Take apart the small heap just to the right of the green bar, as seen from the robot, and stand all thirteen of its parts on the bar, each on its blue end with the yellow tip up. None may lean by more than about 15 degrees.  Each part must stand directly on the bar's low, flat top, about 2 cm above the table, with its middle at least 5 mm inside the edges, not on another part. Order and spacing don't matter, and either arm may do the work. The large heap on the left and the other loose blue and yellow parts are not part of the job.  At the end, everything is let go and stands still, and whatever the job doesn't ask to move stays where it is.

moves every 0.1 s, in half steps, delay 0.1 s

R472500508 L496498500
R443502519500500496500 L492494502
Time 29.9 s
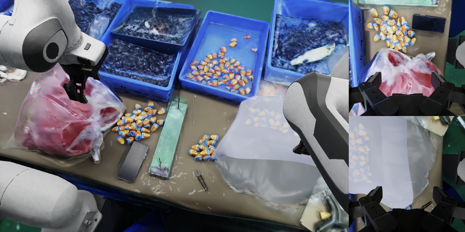C561 R584648315501600497476497403085e552560203 L433646354500600499475499403085e402560241

R435502521 L490494501
R414504527 L480488501
R406506529500504498500 L472482501
R404508531 L464478498
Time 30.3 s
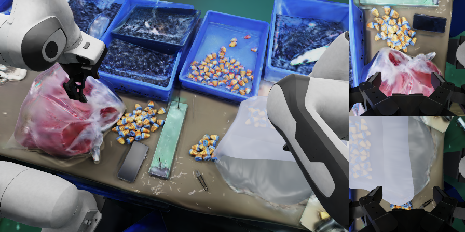C561 R575648318504600498477499403085e552560203 L432645355501600500476500403085e402560241

R402518533498504498500 L454472498
R400530535 L444466497
R404538537496504500500 L442464495
R406550537494504500500 L436460495
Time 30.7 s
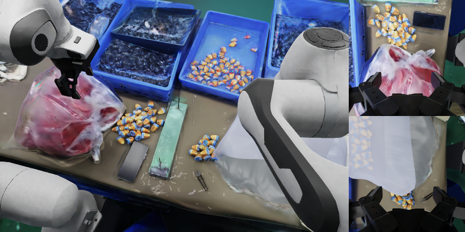C561 R562649321507600499477501403085e552559205 L427642356502600499476500403085e402561240

R408556537494504500500 L434458494
R410560535494504500500 L432458494
R408562535494506500500 L430456494
R408564533494506502500 L428456494
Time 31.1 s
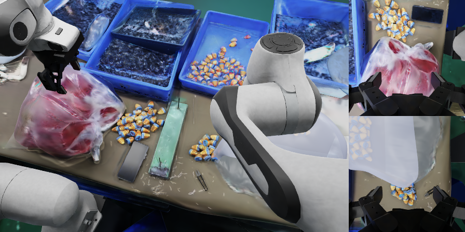C561 R550656325511599499477501403085e552556212 L418636357502600500476500403085e402562238

R408562533494506502500 L430456496
R406564531494504502500 L430456496
R406564531496504502500 L432456496
R408562531496504500500 L434458494
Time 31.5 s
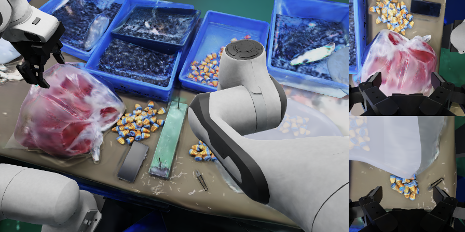C561 R540663329512599498476501403085e551554221 L410630357502600500476500403085e402562238

R408564531494504498500 L436462495
R410564531494504496500 L438464495
R416564534494502496500 L442466495
R428570532496502496500 L450472495
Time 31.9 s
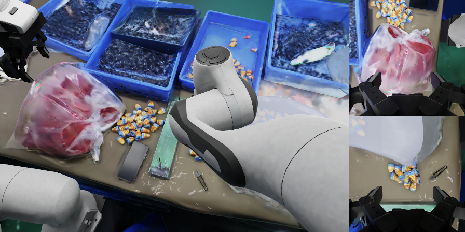C561 R526671332513599497475501403085e551553233 L401624358502600501476501403085e402562237

R440572529496502496500 L456476496
R453570524496502496500 L464482496496504504500
R463562518 L468488496496504504500
R471548516 L474492497496504504500
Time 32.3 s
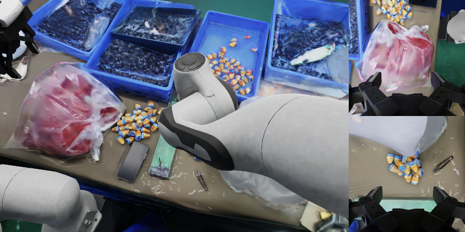C561 R519680335515599497475501403085e552553245 L396620357502600501476502403085e402562237

R479542513 L478496499496504504500
R485536511 L480498497494504504500
R490534507 L480498497494504504500
R490532505498502498500 L480498497494504504500
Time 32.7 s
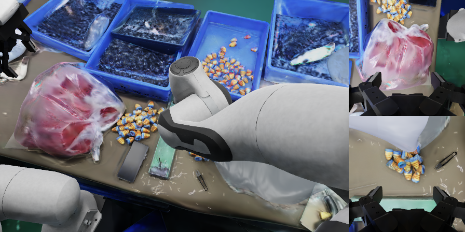C561 R517684336515599496475500403085e552554251 L395619357502600501476502403085e402562237

R490532505 L480498499496502504500
R490534505 L480500499496502504500
R490534505500502498500 L482500499494502504500
R490528505 L482500499494504502500
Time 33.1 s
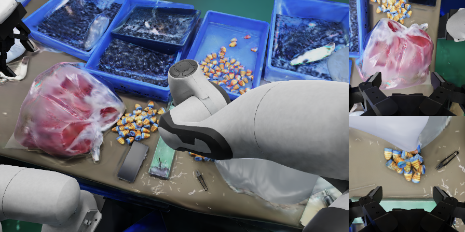C561 R517686336516599496475500403085e553555253 L395619357502600501476502403085e402562237

R490522505 L484500499494504502500
R492516504 L484502499494504504500
R492514506 L486502499494504504500
R492512506 L488504499494504504500
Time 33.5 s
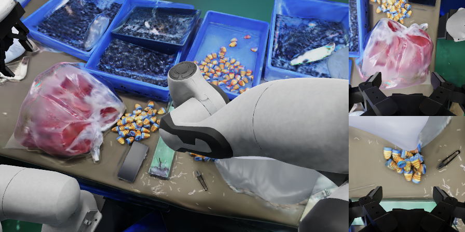C561 R517688336516599496475500403085e553555255 L394619357502600501476501403085e402562237

R492512506 L490502501
R492512504 L492502504
R494512502 L496500502
R496508502
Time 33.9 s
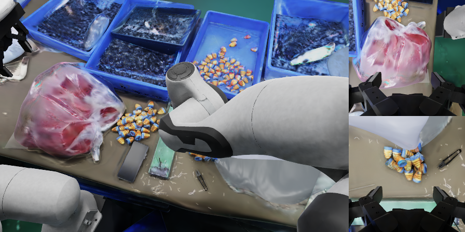C561 R516689336516599496474500403085e553555257 L393619357500600499475499403085e402561239

hold
hold
R502496500
R504496498
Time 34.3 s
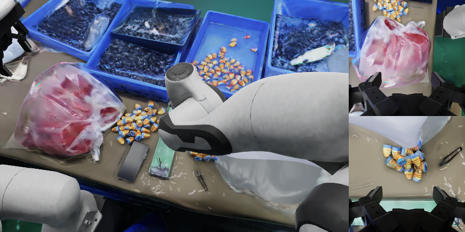C561 R516690337516599495474500403085e553556258 L392619357500600498475498403085e402561239

R504496498
R504496498
R504496498
R504496498
R504496498
R504496498
R503494490506504500460
R503490482510506501460
R502508462518510503460
R503524446522512505470
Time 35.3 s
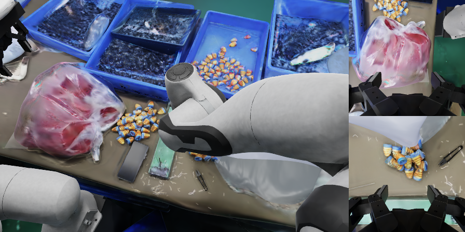C561 R515690337515599498472502404050e553555257 L392619357500600498475498403085e402561239

R505532440522512505486
R509536444520510503495
R510532458518508501500
R508526470516508501500 L502504500
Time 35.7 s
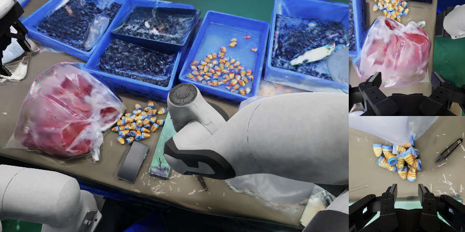C561 R515696330512599507466511406036e552555253 L392618357500600499475499403085e402561239

R505522476512508503500 L502504500
R505514484510506503500
R505514488508504502500
R504516494506502502500
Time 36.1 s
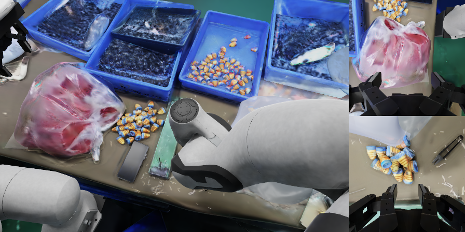C561 R515698327512599512464515408036e552555253 L392619357500600498474498403085e402561239

R506520496506502502500
R506524498
R504526496502504504500
R502524496
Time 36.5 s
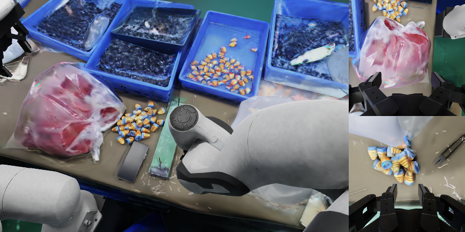C561 R515699327513598516463520409036e552555253 L393619357500600498474498403085e402561239

R500520496498504504500
R502516498
R502514498
R502512500
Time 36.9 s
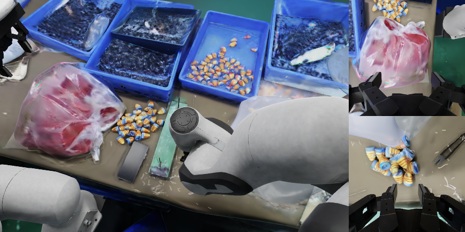C561 R515701327512598516462519409036e553555255 L393619357500600498474498403085e402561239

R500510498
R500506500
hold
hold
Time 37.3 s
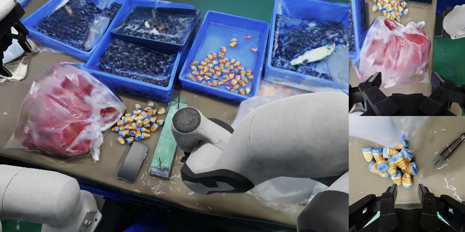C561 R516702326511598514461518409036e553555257 L393619357500600498474498403085e402561239

R498496502
R498496502
R500496502
R500496502
R500496502
R500496502
R500496502
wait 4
R502514502500496500500
R504528504
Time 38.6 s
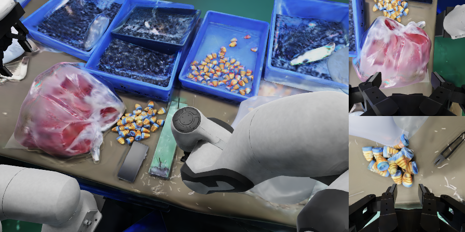C561 R515702327511598515462519409036e553555257 L393619357500600499474499403085e402561239

R504530504
R502538504
R498542506496500506500
R494542506496500506500
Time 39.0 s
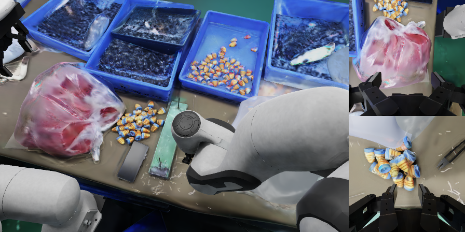C561 R517705328513598517464521409036e554556260 L393619357500600499474499403085e402561239

R492540504496500506500
R490532501494500506500
R488530501496500504500
R490528503
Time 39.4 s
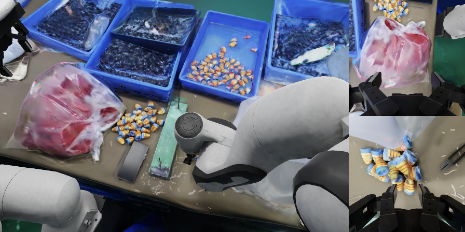C561 R518708328512598517464520409036e556558265 L393619357500600499474499403085e402561239

R490530503
R490528501
R488524499
R488520499
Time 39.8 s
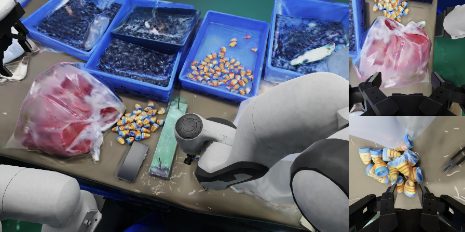C561 R518710329512598517464520409036e556559268 L393619357500600499475499403085e402561239

R488516499
R488514499
R488512499
R490512499
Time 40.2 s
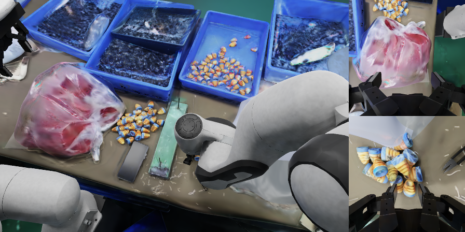C561 R518711329511598516464519409036e556560270 L393619357500600499475499403085e402561239

R492508500
R496506500
hold
hold
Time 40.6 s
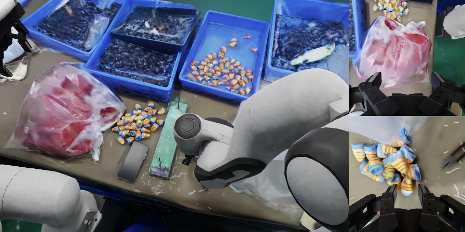C561 R516713328511598515464518409036e556560271 L393619357500600499475499403085e402561239

hold
R502496500
R502496500
R502496500
R502496500
R502496500
R502496500
R502496500500500500463
R502496500500500500463
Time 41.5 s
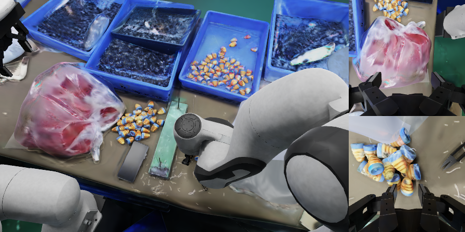C561 R516713328510598515464518409034e556561272 L393619357500600499474499403085e402561239

R502496500500500500466
R502500496498500500480
R502500494498500500480
R502500494498500500480
R502500494
R502500494
R502500496
R502500496
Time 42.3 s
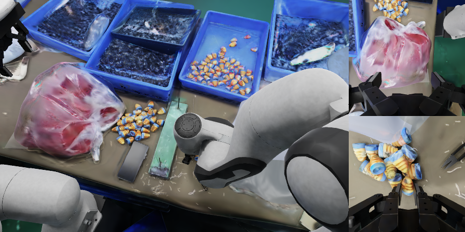C561 R516712329510598516464518409020e556560271 L393619357500600499474499403085e402561239

R500478500500498498490
R500458502500498494490
R497440514501490482490
R499428526502482470490
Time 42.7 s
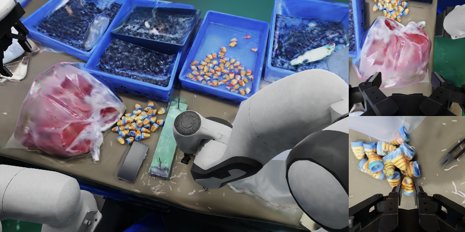C561 R515710328511599513465516408020e555559269 L393619357500600499474499403085e402561239

R490432546502476460490
R476442567502472456490
R464458578500472454490
R455470586498470454490
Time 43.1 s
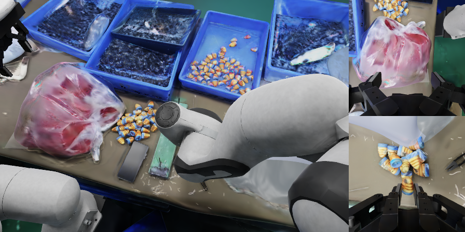C561 R515700334530594516482522404020e552558266 L393619357500600499475499403085e402561239

R451484592496468456490
R449496595496468456490
R453502600496470456490
R455504602496470454490
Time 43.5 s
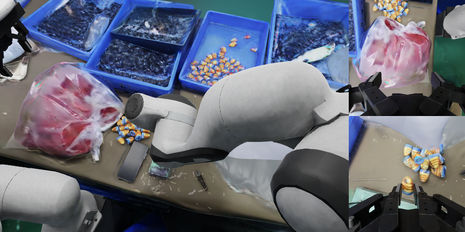C561 R509694343548585520503521402020e548563273 L393619357500600499474499403085e402561239

R454502606498470454490
R454500608501470452490
R454496608503470452490
R454492608503470452490
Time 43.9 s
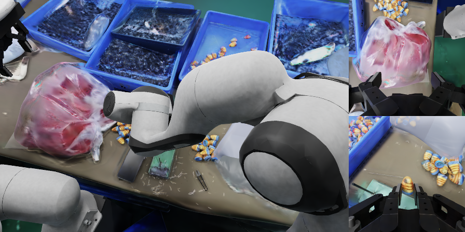C561 R504692354562574526523515404020e541571284 L393619357500600499474499403085e402561239

R456490608503470452490
R456488606505470452490
R463504596506472456490
R465518586506474458490
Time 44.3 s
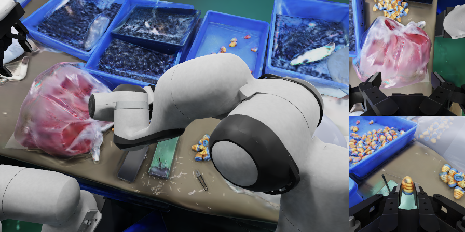C561 R499690365572560535540505409020e533580290 L393619357500600499474499403085e402561239

R474534569508480464490
R481542557508482470490
R485546547509488478490
R488544543511492487490
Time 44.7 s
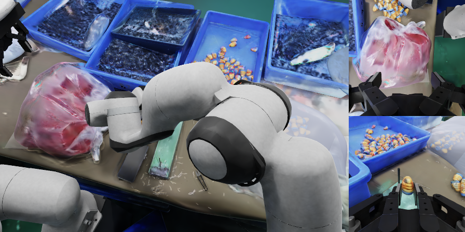C561 R497697370576551540548497412020e527588294 L393619357500600499474499403085e402561239

R490526542513494491490
R490520540512496493490
R488518537512496493490
R488518535514496493490
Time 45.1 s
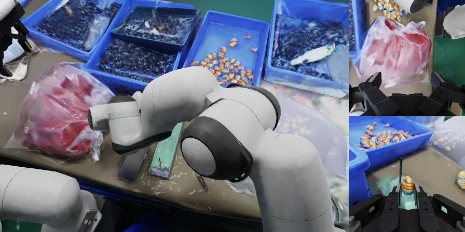C561 R497702371577550540548496413020e525593296 L393619357500600499474499403085e402561239

R488516535514496493490
R488516533514496495490
R488516533514496495490
R488516533514496495490
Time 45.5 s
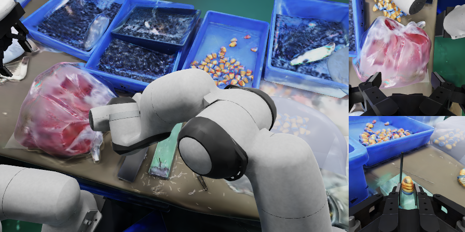C561 R497705371577550540548495413020e524595297 L393619357500600499474499403085e402561239

R488518533516494495490
R488516533516494495490
R488512533516494497490
R486508533516496497490
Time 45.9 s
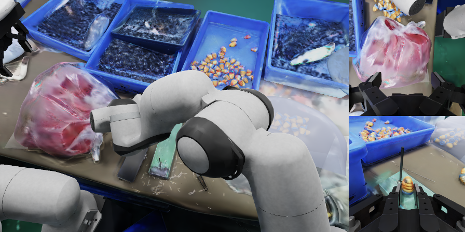C561 R497707371577549540549494413020e524596297 L393619357500600499474499403085e402561239

R486504533516496497490
R486502533516496497490
R486500533516496497490
R488500531516496497490
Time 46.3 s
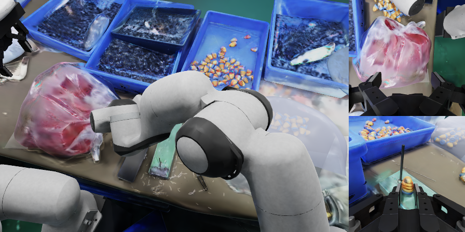C561 R497707372577549541549495413020e523597298 L393619357500600499474499403085e402561239

R489502525514496499490
R493504516510498499490
R498502508
hold
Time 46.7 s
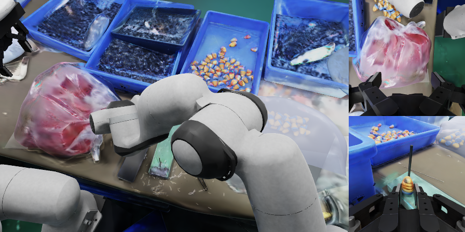C561 R495708375577546545551500414020e521599298 L393619357500600499474499403085e402561239

R502494500
R504494500
R502494498
R502496498
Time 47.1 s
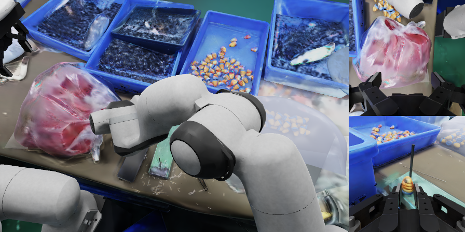C561 R495708376577545545550500414020e521600298 L393619357500600499474499403085e402561239

R502496496
R502496498
R502498498
R502498498
R502498498
R502498498498500500514
R502498498498500500511
R502498498498500500511
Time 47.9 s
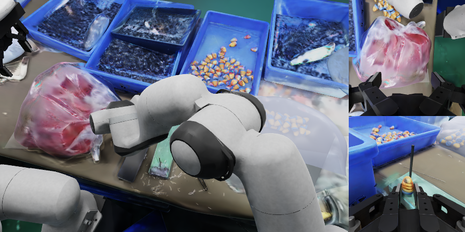C561 R496708376577545545550500413028e521600298 L393619357500600499474499403085e402561239

R500498498
hold
hold
hold
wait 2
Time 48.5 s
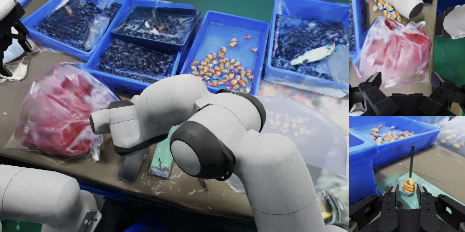C561 R496707376577545545550500414031e521600298 L393619357500600499474499403085e402561239

hold
R502500496
R496480492
R493460488
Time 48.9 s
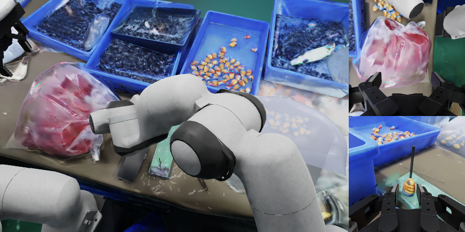C561 R495707376577545545551500414031e521598297 L393619357500600499474499403085e402561239

R500440460500506506500
R510430432501510512500
R529446411503514516510
R545468400505516518510
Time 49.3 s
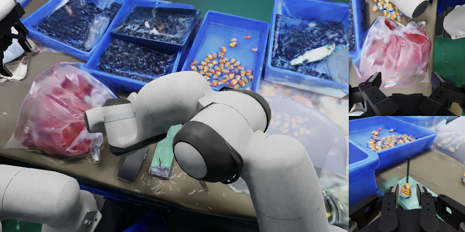C561 R494698370577547543548501412032e523592294 L393619357500600499474499403085e402561239

R553490403505516518509
R557506403505516518500
R557512405505516520500
R553512409505516520500
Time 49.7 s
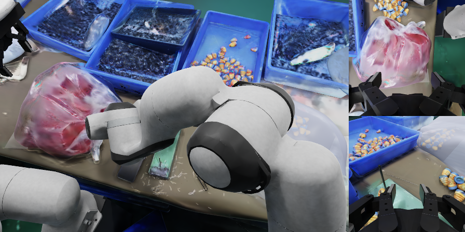C561 R501696357577551539542506409041e528582289 L393619357500600499474499403085e402561239

R551508409505516522500
R549504406507518522500
R547502410507518520500
R547500408507518520494
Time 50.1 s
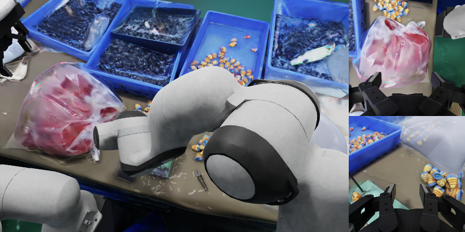C561 R508697344575556535535511407041e533575284 L393619357500600499474499403085e402561239

R547502408507516520494
R545502414507516520495
R533500436505514518500
R529502445505512516500
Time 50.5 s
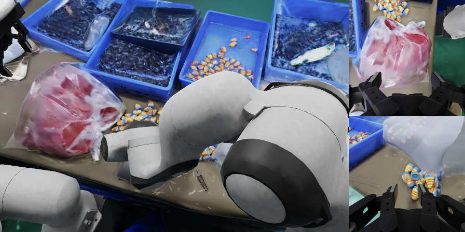C561 R515698333573560532529515406035e537568278 L393619357500600499474499403085e402561239

R524504455503512516500
R520508457503512514500
R518510461503512514500
R514508467503512512500
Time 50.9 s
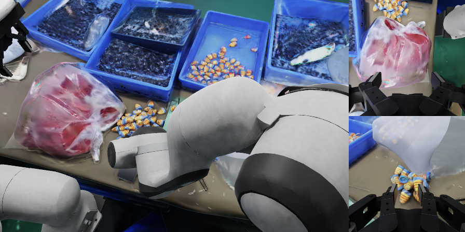C561 R519698327572562531526517405035e539565273 L393619357500600499474499403085e402561239

R511510475503510512500
R509512482503510510500
R507516486503510510500
R507518490503510510500
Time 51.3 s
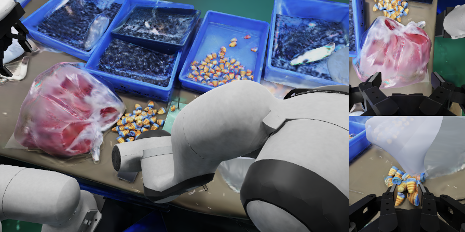C561 R521699325571563530524518405035e540564272 L393619357500600499474499403085e402561239

R504520492501508510500
R502516496501508510500
R498512498502506508500
R496510500504506508500
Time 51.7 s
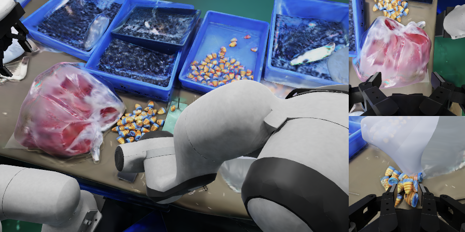C561 R522701324571564529522518404035e541564272 L393619357500600499474499403085e402561239

R494508500504506508500
R494508500504506508500
R496508500504504508500
R498506500502504506500
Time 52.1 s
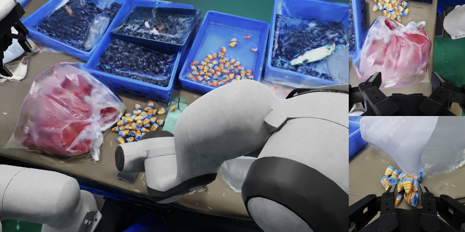C561 R522701324570566528521519404035e541564272 L393619357500600499474499403085e402561239

hold
hold
hold
hold
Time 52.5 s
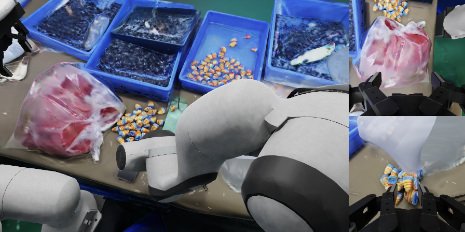C561 R522702324569567528520520404035e541564272 L393619357500600499474499403085e402561239

hold
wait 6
R510512501500486500500
R518522503500474500500
R522520505500472498500
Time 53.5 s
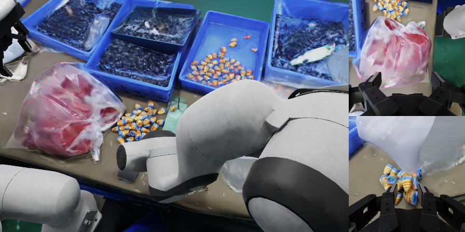C561 R522703323568567529522519404035e541563272 L393619357500600499474499403085e402561239

R525520513502478498500
R523516519502486498500
R519514527504490498500
R515514527504492500500
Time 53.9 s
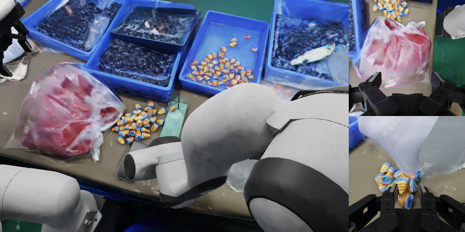C561 R526706323566567533528518406035e542563272 L393619357500600499474499403085e402561239

R509514524504494500500
R509516522504494500500
R509518522504494500500
R511522523504494500500
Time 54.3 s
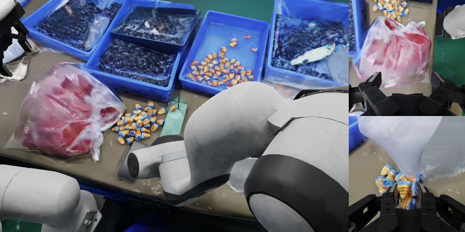C561 R527706324566567533529519406035e542563272 L393619357500600499474499403085e402561239

R509524521502494500500
R505522516
R501520516
R499520516502494500500
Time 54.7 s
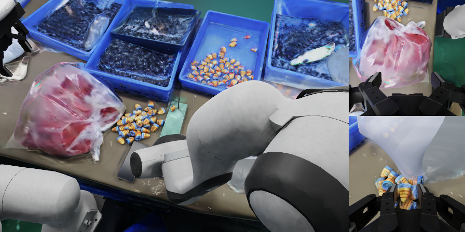C561 R529707325566567533529519406035e542563272 L393619357500600499474499403085e402561239

R499518516502494500500
R499518516
R499518512
R498516508
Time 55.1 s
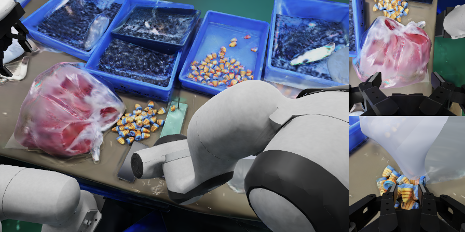C561 R529708326565567536531520407035e543564273 L393619357500600499474499403085e402561239

R496512506
R494506506
R494504508
R494504508
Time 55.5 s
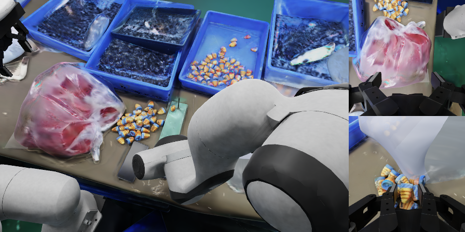C561 R529709326565567536531519407035e542564274 L393619357500600499474499403085e402561239

R494504508
R494504508
R494504508
R494504508
R494504508
R494504508
R494504508
R494504508502500500464
R494504506502500500464
R494504506502500500467
R494504502500502500480
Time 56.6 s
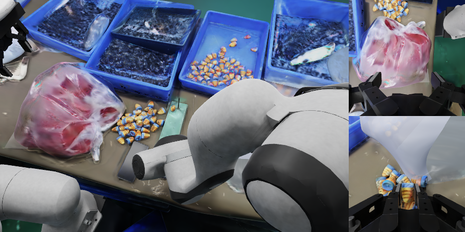C561 R529709326565566536531520407020e542564274 L393619357500600499474499403085e402561239

R494504502500502500479
R494504502500500500479
R494504502
R496504502
R496504502
R496504502
R494500502
R494494502
R492480502498500502490
R490468499498500506490
R488456501493500520490
R488442503488500531490
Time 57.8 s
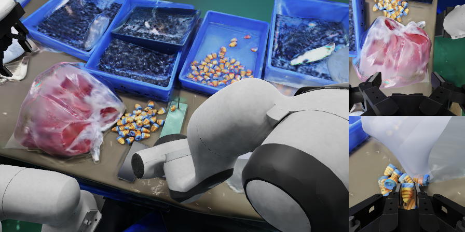C561 R527709328563569536531521407020e544563273 L393619357500600499474499403085e402561239

R493426510486500539490
R501416510486498543490
R503420512486498545490
R503428514488498545490
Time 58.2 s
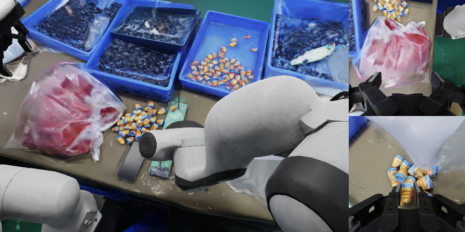C561 R523703333544585529526519405020e549559266 L393619357500600499474499403085e402561239

R501442518488498545490
R495452522487498547490
R491462524485498547490
R489466527487498547490
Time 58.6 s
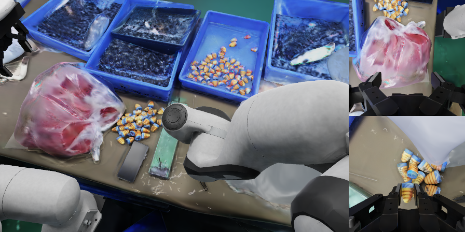C561 R521699338521596521521517404020e553556260 L393619357500600499474499403085e402561239

R486468531487496547490
R484468533489496548490
R480472535489496550490
R478476539491496550490
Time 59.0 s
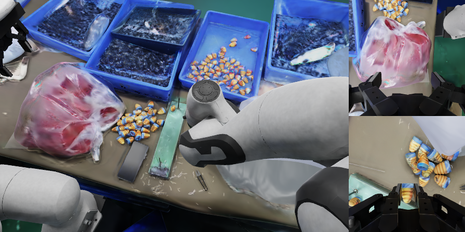C561 R519696344496599512517513402020e555556261 L393619357500600499474499403085e402561239

R472478545491496552490
R465482550489496552490
R461484552487494551490
R457482554487494553490
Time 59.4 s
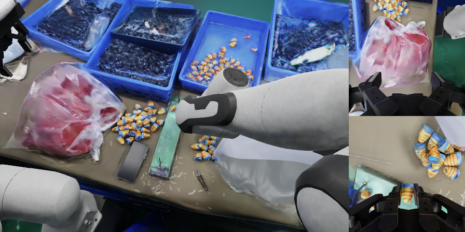C561 R518695350472596506514510401020e557558265 L393619357500600499474499403085e402561239

R455480556487494555490
R453478556487496557490
R451476555489496557490
R449474557491496560490
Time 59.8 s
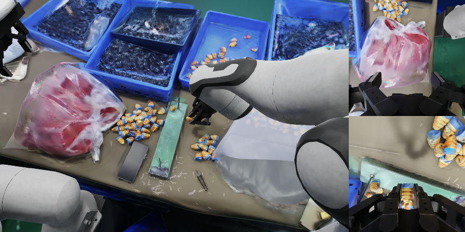C561 R515694356451587498513505401020e561561273 L393619357500600499474499403085e402561239

R449478555491496560490
R449480555493498558490
R454490546495498554490
R454496538495498550490
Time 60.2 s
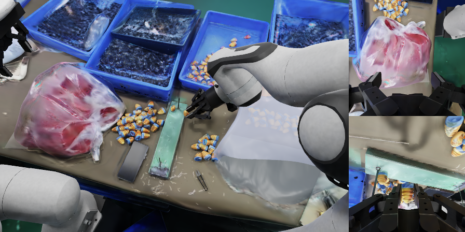C561 R512695363429570490512498401020e569569285 L393619357500600499474499403085e402561239

R456500528498498544490
R459500524500500538490
R461504524505500528490
R463504522509500521490
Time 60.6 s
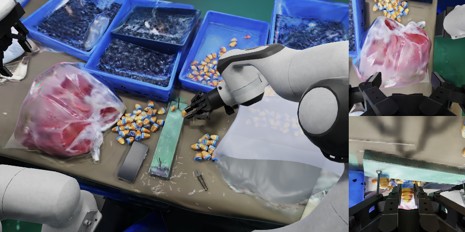C561 R511702365420558486513495401020e574577293 L393619357500600499474499403085e402561239

R465490520509500517490
R467488518509500513490
R469486518511502511490
R471488516511502511490
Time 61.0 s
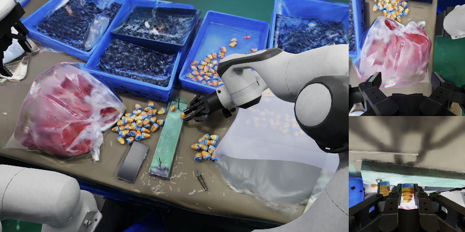C561 R510706365418556485514494401020e576582297 L393619357500600499474499403085e402561239

R473486517512502509490
R473486519512502509490
R473486519512502509490
R473488519512502507490
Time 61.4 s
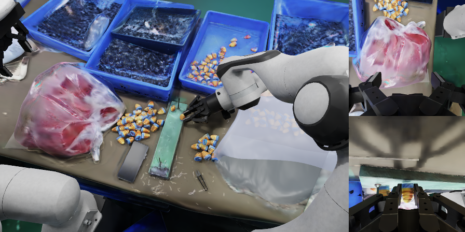C561 R510709365418555485514494401020e577583298 L393619357500600499474499403085e402561239

R475490519512502507490
R475490519512502507490
R475490519512502507490
R475490519510502507490
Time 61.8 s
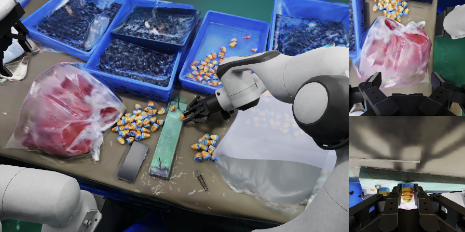C561 R509709365418555485514495401020e577584299 L393619357500600499474499403085e402561239

R475490519510502507490
R475490517510502507490
R475490517510502507490
R475490517510502505490
R475490517510502505490
R475490517510502505490
R475490517510502505490
R477490515510502505490
R481490511508502502490
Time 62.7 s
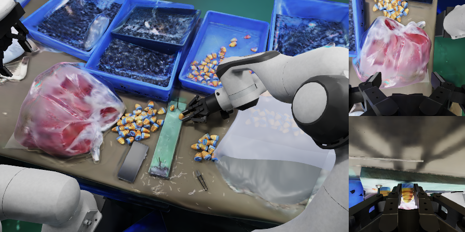C561 R508709366417553487514497401020e577585299 L393619357500600499474499403085e402561239

R485490509506502502490
R490490505
R494490502
R500490500
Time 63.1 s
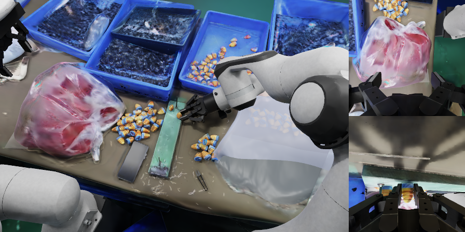C561 R506709368416553488513500401020e576585300 L393619357500600499474499403085e402561239

R502490500
R504492498
R504492498
R504492496
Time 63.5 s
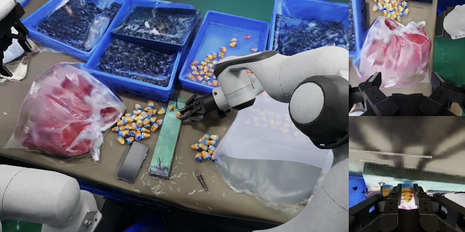C561 R506708368416553489513500401020e576585300 L393619357500600499474499403085e402561239

R504492496
R504492496
R504492496
R504494496
R504494494
R502496494
R502498494
R500500494
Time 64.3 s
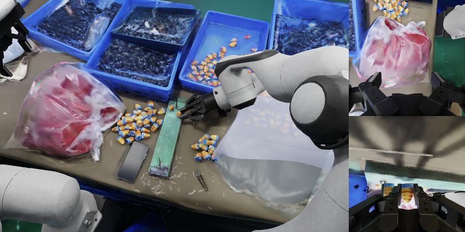C561 R506708368416553489513500401020e576584299 L393619357500600499475499403085e402561239

R500502494
R500502494
R500500496
hold
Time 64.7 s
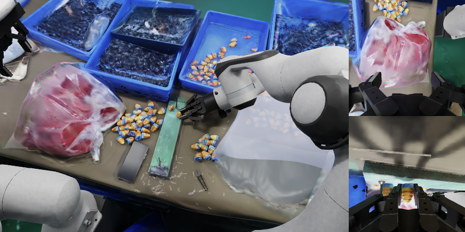C561 R506708367416553489513500401020e576584299 L393619357500600499475499403085e402561239

hold
hold
hold
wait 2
R500502500500500500514
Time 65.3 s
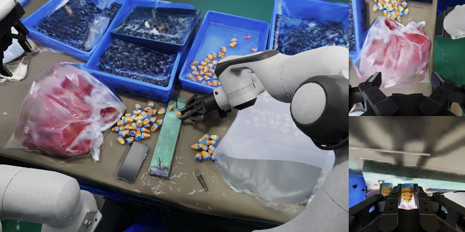C561 R506707367416553489513500401020e576584299 L393619357500600499475499403085e402561239

R500502500500500500511
R500502500500500500511
hold
hold
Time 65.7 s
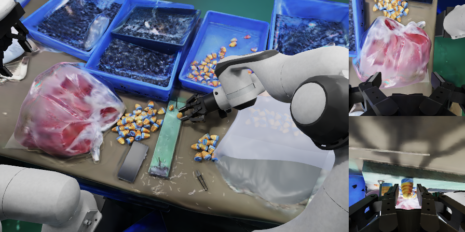C561 R506708367416553489513500401031e576584299 L393619357500600499475499403085e402561239

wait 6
R506478500
R514454501
R516442499500488500500
R516438493500476498500
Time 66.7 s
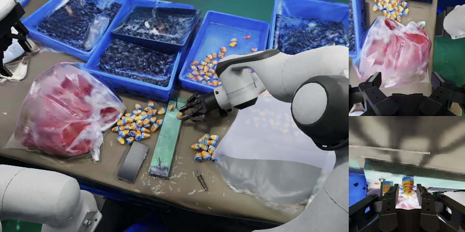C561 R507704368415552489514501401031e576583298 L393619357500600499475499403085e402561239

R515448487500462496510
R513462489502452494510
R510472493502448494509
R510480497502444494500
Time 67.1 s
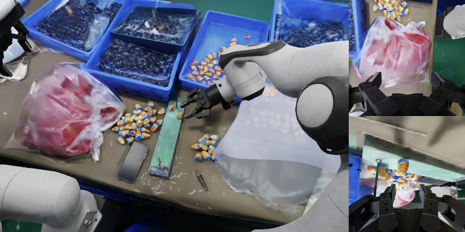C561 R509695365419552473534504406041e576580296 L393619357500600499475499403085e402561239

R506486496500444494500
R502494496500444494500
R500504494500442494500
R500508492502442494500
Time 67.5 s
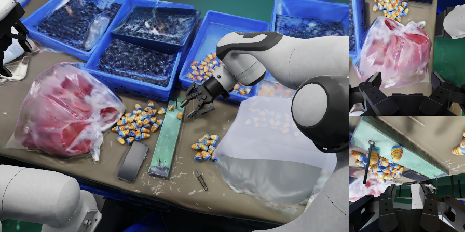C561 R510689362429553453558506419041e574582298 L393619357500600499475499403085e402561239

R501512490502442494500
R503514488504442494500
R503516488504440494500
R505516488504440496500
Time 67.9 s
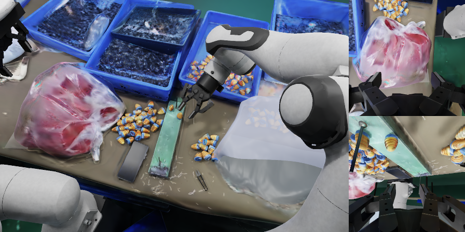C561 R509688357445554437578507438041e571586302 L393619357500600499475499403085e402561239

R505516488504440496500
R505518488506442496500
R505518488506442494500
R505518488506442494500
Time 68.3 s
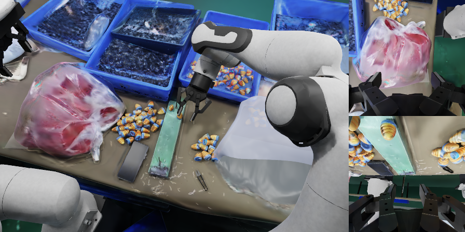C561 R509687352464556425592509462041e566590305 L393619357500600499475499403085e402561239

R505518488506442494500
R503518488506442494500
R505518488506442494500
R505518488506442494500
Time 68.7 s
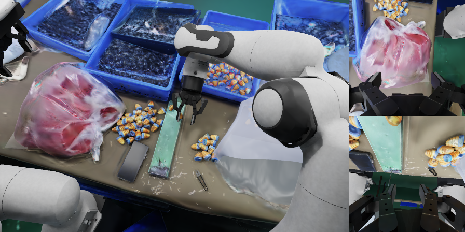C561 R509687348486558420599509490041e560591306 L393619357500600499475499403085e402561239

R507520490506442494500
R507520490506442494500
R506522492506442494500
R504522492506442494500
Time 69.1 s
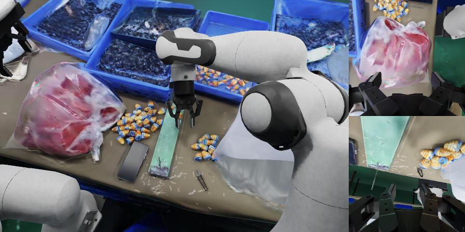C561 R509688343509560421598510519041e554592305 L393619357500600499475499403085e402561239

R504524492506442494500
R507526490506442494500
R509530488506442494500
R511532489508442494500
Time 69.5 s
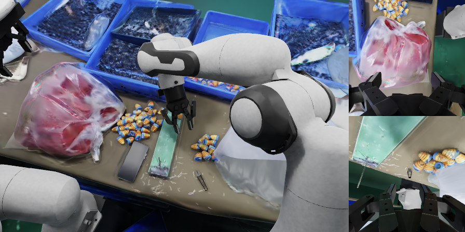C561 R508690340530562428589510545041e549592304 L393619357500600499475499403085e402561239

R511532491508442494500
R510532495510442497500
R510532499512442497500
R510530501514440497500
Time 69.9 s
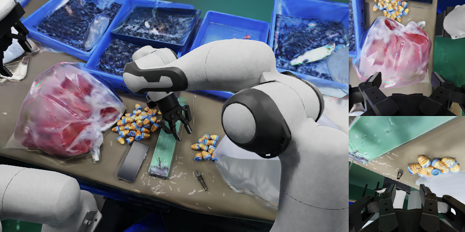C561 R508695337548563439573509567041e544591303 L393619357500600499475499403085e402561239

R512528503514440497500
R512526505514438497500
R514524505514438497500
R514524507514440499500
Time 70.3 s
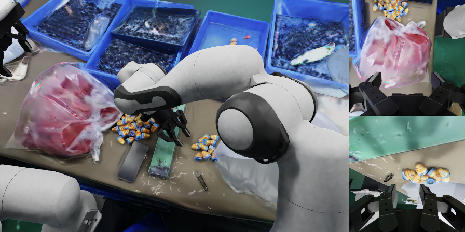C561 R509700335563564456552507585041e541589301 L393619357500600499475499403085e402561239

R516522509512442499494
R515518511512444499494
R513510513512458499495
R511508515512462499500
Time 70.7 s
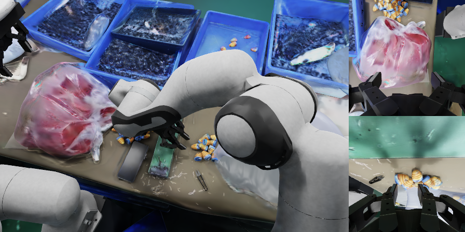C561 R510704334571565474529506595035e540586298 L393619357500600499475499403085e402561239

R509508519512462499500
R509510521512464499500
R509510517510468499500
R505508516510476501500
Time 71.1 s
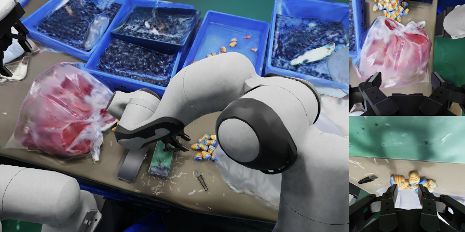C561 R512706334574566485516504599035e539584296 L393619357500600499475499403085e402561239

R503502518510482501500
R499498522510486501500
R499494524508490500500
R497494524508490500500
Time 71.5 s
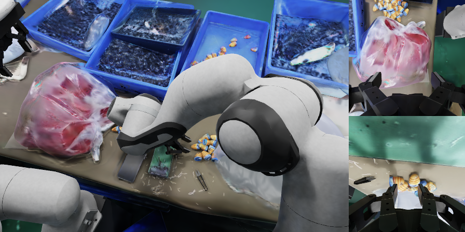C561 R513707333574566488512504599035e540583296 L393619357500600499475499403085e402561239

R497496524508490500500
R497496522508492500500
R497498516508494500500
R497498510506496498500
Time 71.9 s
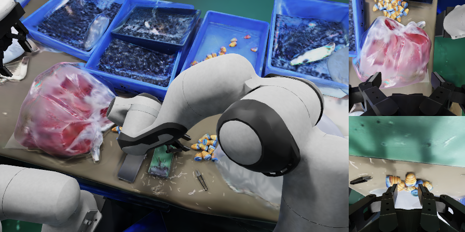C561 R512707335574566491510502600035e539582295 L393619357500600499475499403085e402561239

R500498504
hold
hold
hold
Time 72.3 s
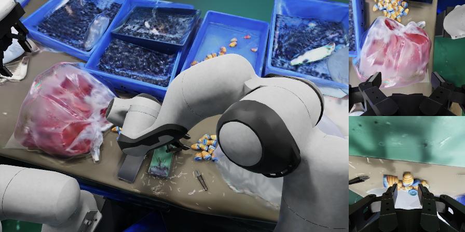C561 R512707336575566494508501600035e539582295 L393619357500600499475499403085e402561239

hold
hold
hold
hold
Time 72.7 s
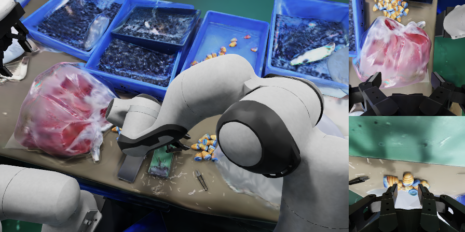C561 R512707336575566494509500600035e539582295 L393619357500600499475499403085e402561239

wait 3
R510510501500498504500
R522518499
R524520499
R526520497
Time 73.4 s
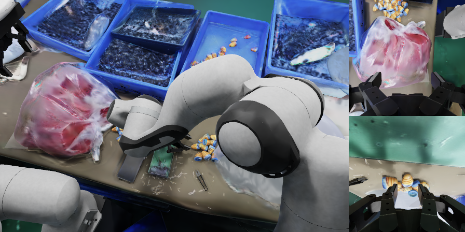C561 R514708336575566494508500600035e539582295 L393619357500600499475499403085e402561239

R524520499
R522518499
R520518499
R514514499
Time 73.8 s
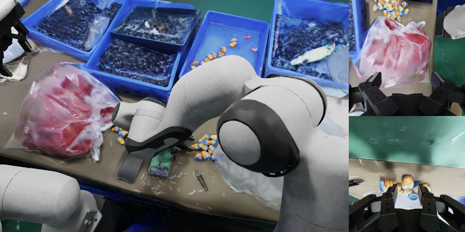C561 R517711336575566495507500600035e540582295 L393619357500600499475499403085e402561239

R514514499
R514514499
R516516499
R514516501500502506500
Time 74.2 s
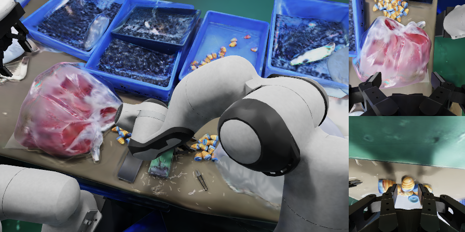C561 R519712335575566495507500600035e541582295 L393619357500600499475499403085e402561239

R510512501500502506500
R506508500
R504504500
R502504500
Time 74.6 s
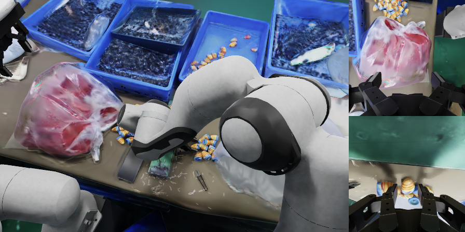C561 R520713335574567495507500600035e541582296 L393619357500600499475499403085e402561239

hold
hold
hold
hold
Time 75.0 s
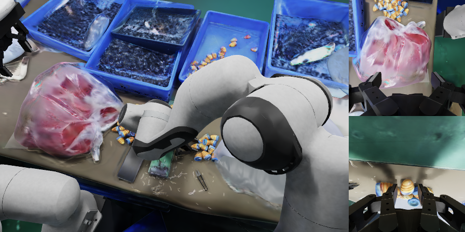C561 R520714336574568494508500600035e542582296 L393619357500600499475499403085e402561239

hold
hold
hold
hold
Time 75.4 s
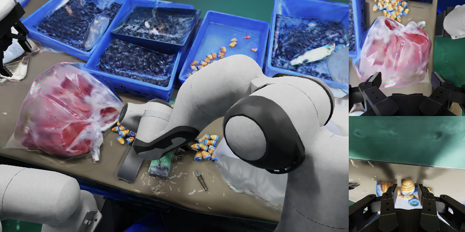C561 R520714335573568494508500600035e543582296 L393619357500600499475499403085e402561239

hold
hold
R502500500500500500464
R502500500500500500464
R502500500500500500467
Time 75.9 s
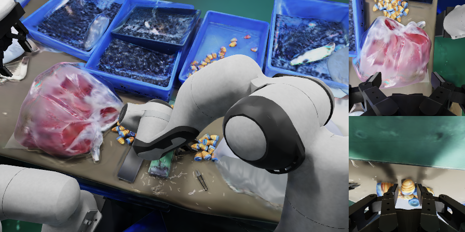C561 R520714335573568494508500600021e543582296 L393619357500600499475499403085e402561239

R500500502500500500479
R500500502500500500478
R500500502500500500478
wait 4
R498482502502502500490
R494464504504504502490
R492456506514514507490
R488454501523522511490
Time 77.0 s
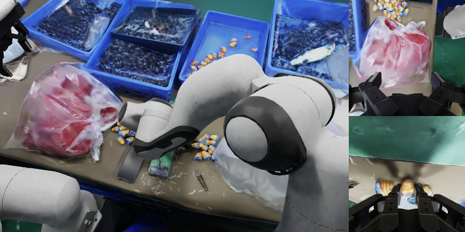C561 R520711337573569496509497600021e543580294 L393619357500600499475499403085e402561239

R486458497529532516490
R484462491531536520490
R480468493531538520490
R478474497533538522490
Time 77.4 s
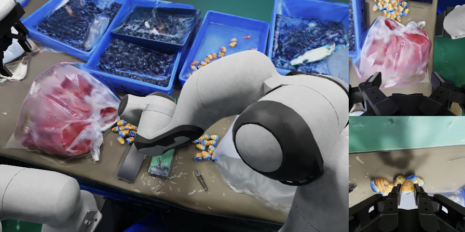C561 R518705341567575500523479595021e545575290 L393619357500600499475499403085e402561239

R474480501533540522490
R472484503533540522490
R472486505531540522490
R472486507531540522490
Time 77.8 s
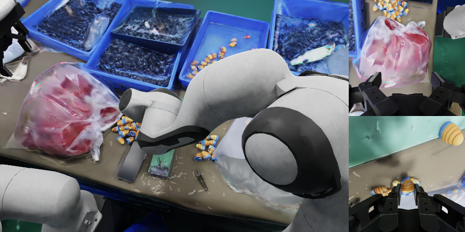C561 R515703344560580504539466585021e546571286 L393619357500600499475499403085e402561239

R474486507531540522490
R476484509533540522490
R475484511533540520490
R477484513533540520490
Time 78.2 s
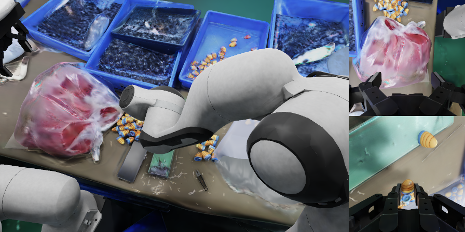C561 R510701347551585511560455566021e547568283 L393619357500600499475499403085e402561239

R477484515535538520490
R475484517535536518490
R477484519537536518490
R475482523539534516490
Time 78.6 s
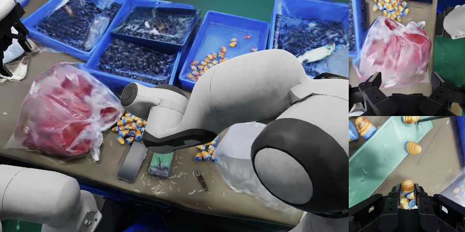C561 R507699350545588517576453544021e547567280 L393619357500600499475499403085e402561239

R475482525539534516490
R475482525539534516490
R475482525539534516490
R475482525539534516490
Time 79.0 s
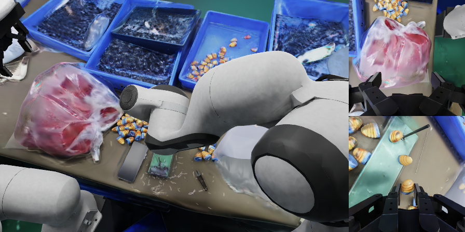C561 R503696355541587527586453520021e547565278 L393619357500600499475499403085e402561239

R475484525539534516490
R475482525539534516490
R473482525539534516490
R473482527539534516490
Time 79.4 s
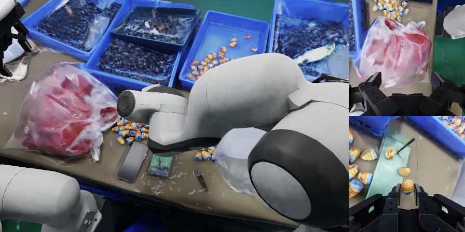C561 R500694358539584537591460495021e545565277 L393619357500600499475499403085e402561239

R472482529539534516490
R470480532541534518490
R468480536541534518490
R468480538539534516490
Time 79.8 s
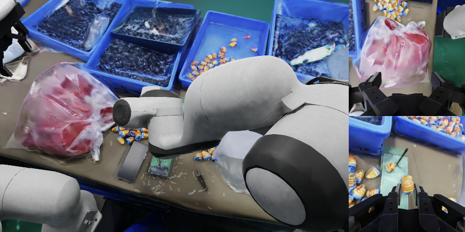C561 R497692361539579547592472471021e543565276 L393619357500600499475499403085e402561239

R472494537539534516490
R474508535539534514490
R478524529535532512490
R481536525530530510490
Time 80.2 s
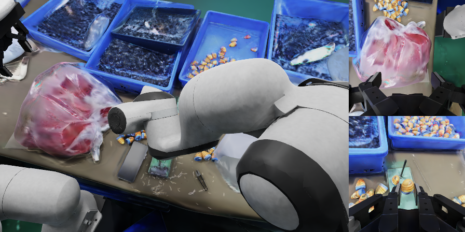C561 R495690364540572556587489453021e541566276 L393619357500600499475499403085e402561239

R481542523524526509490
R481542523522522507490
R483548523514516503490
R485552523508510500490
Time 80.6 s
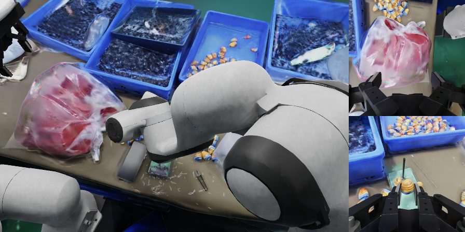C561 R494694365542569559583498444021e538568279 L393619357500600499475499403085e402561239

R485544521504506498490
R487544521504504498490
R487542521
R485540519
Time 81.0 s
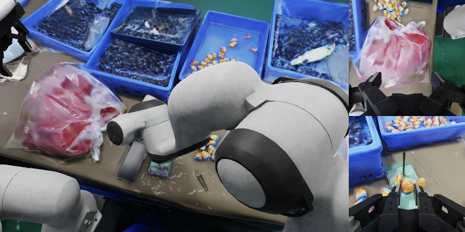C561 R494699366542569559581500442021e536572282 L393619357500600499475499403085e402561239

R485534517
R485532517
R485532517
R485532517
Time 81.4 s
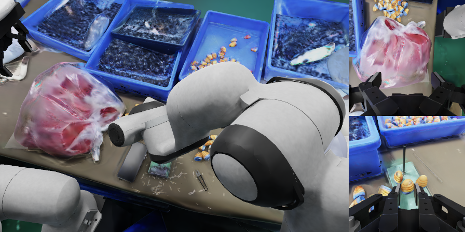C561 R494703366542569559581500442021e535573284 L393619357500600499475499403085e402561239

R485534515
R487534515
R487528515
R487522515
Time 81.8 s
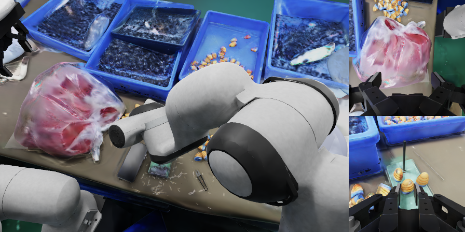C561 R494705366543569559581500442021e534575285 L393619357500600499475499403085e402561239

R487516517
R485514517
R487512513
R491510510
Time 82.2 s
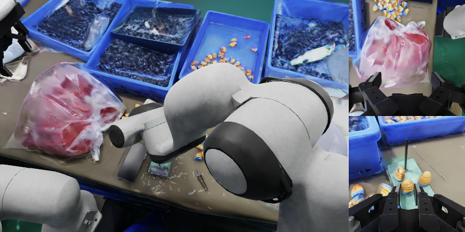C561 R493706367543568559581500441021e533576286 L393619357500600499475499403085e402561239

R496508504
hold
R504498500
R504498498
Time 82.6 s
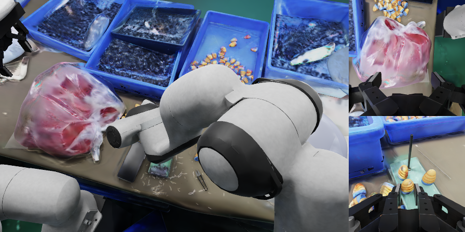C561 R492708368544567560581500441021e532578287 L393619357500600499475499403085e402561239

R504498498
hold
R500498498
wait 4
R500498498500500500514
R500498498500500500510
R500498498500500500510
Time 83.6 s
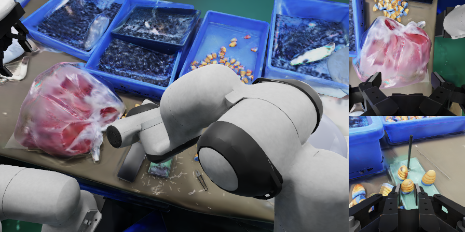C561 R492708368544567560581500441029e532578287 L393619357500600499475499403085e402561239

hold
hold
hold
hold
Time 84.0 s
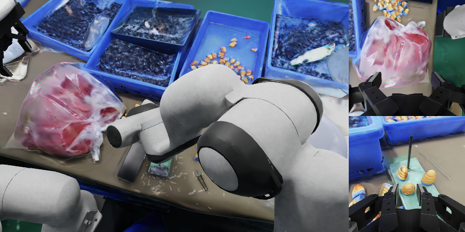C561 R492707368544567560581500441031e532577287 L393619357500600499475499403085e402561239

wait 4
R500474492
R499450486
R501438480488500503500
R507434472478500507500
R520448465461498510509
R532462462453498514509
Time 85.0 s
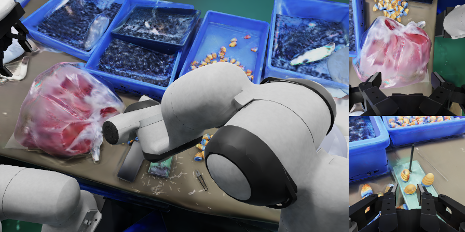C561 R490699366541572556581499442032e536573283 L393619357500600499475499403085e402561239

R542482460447498515508
R546498458445498517500
R544508456445496517500
R540512454447496517500
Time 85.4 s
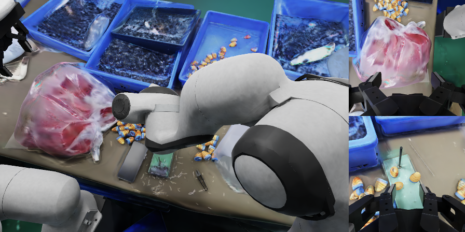C561 R497697362535587536583490444040e544568280 L393619357500600499475499403085e402561239

R537510454447496519500
R533508454447496519500
R532506456447494521500
R532506458449494521500
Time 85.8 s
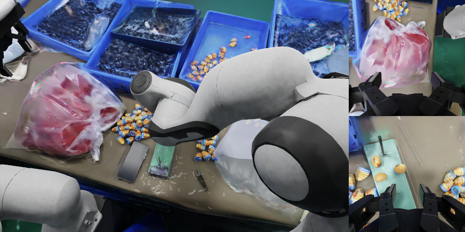C561 R503699356526596512585483450040e550566280 L393619357500600499475499403085e402561239

R534504456447496519500
R532506456447496519500
R526506457445496519500
R520506461445496521500
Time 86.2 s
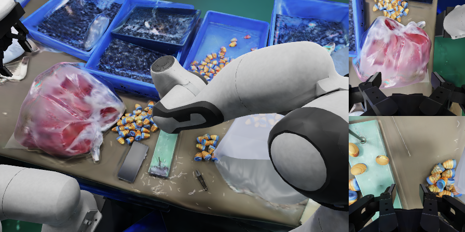C561 R511700350519597488587477456040e555567282 L393619357500600499475499403085e402561239

R514508467445496523500
R510514470442498527500
R507516472442498529500
R505518474440498529500
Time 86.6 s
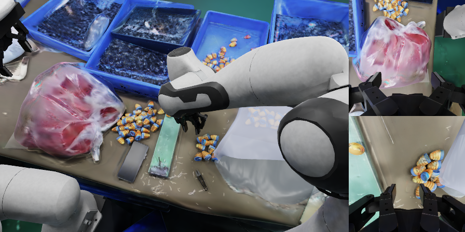C561 R517700344514592464589473464040e560569285 L393619357500600499475499403085e402561239

R503518474440498529500
R501516476440500531500
R497516476442500531500
R495516480448502529500
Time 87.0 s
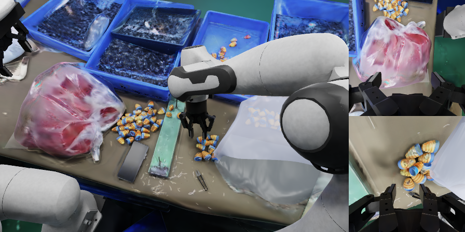C561 R523701338508581441592472474040e565576293 L393619357500600499475499403085e402561239

R489516487459502526500
R484516491465502522500
R480514493469502520500
R478512493469502520500
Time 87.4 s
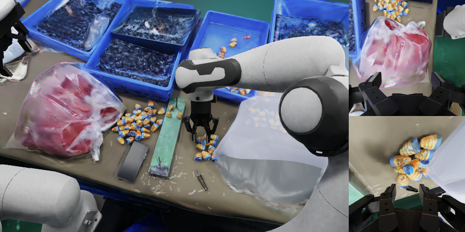C561 R525703335504570429594473479040e569583299 L393619357500600499475499403085e402561239

R478508497477504519500
R478510499479504517500
R478512497481504517500
R478512495481504517500
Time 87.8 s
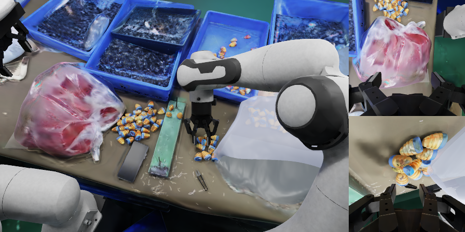C561 R525705334502565424595474481040e570587302 L393619357500600499475499403085e402561239

R478510497483504515500
R478508501485504513500
R478504503489504513500
R478502505489504511500
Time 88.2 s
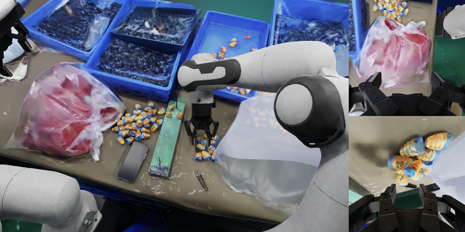C561 R525706332502562422595475482040e570589304 L393619357500600499475499403085e402561239

R478500505491504512500
R478500505491504512500
R482502505493504510500
R488504505496502506500
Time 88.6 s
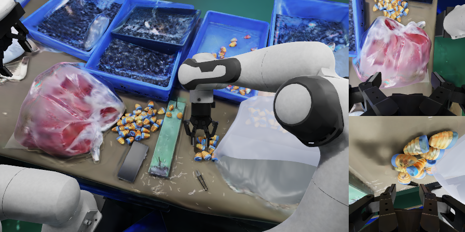C561 R523706333498560420596478481040e570590305 L393619357500600499475499403085e402561239

R492504502
R496502500
hold
R500496500
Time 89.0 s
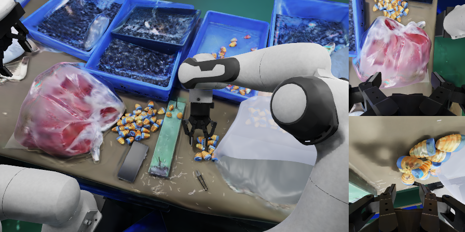C561 R522707333497559419596480481040e570592306 L393619357500600499475499403085e402561239

R502496500
R504496500
R504496498
R504496498
R504496498
R504496498
R504496498
R503508486492502502500
R503516476484502503500
R501520476484502503500
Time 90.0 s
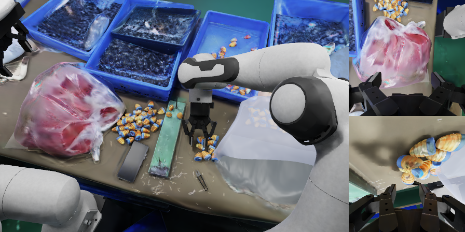C561 R523706332497557418596479481040e570592306 L393619357500600499475499403085e402561239

R497528474488502503500
R491532476492500502500
R489528475
R489526475
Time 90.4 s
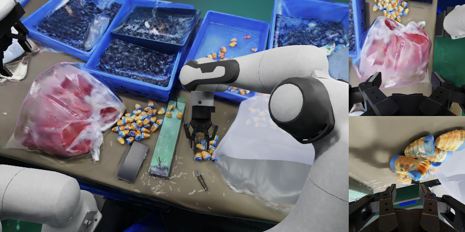C561 R523708329496553415596478482040e570594307 L393619357500600499475499403085e402561239

R491522481
R491522483
R491524483
R491528481
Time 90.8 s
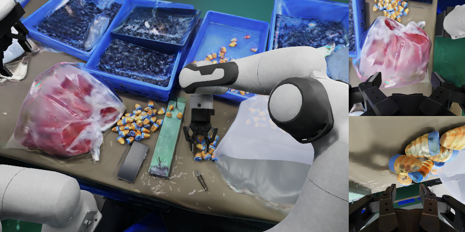C561 R523709327497551414596478483040e570594307 L393619357500600499475499403085e402561239

R491526481
R493522486
R493520490
R494518494
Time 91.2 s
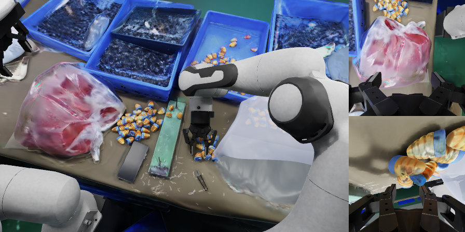C561 R523710325497551414596478483040e570594307 L393619357500600499475499403085e402561239

R494516496
R494514496
R496510496
R496510500
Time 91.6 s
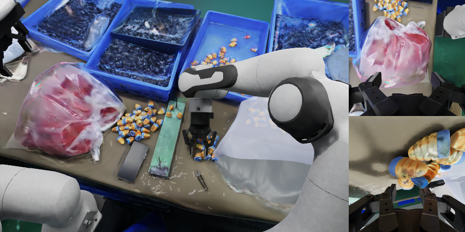C561 R523711324497551414596478483040e570594307 L393619357500600499475499403085e402561239

R496510502
R496508504
R496508504
R496508504
R496508504
R496508504
R496508504
R496508504
R496508504
R497502514
R499494526
R500484542
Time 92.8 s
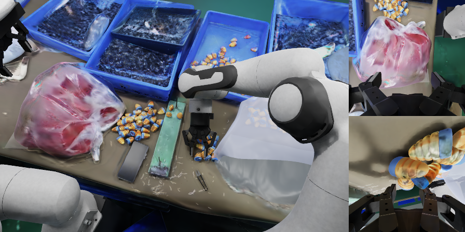C561 R523711324497551414596478483040e570594307 L393619357500600499475499403085e402561239

R499474556
R501472560
R501470554
R502474534
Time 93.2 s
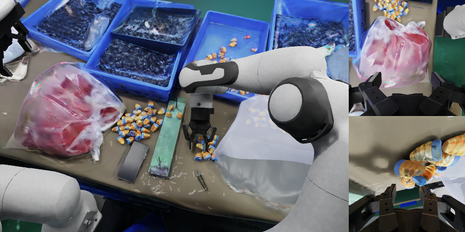C561 R522709331494555417596480480040e570595307 L393619357500600499475499403085e402561239

R501480518494498500500
R502486508494498500500
R502486504492496500500
R502486504492496500500
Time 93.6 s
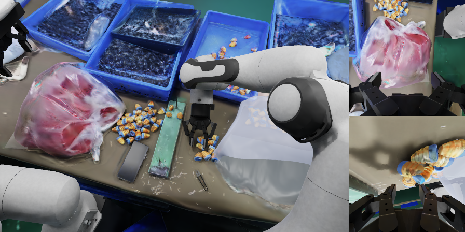C561 R522709333494555417596480480040e570596308 L393619357500600499475499403085e402561239

R502484504492496500500
R502486504494498500500
R502490504
R502496502
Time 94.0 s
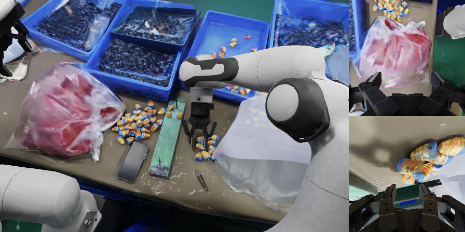C561 R522707333495553415596480482040e570596308 L393619357500600499475499403085e402561239

hold
hold
hold
hold
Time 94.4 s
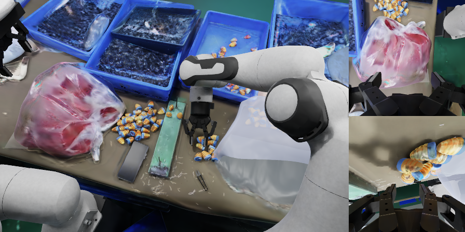C561 R523707334495552415596479482040e570597308 L393619357500600499475499403085e402561239

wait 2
R501506484502500498500
R499514474
R499514472
R500518468
R500518468
R502516468506502498500
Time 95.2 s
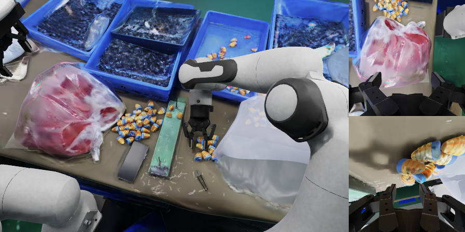C561 R522709330496551414596479483040e570597308 L393619357500600499475499403085e402561239

R502514470506502498500
R503508476506502498500
R505504478506502498500
R507502478506502498500
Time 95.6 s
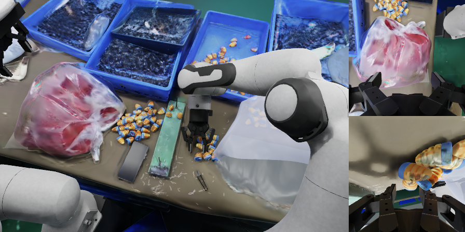C561 R521712328496551414596479483040e570597308 L393619357500600499475499403085e402561239

R507504476506502498500
R507506474506502498500
R507506474506502498500
R507506476506502498500
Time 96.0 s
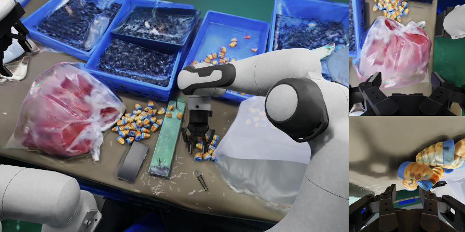C561 R521712327496552414596479483040e569596308 L393619357500600499475499403085e402561239

R507506478
R509506480
R509506480
R509506480
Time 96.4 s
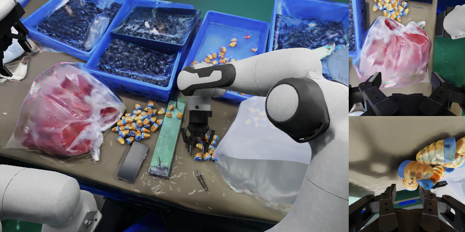C561 R521712327496553415596479482040e569595307 L393619357500600499475499403085e402561239

R509506480
R509506482
R507506484
R505506488
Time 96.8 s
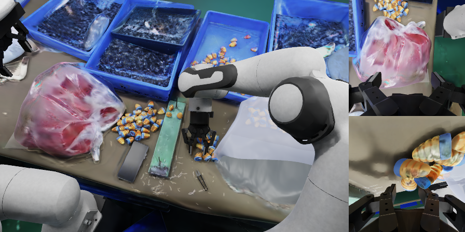C561 R522712325495554416596479481040e570593306 L393619357500600499475499403085e402561239

R502504492
hold
hold
R500498506
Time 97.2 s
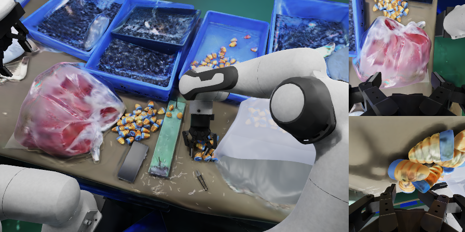C561 R522713324495554416596479481040e570593306 L393619357500600499475499403085e402561239

R498498506
R498498506
R498498506
R498498506
R500498506
R500498504
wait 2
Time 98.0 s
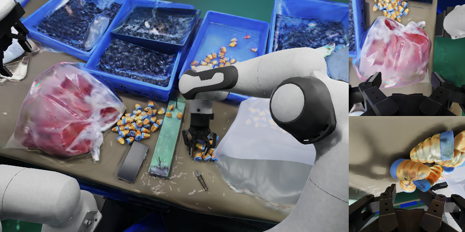C561 R522712325495554416596479481040e570593306 L393619357500600499475499403085e402561239

hold
hold
hold
hold
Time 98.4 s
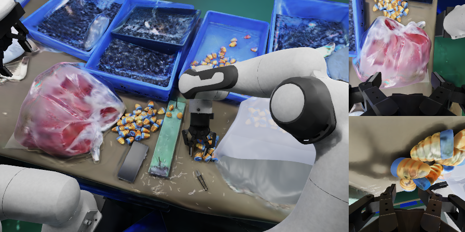C561 R522712324495554416596479481040e570593306 L393619357500600499475499403085e402561239

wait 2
R502504500500500500460
R502504500500500500460
R502504500500500500462
R500502502500500500474
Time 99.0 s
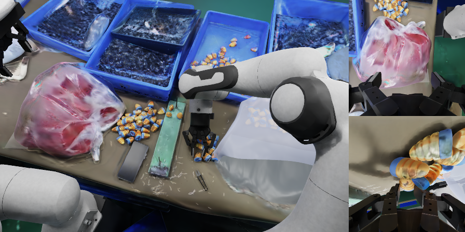C561 R522712324495554416596479481026e570593306 L393619357500600499475499403085e402561239

R500502502500500500473
R500502502500500500473
hold
hold
hold
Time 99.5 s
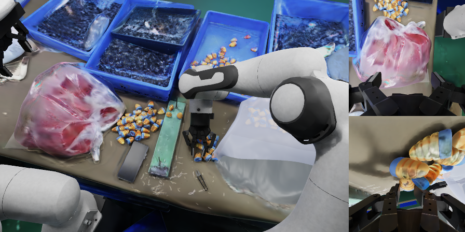C561 R522712324495554416596479481026e570593306 L393619357500600499475499403085e402561239

hold
R498500500500500500476
R498494502500500500476
R498482504502500498476
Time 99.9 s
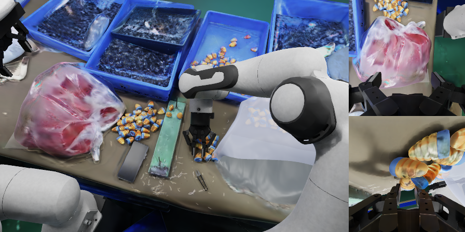C561 R522711325495554416596479481024e570592306 L393619357500600499475499403085e402561239

R496468508504502496490
R493456512517506489490
R491444518529512482490
R491446514527510483490
R496450500521504489490
R501460488512502493490
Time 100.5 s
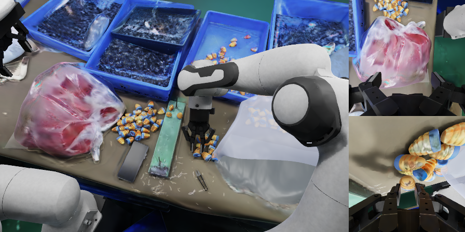C561 R521709329496561421594475476024e569589304 L393619357500600499475499403085e402561239

R501474484506502496490
R499482484
R497484486
R499482490
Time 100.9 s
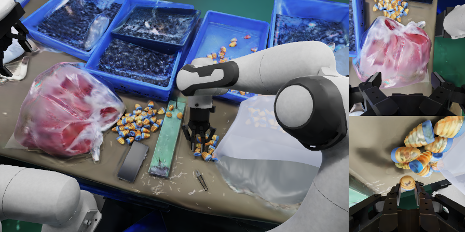C561 R522707328497563422593474475024e569585301 L393619357500600499475499403085e402561239

R498480494
R496482496
R494488498
R492496500
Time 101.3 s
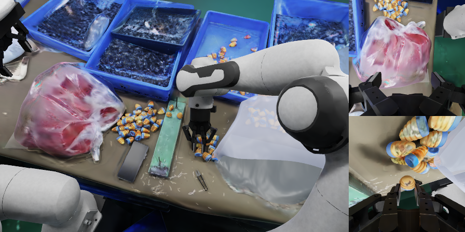C561 R522704327498564424593473475024e568583299 L393619357500600499475499403085e402561239

R494502500
R494506500
R496506502
R496506502
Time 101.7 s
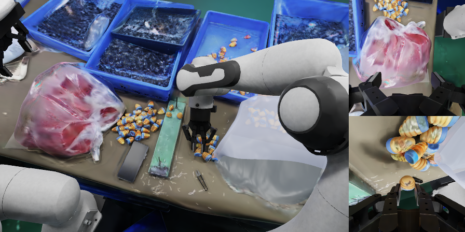C561 R522704327497564423593474474024e568582299 L393619357500600499475499403085e402561239

R498506502
R498506504
R498506504
R498504504
R498504504
R498502504
R500500506
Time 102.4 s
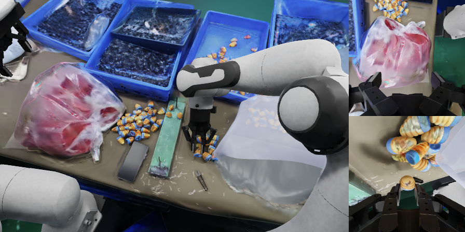C561 R521705326496564423593474474024e568583299 L393619357500600499475499403085e402561239

R500498506
R500498506
hold
hold
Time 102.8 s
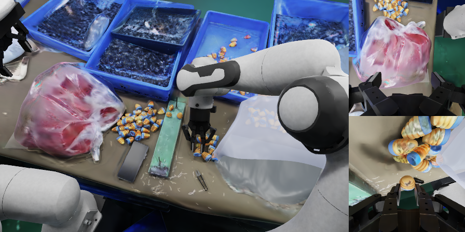C561 R521705327496564423593474473024e569583299 L393619357500600499475499403085e402561239

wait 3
R494490508513504491490
R487482517527510481490
R478476529539514474490
R478470531546516468490
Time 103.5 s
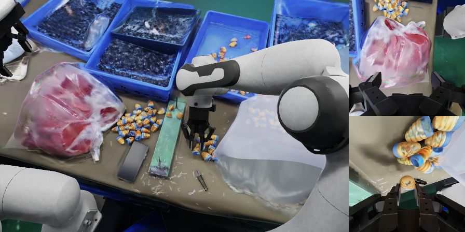C561 R518705331494569428591473467024e567581298 L393619357500600499475499403085e402561239

R481466525550514465490
R485468521552514461490
R489470521552514461490
R495474524552512459490
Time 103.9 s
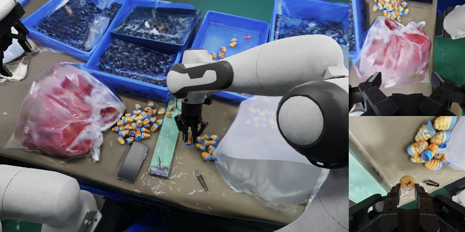C561 R512701337499583444582469452024e562574292 L393619357500600499475499403085e402561239

R499476526552512459490
R498478530554514461490
R498478532554514461490
R498476532554514463490
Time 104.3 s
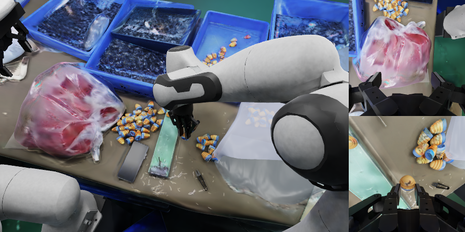C561 R508698342510593464572468438024e556569285 L393619357500600499475499403085e402561239

R496474534554514463490
R494472534554514465490
R492470536554514465490
R490468536552514467490
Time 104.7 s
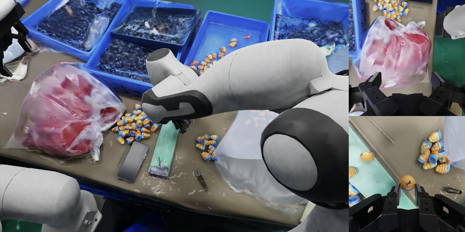C561 R504696347524596484561472425024e551567281 L393619357500600499475499403085e402561239

R488466537552514467490
R484464543554514469490
R484470545552514469490
R484476543550514469490
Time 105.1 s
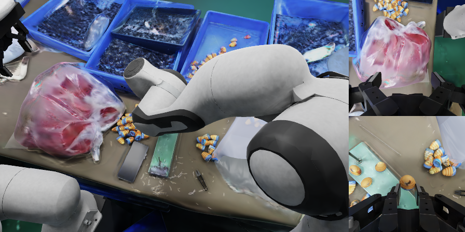C561 R501694352539592503550482415024e545567280 L393619357500600499475499403085e402561239

R488494537546512470490
R490512532542510472490
R493526526535508478490
R495530524531508482490
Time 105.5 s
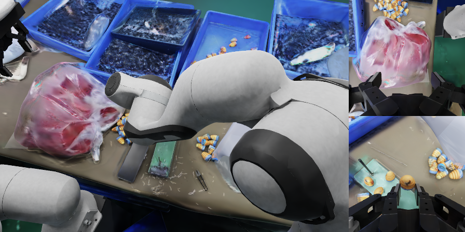C561 R500694355552584518542493409024e540569280 L393619357500600499475499403085e402561239

R497536524523504487490
R497536524515500491490
R499524522510498495490
R499522520510498497490
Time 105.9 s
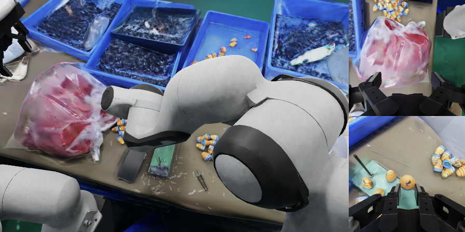C561 R500701355556581520539496408024e536573284 L393619357500600499475499403085e402561239

R497518520510496497490
R495518518510496497490
R493514516510496499490
R491514516510494499490
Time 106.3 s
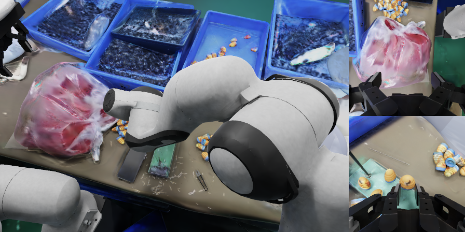C561 R500704356557580520538496408024e535575286 L393619357500600499475499403085e402561239

R491512516510494499490
R491514518510494501490
R491514518510494501490
R491514518508494500490
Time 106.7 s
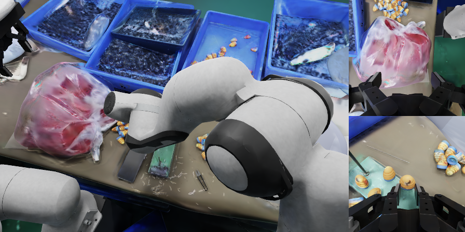C561 R500706356557580520538496408024e534577287 L393619357500600499475499403085e402561239

R491508516508494500490
R491504516510494501490
R491500518510494501490
R491496518510494501490
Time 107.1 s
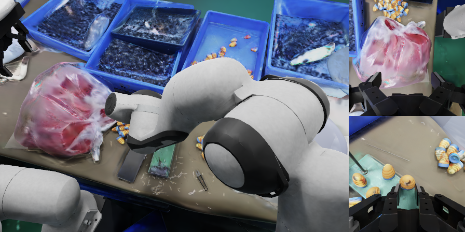C561 R500708356557580520538496408024e534577288 L393619357500600499475499403085e402561239

R491496516510494501490
R491496516510494501490
R493496512508496498490
R496498506
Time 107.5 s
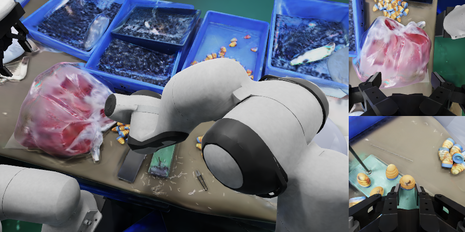C561 R499708358556579523540499408024e533578288 L393619357500600499475499403085e402561239

hold
hold
hold
hold
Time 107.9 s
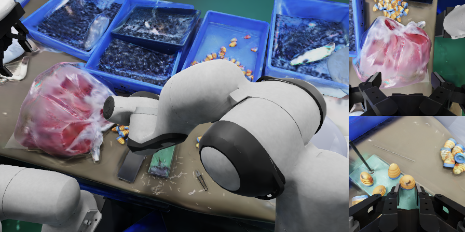C561 R499708358557578525540500408024e533578287 L393619357500600499475499403085e402561239

hold
hold
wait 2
R500500498498500500514
R500500498498500500513
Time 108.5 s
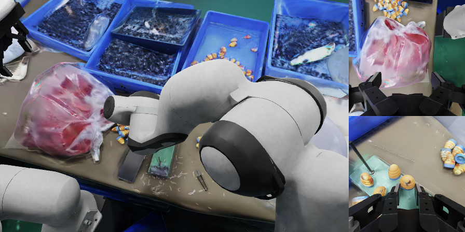C561 R499708358557578525540500408024e533578287 L393619357500600499475499403085e402561239

R500500498498500500513
R500500498498500500506
hold
hold
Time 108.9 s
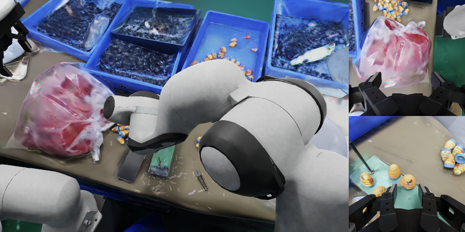C561 R499708358557578525540500409037e533577287 L393619357500600499475499403085e402561239

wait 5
R496474496
R494448494
R497432490493506510500
R501422484489514519500
R525432479484520529500
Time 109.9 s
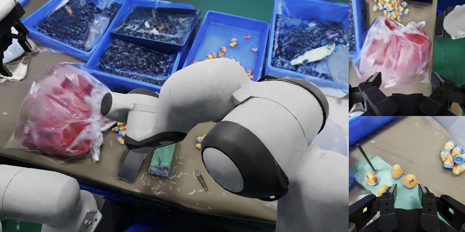C561 R497703358555581522539498408037e535575286 L393619357500600499475499403085e402561239

R547446476480524535500
R566470471478526541500
R576486466478528543500
R576496460478528543500
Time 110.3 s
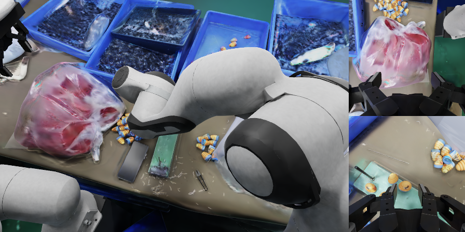C561 R503697358541591505527493404037e543570283 L393619357500600499475499403085e402561239

R572496458480528543500
R566494457480528541500
R564492457480530541500
R564490459480530541500
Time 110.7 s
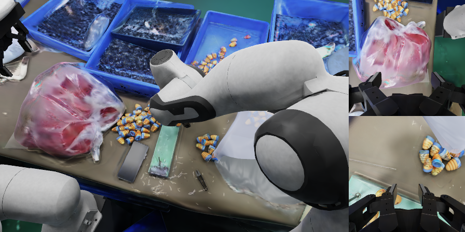C561 R514698354520597487515484402037e552566281 L393619357500600499475499403085e402561239

R564492461482530541500
R562492465484528537500
R556494467486526533500
R542492470491520526500
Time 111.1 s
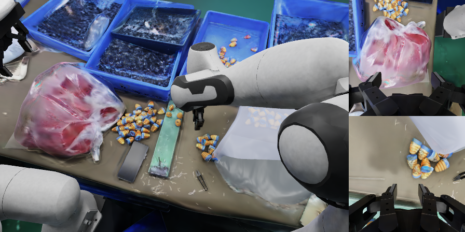C561 R523699351497597474506475403037e559565280 L393619357500600499475499403085e402561239

R528498471491518522500
R516502471493516518500
R510504470493514516500
R507506472493510512500
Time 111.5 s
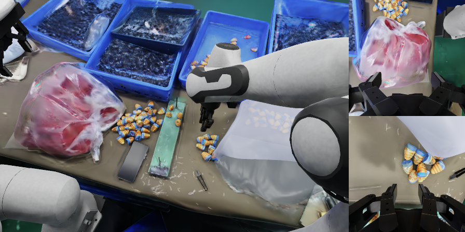C561 R527699350486595471502471404037e563565280 L393619357500600499475499403085e402561239

R505508476493510510500
R501512478495510510500
R497516480495508510500
R497518482495508510500
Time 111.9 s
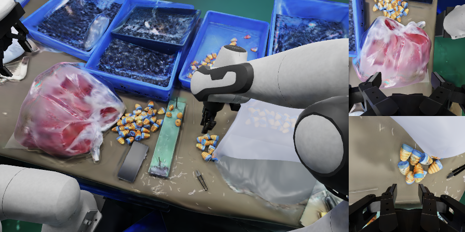C561 R528701348480593469500468405037e564565280 L393619357500600499475499403085e402561239

R497516486496508508500
R499512488498506506500
R498508492500506504500
R498504492
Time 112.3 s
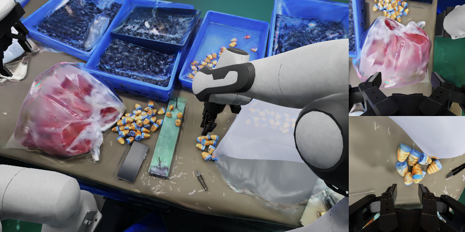C561 R528702347478592467500467406037e565566281 L393619357500600499475499403085e402561239

R496502494
R496502494
R500504494
R502504494
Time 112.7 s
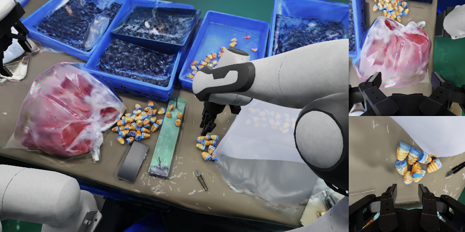C561 R527702347477592468499466406037e565566281 L393619357500600499475499403085e402561239

R502502494
R502498496
R500496498
R500494500
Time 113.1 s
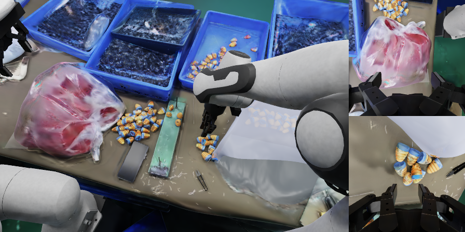C561 R527703346476592468498467406037e565566281 L393619357500600499475499403085e402561239

R500494500
R502494500
R502494500
R502494500
R502496498
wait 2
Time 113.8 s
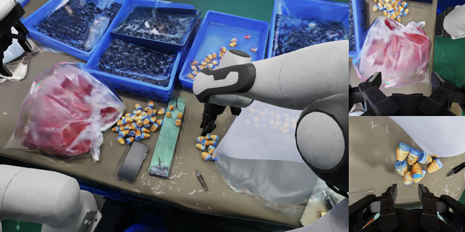C561 R527702347476592469498467405037e565565280 L393619357500600499475499403085e402561239

hold
hold
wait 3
R498514496498506508500
R496528492495510516500
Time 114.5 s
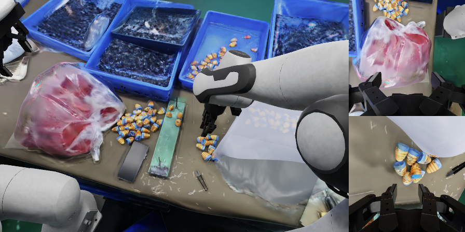C561 R527703346475592469497467406037e565565280 L393619357500600499475499403085e402561239

R500530492495510514500
R500538494497506510500
R492540500500502506500
R484540501
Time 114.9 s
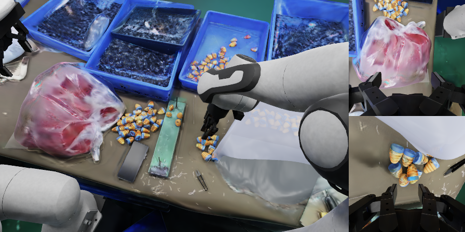C561 R528705344469590468496465406037e566566281 L393619357500600499475499403085e402561239

R482540501
R484534505
R484532505
R484532505
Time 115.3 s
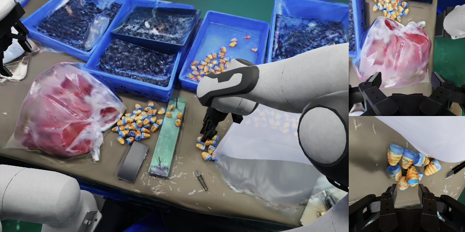C561 R527707343469589468496465406037e567566282 L393619357500600499475499403085e402561239

R482534505
R482532505
R484528505
R486524507
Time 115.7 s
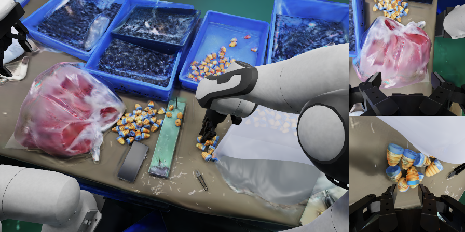C561 R527709342469589468496465407037e567567283 L393619357500600499475499403085e402561239

R485522509
R485520509
R485520509
R488520507
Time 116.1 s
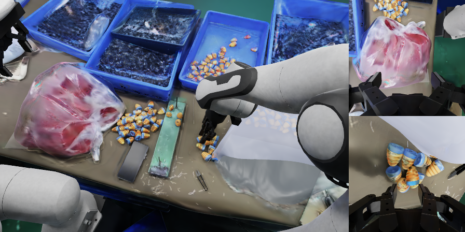C561 R526710342469590468496465406037e567567283 L393619357500600499475499403085e402561239

R490516505
R490516505
R490516505
R490516505
R492516506
R492514506
R492514506
R492514506
R492514506
R492514506
R492514506
R492514506
R492514506
R492514506
R495502510
R499492514
R507474520
R513458525
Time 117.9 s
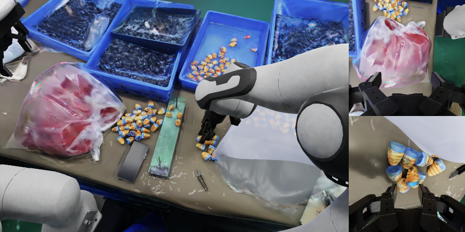C561 R526710343468589468496465406037e567568284 L393619357500600499475499403085e402561239

R517450527
R521446521
R521454511
R522462503
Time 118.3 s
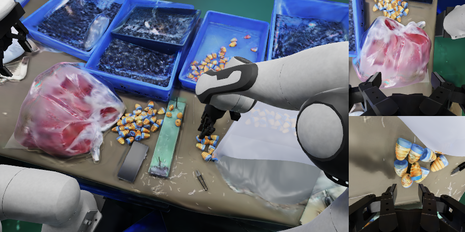C561 R526707347467589469497466406037e567568284 L393619357500600499475499403085e402561239

R520468497
R520470495
R518474495
R514480497
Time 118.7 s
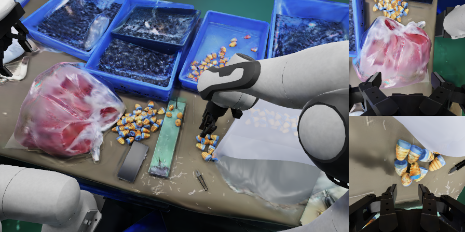C561 R527704347468589468497465406037e567567282 L393619357500600499475499403085e402561239

R506490496
R500500496
R498506494
R498508494
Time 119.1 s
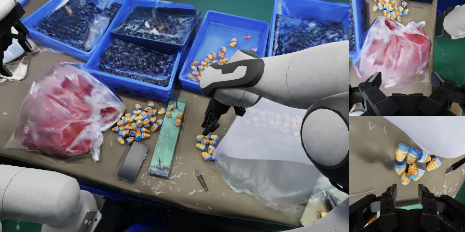C561 R528702347468589468496465406037e567566280 L393619357500600499474499403085e402561239

R498506496
R498504500
R498504502
R498502504
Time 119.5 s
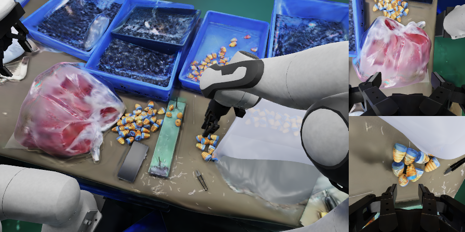C561 R528702346468589468496465407037e567566280 L393619357500600499474499403085e402561239

R498502504
R498502504
R498502504
R498502504
R498502502
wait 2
R492518500500516494500
R486530499501530490500
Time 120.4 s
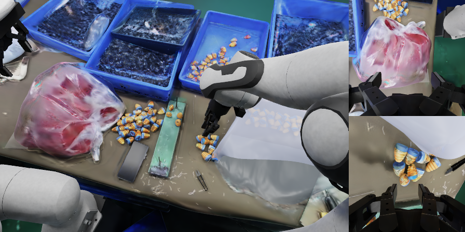C561 R528703347468589469495466406037e567566281 L393619357500600499474499403085e402561239

R488530497501528488500
R488532491498520492500
R490530493498512494500
R492528496496508496500
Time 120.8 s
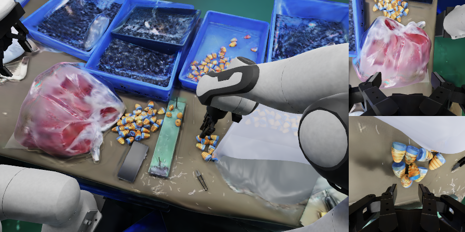C561 R526706346468591473484467407037e566566281 L393619357500600499474499403085e402561239

R492528498496506498500
R494522500
R494522500
R494522500
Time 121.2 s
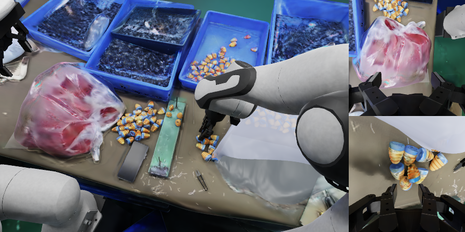C561 R526709345468591473484467407037e566567282 L393619357500600499474499403085e402561239

R492524500
R494520500
R494516500
R496512502
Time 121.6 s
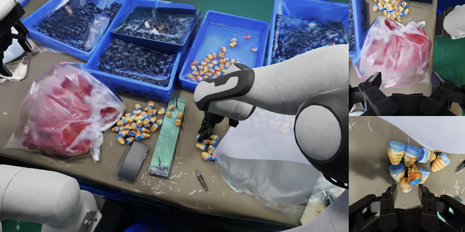C561 R525711344468591473483467407037e566567283 L393619357500600499474499403085e402561239

R498508502
R498508504
R498506504
R498506504
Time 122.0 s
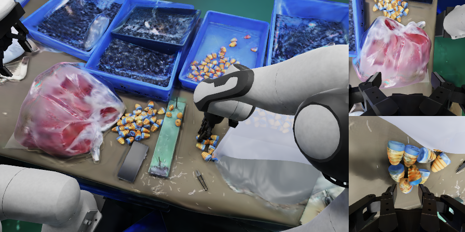C561 R525712344468591473482466408037e566568284 L393619357500600499474499403085e402561239

R498506504
R500504504
R500502504
R502500506
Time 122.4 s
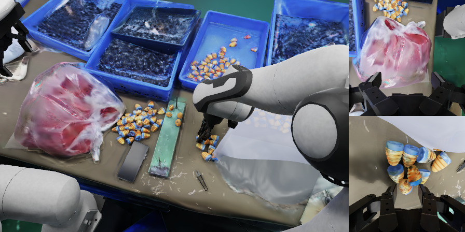C561 R525712344468591473481466408037e566568284 L393619357500600499474499403085e402561239

R502498506
R500498504
hold
hold
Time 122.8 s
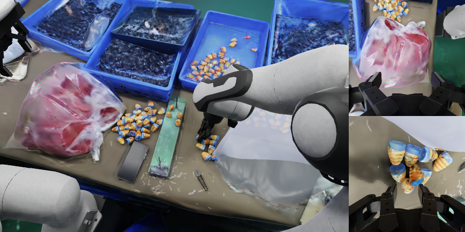C561 R525712345468591473481466408037e566568285 L393619357500600499474499403085e402561239

hold
hold
R500500498500498500463
R500500498500498500463
R502500498500498500466
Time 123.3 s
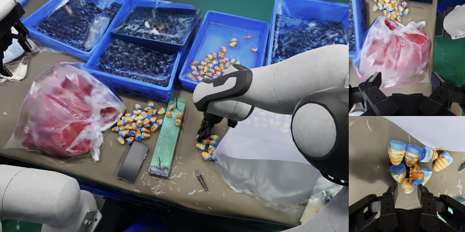C561 R525712345468591473481466408020e566568285 L393619357500600499474499403085e402561239

R502500498500498500480
R502500496500498498480
R502500496500498498480
hold
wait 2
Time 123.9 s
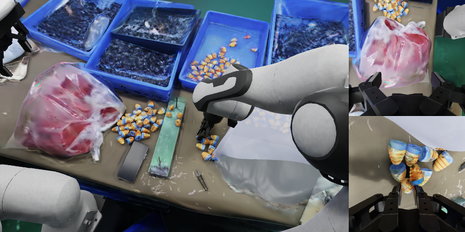C561 R525712345468591473482466408020e566568285 L393619357500600499474499403085e402561239

hold
R500480498
R500458500500500494490
R494436504503496482490
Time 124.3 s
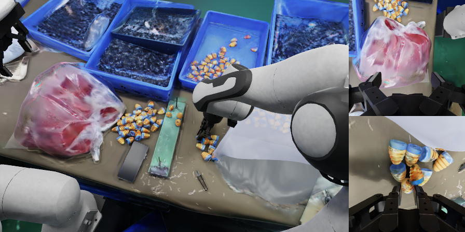C561 R525712345469591472482466408020e565568284 L393619357500600499474499403085e402561239

R487414509508494468490
R467404516510490458490
R451404519513488453490
R435418523513488451490
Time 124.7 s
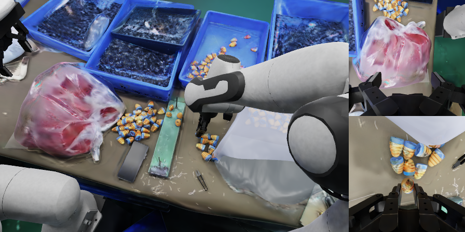C561 R521702347488596474481472406020e560565280 L393619357500600499474499403085e402561239

R428436528513490451490
R424456532511490450490
R424470538511490452490
R420484544508490454490
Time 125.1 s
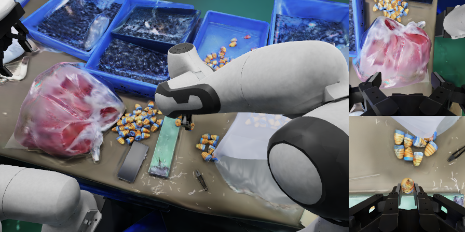C561 R510693349518597481482485403020e551565278 L393619357500600499474499403085e402561239

R415494548506490454490
R413496547506492454490
R411496549506492454490
R424506544504492460490
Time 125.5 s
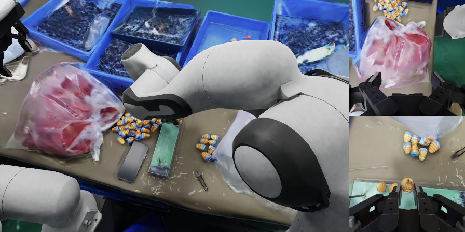C561 R498690354543590489486494401020e540572284 L393619357500600499474499403085e402561239

R434518539504494464490
R456534532504496470490
R473544525501496476490
R485548517499498486490
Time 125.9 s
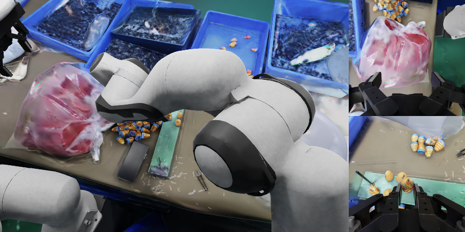C561 R491694358559581494490500400020e529582290 L393619357500600499474499403085e402561239

R489546513498500494490
R493528510
R494522508
R492518508
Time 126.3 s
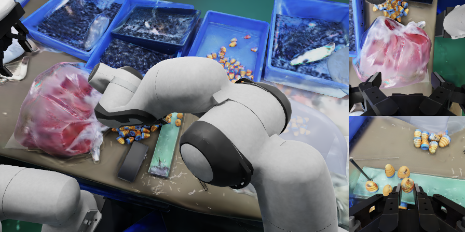C561 R491701358562578494490500400020e526588293 L393619357500600499474499403085e402561239

R490518505
R488516505
R488518505
R488518505
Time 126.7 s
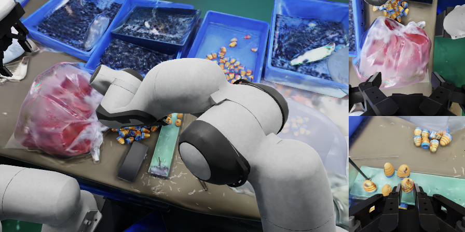C561 R491703358562578493490500401020e525589294 L393619357500600499474499403085e402561239

R488520507
R488520507
R488518507
R488514507
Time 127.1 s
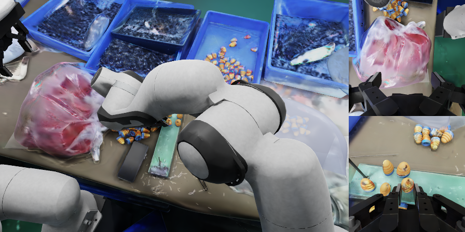C561 R491706358562578493490500401020e525591294 L393619357500600499474499403085e402561239

R488508507
R488502505
R488500505
R488500505
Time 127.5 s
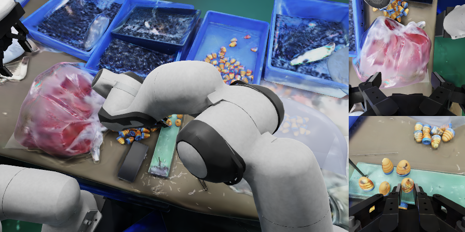C561 R491707359562578493490500401020e524591295 L393619357500600499474499403085e402561239

R490500505
R492500502
R496502500
R498502498
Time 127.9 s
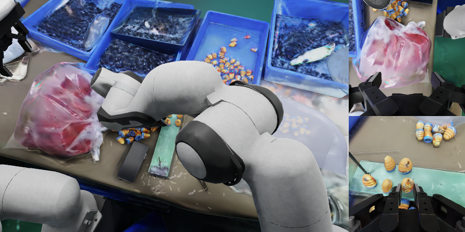C561 R489707360562579494490501400020e524592295 L393619357500600499474499403085e402561239

R498502498
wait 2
R498500496
R498500496
R498500496
R500500496
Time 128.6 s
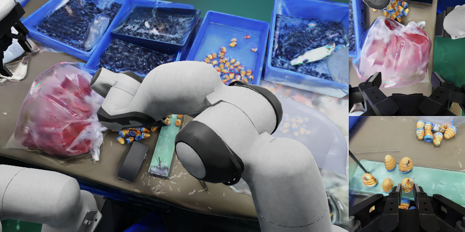C561 R489707360561579494490500400020e524592295 L393619357500600499474499403085e402561239

hold
hold
hold
hold
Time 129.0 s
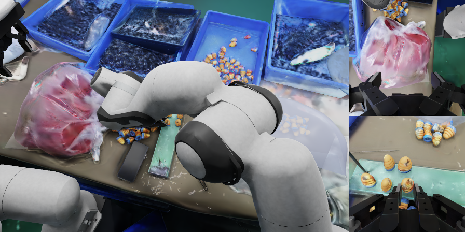C561 R489707359561579493490499400020e524592295 L393619357500600499474499403085e402561239

R500498500500500500514
R500498500500500500511
R500498500500500500511
hold
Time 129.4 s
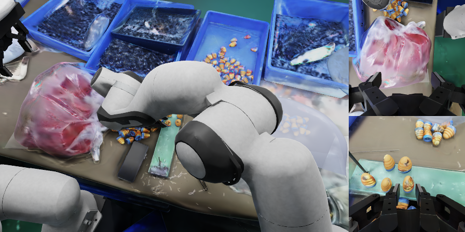C561 R489707359561579493490499400031e524592295 L393619357500600499474499403085e402561239

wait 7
R496476498
R494454498
R499432490500508494500
R507416482501518488500
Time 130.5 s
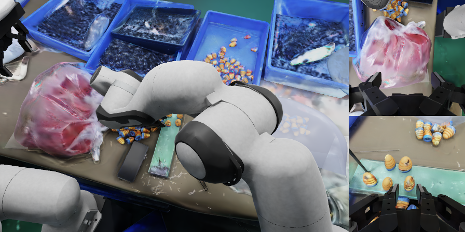C561 R489704360561579493489499401031e524591294 L393619357500600499474499403085e402561239

R532436464501528482506
R555464453503538478506
R573492442505544476506
R583508436505546474500
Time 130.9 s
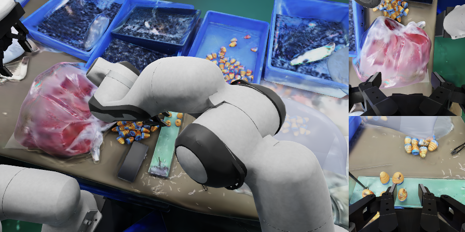C561 R493696354565574482474500404037e524589293 L393619357500600499474499403085e402561239

R567508449505534480500
R567506447505534480500
R571502442505538478500
R557498451505530482500
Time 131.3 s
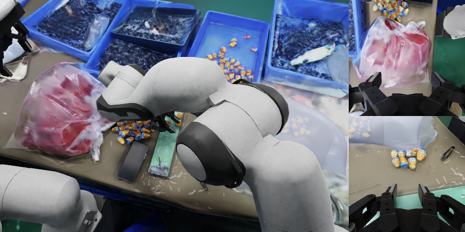C561 R502699348568567470457504410037e525589293 L393619357500600499474499403085e402561239

R565500447505532480500
R571500440505536478500
R561496449505530482500
R563502449505530482500
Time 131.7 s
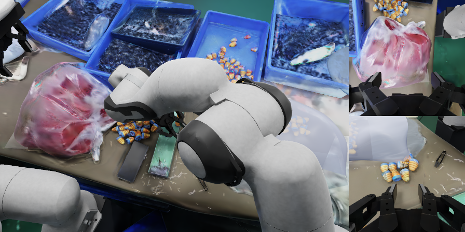C561 R510701341569561460444509417037e526589294 L393619357500600499474499403085e402561239

R559502451505530484500
R555502453505528484500
R550504457505526484500
R544506460503524486500
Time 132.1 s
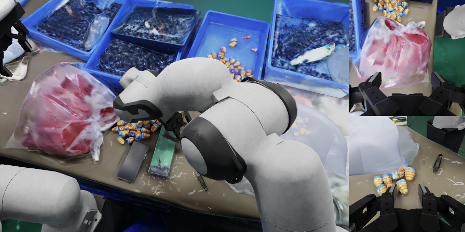C561 R516703337567557452435514425037e527589295 L393619357500600499474499403085e402561239

R536506464503520488500
R532506468503518488500
R525506473503514490500
R523508475503512490500
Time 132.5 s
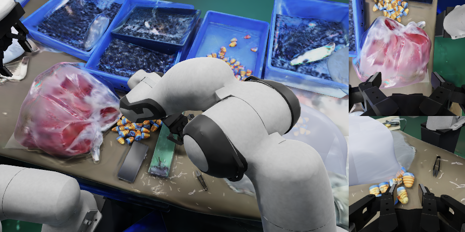C561 R520704334565555447430517431037e528589295 L393619357500600499474499403085e402561239

R521512477502512492500
R521514477502512492500
R521516479502510492500
R517514483502508494500
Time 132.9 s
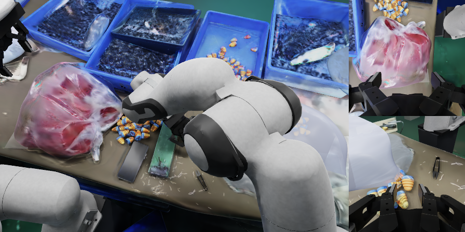C561 R522705332564553445428518433037e529589296 L393619357500600499474499403085e402561239

R513512487502506496500
R509510488502506496500
R509510488502506496500
R509510490502506496500
R509510490502506496500
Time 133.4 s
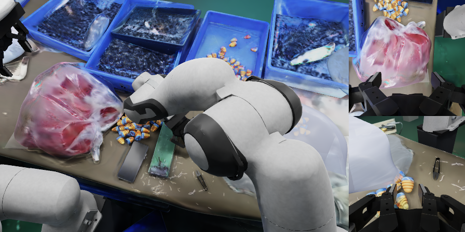C561 R522705331564553445427519434037e529589296 L393619357500600499474499403085e402561239

R509510490
R504508492
R500504496
hold
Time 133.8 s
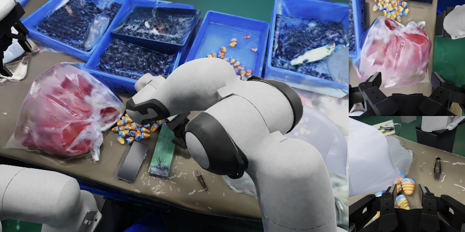C561 R524707330564552443426520436037e530590296 L393619357500600499474499403085e402561239

R496498500
hold
hold
hold
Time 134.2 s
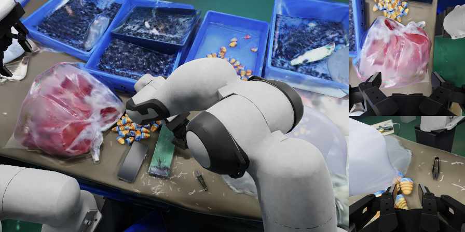C561 R523707330564552443426520436037e530589296 L393619357500600499474499403085e402561239

R502498502
R502498502
R502498502
R502498502
R502498502
R506498498510492507500
R510500495515488513500
R519496487521482519500
R527488481525478519500
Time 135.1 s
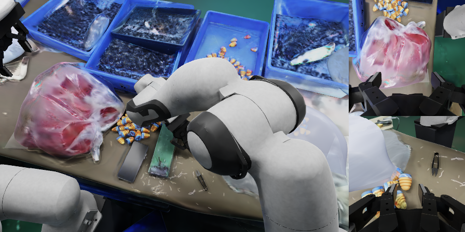C561 R522709330561559447426519436037e531586294 L393619357500600499474499403085e402561239

R535488478519482513500
R539492476512486507500
R533496482506490502500
R529506488502492500500
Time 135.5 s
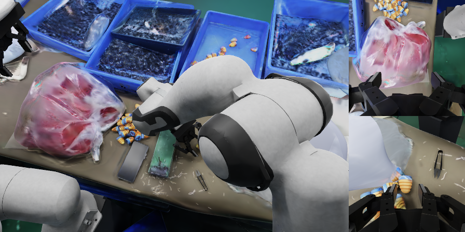C561 R525709327559567455428520434037e534579290 L393619357500600499474499403085e402561239

R526510493502492498500
R524510495502492498500
R524508497502492498500
R522508497502492498500
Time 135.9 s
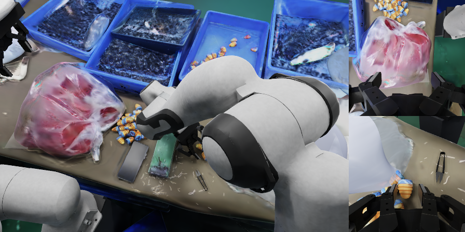C561 R527711325559567455428519433037e535578289 L393619357500600499474499403085e402561239

R524508497502492498500
R524508497502492498500
R520504499502494496500
R518500503502494496500
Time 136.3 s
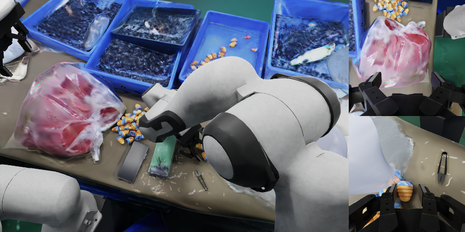C561 R528712324559567455428519433037e535578289 L393619357500600499474499403085e402561239

R514498505502494496500
R514498507502492496500
R514498507502492496500
R514498507502494498500
R510498505
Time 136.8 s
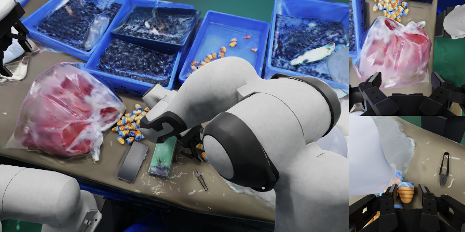C561 R529712325560567456429520432037e535578289 L393619357500600499474499403085e402561239

R506498502
R504498502
R504496500
hold
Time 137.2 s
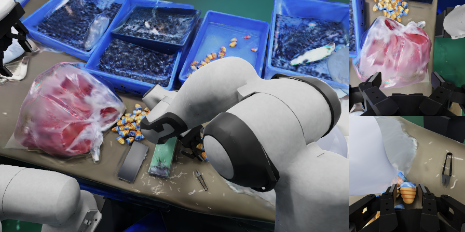C561 R530712325561567457430520431037e536578289 L393619357500600499474499403085e402561239

hold
hold
hold
hold
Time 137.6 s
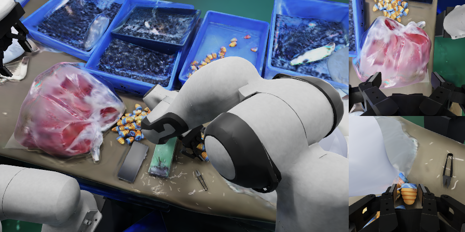C561 R530712325561567458430520431037e536577289 L393619357500600499474499403085e402561239

hold
hold
R498502500500500500463
R498502500500500500463
R498502500500500500465
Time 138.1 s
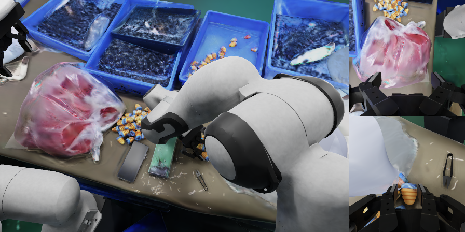C561 R530712325561567458430520432025e536577289 L393619357500600499474499403085e402561239

R500502498500500498475
R500504498500500498475
R498502500500500500475
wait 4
R498498502
R496492502
R494480502500498502490
R492466504500496504490
R488458503499488516490
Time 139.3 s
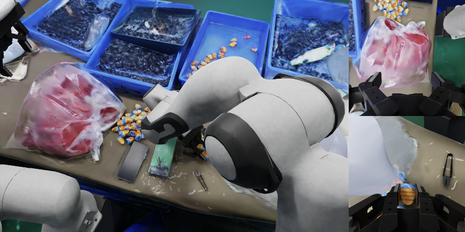C561 R530711325561567458430520432025e536576288 L393619357500600499474499403085e402561239

R486452501499480528490
R482450497500474540490
R482450491500472546490
R481454483499472548490
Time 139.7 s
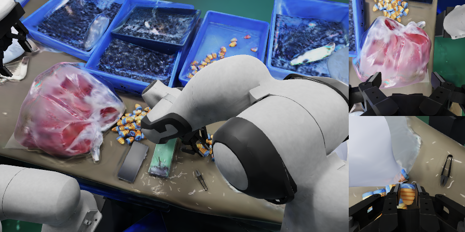C561 R527707328555576466437511423025e539571282 L393619357500600499474499403085e402561239

R477460479497472550490
R471468474497472550490
R467472474497472550490
R465474476497474550490
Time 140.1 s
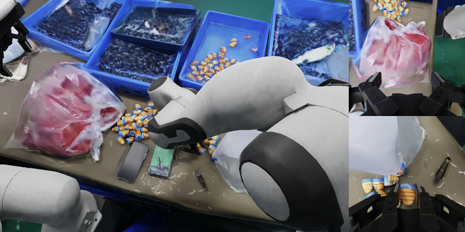C561 R523703327540588474449498414025e545563273 L393619357500600499474499403085e402561239

R463474478497474550490
R465474480497472548490
R465474482497472548490
R465474482497472548490
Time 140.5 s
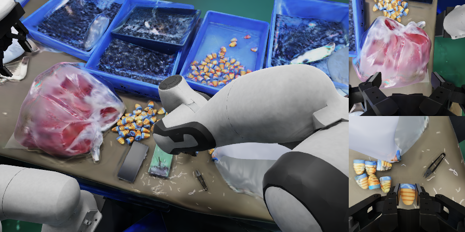C561 R517701325522595478464487408025e549559266 L393619357500600499474499403085e402561239

R465474484499472548490
R465472486499472548490
R465472486501472548490
R465472488501472548490
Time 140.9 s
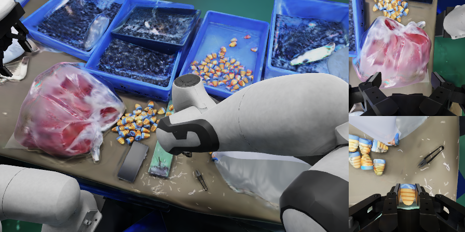C561 R512699324502598479482479404025e551557261 L393619357500600499474499403085e402561239

R465472488503472548490
R465474488503470548490
R464474490504470546490
R464474490504470546490
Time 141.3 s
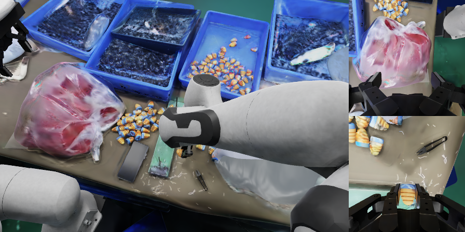C561 R507696322482596478503478403025e552556258 L393619357500600499474499403085e402561239

R460472492503472548490
R458470490501472548490
R459470488499470550490
R456468490499470550490
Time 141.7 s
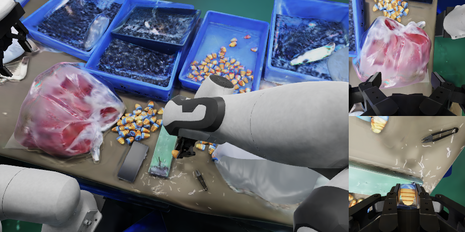C561 R502695321465590475522482404025e553555257 L393619357500600499474499403085e402561239

R454468496499470552490
R456480502501472552490
R458496508499474552490
R463510512499476548490
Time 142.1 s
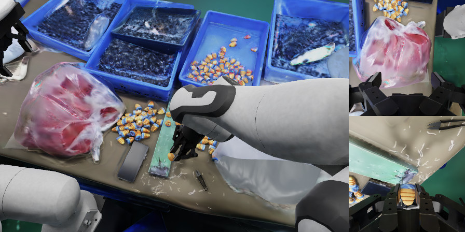C561 R498692317451581469540489409025e554556259 L393619357500600499474499403085e402561239

R467520516498478544490
R469524518498482540490
R469524520496486536490
R471530520497492528490
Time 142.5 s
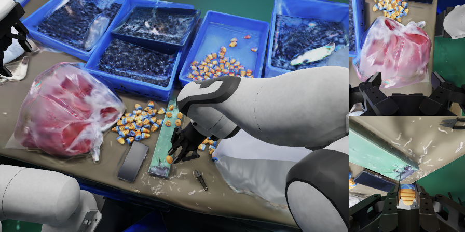C561 R497696316443573462551496414025e554558266 L393619357500600499474499403085e402561239

R471534522499496522490
R473524521499500516490
R473524521499502514490
R477524523501502512490
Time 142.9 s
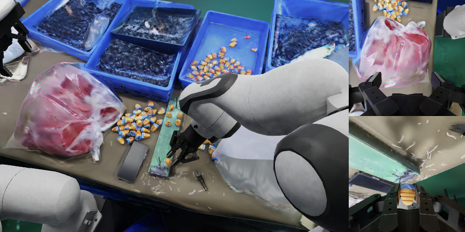C561 R496701316441570459554496416025e554561273 L393619357500600499474499403085e402561239

R477524525501504512490
R477520525501504510490
R477520523501504510490
R477518523501502510490
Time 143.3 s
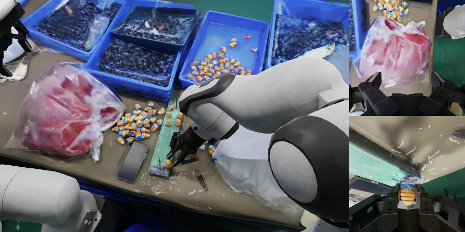C561 R496704316441569459554496416025e554563276 L393619357500600499474499403085e402561239

R477518523503502510490
R475520523503502510490
R475518523503504510490
R475514523501504510490
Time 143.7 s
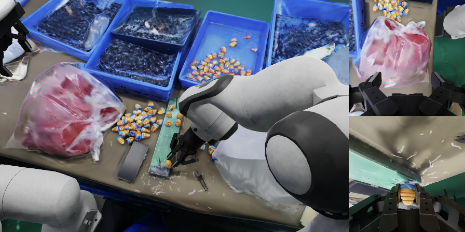C561 R496706316440569459554497416025e554564278 L393619357500600499474499403085e402561239

R475508521501504510490
R475504523501502510490
R475502523503502510490
R475500523503502510490
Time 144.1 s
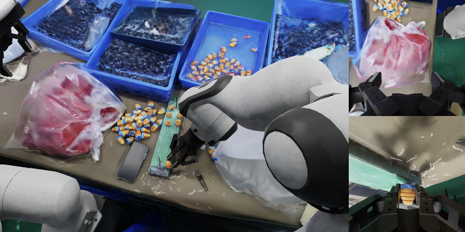C561 R496707316440569459554497416025e553565279 L393619357500600499474499403085e402561239

R475500521501502510490
R479502517502502508490
R485502509
R492502504
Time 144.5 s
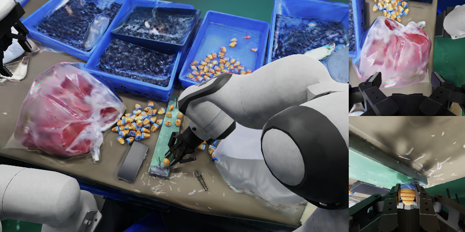C561 R493708319438568461553500415025e553566281 L393619357500600499474499403085e402561239

hold
hold
R502494498
R502494498
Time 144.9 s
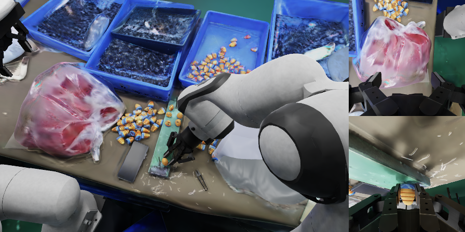C561 R493708319437567461553500415025e553567282 L393619357500600499474499403085e402561239

R502494498
R502494498
R502494498
R502494498
R502494498
R502494498
R502494498500500500514
R502496498500500500512
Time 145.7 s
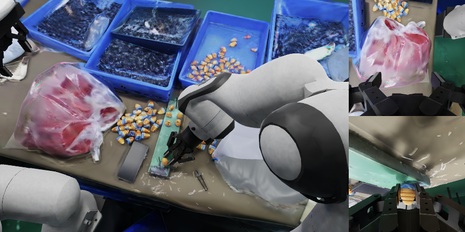C561 R493708319437567461553500415025e553567282 L393619357500600499474499403085e402561239

R502496498500500500512
R502496498500500498505
hold
hold
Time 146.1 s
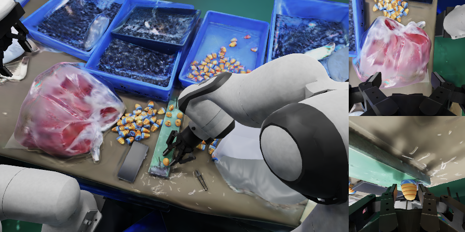C561 R493707319437567461553500415037e553567282 L393619357500600499474499403085e402561239

R502502496
R502502494
R502502494
R502502496
hold
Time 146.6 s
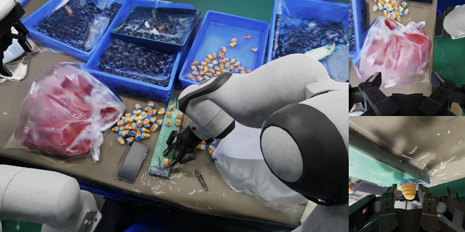C561 R493707319437567461553500415037e553566281 L393619357500600499474499403085e402561239

R506476504
R514452507
R520444509508496492500
R528444507515490483500
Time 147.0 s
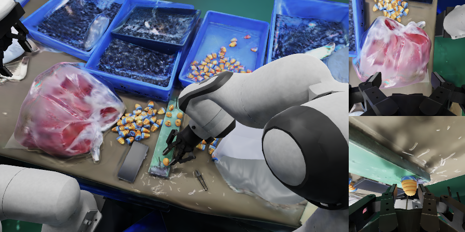C561 R493703320436567462552501415037e554564278 L393619357500600499474499403085e402561239

R536454502523484473492
R538464500530482466492
R538482498534480462493
R540496496536478458500
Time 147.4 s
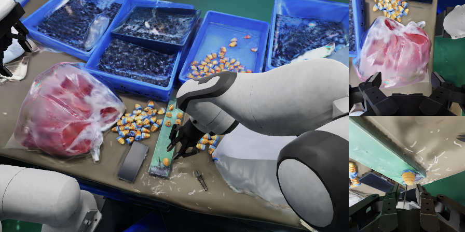C561 R498697322448579467558504419029e554559268 L393619357500600499474499403085e402561239

R542504496536476458500
R544510498538478460500
R544510500538478462500
R546510500538478462500
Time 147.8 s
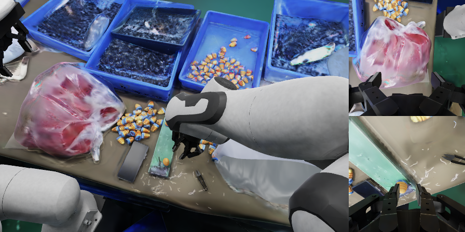C561 R504698322469592478567505426029e553556258 L393619357500600499474499403085e402561239

R544508500536478462500
R542506500536478462500
R538504502536478464500
R536504502538478464500
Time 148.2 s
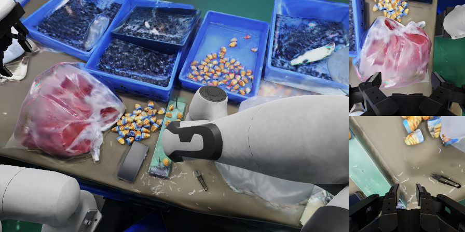C561 R512699322490599493576503435029e552554253 L393619357500600499474499403085e402561239

R536504502538478466500
R536502502536478466500
R538502502536478468500
R540502506536478468500
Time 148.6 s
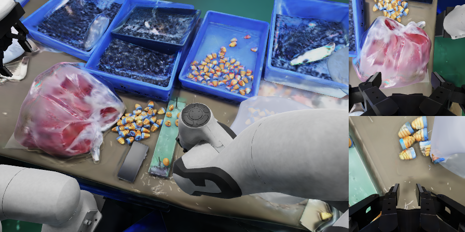C561 R518700322510599512583498444029e553554250 L393619357500600499474499403085e402561239

R540502510536478468500
R536502510534478468500
R536500510534478466500
R535498512534478466500
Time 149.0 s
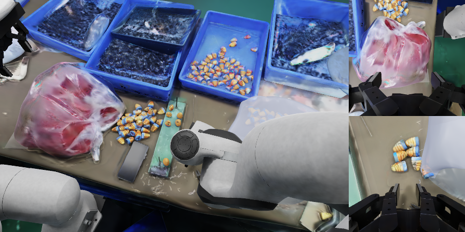C561 R525701322525592531587493452029e553554249 L393619357500600499474499403085e402561239

R531502516534478466500
R525506515532480470500
R513510515523484477500
R503516514517486483500
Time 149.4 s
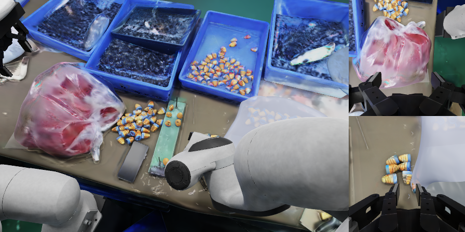C561 R531700323536579549589485458029e551554249 L393619357500600499474499403085e402561239

R497524514515486485500
R491528512513488487500
R487534509509490488500
R485536509507490490500
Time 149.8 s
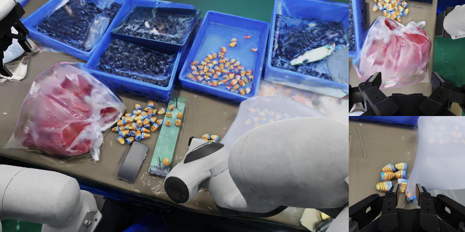C561 R534700324541572557590481460029e551554251 L393619357500600499474499403085e402561239

R483534513506490492500
R479530515504492496500
R475526515500494498500
R473522515
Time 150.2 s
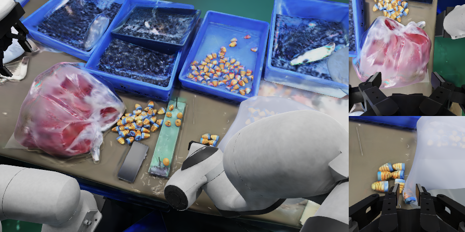C561 R535702324542569559589479461029e550555255 L393619357500600499474499403085e402561239

R471518514
R473518513
R473518513
R478520509
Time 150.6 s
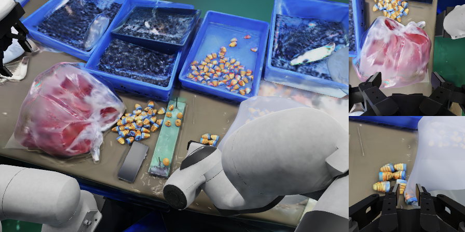C561 R533702326542568560590479462029e550556257 L393619357500600499474499403085e402561239

R486520503
R494516500
R500510498
hold
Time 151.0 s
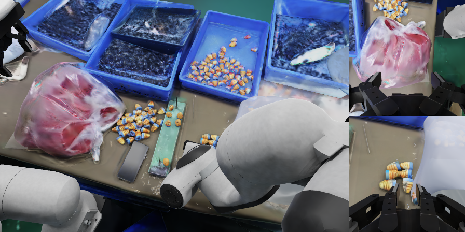C561 R531705326541569560590478463029e549557260 L393619357500600499474499403085e402561239

R504496500
R506492500
R506492500
R504492500
R504492500
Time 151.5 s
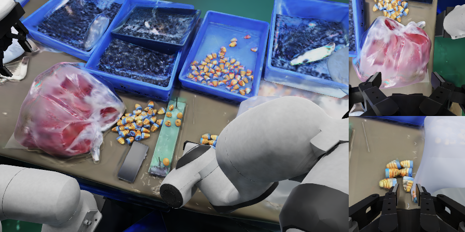C561 R531706326541569559590478463029e549557261 L393619357500600499474499403085e402561239

R502492500
R502492500
R502492500
R502492500
R502494498
R502496496
R502500494
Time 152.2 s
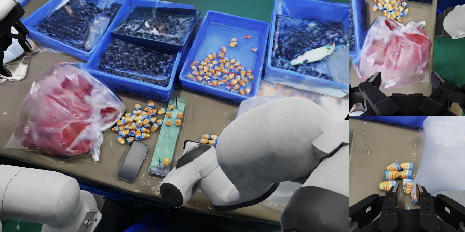C561 R531705327541569560590479463029e549557261 L393619357500600499474499403085e402561239

R500502494
R500502496
hold
hold
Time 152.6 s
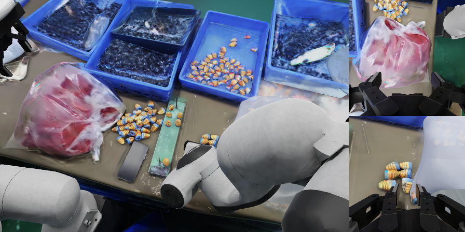C561 R532705326541569560590479463029e549557260 L393619357500600499474499403085e402561239

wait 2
R508512508508502496500
R515522515514504495500
R515524513514506495500
R513536513508506496500
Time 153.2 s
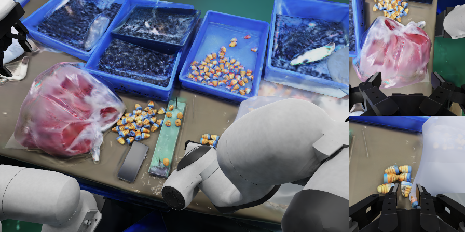C561 R533704328541565563590479462029e549557261 L393619357500600499474499403085e402561239

R509542513
R507542516
R505542520
R499536518
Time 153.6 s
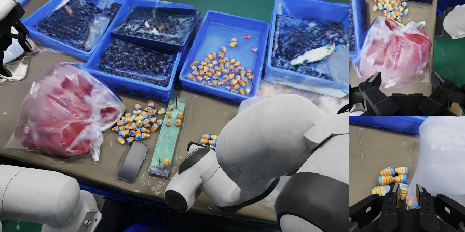C561 R536706329543563565590479461029e549559265 L393619357500600499474499403085e402561239

R497536518
R499536518
R501536520
R501536518
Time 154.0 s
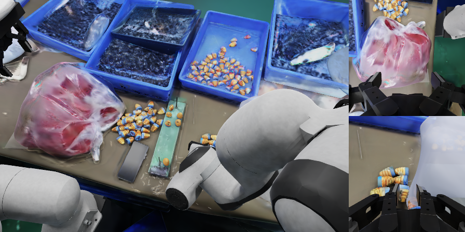C561 R536708330542563565590479462029e549560267 L393619357500600499474499403085e402561239

R501532516
R501530512498506500500
R501528510498506500500
R501528510
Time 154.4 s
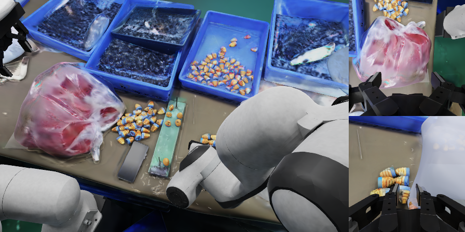C561 R536708331542563565590479462029e549560269 L393619357500600499474499403085e402561239

R501526510
R500526508
R500526502
R500522496
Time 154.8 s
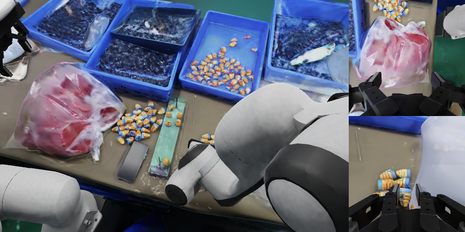C561 R536710333544563564589479460029e549562272 L393619357500600499474499403085e402561239

R500512494
R496508492
R497508490
R497508490
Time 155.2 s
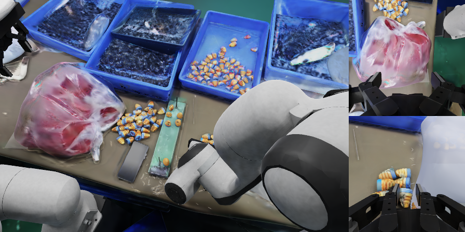C561 R537711334545563564589479459029e549563274 L393619357500600499474499403085e402561239

R497508490
R497508490
R497508490
R497508490
R497508490
R497506490
R497506490498498502471
R497506490498498502471
R497506490498500502474
R499506490498500502482
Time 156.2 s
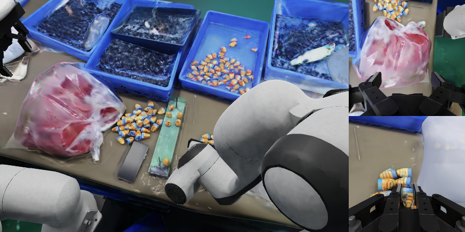C561 R537711334544563564589479460018e549563274 L393619357500600499474499403085e402561239

R499506490498500502482
R499506490498500502482
R499506490
R499506490
R499506490
R499506490
R499502490
R497496490
R493484490494500502490
R489470489492500504490
R481458489479500509490
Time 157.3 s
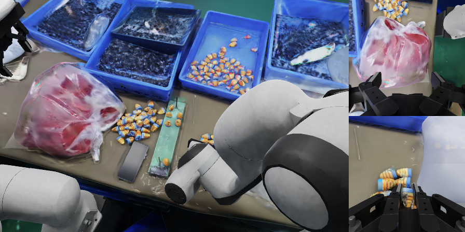C561 R537711334544563564589479460018e550562272 L393619357500600499474499403085e402561239

R473446489469502514490
R459440488461500520490
R452436489459500522488
R454434500461500520500
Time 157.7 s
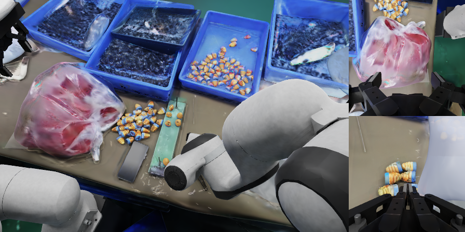C561 R531709331537579548591479464001e552559267 L393619357500600499474499403085e402561239

R454434506463500520500
R454438508463498520500
R452442507463498522499
R450444507463498522499
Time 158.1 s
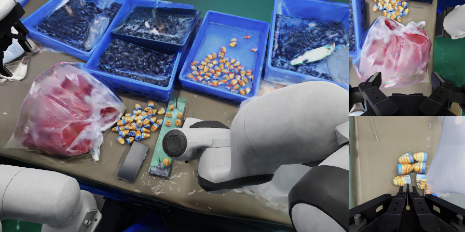C561 R523705330528593525593480468001e553557262 L393619357500600499474499403085e402561239

R448444507463498522499
R446444507465498522499
R446444505463498520499
R442444503461498520499
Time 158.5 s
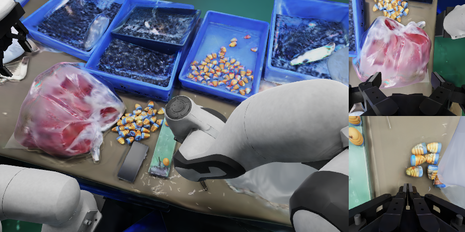C561 R516701330517598503594485471001e553557262 L393619357500600499474499403085e402561239

R438448501459496522499
R432454502457498526499
R430460502454498528499
R426464504452498530499
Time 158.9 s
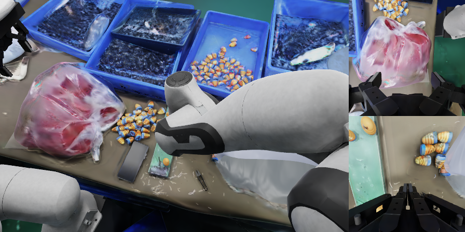C561 R509696329509598481596487474001e553558265 L393619357500600499474499403085e402561239

R424464504452498530499
R422468504454500532499
R420472504454500532499
R430486502458500530499
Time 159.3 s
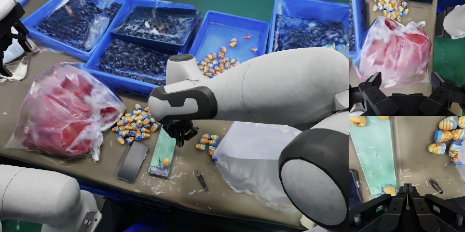C561 R503694329498591458597491476001e555563276 L393619357500600499474499403085e402561239

R440498501462500528499
R450506501471500524499
R458506500475500523499
R462508500485498517499
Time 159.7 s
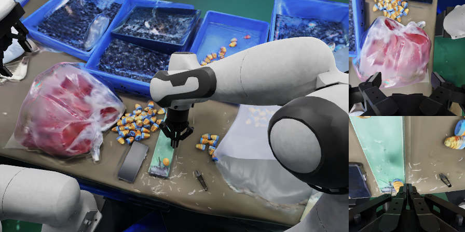C561 R499699329490582443597495476001e557571287 L393619357500600499474499403085e402561239

R464508500491498514499
R468496502497498512499
R472494503501498510499
R474494507504498508499
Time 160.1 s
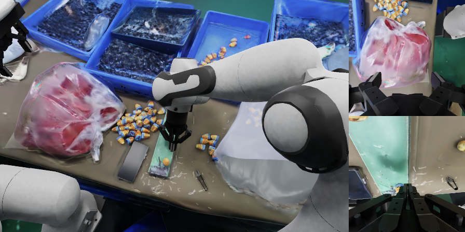C561 R497704328488578438597496476001e558576293 L393619357500600499474499403085e402561239

R476494509506498506499
R478492509506498506499
R479494509506498506499
R479494511506496506499
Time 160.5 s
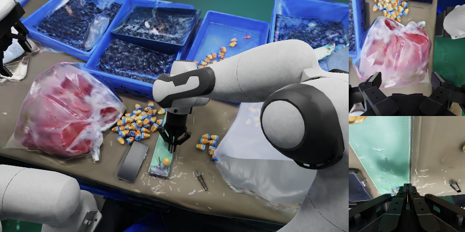C561 R497707328487577438597497475001e558577295 L393619357500600499474499403085e402561239

R479496511506496506499
R479498511508496504499
R479496511508496504499
R481490511508496504499
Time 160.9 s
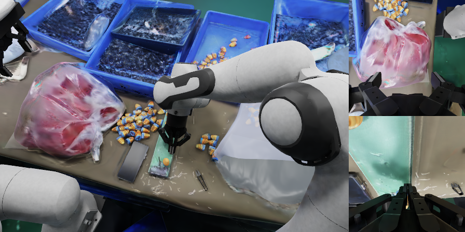C561 R496709327486577438597498475001e558579296 L393619357500600499474499403085e402561239

R481484511508494504499
R483482511508494504499
R483482511508494502499
R483482511508494502499
R483482511508496502499
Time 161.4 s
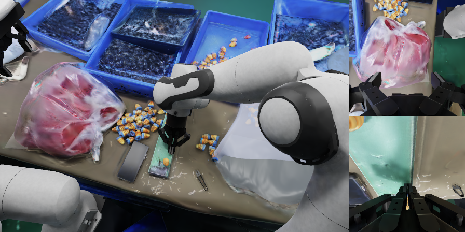C561 R495710328486577438597498476001e557579296 L393619357500600499474499403085e402561239

R488482507506498502499
R496482502
R502484498
R506488496
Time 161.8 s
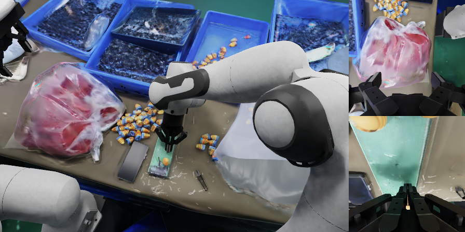C561 R493708330486579440598500478001e556578296 L393619357500600499474499403085e402561239

R506494492
R507498488
R505500486
R503500490
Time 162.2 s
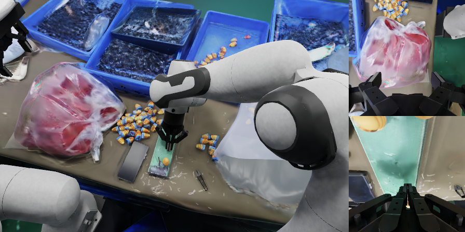C561 R494708329486579440597500477001e556577295 L393619357500600499474499403085e402561239

R500500496
hold
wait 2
R502474508
R503450512
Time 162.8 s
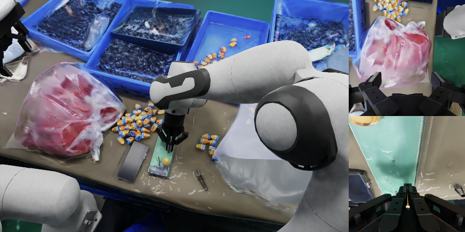C561 R494707329486579440597500477001e556576293 L393619357500600499474499403085e402561239

R511434517500510496499
R515428523501520490499
R529442526503534484531
R543460526503542480531
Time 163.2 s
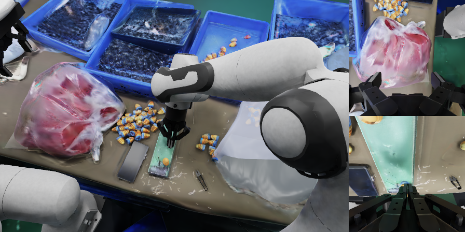C561 R496698332483580442595498470002e557572290 L393619357500600499474499403085e402561239

R557482523501548476530
R567498522501552476516
R567508522503554474500
R567510524505554474500
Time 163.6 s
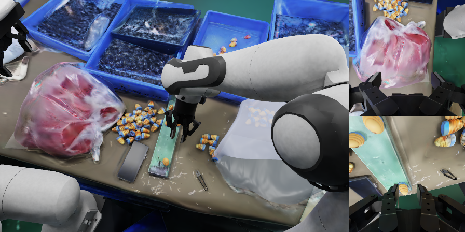C561 R505695336479582447585489448032e559568285 L393619357500600499474499403085e402561239

R563508523505552474500
R563506523505552474500
R561504523505552474500
R563504523505552474500
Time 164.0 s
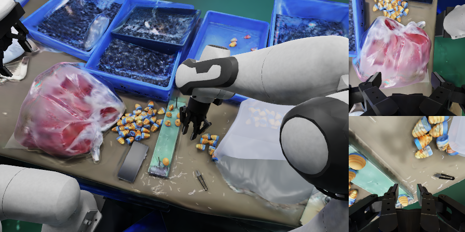C561 R515696340476586455567481428032e560566281 L393619357500600499474499403085e402561239

R563506523505554476500
R563506525505554476500
R563506525505554476500
R563506525505552476500
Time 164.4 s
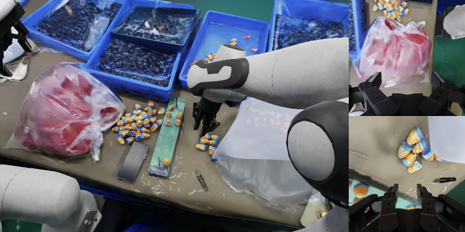C561 R525697344476590464543476413032e561564278 L393619357500600499474499403085e402561239

R559506523503550476500
R553506521503544478500
R541506516503534482500
R533512512503528484500
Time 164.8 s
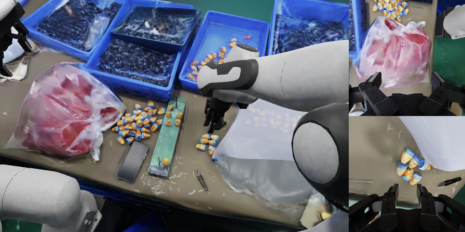C561 R533697348476593470520475405032e562562276 L393619357500600499474499403085e402561239

R526516507503524484500
R522520505503522484500
R518518505503516486500
R514520503501512488500
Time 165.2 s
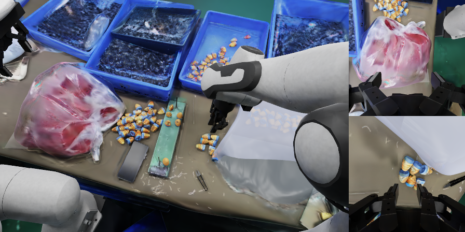C561 R536699349477594474508475403032e563562275 L393619357500600499474499403085e402561239

R510522503501510488500
R508524502501510488500
R506526502501508488500
R504524502501506490500
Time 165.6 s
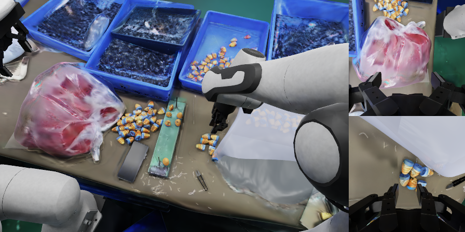C561 R537700348477594475502475403032e563562275 L393619357500600499474499403085e402561239

R504520504501502490500
R502518506501500490500
R502516506500500492500
R502516506500500492500
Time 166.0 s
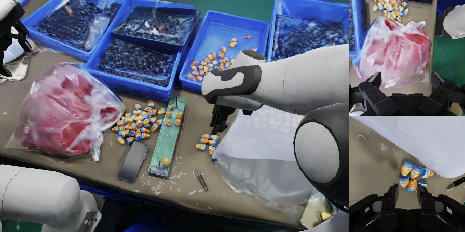C561 R537701348478594476500475403032e563562275 L393619357500600499474499403085e402561239

R502516506500500492500
R502516506500498492500
R500514504
R500512504
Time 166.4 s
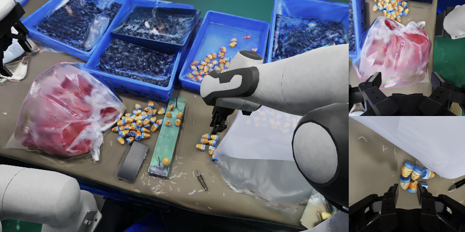C561 R537702348481595476500476403032e562562276 L393619357500600499474499403085e402561239

R502506504
R502502506
R502498506
R500496508
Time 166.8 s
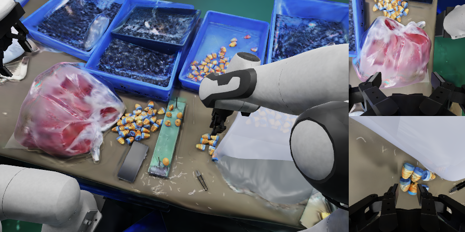C561 R537703348482595476500476403032e562563277 L393619357500600499474499403085e402561239

R500496506
R500498504
hold
hold
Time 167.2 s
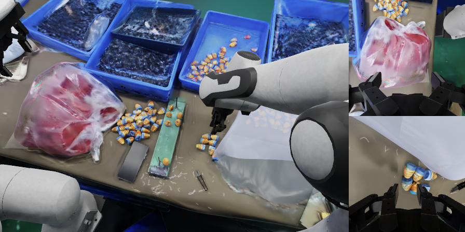C561 R537703349482595477500476403032e562563277 L393619357500600499474499403085e402561239

hold
hold
hold
hold
hold
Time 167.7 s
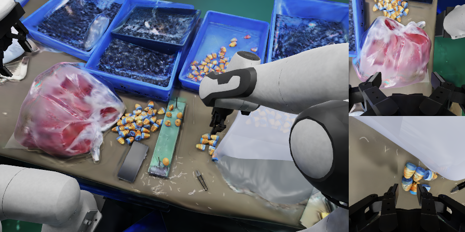C561 R537703349481595476500476403032e562563277 L393619357500600499474499403085e402561239

R498490498502488502500
R498480496504478504500
R491478487508464506500
R483476481510456507500
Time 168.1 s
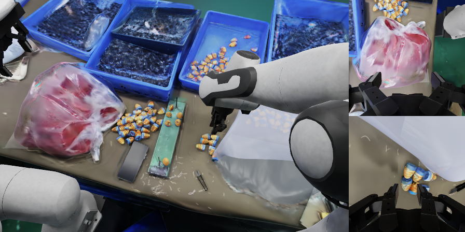C561 R537703349482595476508477403032e562563277 L393619357500600499474499403085e402561239

R478476471512452507500
R476478463514450509500
R478480455514448507514
R483482451516448507514
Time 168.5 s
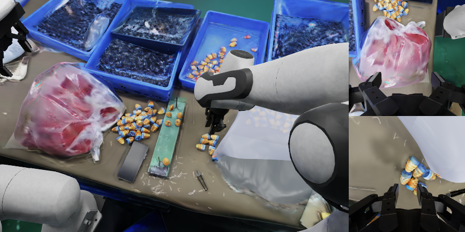C561 R532702347484595475532481407033e561562276 L393619357500600499474499403085e402561239

R485484451516450507513
R484484453518450507500
R484486455518450507500
R484486455518450507500
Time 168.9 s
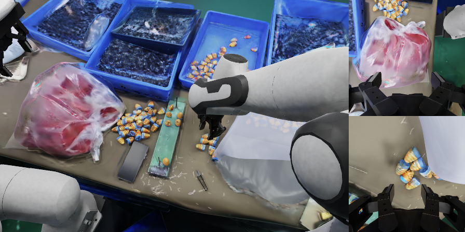C561 R528701342486596476555488418046e560561272 L393619357500600499474499403085e402561239

R486492457518450505500
R490498461518454505500
R498498470514466503500
R503502476514472503500
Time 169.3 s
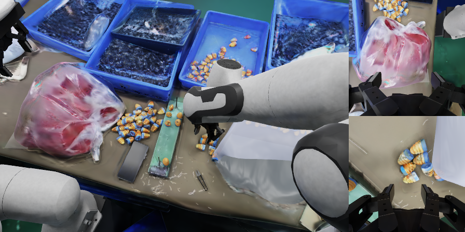C561 R525701338487597478573494432046e559560270 L393619357500600499474499403085e402561239

R507506480512474503500
R507506482512478503500
R507508482510480501500
R505510484510484501500
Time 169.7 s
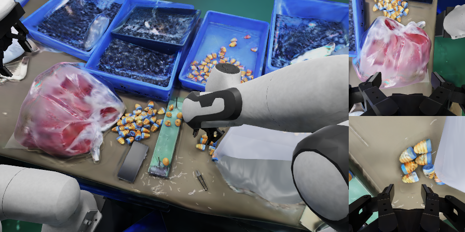C561 R525703337488597479580497439046e558560270 L393619357500600499474499403085e402561239

R505512486510486501500
R503510488508490500500
R503506488506492500500
R503504490506494500500
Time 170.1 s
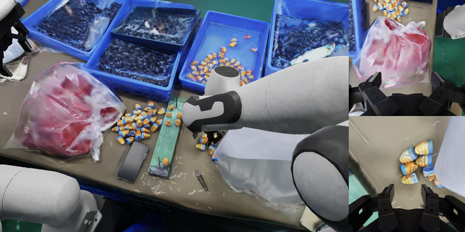C561 R525704337489597480582498443046e558560270 L393619357500600499474499403085e402561239

R503504490506496502500
R503504490506496500500
R503504490
R503502490
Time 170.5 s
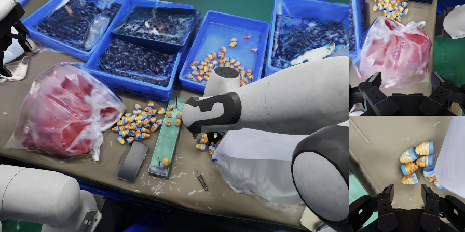C561 R525704337489598482583499444046e558559270 L393619357500600499474499403085e402561239

R502498492
R504494496
R504492498
R504490500
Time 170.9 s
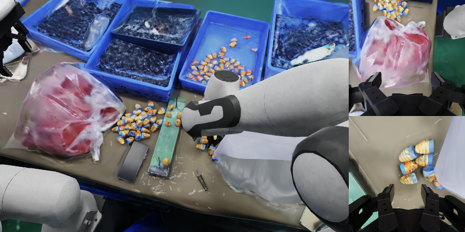C561 R525705336489598482583500445046e558559269 L393619357500600499474499403085e402561239

R504492500
R502494498
hold
hold
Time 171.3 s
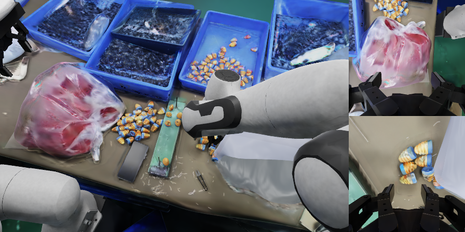C561 R526704336489598483583500445046e558559268 L393619357500600499474499403085e402561239

hold
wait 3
R498506504494490504500
R496510506490478505500
R495514510488468507500
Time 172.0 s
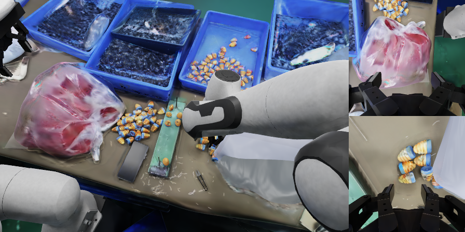C561 R526704335490598482585499447046e558559268 L393619357500600499474499403085e402561239

R493518520486464507500
R491524526486462507500
R491530528484462505500
R493540522488472503500
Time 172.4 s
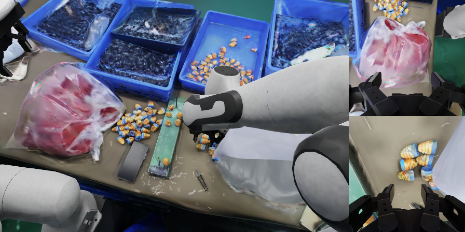C561 R526704335490596474594500465046e559560271 L393619357500600499474499403085e402561239

R493548518492484502500
R495542514494490502500
R497540510496494500500
R499536514
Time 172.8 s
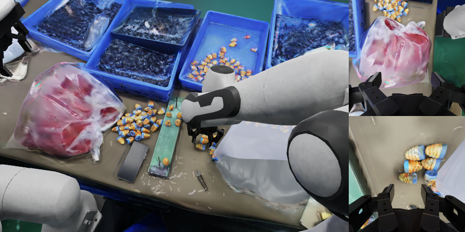C561 R525708334490595470596501470046e559562276 L393619357500600499474499403085e402561239

R499536514
R499536516
R499538514
R497540512
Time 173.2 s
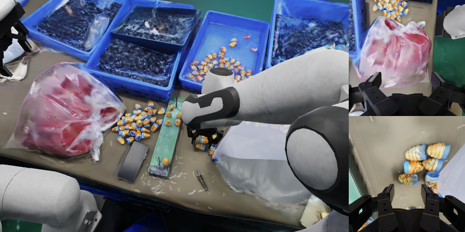C561 R525710334490595470596501471046e560563277 L393619357500600499474499403085e402561239

R499538512
R499534512
R499528514
R501524514
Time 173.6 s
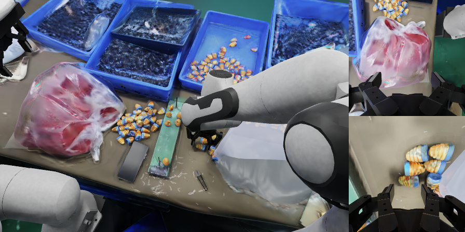C561 R524712334490595469596501471046e560564279 L393619357500600499474499403085e402561239

R501522514
R501522516
R499520514
R499516512
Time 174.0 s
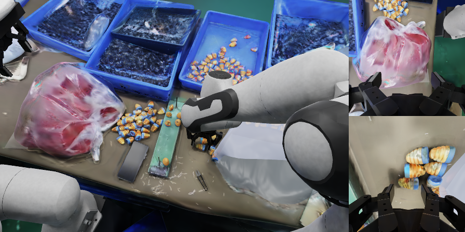C561 R525713334491595470596501473046e560565280 L393619357500600499474499403085e402561239

R499510510
R500504506
hold
R498494498
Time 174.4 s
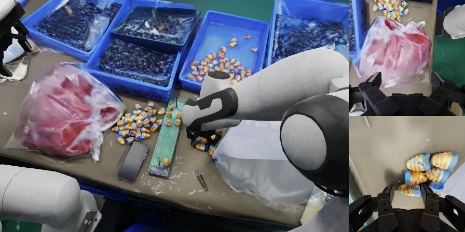C561 R525715336491595470596500472046e561567283 L393619357500600499474499403085e402561239

R498494496
R500494496
R502494496
R504494498
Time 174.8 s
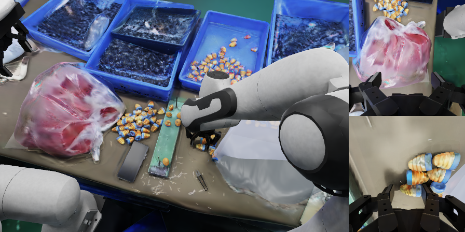C561 R524715336491595470596500472046e560567283 L393619357500600499474499403085e402561239

R504494498
R504494498
R502494498
R502494498
R502494496
R502496496
R500498494
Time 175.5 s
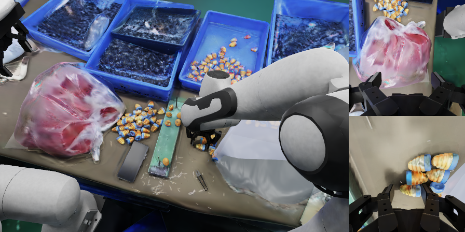C561 R525714336491595470596500472046e560567282 L393619357500600499474499403085e402561239

R500500492
R500500492
R500500494
R500498496
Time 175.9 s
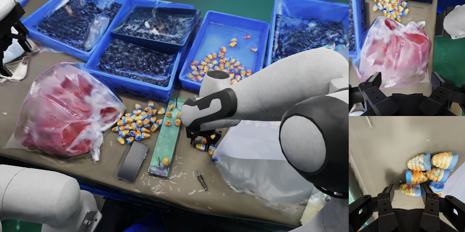C561 R525715336491595470596500472046e560566282 L393619357500600499474499403085e402561239

hold
hold
hold
hold
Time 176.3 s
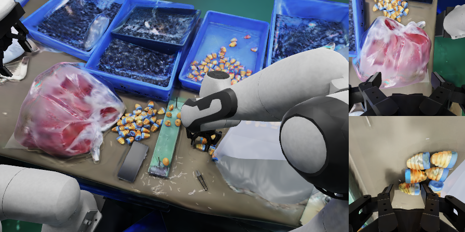C561 R525714335492595470596500472046e560566282 L393619357500600499474499403085e402561239

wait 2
R498502500500500500460
R498502500500500500460
R498502500500500500460
R498504500500500500466
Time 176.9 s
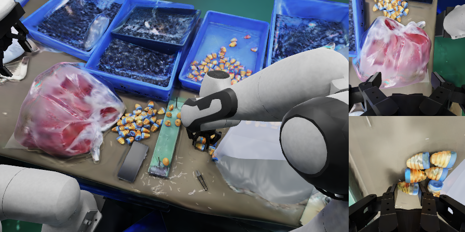C561 R525714335492595470596500472035e560566281 L393619357500600499474499403085e402561239

R498504500500500500465
R500502502500500500465
R500502502
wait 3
R500484504
R500464504500502500490
R492442496496510492490
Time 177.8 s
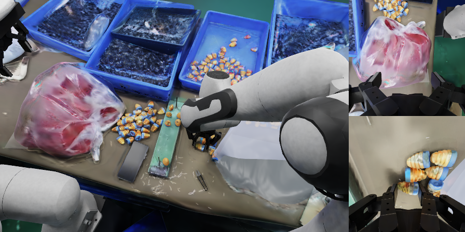C561 R525714335492595470596499472035e560565280 L393619357500600499474499403085e402561239

R485422487495516486490
R471434478493520482490
R463454472493520480490
R471490476495514484490
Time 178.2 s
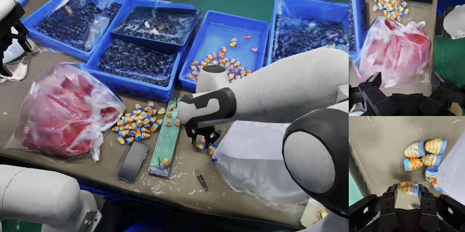C561 R522706333497594467593490463035e558563276 L393619357500600499474499403085e402561239

R483514485495510488490
R498528494496506492490
R506534498496504494490
R508530502496502496490
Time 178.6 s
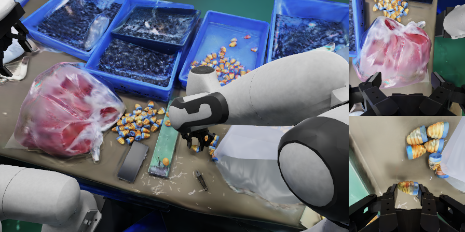C561 R520706330501594466590485460035e556563275 L393619357500600499474499403085e402561239

R504530504
R500530508
R497530510
R497532512
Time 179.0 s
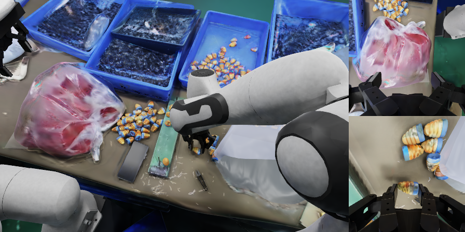C561 R521709329501594465590483459035e556564277 L393619357500600499474499403085e402561239

R497528512
R497524512
R497518512
R497514514
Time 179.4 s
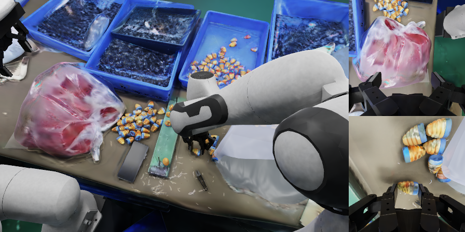C561 R521711329501594465590483459035e556565279 L393619357500600499474499403085e402561239

R497512514
R497512514
R495512512
R495510510
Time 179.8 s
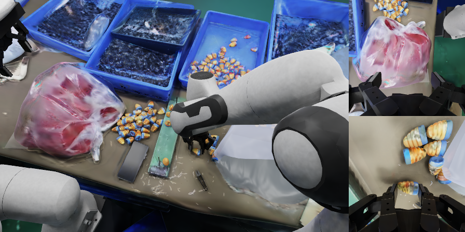C561 R521712330502594465590483459035e556565280 L393619357500600499474499403085e402561239

R496506506
R498502504
hold
R502496500
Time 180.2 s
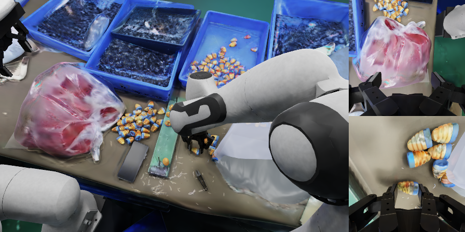C561 R520713331501594465590484459035e556566281 L393619357500600499474499403085e402561239

R502496498
R502496498
R502496496
R502496496
R502496496
R502496496
R502496496
R502496496500500500514
R502496496500500500508
R502496496500500500508
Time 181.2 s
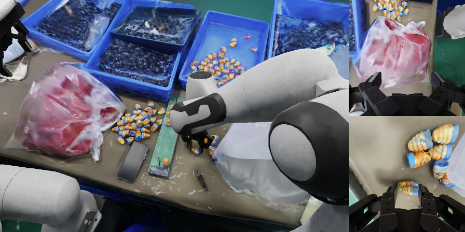C561 R520713331501594465590484459040e556566281 L393619357500600499474499403085e402561239

R502496496
R502496496
R502496496
R502496496
R502496496
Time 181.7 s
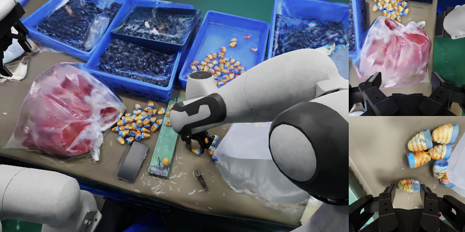C561 R520713331501594465590484459043e556566281 L393619357500600499474499403085e402561239

hold
hold
hold
R498476504
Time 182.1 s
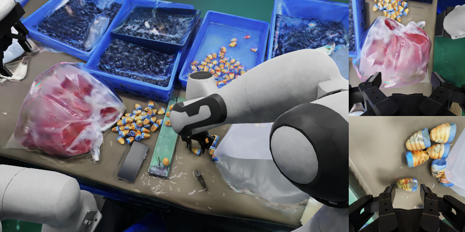C561 R520712330502594465590483459043e556565280 L393619357500600499474499403085e402561239

R498450506
R498444508502510492500
R493444510505518484500
R490456507509526474495
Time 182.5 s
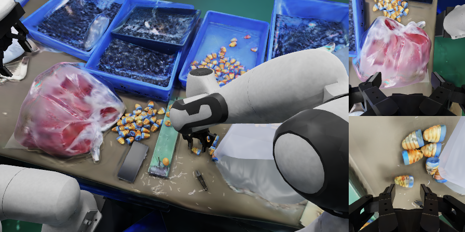C561 R521706331504594466588480456043e555563277 L393619357500600499474499403085e402561239

R490468505510530466495
R490478505510530462495
R493482510510532460500
R493488516512532461500
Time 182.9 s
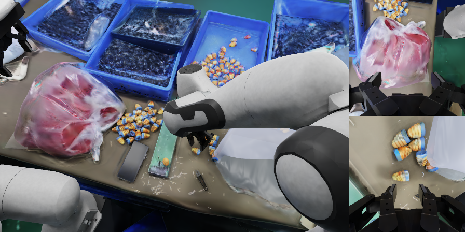C561 R520702330516594470575468441037e553561272 L393619357500600499474499403085e402561239

R493490522512534461500
R487498523512534461500
R483506525510534460500
R479516527510534460500
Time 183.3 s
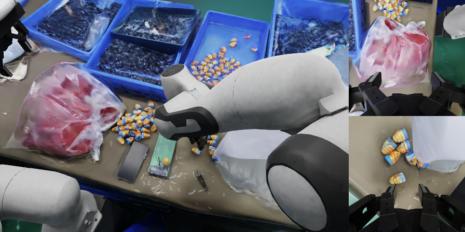C561 R520698331530591473555460427037e550562272 L393619357500600499474499403085e402561239

R476526529508534460500
R476532529508534460500
R476534531508534460500
R474534531508534460500
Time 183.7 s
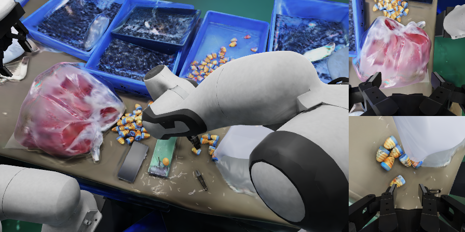C561 R518698332543586472532456416037e545565276 L393619357500600499474499403085e402561239

R474532531508534460500
R474532531508534458500
R474532533508532458500
R474532533508532458500
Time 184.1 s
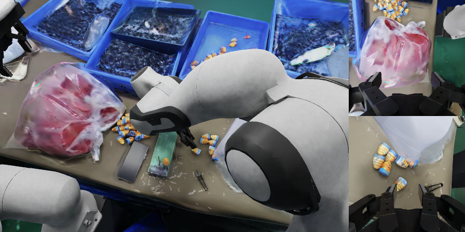C561 R516699333554577467507457410037e539571283 L393619357500600499474499403085e402561239

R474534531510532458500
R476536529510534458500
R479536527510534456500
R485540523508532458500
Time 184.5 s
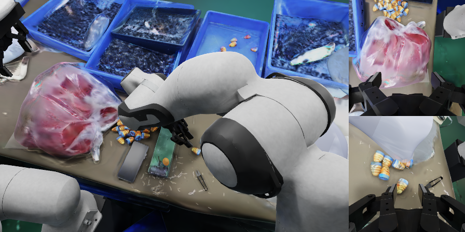C561 R514700334563568461482464408037e532579289 L393619357500600499474499403085e402561239

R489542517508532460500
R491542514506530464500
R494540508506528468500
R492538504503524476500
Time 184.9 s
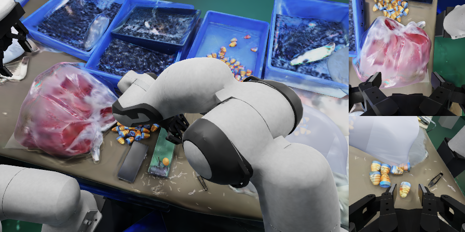C561 R515702336569557456463475410037e527587293 L393619357500600499474499403085e402561239

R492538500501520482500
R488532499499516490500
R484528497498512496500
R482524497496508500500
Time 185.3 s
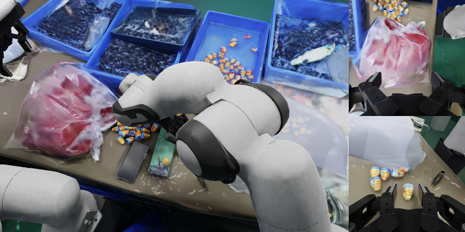C561 R516704336571553453456481412037e525592295 L393619357500600499474499403085e402561239

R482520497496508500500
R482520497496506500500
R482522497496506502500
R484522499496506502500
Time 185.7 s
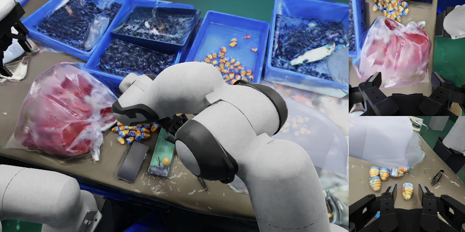C561 R515705336570553452455481413037e524593296 L393619357500600499474499403085e402561239

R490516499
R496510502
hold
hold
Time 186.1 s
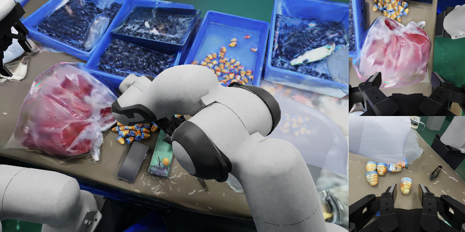C561 R514707336569552450453480414037e523596297 L393619357500600499474499403085e402561239

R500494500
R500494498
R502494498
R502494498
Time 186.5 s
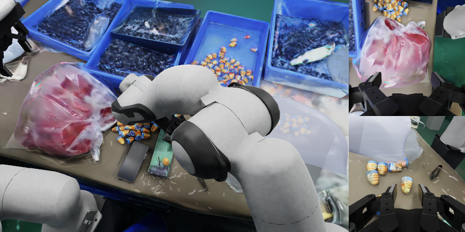C561 R514707336569552450453480414037e523596297 L393619357500600499474499403085e402561239

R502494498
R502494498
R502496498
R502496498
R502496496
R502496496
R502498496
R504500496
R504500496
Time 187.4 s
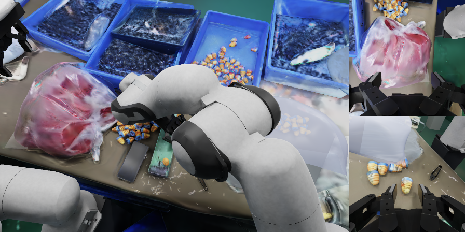C561 R514706336569552450453479414037e523596297 L393619357500600499474499403085e402561239

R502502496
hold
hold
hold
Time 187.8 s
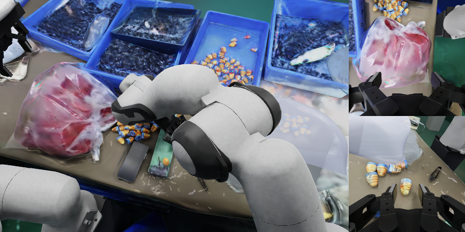C561 R514706335569552449453479414037e523595297 L393619357500600499474499403085e402561239

hold
R502506498514504501500
R506508496528508499500
R511508491540512498500
R517504487544514498500
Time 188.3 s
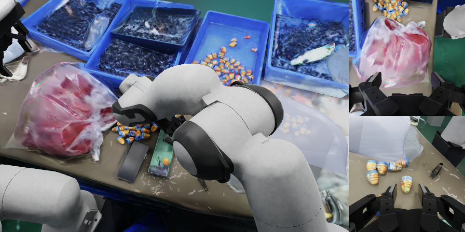C561 R514708335567557453451487414037e524592295 L393619357500600499474499403085e402561239

R523506483534510498500
R527508483520506497500
R529514486512502497500
R527518489508500496500
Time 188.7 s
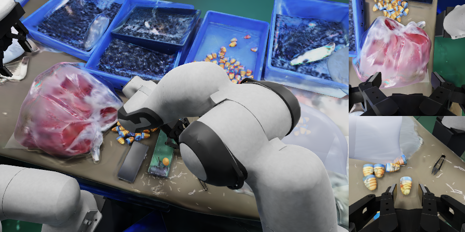C561 R516709332565563457447496415037e527586292 L393619357500600499474499403085e402561239

R522520493506500496500
R518516497506500494500
R516514501506498496500
R516512503506498496500
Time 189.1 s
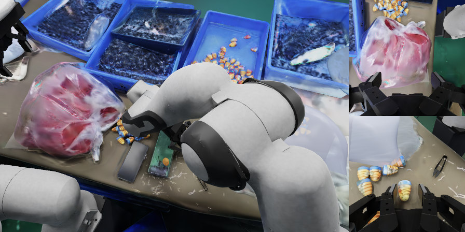C561 R519712330565563457447497416037e527585291 L393619357500600499474499403085e402561239

R518512503506498496500
R516508505506498496500
R512504509506498496500
R507502510506498496500
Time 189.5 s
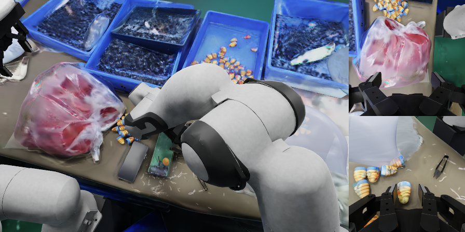C561 R520713329564563456446496416037e527585291 L393619357500600499474499403085e402561239

R507500512506498496500
R505500512506498496500
R507502510506498496500
R507502510506498496500
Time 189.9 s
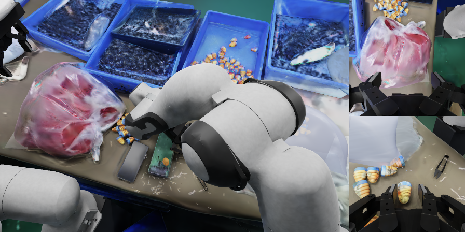C561 R520713329564563457446497416037e527585291 L393619357500600499474499403085e402561239

R508502508504498496500
R506500506
R502500504
hold
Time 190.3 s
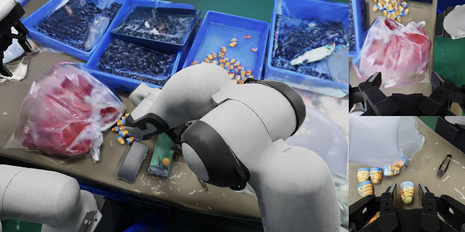C561 R521713330566563458447499415037e527585291 L393619357500600499474499403085e402561239

hold
hold
hold
R500500500500500500463
R500500500500500500463
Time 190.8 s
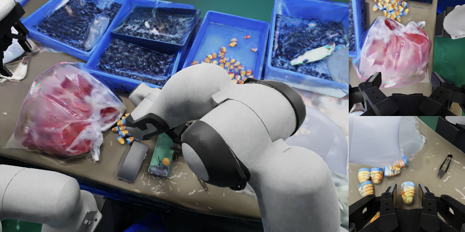C561 R521713331566563459447500415035e527585291 L393619357500600499474499403085e402561239

R500500500500500500465
R498500500500500500477
R498500500500500500477
R500500500500500500477
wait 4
R496484502500498502490
R494466504498496506490
R490458503497488518490
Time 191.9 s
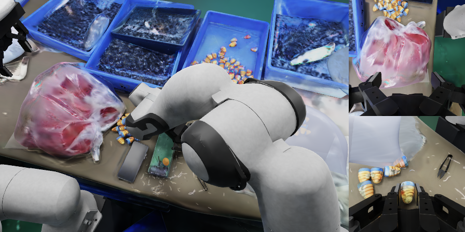C561 R521713331566563459447500415023e528584291 L393619357500600499474499403085e402561239

R490454501494480530490
R490456495492474542490
R492458492491472548490
R491464487491472550490
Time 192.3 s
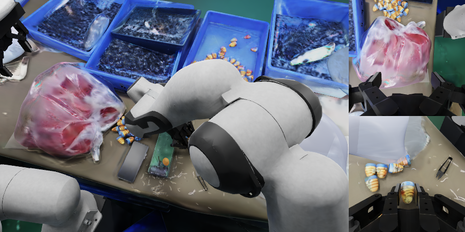C561 R518707333559573465458491410023e532578286 L393619357500600499474499403085e402561239

R487468483489472550490
R481472479489474552490
R473476477487474551490
R469478476487476553490
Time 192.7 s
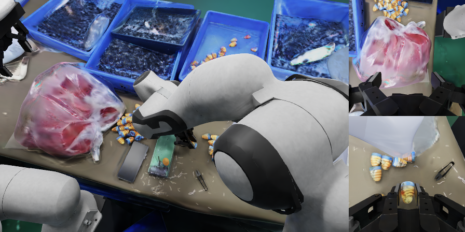C561 R516703334546584471476481405023e539569280 L393619357500600499474499403085e402561239

R469478476487476553490
R469478478489476553490
R469476480489474552490
R469476482491474552490
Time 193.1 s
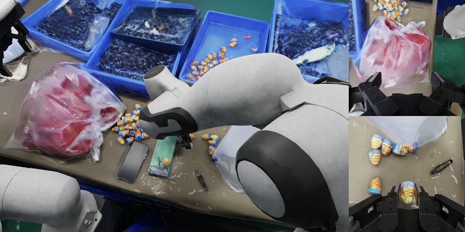C561 R512701332529592472496472404023e544564275 L393619357500600499474499403085e402561239

R467474482491474552490
R467474484491474552490
R467474484491474552490
R467474486491474552490
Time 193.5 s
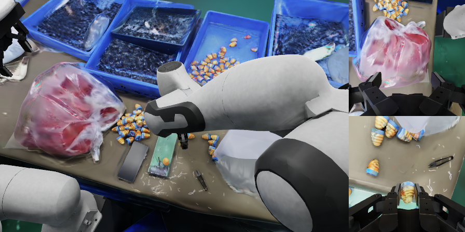C561 R507698331510595471517470406023e548561271 L393619357500600499474499403085e402561239

R467476488491474552490
R466476490493474554490
R466476492493474554490
R466474492493474552490
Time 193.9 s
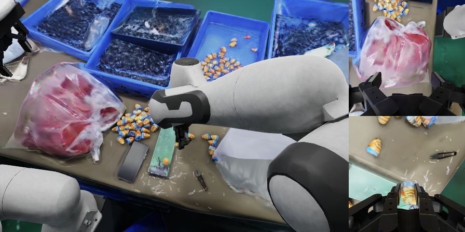C561 R503695330491594467537472411023e551560269 L393619357500600499474499403085e402561239

R464474492493474552490
R462474490493474552490
R460474490491474554490
R464486492491474554490
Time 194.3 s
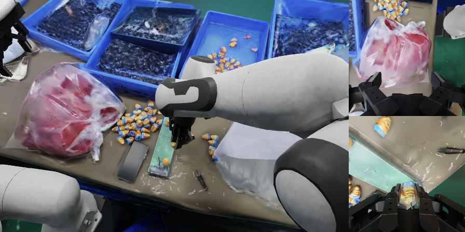C561 R499693329475589462555481419023e553560270 L393619357500600499474499403085e402561239

R468500496491476554490
R470512502491478550490
R472520505490480546490
R470524508490484542490
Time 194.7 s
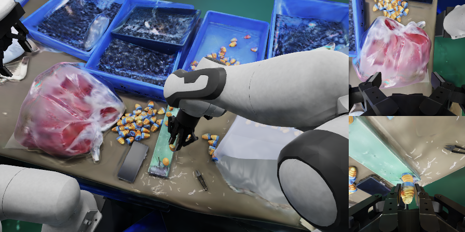C561 R499694326463582456568491427023e554561272 L393619357500600499474499403085e402561239

R467522512490488538490
R465530516492494530490
R465536516495498522490
R467526516495500518490
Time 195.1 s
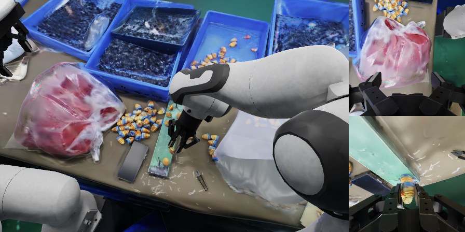C561 R498698326459577451573496432023e556564278 L393619357500600499474499403085e402561239

R467528516497502516490
R469526518499502514490
R471526518499504514490
R473522519499504512490
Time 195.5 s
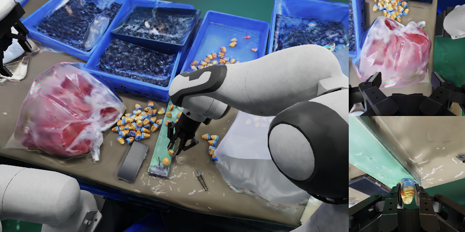C561 R498702325458576450574496433023e556567282 L393619357500600499474499403085e402561239

R473520519499504512490
R473520521499504512490
R473522519499504512490
R473524519499504512490
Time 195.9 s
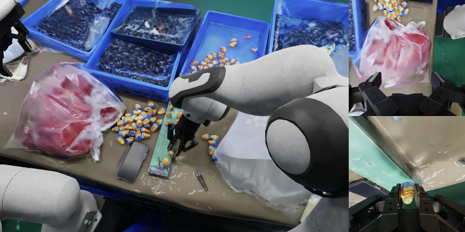C561 R497705325458575450574496432023e556568284 L393619357500600499474499403085e402561239

R473522519499504512490
R473516519499502512490
R473510519499502512490
R473506519499504512490
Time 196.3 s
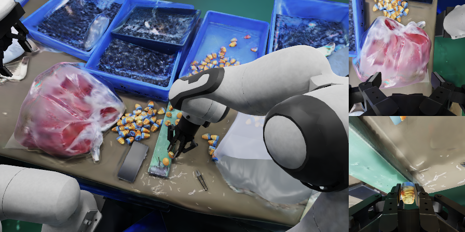C561 R497707325458575449574496433023e556569286 L393619357500600499474499403085e402561239

R475504519499504512490
R475504519499504512490
R479506515499502510490
R485506511500502506490
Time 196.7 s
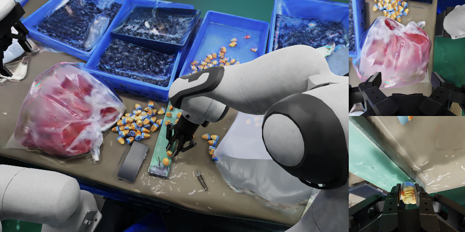C561 R496707327455574450573498432023e556570287 L393619357500600499474499403085e402561239

R492504506
hold
hold
R502496498
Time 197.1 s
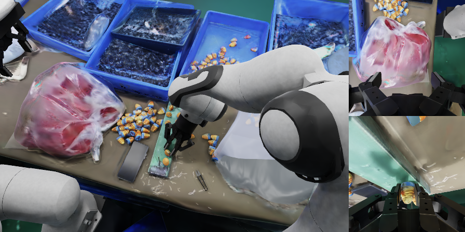C561 R494708328453573450573500431023e556572289 L393619357500600499474499403085e402561239

R502496498
R504496498
R504496498
R504496498
R504496496
R502496496
R502496496
R502496496500500500514
R502496496500500500510
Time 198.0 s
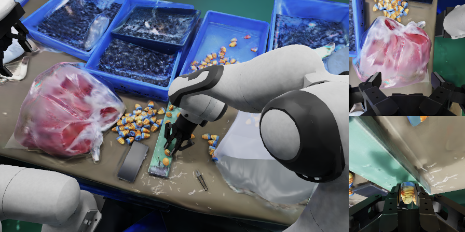C561 R494708328453573450573500431023e556572289 L393619357500600499474499403085e402561239

R504496496500500500510
R504496496
R502496496
R502498496
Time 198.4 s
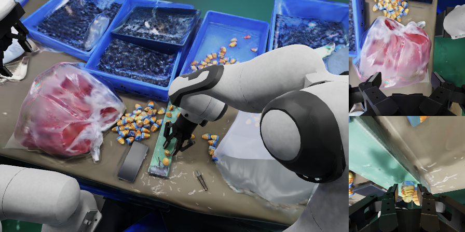C561 R494708328453573450573500431033e556571288 L393619357500600499474499403085e402561239

R500498496
hold
hold
hold
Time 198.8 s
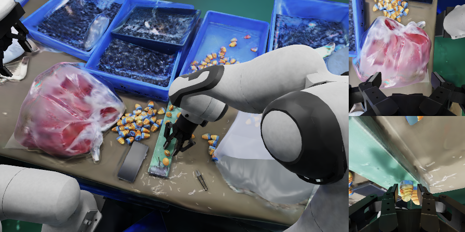C561 R494707328453573450573500431033e556570287 L393619357500600499474499403085e402561239

hold
R504476504
R510450509
R513440513505504488500
R515436515509508478500
R517442513514514463509
R520450505517516453509
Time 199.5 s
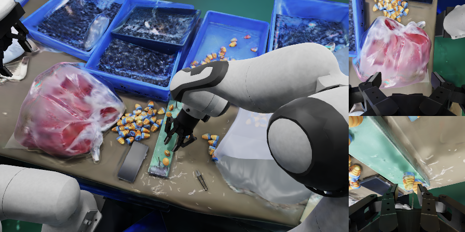C561 R495699331454576454570499428034e556566281 L393619357500600499474499403085e402561239

R526462507519516445508
R528466509521516443500
R535476516521516443500
R543482524523518443500
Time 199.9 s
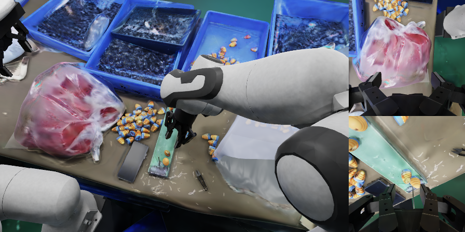C561 R498692332471589464562488422042e553560271 L393619357500600499474499403085e402561239

R548490531523518445500
R548494535523520447500
R548498537523520447500
R546500538525520447500
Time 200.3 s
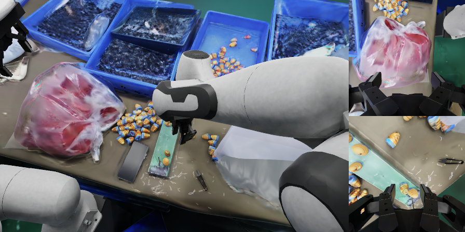C561 R505690335493596475550481415042e552558265 L393619357500600499474499403085e402561239

R542504538525518447500
R540504540525518449500
R536508544525518449500
R536514546523518447500
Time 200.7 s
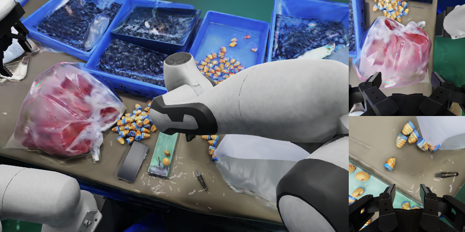C561 R512690338516598485536480409042e550558265 L393619357500600499474499403085e402561239

R532524546523520447500
R526536547523520447500
R518548547521520447500
R514554547521520447500
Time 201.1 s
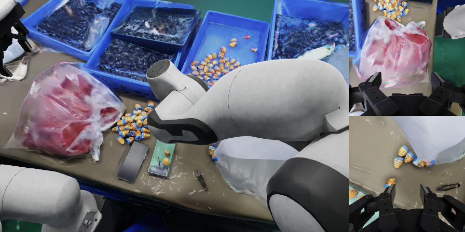C561 R517692340538592492522482404042e547560268 L393619357500600499474499403085e402561239

R512558547523518447500
R509558549525518445500
R510556547525518447494
R508550546523516451494
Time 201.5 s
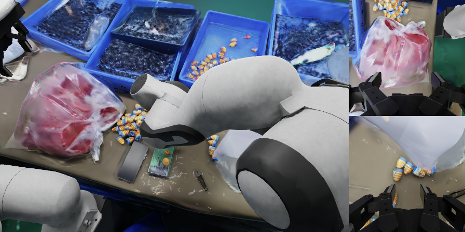C561 R520698341559581494508486401041e541566276 L393619357500600499474499403085e402561239

R506540546520510461495
R506534546520508465500
R506528544520506469500
R506524542520504471500
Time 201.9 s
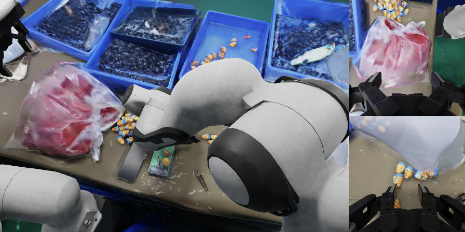C561 R522703342569572493500490400036e535572282 L393619357500600499474499403085e402561239

R506524540517502473500
R506524538515502475500
R506524538515502477500
R504520538515500481500
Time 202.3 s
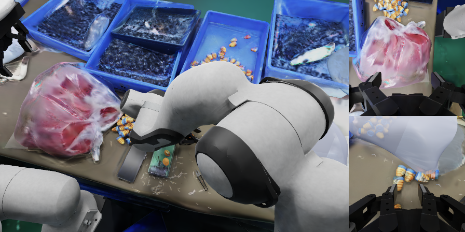C561 R523705342575565492495493400036e531576285 L393619357500600499474499403085e402561239

R500516538515498485500
R498510538513496489500
R498506536513494489500
R498506536513494489500
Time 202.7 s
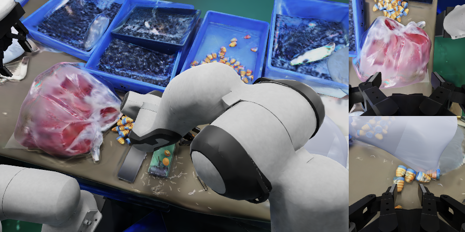C561 R524706342576564492494494400036e530578286 L393619357500600499474499403085e402561239

R498506536513494489500
R495508528509496490500
R495510518504498494500
R497508510
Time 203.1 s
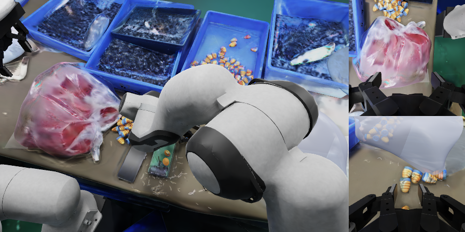C561 R523707346579561497496499400036e528580287 L393619357500600499474499403085e402561239

R500502506
R502498502
R502494500
R502494498
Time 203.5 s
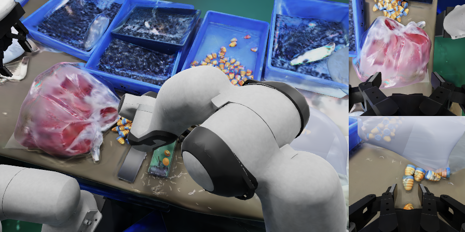C561 R523708347580560497496500400036e527581288 L393619357500600499474499403085e402561239

R502496496
R502496496
R502496496
R502496496
R502496496
R502496496
R514504495500502504500
R526512495
R526514495500504504500
R528520495
R526522497
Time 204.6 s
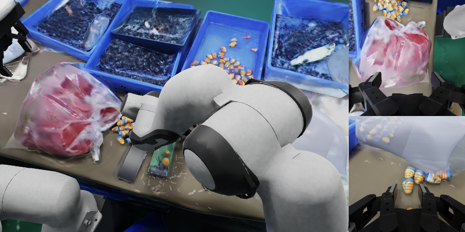C561 R526709347580560495495499400036e528581288 L393619357500600499475499403085e402561239

R522522497
R520522497
R514518499
R512518499
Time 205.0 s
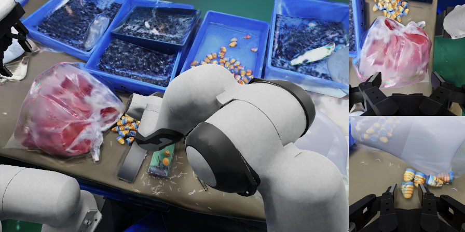C561 R529710346579561494494498400036e529581289 L393619357500600499475499403085e402561239

R512518501
R516520501
R514520501
R510518501
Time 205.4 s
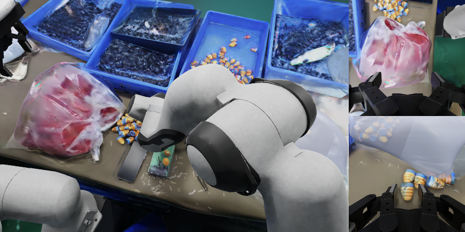C561 R531711346579561495495498400036e529581289 L393619357500600499475499403085e402561239

R506516500
R502514500
R502512502
R502510500
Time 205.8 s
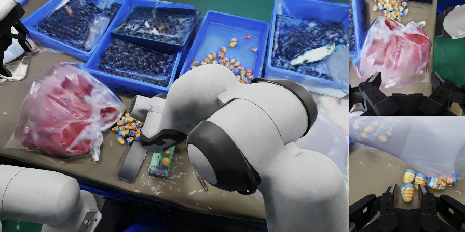C561 R531712346579561495495499400036e529581289 L393619357500600499475499403085e402561239

R504508500
R502504500
hold
hold
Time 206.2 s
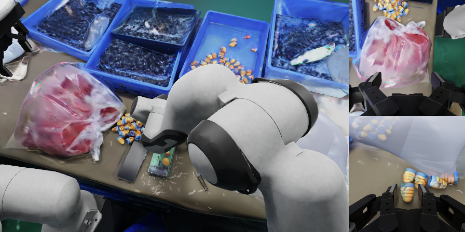C561 R532713346578562495495499400036e530581289 L393619357500600499475499403085e402561239

hold
hold
R498500502500500500464
R498500502500500500464
R498500502500500500466
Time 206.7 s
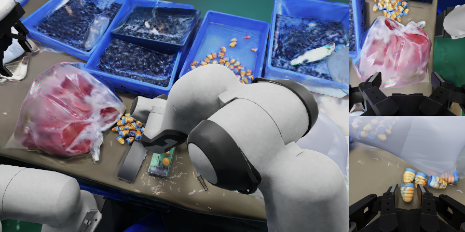C561 R532713346578562495495500400022e530581289 L393619357500600499475499403085e402561239

R498500500500500500478
R498500500500500500478
R498500500500500500478
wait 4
R496482502500498504490
R492464502498498506490
R488452499493494520490
R484446495488488531490
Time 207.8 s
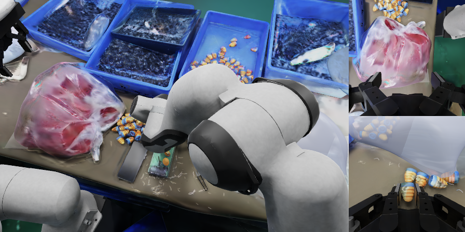C561 R531712348577563497496500400022e531579288 L393619357500600499475499403085e402561239

R481446485484486545490
R481448473479486551490
R478454465477486553490
R474460461477486553490
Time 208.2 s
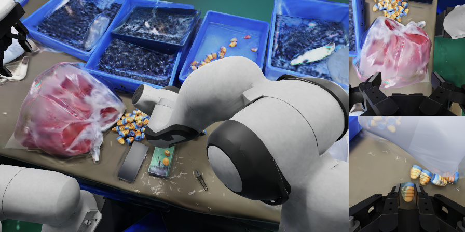C561 R526706349562579498505494400022e538572283 L393619357500600499475499403085e402561239

R466466460477484553490
R464472460477484553490
R462472462479484553490
R462472464479484553490
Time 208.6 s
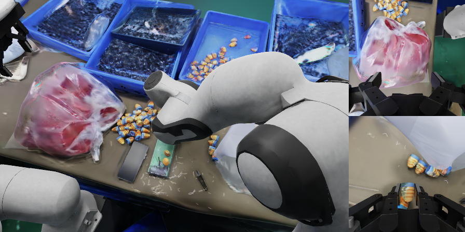C561 R521702346540592494517486402022e545565277 L393619357500600499475499403085e402561239

R462472466481482553490
R462470468481482553490
R462470470483482553490
R461470472483482551490
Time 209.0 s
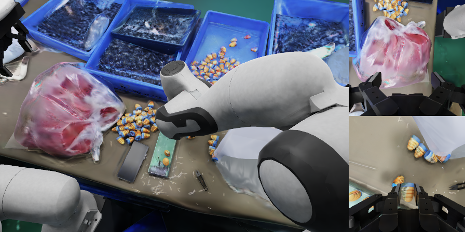C561 R514699343515598487529483406022e550562273 L393619357500600499475499403085e402561239

R461470474485482551490
R461470474485482551490
R459470476485482553490
R459470476485484553490
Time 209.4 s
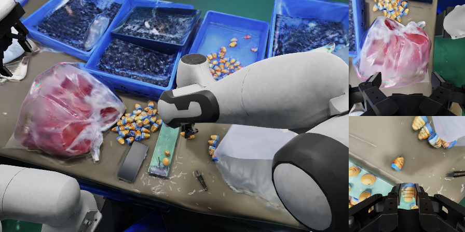C561 R508696341491597479542485411022e553561271 L393619357500600499475499403085e402561239

R459470474483482553490
R457468474483482553490
R455474478483482553490
R453482485483482553490
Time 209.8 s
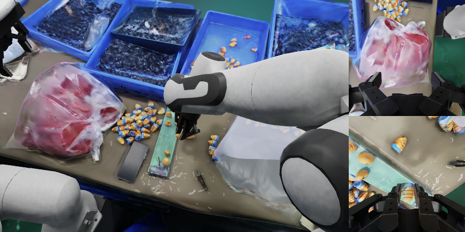C561 R504693337470591470553489416022e555561272 L393619357500600499475499403085e402561239

R456496492483484551490
R460512498483486549490
R466524504486488545490
R468528508486490541490
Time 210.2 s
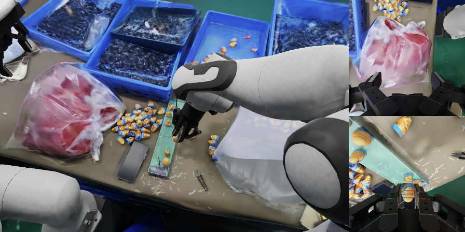C561 R501694335457581461561495421022e558563276 L393619357500600499475499403085e402561239

R468534508490494532490
R467536510493498524490
R468524508495500518490
R469522510497502514490
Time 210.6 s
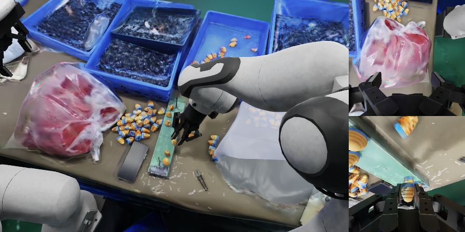C561 R500700334452575456564496423022e560567283 L393619357500600499475499403085e402561239

R473520513501502512490
R475522513501502512490
R475518511501502512490
R475518511501502510490
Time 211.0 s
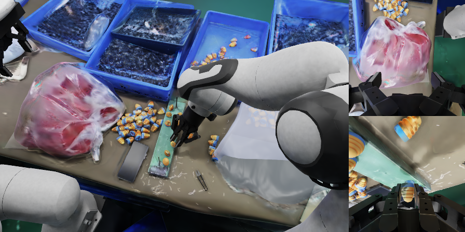C561 R500703334451575456564497423022e560569286 L393619357500600499475499403085e402561239

R475518513501502510490
R475518513501502510490
R477518513501502510490
R477518511501502510490
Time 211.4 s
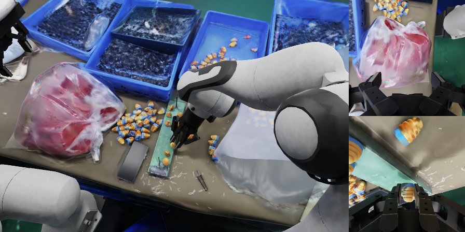C561 R499706334451575456564497423022e561570287 L393619357500600499475499403085e402561239

R477514511501502510490
R477508511501502510490
R477504513501502510490
R477500513501502510490
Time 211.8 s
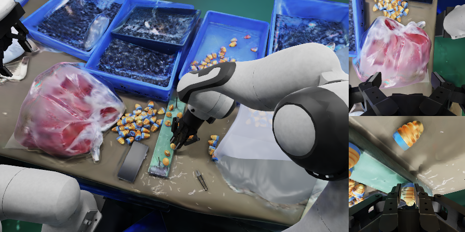C561 R499708334451575456564497423022e561571288 L393619357500600499475499403085e402561239

R477500513501502510490
R477500511501502510490
R481502509500502508490
R486502505
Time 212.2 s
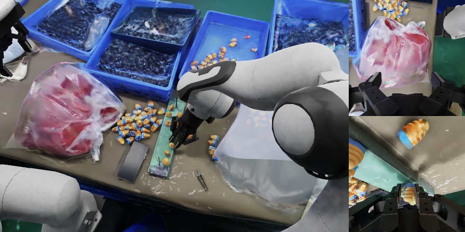C561 R498707335448574457563499423022e561572289 L393619357500600499475499403085e402561239

R492502504
R496500502
hold
hold
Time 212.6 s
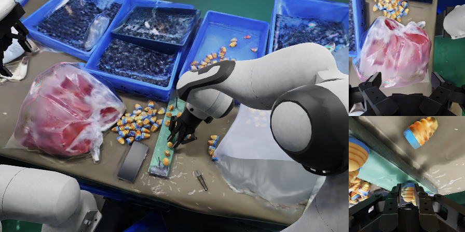C561 R496708336447573457563500422022e561573290 L393619357500600499475499403085e402561239

R502496498
R502498498
R502498498
R502498498
R502498498
R502498498
R502498498
R502498498500500500514
R502498498500500500510
R502498498500500500510
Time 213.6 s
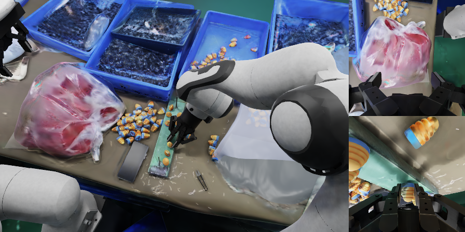C561 R496708336447573457563500422029e561573290 L393619357500600499475499403085e402561239

R502498498
R502498498
R502498498
R502498498
R502498498
R502498498
R502498498
R502498498
R508474502
R514450505
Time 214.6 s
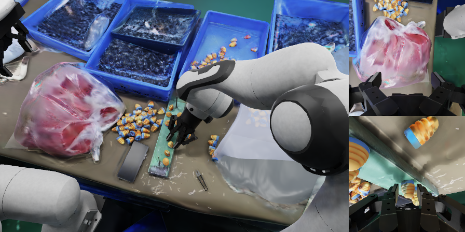C561 R496708336447572456563500423032e561572289 L393619357500600499475499403085e402561239

R521436511506490496500
R527430513512482495500
R545446516521470491514
R563466517525462487514
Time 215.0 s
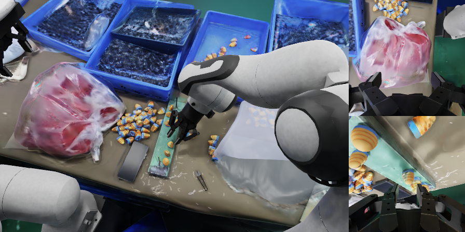C561 R498698338449574457568503427034e560568285 L393619357500600499475499403085e402561239

R575488518527456483512
R581504518527454483500
R583512518529452484500
R583516520529452484500
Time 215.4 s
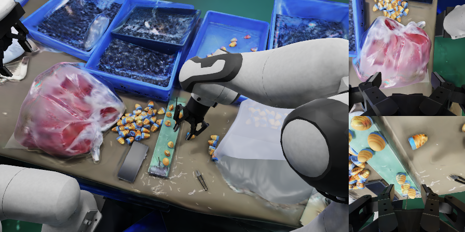C561 R508696340462583458582509444046e560565280 L393619357500600499475499403085e402561239

R583516522531452484500
R581514524531452484500
R581514522533452484500
R581512520533452484500
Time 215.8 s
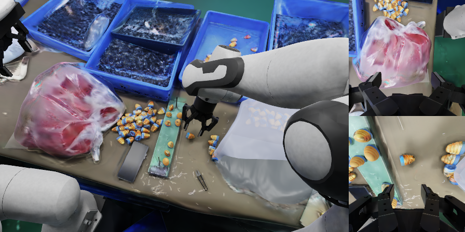C561 R519697344476590463593511465046e560564278 L393619357500600499475499403085e402561239

R583512518533452484500
R583512518533454482500
R581510516531456484500
R573510514529460486500
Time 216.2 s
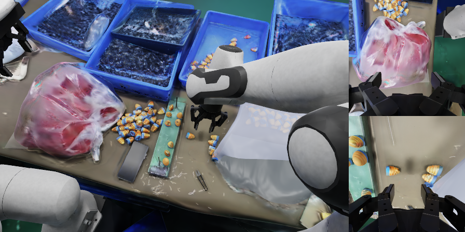C561 R529698347488596473599509488046e560562275 L393619357500600499475499403085e402561239

R559508511523466487500
R548512509521470489500
R538516508519474489500
R534520508517478491500
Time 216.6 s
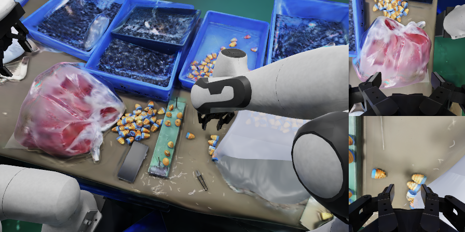C561 R536700349495598481600506504046e560561273 L393619357500600499475499403085e402561239

R528518505515482491500
R524520503512484493500
R520520503510486493500
R516522503510486493500
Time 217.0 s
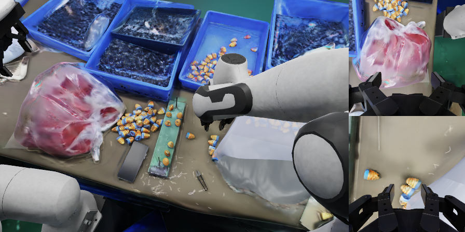C561 R538702349498599485599504510046e561561273 L393619357500600499475499403085e402561239

R514522505510488493500
R512518505508490494500
R508514506506492496500
R508512506504494496500
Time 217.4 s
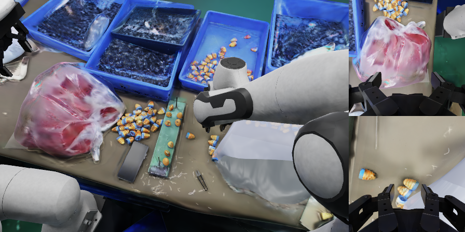C561 R539703348499599487599502513046e561561273 L393619357500600499475499403085e402561239

R506510508504494496500
R506510508504494496500
R506510508504494496500
R506510506504496496500
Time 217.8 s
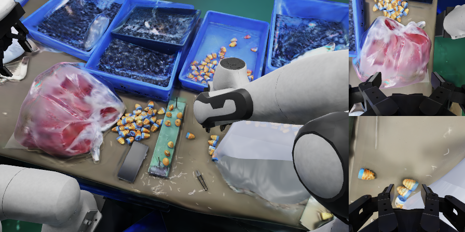C561 R539703349500599488599501515046e561561273 L393619357500600499475499403085e402561239

R504510504
R502510502
R500508502
R498506502
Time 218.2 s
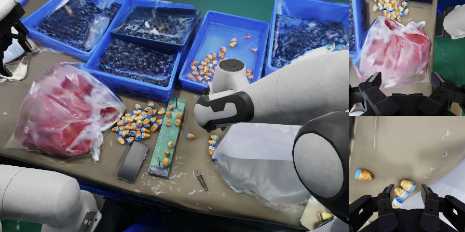C561 R540704349502599489599500516046e561561273 L393619357500600499475499403085e402561239

R498502502
R496500502
R496498504
R496498504
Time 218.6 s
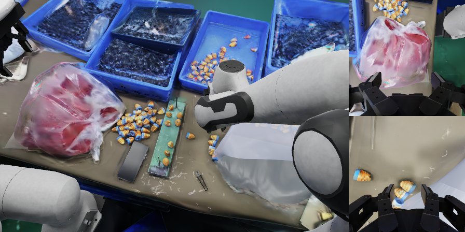C561 R540705349502599489599500515046e561561274 L393619357500600499475499403085e402561239

R498498504
R500498504
R500498504
hold
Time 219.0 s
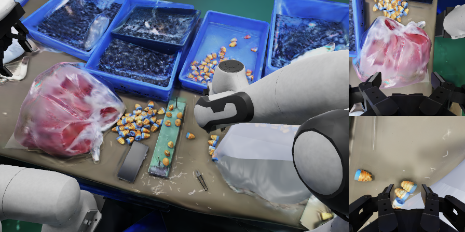C561 R540705349502599489599500515046e561561274 L393619357500600499475499403085e402561239

hold
hold
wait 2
R500516494498494500500
R499530490498490500500
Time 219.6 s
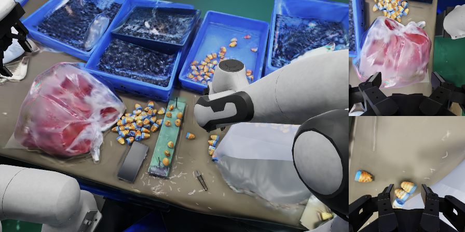C561 R540705349502599490599500516046e561562274 L393619357500600499475499403085e402561239

R499530490500490500500
R498534492500494502500
R498532494
R500528494
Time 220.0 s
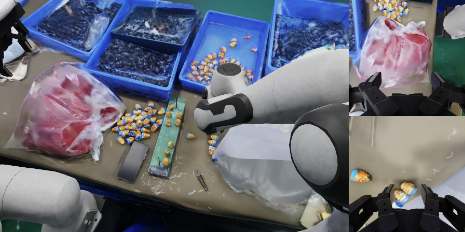C561 R539709348502599488598500519046e561563277 L393619357500600499475499403085e402561239

R502524496
R504516498
R506516498
R508516498
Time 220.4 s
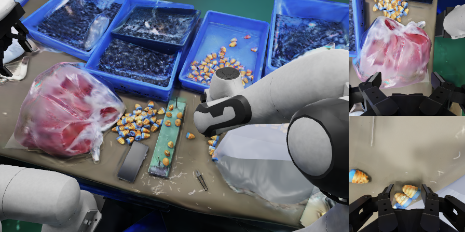C561 R539712348502599488598501520046e562565279 L393619357500600499475499403085e402561239

R508518498
R508518498
R506514498
R502512496
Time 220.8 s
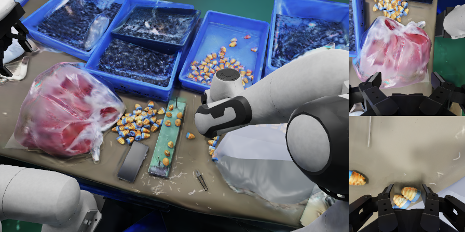C561 R539714348502599489598501520046e562565280 L393619357500600499475499403085e402561239

R502510496
R504506498
R504504498
R504502498
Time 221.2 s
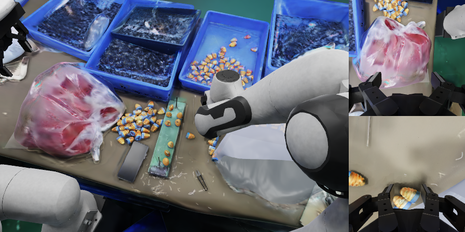C561 R539715348501599489598501520046e562566281 L393619357500600499475499403085e402561239

R504502496
R502500496
R502500496
R502500494
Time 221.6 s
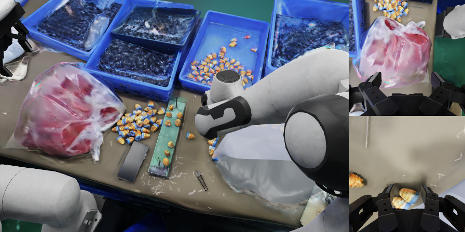C561 R540715348502599489598500519046e562566281 L393619357500600499475499403085e402561239

R502500494
R500498494
R500498496
hold
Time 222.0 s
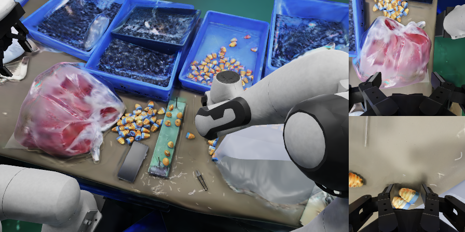C561 R540715348502599489598500520046e562566281 L393619357500600499475499403085e402561239

hold
hold
R500496500500500500460
R500496500500500500460
R500496500500500500460
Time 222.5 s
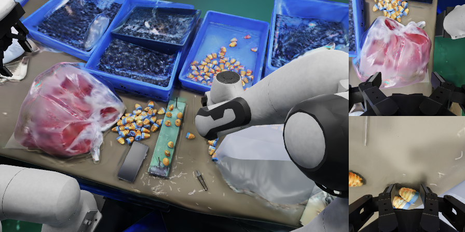C561 R540715347502599489598500519034e562566281 L393619357500600499475499403085e402561239

R500498498500500500466
R500498500500500500466
R500496502500500500466
hold
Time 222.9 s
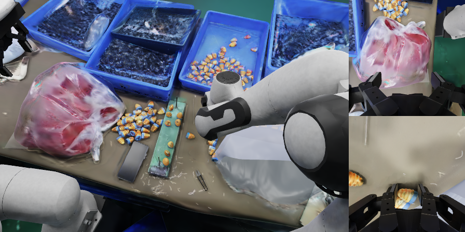C561 R540715347502599489598500520034e562565280 L393619357500600499475499403085e402561239

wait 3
R498472506
R493450510500500498490
R466430530496500494490
R439418549495500490490
R433452549495500490490
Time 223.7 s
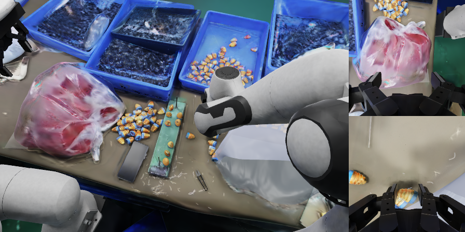C561 R538708350505599489598497520034e560564278 L393619357500600499475499403085e402561239

R442492541494500492490
R463528524494498494490
R481548517492500496490
R491550516492500498490
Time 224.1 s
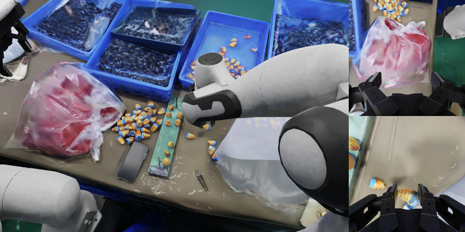C561 R531704354509599489598493520034e558564278 L393619357500600499475499403085e402561239

R495546516494500500490
R493540516
R493538516
R491536516
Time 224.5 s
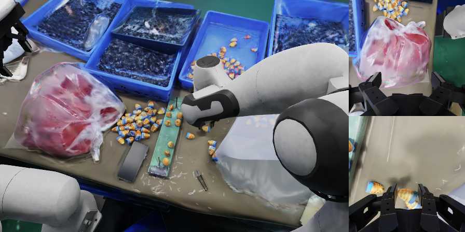C561 R531708354509599486598493520034e558566282 L393619357500600499475499403085e402561239

R489538515
R489536515
R489530515
R491526516
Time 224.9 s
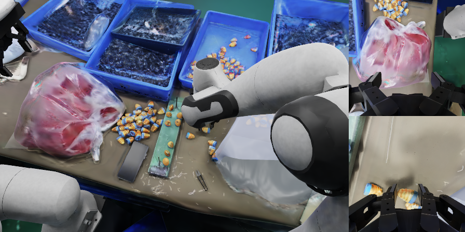C561 R531711354510599486598493520034e558567283 L393619357500600499475499403085e402561239

R491522516
R491520516
R491520516
R491520514
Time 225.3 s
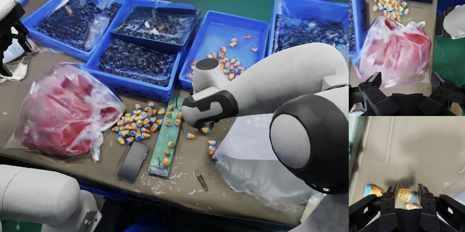C561 R531711355510599486598493520034e558568284 L393619357500600499475499403085e402561239

R493516510
R496510506
hold
R502496500
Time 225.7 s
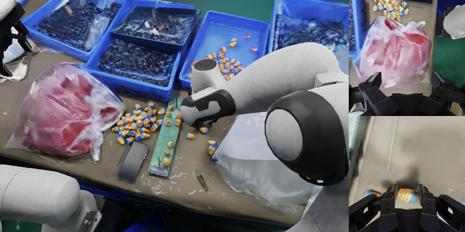C561 R530714356509599486598494520034e558570287 L393619357500600499475499403085e402561239

R502492498
R502492496
R502492496
R502492496
R502492496
R502492496
R502492496
R502494496
R502496494
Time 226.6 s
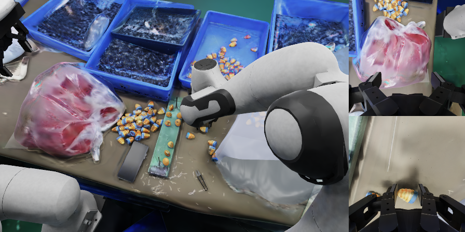C561 R530714357509599486598494520034e558570287 L393619357500600499475499403085e402561239

R502498492
R502500492
R502500492
R500500494
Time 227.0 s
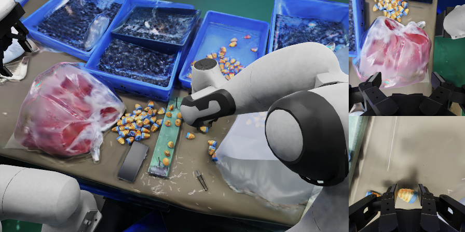C561 R530713356509599486598494520034e558570286 L393619357500600499475499403085e402561239

hold
hold
hold
hold
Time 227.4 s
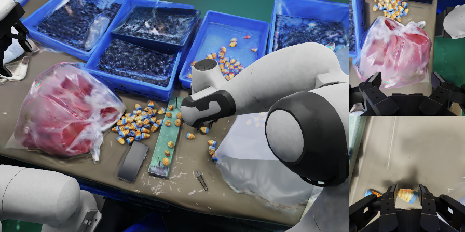C561 R530713356509599486598494520034e558570286 L393619357500600499475499403085e402561239

hold
hold
hold
hold
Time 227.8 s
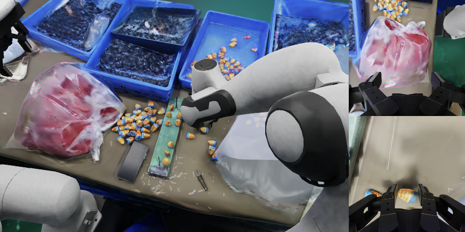C561 R530713356509599486598494520034e558569286 L393619357500600499475499403085e402561239

hold
hold
hold
hold
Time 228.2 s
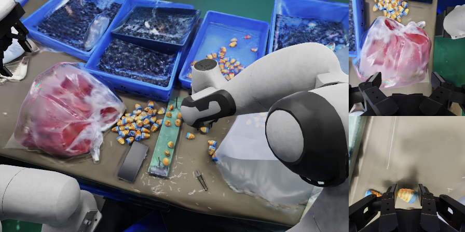C561 R530713356509599486598494520034e558569286 L393619357500600499475499403085e402561239

hold
hold
hold
hold
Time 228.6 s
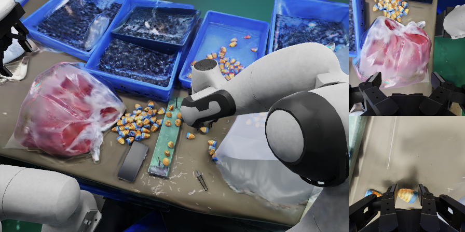C561 R530713356509599486598494520034e558569286 L393619357500600499475499403085e402561239

hold
hold
hold
hold
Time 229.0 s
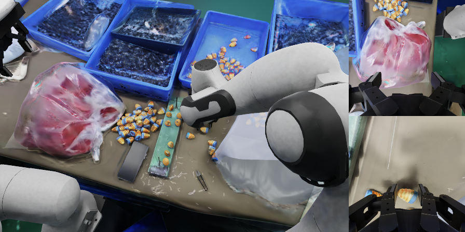C561 R530713356509599486598494520034e558569286 L393619357500600499475499403085e402561239

hold
hold
hold
hold
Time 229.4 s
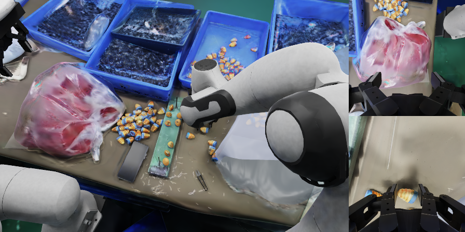C561 R530713356509599486598494520034e558569286 L393619357500600499475499403085e402561239

hold
hold
hold
hold
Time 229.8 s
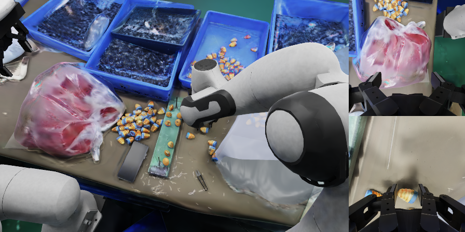C561 R530713356509599486598494520034e558569286 L393619357500600499475499403085e402561239

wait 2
R500500502500500500514
R500500502500500500509
R500500502500500500509
hold
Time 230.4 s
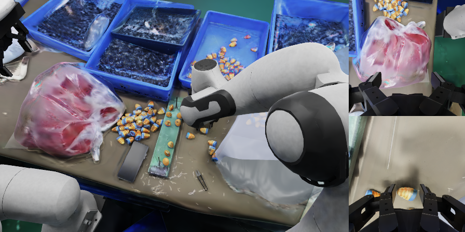C561 R530713356509599486598494520044e558569286 L393619357500600499475499403085e402561239

hold
hold
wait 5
R500476500
R498452502
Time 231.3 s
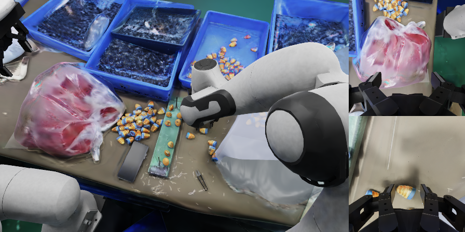C561 R530713356510599486598493520043e557569285 L393619357500600499475499403085e402561239

R498444502504510494500
R498444502510522493500
R498458498515532487493
R500472492517538483493
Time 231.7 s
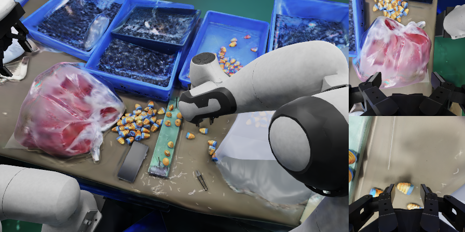C561 R529705358512599489599490511042e557567282 L393619357500600499475499403085e402561239

R503482488519540479493
R507486486521540477500
R509486488521540477500
R511482491523540477500
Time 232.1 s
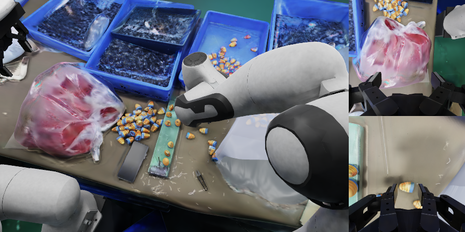C561 R528703358520598494597479487036e554565279 L393619357500600499475499403085e402561239

R509482490523542477500
R508482492523542477500
R502488492521542477500
R500492494521540477500
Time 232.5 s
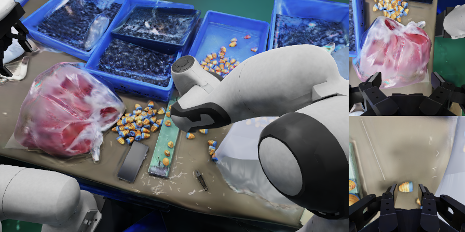C561 R528701357530595499588472462036e551565278 L393619357500600499475499403085e402561239

R496496498521540477500
R494498504523540477500
R492502508523540477500
R489508509521540477500
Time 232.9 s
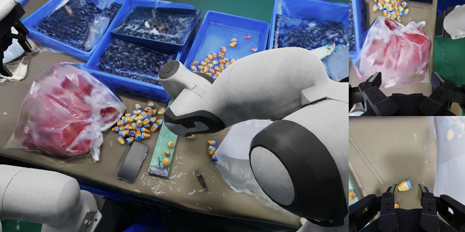C561 R527699356541591501573468440036e547565277 L393619357500600499475499403085e402561239

R487514511521540477500
R487520513521542477500
R487522515521542477500
R487524515521540477500
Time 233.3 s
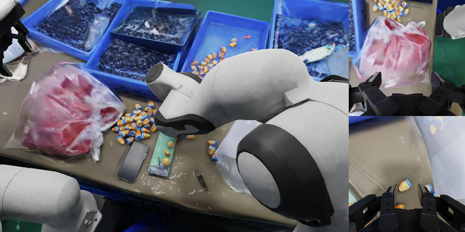C561 R525698355551586500553469421036e543567278 L393619357500600499475499403085e402561239

R487522517519540477500
R487522517519540477500
R487520517521540477500
R485520515521542477500
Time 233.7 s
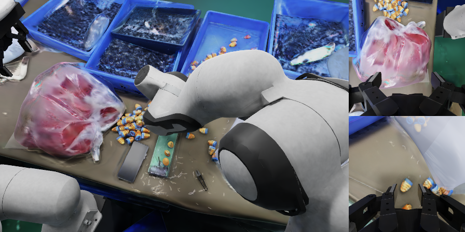C561 R523699355560580496530473409036e538571282 L393619357500600499475499403085e402561239

R485522513519542477500
R485524511519542479500
R488528507519544479500
R492532504517546481500
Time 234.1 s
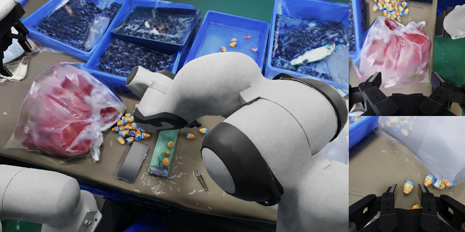C561 R523699356568573492507483402036e533576285 L393619357500600499475499403085e402561239

R494532502517544481500
R496532500515544483500
R496532500513540485500
R494530500511536487500
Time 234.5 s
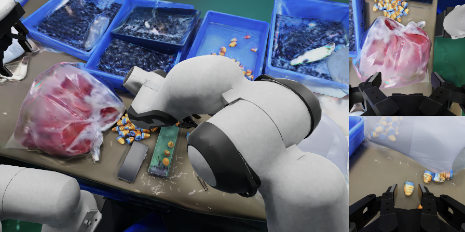C561 R523701356572567484484493401036e529581289 L393619357500600499475499403085e402561239

R496530500509528490500
R496530500506522492500
R496526498504516496500
R494522498500510498500
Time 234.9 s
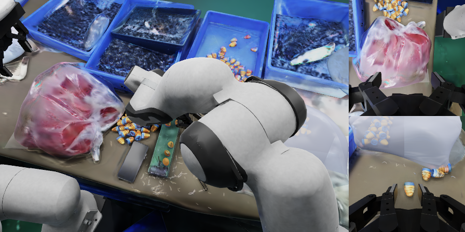C561 R524703356574565479473500404036e527585291 L393619357500600499475499403085e402561239

R492516498498506500500
R492514498
R490514497
R492516496
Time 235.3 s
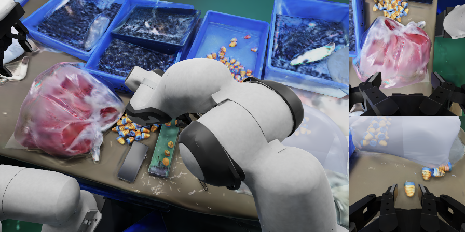C561 R524704356573564478471500404036e526586292 L393619357500600499475499403085e402561239

R494514498
R496512500
R498506502
hold
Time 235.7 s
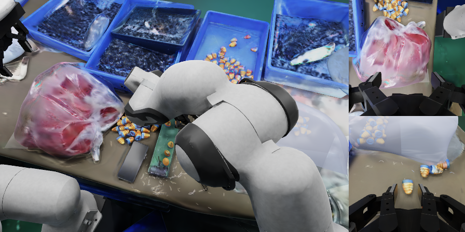C561 R523706355573564477470500405036e525588292 L393619357500600499475499403085e402561239

hold
R502496500
R502496498
hold
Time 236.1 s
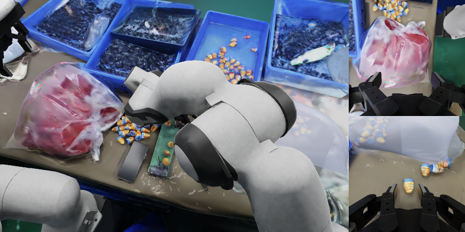C561 R523706356573564477470500405036e525588292 L393619357500600499475499403085e402561239

hold
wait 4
R508512492500498500500
R515524489500496500500
R515526489
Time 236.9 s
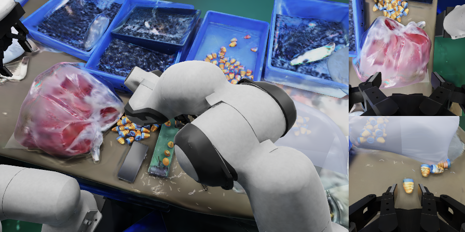C561 R523706355573564477470499404036e525588292 L393619357500600499475499403085e402561239

R521530491
R522530495
R524528499504496500500
R524528499504496500500
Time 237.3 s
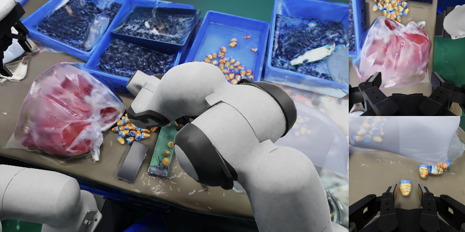C561 R525709353573563476471498404036e525588292 L393619357500600499475499403085e402561239

R520522503504496500500
R518520503504496500500
R518520505506496500500
R520522505506496500500
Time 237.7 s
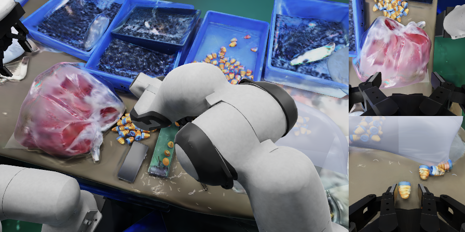C561 R527711352573564476471497404036e525588293 L393619357500600499475499403085e402561239

R520522505506496498500
R518518505506496498500
R514514507506494498500
R510512509506494498500
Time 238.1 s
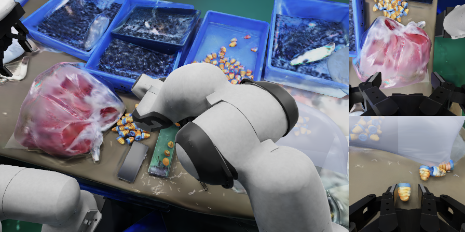C561 R528712352573564475470497405036e525588293 L393619357500600499475499403085e402561239

R509512511506494498500
R509510511506494498500
R510510509506496498500
R506506504
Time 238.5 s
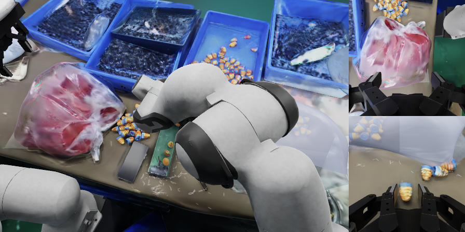C561 R529713353574564478472498404036e525588293 L393619357500600499475499403085e402561239

R502504502
hold
hold
hold
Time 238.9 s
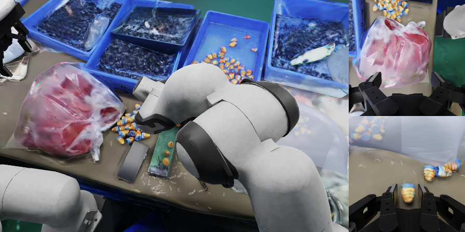C561 R530713353574564479473500404036e525588293 L393619357500600499475499403085e402561239

hold
hold
hold
hold
R500498500500500500464
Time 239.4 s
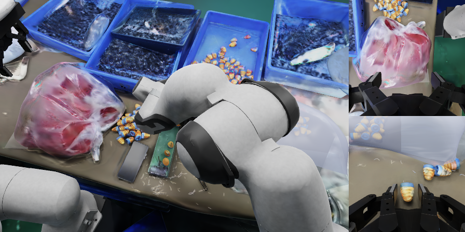C561 R530713353574564479473500404036e526588293 L393619357500600499475499403085e402561239

R500498500500500500464
R500498500500500500467
R500498500500500500478
R500498500500500500478
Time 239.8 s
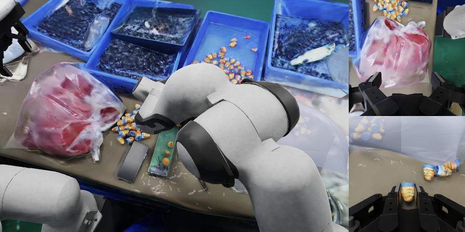C561 R530713353574564479473500404022e526587293 L393619357500600499475499403085e402561239

R500498500500500500478
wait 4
R496480502500500504490
R492462502502500506490
R488452501505500520490
R488450497506498534490
R485452489508498546490
R485456477507500554490
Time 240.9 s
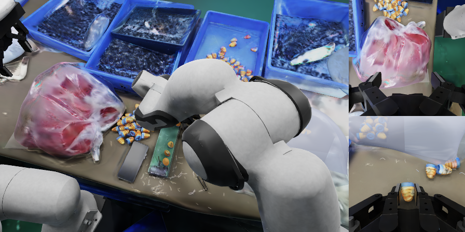C561 R527708357567573484474502403022e530581289 L393619357500600499475499403085e402561239

R478462467507500558490
R472466460507500560490
R466470458509500559490
R464474460509500559490
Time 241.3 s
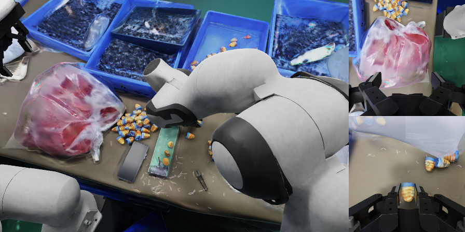C561 R523703356544589490474502403022e540570282 L393619357500600499475499403085e402561239

R462474462509500559490
R464474464509500559490
R466474468509500557490
R468472470511500557490
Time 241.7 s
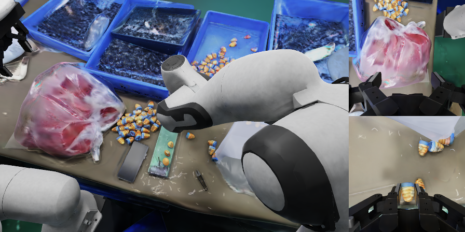C561 R516700353516599496475500403022e547563274 L393619357500600499475499403085e402561239

R467472472511498557490
R467472474513498555490
R469470476513500553490
R471470478515500553490
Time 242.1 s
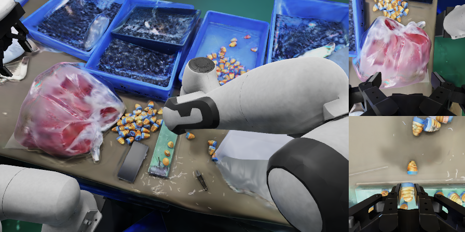C561 R510696351486599501476498403022e551560268 L393619357500600499475499403085e402561239

R471470482515500553490
R473470485517500551490
R477480487517500549490
R477490489516500547490
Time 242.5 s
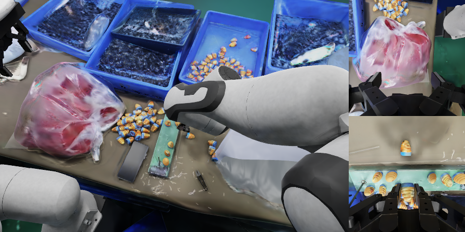C561 R503693349459591508477498403022e553558265 L393619357500600499475499403085e402561239

R484504493514500543490
R488514495512500541490
R492522500510500537490
R492530502508502532490
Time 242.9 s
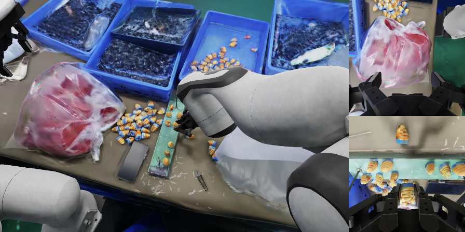C561 R502693347441579513478500402022e554558265 L393619357500600499475499403085e402561239

R490544503505502522490
R490554505503502514490
R488544507502502508490
R485540513502502506490
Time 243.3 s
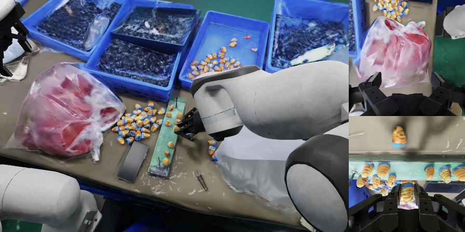C561 R502698345435575514478499402022e555560270 L393619357500600499475499403085e402561239

R487536519502504506490
R487536519504504506490
R491532520504504504490
R493532518
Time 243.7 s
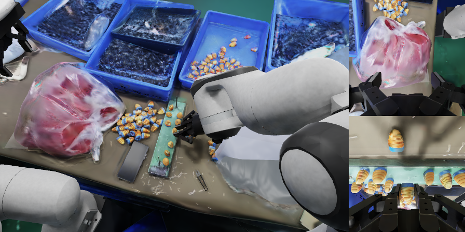C561 R501701345434574513479499402022e556562273 L393619357500600499475499403085e402561239

R495532520
R495532520502506502490
R497534520502506502490
R497534520
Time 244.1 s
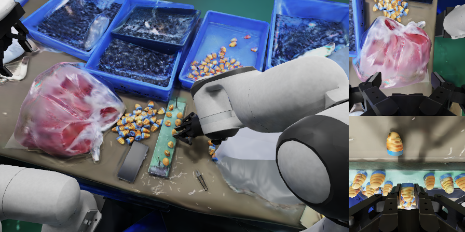C561 R500704345434574513479498402022e556563276 L393619357500600499475499403085e402561239

R497528520
R499522520
R499518520504504500490
R499516520504504500490
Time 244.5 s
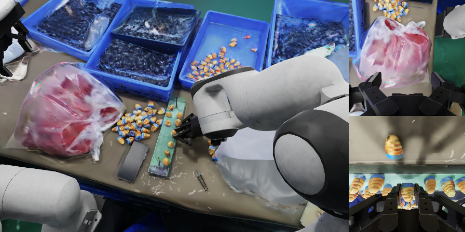C561 R500706345433574513479498402022e556564278 L393619357500600499475499403085e402561239

R499514518504504500490
R499514514
R499512510
R500508506
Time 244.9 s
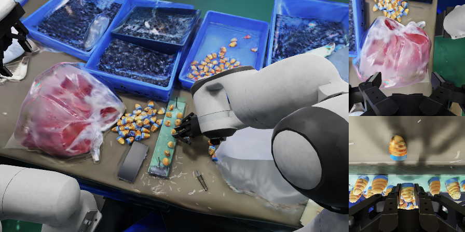C561 R500707347433573515478500403022e556565280 L393619357500600499475499403085e402561239

R500502504
hold
R500496498
R498496496
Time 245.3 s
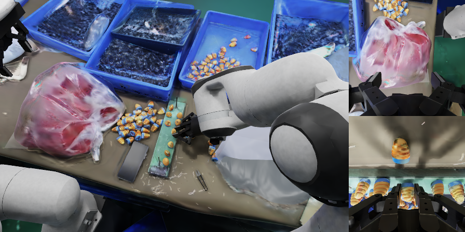C561 R500708348433573515477499403022e556566281 L393619357500600499475499403085e402561239

R498496496
R498496496
R500496496
R502496498
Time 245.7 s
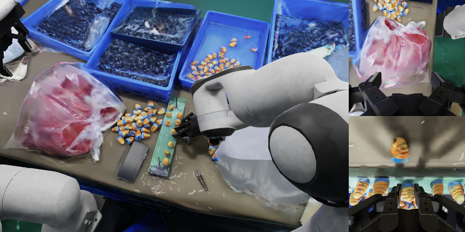C561 R500708348434573515478500403022e556566281 L393619357500600499475499403085e402561239

R502494498
R502494498
R502494498
R502494498
R502494498500500500514
R502496498500500500510
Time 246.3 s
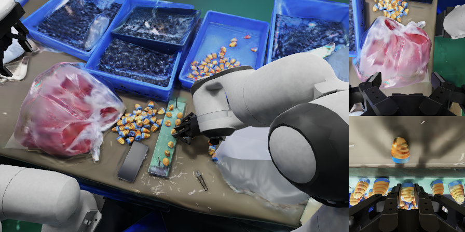C561 R500708348434573515477500403022e556566281 L393619357500600499475499403085e402561239

R502496496500500500510
R500498496
R500500494
R500502494
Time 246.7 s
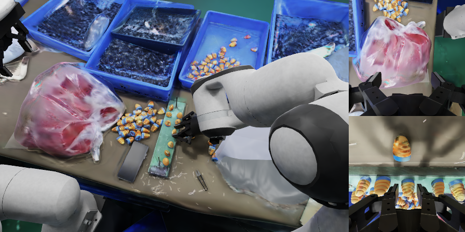C561 R500707348434573516477500403032e556566280 L393619357500600499475499403085e402561239

R500502494
hold
hold
hold
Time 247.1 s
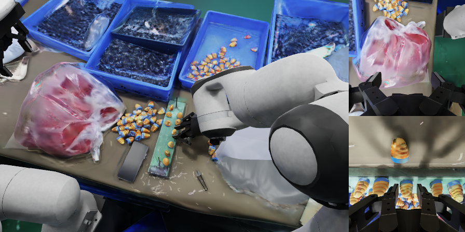C561 R500708348434573515477500403032e555565280 L393619357500600499475499403085e402561239

hold
R504478500
R508458498
R526436495498500494500
R543420490495500486500
R569442486493498478505
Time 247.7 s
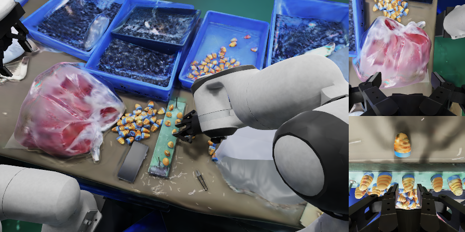C561 R502702348436575516476500403032e556562275 L393619357500600499475499403085e402561239

R583470484493498476505
R585498482493498474505
R563514485493498482500
R553524489493498482500
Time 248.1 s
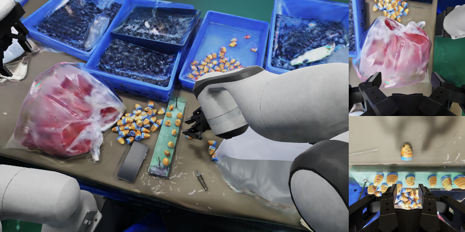C561 R513696347444581515475501403037e556558266 L393619357500600499475499403085e402561239

R544526494493498484500
R542526496493498484500
R538524500493498486500
R530522500495498488500
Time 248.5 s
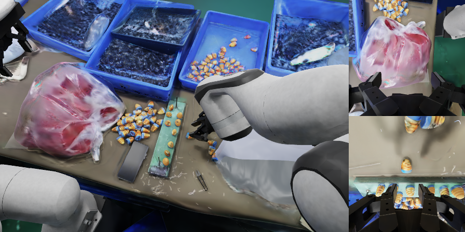C561 R518699346449585514475501403037e556558265 L393619357500600499475499403085e402561239

R520524501495498490500
R512528503495496490500
R508532502495496490500
R504538504495496490500
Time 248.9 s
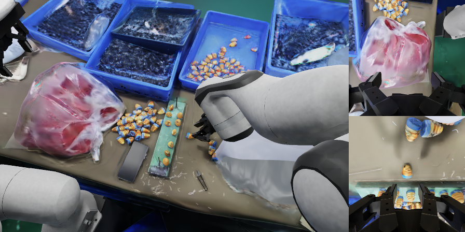C561 R520699345451586513475501403037e556558266 L393619357500600499475499403085e402561239

R502540504495498490500
R500538504494496492500
R498532506496496494500
R498528508496496494500
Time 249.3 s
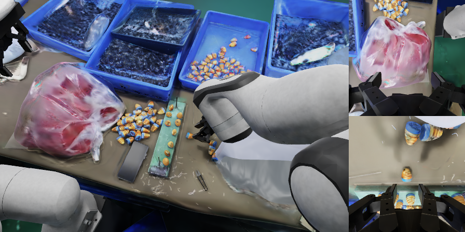C561 R520701345453587513475500403037e556558267 L393619357500600499475499403085e402561239

R499524510496496496500
R497524510496496496500
R497522510
R495516512
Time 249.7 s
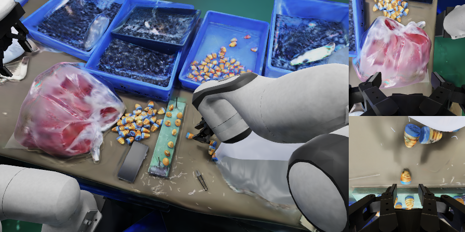C561 R520703345454588511476500403037e556559269 L393619357500600499475499403085e402561239

R495510510
R498502506
R502498502
R504494500
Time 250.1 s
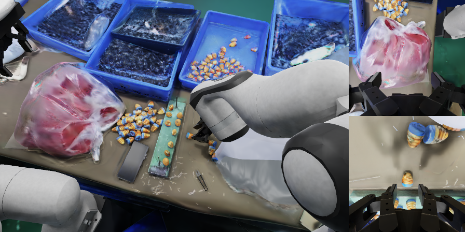C561 R519705346455589510477499403037e556560271 L393619357500600499475499403085e402561239

R504494498
R504494498
R504494498
R504494498
R502494498
R500494496
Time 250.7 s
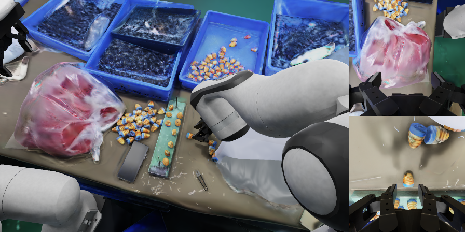C561 R520705347455589510476499403037e556561272 L393619357500600499475499403085e402561239

R500494496
R500494496
R500494496
R500494496
R500496494
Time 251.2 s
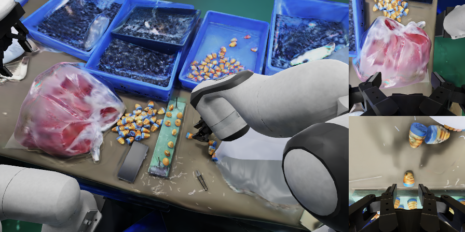C561 R520705347455589511476500403037e556560271 L393619357500600499475499403085e402561239

R500498494
R500500492
R500500494
R500500496
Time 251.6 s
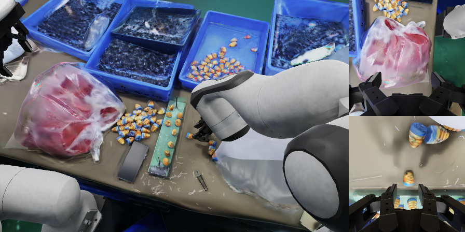C561 R520705346455589511476500403037e556560271 L393619357500600499475499403085e402561239

hold
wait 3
R492514502500502498500
R486526503500506498500
R486528503
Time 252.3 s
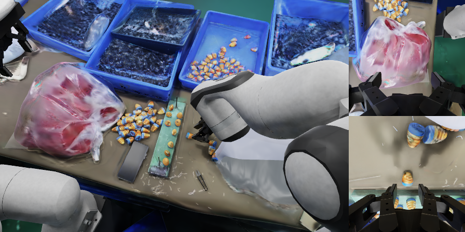C561 R519704346455588510476499403037e556560271 L393619357500600499475499403085e402561239

R484538507
R483544509
R483548511
R483548515
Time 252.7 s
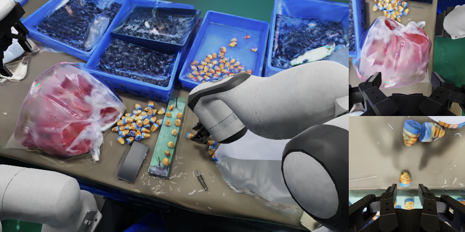C561 R518706344455589510475498403037e556561272 L393619357500600499475499403085e402561239

R485540519
R485538523
R485538525
R483540523
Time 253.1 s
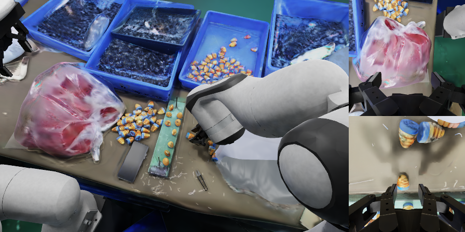C561 R517709344455589510475498403037e556562274 L393619357500600499475499403085e402561239

R483540523
R485536521
R487532519
R489528519
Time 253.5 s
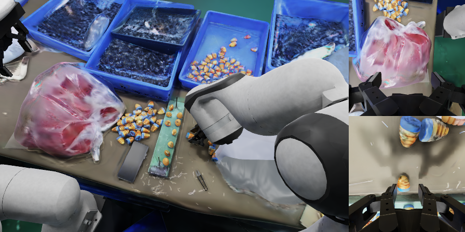C561 R516711345455589510475498403037e556563276 L393619357500600499475499403085e402561239

R491524520
R491524520
R491524518
R491524514
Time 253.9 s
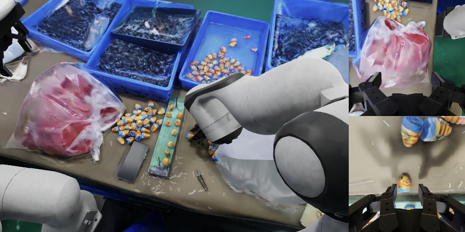C561 R516711346455589511474499403037e555564278 L393619357500600499475499403085e402561239

R492522508
R496514504
R500504502
R502496502
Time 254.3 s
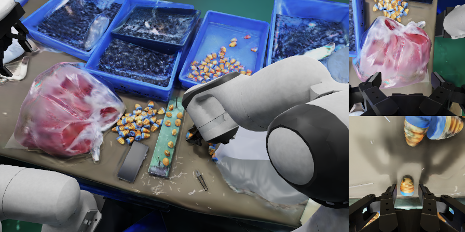C561 R515715347456589511474499403037e555566281 L393619357500600499475499403085e402561239

R504492500
R504492500
R504492498
R504492498
R504492498
R502492498
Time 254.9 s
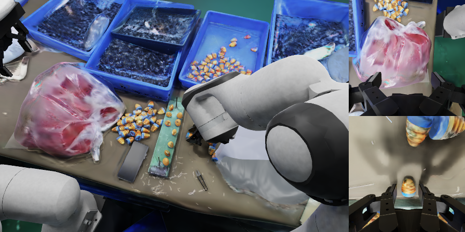C561 R515715348456589512474499404037e555566281 L393619357500600499475499403085e402561239

R500492496
R500492496
R500494494
R500498492
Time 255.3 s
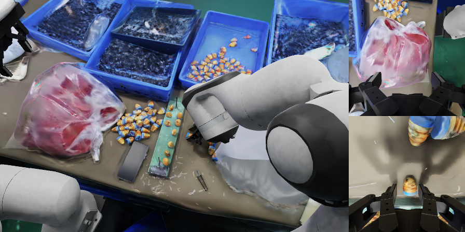C561 R515714348456589512474500404037e555566281 L393619357500600499475499403085e402561239

R501500490
R500500492
R500500494
hold
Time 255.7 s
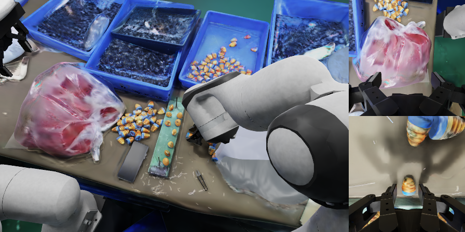C561 R515714347456589512474500403037e555566280 L393619357500600499475499403085e402561239

hold
hold
hold
R500500500500500500463
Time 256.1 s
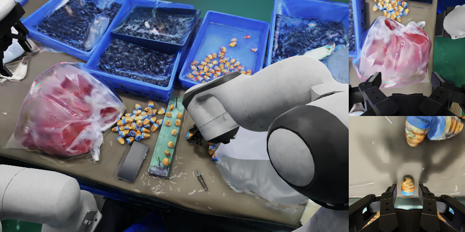C561 R515714347456589512474500403037e555566280 L393619357500600499475499403085e402561239

R500500500500500500463
R500500500500500500465
R500500500500500500478
R500500500500500500477
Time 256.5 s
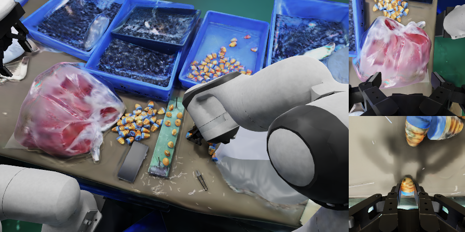C561 R515714347456589512474500403023e555565280 L393619357500600499475499403085e402561239

R500500500500500500477
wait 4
R498482502498500498490
R496462502496502496490
R494446500489506485490
R494438496483510477490
R494448492485508477490
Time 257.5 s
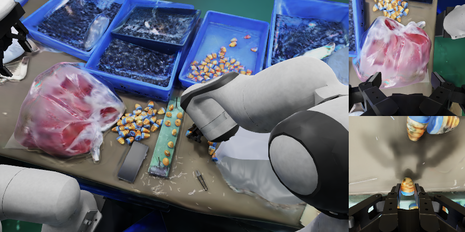C561 R515709348460591508471496404023e554563276 L393619357500600499475499403085e402561239

R491446487483510473490
R493446486478512467490
R495444486474516461490
R491438489472520458490
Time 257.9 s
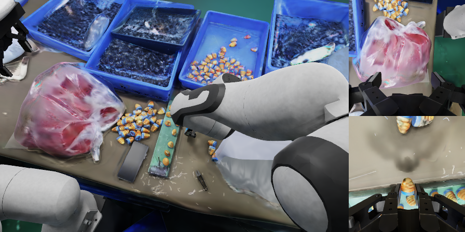C561 R513700345475597499465490407023e552559267 L393619357500600499475499403085e402561239

R482434493472520458490
R478436499474518459490
R472444501474518459490
R468454500474518457490
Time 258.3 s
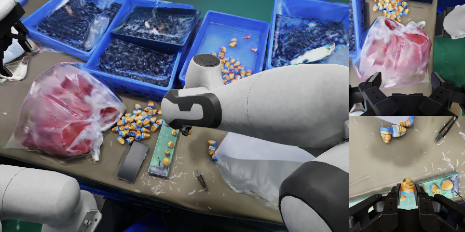C561 R509689341494599485453484413022e551557262 L393619357500600499475499403085e402561239

R460468498474518455490
R454482498472518454490
R446502499472516454490
R442518503472516454490
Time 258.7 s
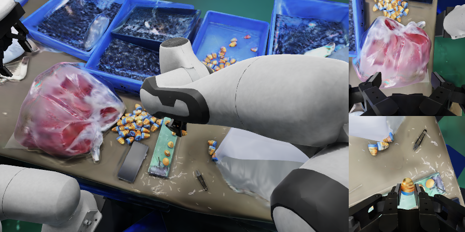C561 R503680334511595469441481421022e547559265 L393619357500600499475499403085e402561239

R440528505472516452490
R438532505470516452490
R436536505470516452490
R436536507472516452490
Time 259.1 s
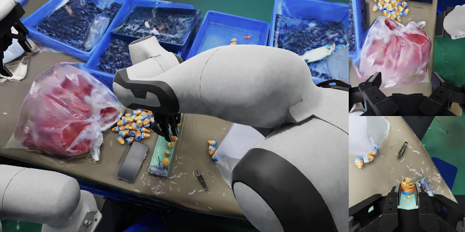C561 R495680328527584452431482430022e538566274 L393619357500600499475499403085e402561239

R438542507472514452490
R436546505472516454490
R443560509472516456490
R447570509472518458490
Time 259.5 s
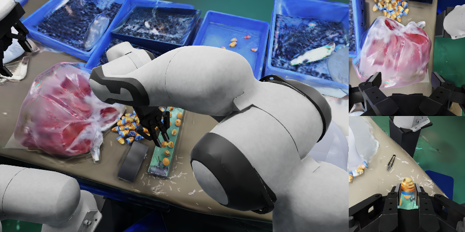C561 R487682324540568439423490437022e527580285 L393619357500600499475499403085e402561239

R457576514474518463490
R465578516476518467490
R473576519481516473490
R477570519485514477490
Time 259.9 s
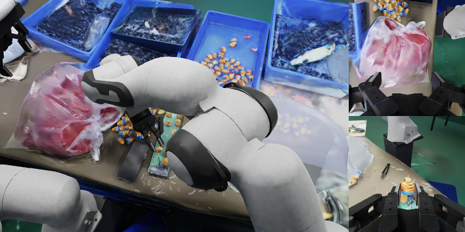C561 R484689323547551428417497444022e519596294 L393619357500600499475499403085e402561239

R481570517491510485490
R481568515496508492490
R483554513500506496490
R487550511500506496490
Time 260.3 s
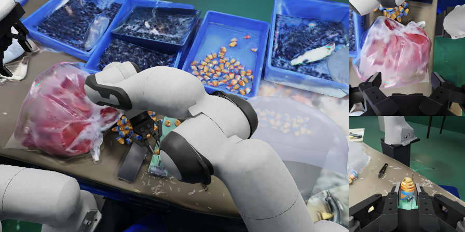C561 R483696324548545425416499446022e516607298 L393619357500600499475499403085e402561239

R487548511
R489550511
R491548510
R491548510
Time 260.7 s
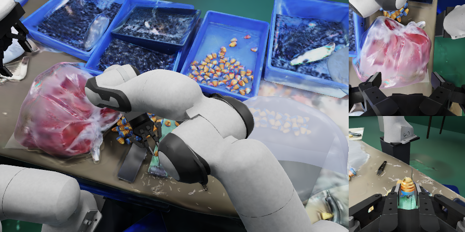C561 R482699324548545425416499446022e516609298 L393619357500600499475499403085e402561239

R491548510
R489550511
R489552511
R489552511
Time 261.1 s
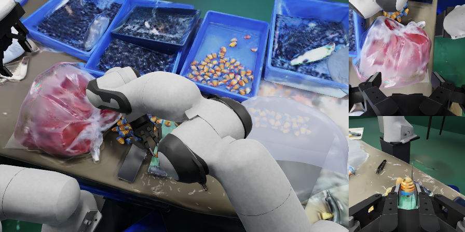C561 R482701323548544424416499446022e515611299 L393619357500600499475499403085e402561239

R489546511
R489540511
R489536511
R489534511504504500490
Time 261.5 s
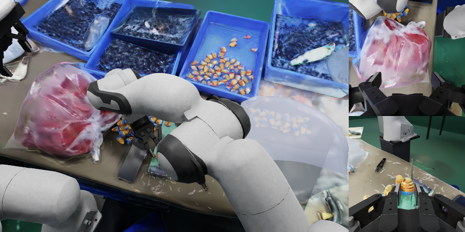C561 R482703323548544424416499446022e515613299 L393619357500600499475499403085e402561239

R491530510
R496522508
R496512504
R498502504
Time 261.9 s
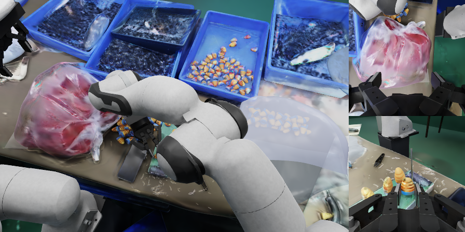C561 R481708325547545424415500447022e514616300 L393619357500600499475499403085e402561239

R498496502
R500492500
R502492498
R504494496
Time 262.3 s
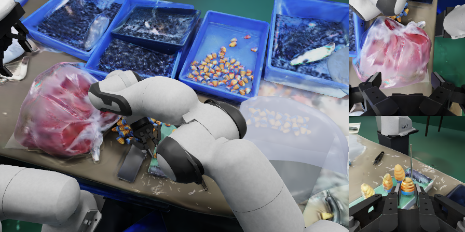C561 R481708325547546424415500448022e514617300 L393619357500600499475499403085e402561239

R504494496
R504494496
R504494496
R504494496
R504494496
R504496496
R504496498
R502496498
R502496498500500500514
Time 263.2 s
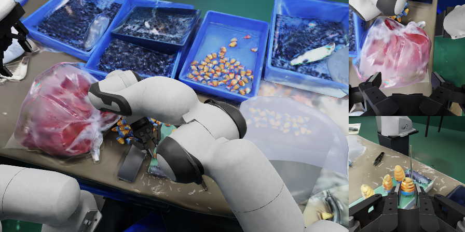C561 R481707325547545424415500447022e514617300 L393619357500600499475499403085e402561239

R502498498500500500511
R502500498500500500511
hold
hold
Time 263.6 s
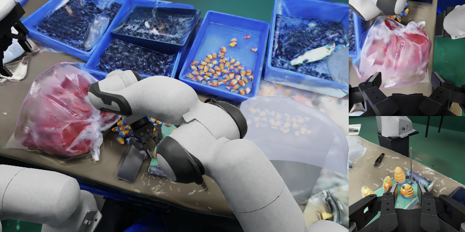C561 R481707325547545424415500447033e514616300 L393619357500600499475499403085e402561239

hold
hold
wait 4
R497478510
R495452516
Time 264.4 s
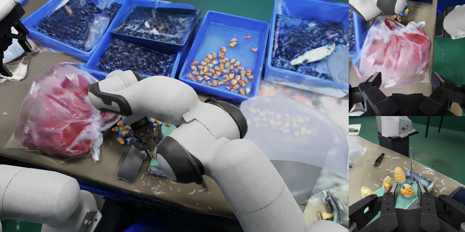C561 R481707325547545424415500447033e515615300 L393619357500600499475499403085e402561239

R522428531502492504509
R552410545504482506509
R579428550506474506509
R602450545506470504500
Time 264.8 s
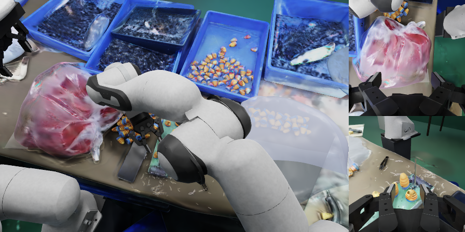C561 R484697330549549428417499444042e516610299 L393619357500600499475499403085e402561239

R610474536504470504500
R587494523502476504500
R587502521502476504500
R591504525504474504500
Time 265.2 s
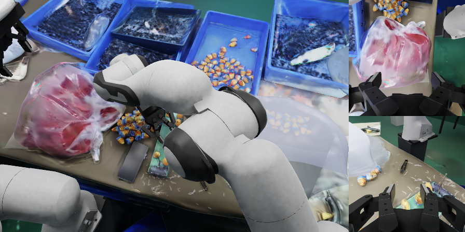C561 R497694335554552434423498436043e520600297 L393619357500600499475499403085e402561239

R600502531504470504500
R583496524504476502500
R583500526504476502494
R585508529504474504494
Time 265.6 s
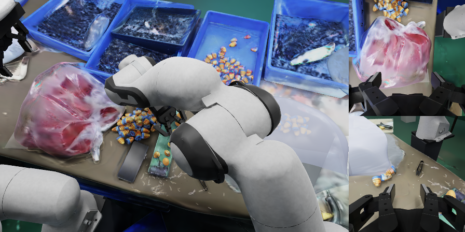C561 R509695338559554440429499429042e523594296 L393619357500600499475499403085e402561239

R592514533506470504494
R577512526504474504500
R567518522504476502500
R555524519502476502500
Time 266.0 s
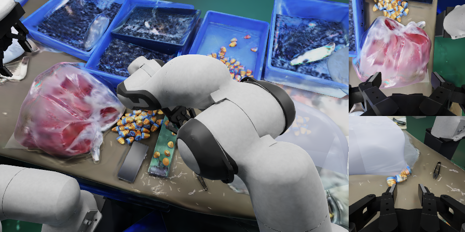C561 R519698342562557447436499423037e526590295 L393619357500600499475499403085e402561239

R547526519502478502500
R541526516502478502500
R537522516502480502500
R529510516502484500500
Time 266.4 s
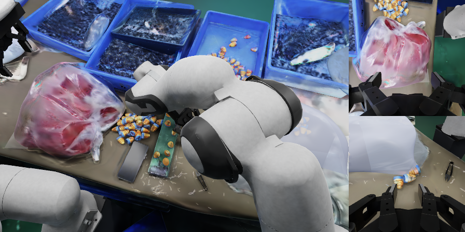C561 R525704343565559452441499420037e528589295 L393619357500600499475499403085e402561239

R525506513502486500500
R521504513500486500500
R521506513500486500500
R521508513500486500500
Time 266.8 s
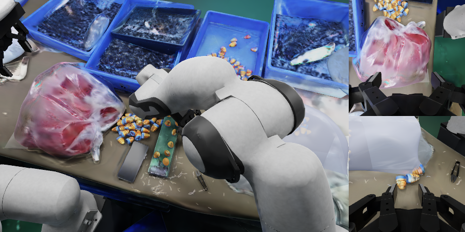C561 R527705342565560453442499418037e528588295 L393619357500600499475499403085e402561239

R521510513502486500500
R521508513502486500500
R517502513500486500500
R515498515500488498500
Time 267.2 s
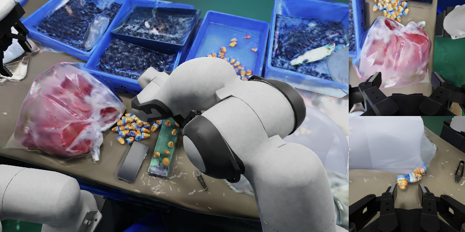C561 R528708342566560455443499417037e528588294 L393619357500600499475499403085e402561239

R511494515500488498500
R509494517500490498500
R509494517500490500500
R509494517500490500500
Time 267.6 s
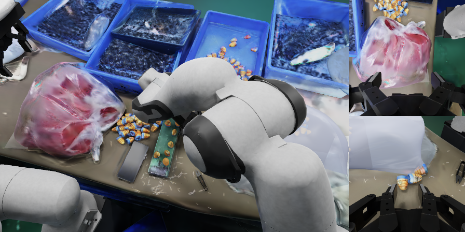C561 R529708342566560455444500417037e529588294 L393619357500600499475499403085e402561239

R507496512500492500500
R504498508
hold
hold
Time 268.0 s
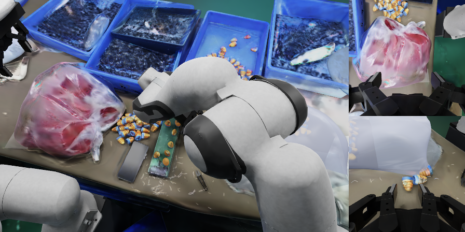C561 R530707344568560458447500415037e529587294 L393619357500600499475499403085e402561239

hold
hold
hold
hold
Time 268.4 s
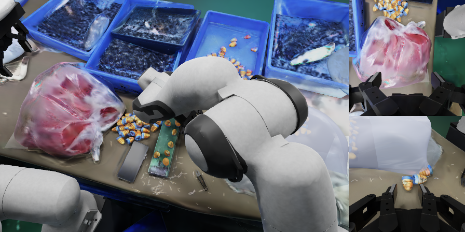C561 R530707344568560458447499415037e529587295 L393619357500600499475499403085e402561239

R508512492498496496500
R515520487496492492500
R515522485496492492500
R515524485496496494500
R515524489
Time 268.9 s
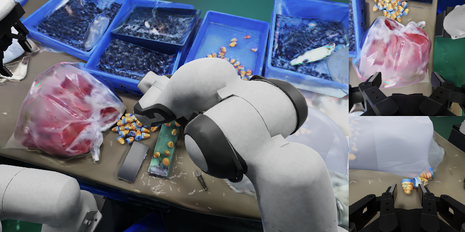C561 R532709342571558459450499413037e529587295 L393619357500600499475499403085e402561239

R514522493
R516522495
R512518499
R514518499
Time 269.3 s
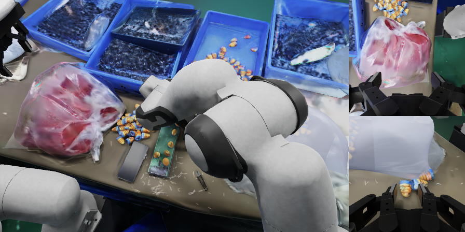C561 R534711340571557459451498413037e529587295 L393619357500600499475499403085e402561239

R514518499
R516518499
R514516499
R512512501
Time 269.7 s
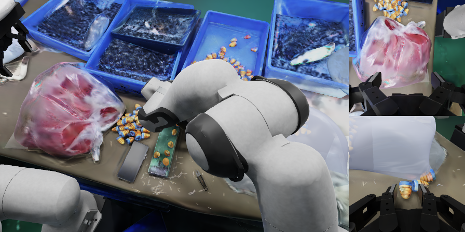C561 R535712339571557459451498413037e530587295 L393619357500600499475499403085e402561239

R508510502
R506508504
R504506504
R504506504
R504506504
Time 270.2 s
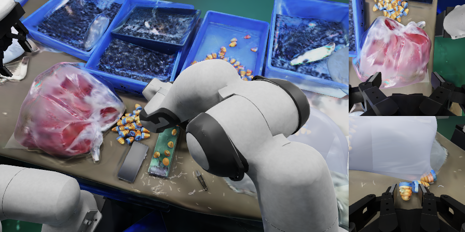C561 R536712339571557459451498413037e530587295 L393619357500600499475499403085e402561239

R502506504
R498506502
R496506502
R496506502
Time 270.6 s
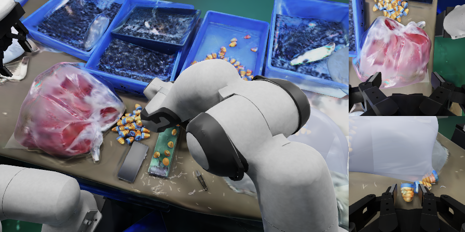C561 R537712339571557459450499413037e530588295 L393619357500600499475499403085e402561239

R496506502
R496506502
R498504502
hold
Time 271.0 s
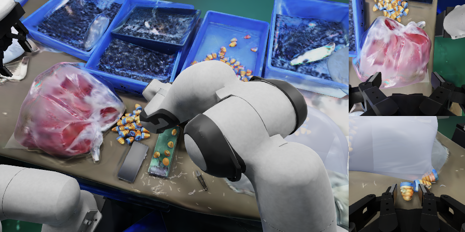C561 R536713339572556459451500413037e529588295 L393619357500600499475499403085e402561239

hold
hold
hold
hold
R500498500500500500463
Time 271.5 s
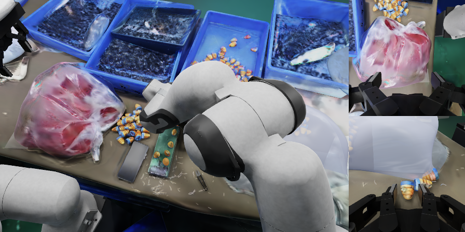C561 R536714339572556459451500413037e529589295 L393619357500600499475499403085e402561239

R500498500500500500463
R500498500500500500466
R500498500500500500481
R500498500500500500480
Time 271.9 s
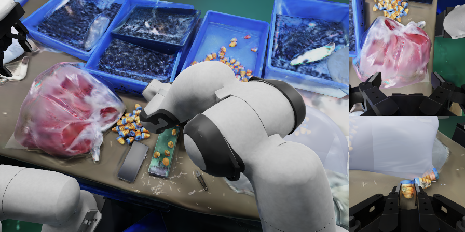C561 R536714340572556459451500413020e529588295 L393619357500600499475499403085e402561239

R500498500500500500480
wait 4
R498492500
R498488500
R494474502500500504490
R492460502502498508490
R486450503503494522490
R482442501504490536490
R486452493504492532490
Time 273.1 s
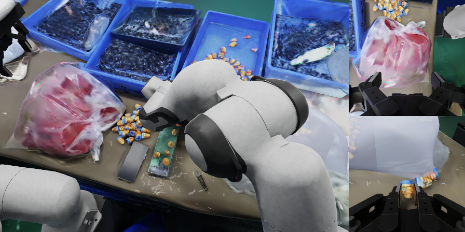C561 R534710343570561462453499412020e530586294 L393619357500600499475499403085e402561239

R495462482501496524490
R499476472499498516490
R497492472497500512490
R497500474495500510490
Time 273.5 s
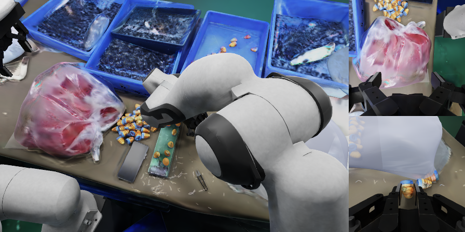C561 R534706343566566465455499411020e533580290 L393619357500600499475499403085e402561239

R497500478495500510490
R497496482495500510490
R499490490498500508490
R498488494
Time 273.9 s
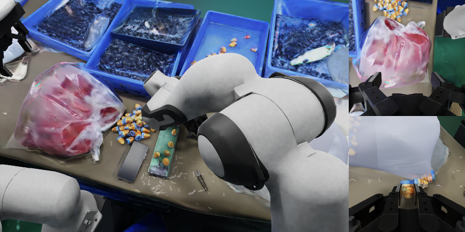C561 R534707341564568464455495411020e534579289 L393619357500600499475499403085e402561239

R498492498
hold
R498504500
R500508500
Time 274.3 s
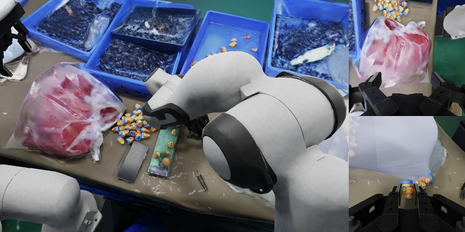C561 R534705340563569464455494411020e535577288 L393619357500600499475499403085e402561239

R500506502
R500506504
R500504504
R500504504
R500504504
R500504504
R486496507503496514490
R474486509506492530490
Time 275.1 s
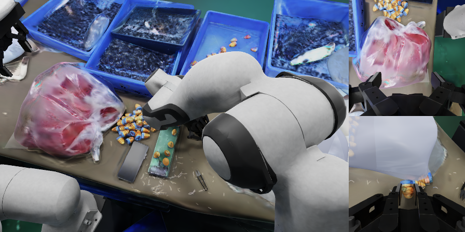C561 R533705340563569464456494411020e536577288 L393619357500600499475499403085e402561239

R464478508508488542490
R462464500509486551490
R462454494511486553490
R462452490511484553490
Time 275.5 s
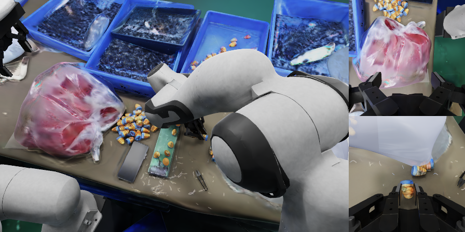C561 R526705344546584471463488408020e540572284 L393619357500600499475499403085e402561239

R463454488511484553490
R461460486511484553490
R461464486511484551490
R463466488511484551490
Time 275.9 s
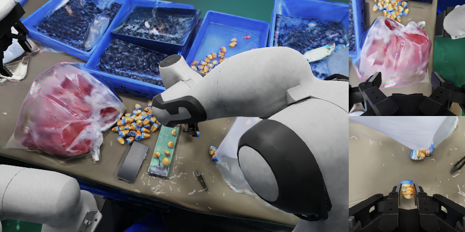C561 R518701345522595478474484405020e546565277 L393619357500600499475499403085e402561239

R463466488511482551490
R462464490511482551490
R462464490511482549490
R462464490513482549490
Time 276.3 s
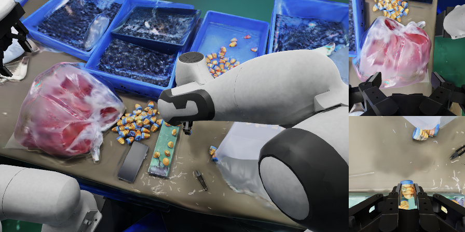C561 R510698346495599483487483402020e550562272 L393619357500600499475499403085e402561239

R460466490513482549490
R460468490513482549490
R460468490513484549490
R460468492514484547490
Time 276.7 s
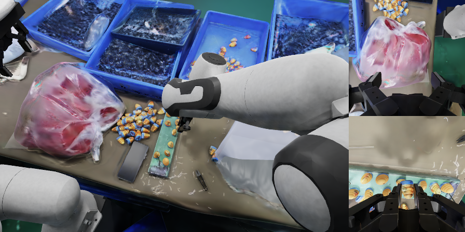C561 R503694347469594488499486401020e553560270 L393619357500600499475499403085e402561239

R460472494514484547490
R460476494512482547490
R468494490510482543490
R475510489508484540490
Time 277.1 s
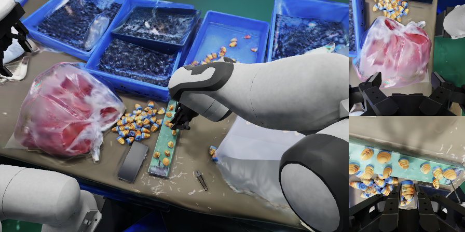C561 R497691347447584491508494401020e555560270 L393619357500600499475499403085e402561239

R480526491506486534490
R482534491504486530490
R484544493501490522490
R482546497499492514490
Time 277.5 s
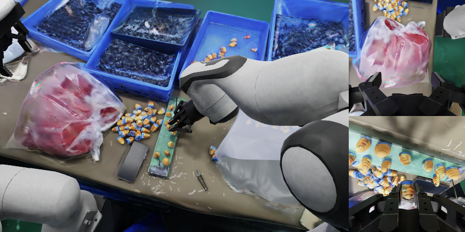C561 R496695346435576490514499401020e556562274 L393619357500600499475499403085e402561239

R480532501500496508490
R478530505500496506490
R480526507
R484528507
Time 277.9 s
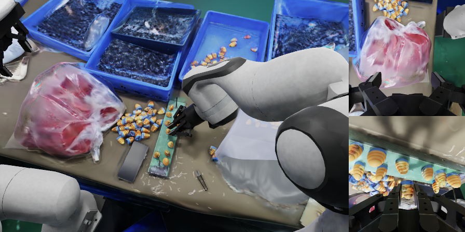C561 R495700346434574489515498401020e557565279 L393619357500600499475499403085e402561239

R486524507
R488522505
R488522507
R488522507
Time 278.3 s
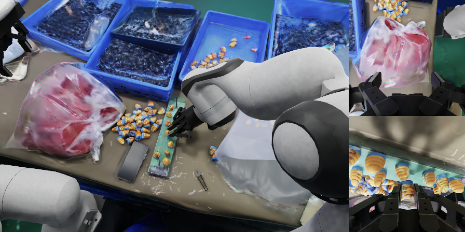C561 R495703346433574488515498401020e557566282 L393619357500600499475499403085e402561239

R486522507
R486522505
R486516505
R488512505
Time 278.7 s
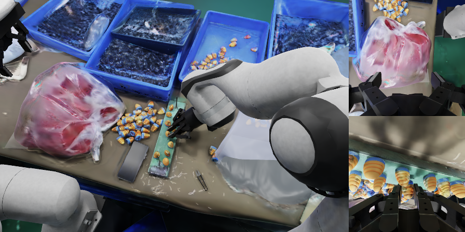C561 R495706346433574488515498401020e557568283 L393619357500600499475499403085e402561239

R488506505
R488504505
R488504505
R488504505
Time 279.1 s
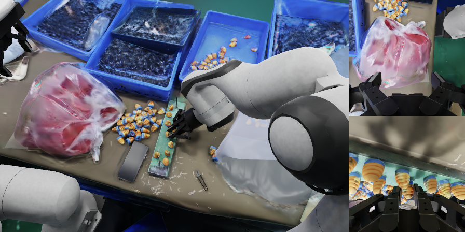C561 R494706346433574488516499401020e557568284 L393619357500600499475499403085e402561239

R490504505
R494504504
R498502502
hold
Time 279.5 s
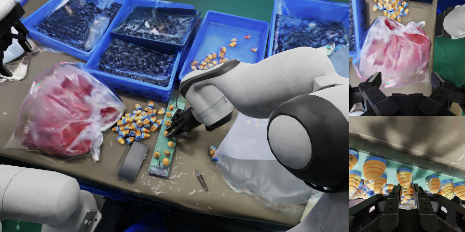C561 R493706346433573489516499401020e557569285 L393619357500600499475499403085e402561239

hold
hold
hold
R500498500500500500514
R500498500500500500514
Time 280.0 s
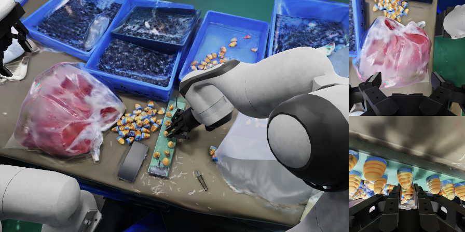C561 R493707346433573489516500401020e557569285 L393619357500600499475499403085e402561239

R502498500500500500514
R502498500500500500506
R502498500
R500498500
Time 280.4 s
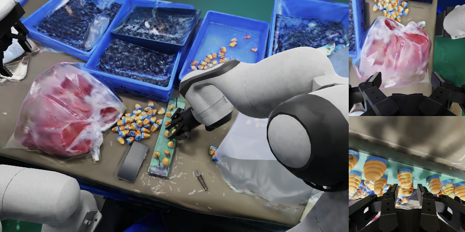C561 R493706347433573489516500401034e557568284 L393619357500600499475499403085e402561239

R500498500
R500500498
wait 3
R508474498
R514450499
R520436497507496490500
R524428491511490481500
R529430478514482469500
R534436466516478459500
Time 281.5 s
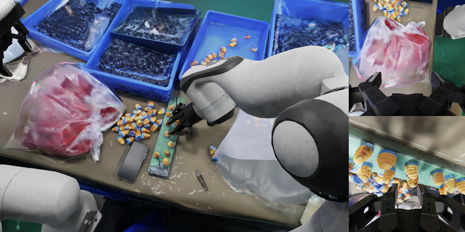C561 R495699349436576491519505402034e557565279 L393619357500600499475499403085e402561239

R538448456521476453500
R543458450523476449500
R549468447525478449500
R555476445525478449500
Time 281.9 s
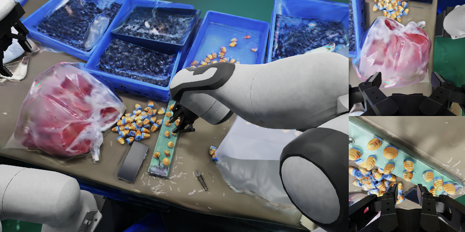C561 R499693346454589493533510406034e554560269 L393619357500600499475499403085e402561239

R559482445525478451500
R561486447525478451500
R563486449527478451500
R561488451527478453500
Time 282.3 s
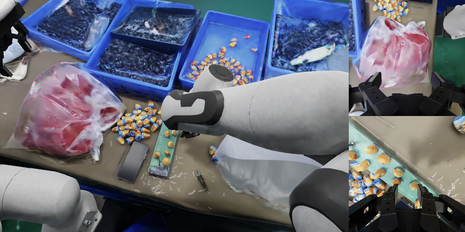C561 R506692341477597500548512413034e553556259 L393619357500600499475499403085e402561239

R559488449527478453500
R557488449528480455500
R555488451528480455500
R555490451528478455500
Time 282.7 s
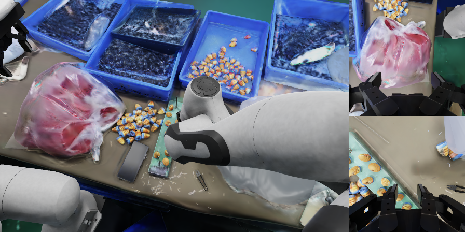C561 R512692336498599511561510421034e553554252 L393619357500600499475499403085e402561239

R557492453528478455500
R560496457530478456500
R562500461530480456500
R562504463530480456500
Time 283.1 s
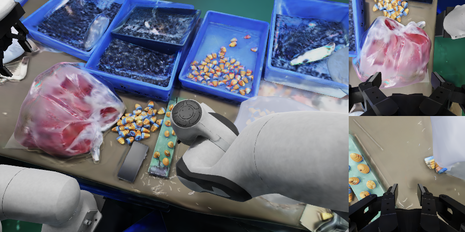C561 R518693330517596524572505431034e552553246 L393619357500600499475499403085e402561239

R560510467530480456500
R560514473531478454500
R553520479533478454500
R547526484532478456500
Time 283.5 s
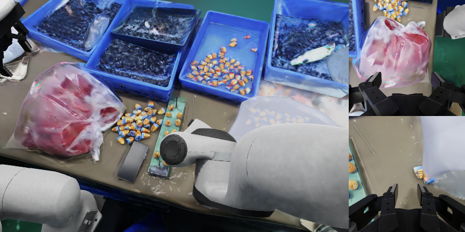C561 R525696325533586540581496441034e550554245 L393619357500600499475499403085e402561239

R537534490528480459500
R528540493524482465500
R518536499517486475500
R512534505513488481500
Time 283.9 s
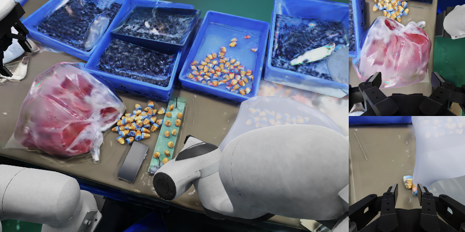C561 R530700322545572554584486448034e549555251 L393619357500600499475499403085e402561239

R505528510513488483500
R501522514515488485500
R495516514515490489500
R495516514514492493500
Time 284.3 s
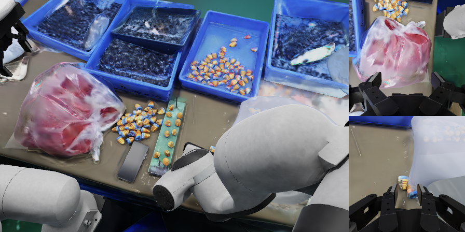C561 R532703322548566557585480452034e550557260 L393619357500600499475499403085e402561239

R495516518514492493500
R499516520514492493500
R497514518512494495500
R497512516510496499500
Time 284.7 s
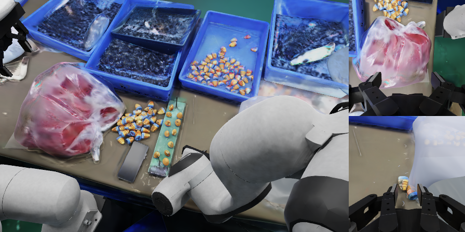C561 R533705323550562561585477453034e550559265 L393619357500600499475499403085e402561239

R495508516508496500500
R497504516508496500500
R497502516510496501500
R497500516510496501500
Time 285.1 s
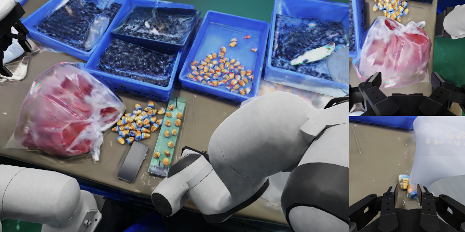C561 R533706323549562561586477454034e550560268 L393619357500600499475499403085e402561239

R497502512508498500500
R498504506
R498504504
hold
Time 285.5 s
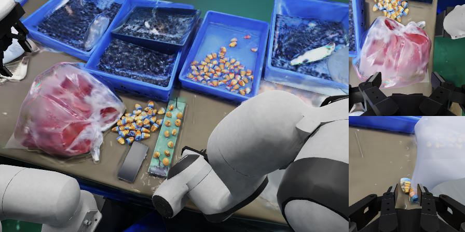C561 R532706324549560564586479454034e549560269 L393619357500600499475499403085e402561239

hold
hold
hold
hold
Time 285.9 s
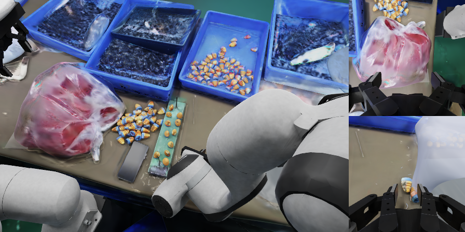C561 R532706325549560564586479454034e550561270 L393619357500600499475499403085e402561239

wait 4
R500492500492490500500
R500490500484480499500
R502484500474470497500
R512474503470464494500
R520466505468460494500
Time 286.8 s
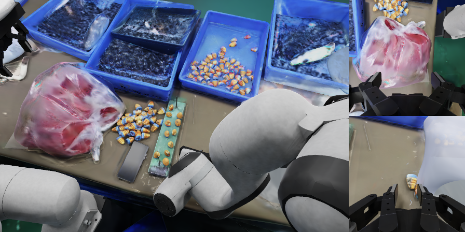C561 R529708325541567561591475466034e551559267 L393619357500600499475499403085e402561239

R524462503468458492500
R526464503470456492500
R524468505470456492500
R522474505470456494500
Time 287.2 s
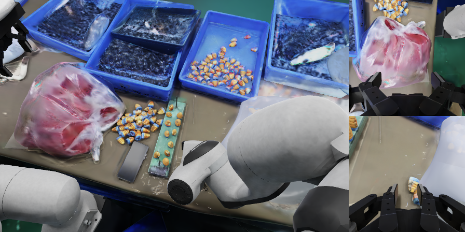C561 R530705327530577557595470491034e553556258 L393619357500600499475499403085e402561239

R520478505468458494500
R518480505468458494507
R514478509468458494507
R509478513468458496505
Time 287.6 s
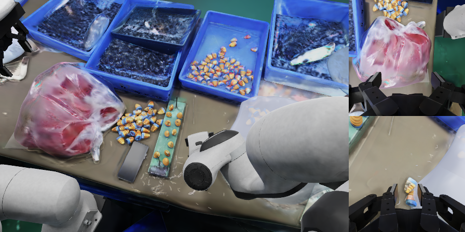C561 R533704327521585548593467517040e555555255 L393619357500600499475499403085e402561239

R505476514468460498500
R503474516468460498500
R503474516470460500500
R503474516470460500500
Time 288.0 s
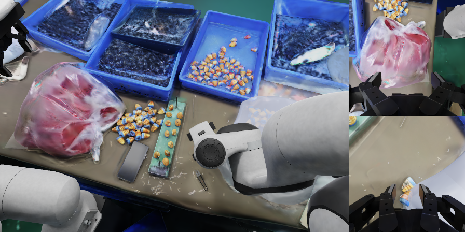C561 R534703329516592536587470538040e557555255 L393619357500600499475499403085e402561239

R503476512470458500500
R506478508470456498500
R504478506468454498500
R502482504468450498500
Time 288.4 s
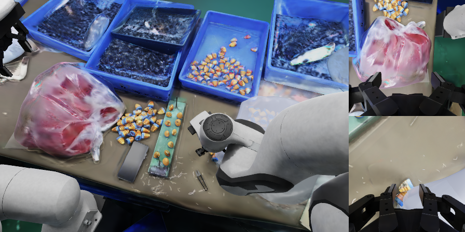C561 R534702332510597522578479559040e557555256 L393619357500600499475499403085e402561239

R502488502466450498500
R500490504468452498500
R498492508470454498500
R493496512476462501500
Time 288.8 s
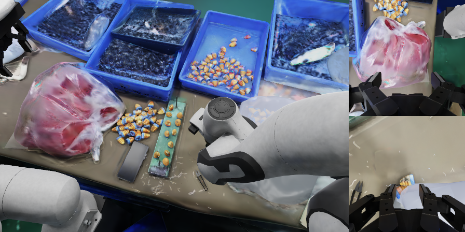C561 R536703330510599506561489579040e557555256 L393619357500600499475499403085e402561239

R489502513478470503500
R485510513482478505500
R485514513486484507500
R483512513492490508500
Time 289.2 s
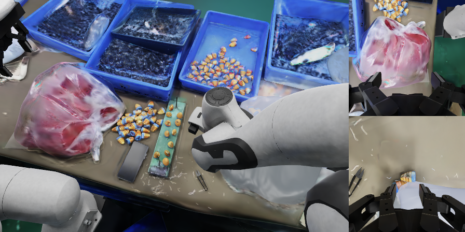C561 R537704330512599497549497587040e557555258 L393619357500600499475499403085e402561239

R485506513496494508500
R485500513498498506500
R487494513
R489492515
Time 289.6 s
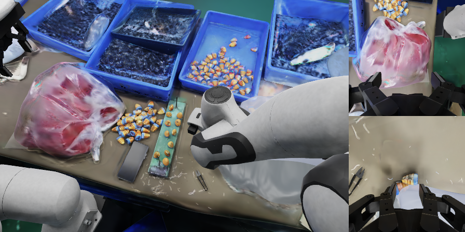C561 R537705330512599494548499588040e557556261 L393619357500600499475499403085e402561239

R487490515502498506500
R489492511
R492496508
R496498504
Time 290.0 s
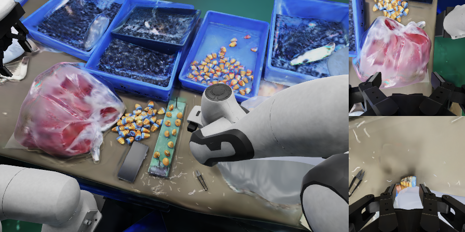C561 R535704332510599495547500588040e557556261 L393619357500600499475499403085e402561239

hold
hold
hold
hold
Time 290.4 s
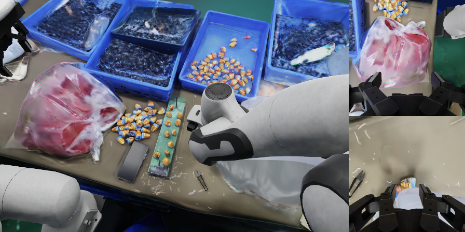C561 R535704332509599495547500588040e557556262 L393619357500600499475499403085e402561239

R500516500500492500500
R498530502500486500500
R498532502500486500500
R500538502502490500500
R504536504502492498500
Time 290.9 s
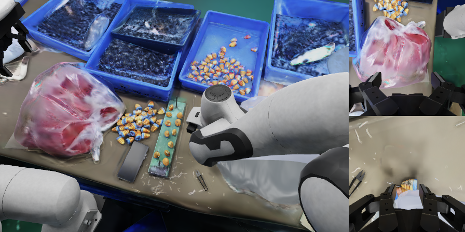C561 R534707331508599494543501590040e558557264 L393619357500600499474499403085e402561239

R506534504502496498500
R504530506
R502520506
R500518508
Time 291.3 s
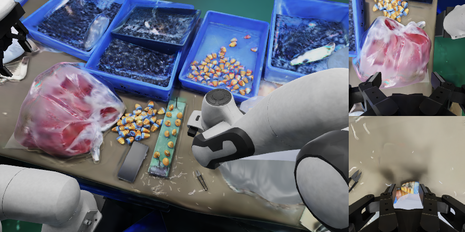C561 R535712331508599494541502591040e559559268 L393619357500600499474499403085e402561239

R500518508
R502520508504500496500
R502520506
R500516506
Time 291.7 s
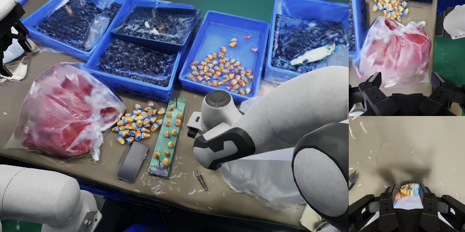C561 R536714331509599494541502591040e559560270 L393619357500600499474499403085e402561239

R498510508
R498506508
R500504508
R500502508
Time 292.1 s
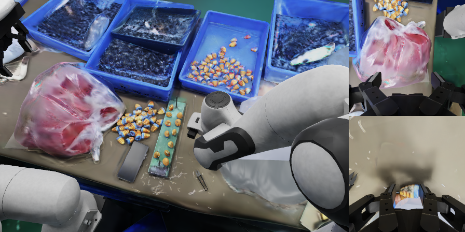C561 R535714331509599494541502591040e559560272 L393619357500600499474499403085e402561239

R500502506
R500502504
hold
hold
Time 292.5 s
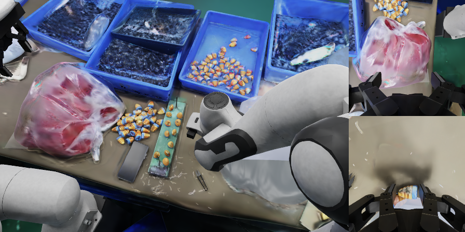C561 R535715331510599495541500591040e559561272 L393619357500600499474499403085e402561239

hold
hold
hold
R502500500500500500460
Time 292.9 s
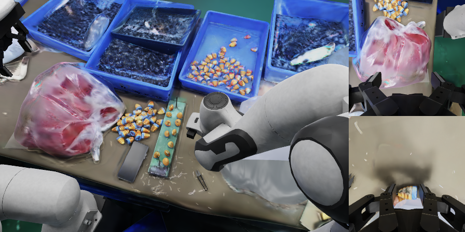C561 R535715332510599495541500591040e559561272 L393619357500600499474499403085e402561239

R502500500500500500460
R500500500500500500463
R500500498500500500468
R500500498500500500468
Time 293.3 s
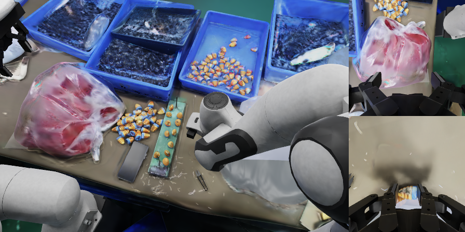C561 R535715332510599495541500591032e559560272 L393619357500600499474499403085e402561239

R500500498500500500468
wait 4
R500480500500502500490
R500462500502504500490
R496444502504518498490
R494428502504530496490
R480428503506540492490
R464434506506546492490
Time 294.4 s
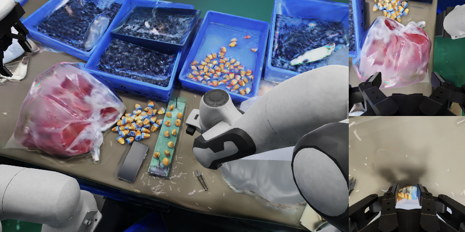C561 R534710334510599497551498586032e558559269 L393619357500600499474499403085e402561239

R450446507506550492490
R439456509504550494490
R450480503504546494490
R464502500502540494490
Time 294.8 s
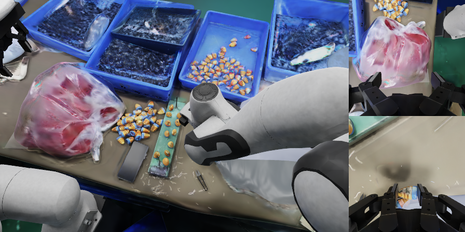C561 R527705336513599499571491570032e556558266 L393619357500600499474499403085e402561239

R480520495500532496490
R492530496498524496490
R498532500498516498490
R498528504498510498490
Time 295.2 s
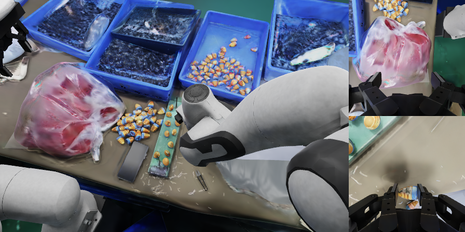C561 R525708335514599498580489559032e555559268 L393619357500600499474499403085e402561239

R496524506
R494520504
R492518504
R492518504
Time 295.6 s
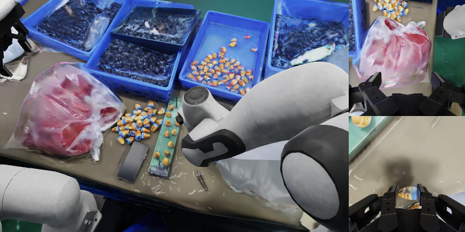C561 R526711335515599497581490557032e555561272 L393619357500600499474499403085e402561239

R492512504
R494506506
R494502506
R494498506
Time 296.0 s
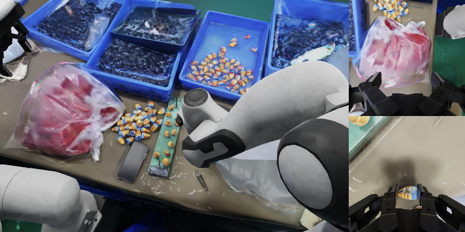C561 R526713335515599497581490557032e555562274 L393619357500600499474499403085e402561239

R494498506
R494498506
R496498504
hold
hold
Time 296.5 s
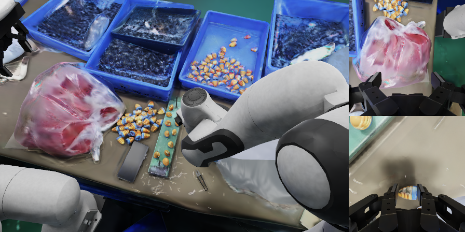C561 R525713336515599498581489557032e555562274 L393619357500600499474499403085e402561239

hold
hold
R500500498500500500514
R500500498500500500509
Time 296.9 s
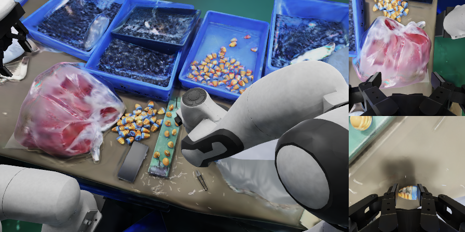C561 R525713336515599498581489557032e555562274 L393619357500600499474499403085e402561239

R500500500500500500509
hold
hold
hold
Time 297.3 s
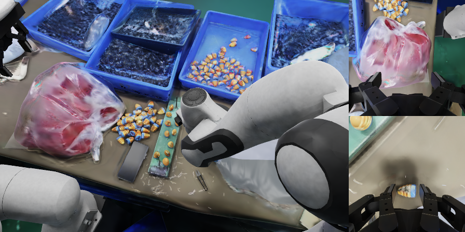C561 R525713336515599498581489557041e555562274 L393619357500600499474499403085e402561239

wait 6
R498476500
R498450500
R498440498506508500500
R498432496514516499500
R503434490524526499506
R507440482530534498506
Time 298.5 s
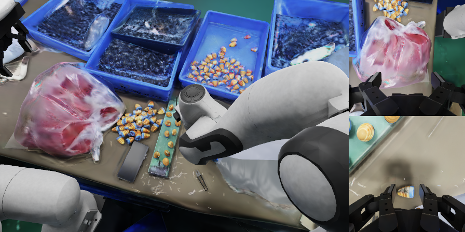C561 R523707339515599502585486551041e554560270 L393619357500600499474499403085e402561239

R507446476534536498505
R507450474536538498500
R507452474538538498500
R509452476538538498500
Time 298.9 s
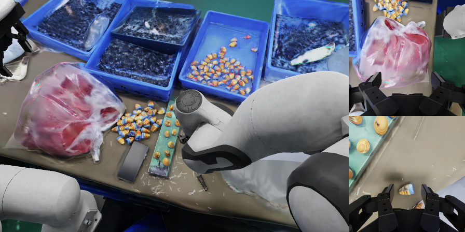C561 R522702338518597515593478530046e554557263 L393619357500600499474499403085e402561239

R505456474538538498500
R503458472538538500500
R500464468538538500500
R498470464536538498500
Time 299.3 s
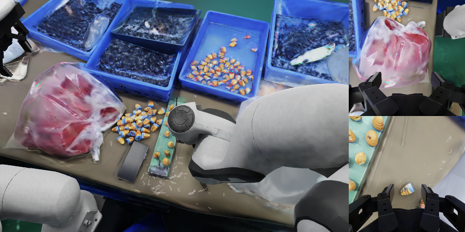C561 R521698336523593529597474506046e553555257 L393619357500600499474499403085e402561239

R498476462536538496500
R498478464536538494500
R498484466538538494500
R500490468538538494500
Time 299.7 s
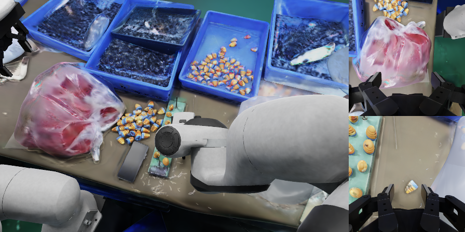C561 R519697333530588538595475484046e551555255 L393619357500600499474499403085e402561239

R501500472536538494500
R503510474534538496500
R503522478532538496500
R503530482532538496500
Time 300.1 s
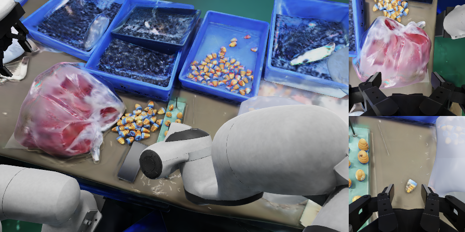C561 R518696329541577549588480457046e548556255 L393619357500600499474499403085e402561239

R501536490532538496500
R498538494530538496500
R500540498530536496490
R502538500526534495490
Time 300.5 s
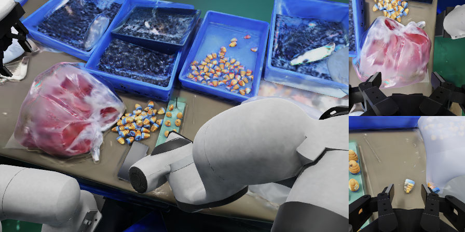C561 R518700328552567553577489437045e544559263 L393619357500600499474499403085e402561239

R504530500518524497492
R506524500516522497500
R510518503516522497500
R514516505516520497500
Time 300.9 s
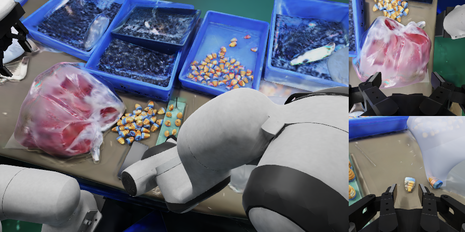C561 R518704329559561552568496427037e540564272 L393619357500600499474499403085e402561239

R514518503512516495500
R512516501508512494500
R510512501504506496500
R508508498
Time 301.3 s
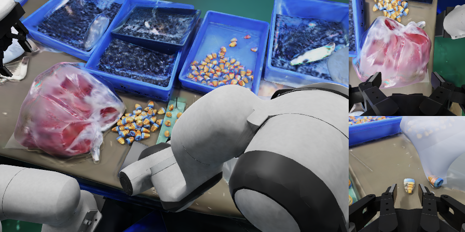C561 R519706329563558551563501422037e538566275 L393619357500600499474499403085e402561239

R508502498
R508498498
R508498496
R508498496
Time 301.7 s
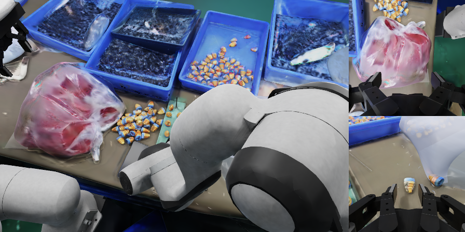C561 R519706329563558551562501422037e537567276 L393619357500600499474499403085e402561239

R506500496
R504500496
R504500496
R504500496
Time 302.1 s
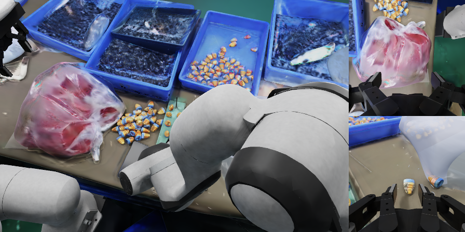C561 R520706329564557551563500422037e537567276 L393619357500600499474499403085e402561239

R502500496
R502500496
hold
R510510507489508509500
R517518513483516519500
R517518513483516521500
R521516517485514515500
R517510515491510510500
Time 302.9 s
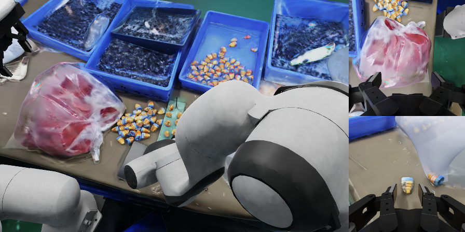C561 R523710331563563545559500419037e539567278 L393619357500600499474499403085e402561239

R509508513494506508500
R503510510496504508500
R500508508496502506500
R501510510496502506500
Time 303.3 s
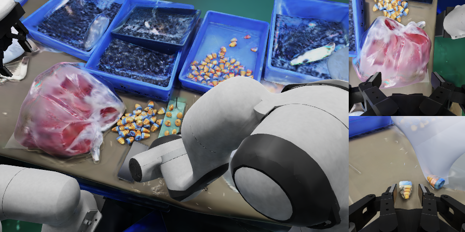C561 R525711332563564543557500418037e540568278 L393619357500600499474499403085e402561239

R503514512496502506500
R505518514496500506500
R505518514496500506500
R501516512498500506500
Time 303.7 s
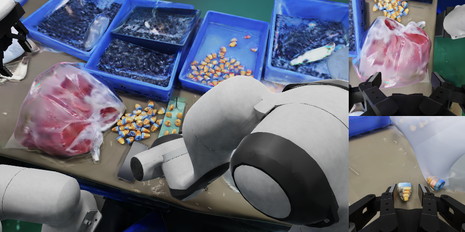C561 R526712332563565543557499418037e540568279 L393619357500600499474499403085e402561239

R497512512498500506500
R493510512498500506500
R493508512498500506500
R491508512498500506500
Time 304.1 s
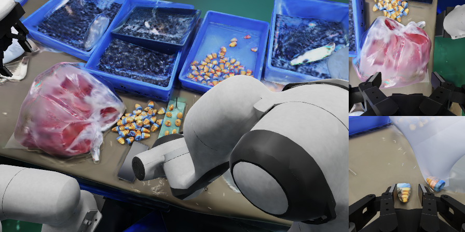C561 R527712332563565543557499418037e541568280 L393619357500600499474499403085e402561239

R493506510
R496504508
R496502504
R496502500
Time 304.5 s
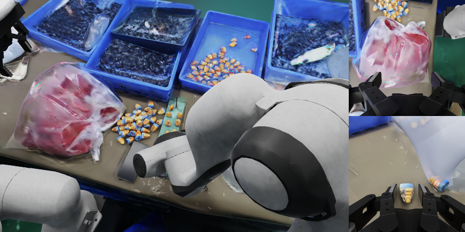C561 R527713334562567542556500417037e541568280 L393619357500600499474499403085e402561239

R496500498
R496498498
hold
hold
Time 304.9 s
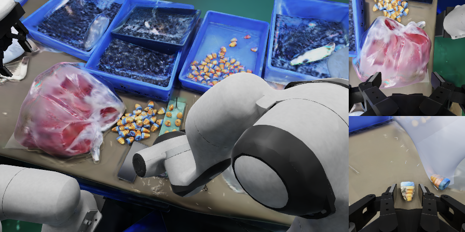C561 R526714334561567542557499418037e541569281 L393619357500600499474499403085e402561239

R504498500
R504498500
R504498500
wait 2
R502498500502500500463
R502498500502500500463
R502498500502500500465
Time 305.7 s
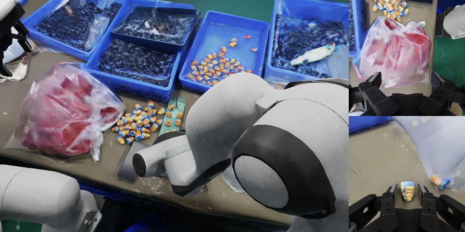C561 R526714334561567542557499418028e541569281 L393619357500600499474499403085e402561239

R502498500502500500478
R502498500502500500478
R502498498502500500478
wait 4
R498480496498500500490
R496462496496498500490
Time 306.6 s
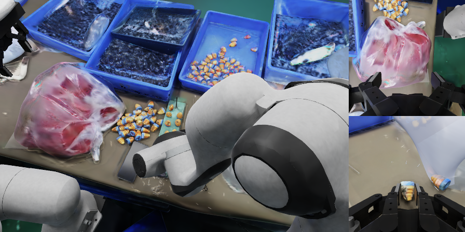C561 R526713334561567542557500418022e542568280 L393619357500600499474499403085e402561239

R492450496484490503490
R488440493472484507490
R487436489459478510490
R489432489455476512490
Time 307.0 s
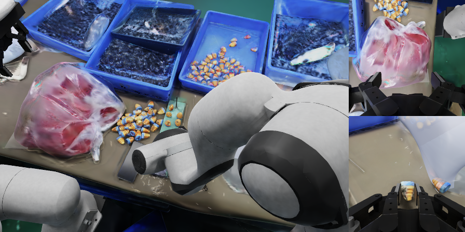C561 R524709335558572540563492423022e544565276 L393619357500600499474499403085e402561239

R487432487453474512490
R483436487453474512490
R477442487453472512490
R473446489455472514490
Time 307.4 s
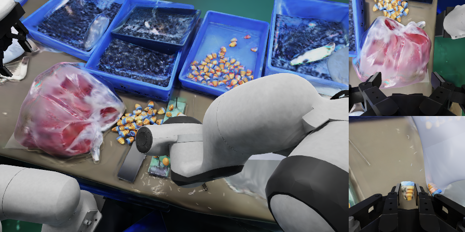C561 R522701335550582528573478435022e548559267 L393619357500600499474499403085e402561239

R466452490455472514490
R460454494455472516490
R452458499455470516490
R444462505455470516490
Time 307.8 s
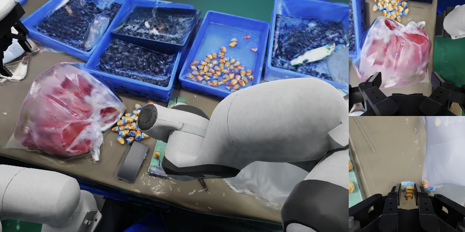C561 R519695333543589515582468453022e550557262 L393619357500600499474499403085e402561239

R442468507453472516490
R438472507451472513490
R433482508451472515490
R425492508449472515490
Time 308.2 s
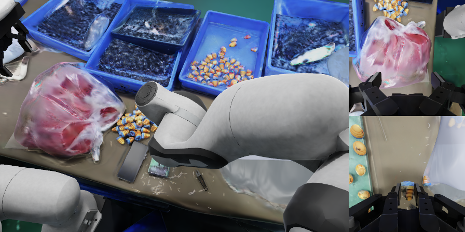C561 R514690334539592502589463473022e550558263 L393619357500600499474499403085e402561239

R423502508447474517490
R419508508445474519490
R417510510443474519490
R417508510443474521490
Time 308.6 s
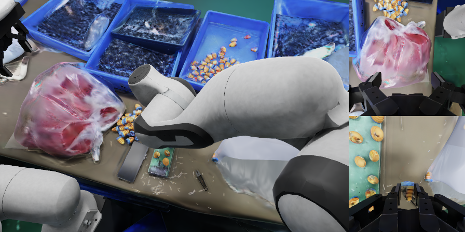C561 R507689334537592486592462495022e549561271 L393619357500600499474499403085e402561239

R415508510443476521490
R415506510443476521490
R413504507443476521490
R411502507443476521490
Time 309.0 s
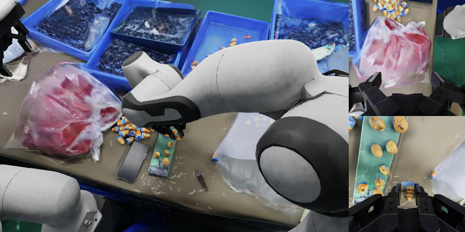C561 R501689336537587469593467517022e548569284 L393619357500600499474499403085e402561239

R408500505443474521490
R406498505445474521490
R412508503445476521490
R418518502445476521490
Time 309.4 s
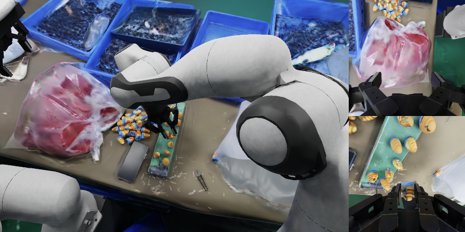C561 R494689337540579454590476536022e545581295 L393619357500600499474499403085e402561239

R430526500449480521490
R440530501453482522490
R450532501461486518490
R456528502467488516490
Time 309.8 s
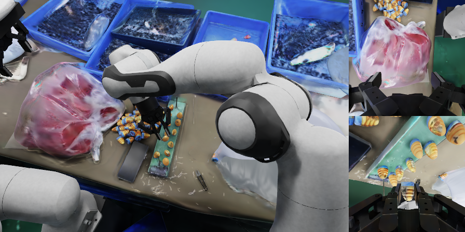C561 R489694336541570442586489549022e541593303 L393619357500600499474499403085e402561239

R460532502477492515490
R464536502485496513490
R468526502489498509490
R472524503493498510490
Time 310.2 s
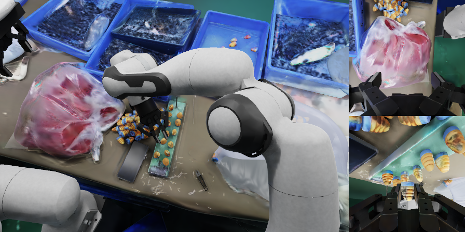C561 R487700336541567438586495551022e538601307 L393619357500600499474499403085e402561239

R472524505493498510490
R474524505495496510490
R474520507495496510490
R472520507497496510490
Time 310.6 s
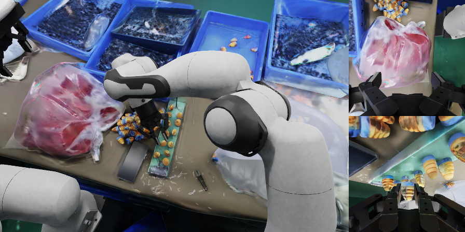C561 R487703335541565437586495551022e538603307 L393619357500600499474499403085e402561239

R472522508497498510490
R474524509499498510490
R474524509499496510490
R474524509497496510490
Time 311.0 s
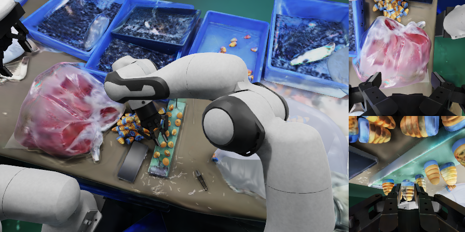C561 R487705335541565436586496551022e537604308 L393619357500600499474499403085e402561239

R476518509497496510490
R475512511499496510490
R475508511499496510490
R475506513499496510490
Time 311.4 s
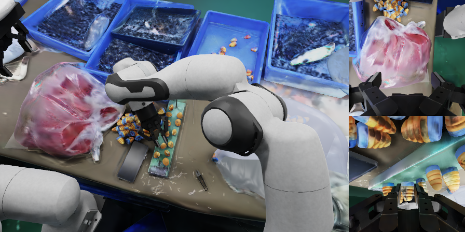C561 R487707335541565436586496551022e537605308 L393619357500600499474499403085e402561239

R475504511499496510490
R475506511499496510490
R478506509500496508490
R484504505
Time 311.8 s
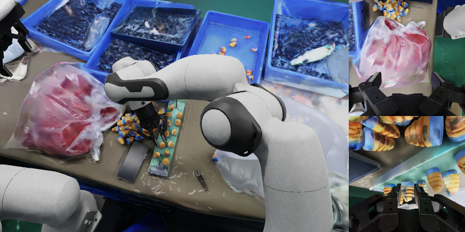C561 R485707336540567437585498552022e536606308 L393619357500600499474499403085e402561239

R490504501
hold
hold
hold
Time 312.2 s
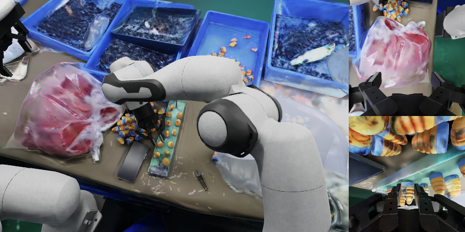C561 R484708337540567438585499553022e535607308 L393619357500600499474499403085e402561239

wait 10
R500498496
R500498496
R500498496
R500498496
R500498496500500500514
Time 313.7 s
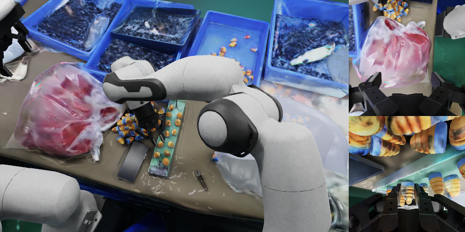C561 R484708337539567437585500553022e535607308 L393619357500600499474499403085e402561239

R500498496500500500509
R500498496500500500509
hold
hold
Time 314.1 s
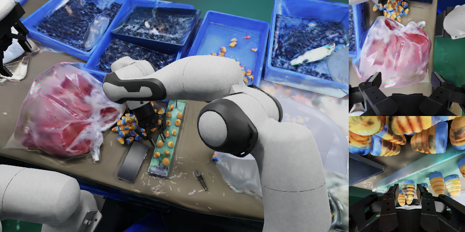C561 R484708337539567437585500553031e535607308 L393619357500600499474499403085e402561239

hold
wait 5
R500474506
R497448510
R509430511504492504500
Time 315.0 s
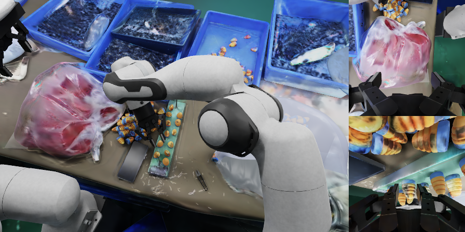C561 R484706337539567437585501552031e536605308 L393619357500600499474499403085e402561239

R524420509507482510500
R552438499511470519513
R579462486515460523513
R603486479519454523512
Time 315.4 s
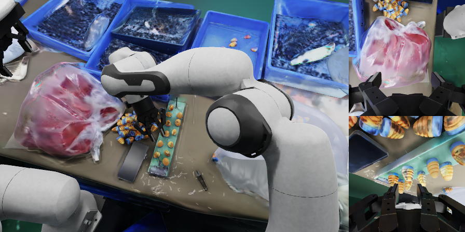C561 R485697338537573442580507560044e541596304 L393619357500600499474499403085e402561239

R618498474521450523500
R622502470523450523500
R620502472523448523500
R618500474525448521500
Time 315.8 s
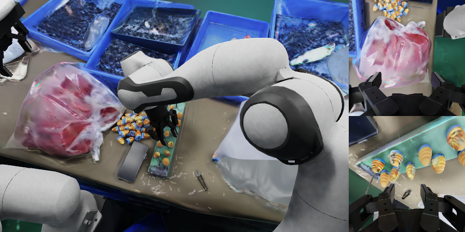C561 R499698334534583456564513575044e552580296 L393619357500600499474499403085e402561239

R615496476525448521500
R611494478525448521500
R611492482527448521500
R611492484527448521500
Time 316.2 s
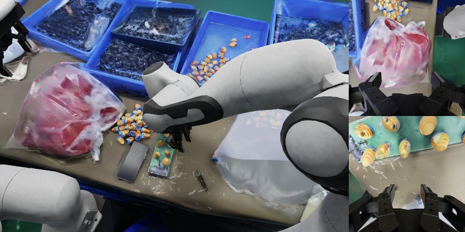C561 R513700330528591471544514589044e559566281 L393619357500600499474499403085e402561239

R609490482527448521500
R601488479523452519500
R589484481521458517500
R571482488519466511500
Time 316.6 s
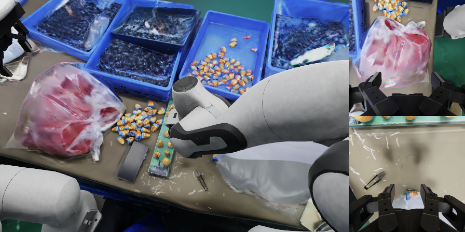C561 R527701326519597486522510597044e558557264 L393619357500600499474499403085e402561239

R554486495518470507500
R538492500516474507500
R526496503512476507500
R520498507510480507500
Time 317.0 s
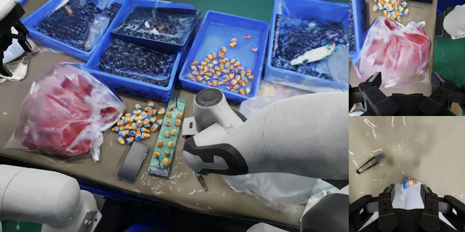C561 R535702323515599494510504599044e554554253 L393619357500600499474499403085e402561239

R513500511508484506500
R507502512506486506500
R503504514506488506500
R501508514506488506500
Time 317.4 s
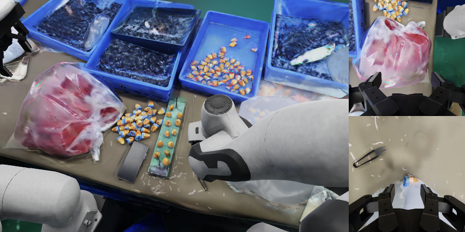C561 R537703323513599497505502600044e553554252 L393619357500600499474499403085e402561239

R497508514504488504500
R495504514502488504500
R493502516502488502500
R491500518502490502500
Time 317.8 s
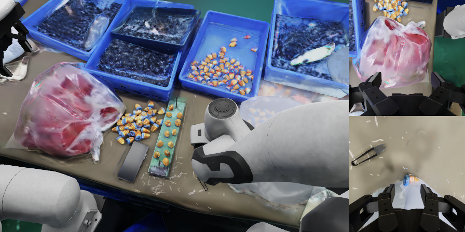C561 R538704322512599499504501600044e554554252 L393619357500600499474499403085e402561239

R491500518502490502500
R491500518502490502500
R491500516500492502500
R491502512
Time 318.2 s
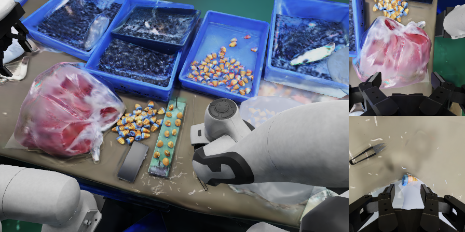C561 R538704323512599501501499600044e554554252 L393619357500600499474499403085e402561239

R489502509
R490502507
R492500504
hold
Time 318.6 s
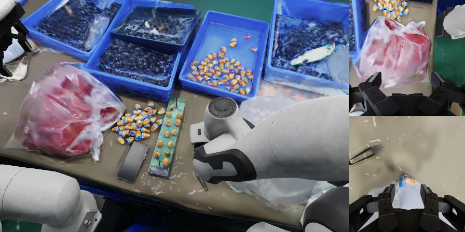C561 R537705325510599500500500600044e555554254 L393619357500600499474499403085e402561239

hold
R502498498
R502498496
R502498496
R502498498
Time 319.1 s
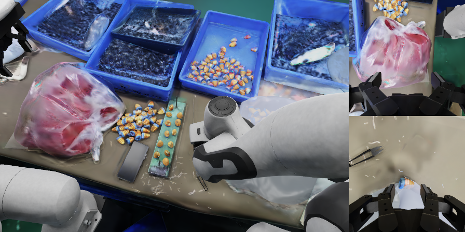C561 R537705325510599500500500600044e556555255 L393619357500600499474499403085e402561239

R502496498
R502496500
R502496500
R504496500
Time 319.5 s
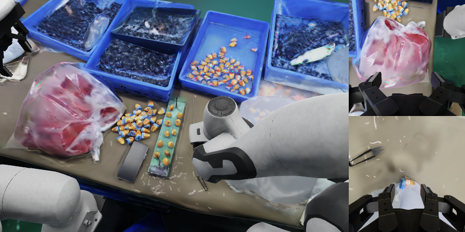C561 R537705324510599499499501600044e556555255 L393619357500600499474499403085e402561239

R506512500502506500500
R508526500502510500500
R506528500502510500500
R498538498500508504500
R490540499498506508500
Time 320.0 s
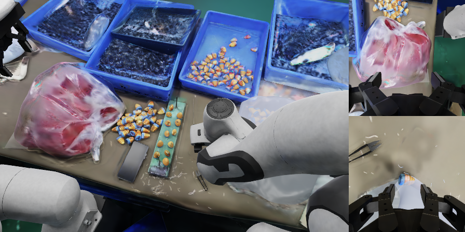C561 R540706324515599501502499600044e558555257 L393619357500600499474499403085e402561239

R486540501497504510500
R484538503497504510500
R480530503499504510500
R480528503500504508500
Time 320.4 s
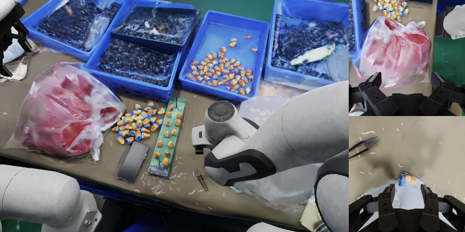C561 R541711324514599500503500600044e562557263 L393619357500600499474499403085e402561239

R480526503502502508500
R482526503502502508500
R482524501500502508500
R484520501500502508500
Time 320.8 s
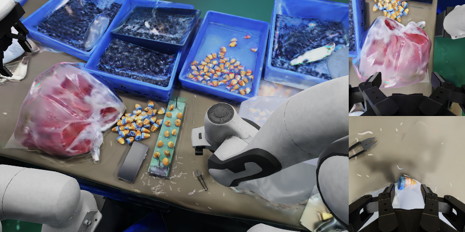C561 R540713324514599500502500600044e564558266 L393619357500600499474499403085e402561239

R484516503500502508500
R484512503500504506500
R484512503500504506500
R484510503502502506500
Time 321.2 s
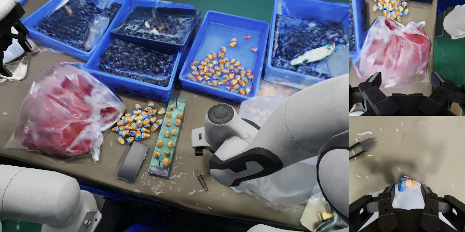C561 R540714324513599500503500600044e565559268 L393619357500600499474499403085e402561239

R486510503500502506500
R488508501
R494504500
hold
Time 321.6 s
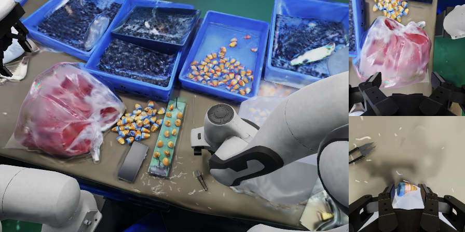C561 R538715325511599499504501600044e566559269 L393619357500600499474499403085e402561239

hold
R502496500
R502496500
R502496500
R502496500
R502496500
R502496500
R502496500
R502496500
R502496500502500500460
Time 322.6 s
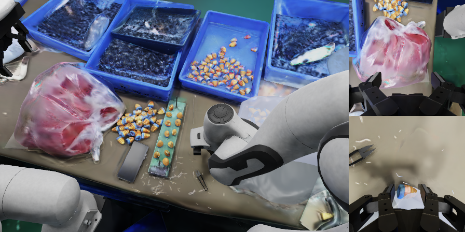C561 R538715325510599499504501600044e566560270 L393619357500600499474499403085e402561239

R502496500502500500460
R504496498502500500460
R504496494500500500466
R504496494500500500466
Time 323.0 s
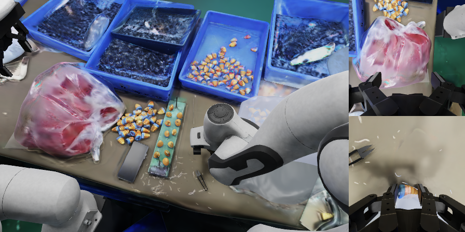C561 R538715325510599500503500600034e566559270 L393619357500600499474499403085e402561239

R504496494500500500466
R504498494
R504498492
R502498492
R502498492
R489484479
R476472465
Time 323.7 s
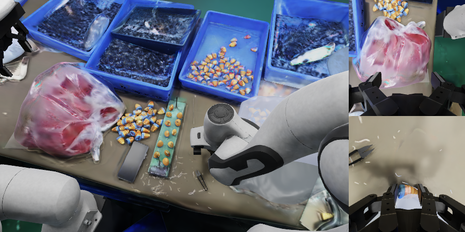C561 R538715325510600499504500600034e565559268 L393619357500600499474499403085e402561239

R472446497498500498490
R476424533
R490432572500498494490
R497450592
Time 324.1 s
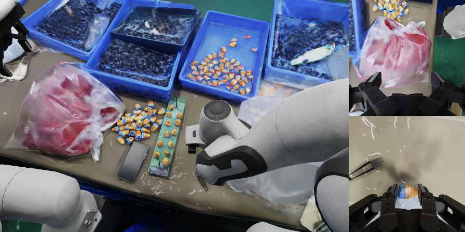C561 R533707326510600499505500600034e561557262 L393619357500600499474499403085e402561239

R497472594496500500490
R492492576492498504490
R491520560490498505490
R490542546488496505490
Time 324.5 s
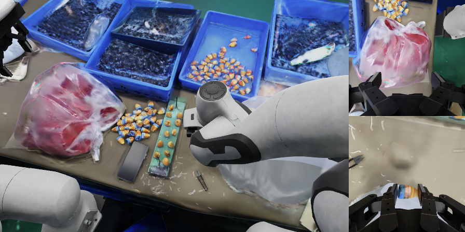C561 R533700337512599502505498600034e560557262 L393619357500600499474499403085e402561239

R488556535488498505490
R484558529488500505490
R483550523490500503490
R485544517492500502490
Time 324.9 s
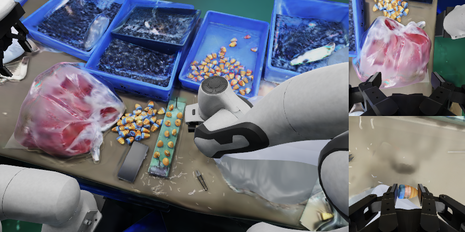C561 R533705341510600499505501600034e565559269 L393619357500600499474499403085e402561239

R487538513
R489536511
R491536512
R491538512
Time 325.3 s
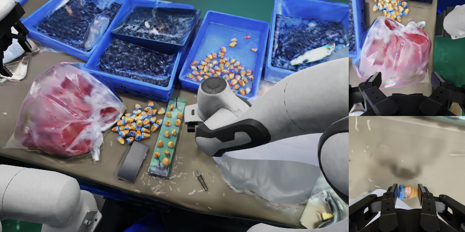C561 R533708341509600498505502600034e567561273 L393619357500600499474499403085e402561239

R491536512
R491532512
R491528512
R491524514
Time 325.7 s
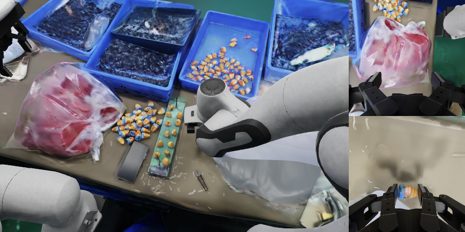C561 R533710341510599497505502600034e568563275 L393619357500600499475499403085e402561239

R491524514
R491522510
R492518504
R496512500
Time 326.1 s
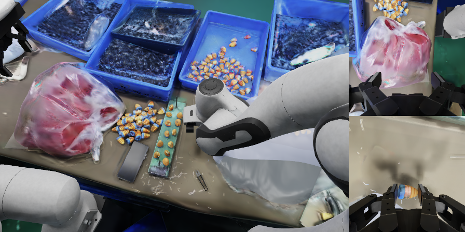C561 R532712343509600497505503600034e569564278 L393619357500600499475499403085e402561239

hold
R504498500
R504494500
R504492498
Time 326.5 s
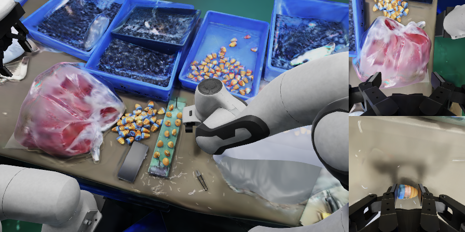C561 R532713343509599496505504600034e569565280 L393619357500600499475499403085e402561239

R504494498
R504494498
R504494498
R504494498
R504494498
R504494498
R502494498502500498514
R502494496502500498510
R500496496500500500510
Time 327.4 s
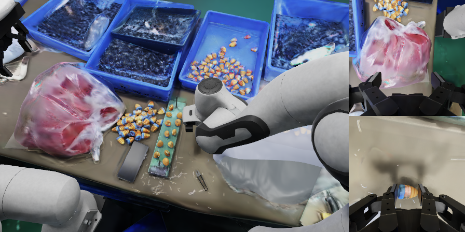C561 R532713344510599496505503600039e569565280 L393619357500600499475499403085e402561239

R500498494
R500500492
R498502494
R498502496
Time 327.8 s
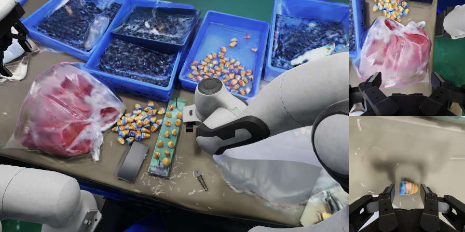C561 R532712343510599496504503600044e569565279 L393619357500600499475499403085e402561239

hold
hold
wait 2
R498474502
R498446502
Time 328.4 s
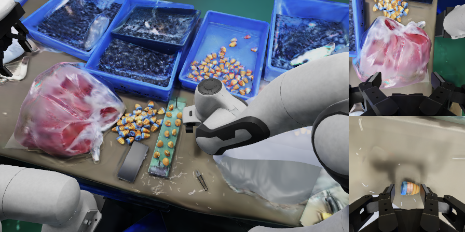C561 R532712343510599496505503600044e568564278 L393619357500600499475499403085e402561239

R500440502496512498500
R508444500492522492500
R510458499487534487493
R504470502483544487493
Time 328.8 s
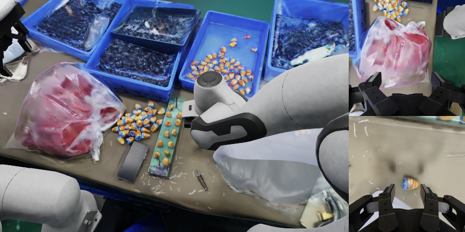C561 R532705342513599492514506599043e567562274 L393619357500600499475499403085e402561239

R496476506483550487494
R487482509481550489500
R485486511480552491500
R485492513478552491500
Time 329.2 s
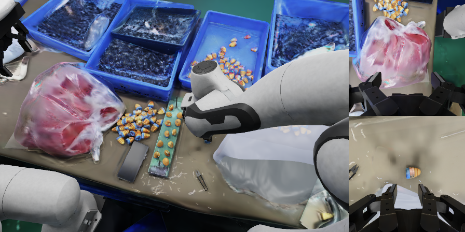C561 R534699341519597482539510592037e565561273 L393619357500600499475499403085e402561239

R487504519478554493500
R487514523476554493500
R487522527476554495500
R489526527474554495500
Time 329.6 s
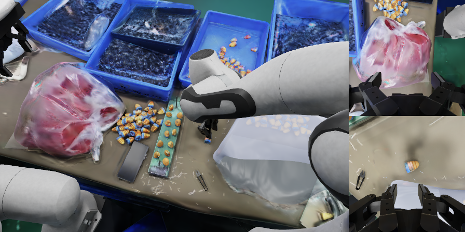C561 R535696343519593470562512578037e566564277 L393619357500600499475499403085e402561239

R488528529474554495500
R488528529474556493500
R488526529476556491500
R488526529476554491500
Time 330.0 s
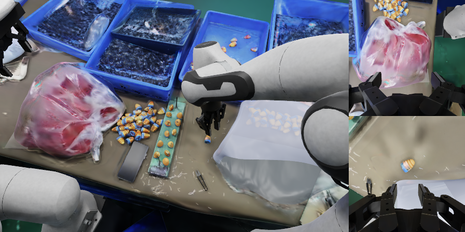C561 R536697345515589456581514557037e568569285 L393619357500600499475499403085e402561239

R488524529476554491500
R490524530476554491500
R490524530476554491500
R492524530476554491500
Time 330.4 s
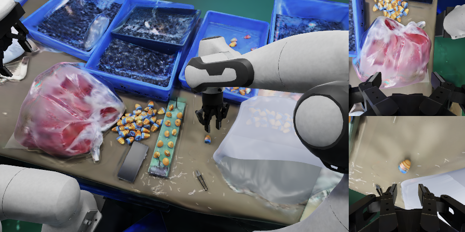C561 R536698347507584446594512532037e569574291 L393619357500600499475499403085e402561239

R491528528476554491500
R491530524477554489500
R489534517477552489500
R487536511477552489500
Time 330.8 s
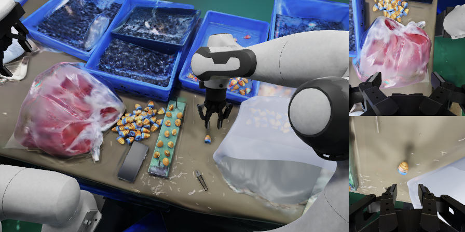C561 R537699349497578438600507505037e571579296 L393619357500600499475499403085e402561239

R488536507478546491500
R488534505480542493500
R488534505484534495500
R490532503486526495500
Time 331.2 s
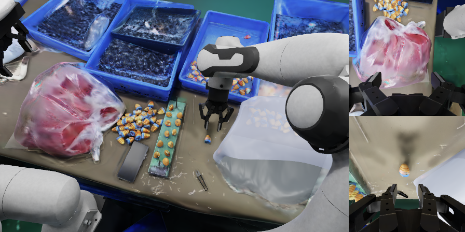C561 R536701348487574434599502483037e572582298 L393619357500600499475499403085e402561239

R490528505490518497500
R492524508492512500500
R491522510494508502500
R491520512494506502500
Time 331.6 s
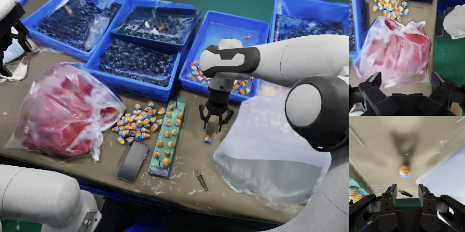C561 R536702347485572433598499478037e573583299 L393619357500600499475499403085e402561239

R493520512494506502500
R493520512494506502500
R493518510496504502500
R496514508
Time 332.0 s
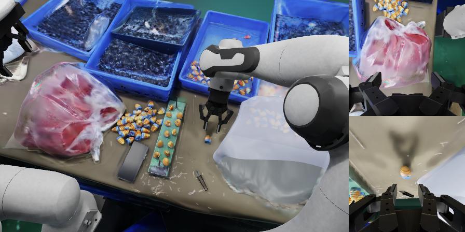C561 R535704348484571432597499476037e573585300 L393619357500600499475499403085e402561239

R496508504
hold
R500494500
R502492500
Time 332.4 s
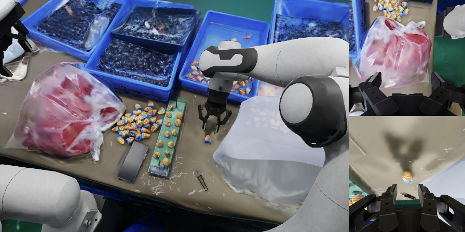C561 R535706349483570431597500476037e573587302 L393619357500600499475499403085e402561239

R502494498
R502494496
R502496496
R502496496
R502496496
R502496496
R502496496
R502496494
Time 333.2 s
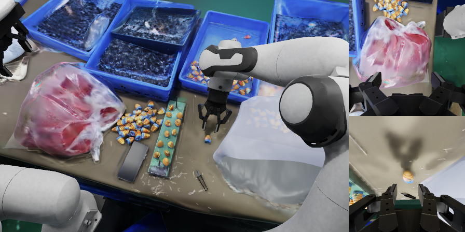C561 R535705349483571431597500476037e573587302 L393619357500600499475499403085e402561239

R502498494
R502500494
R500500494
R500502498
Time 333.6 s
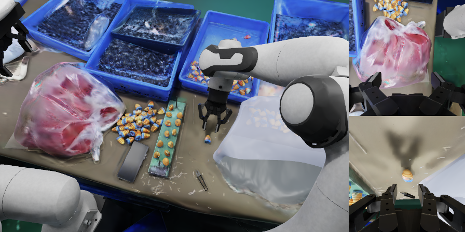C561 R535705349483571431597499476037e573586301 L393619357500600499475499403085e402561239

hold
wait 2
R500508502500494502500
R498514502500486502500
R496520502500480502500
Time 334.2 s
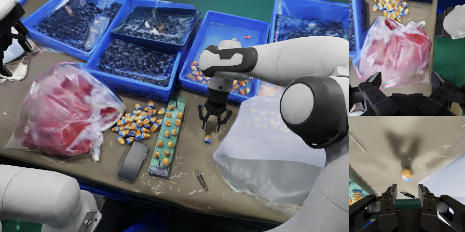C561 R535705348484571431597500476037e572586301 L393619357500600499475499403085e402561239

R496528500498474500500
R500534494498476500500
R505540490498482498500
R509540490498486498500
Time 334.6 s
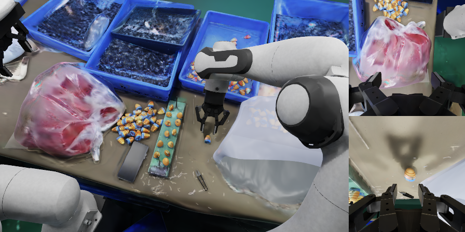C561 R532706346488570430599500483037e571586302 L393619357500600499475499403085e402561239

R513540491500490498500
R512538495502490500500
R512536497502490500500
R510534497502490500500
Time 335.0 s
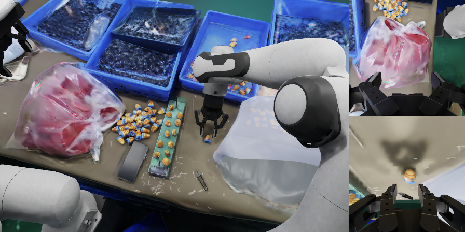C561 R532708344488569429599500484037e570587302 L393619357500600499475499403085e402561239

R510534497502490498500
R508534498504490498500
R510532501504492498500
R510528505504492500500
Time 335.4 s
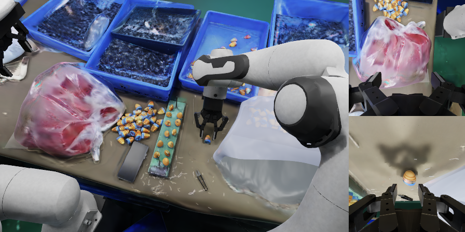C561 R532710342488569429599500484037e570587302 L393619357500600499475499403085e402561239

R512522507502492498500
R512520509502490500500
R510520509502490500500
R510520509502490500500
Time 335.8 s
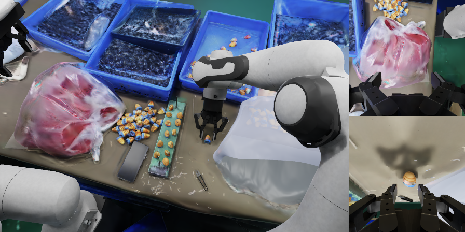C561 R533711342489570429599500485037e570587303 L393619357500600499475499403085e402561239

R506518508502494500500
R502514508
R498508508
R498502508
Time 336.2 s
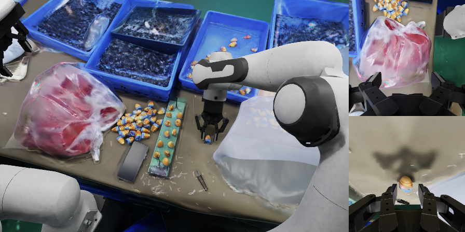C561 R534713342491570429599500487037e571588303 L393619357500600499475499403085e402561239

R496498508
R498496506
R500496502
R502496498
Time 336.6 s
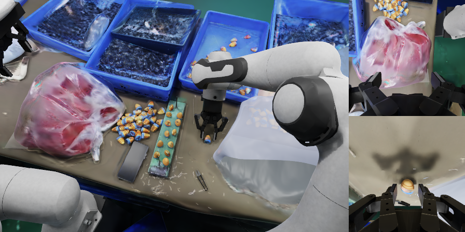C561 R533713344491571430599500487037e571589304 L393619357500600499475499403085e402561239

R502498496
R502498496
R502498496
R502498496
R502498496
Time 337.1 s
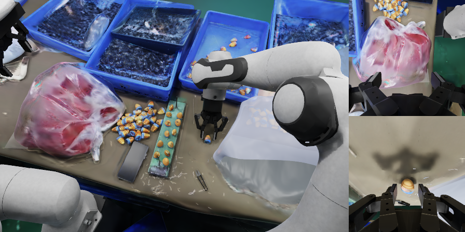C561 R534713343491570430599500488037e571589304 L393619357500600499475499403085e402561239

hold
hold
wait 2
R498500498500500498463
R500500498500500498463
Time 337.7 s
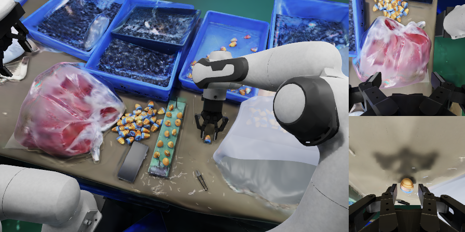C561 R534713343491570429599500487034e571589304 L393619357500600499475499403085e402561239

R500500498500500498466
R500500498500500498480
R500500498500500498479
R500500498500500500479
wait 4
R498480498502502498490
R498462498502504496490
R499444490509512486490
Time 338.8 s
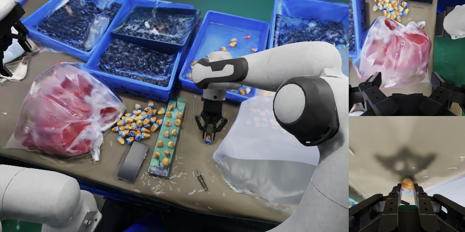C561 R533713343491570429599500487020e571588303 L393619357500600499475499403085e402561239

R499432482515518479490
R498424468524526471490
R494426454528530467490
R491430439530532466490
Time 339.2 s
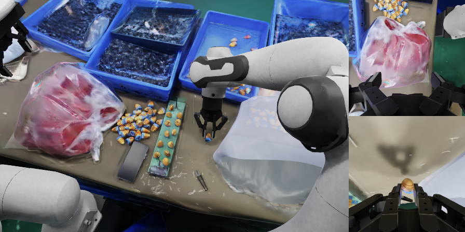C561 R533705342495576435597487478020e568580296 L393619357500600499475499403085e402561239

R490436429530534466490
R484444427530536468490
R478448429530536468490
R469454434532536468490
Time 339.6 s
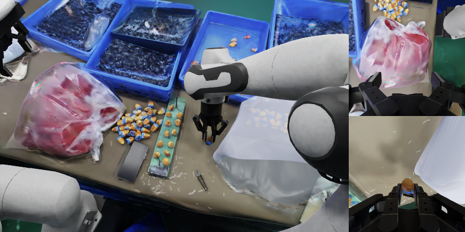C561 R531698333502584446588473461020e563567283 L393619357500600499475499403085e402561239

R461456438532536468490
R455460442532534468490
R451462443532534468490
R449466449532534468490
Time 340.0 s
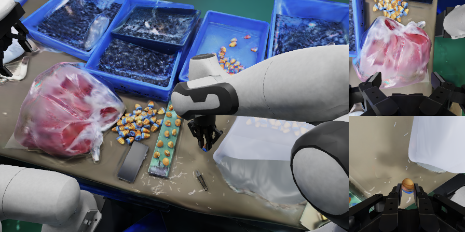C561 R525694325512590457574463444020e557560270 L393619357500600499475499403085e402561239

R448468453532534468490
R450470459532532468490
R454474463534532466490
R454476469534530466490
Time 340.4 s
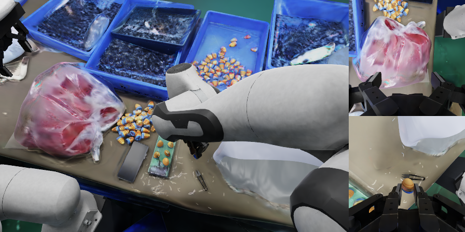C561 R516690317522591466556460427020e552557261 L393619357500600499475499403085e402561239

R451478471532530466490
R449478471532530466490
R449476471530530466490
R445472477528530465490
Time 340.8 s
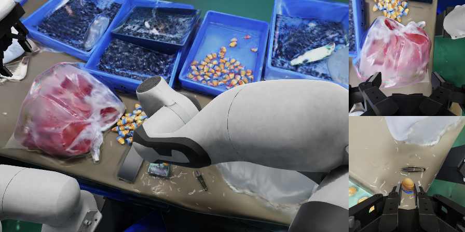C561 R508689312535591476536464414020e549556258 L393619357500600499475499403085e402561239

R437472483526530465490
R431474488526530465490
R422482492524532467490
R418488498522532467490
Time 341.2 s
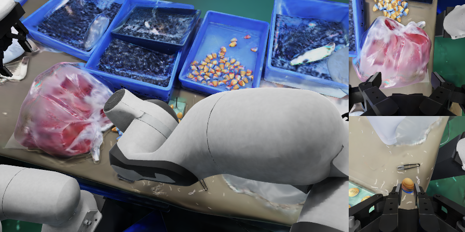C561 R500683308549586485516474405020e545558259 L393619357500600499475499403085e402561239

R418492502520534467490
R417496512518534467490
R417496520518534467490
R423508526518532469490
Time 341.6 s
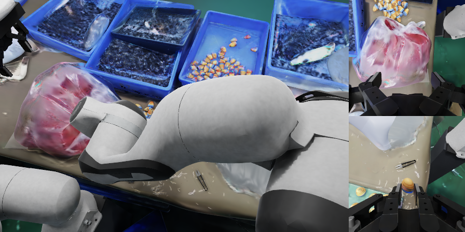C561 R490680307561578486496486401020e538563269 L393619357500600499475499403085e402561239

R428518528516530469490
R443530523513526473490
R455538520511522475490
R465544516507516482490
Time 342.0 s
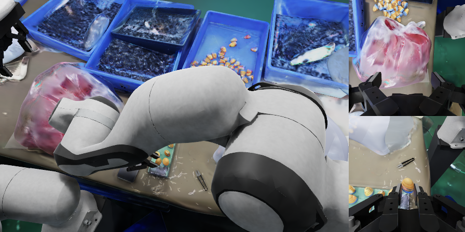C561 R482683309569570484481497402020e530573279 L393619357500600499475499403085e402561239

R471544514505510486490
R475544513502506492490
R477544511
R481546509
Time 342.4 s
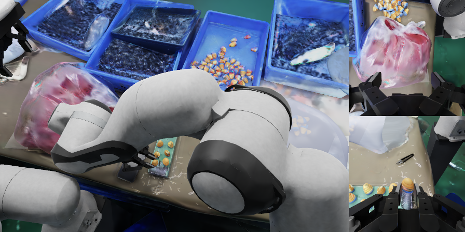C561 R479690311572567483477500403020e524580284 L393619357500600499475499403085e402561239

R483548509
R485552509
R485554509
R486540507
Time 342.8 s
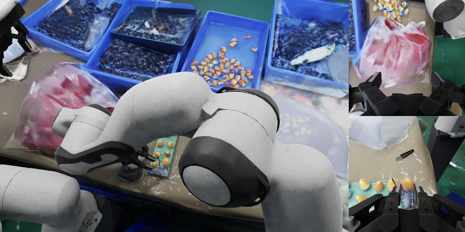C561 R479696311573566482476500403020e522584286 L393619357500600499475499403085e402561239

R486538507
R486534507
R488532507
R488528507
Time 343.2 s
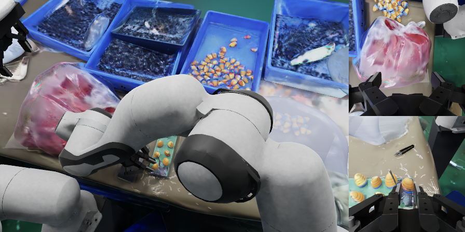C561 R479701311573566482476499403020e521586288 L393619357500600499475499403085e402561239

R488526507
R488524507
R487526509
R489526509
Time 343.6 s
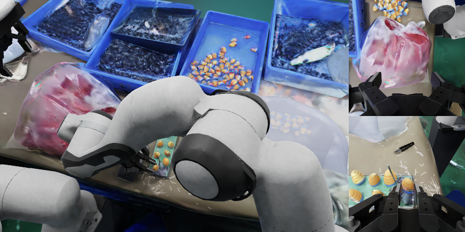C561 R479704310573566482476499403020e520588288 L393619357500600499475499403085e402561239

R489524509
R490518507
R488512507
R488508507
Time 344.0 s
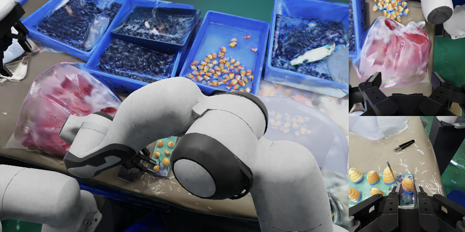C561 R480706310573566482476499403020e519589289 L393619357500600499475499403085e402561239

R485508509
R487508509
R490506507
R492506504
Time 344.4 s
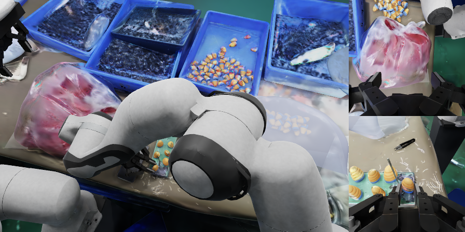C561 R478706311573567483476500403020e519589289 L393619357500600499475499403085e402561239

R496504502
hold
hold
hold
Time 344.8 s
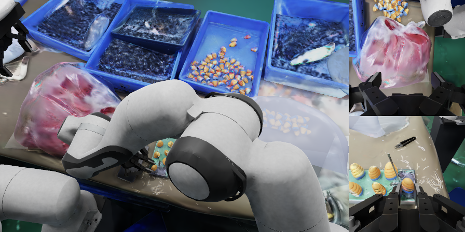C561 R478707312573567483476501403020e518590288 L393619357500600499475499403085e402561239

hold
hold
hold
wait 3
R502498498498500500514
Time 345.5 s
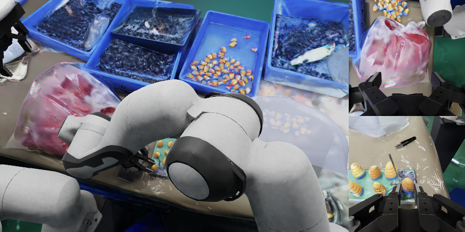C561 R478707312573567483477500403020e518590288 L393619357500600499475499403085e402561239

R502498498500500500512
R502498498500500500512
R502498498500502500505
hold
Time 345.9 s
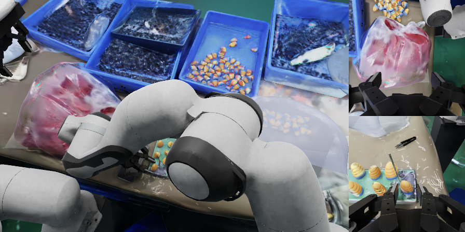C561 R478707312573567483477500403032e518590288 L393619357500600499475499403085e402561239

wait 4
R500498496
R500498496
R496472498
R492446500
R493404510501500510500
R497370520503500520500
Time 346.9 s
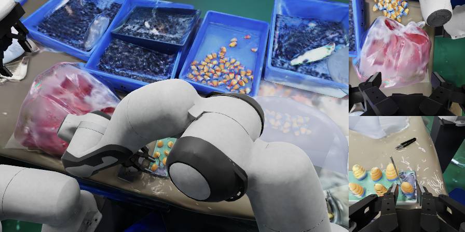C561 R477703313572567483476501403032e520586287 L393619357500600499475499403085e402561239

R524360541506498530500
R557364555508498534500
R581402556508498534500
R593440553506498530500
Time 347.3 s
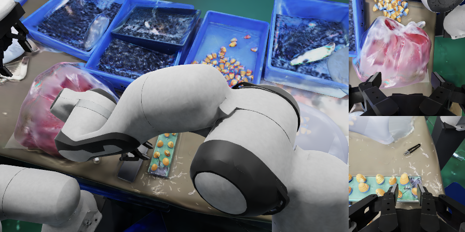C561 R479683322560579485476500403032e529574281 L393619357500600499475499403085e402561239

R592468545507498526500
R565490523503498518500
R557498523503498518500
R557498529503496520500
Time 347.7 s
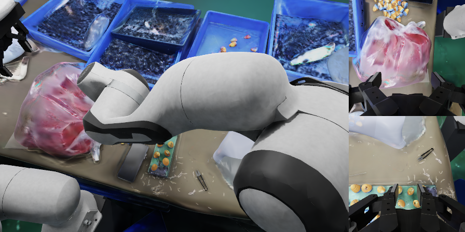C561 R491679330551585487475500403032e540565274 L393619357500600499475499403085e402561239

R564496541505496522500
R554494533505498518500
R560492535505498518500
R560494537505498520500
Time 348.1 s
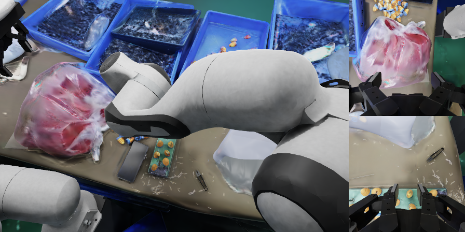C561 R499679338542590489475500403032e545562270 L393619357500600499475499403085e402561239

R566496546505496524500
R552498533505498518500
R556500535505498518500
R556504537505498520500
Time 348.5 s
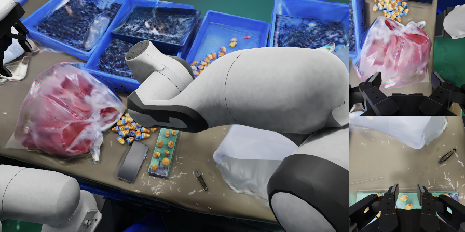C561 R508679346533594491475500403032e549560268 L393619357500600499475499403085e402561239

R562506543507496522500
R550504533505496518500
R552510533505496518500
R550516537505496520500
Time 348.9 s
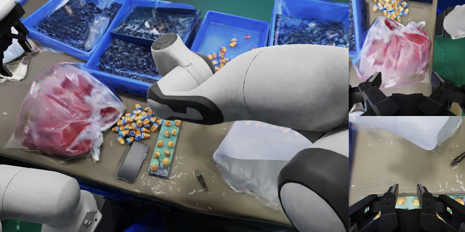C561 R516680353524597494475500403032e553559267 L393619357500600499475499403085e402561239

R556522543507496522500
R544518530505498518500
R545526528503498518500
R537534524503496518500
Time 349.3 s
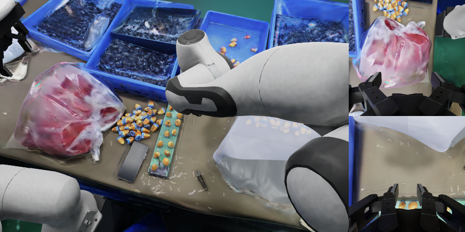C561 R525683360514599496475500403032e556559268 L393619357500600499475499403085e402561239

R531538526503496518500
R529542524503496516500
R519538519501496512500
R515530513501496510500
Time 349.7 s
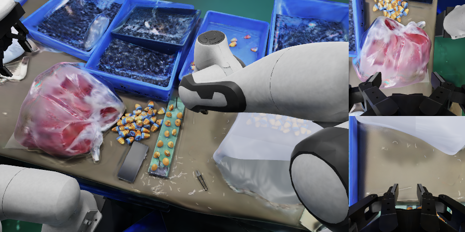C561 R531687363507600499475501403032e558560270 L393619357500600499475499403085e402561239

R514520509501496510500
R512514505501496510500
R514510503502496508500
R516510501502496508500
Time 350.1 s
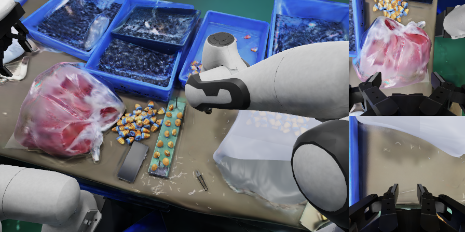C561 R533688365504600499475500403032e559560271 L393619357500600499475499403085e402561239

R514508501502496506500
R516508501502496506500
R510506499502498506500
R504506498
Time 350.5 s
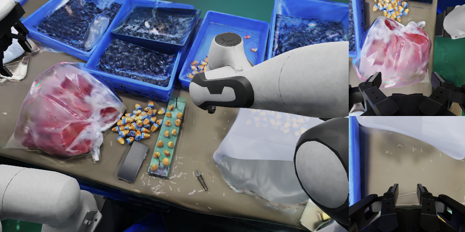C561 R536689365501600500475500403032e560560271 L393619357500600499475499403085e402561239

R500504496
R496504496
R496504496
R496504496
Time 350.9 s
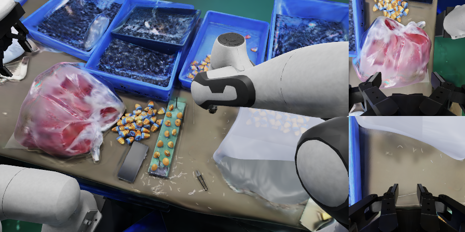C561 R536689365500600500475500403032e560560271 L393619357500600499475499403085e402561239

R498502496
R498502496
hold
hold
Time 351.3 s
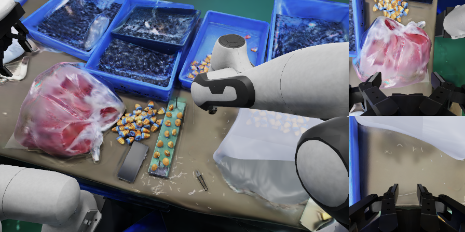C561 R536690365500600500476500403032e560560271 L393619357500600499475499403085e402561239

hold
hold
hold
hold
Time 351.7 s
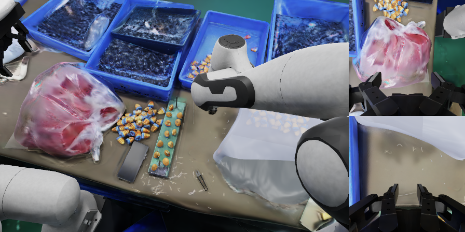C561 R536690365499600500476500403032e560560271 L393619357500600499475499403085e402561239

hold
hold
hold
hold
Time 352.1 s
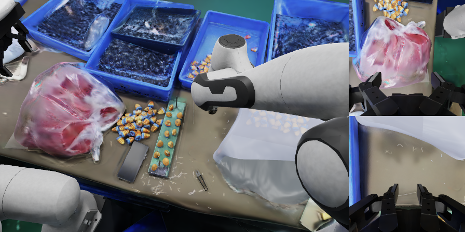C561 R536689365500600500476500403032e560560271 L393619357500600499475499403085e402561239

hold
hold
hold
hold
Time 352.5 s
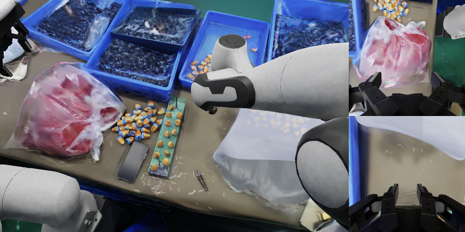C561 R536689365500600500476500403032e560560271 L393619357500600499475499403085e402561239

done
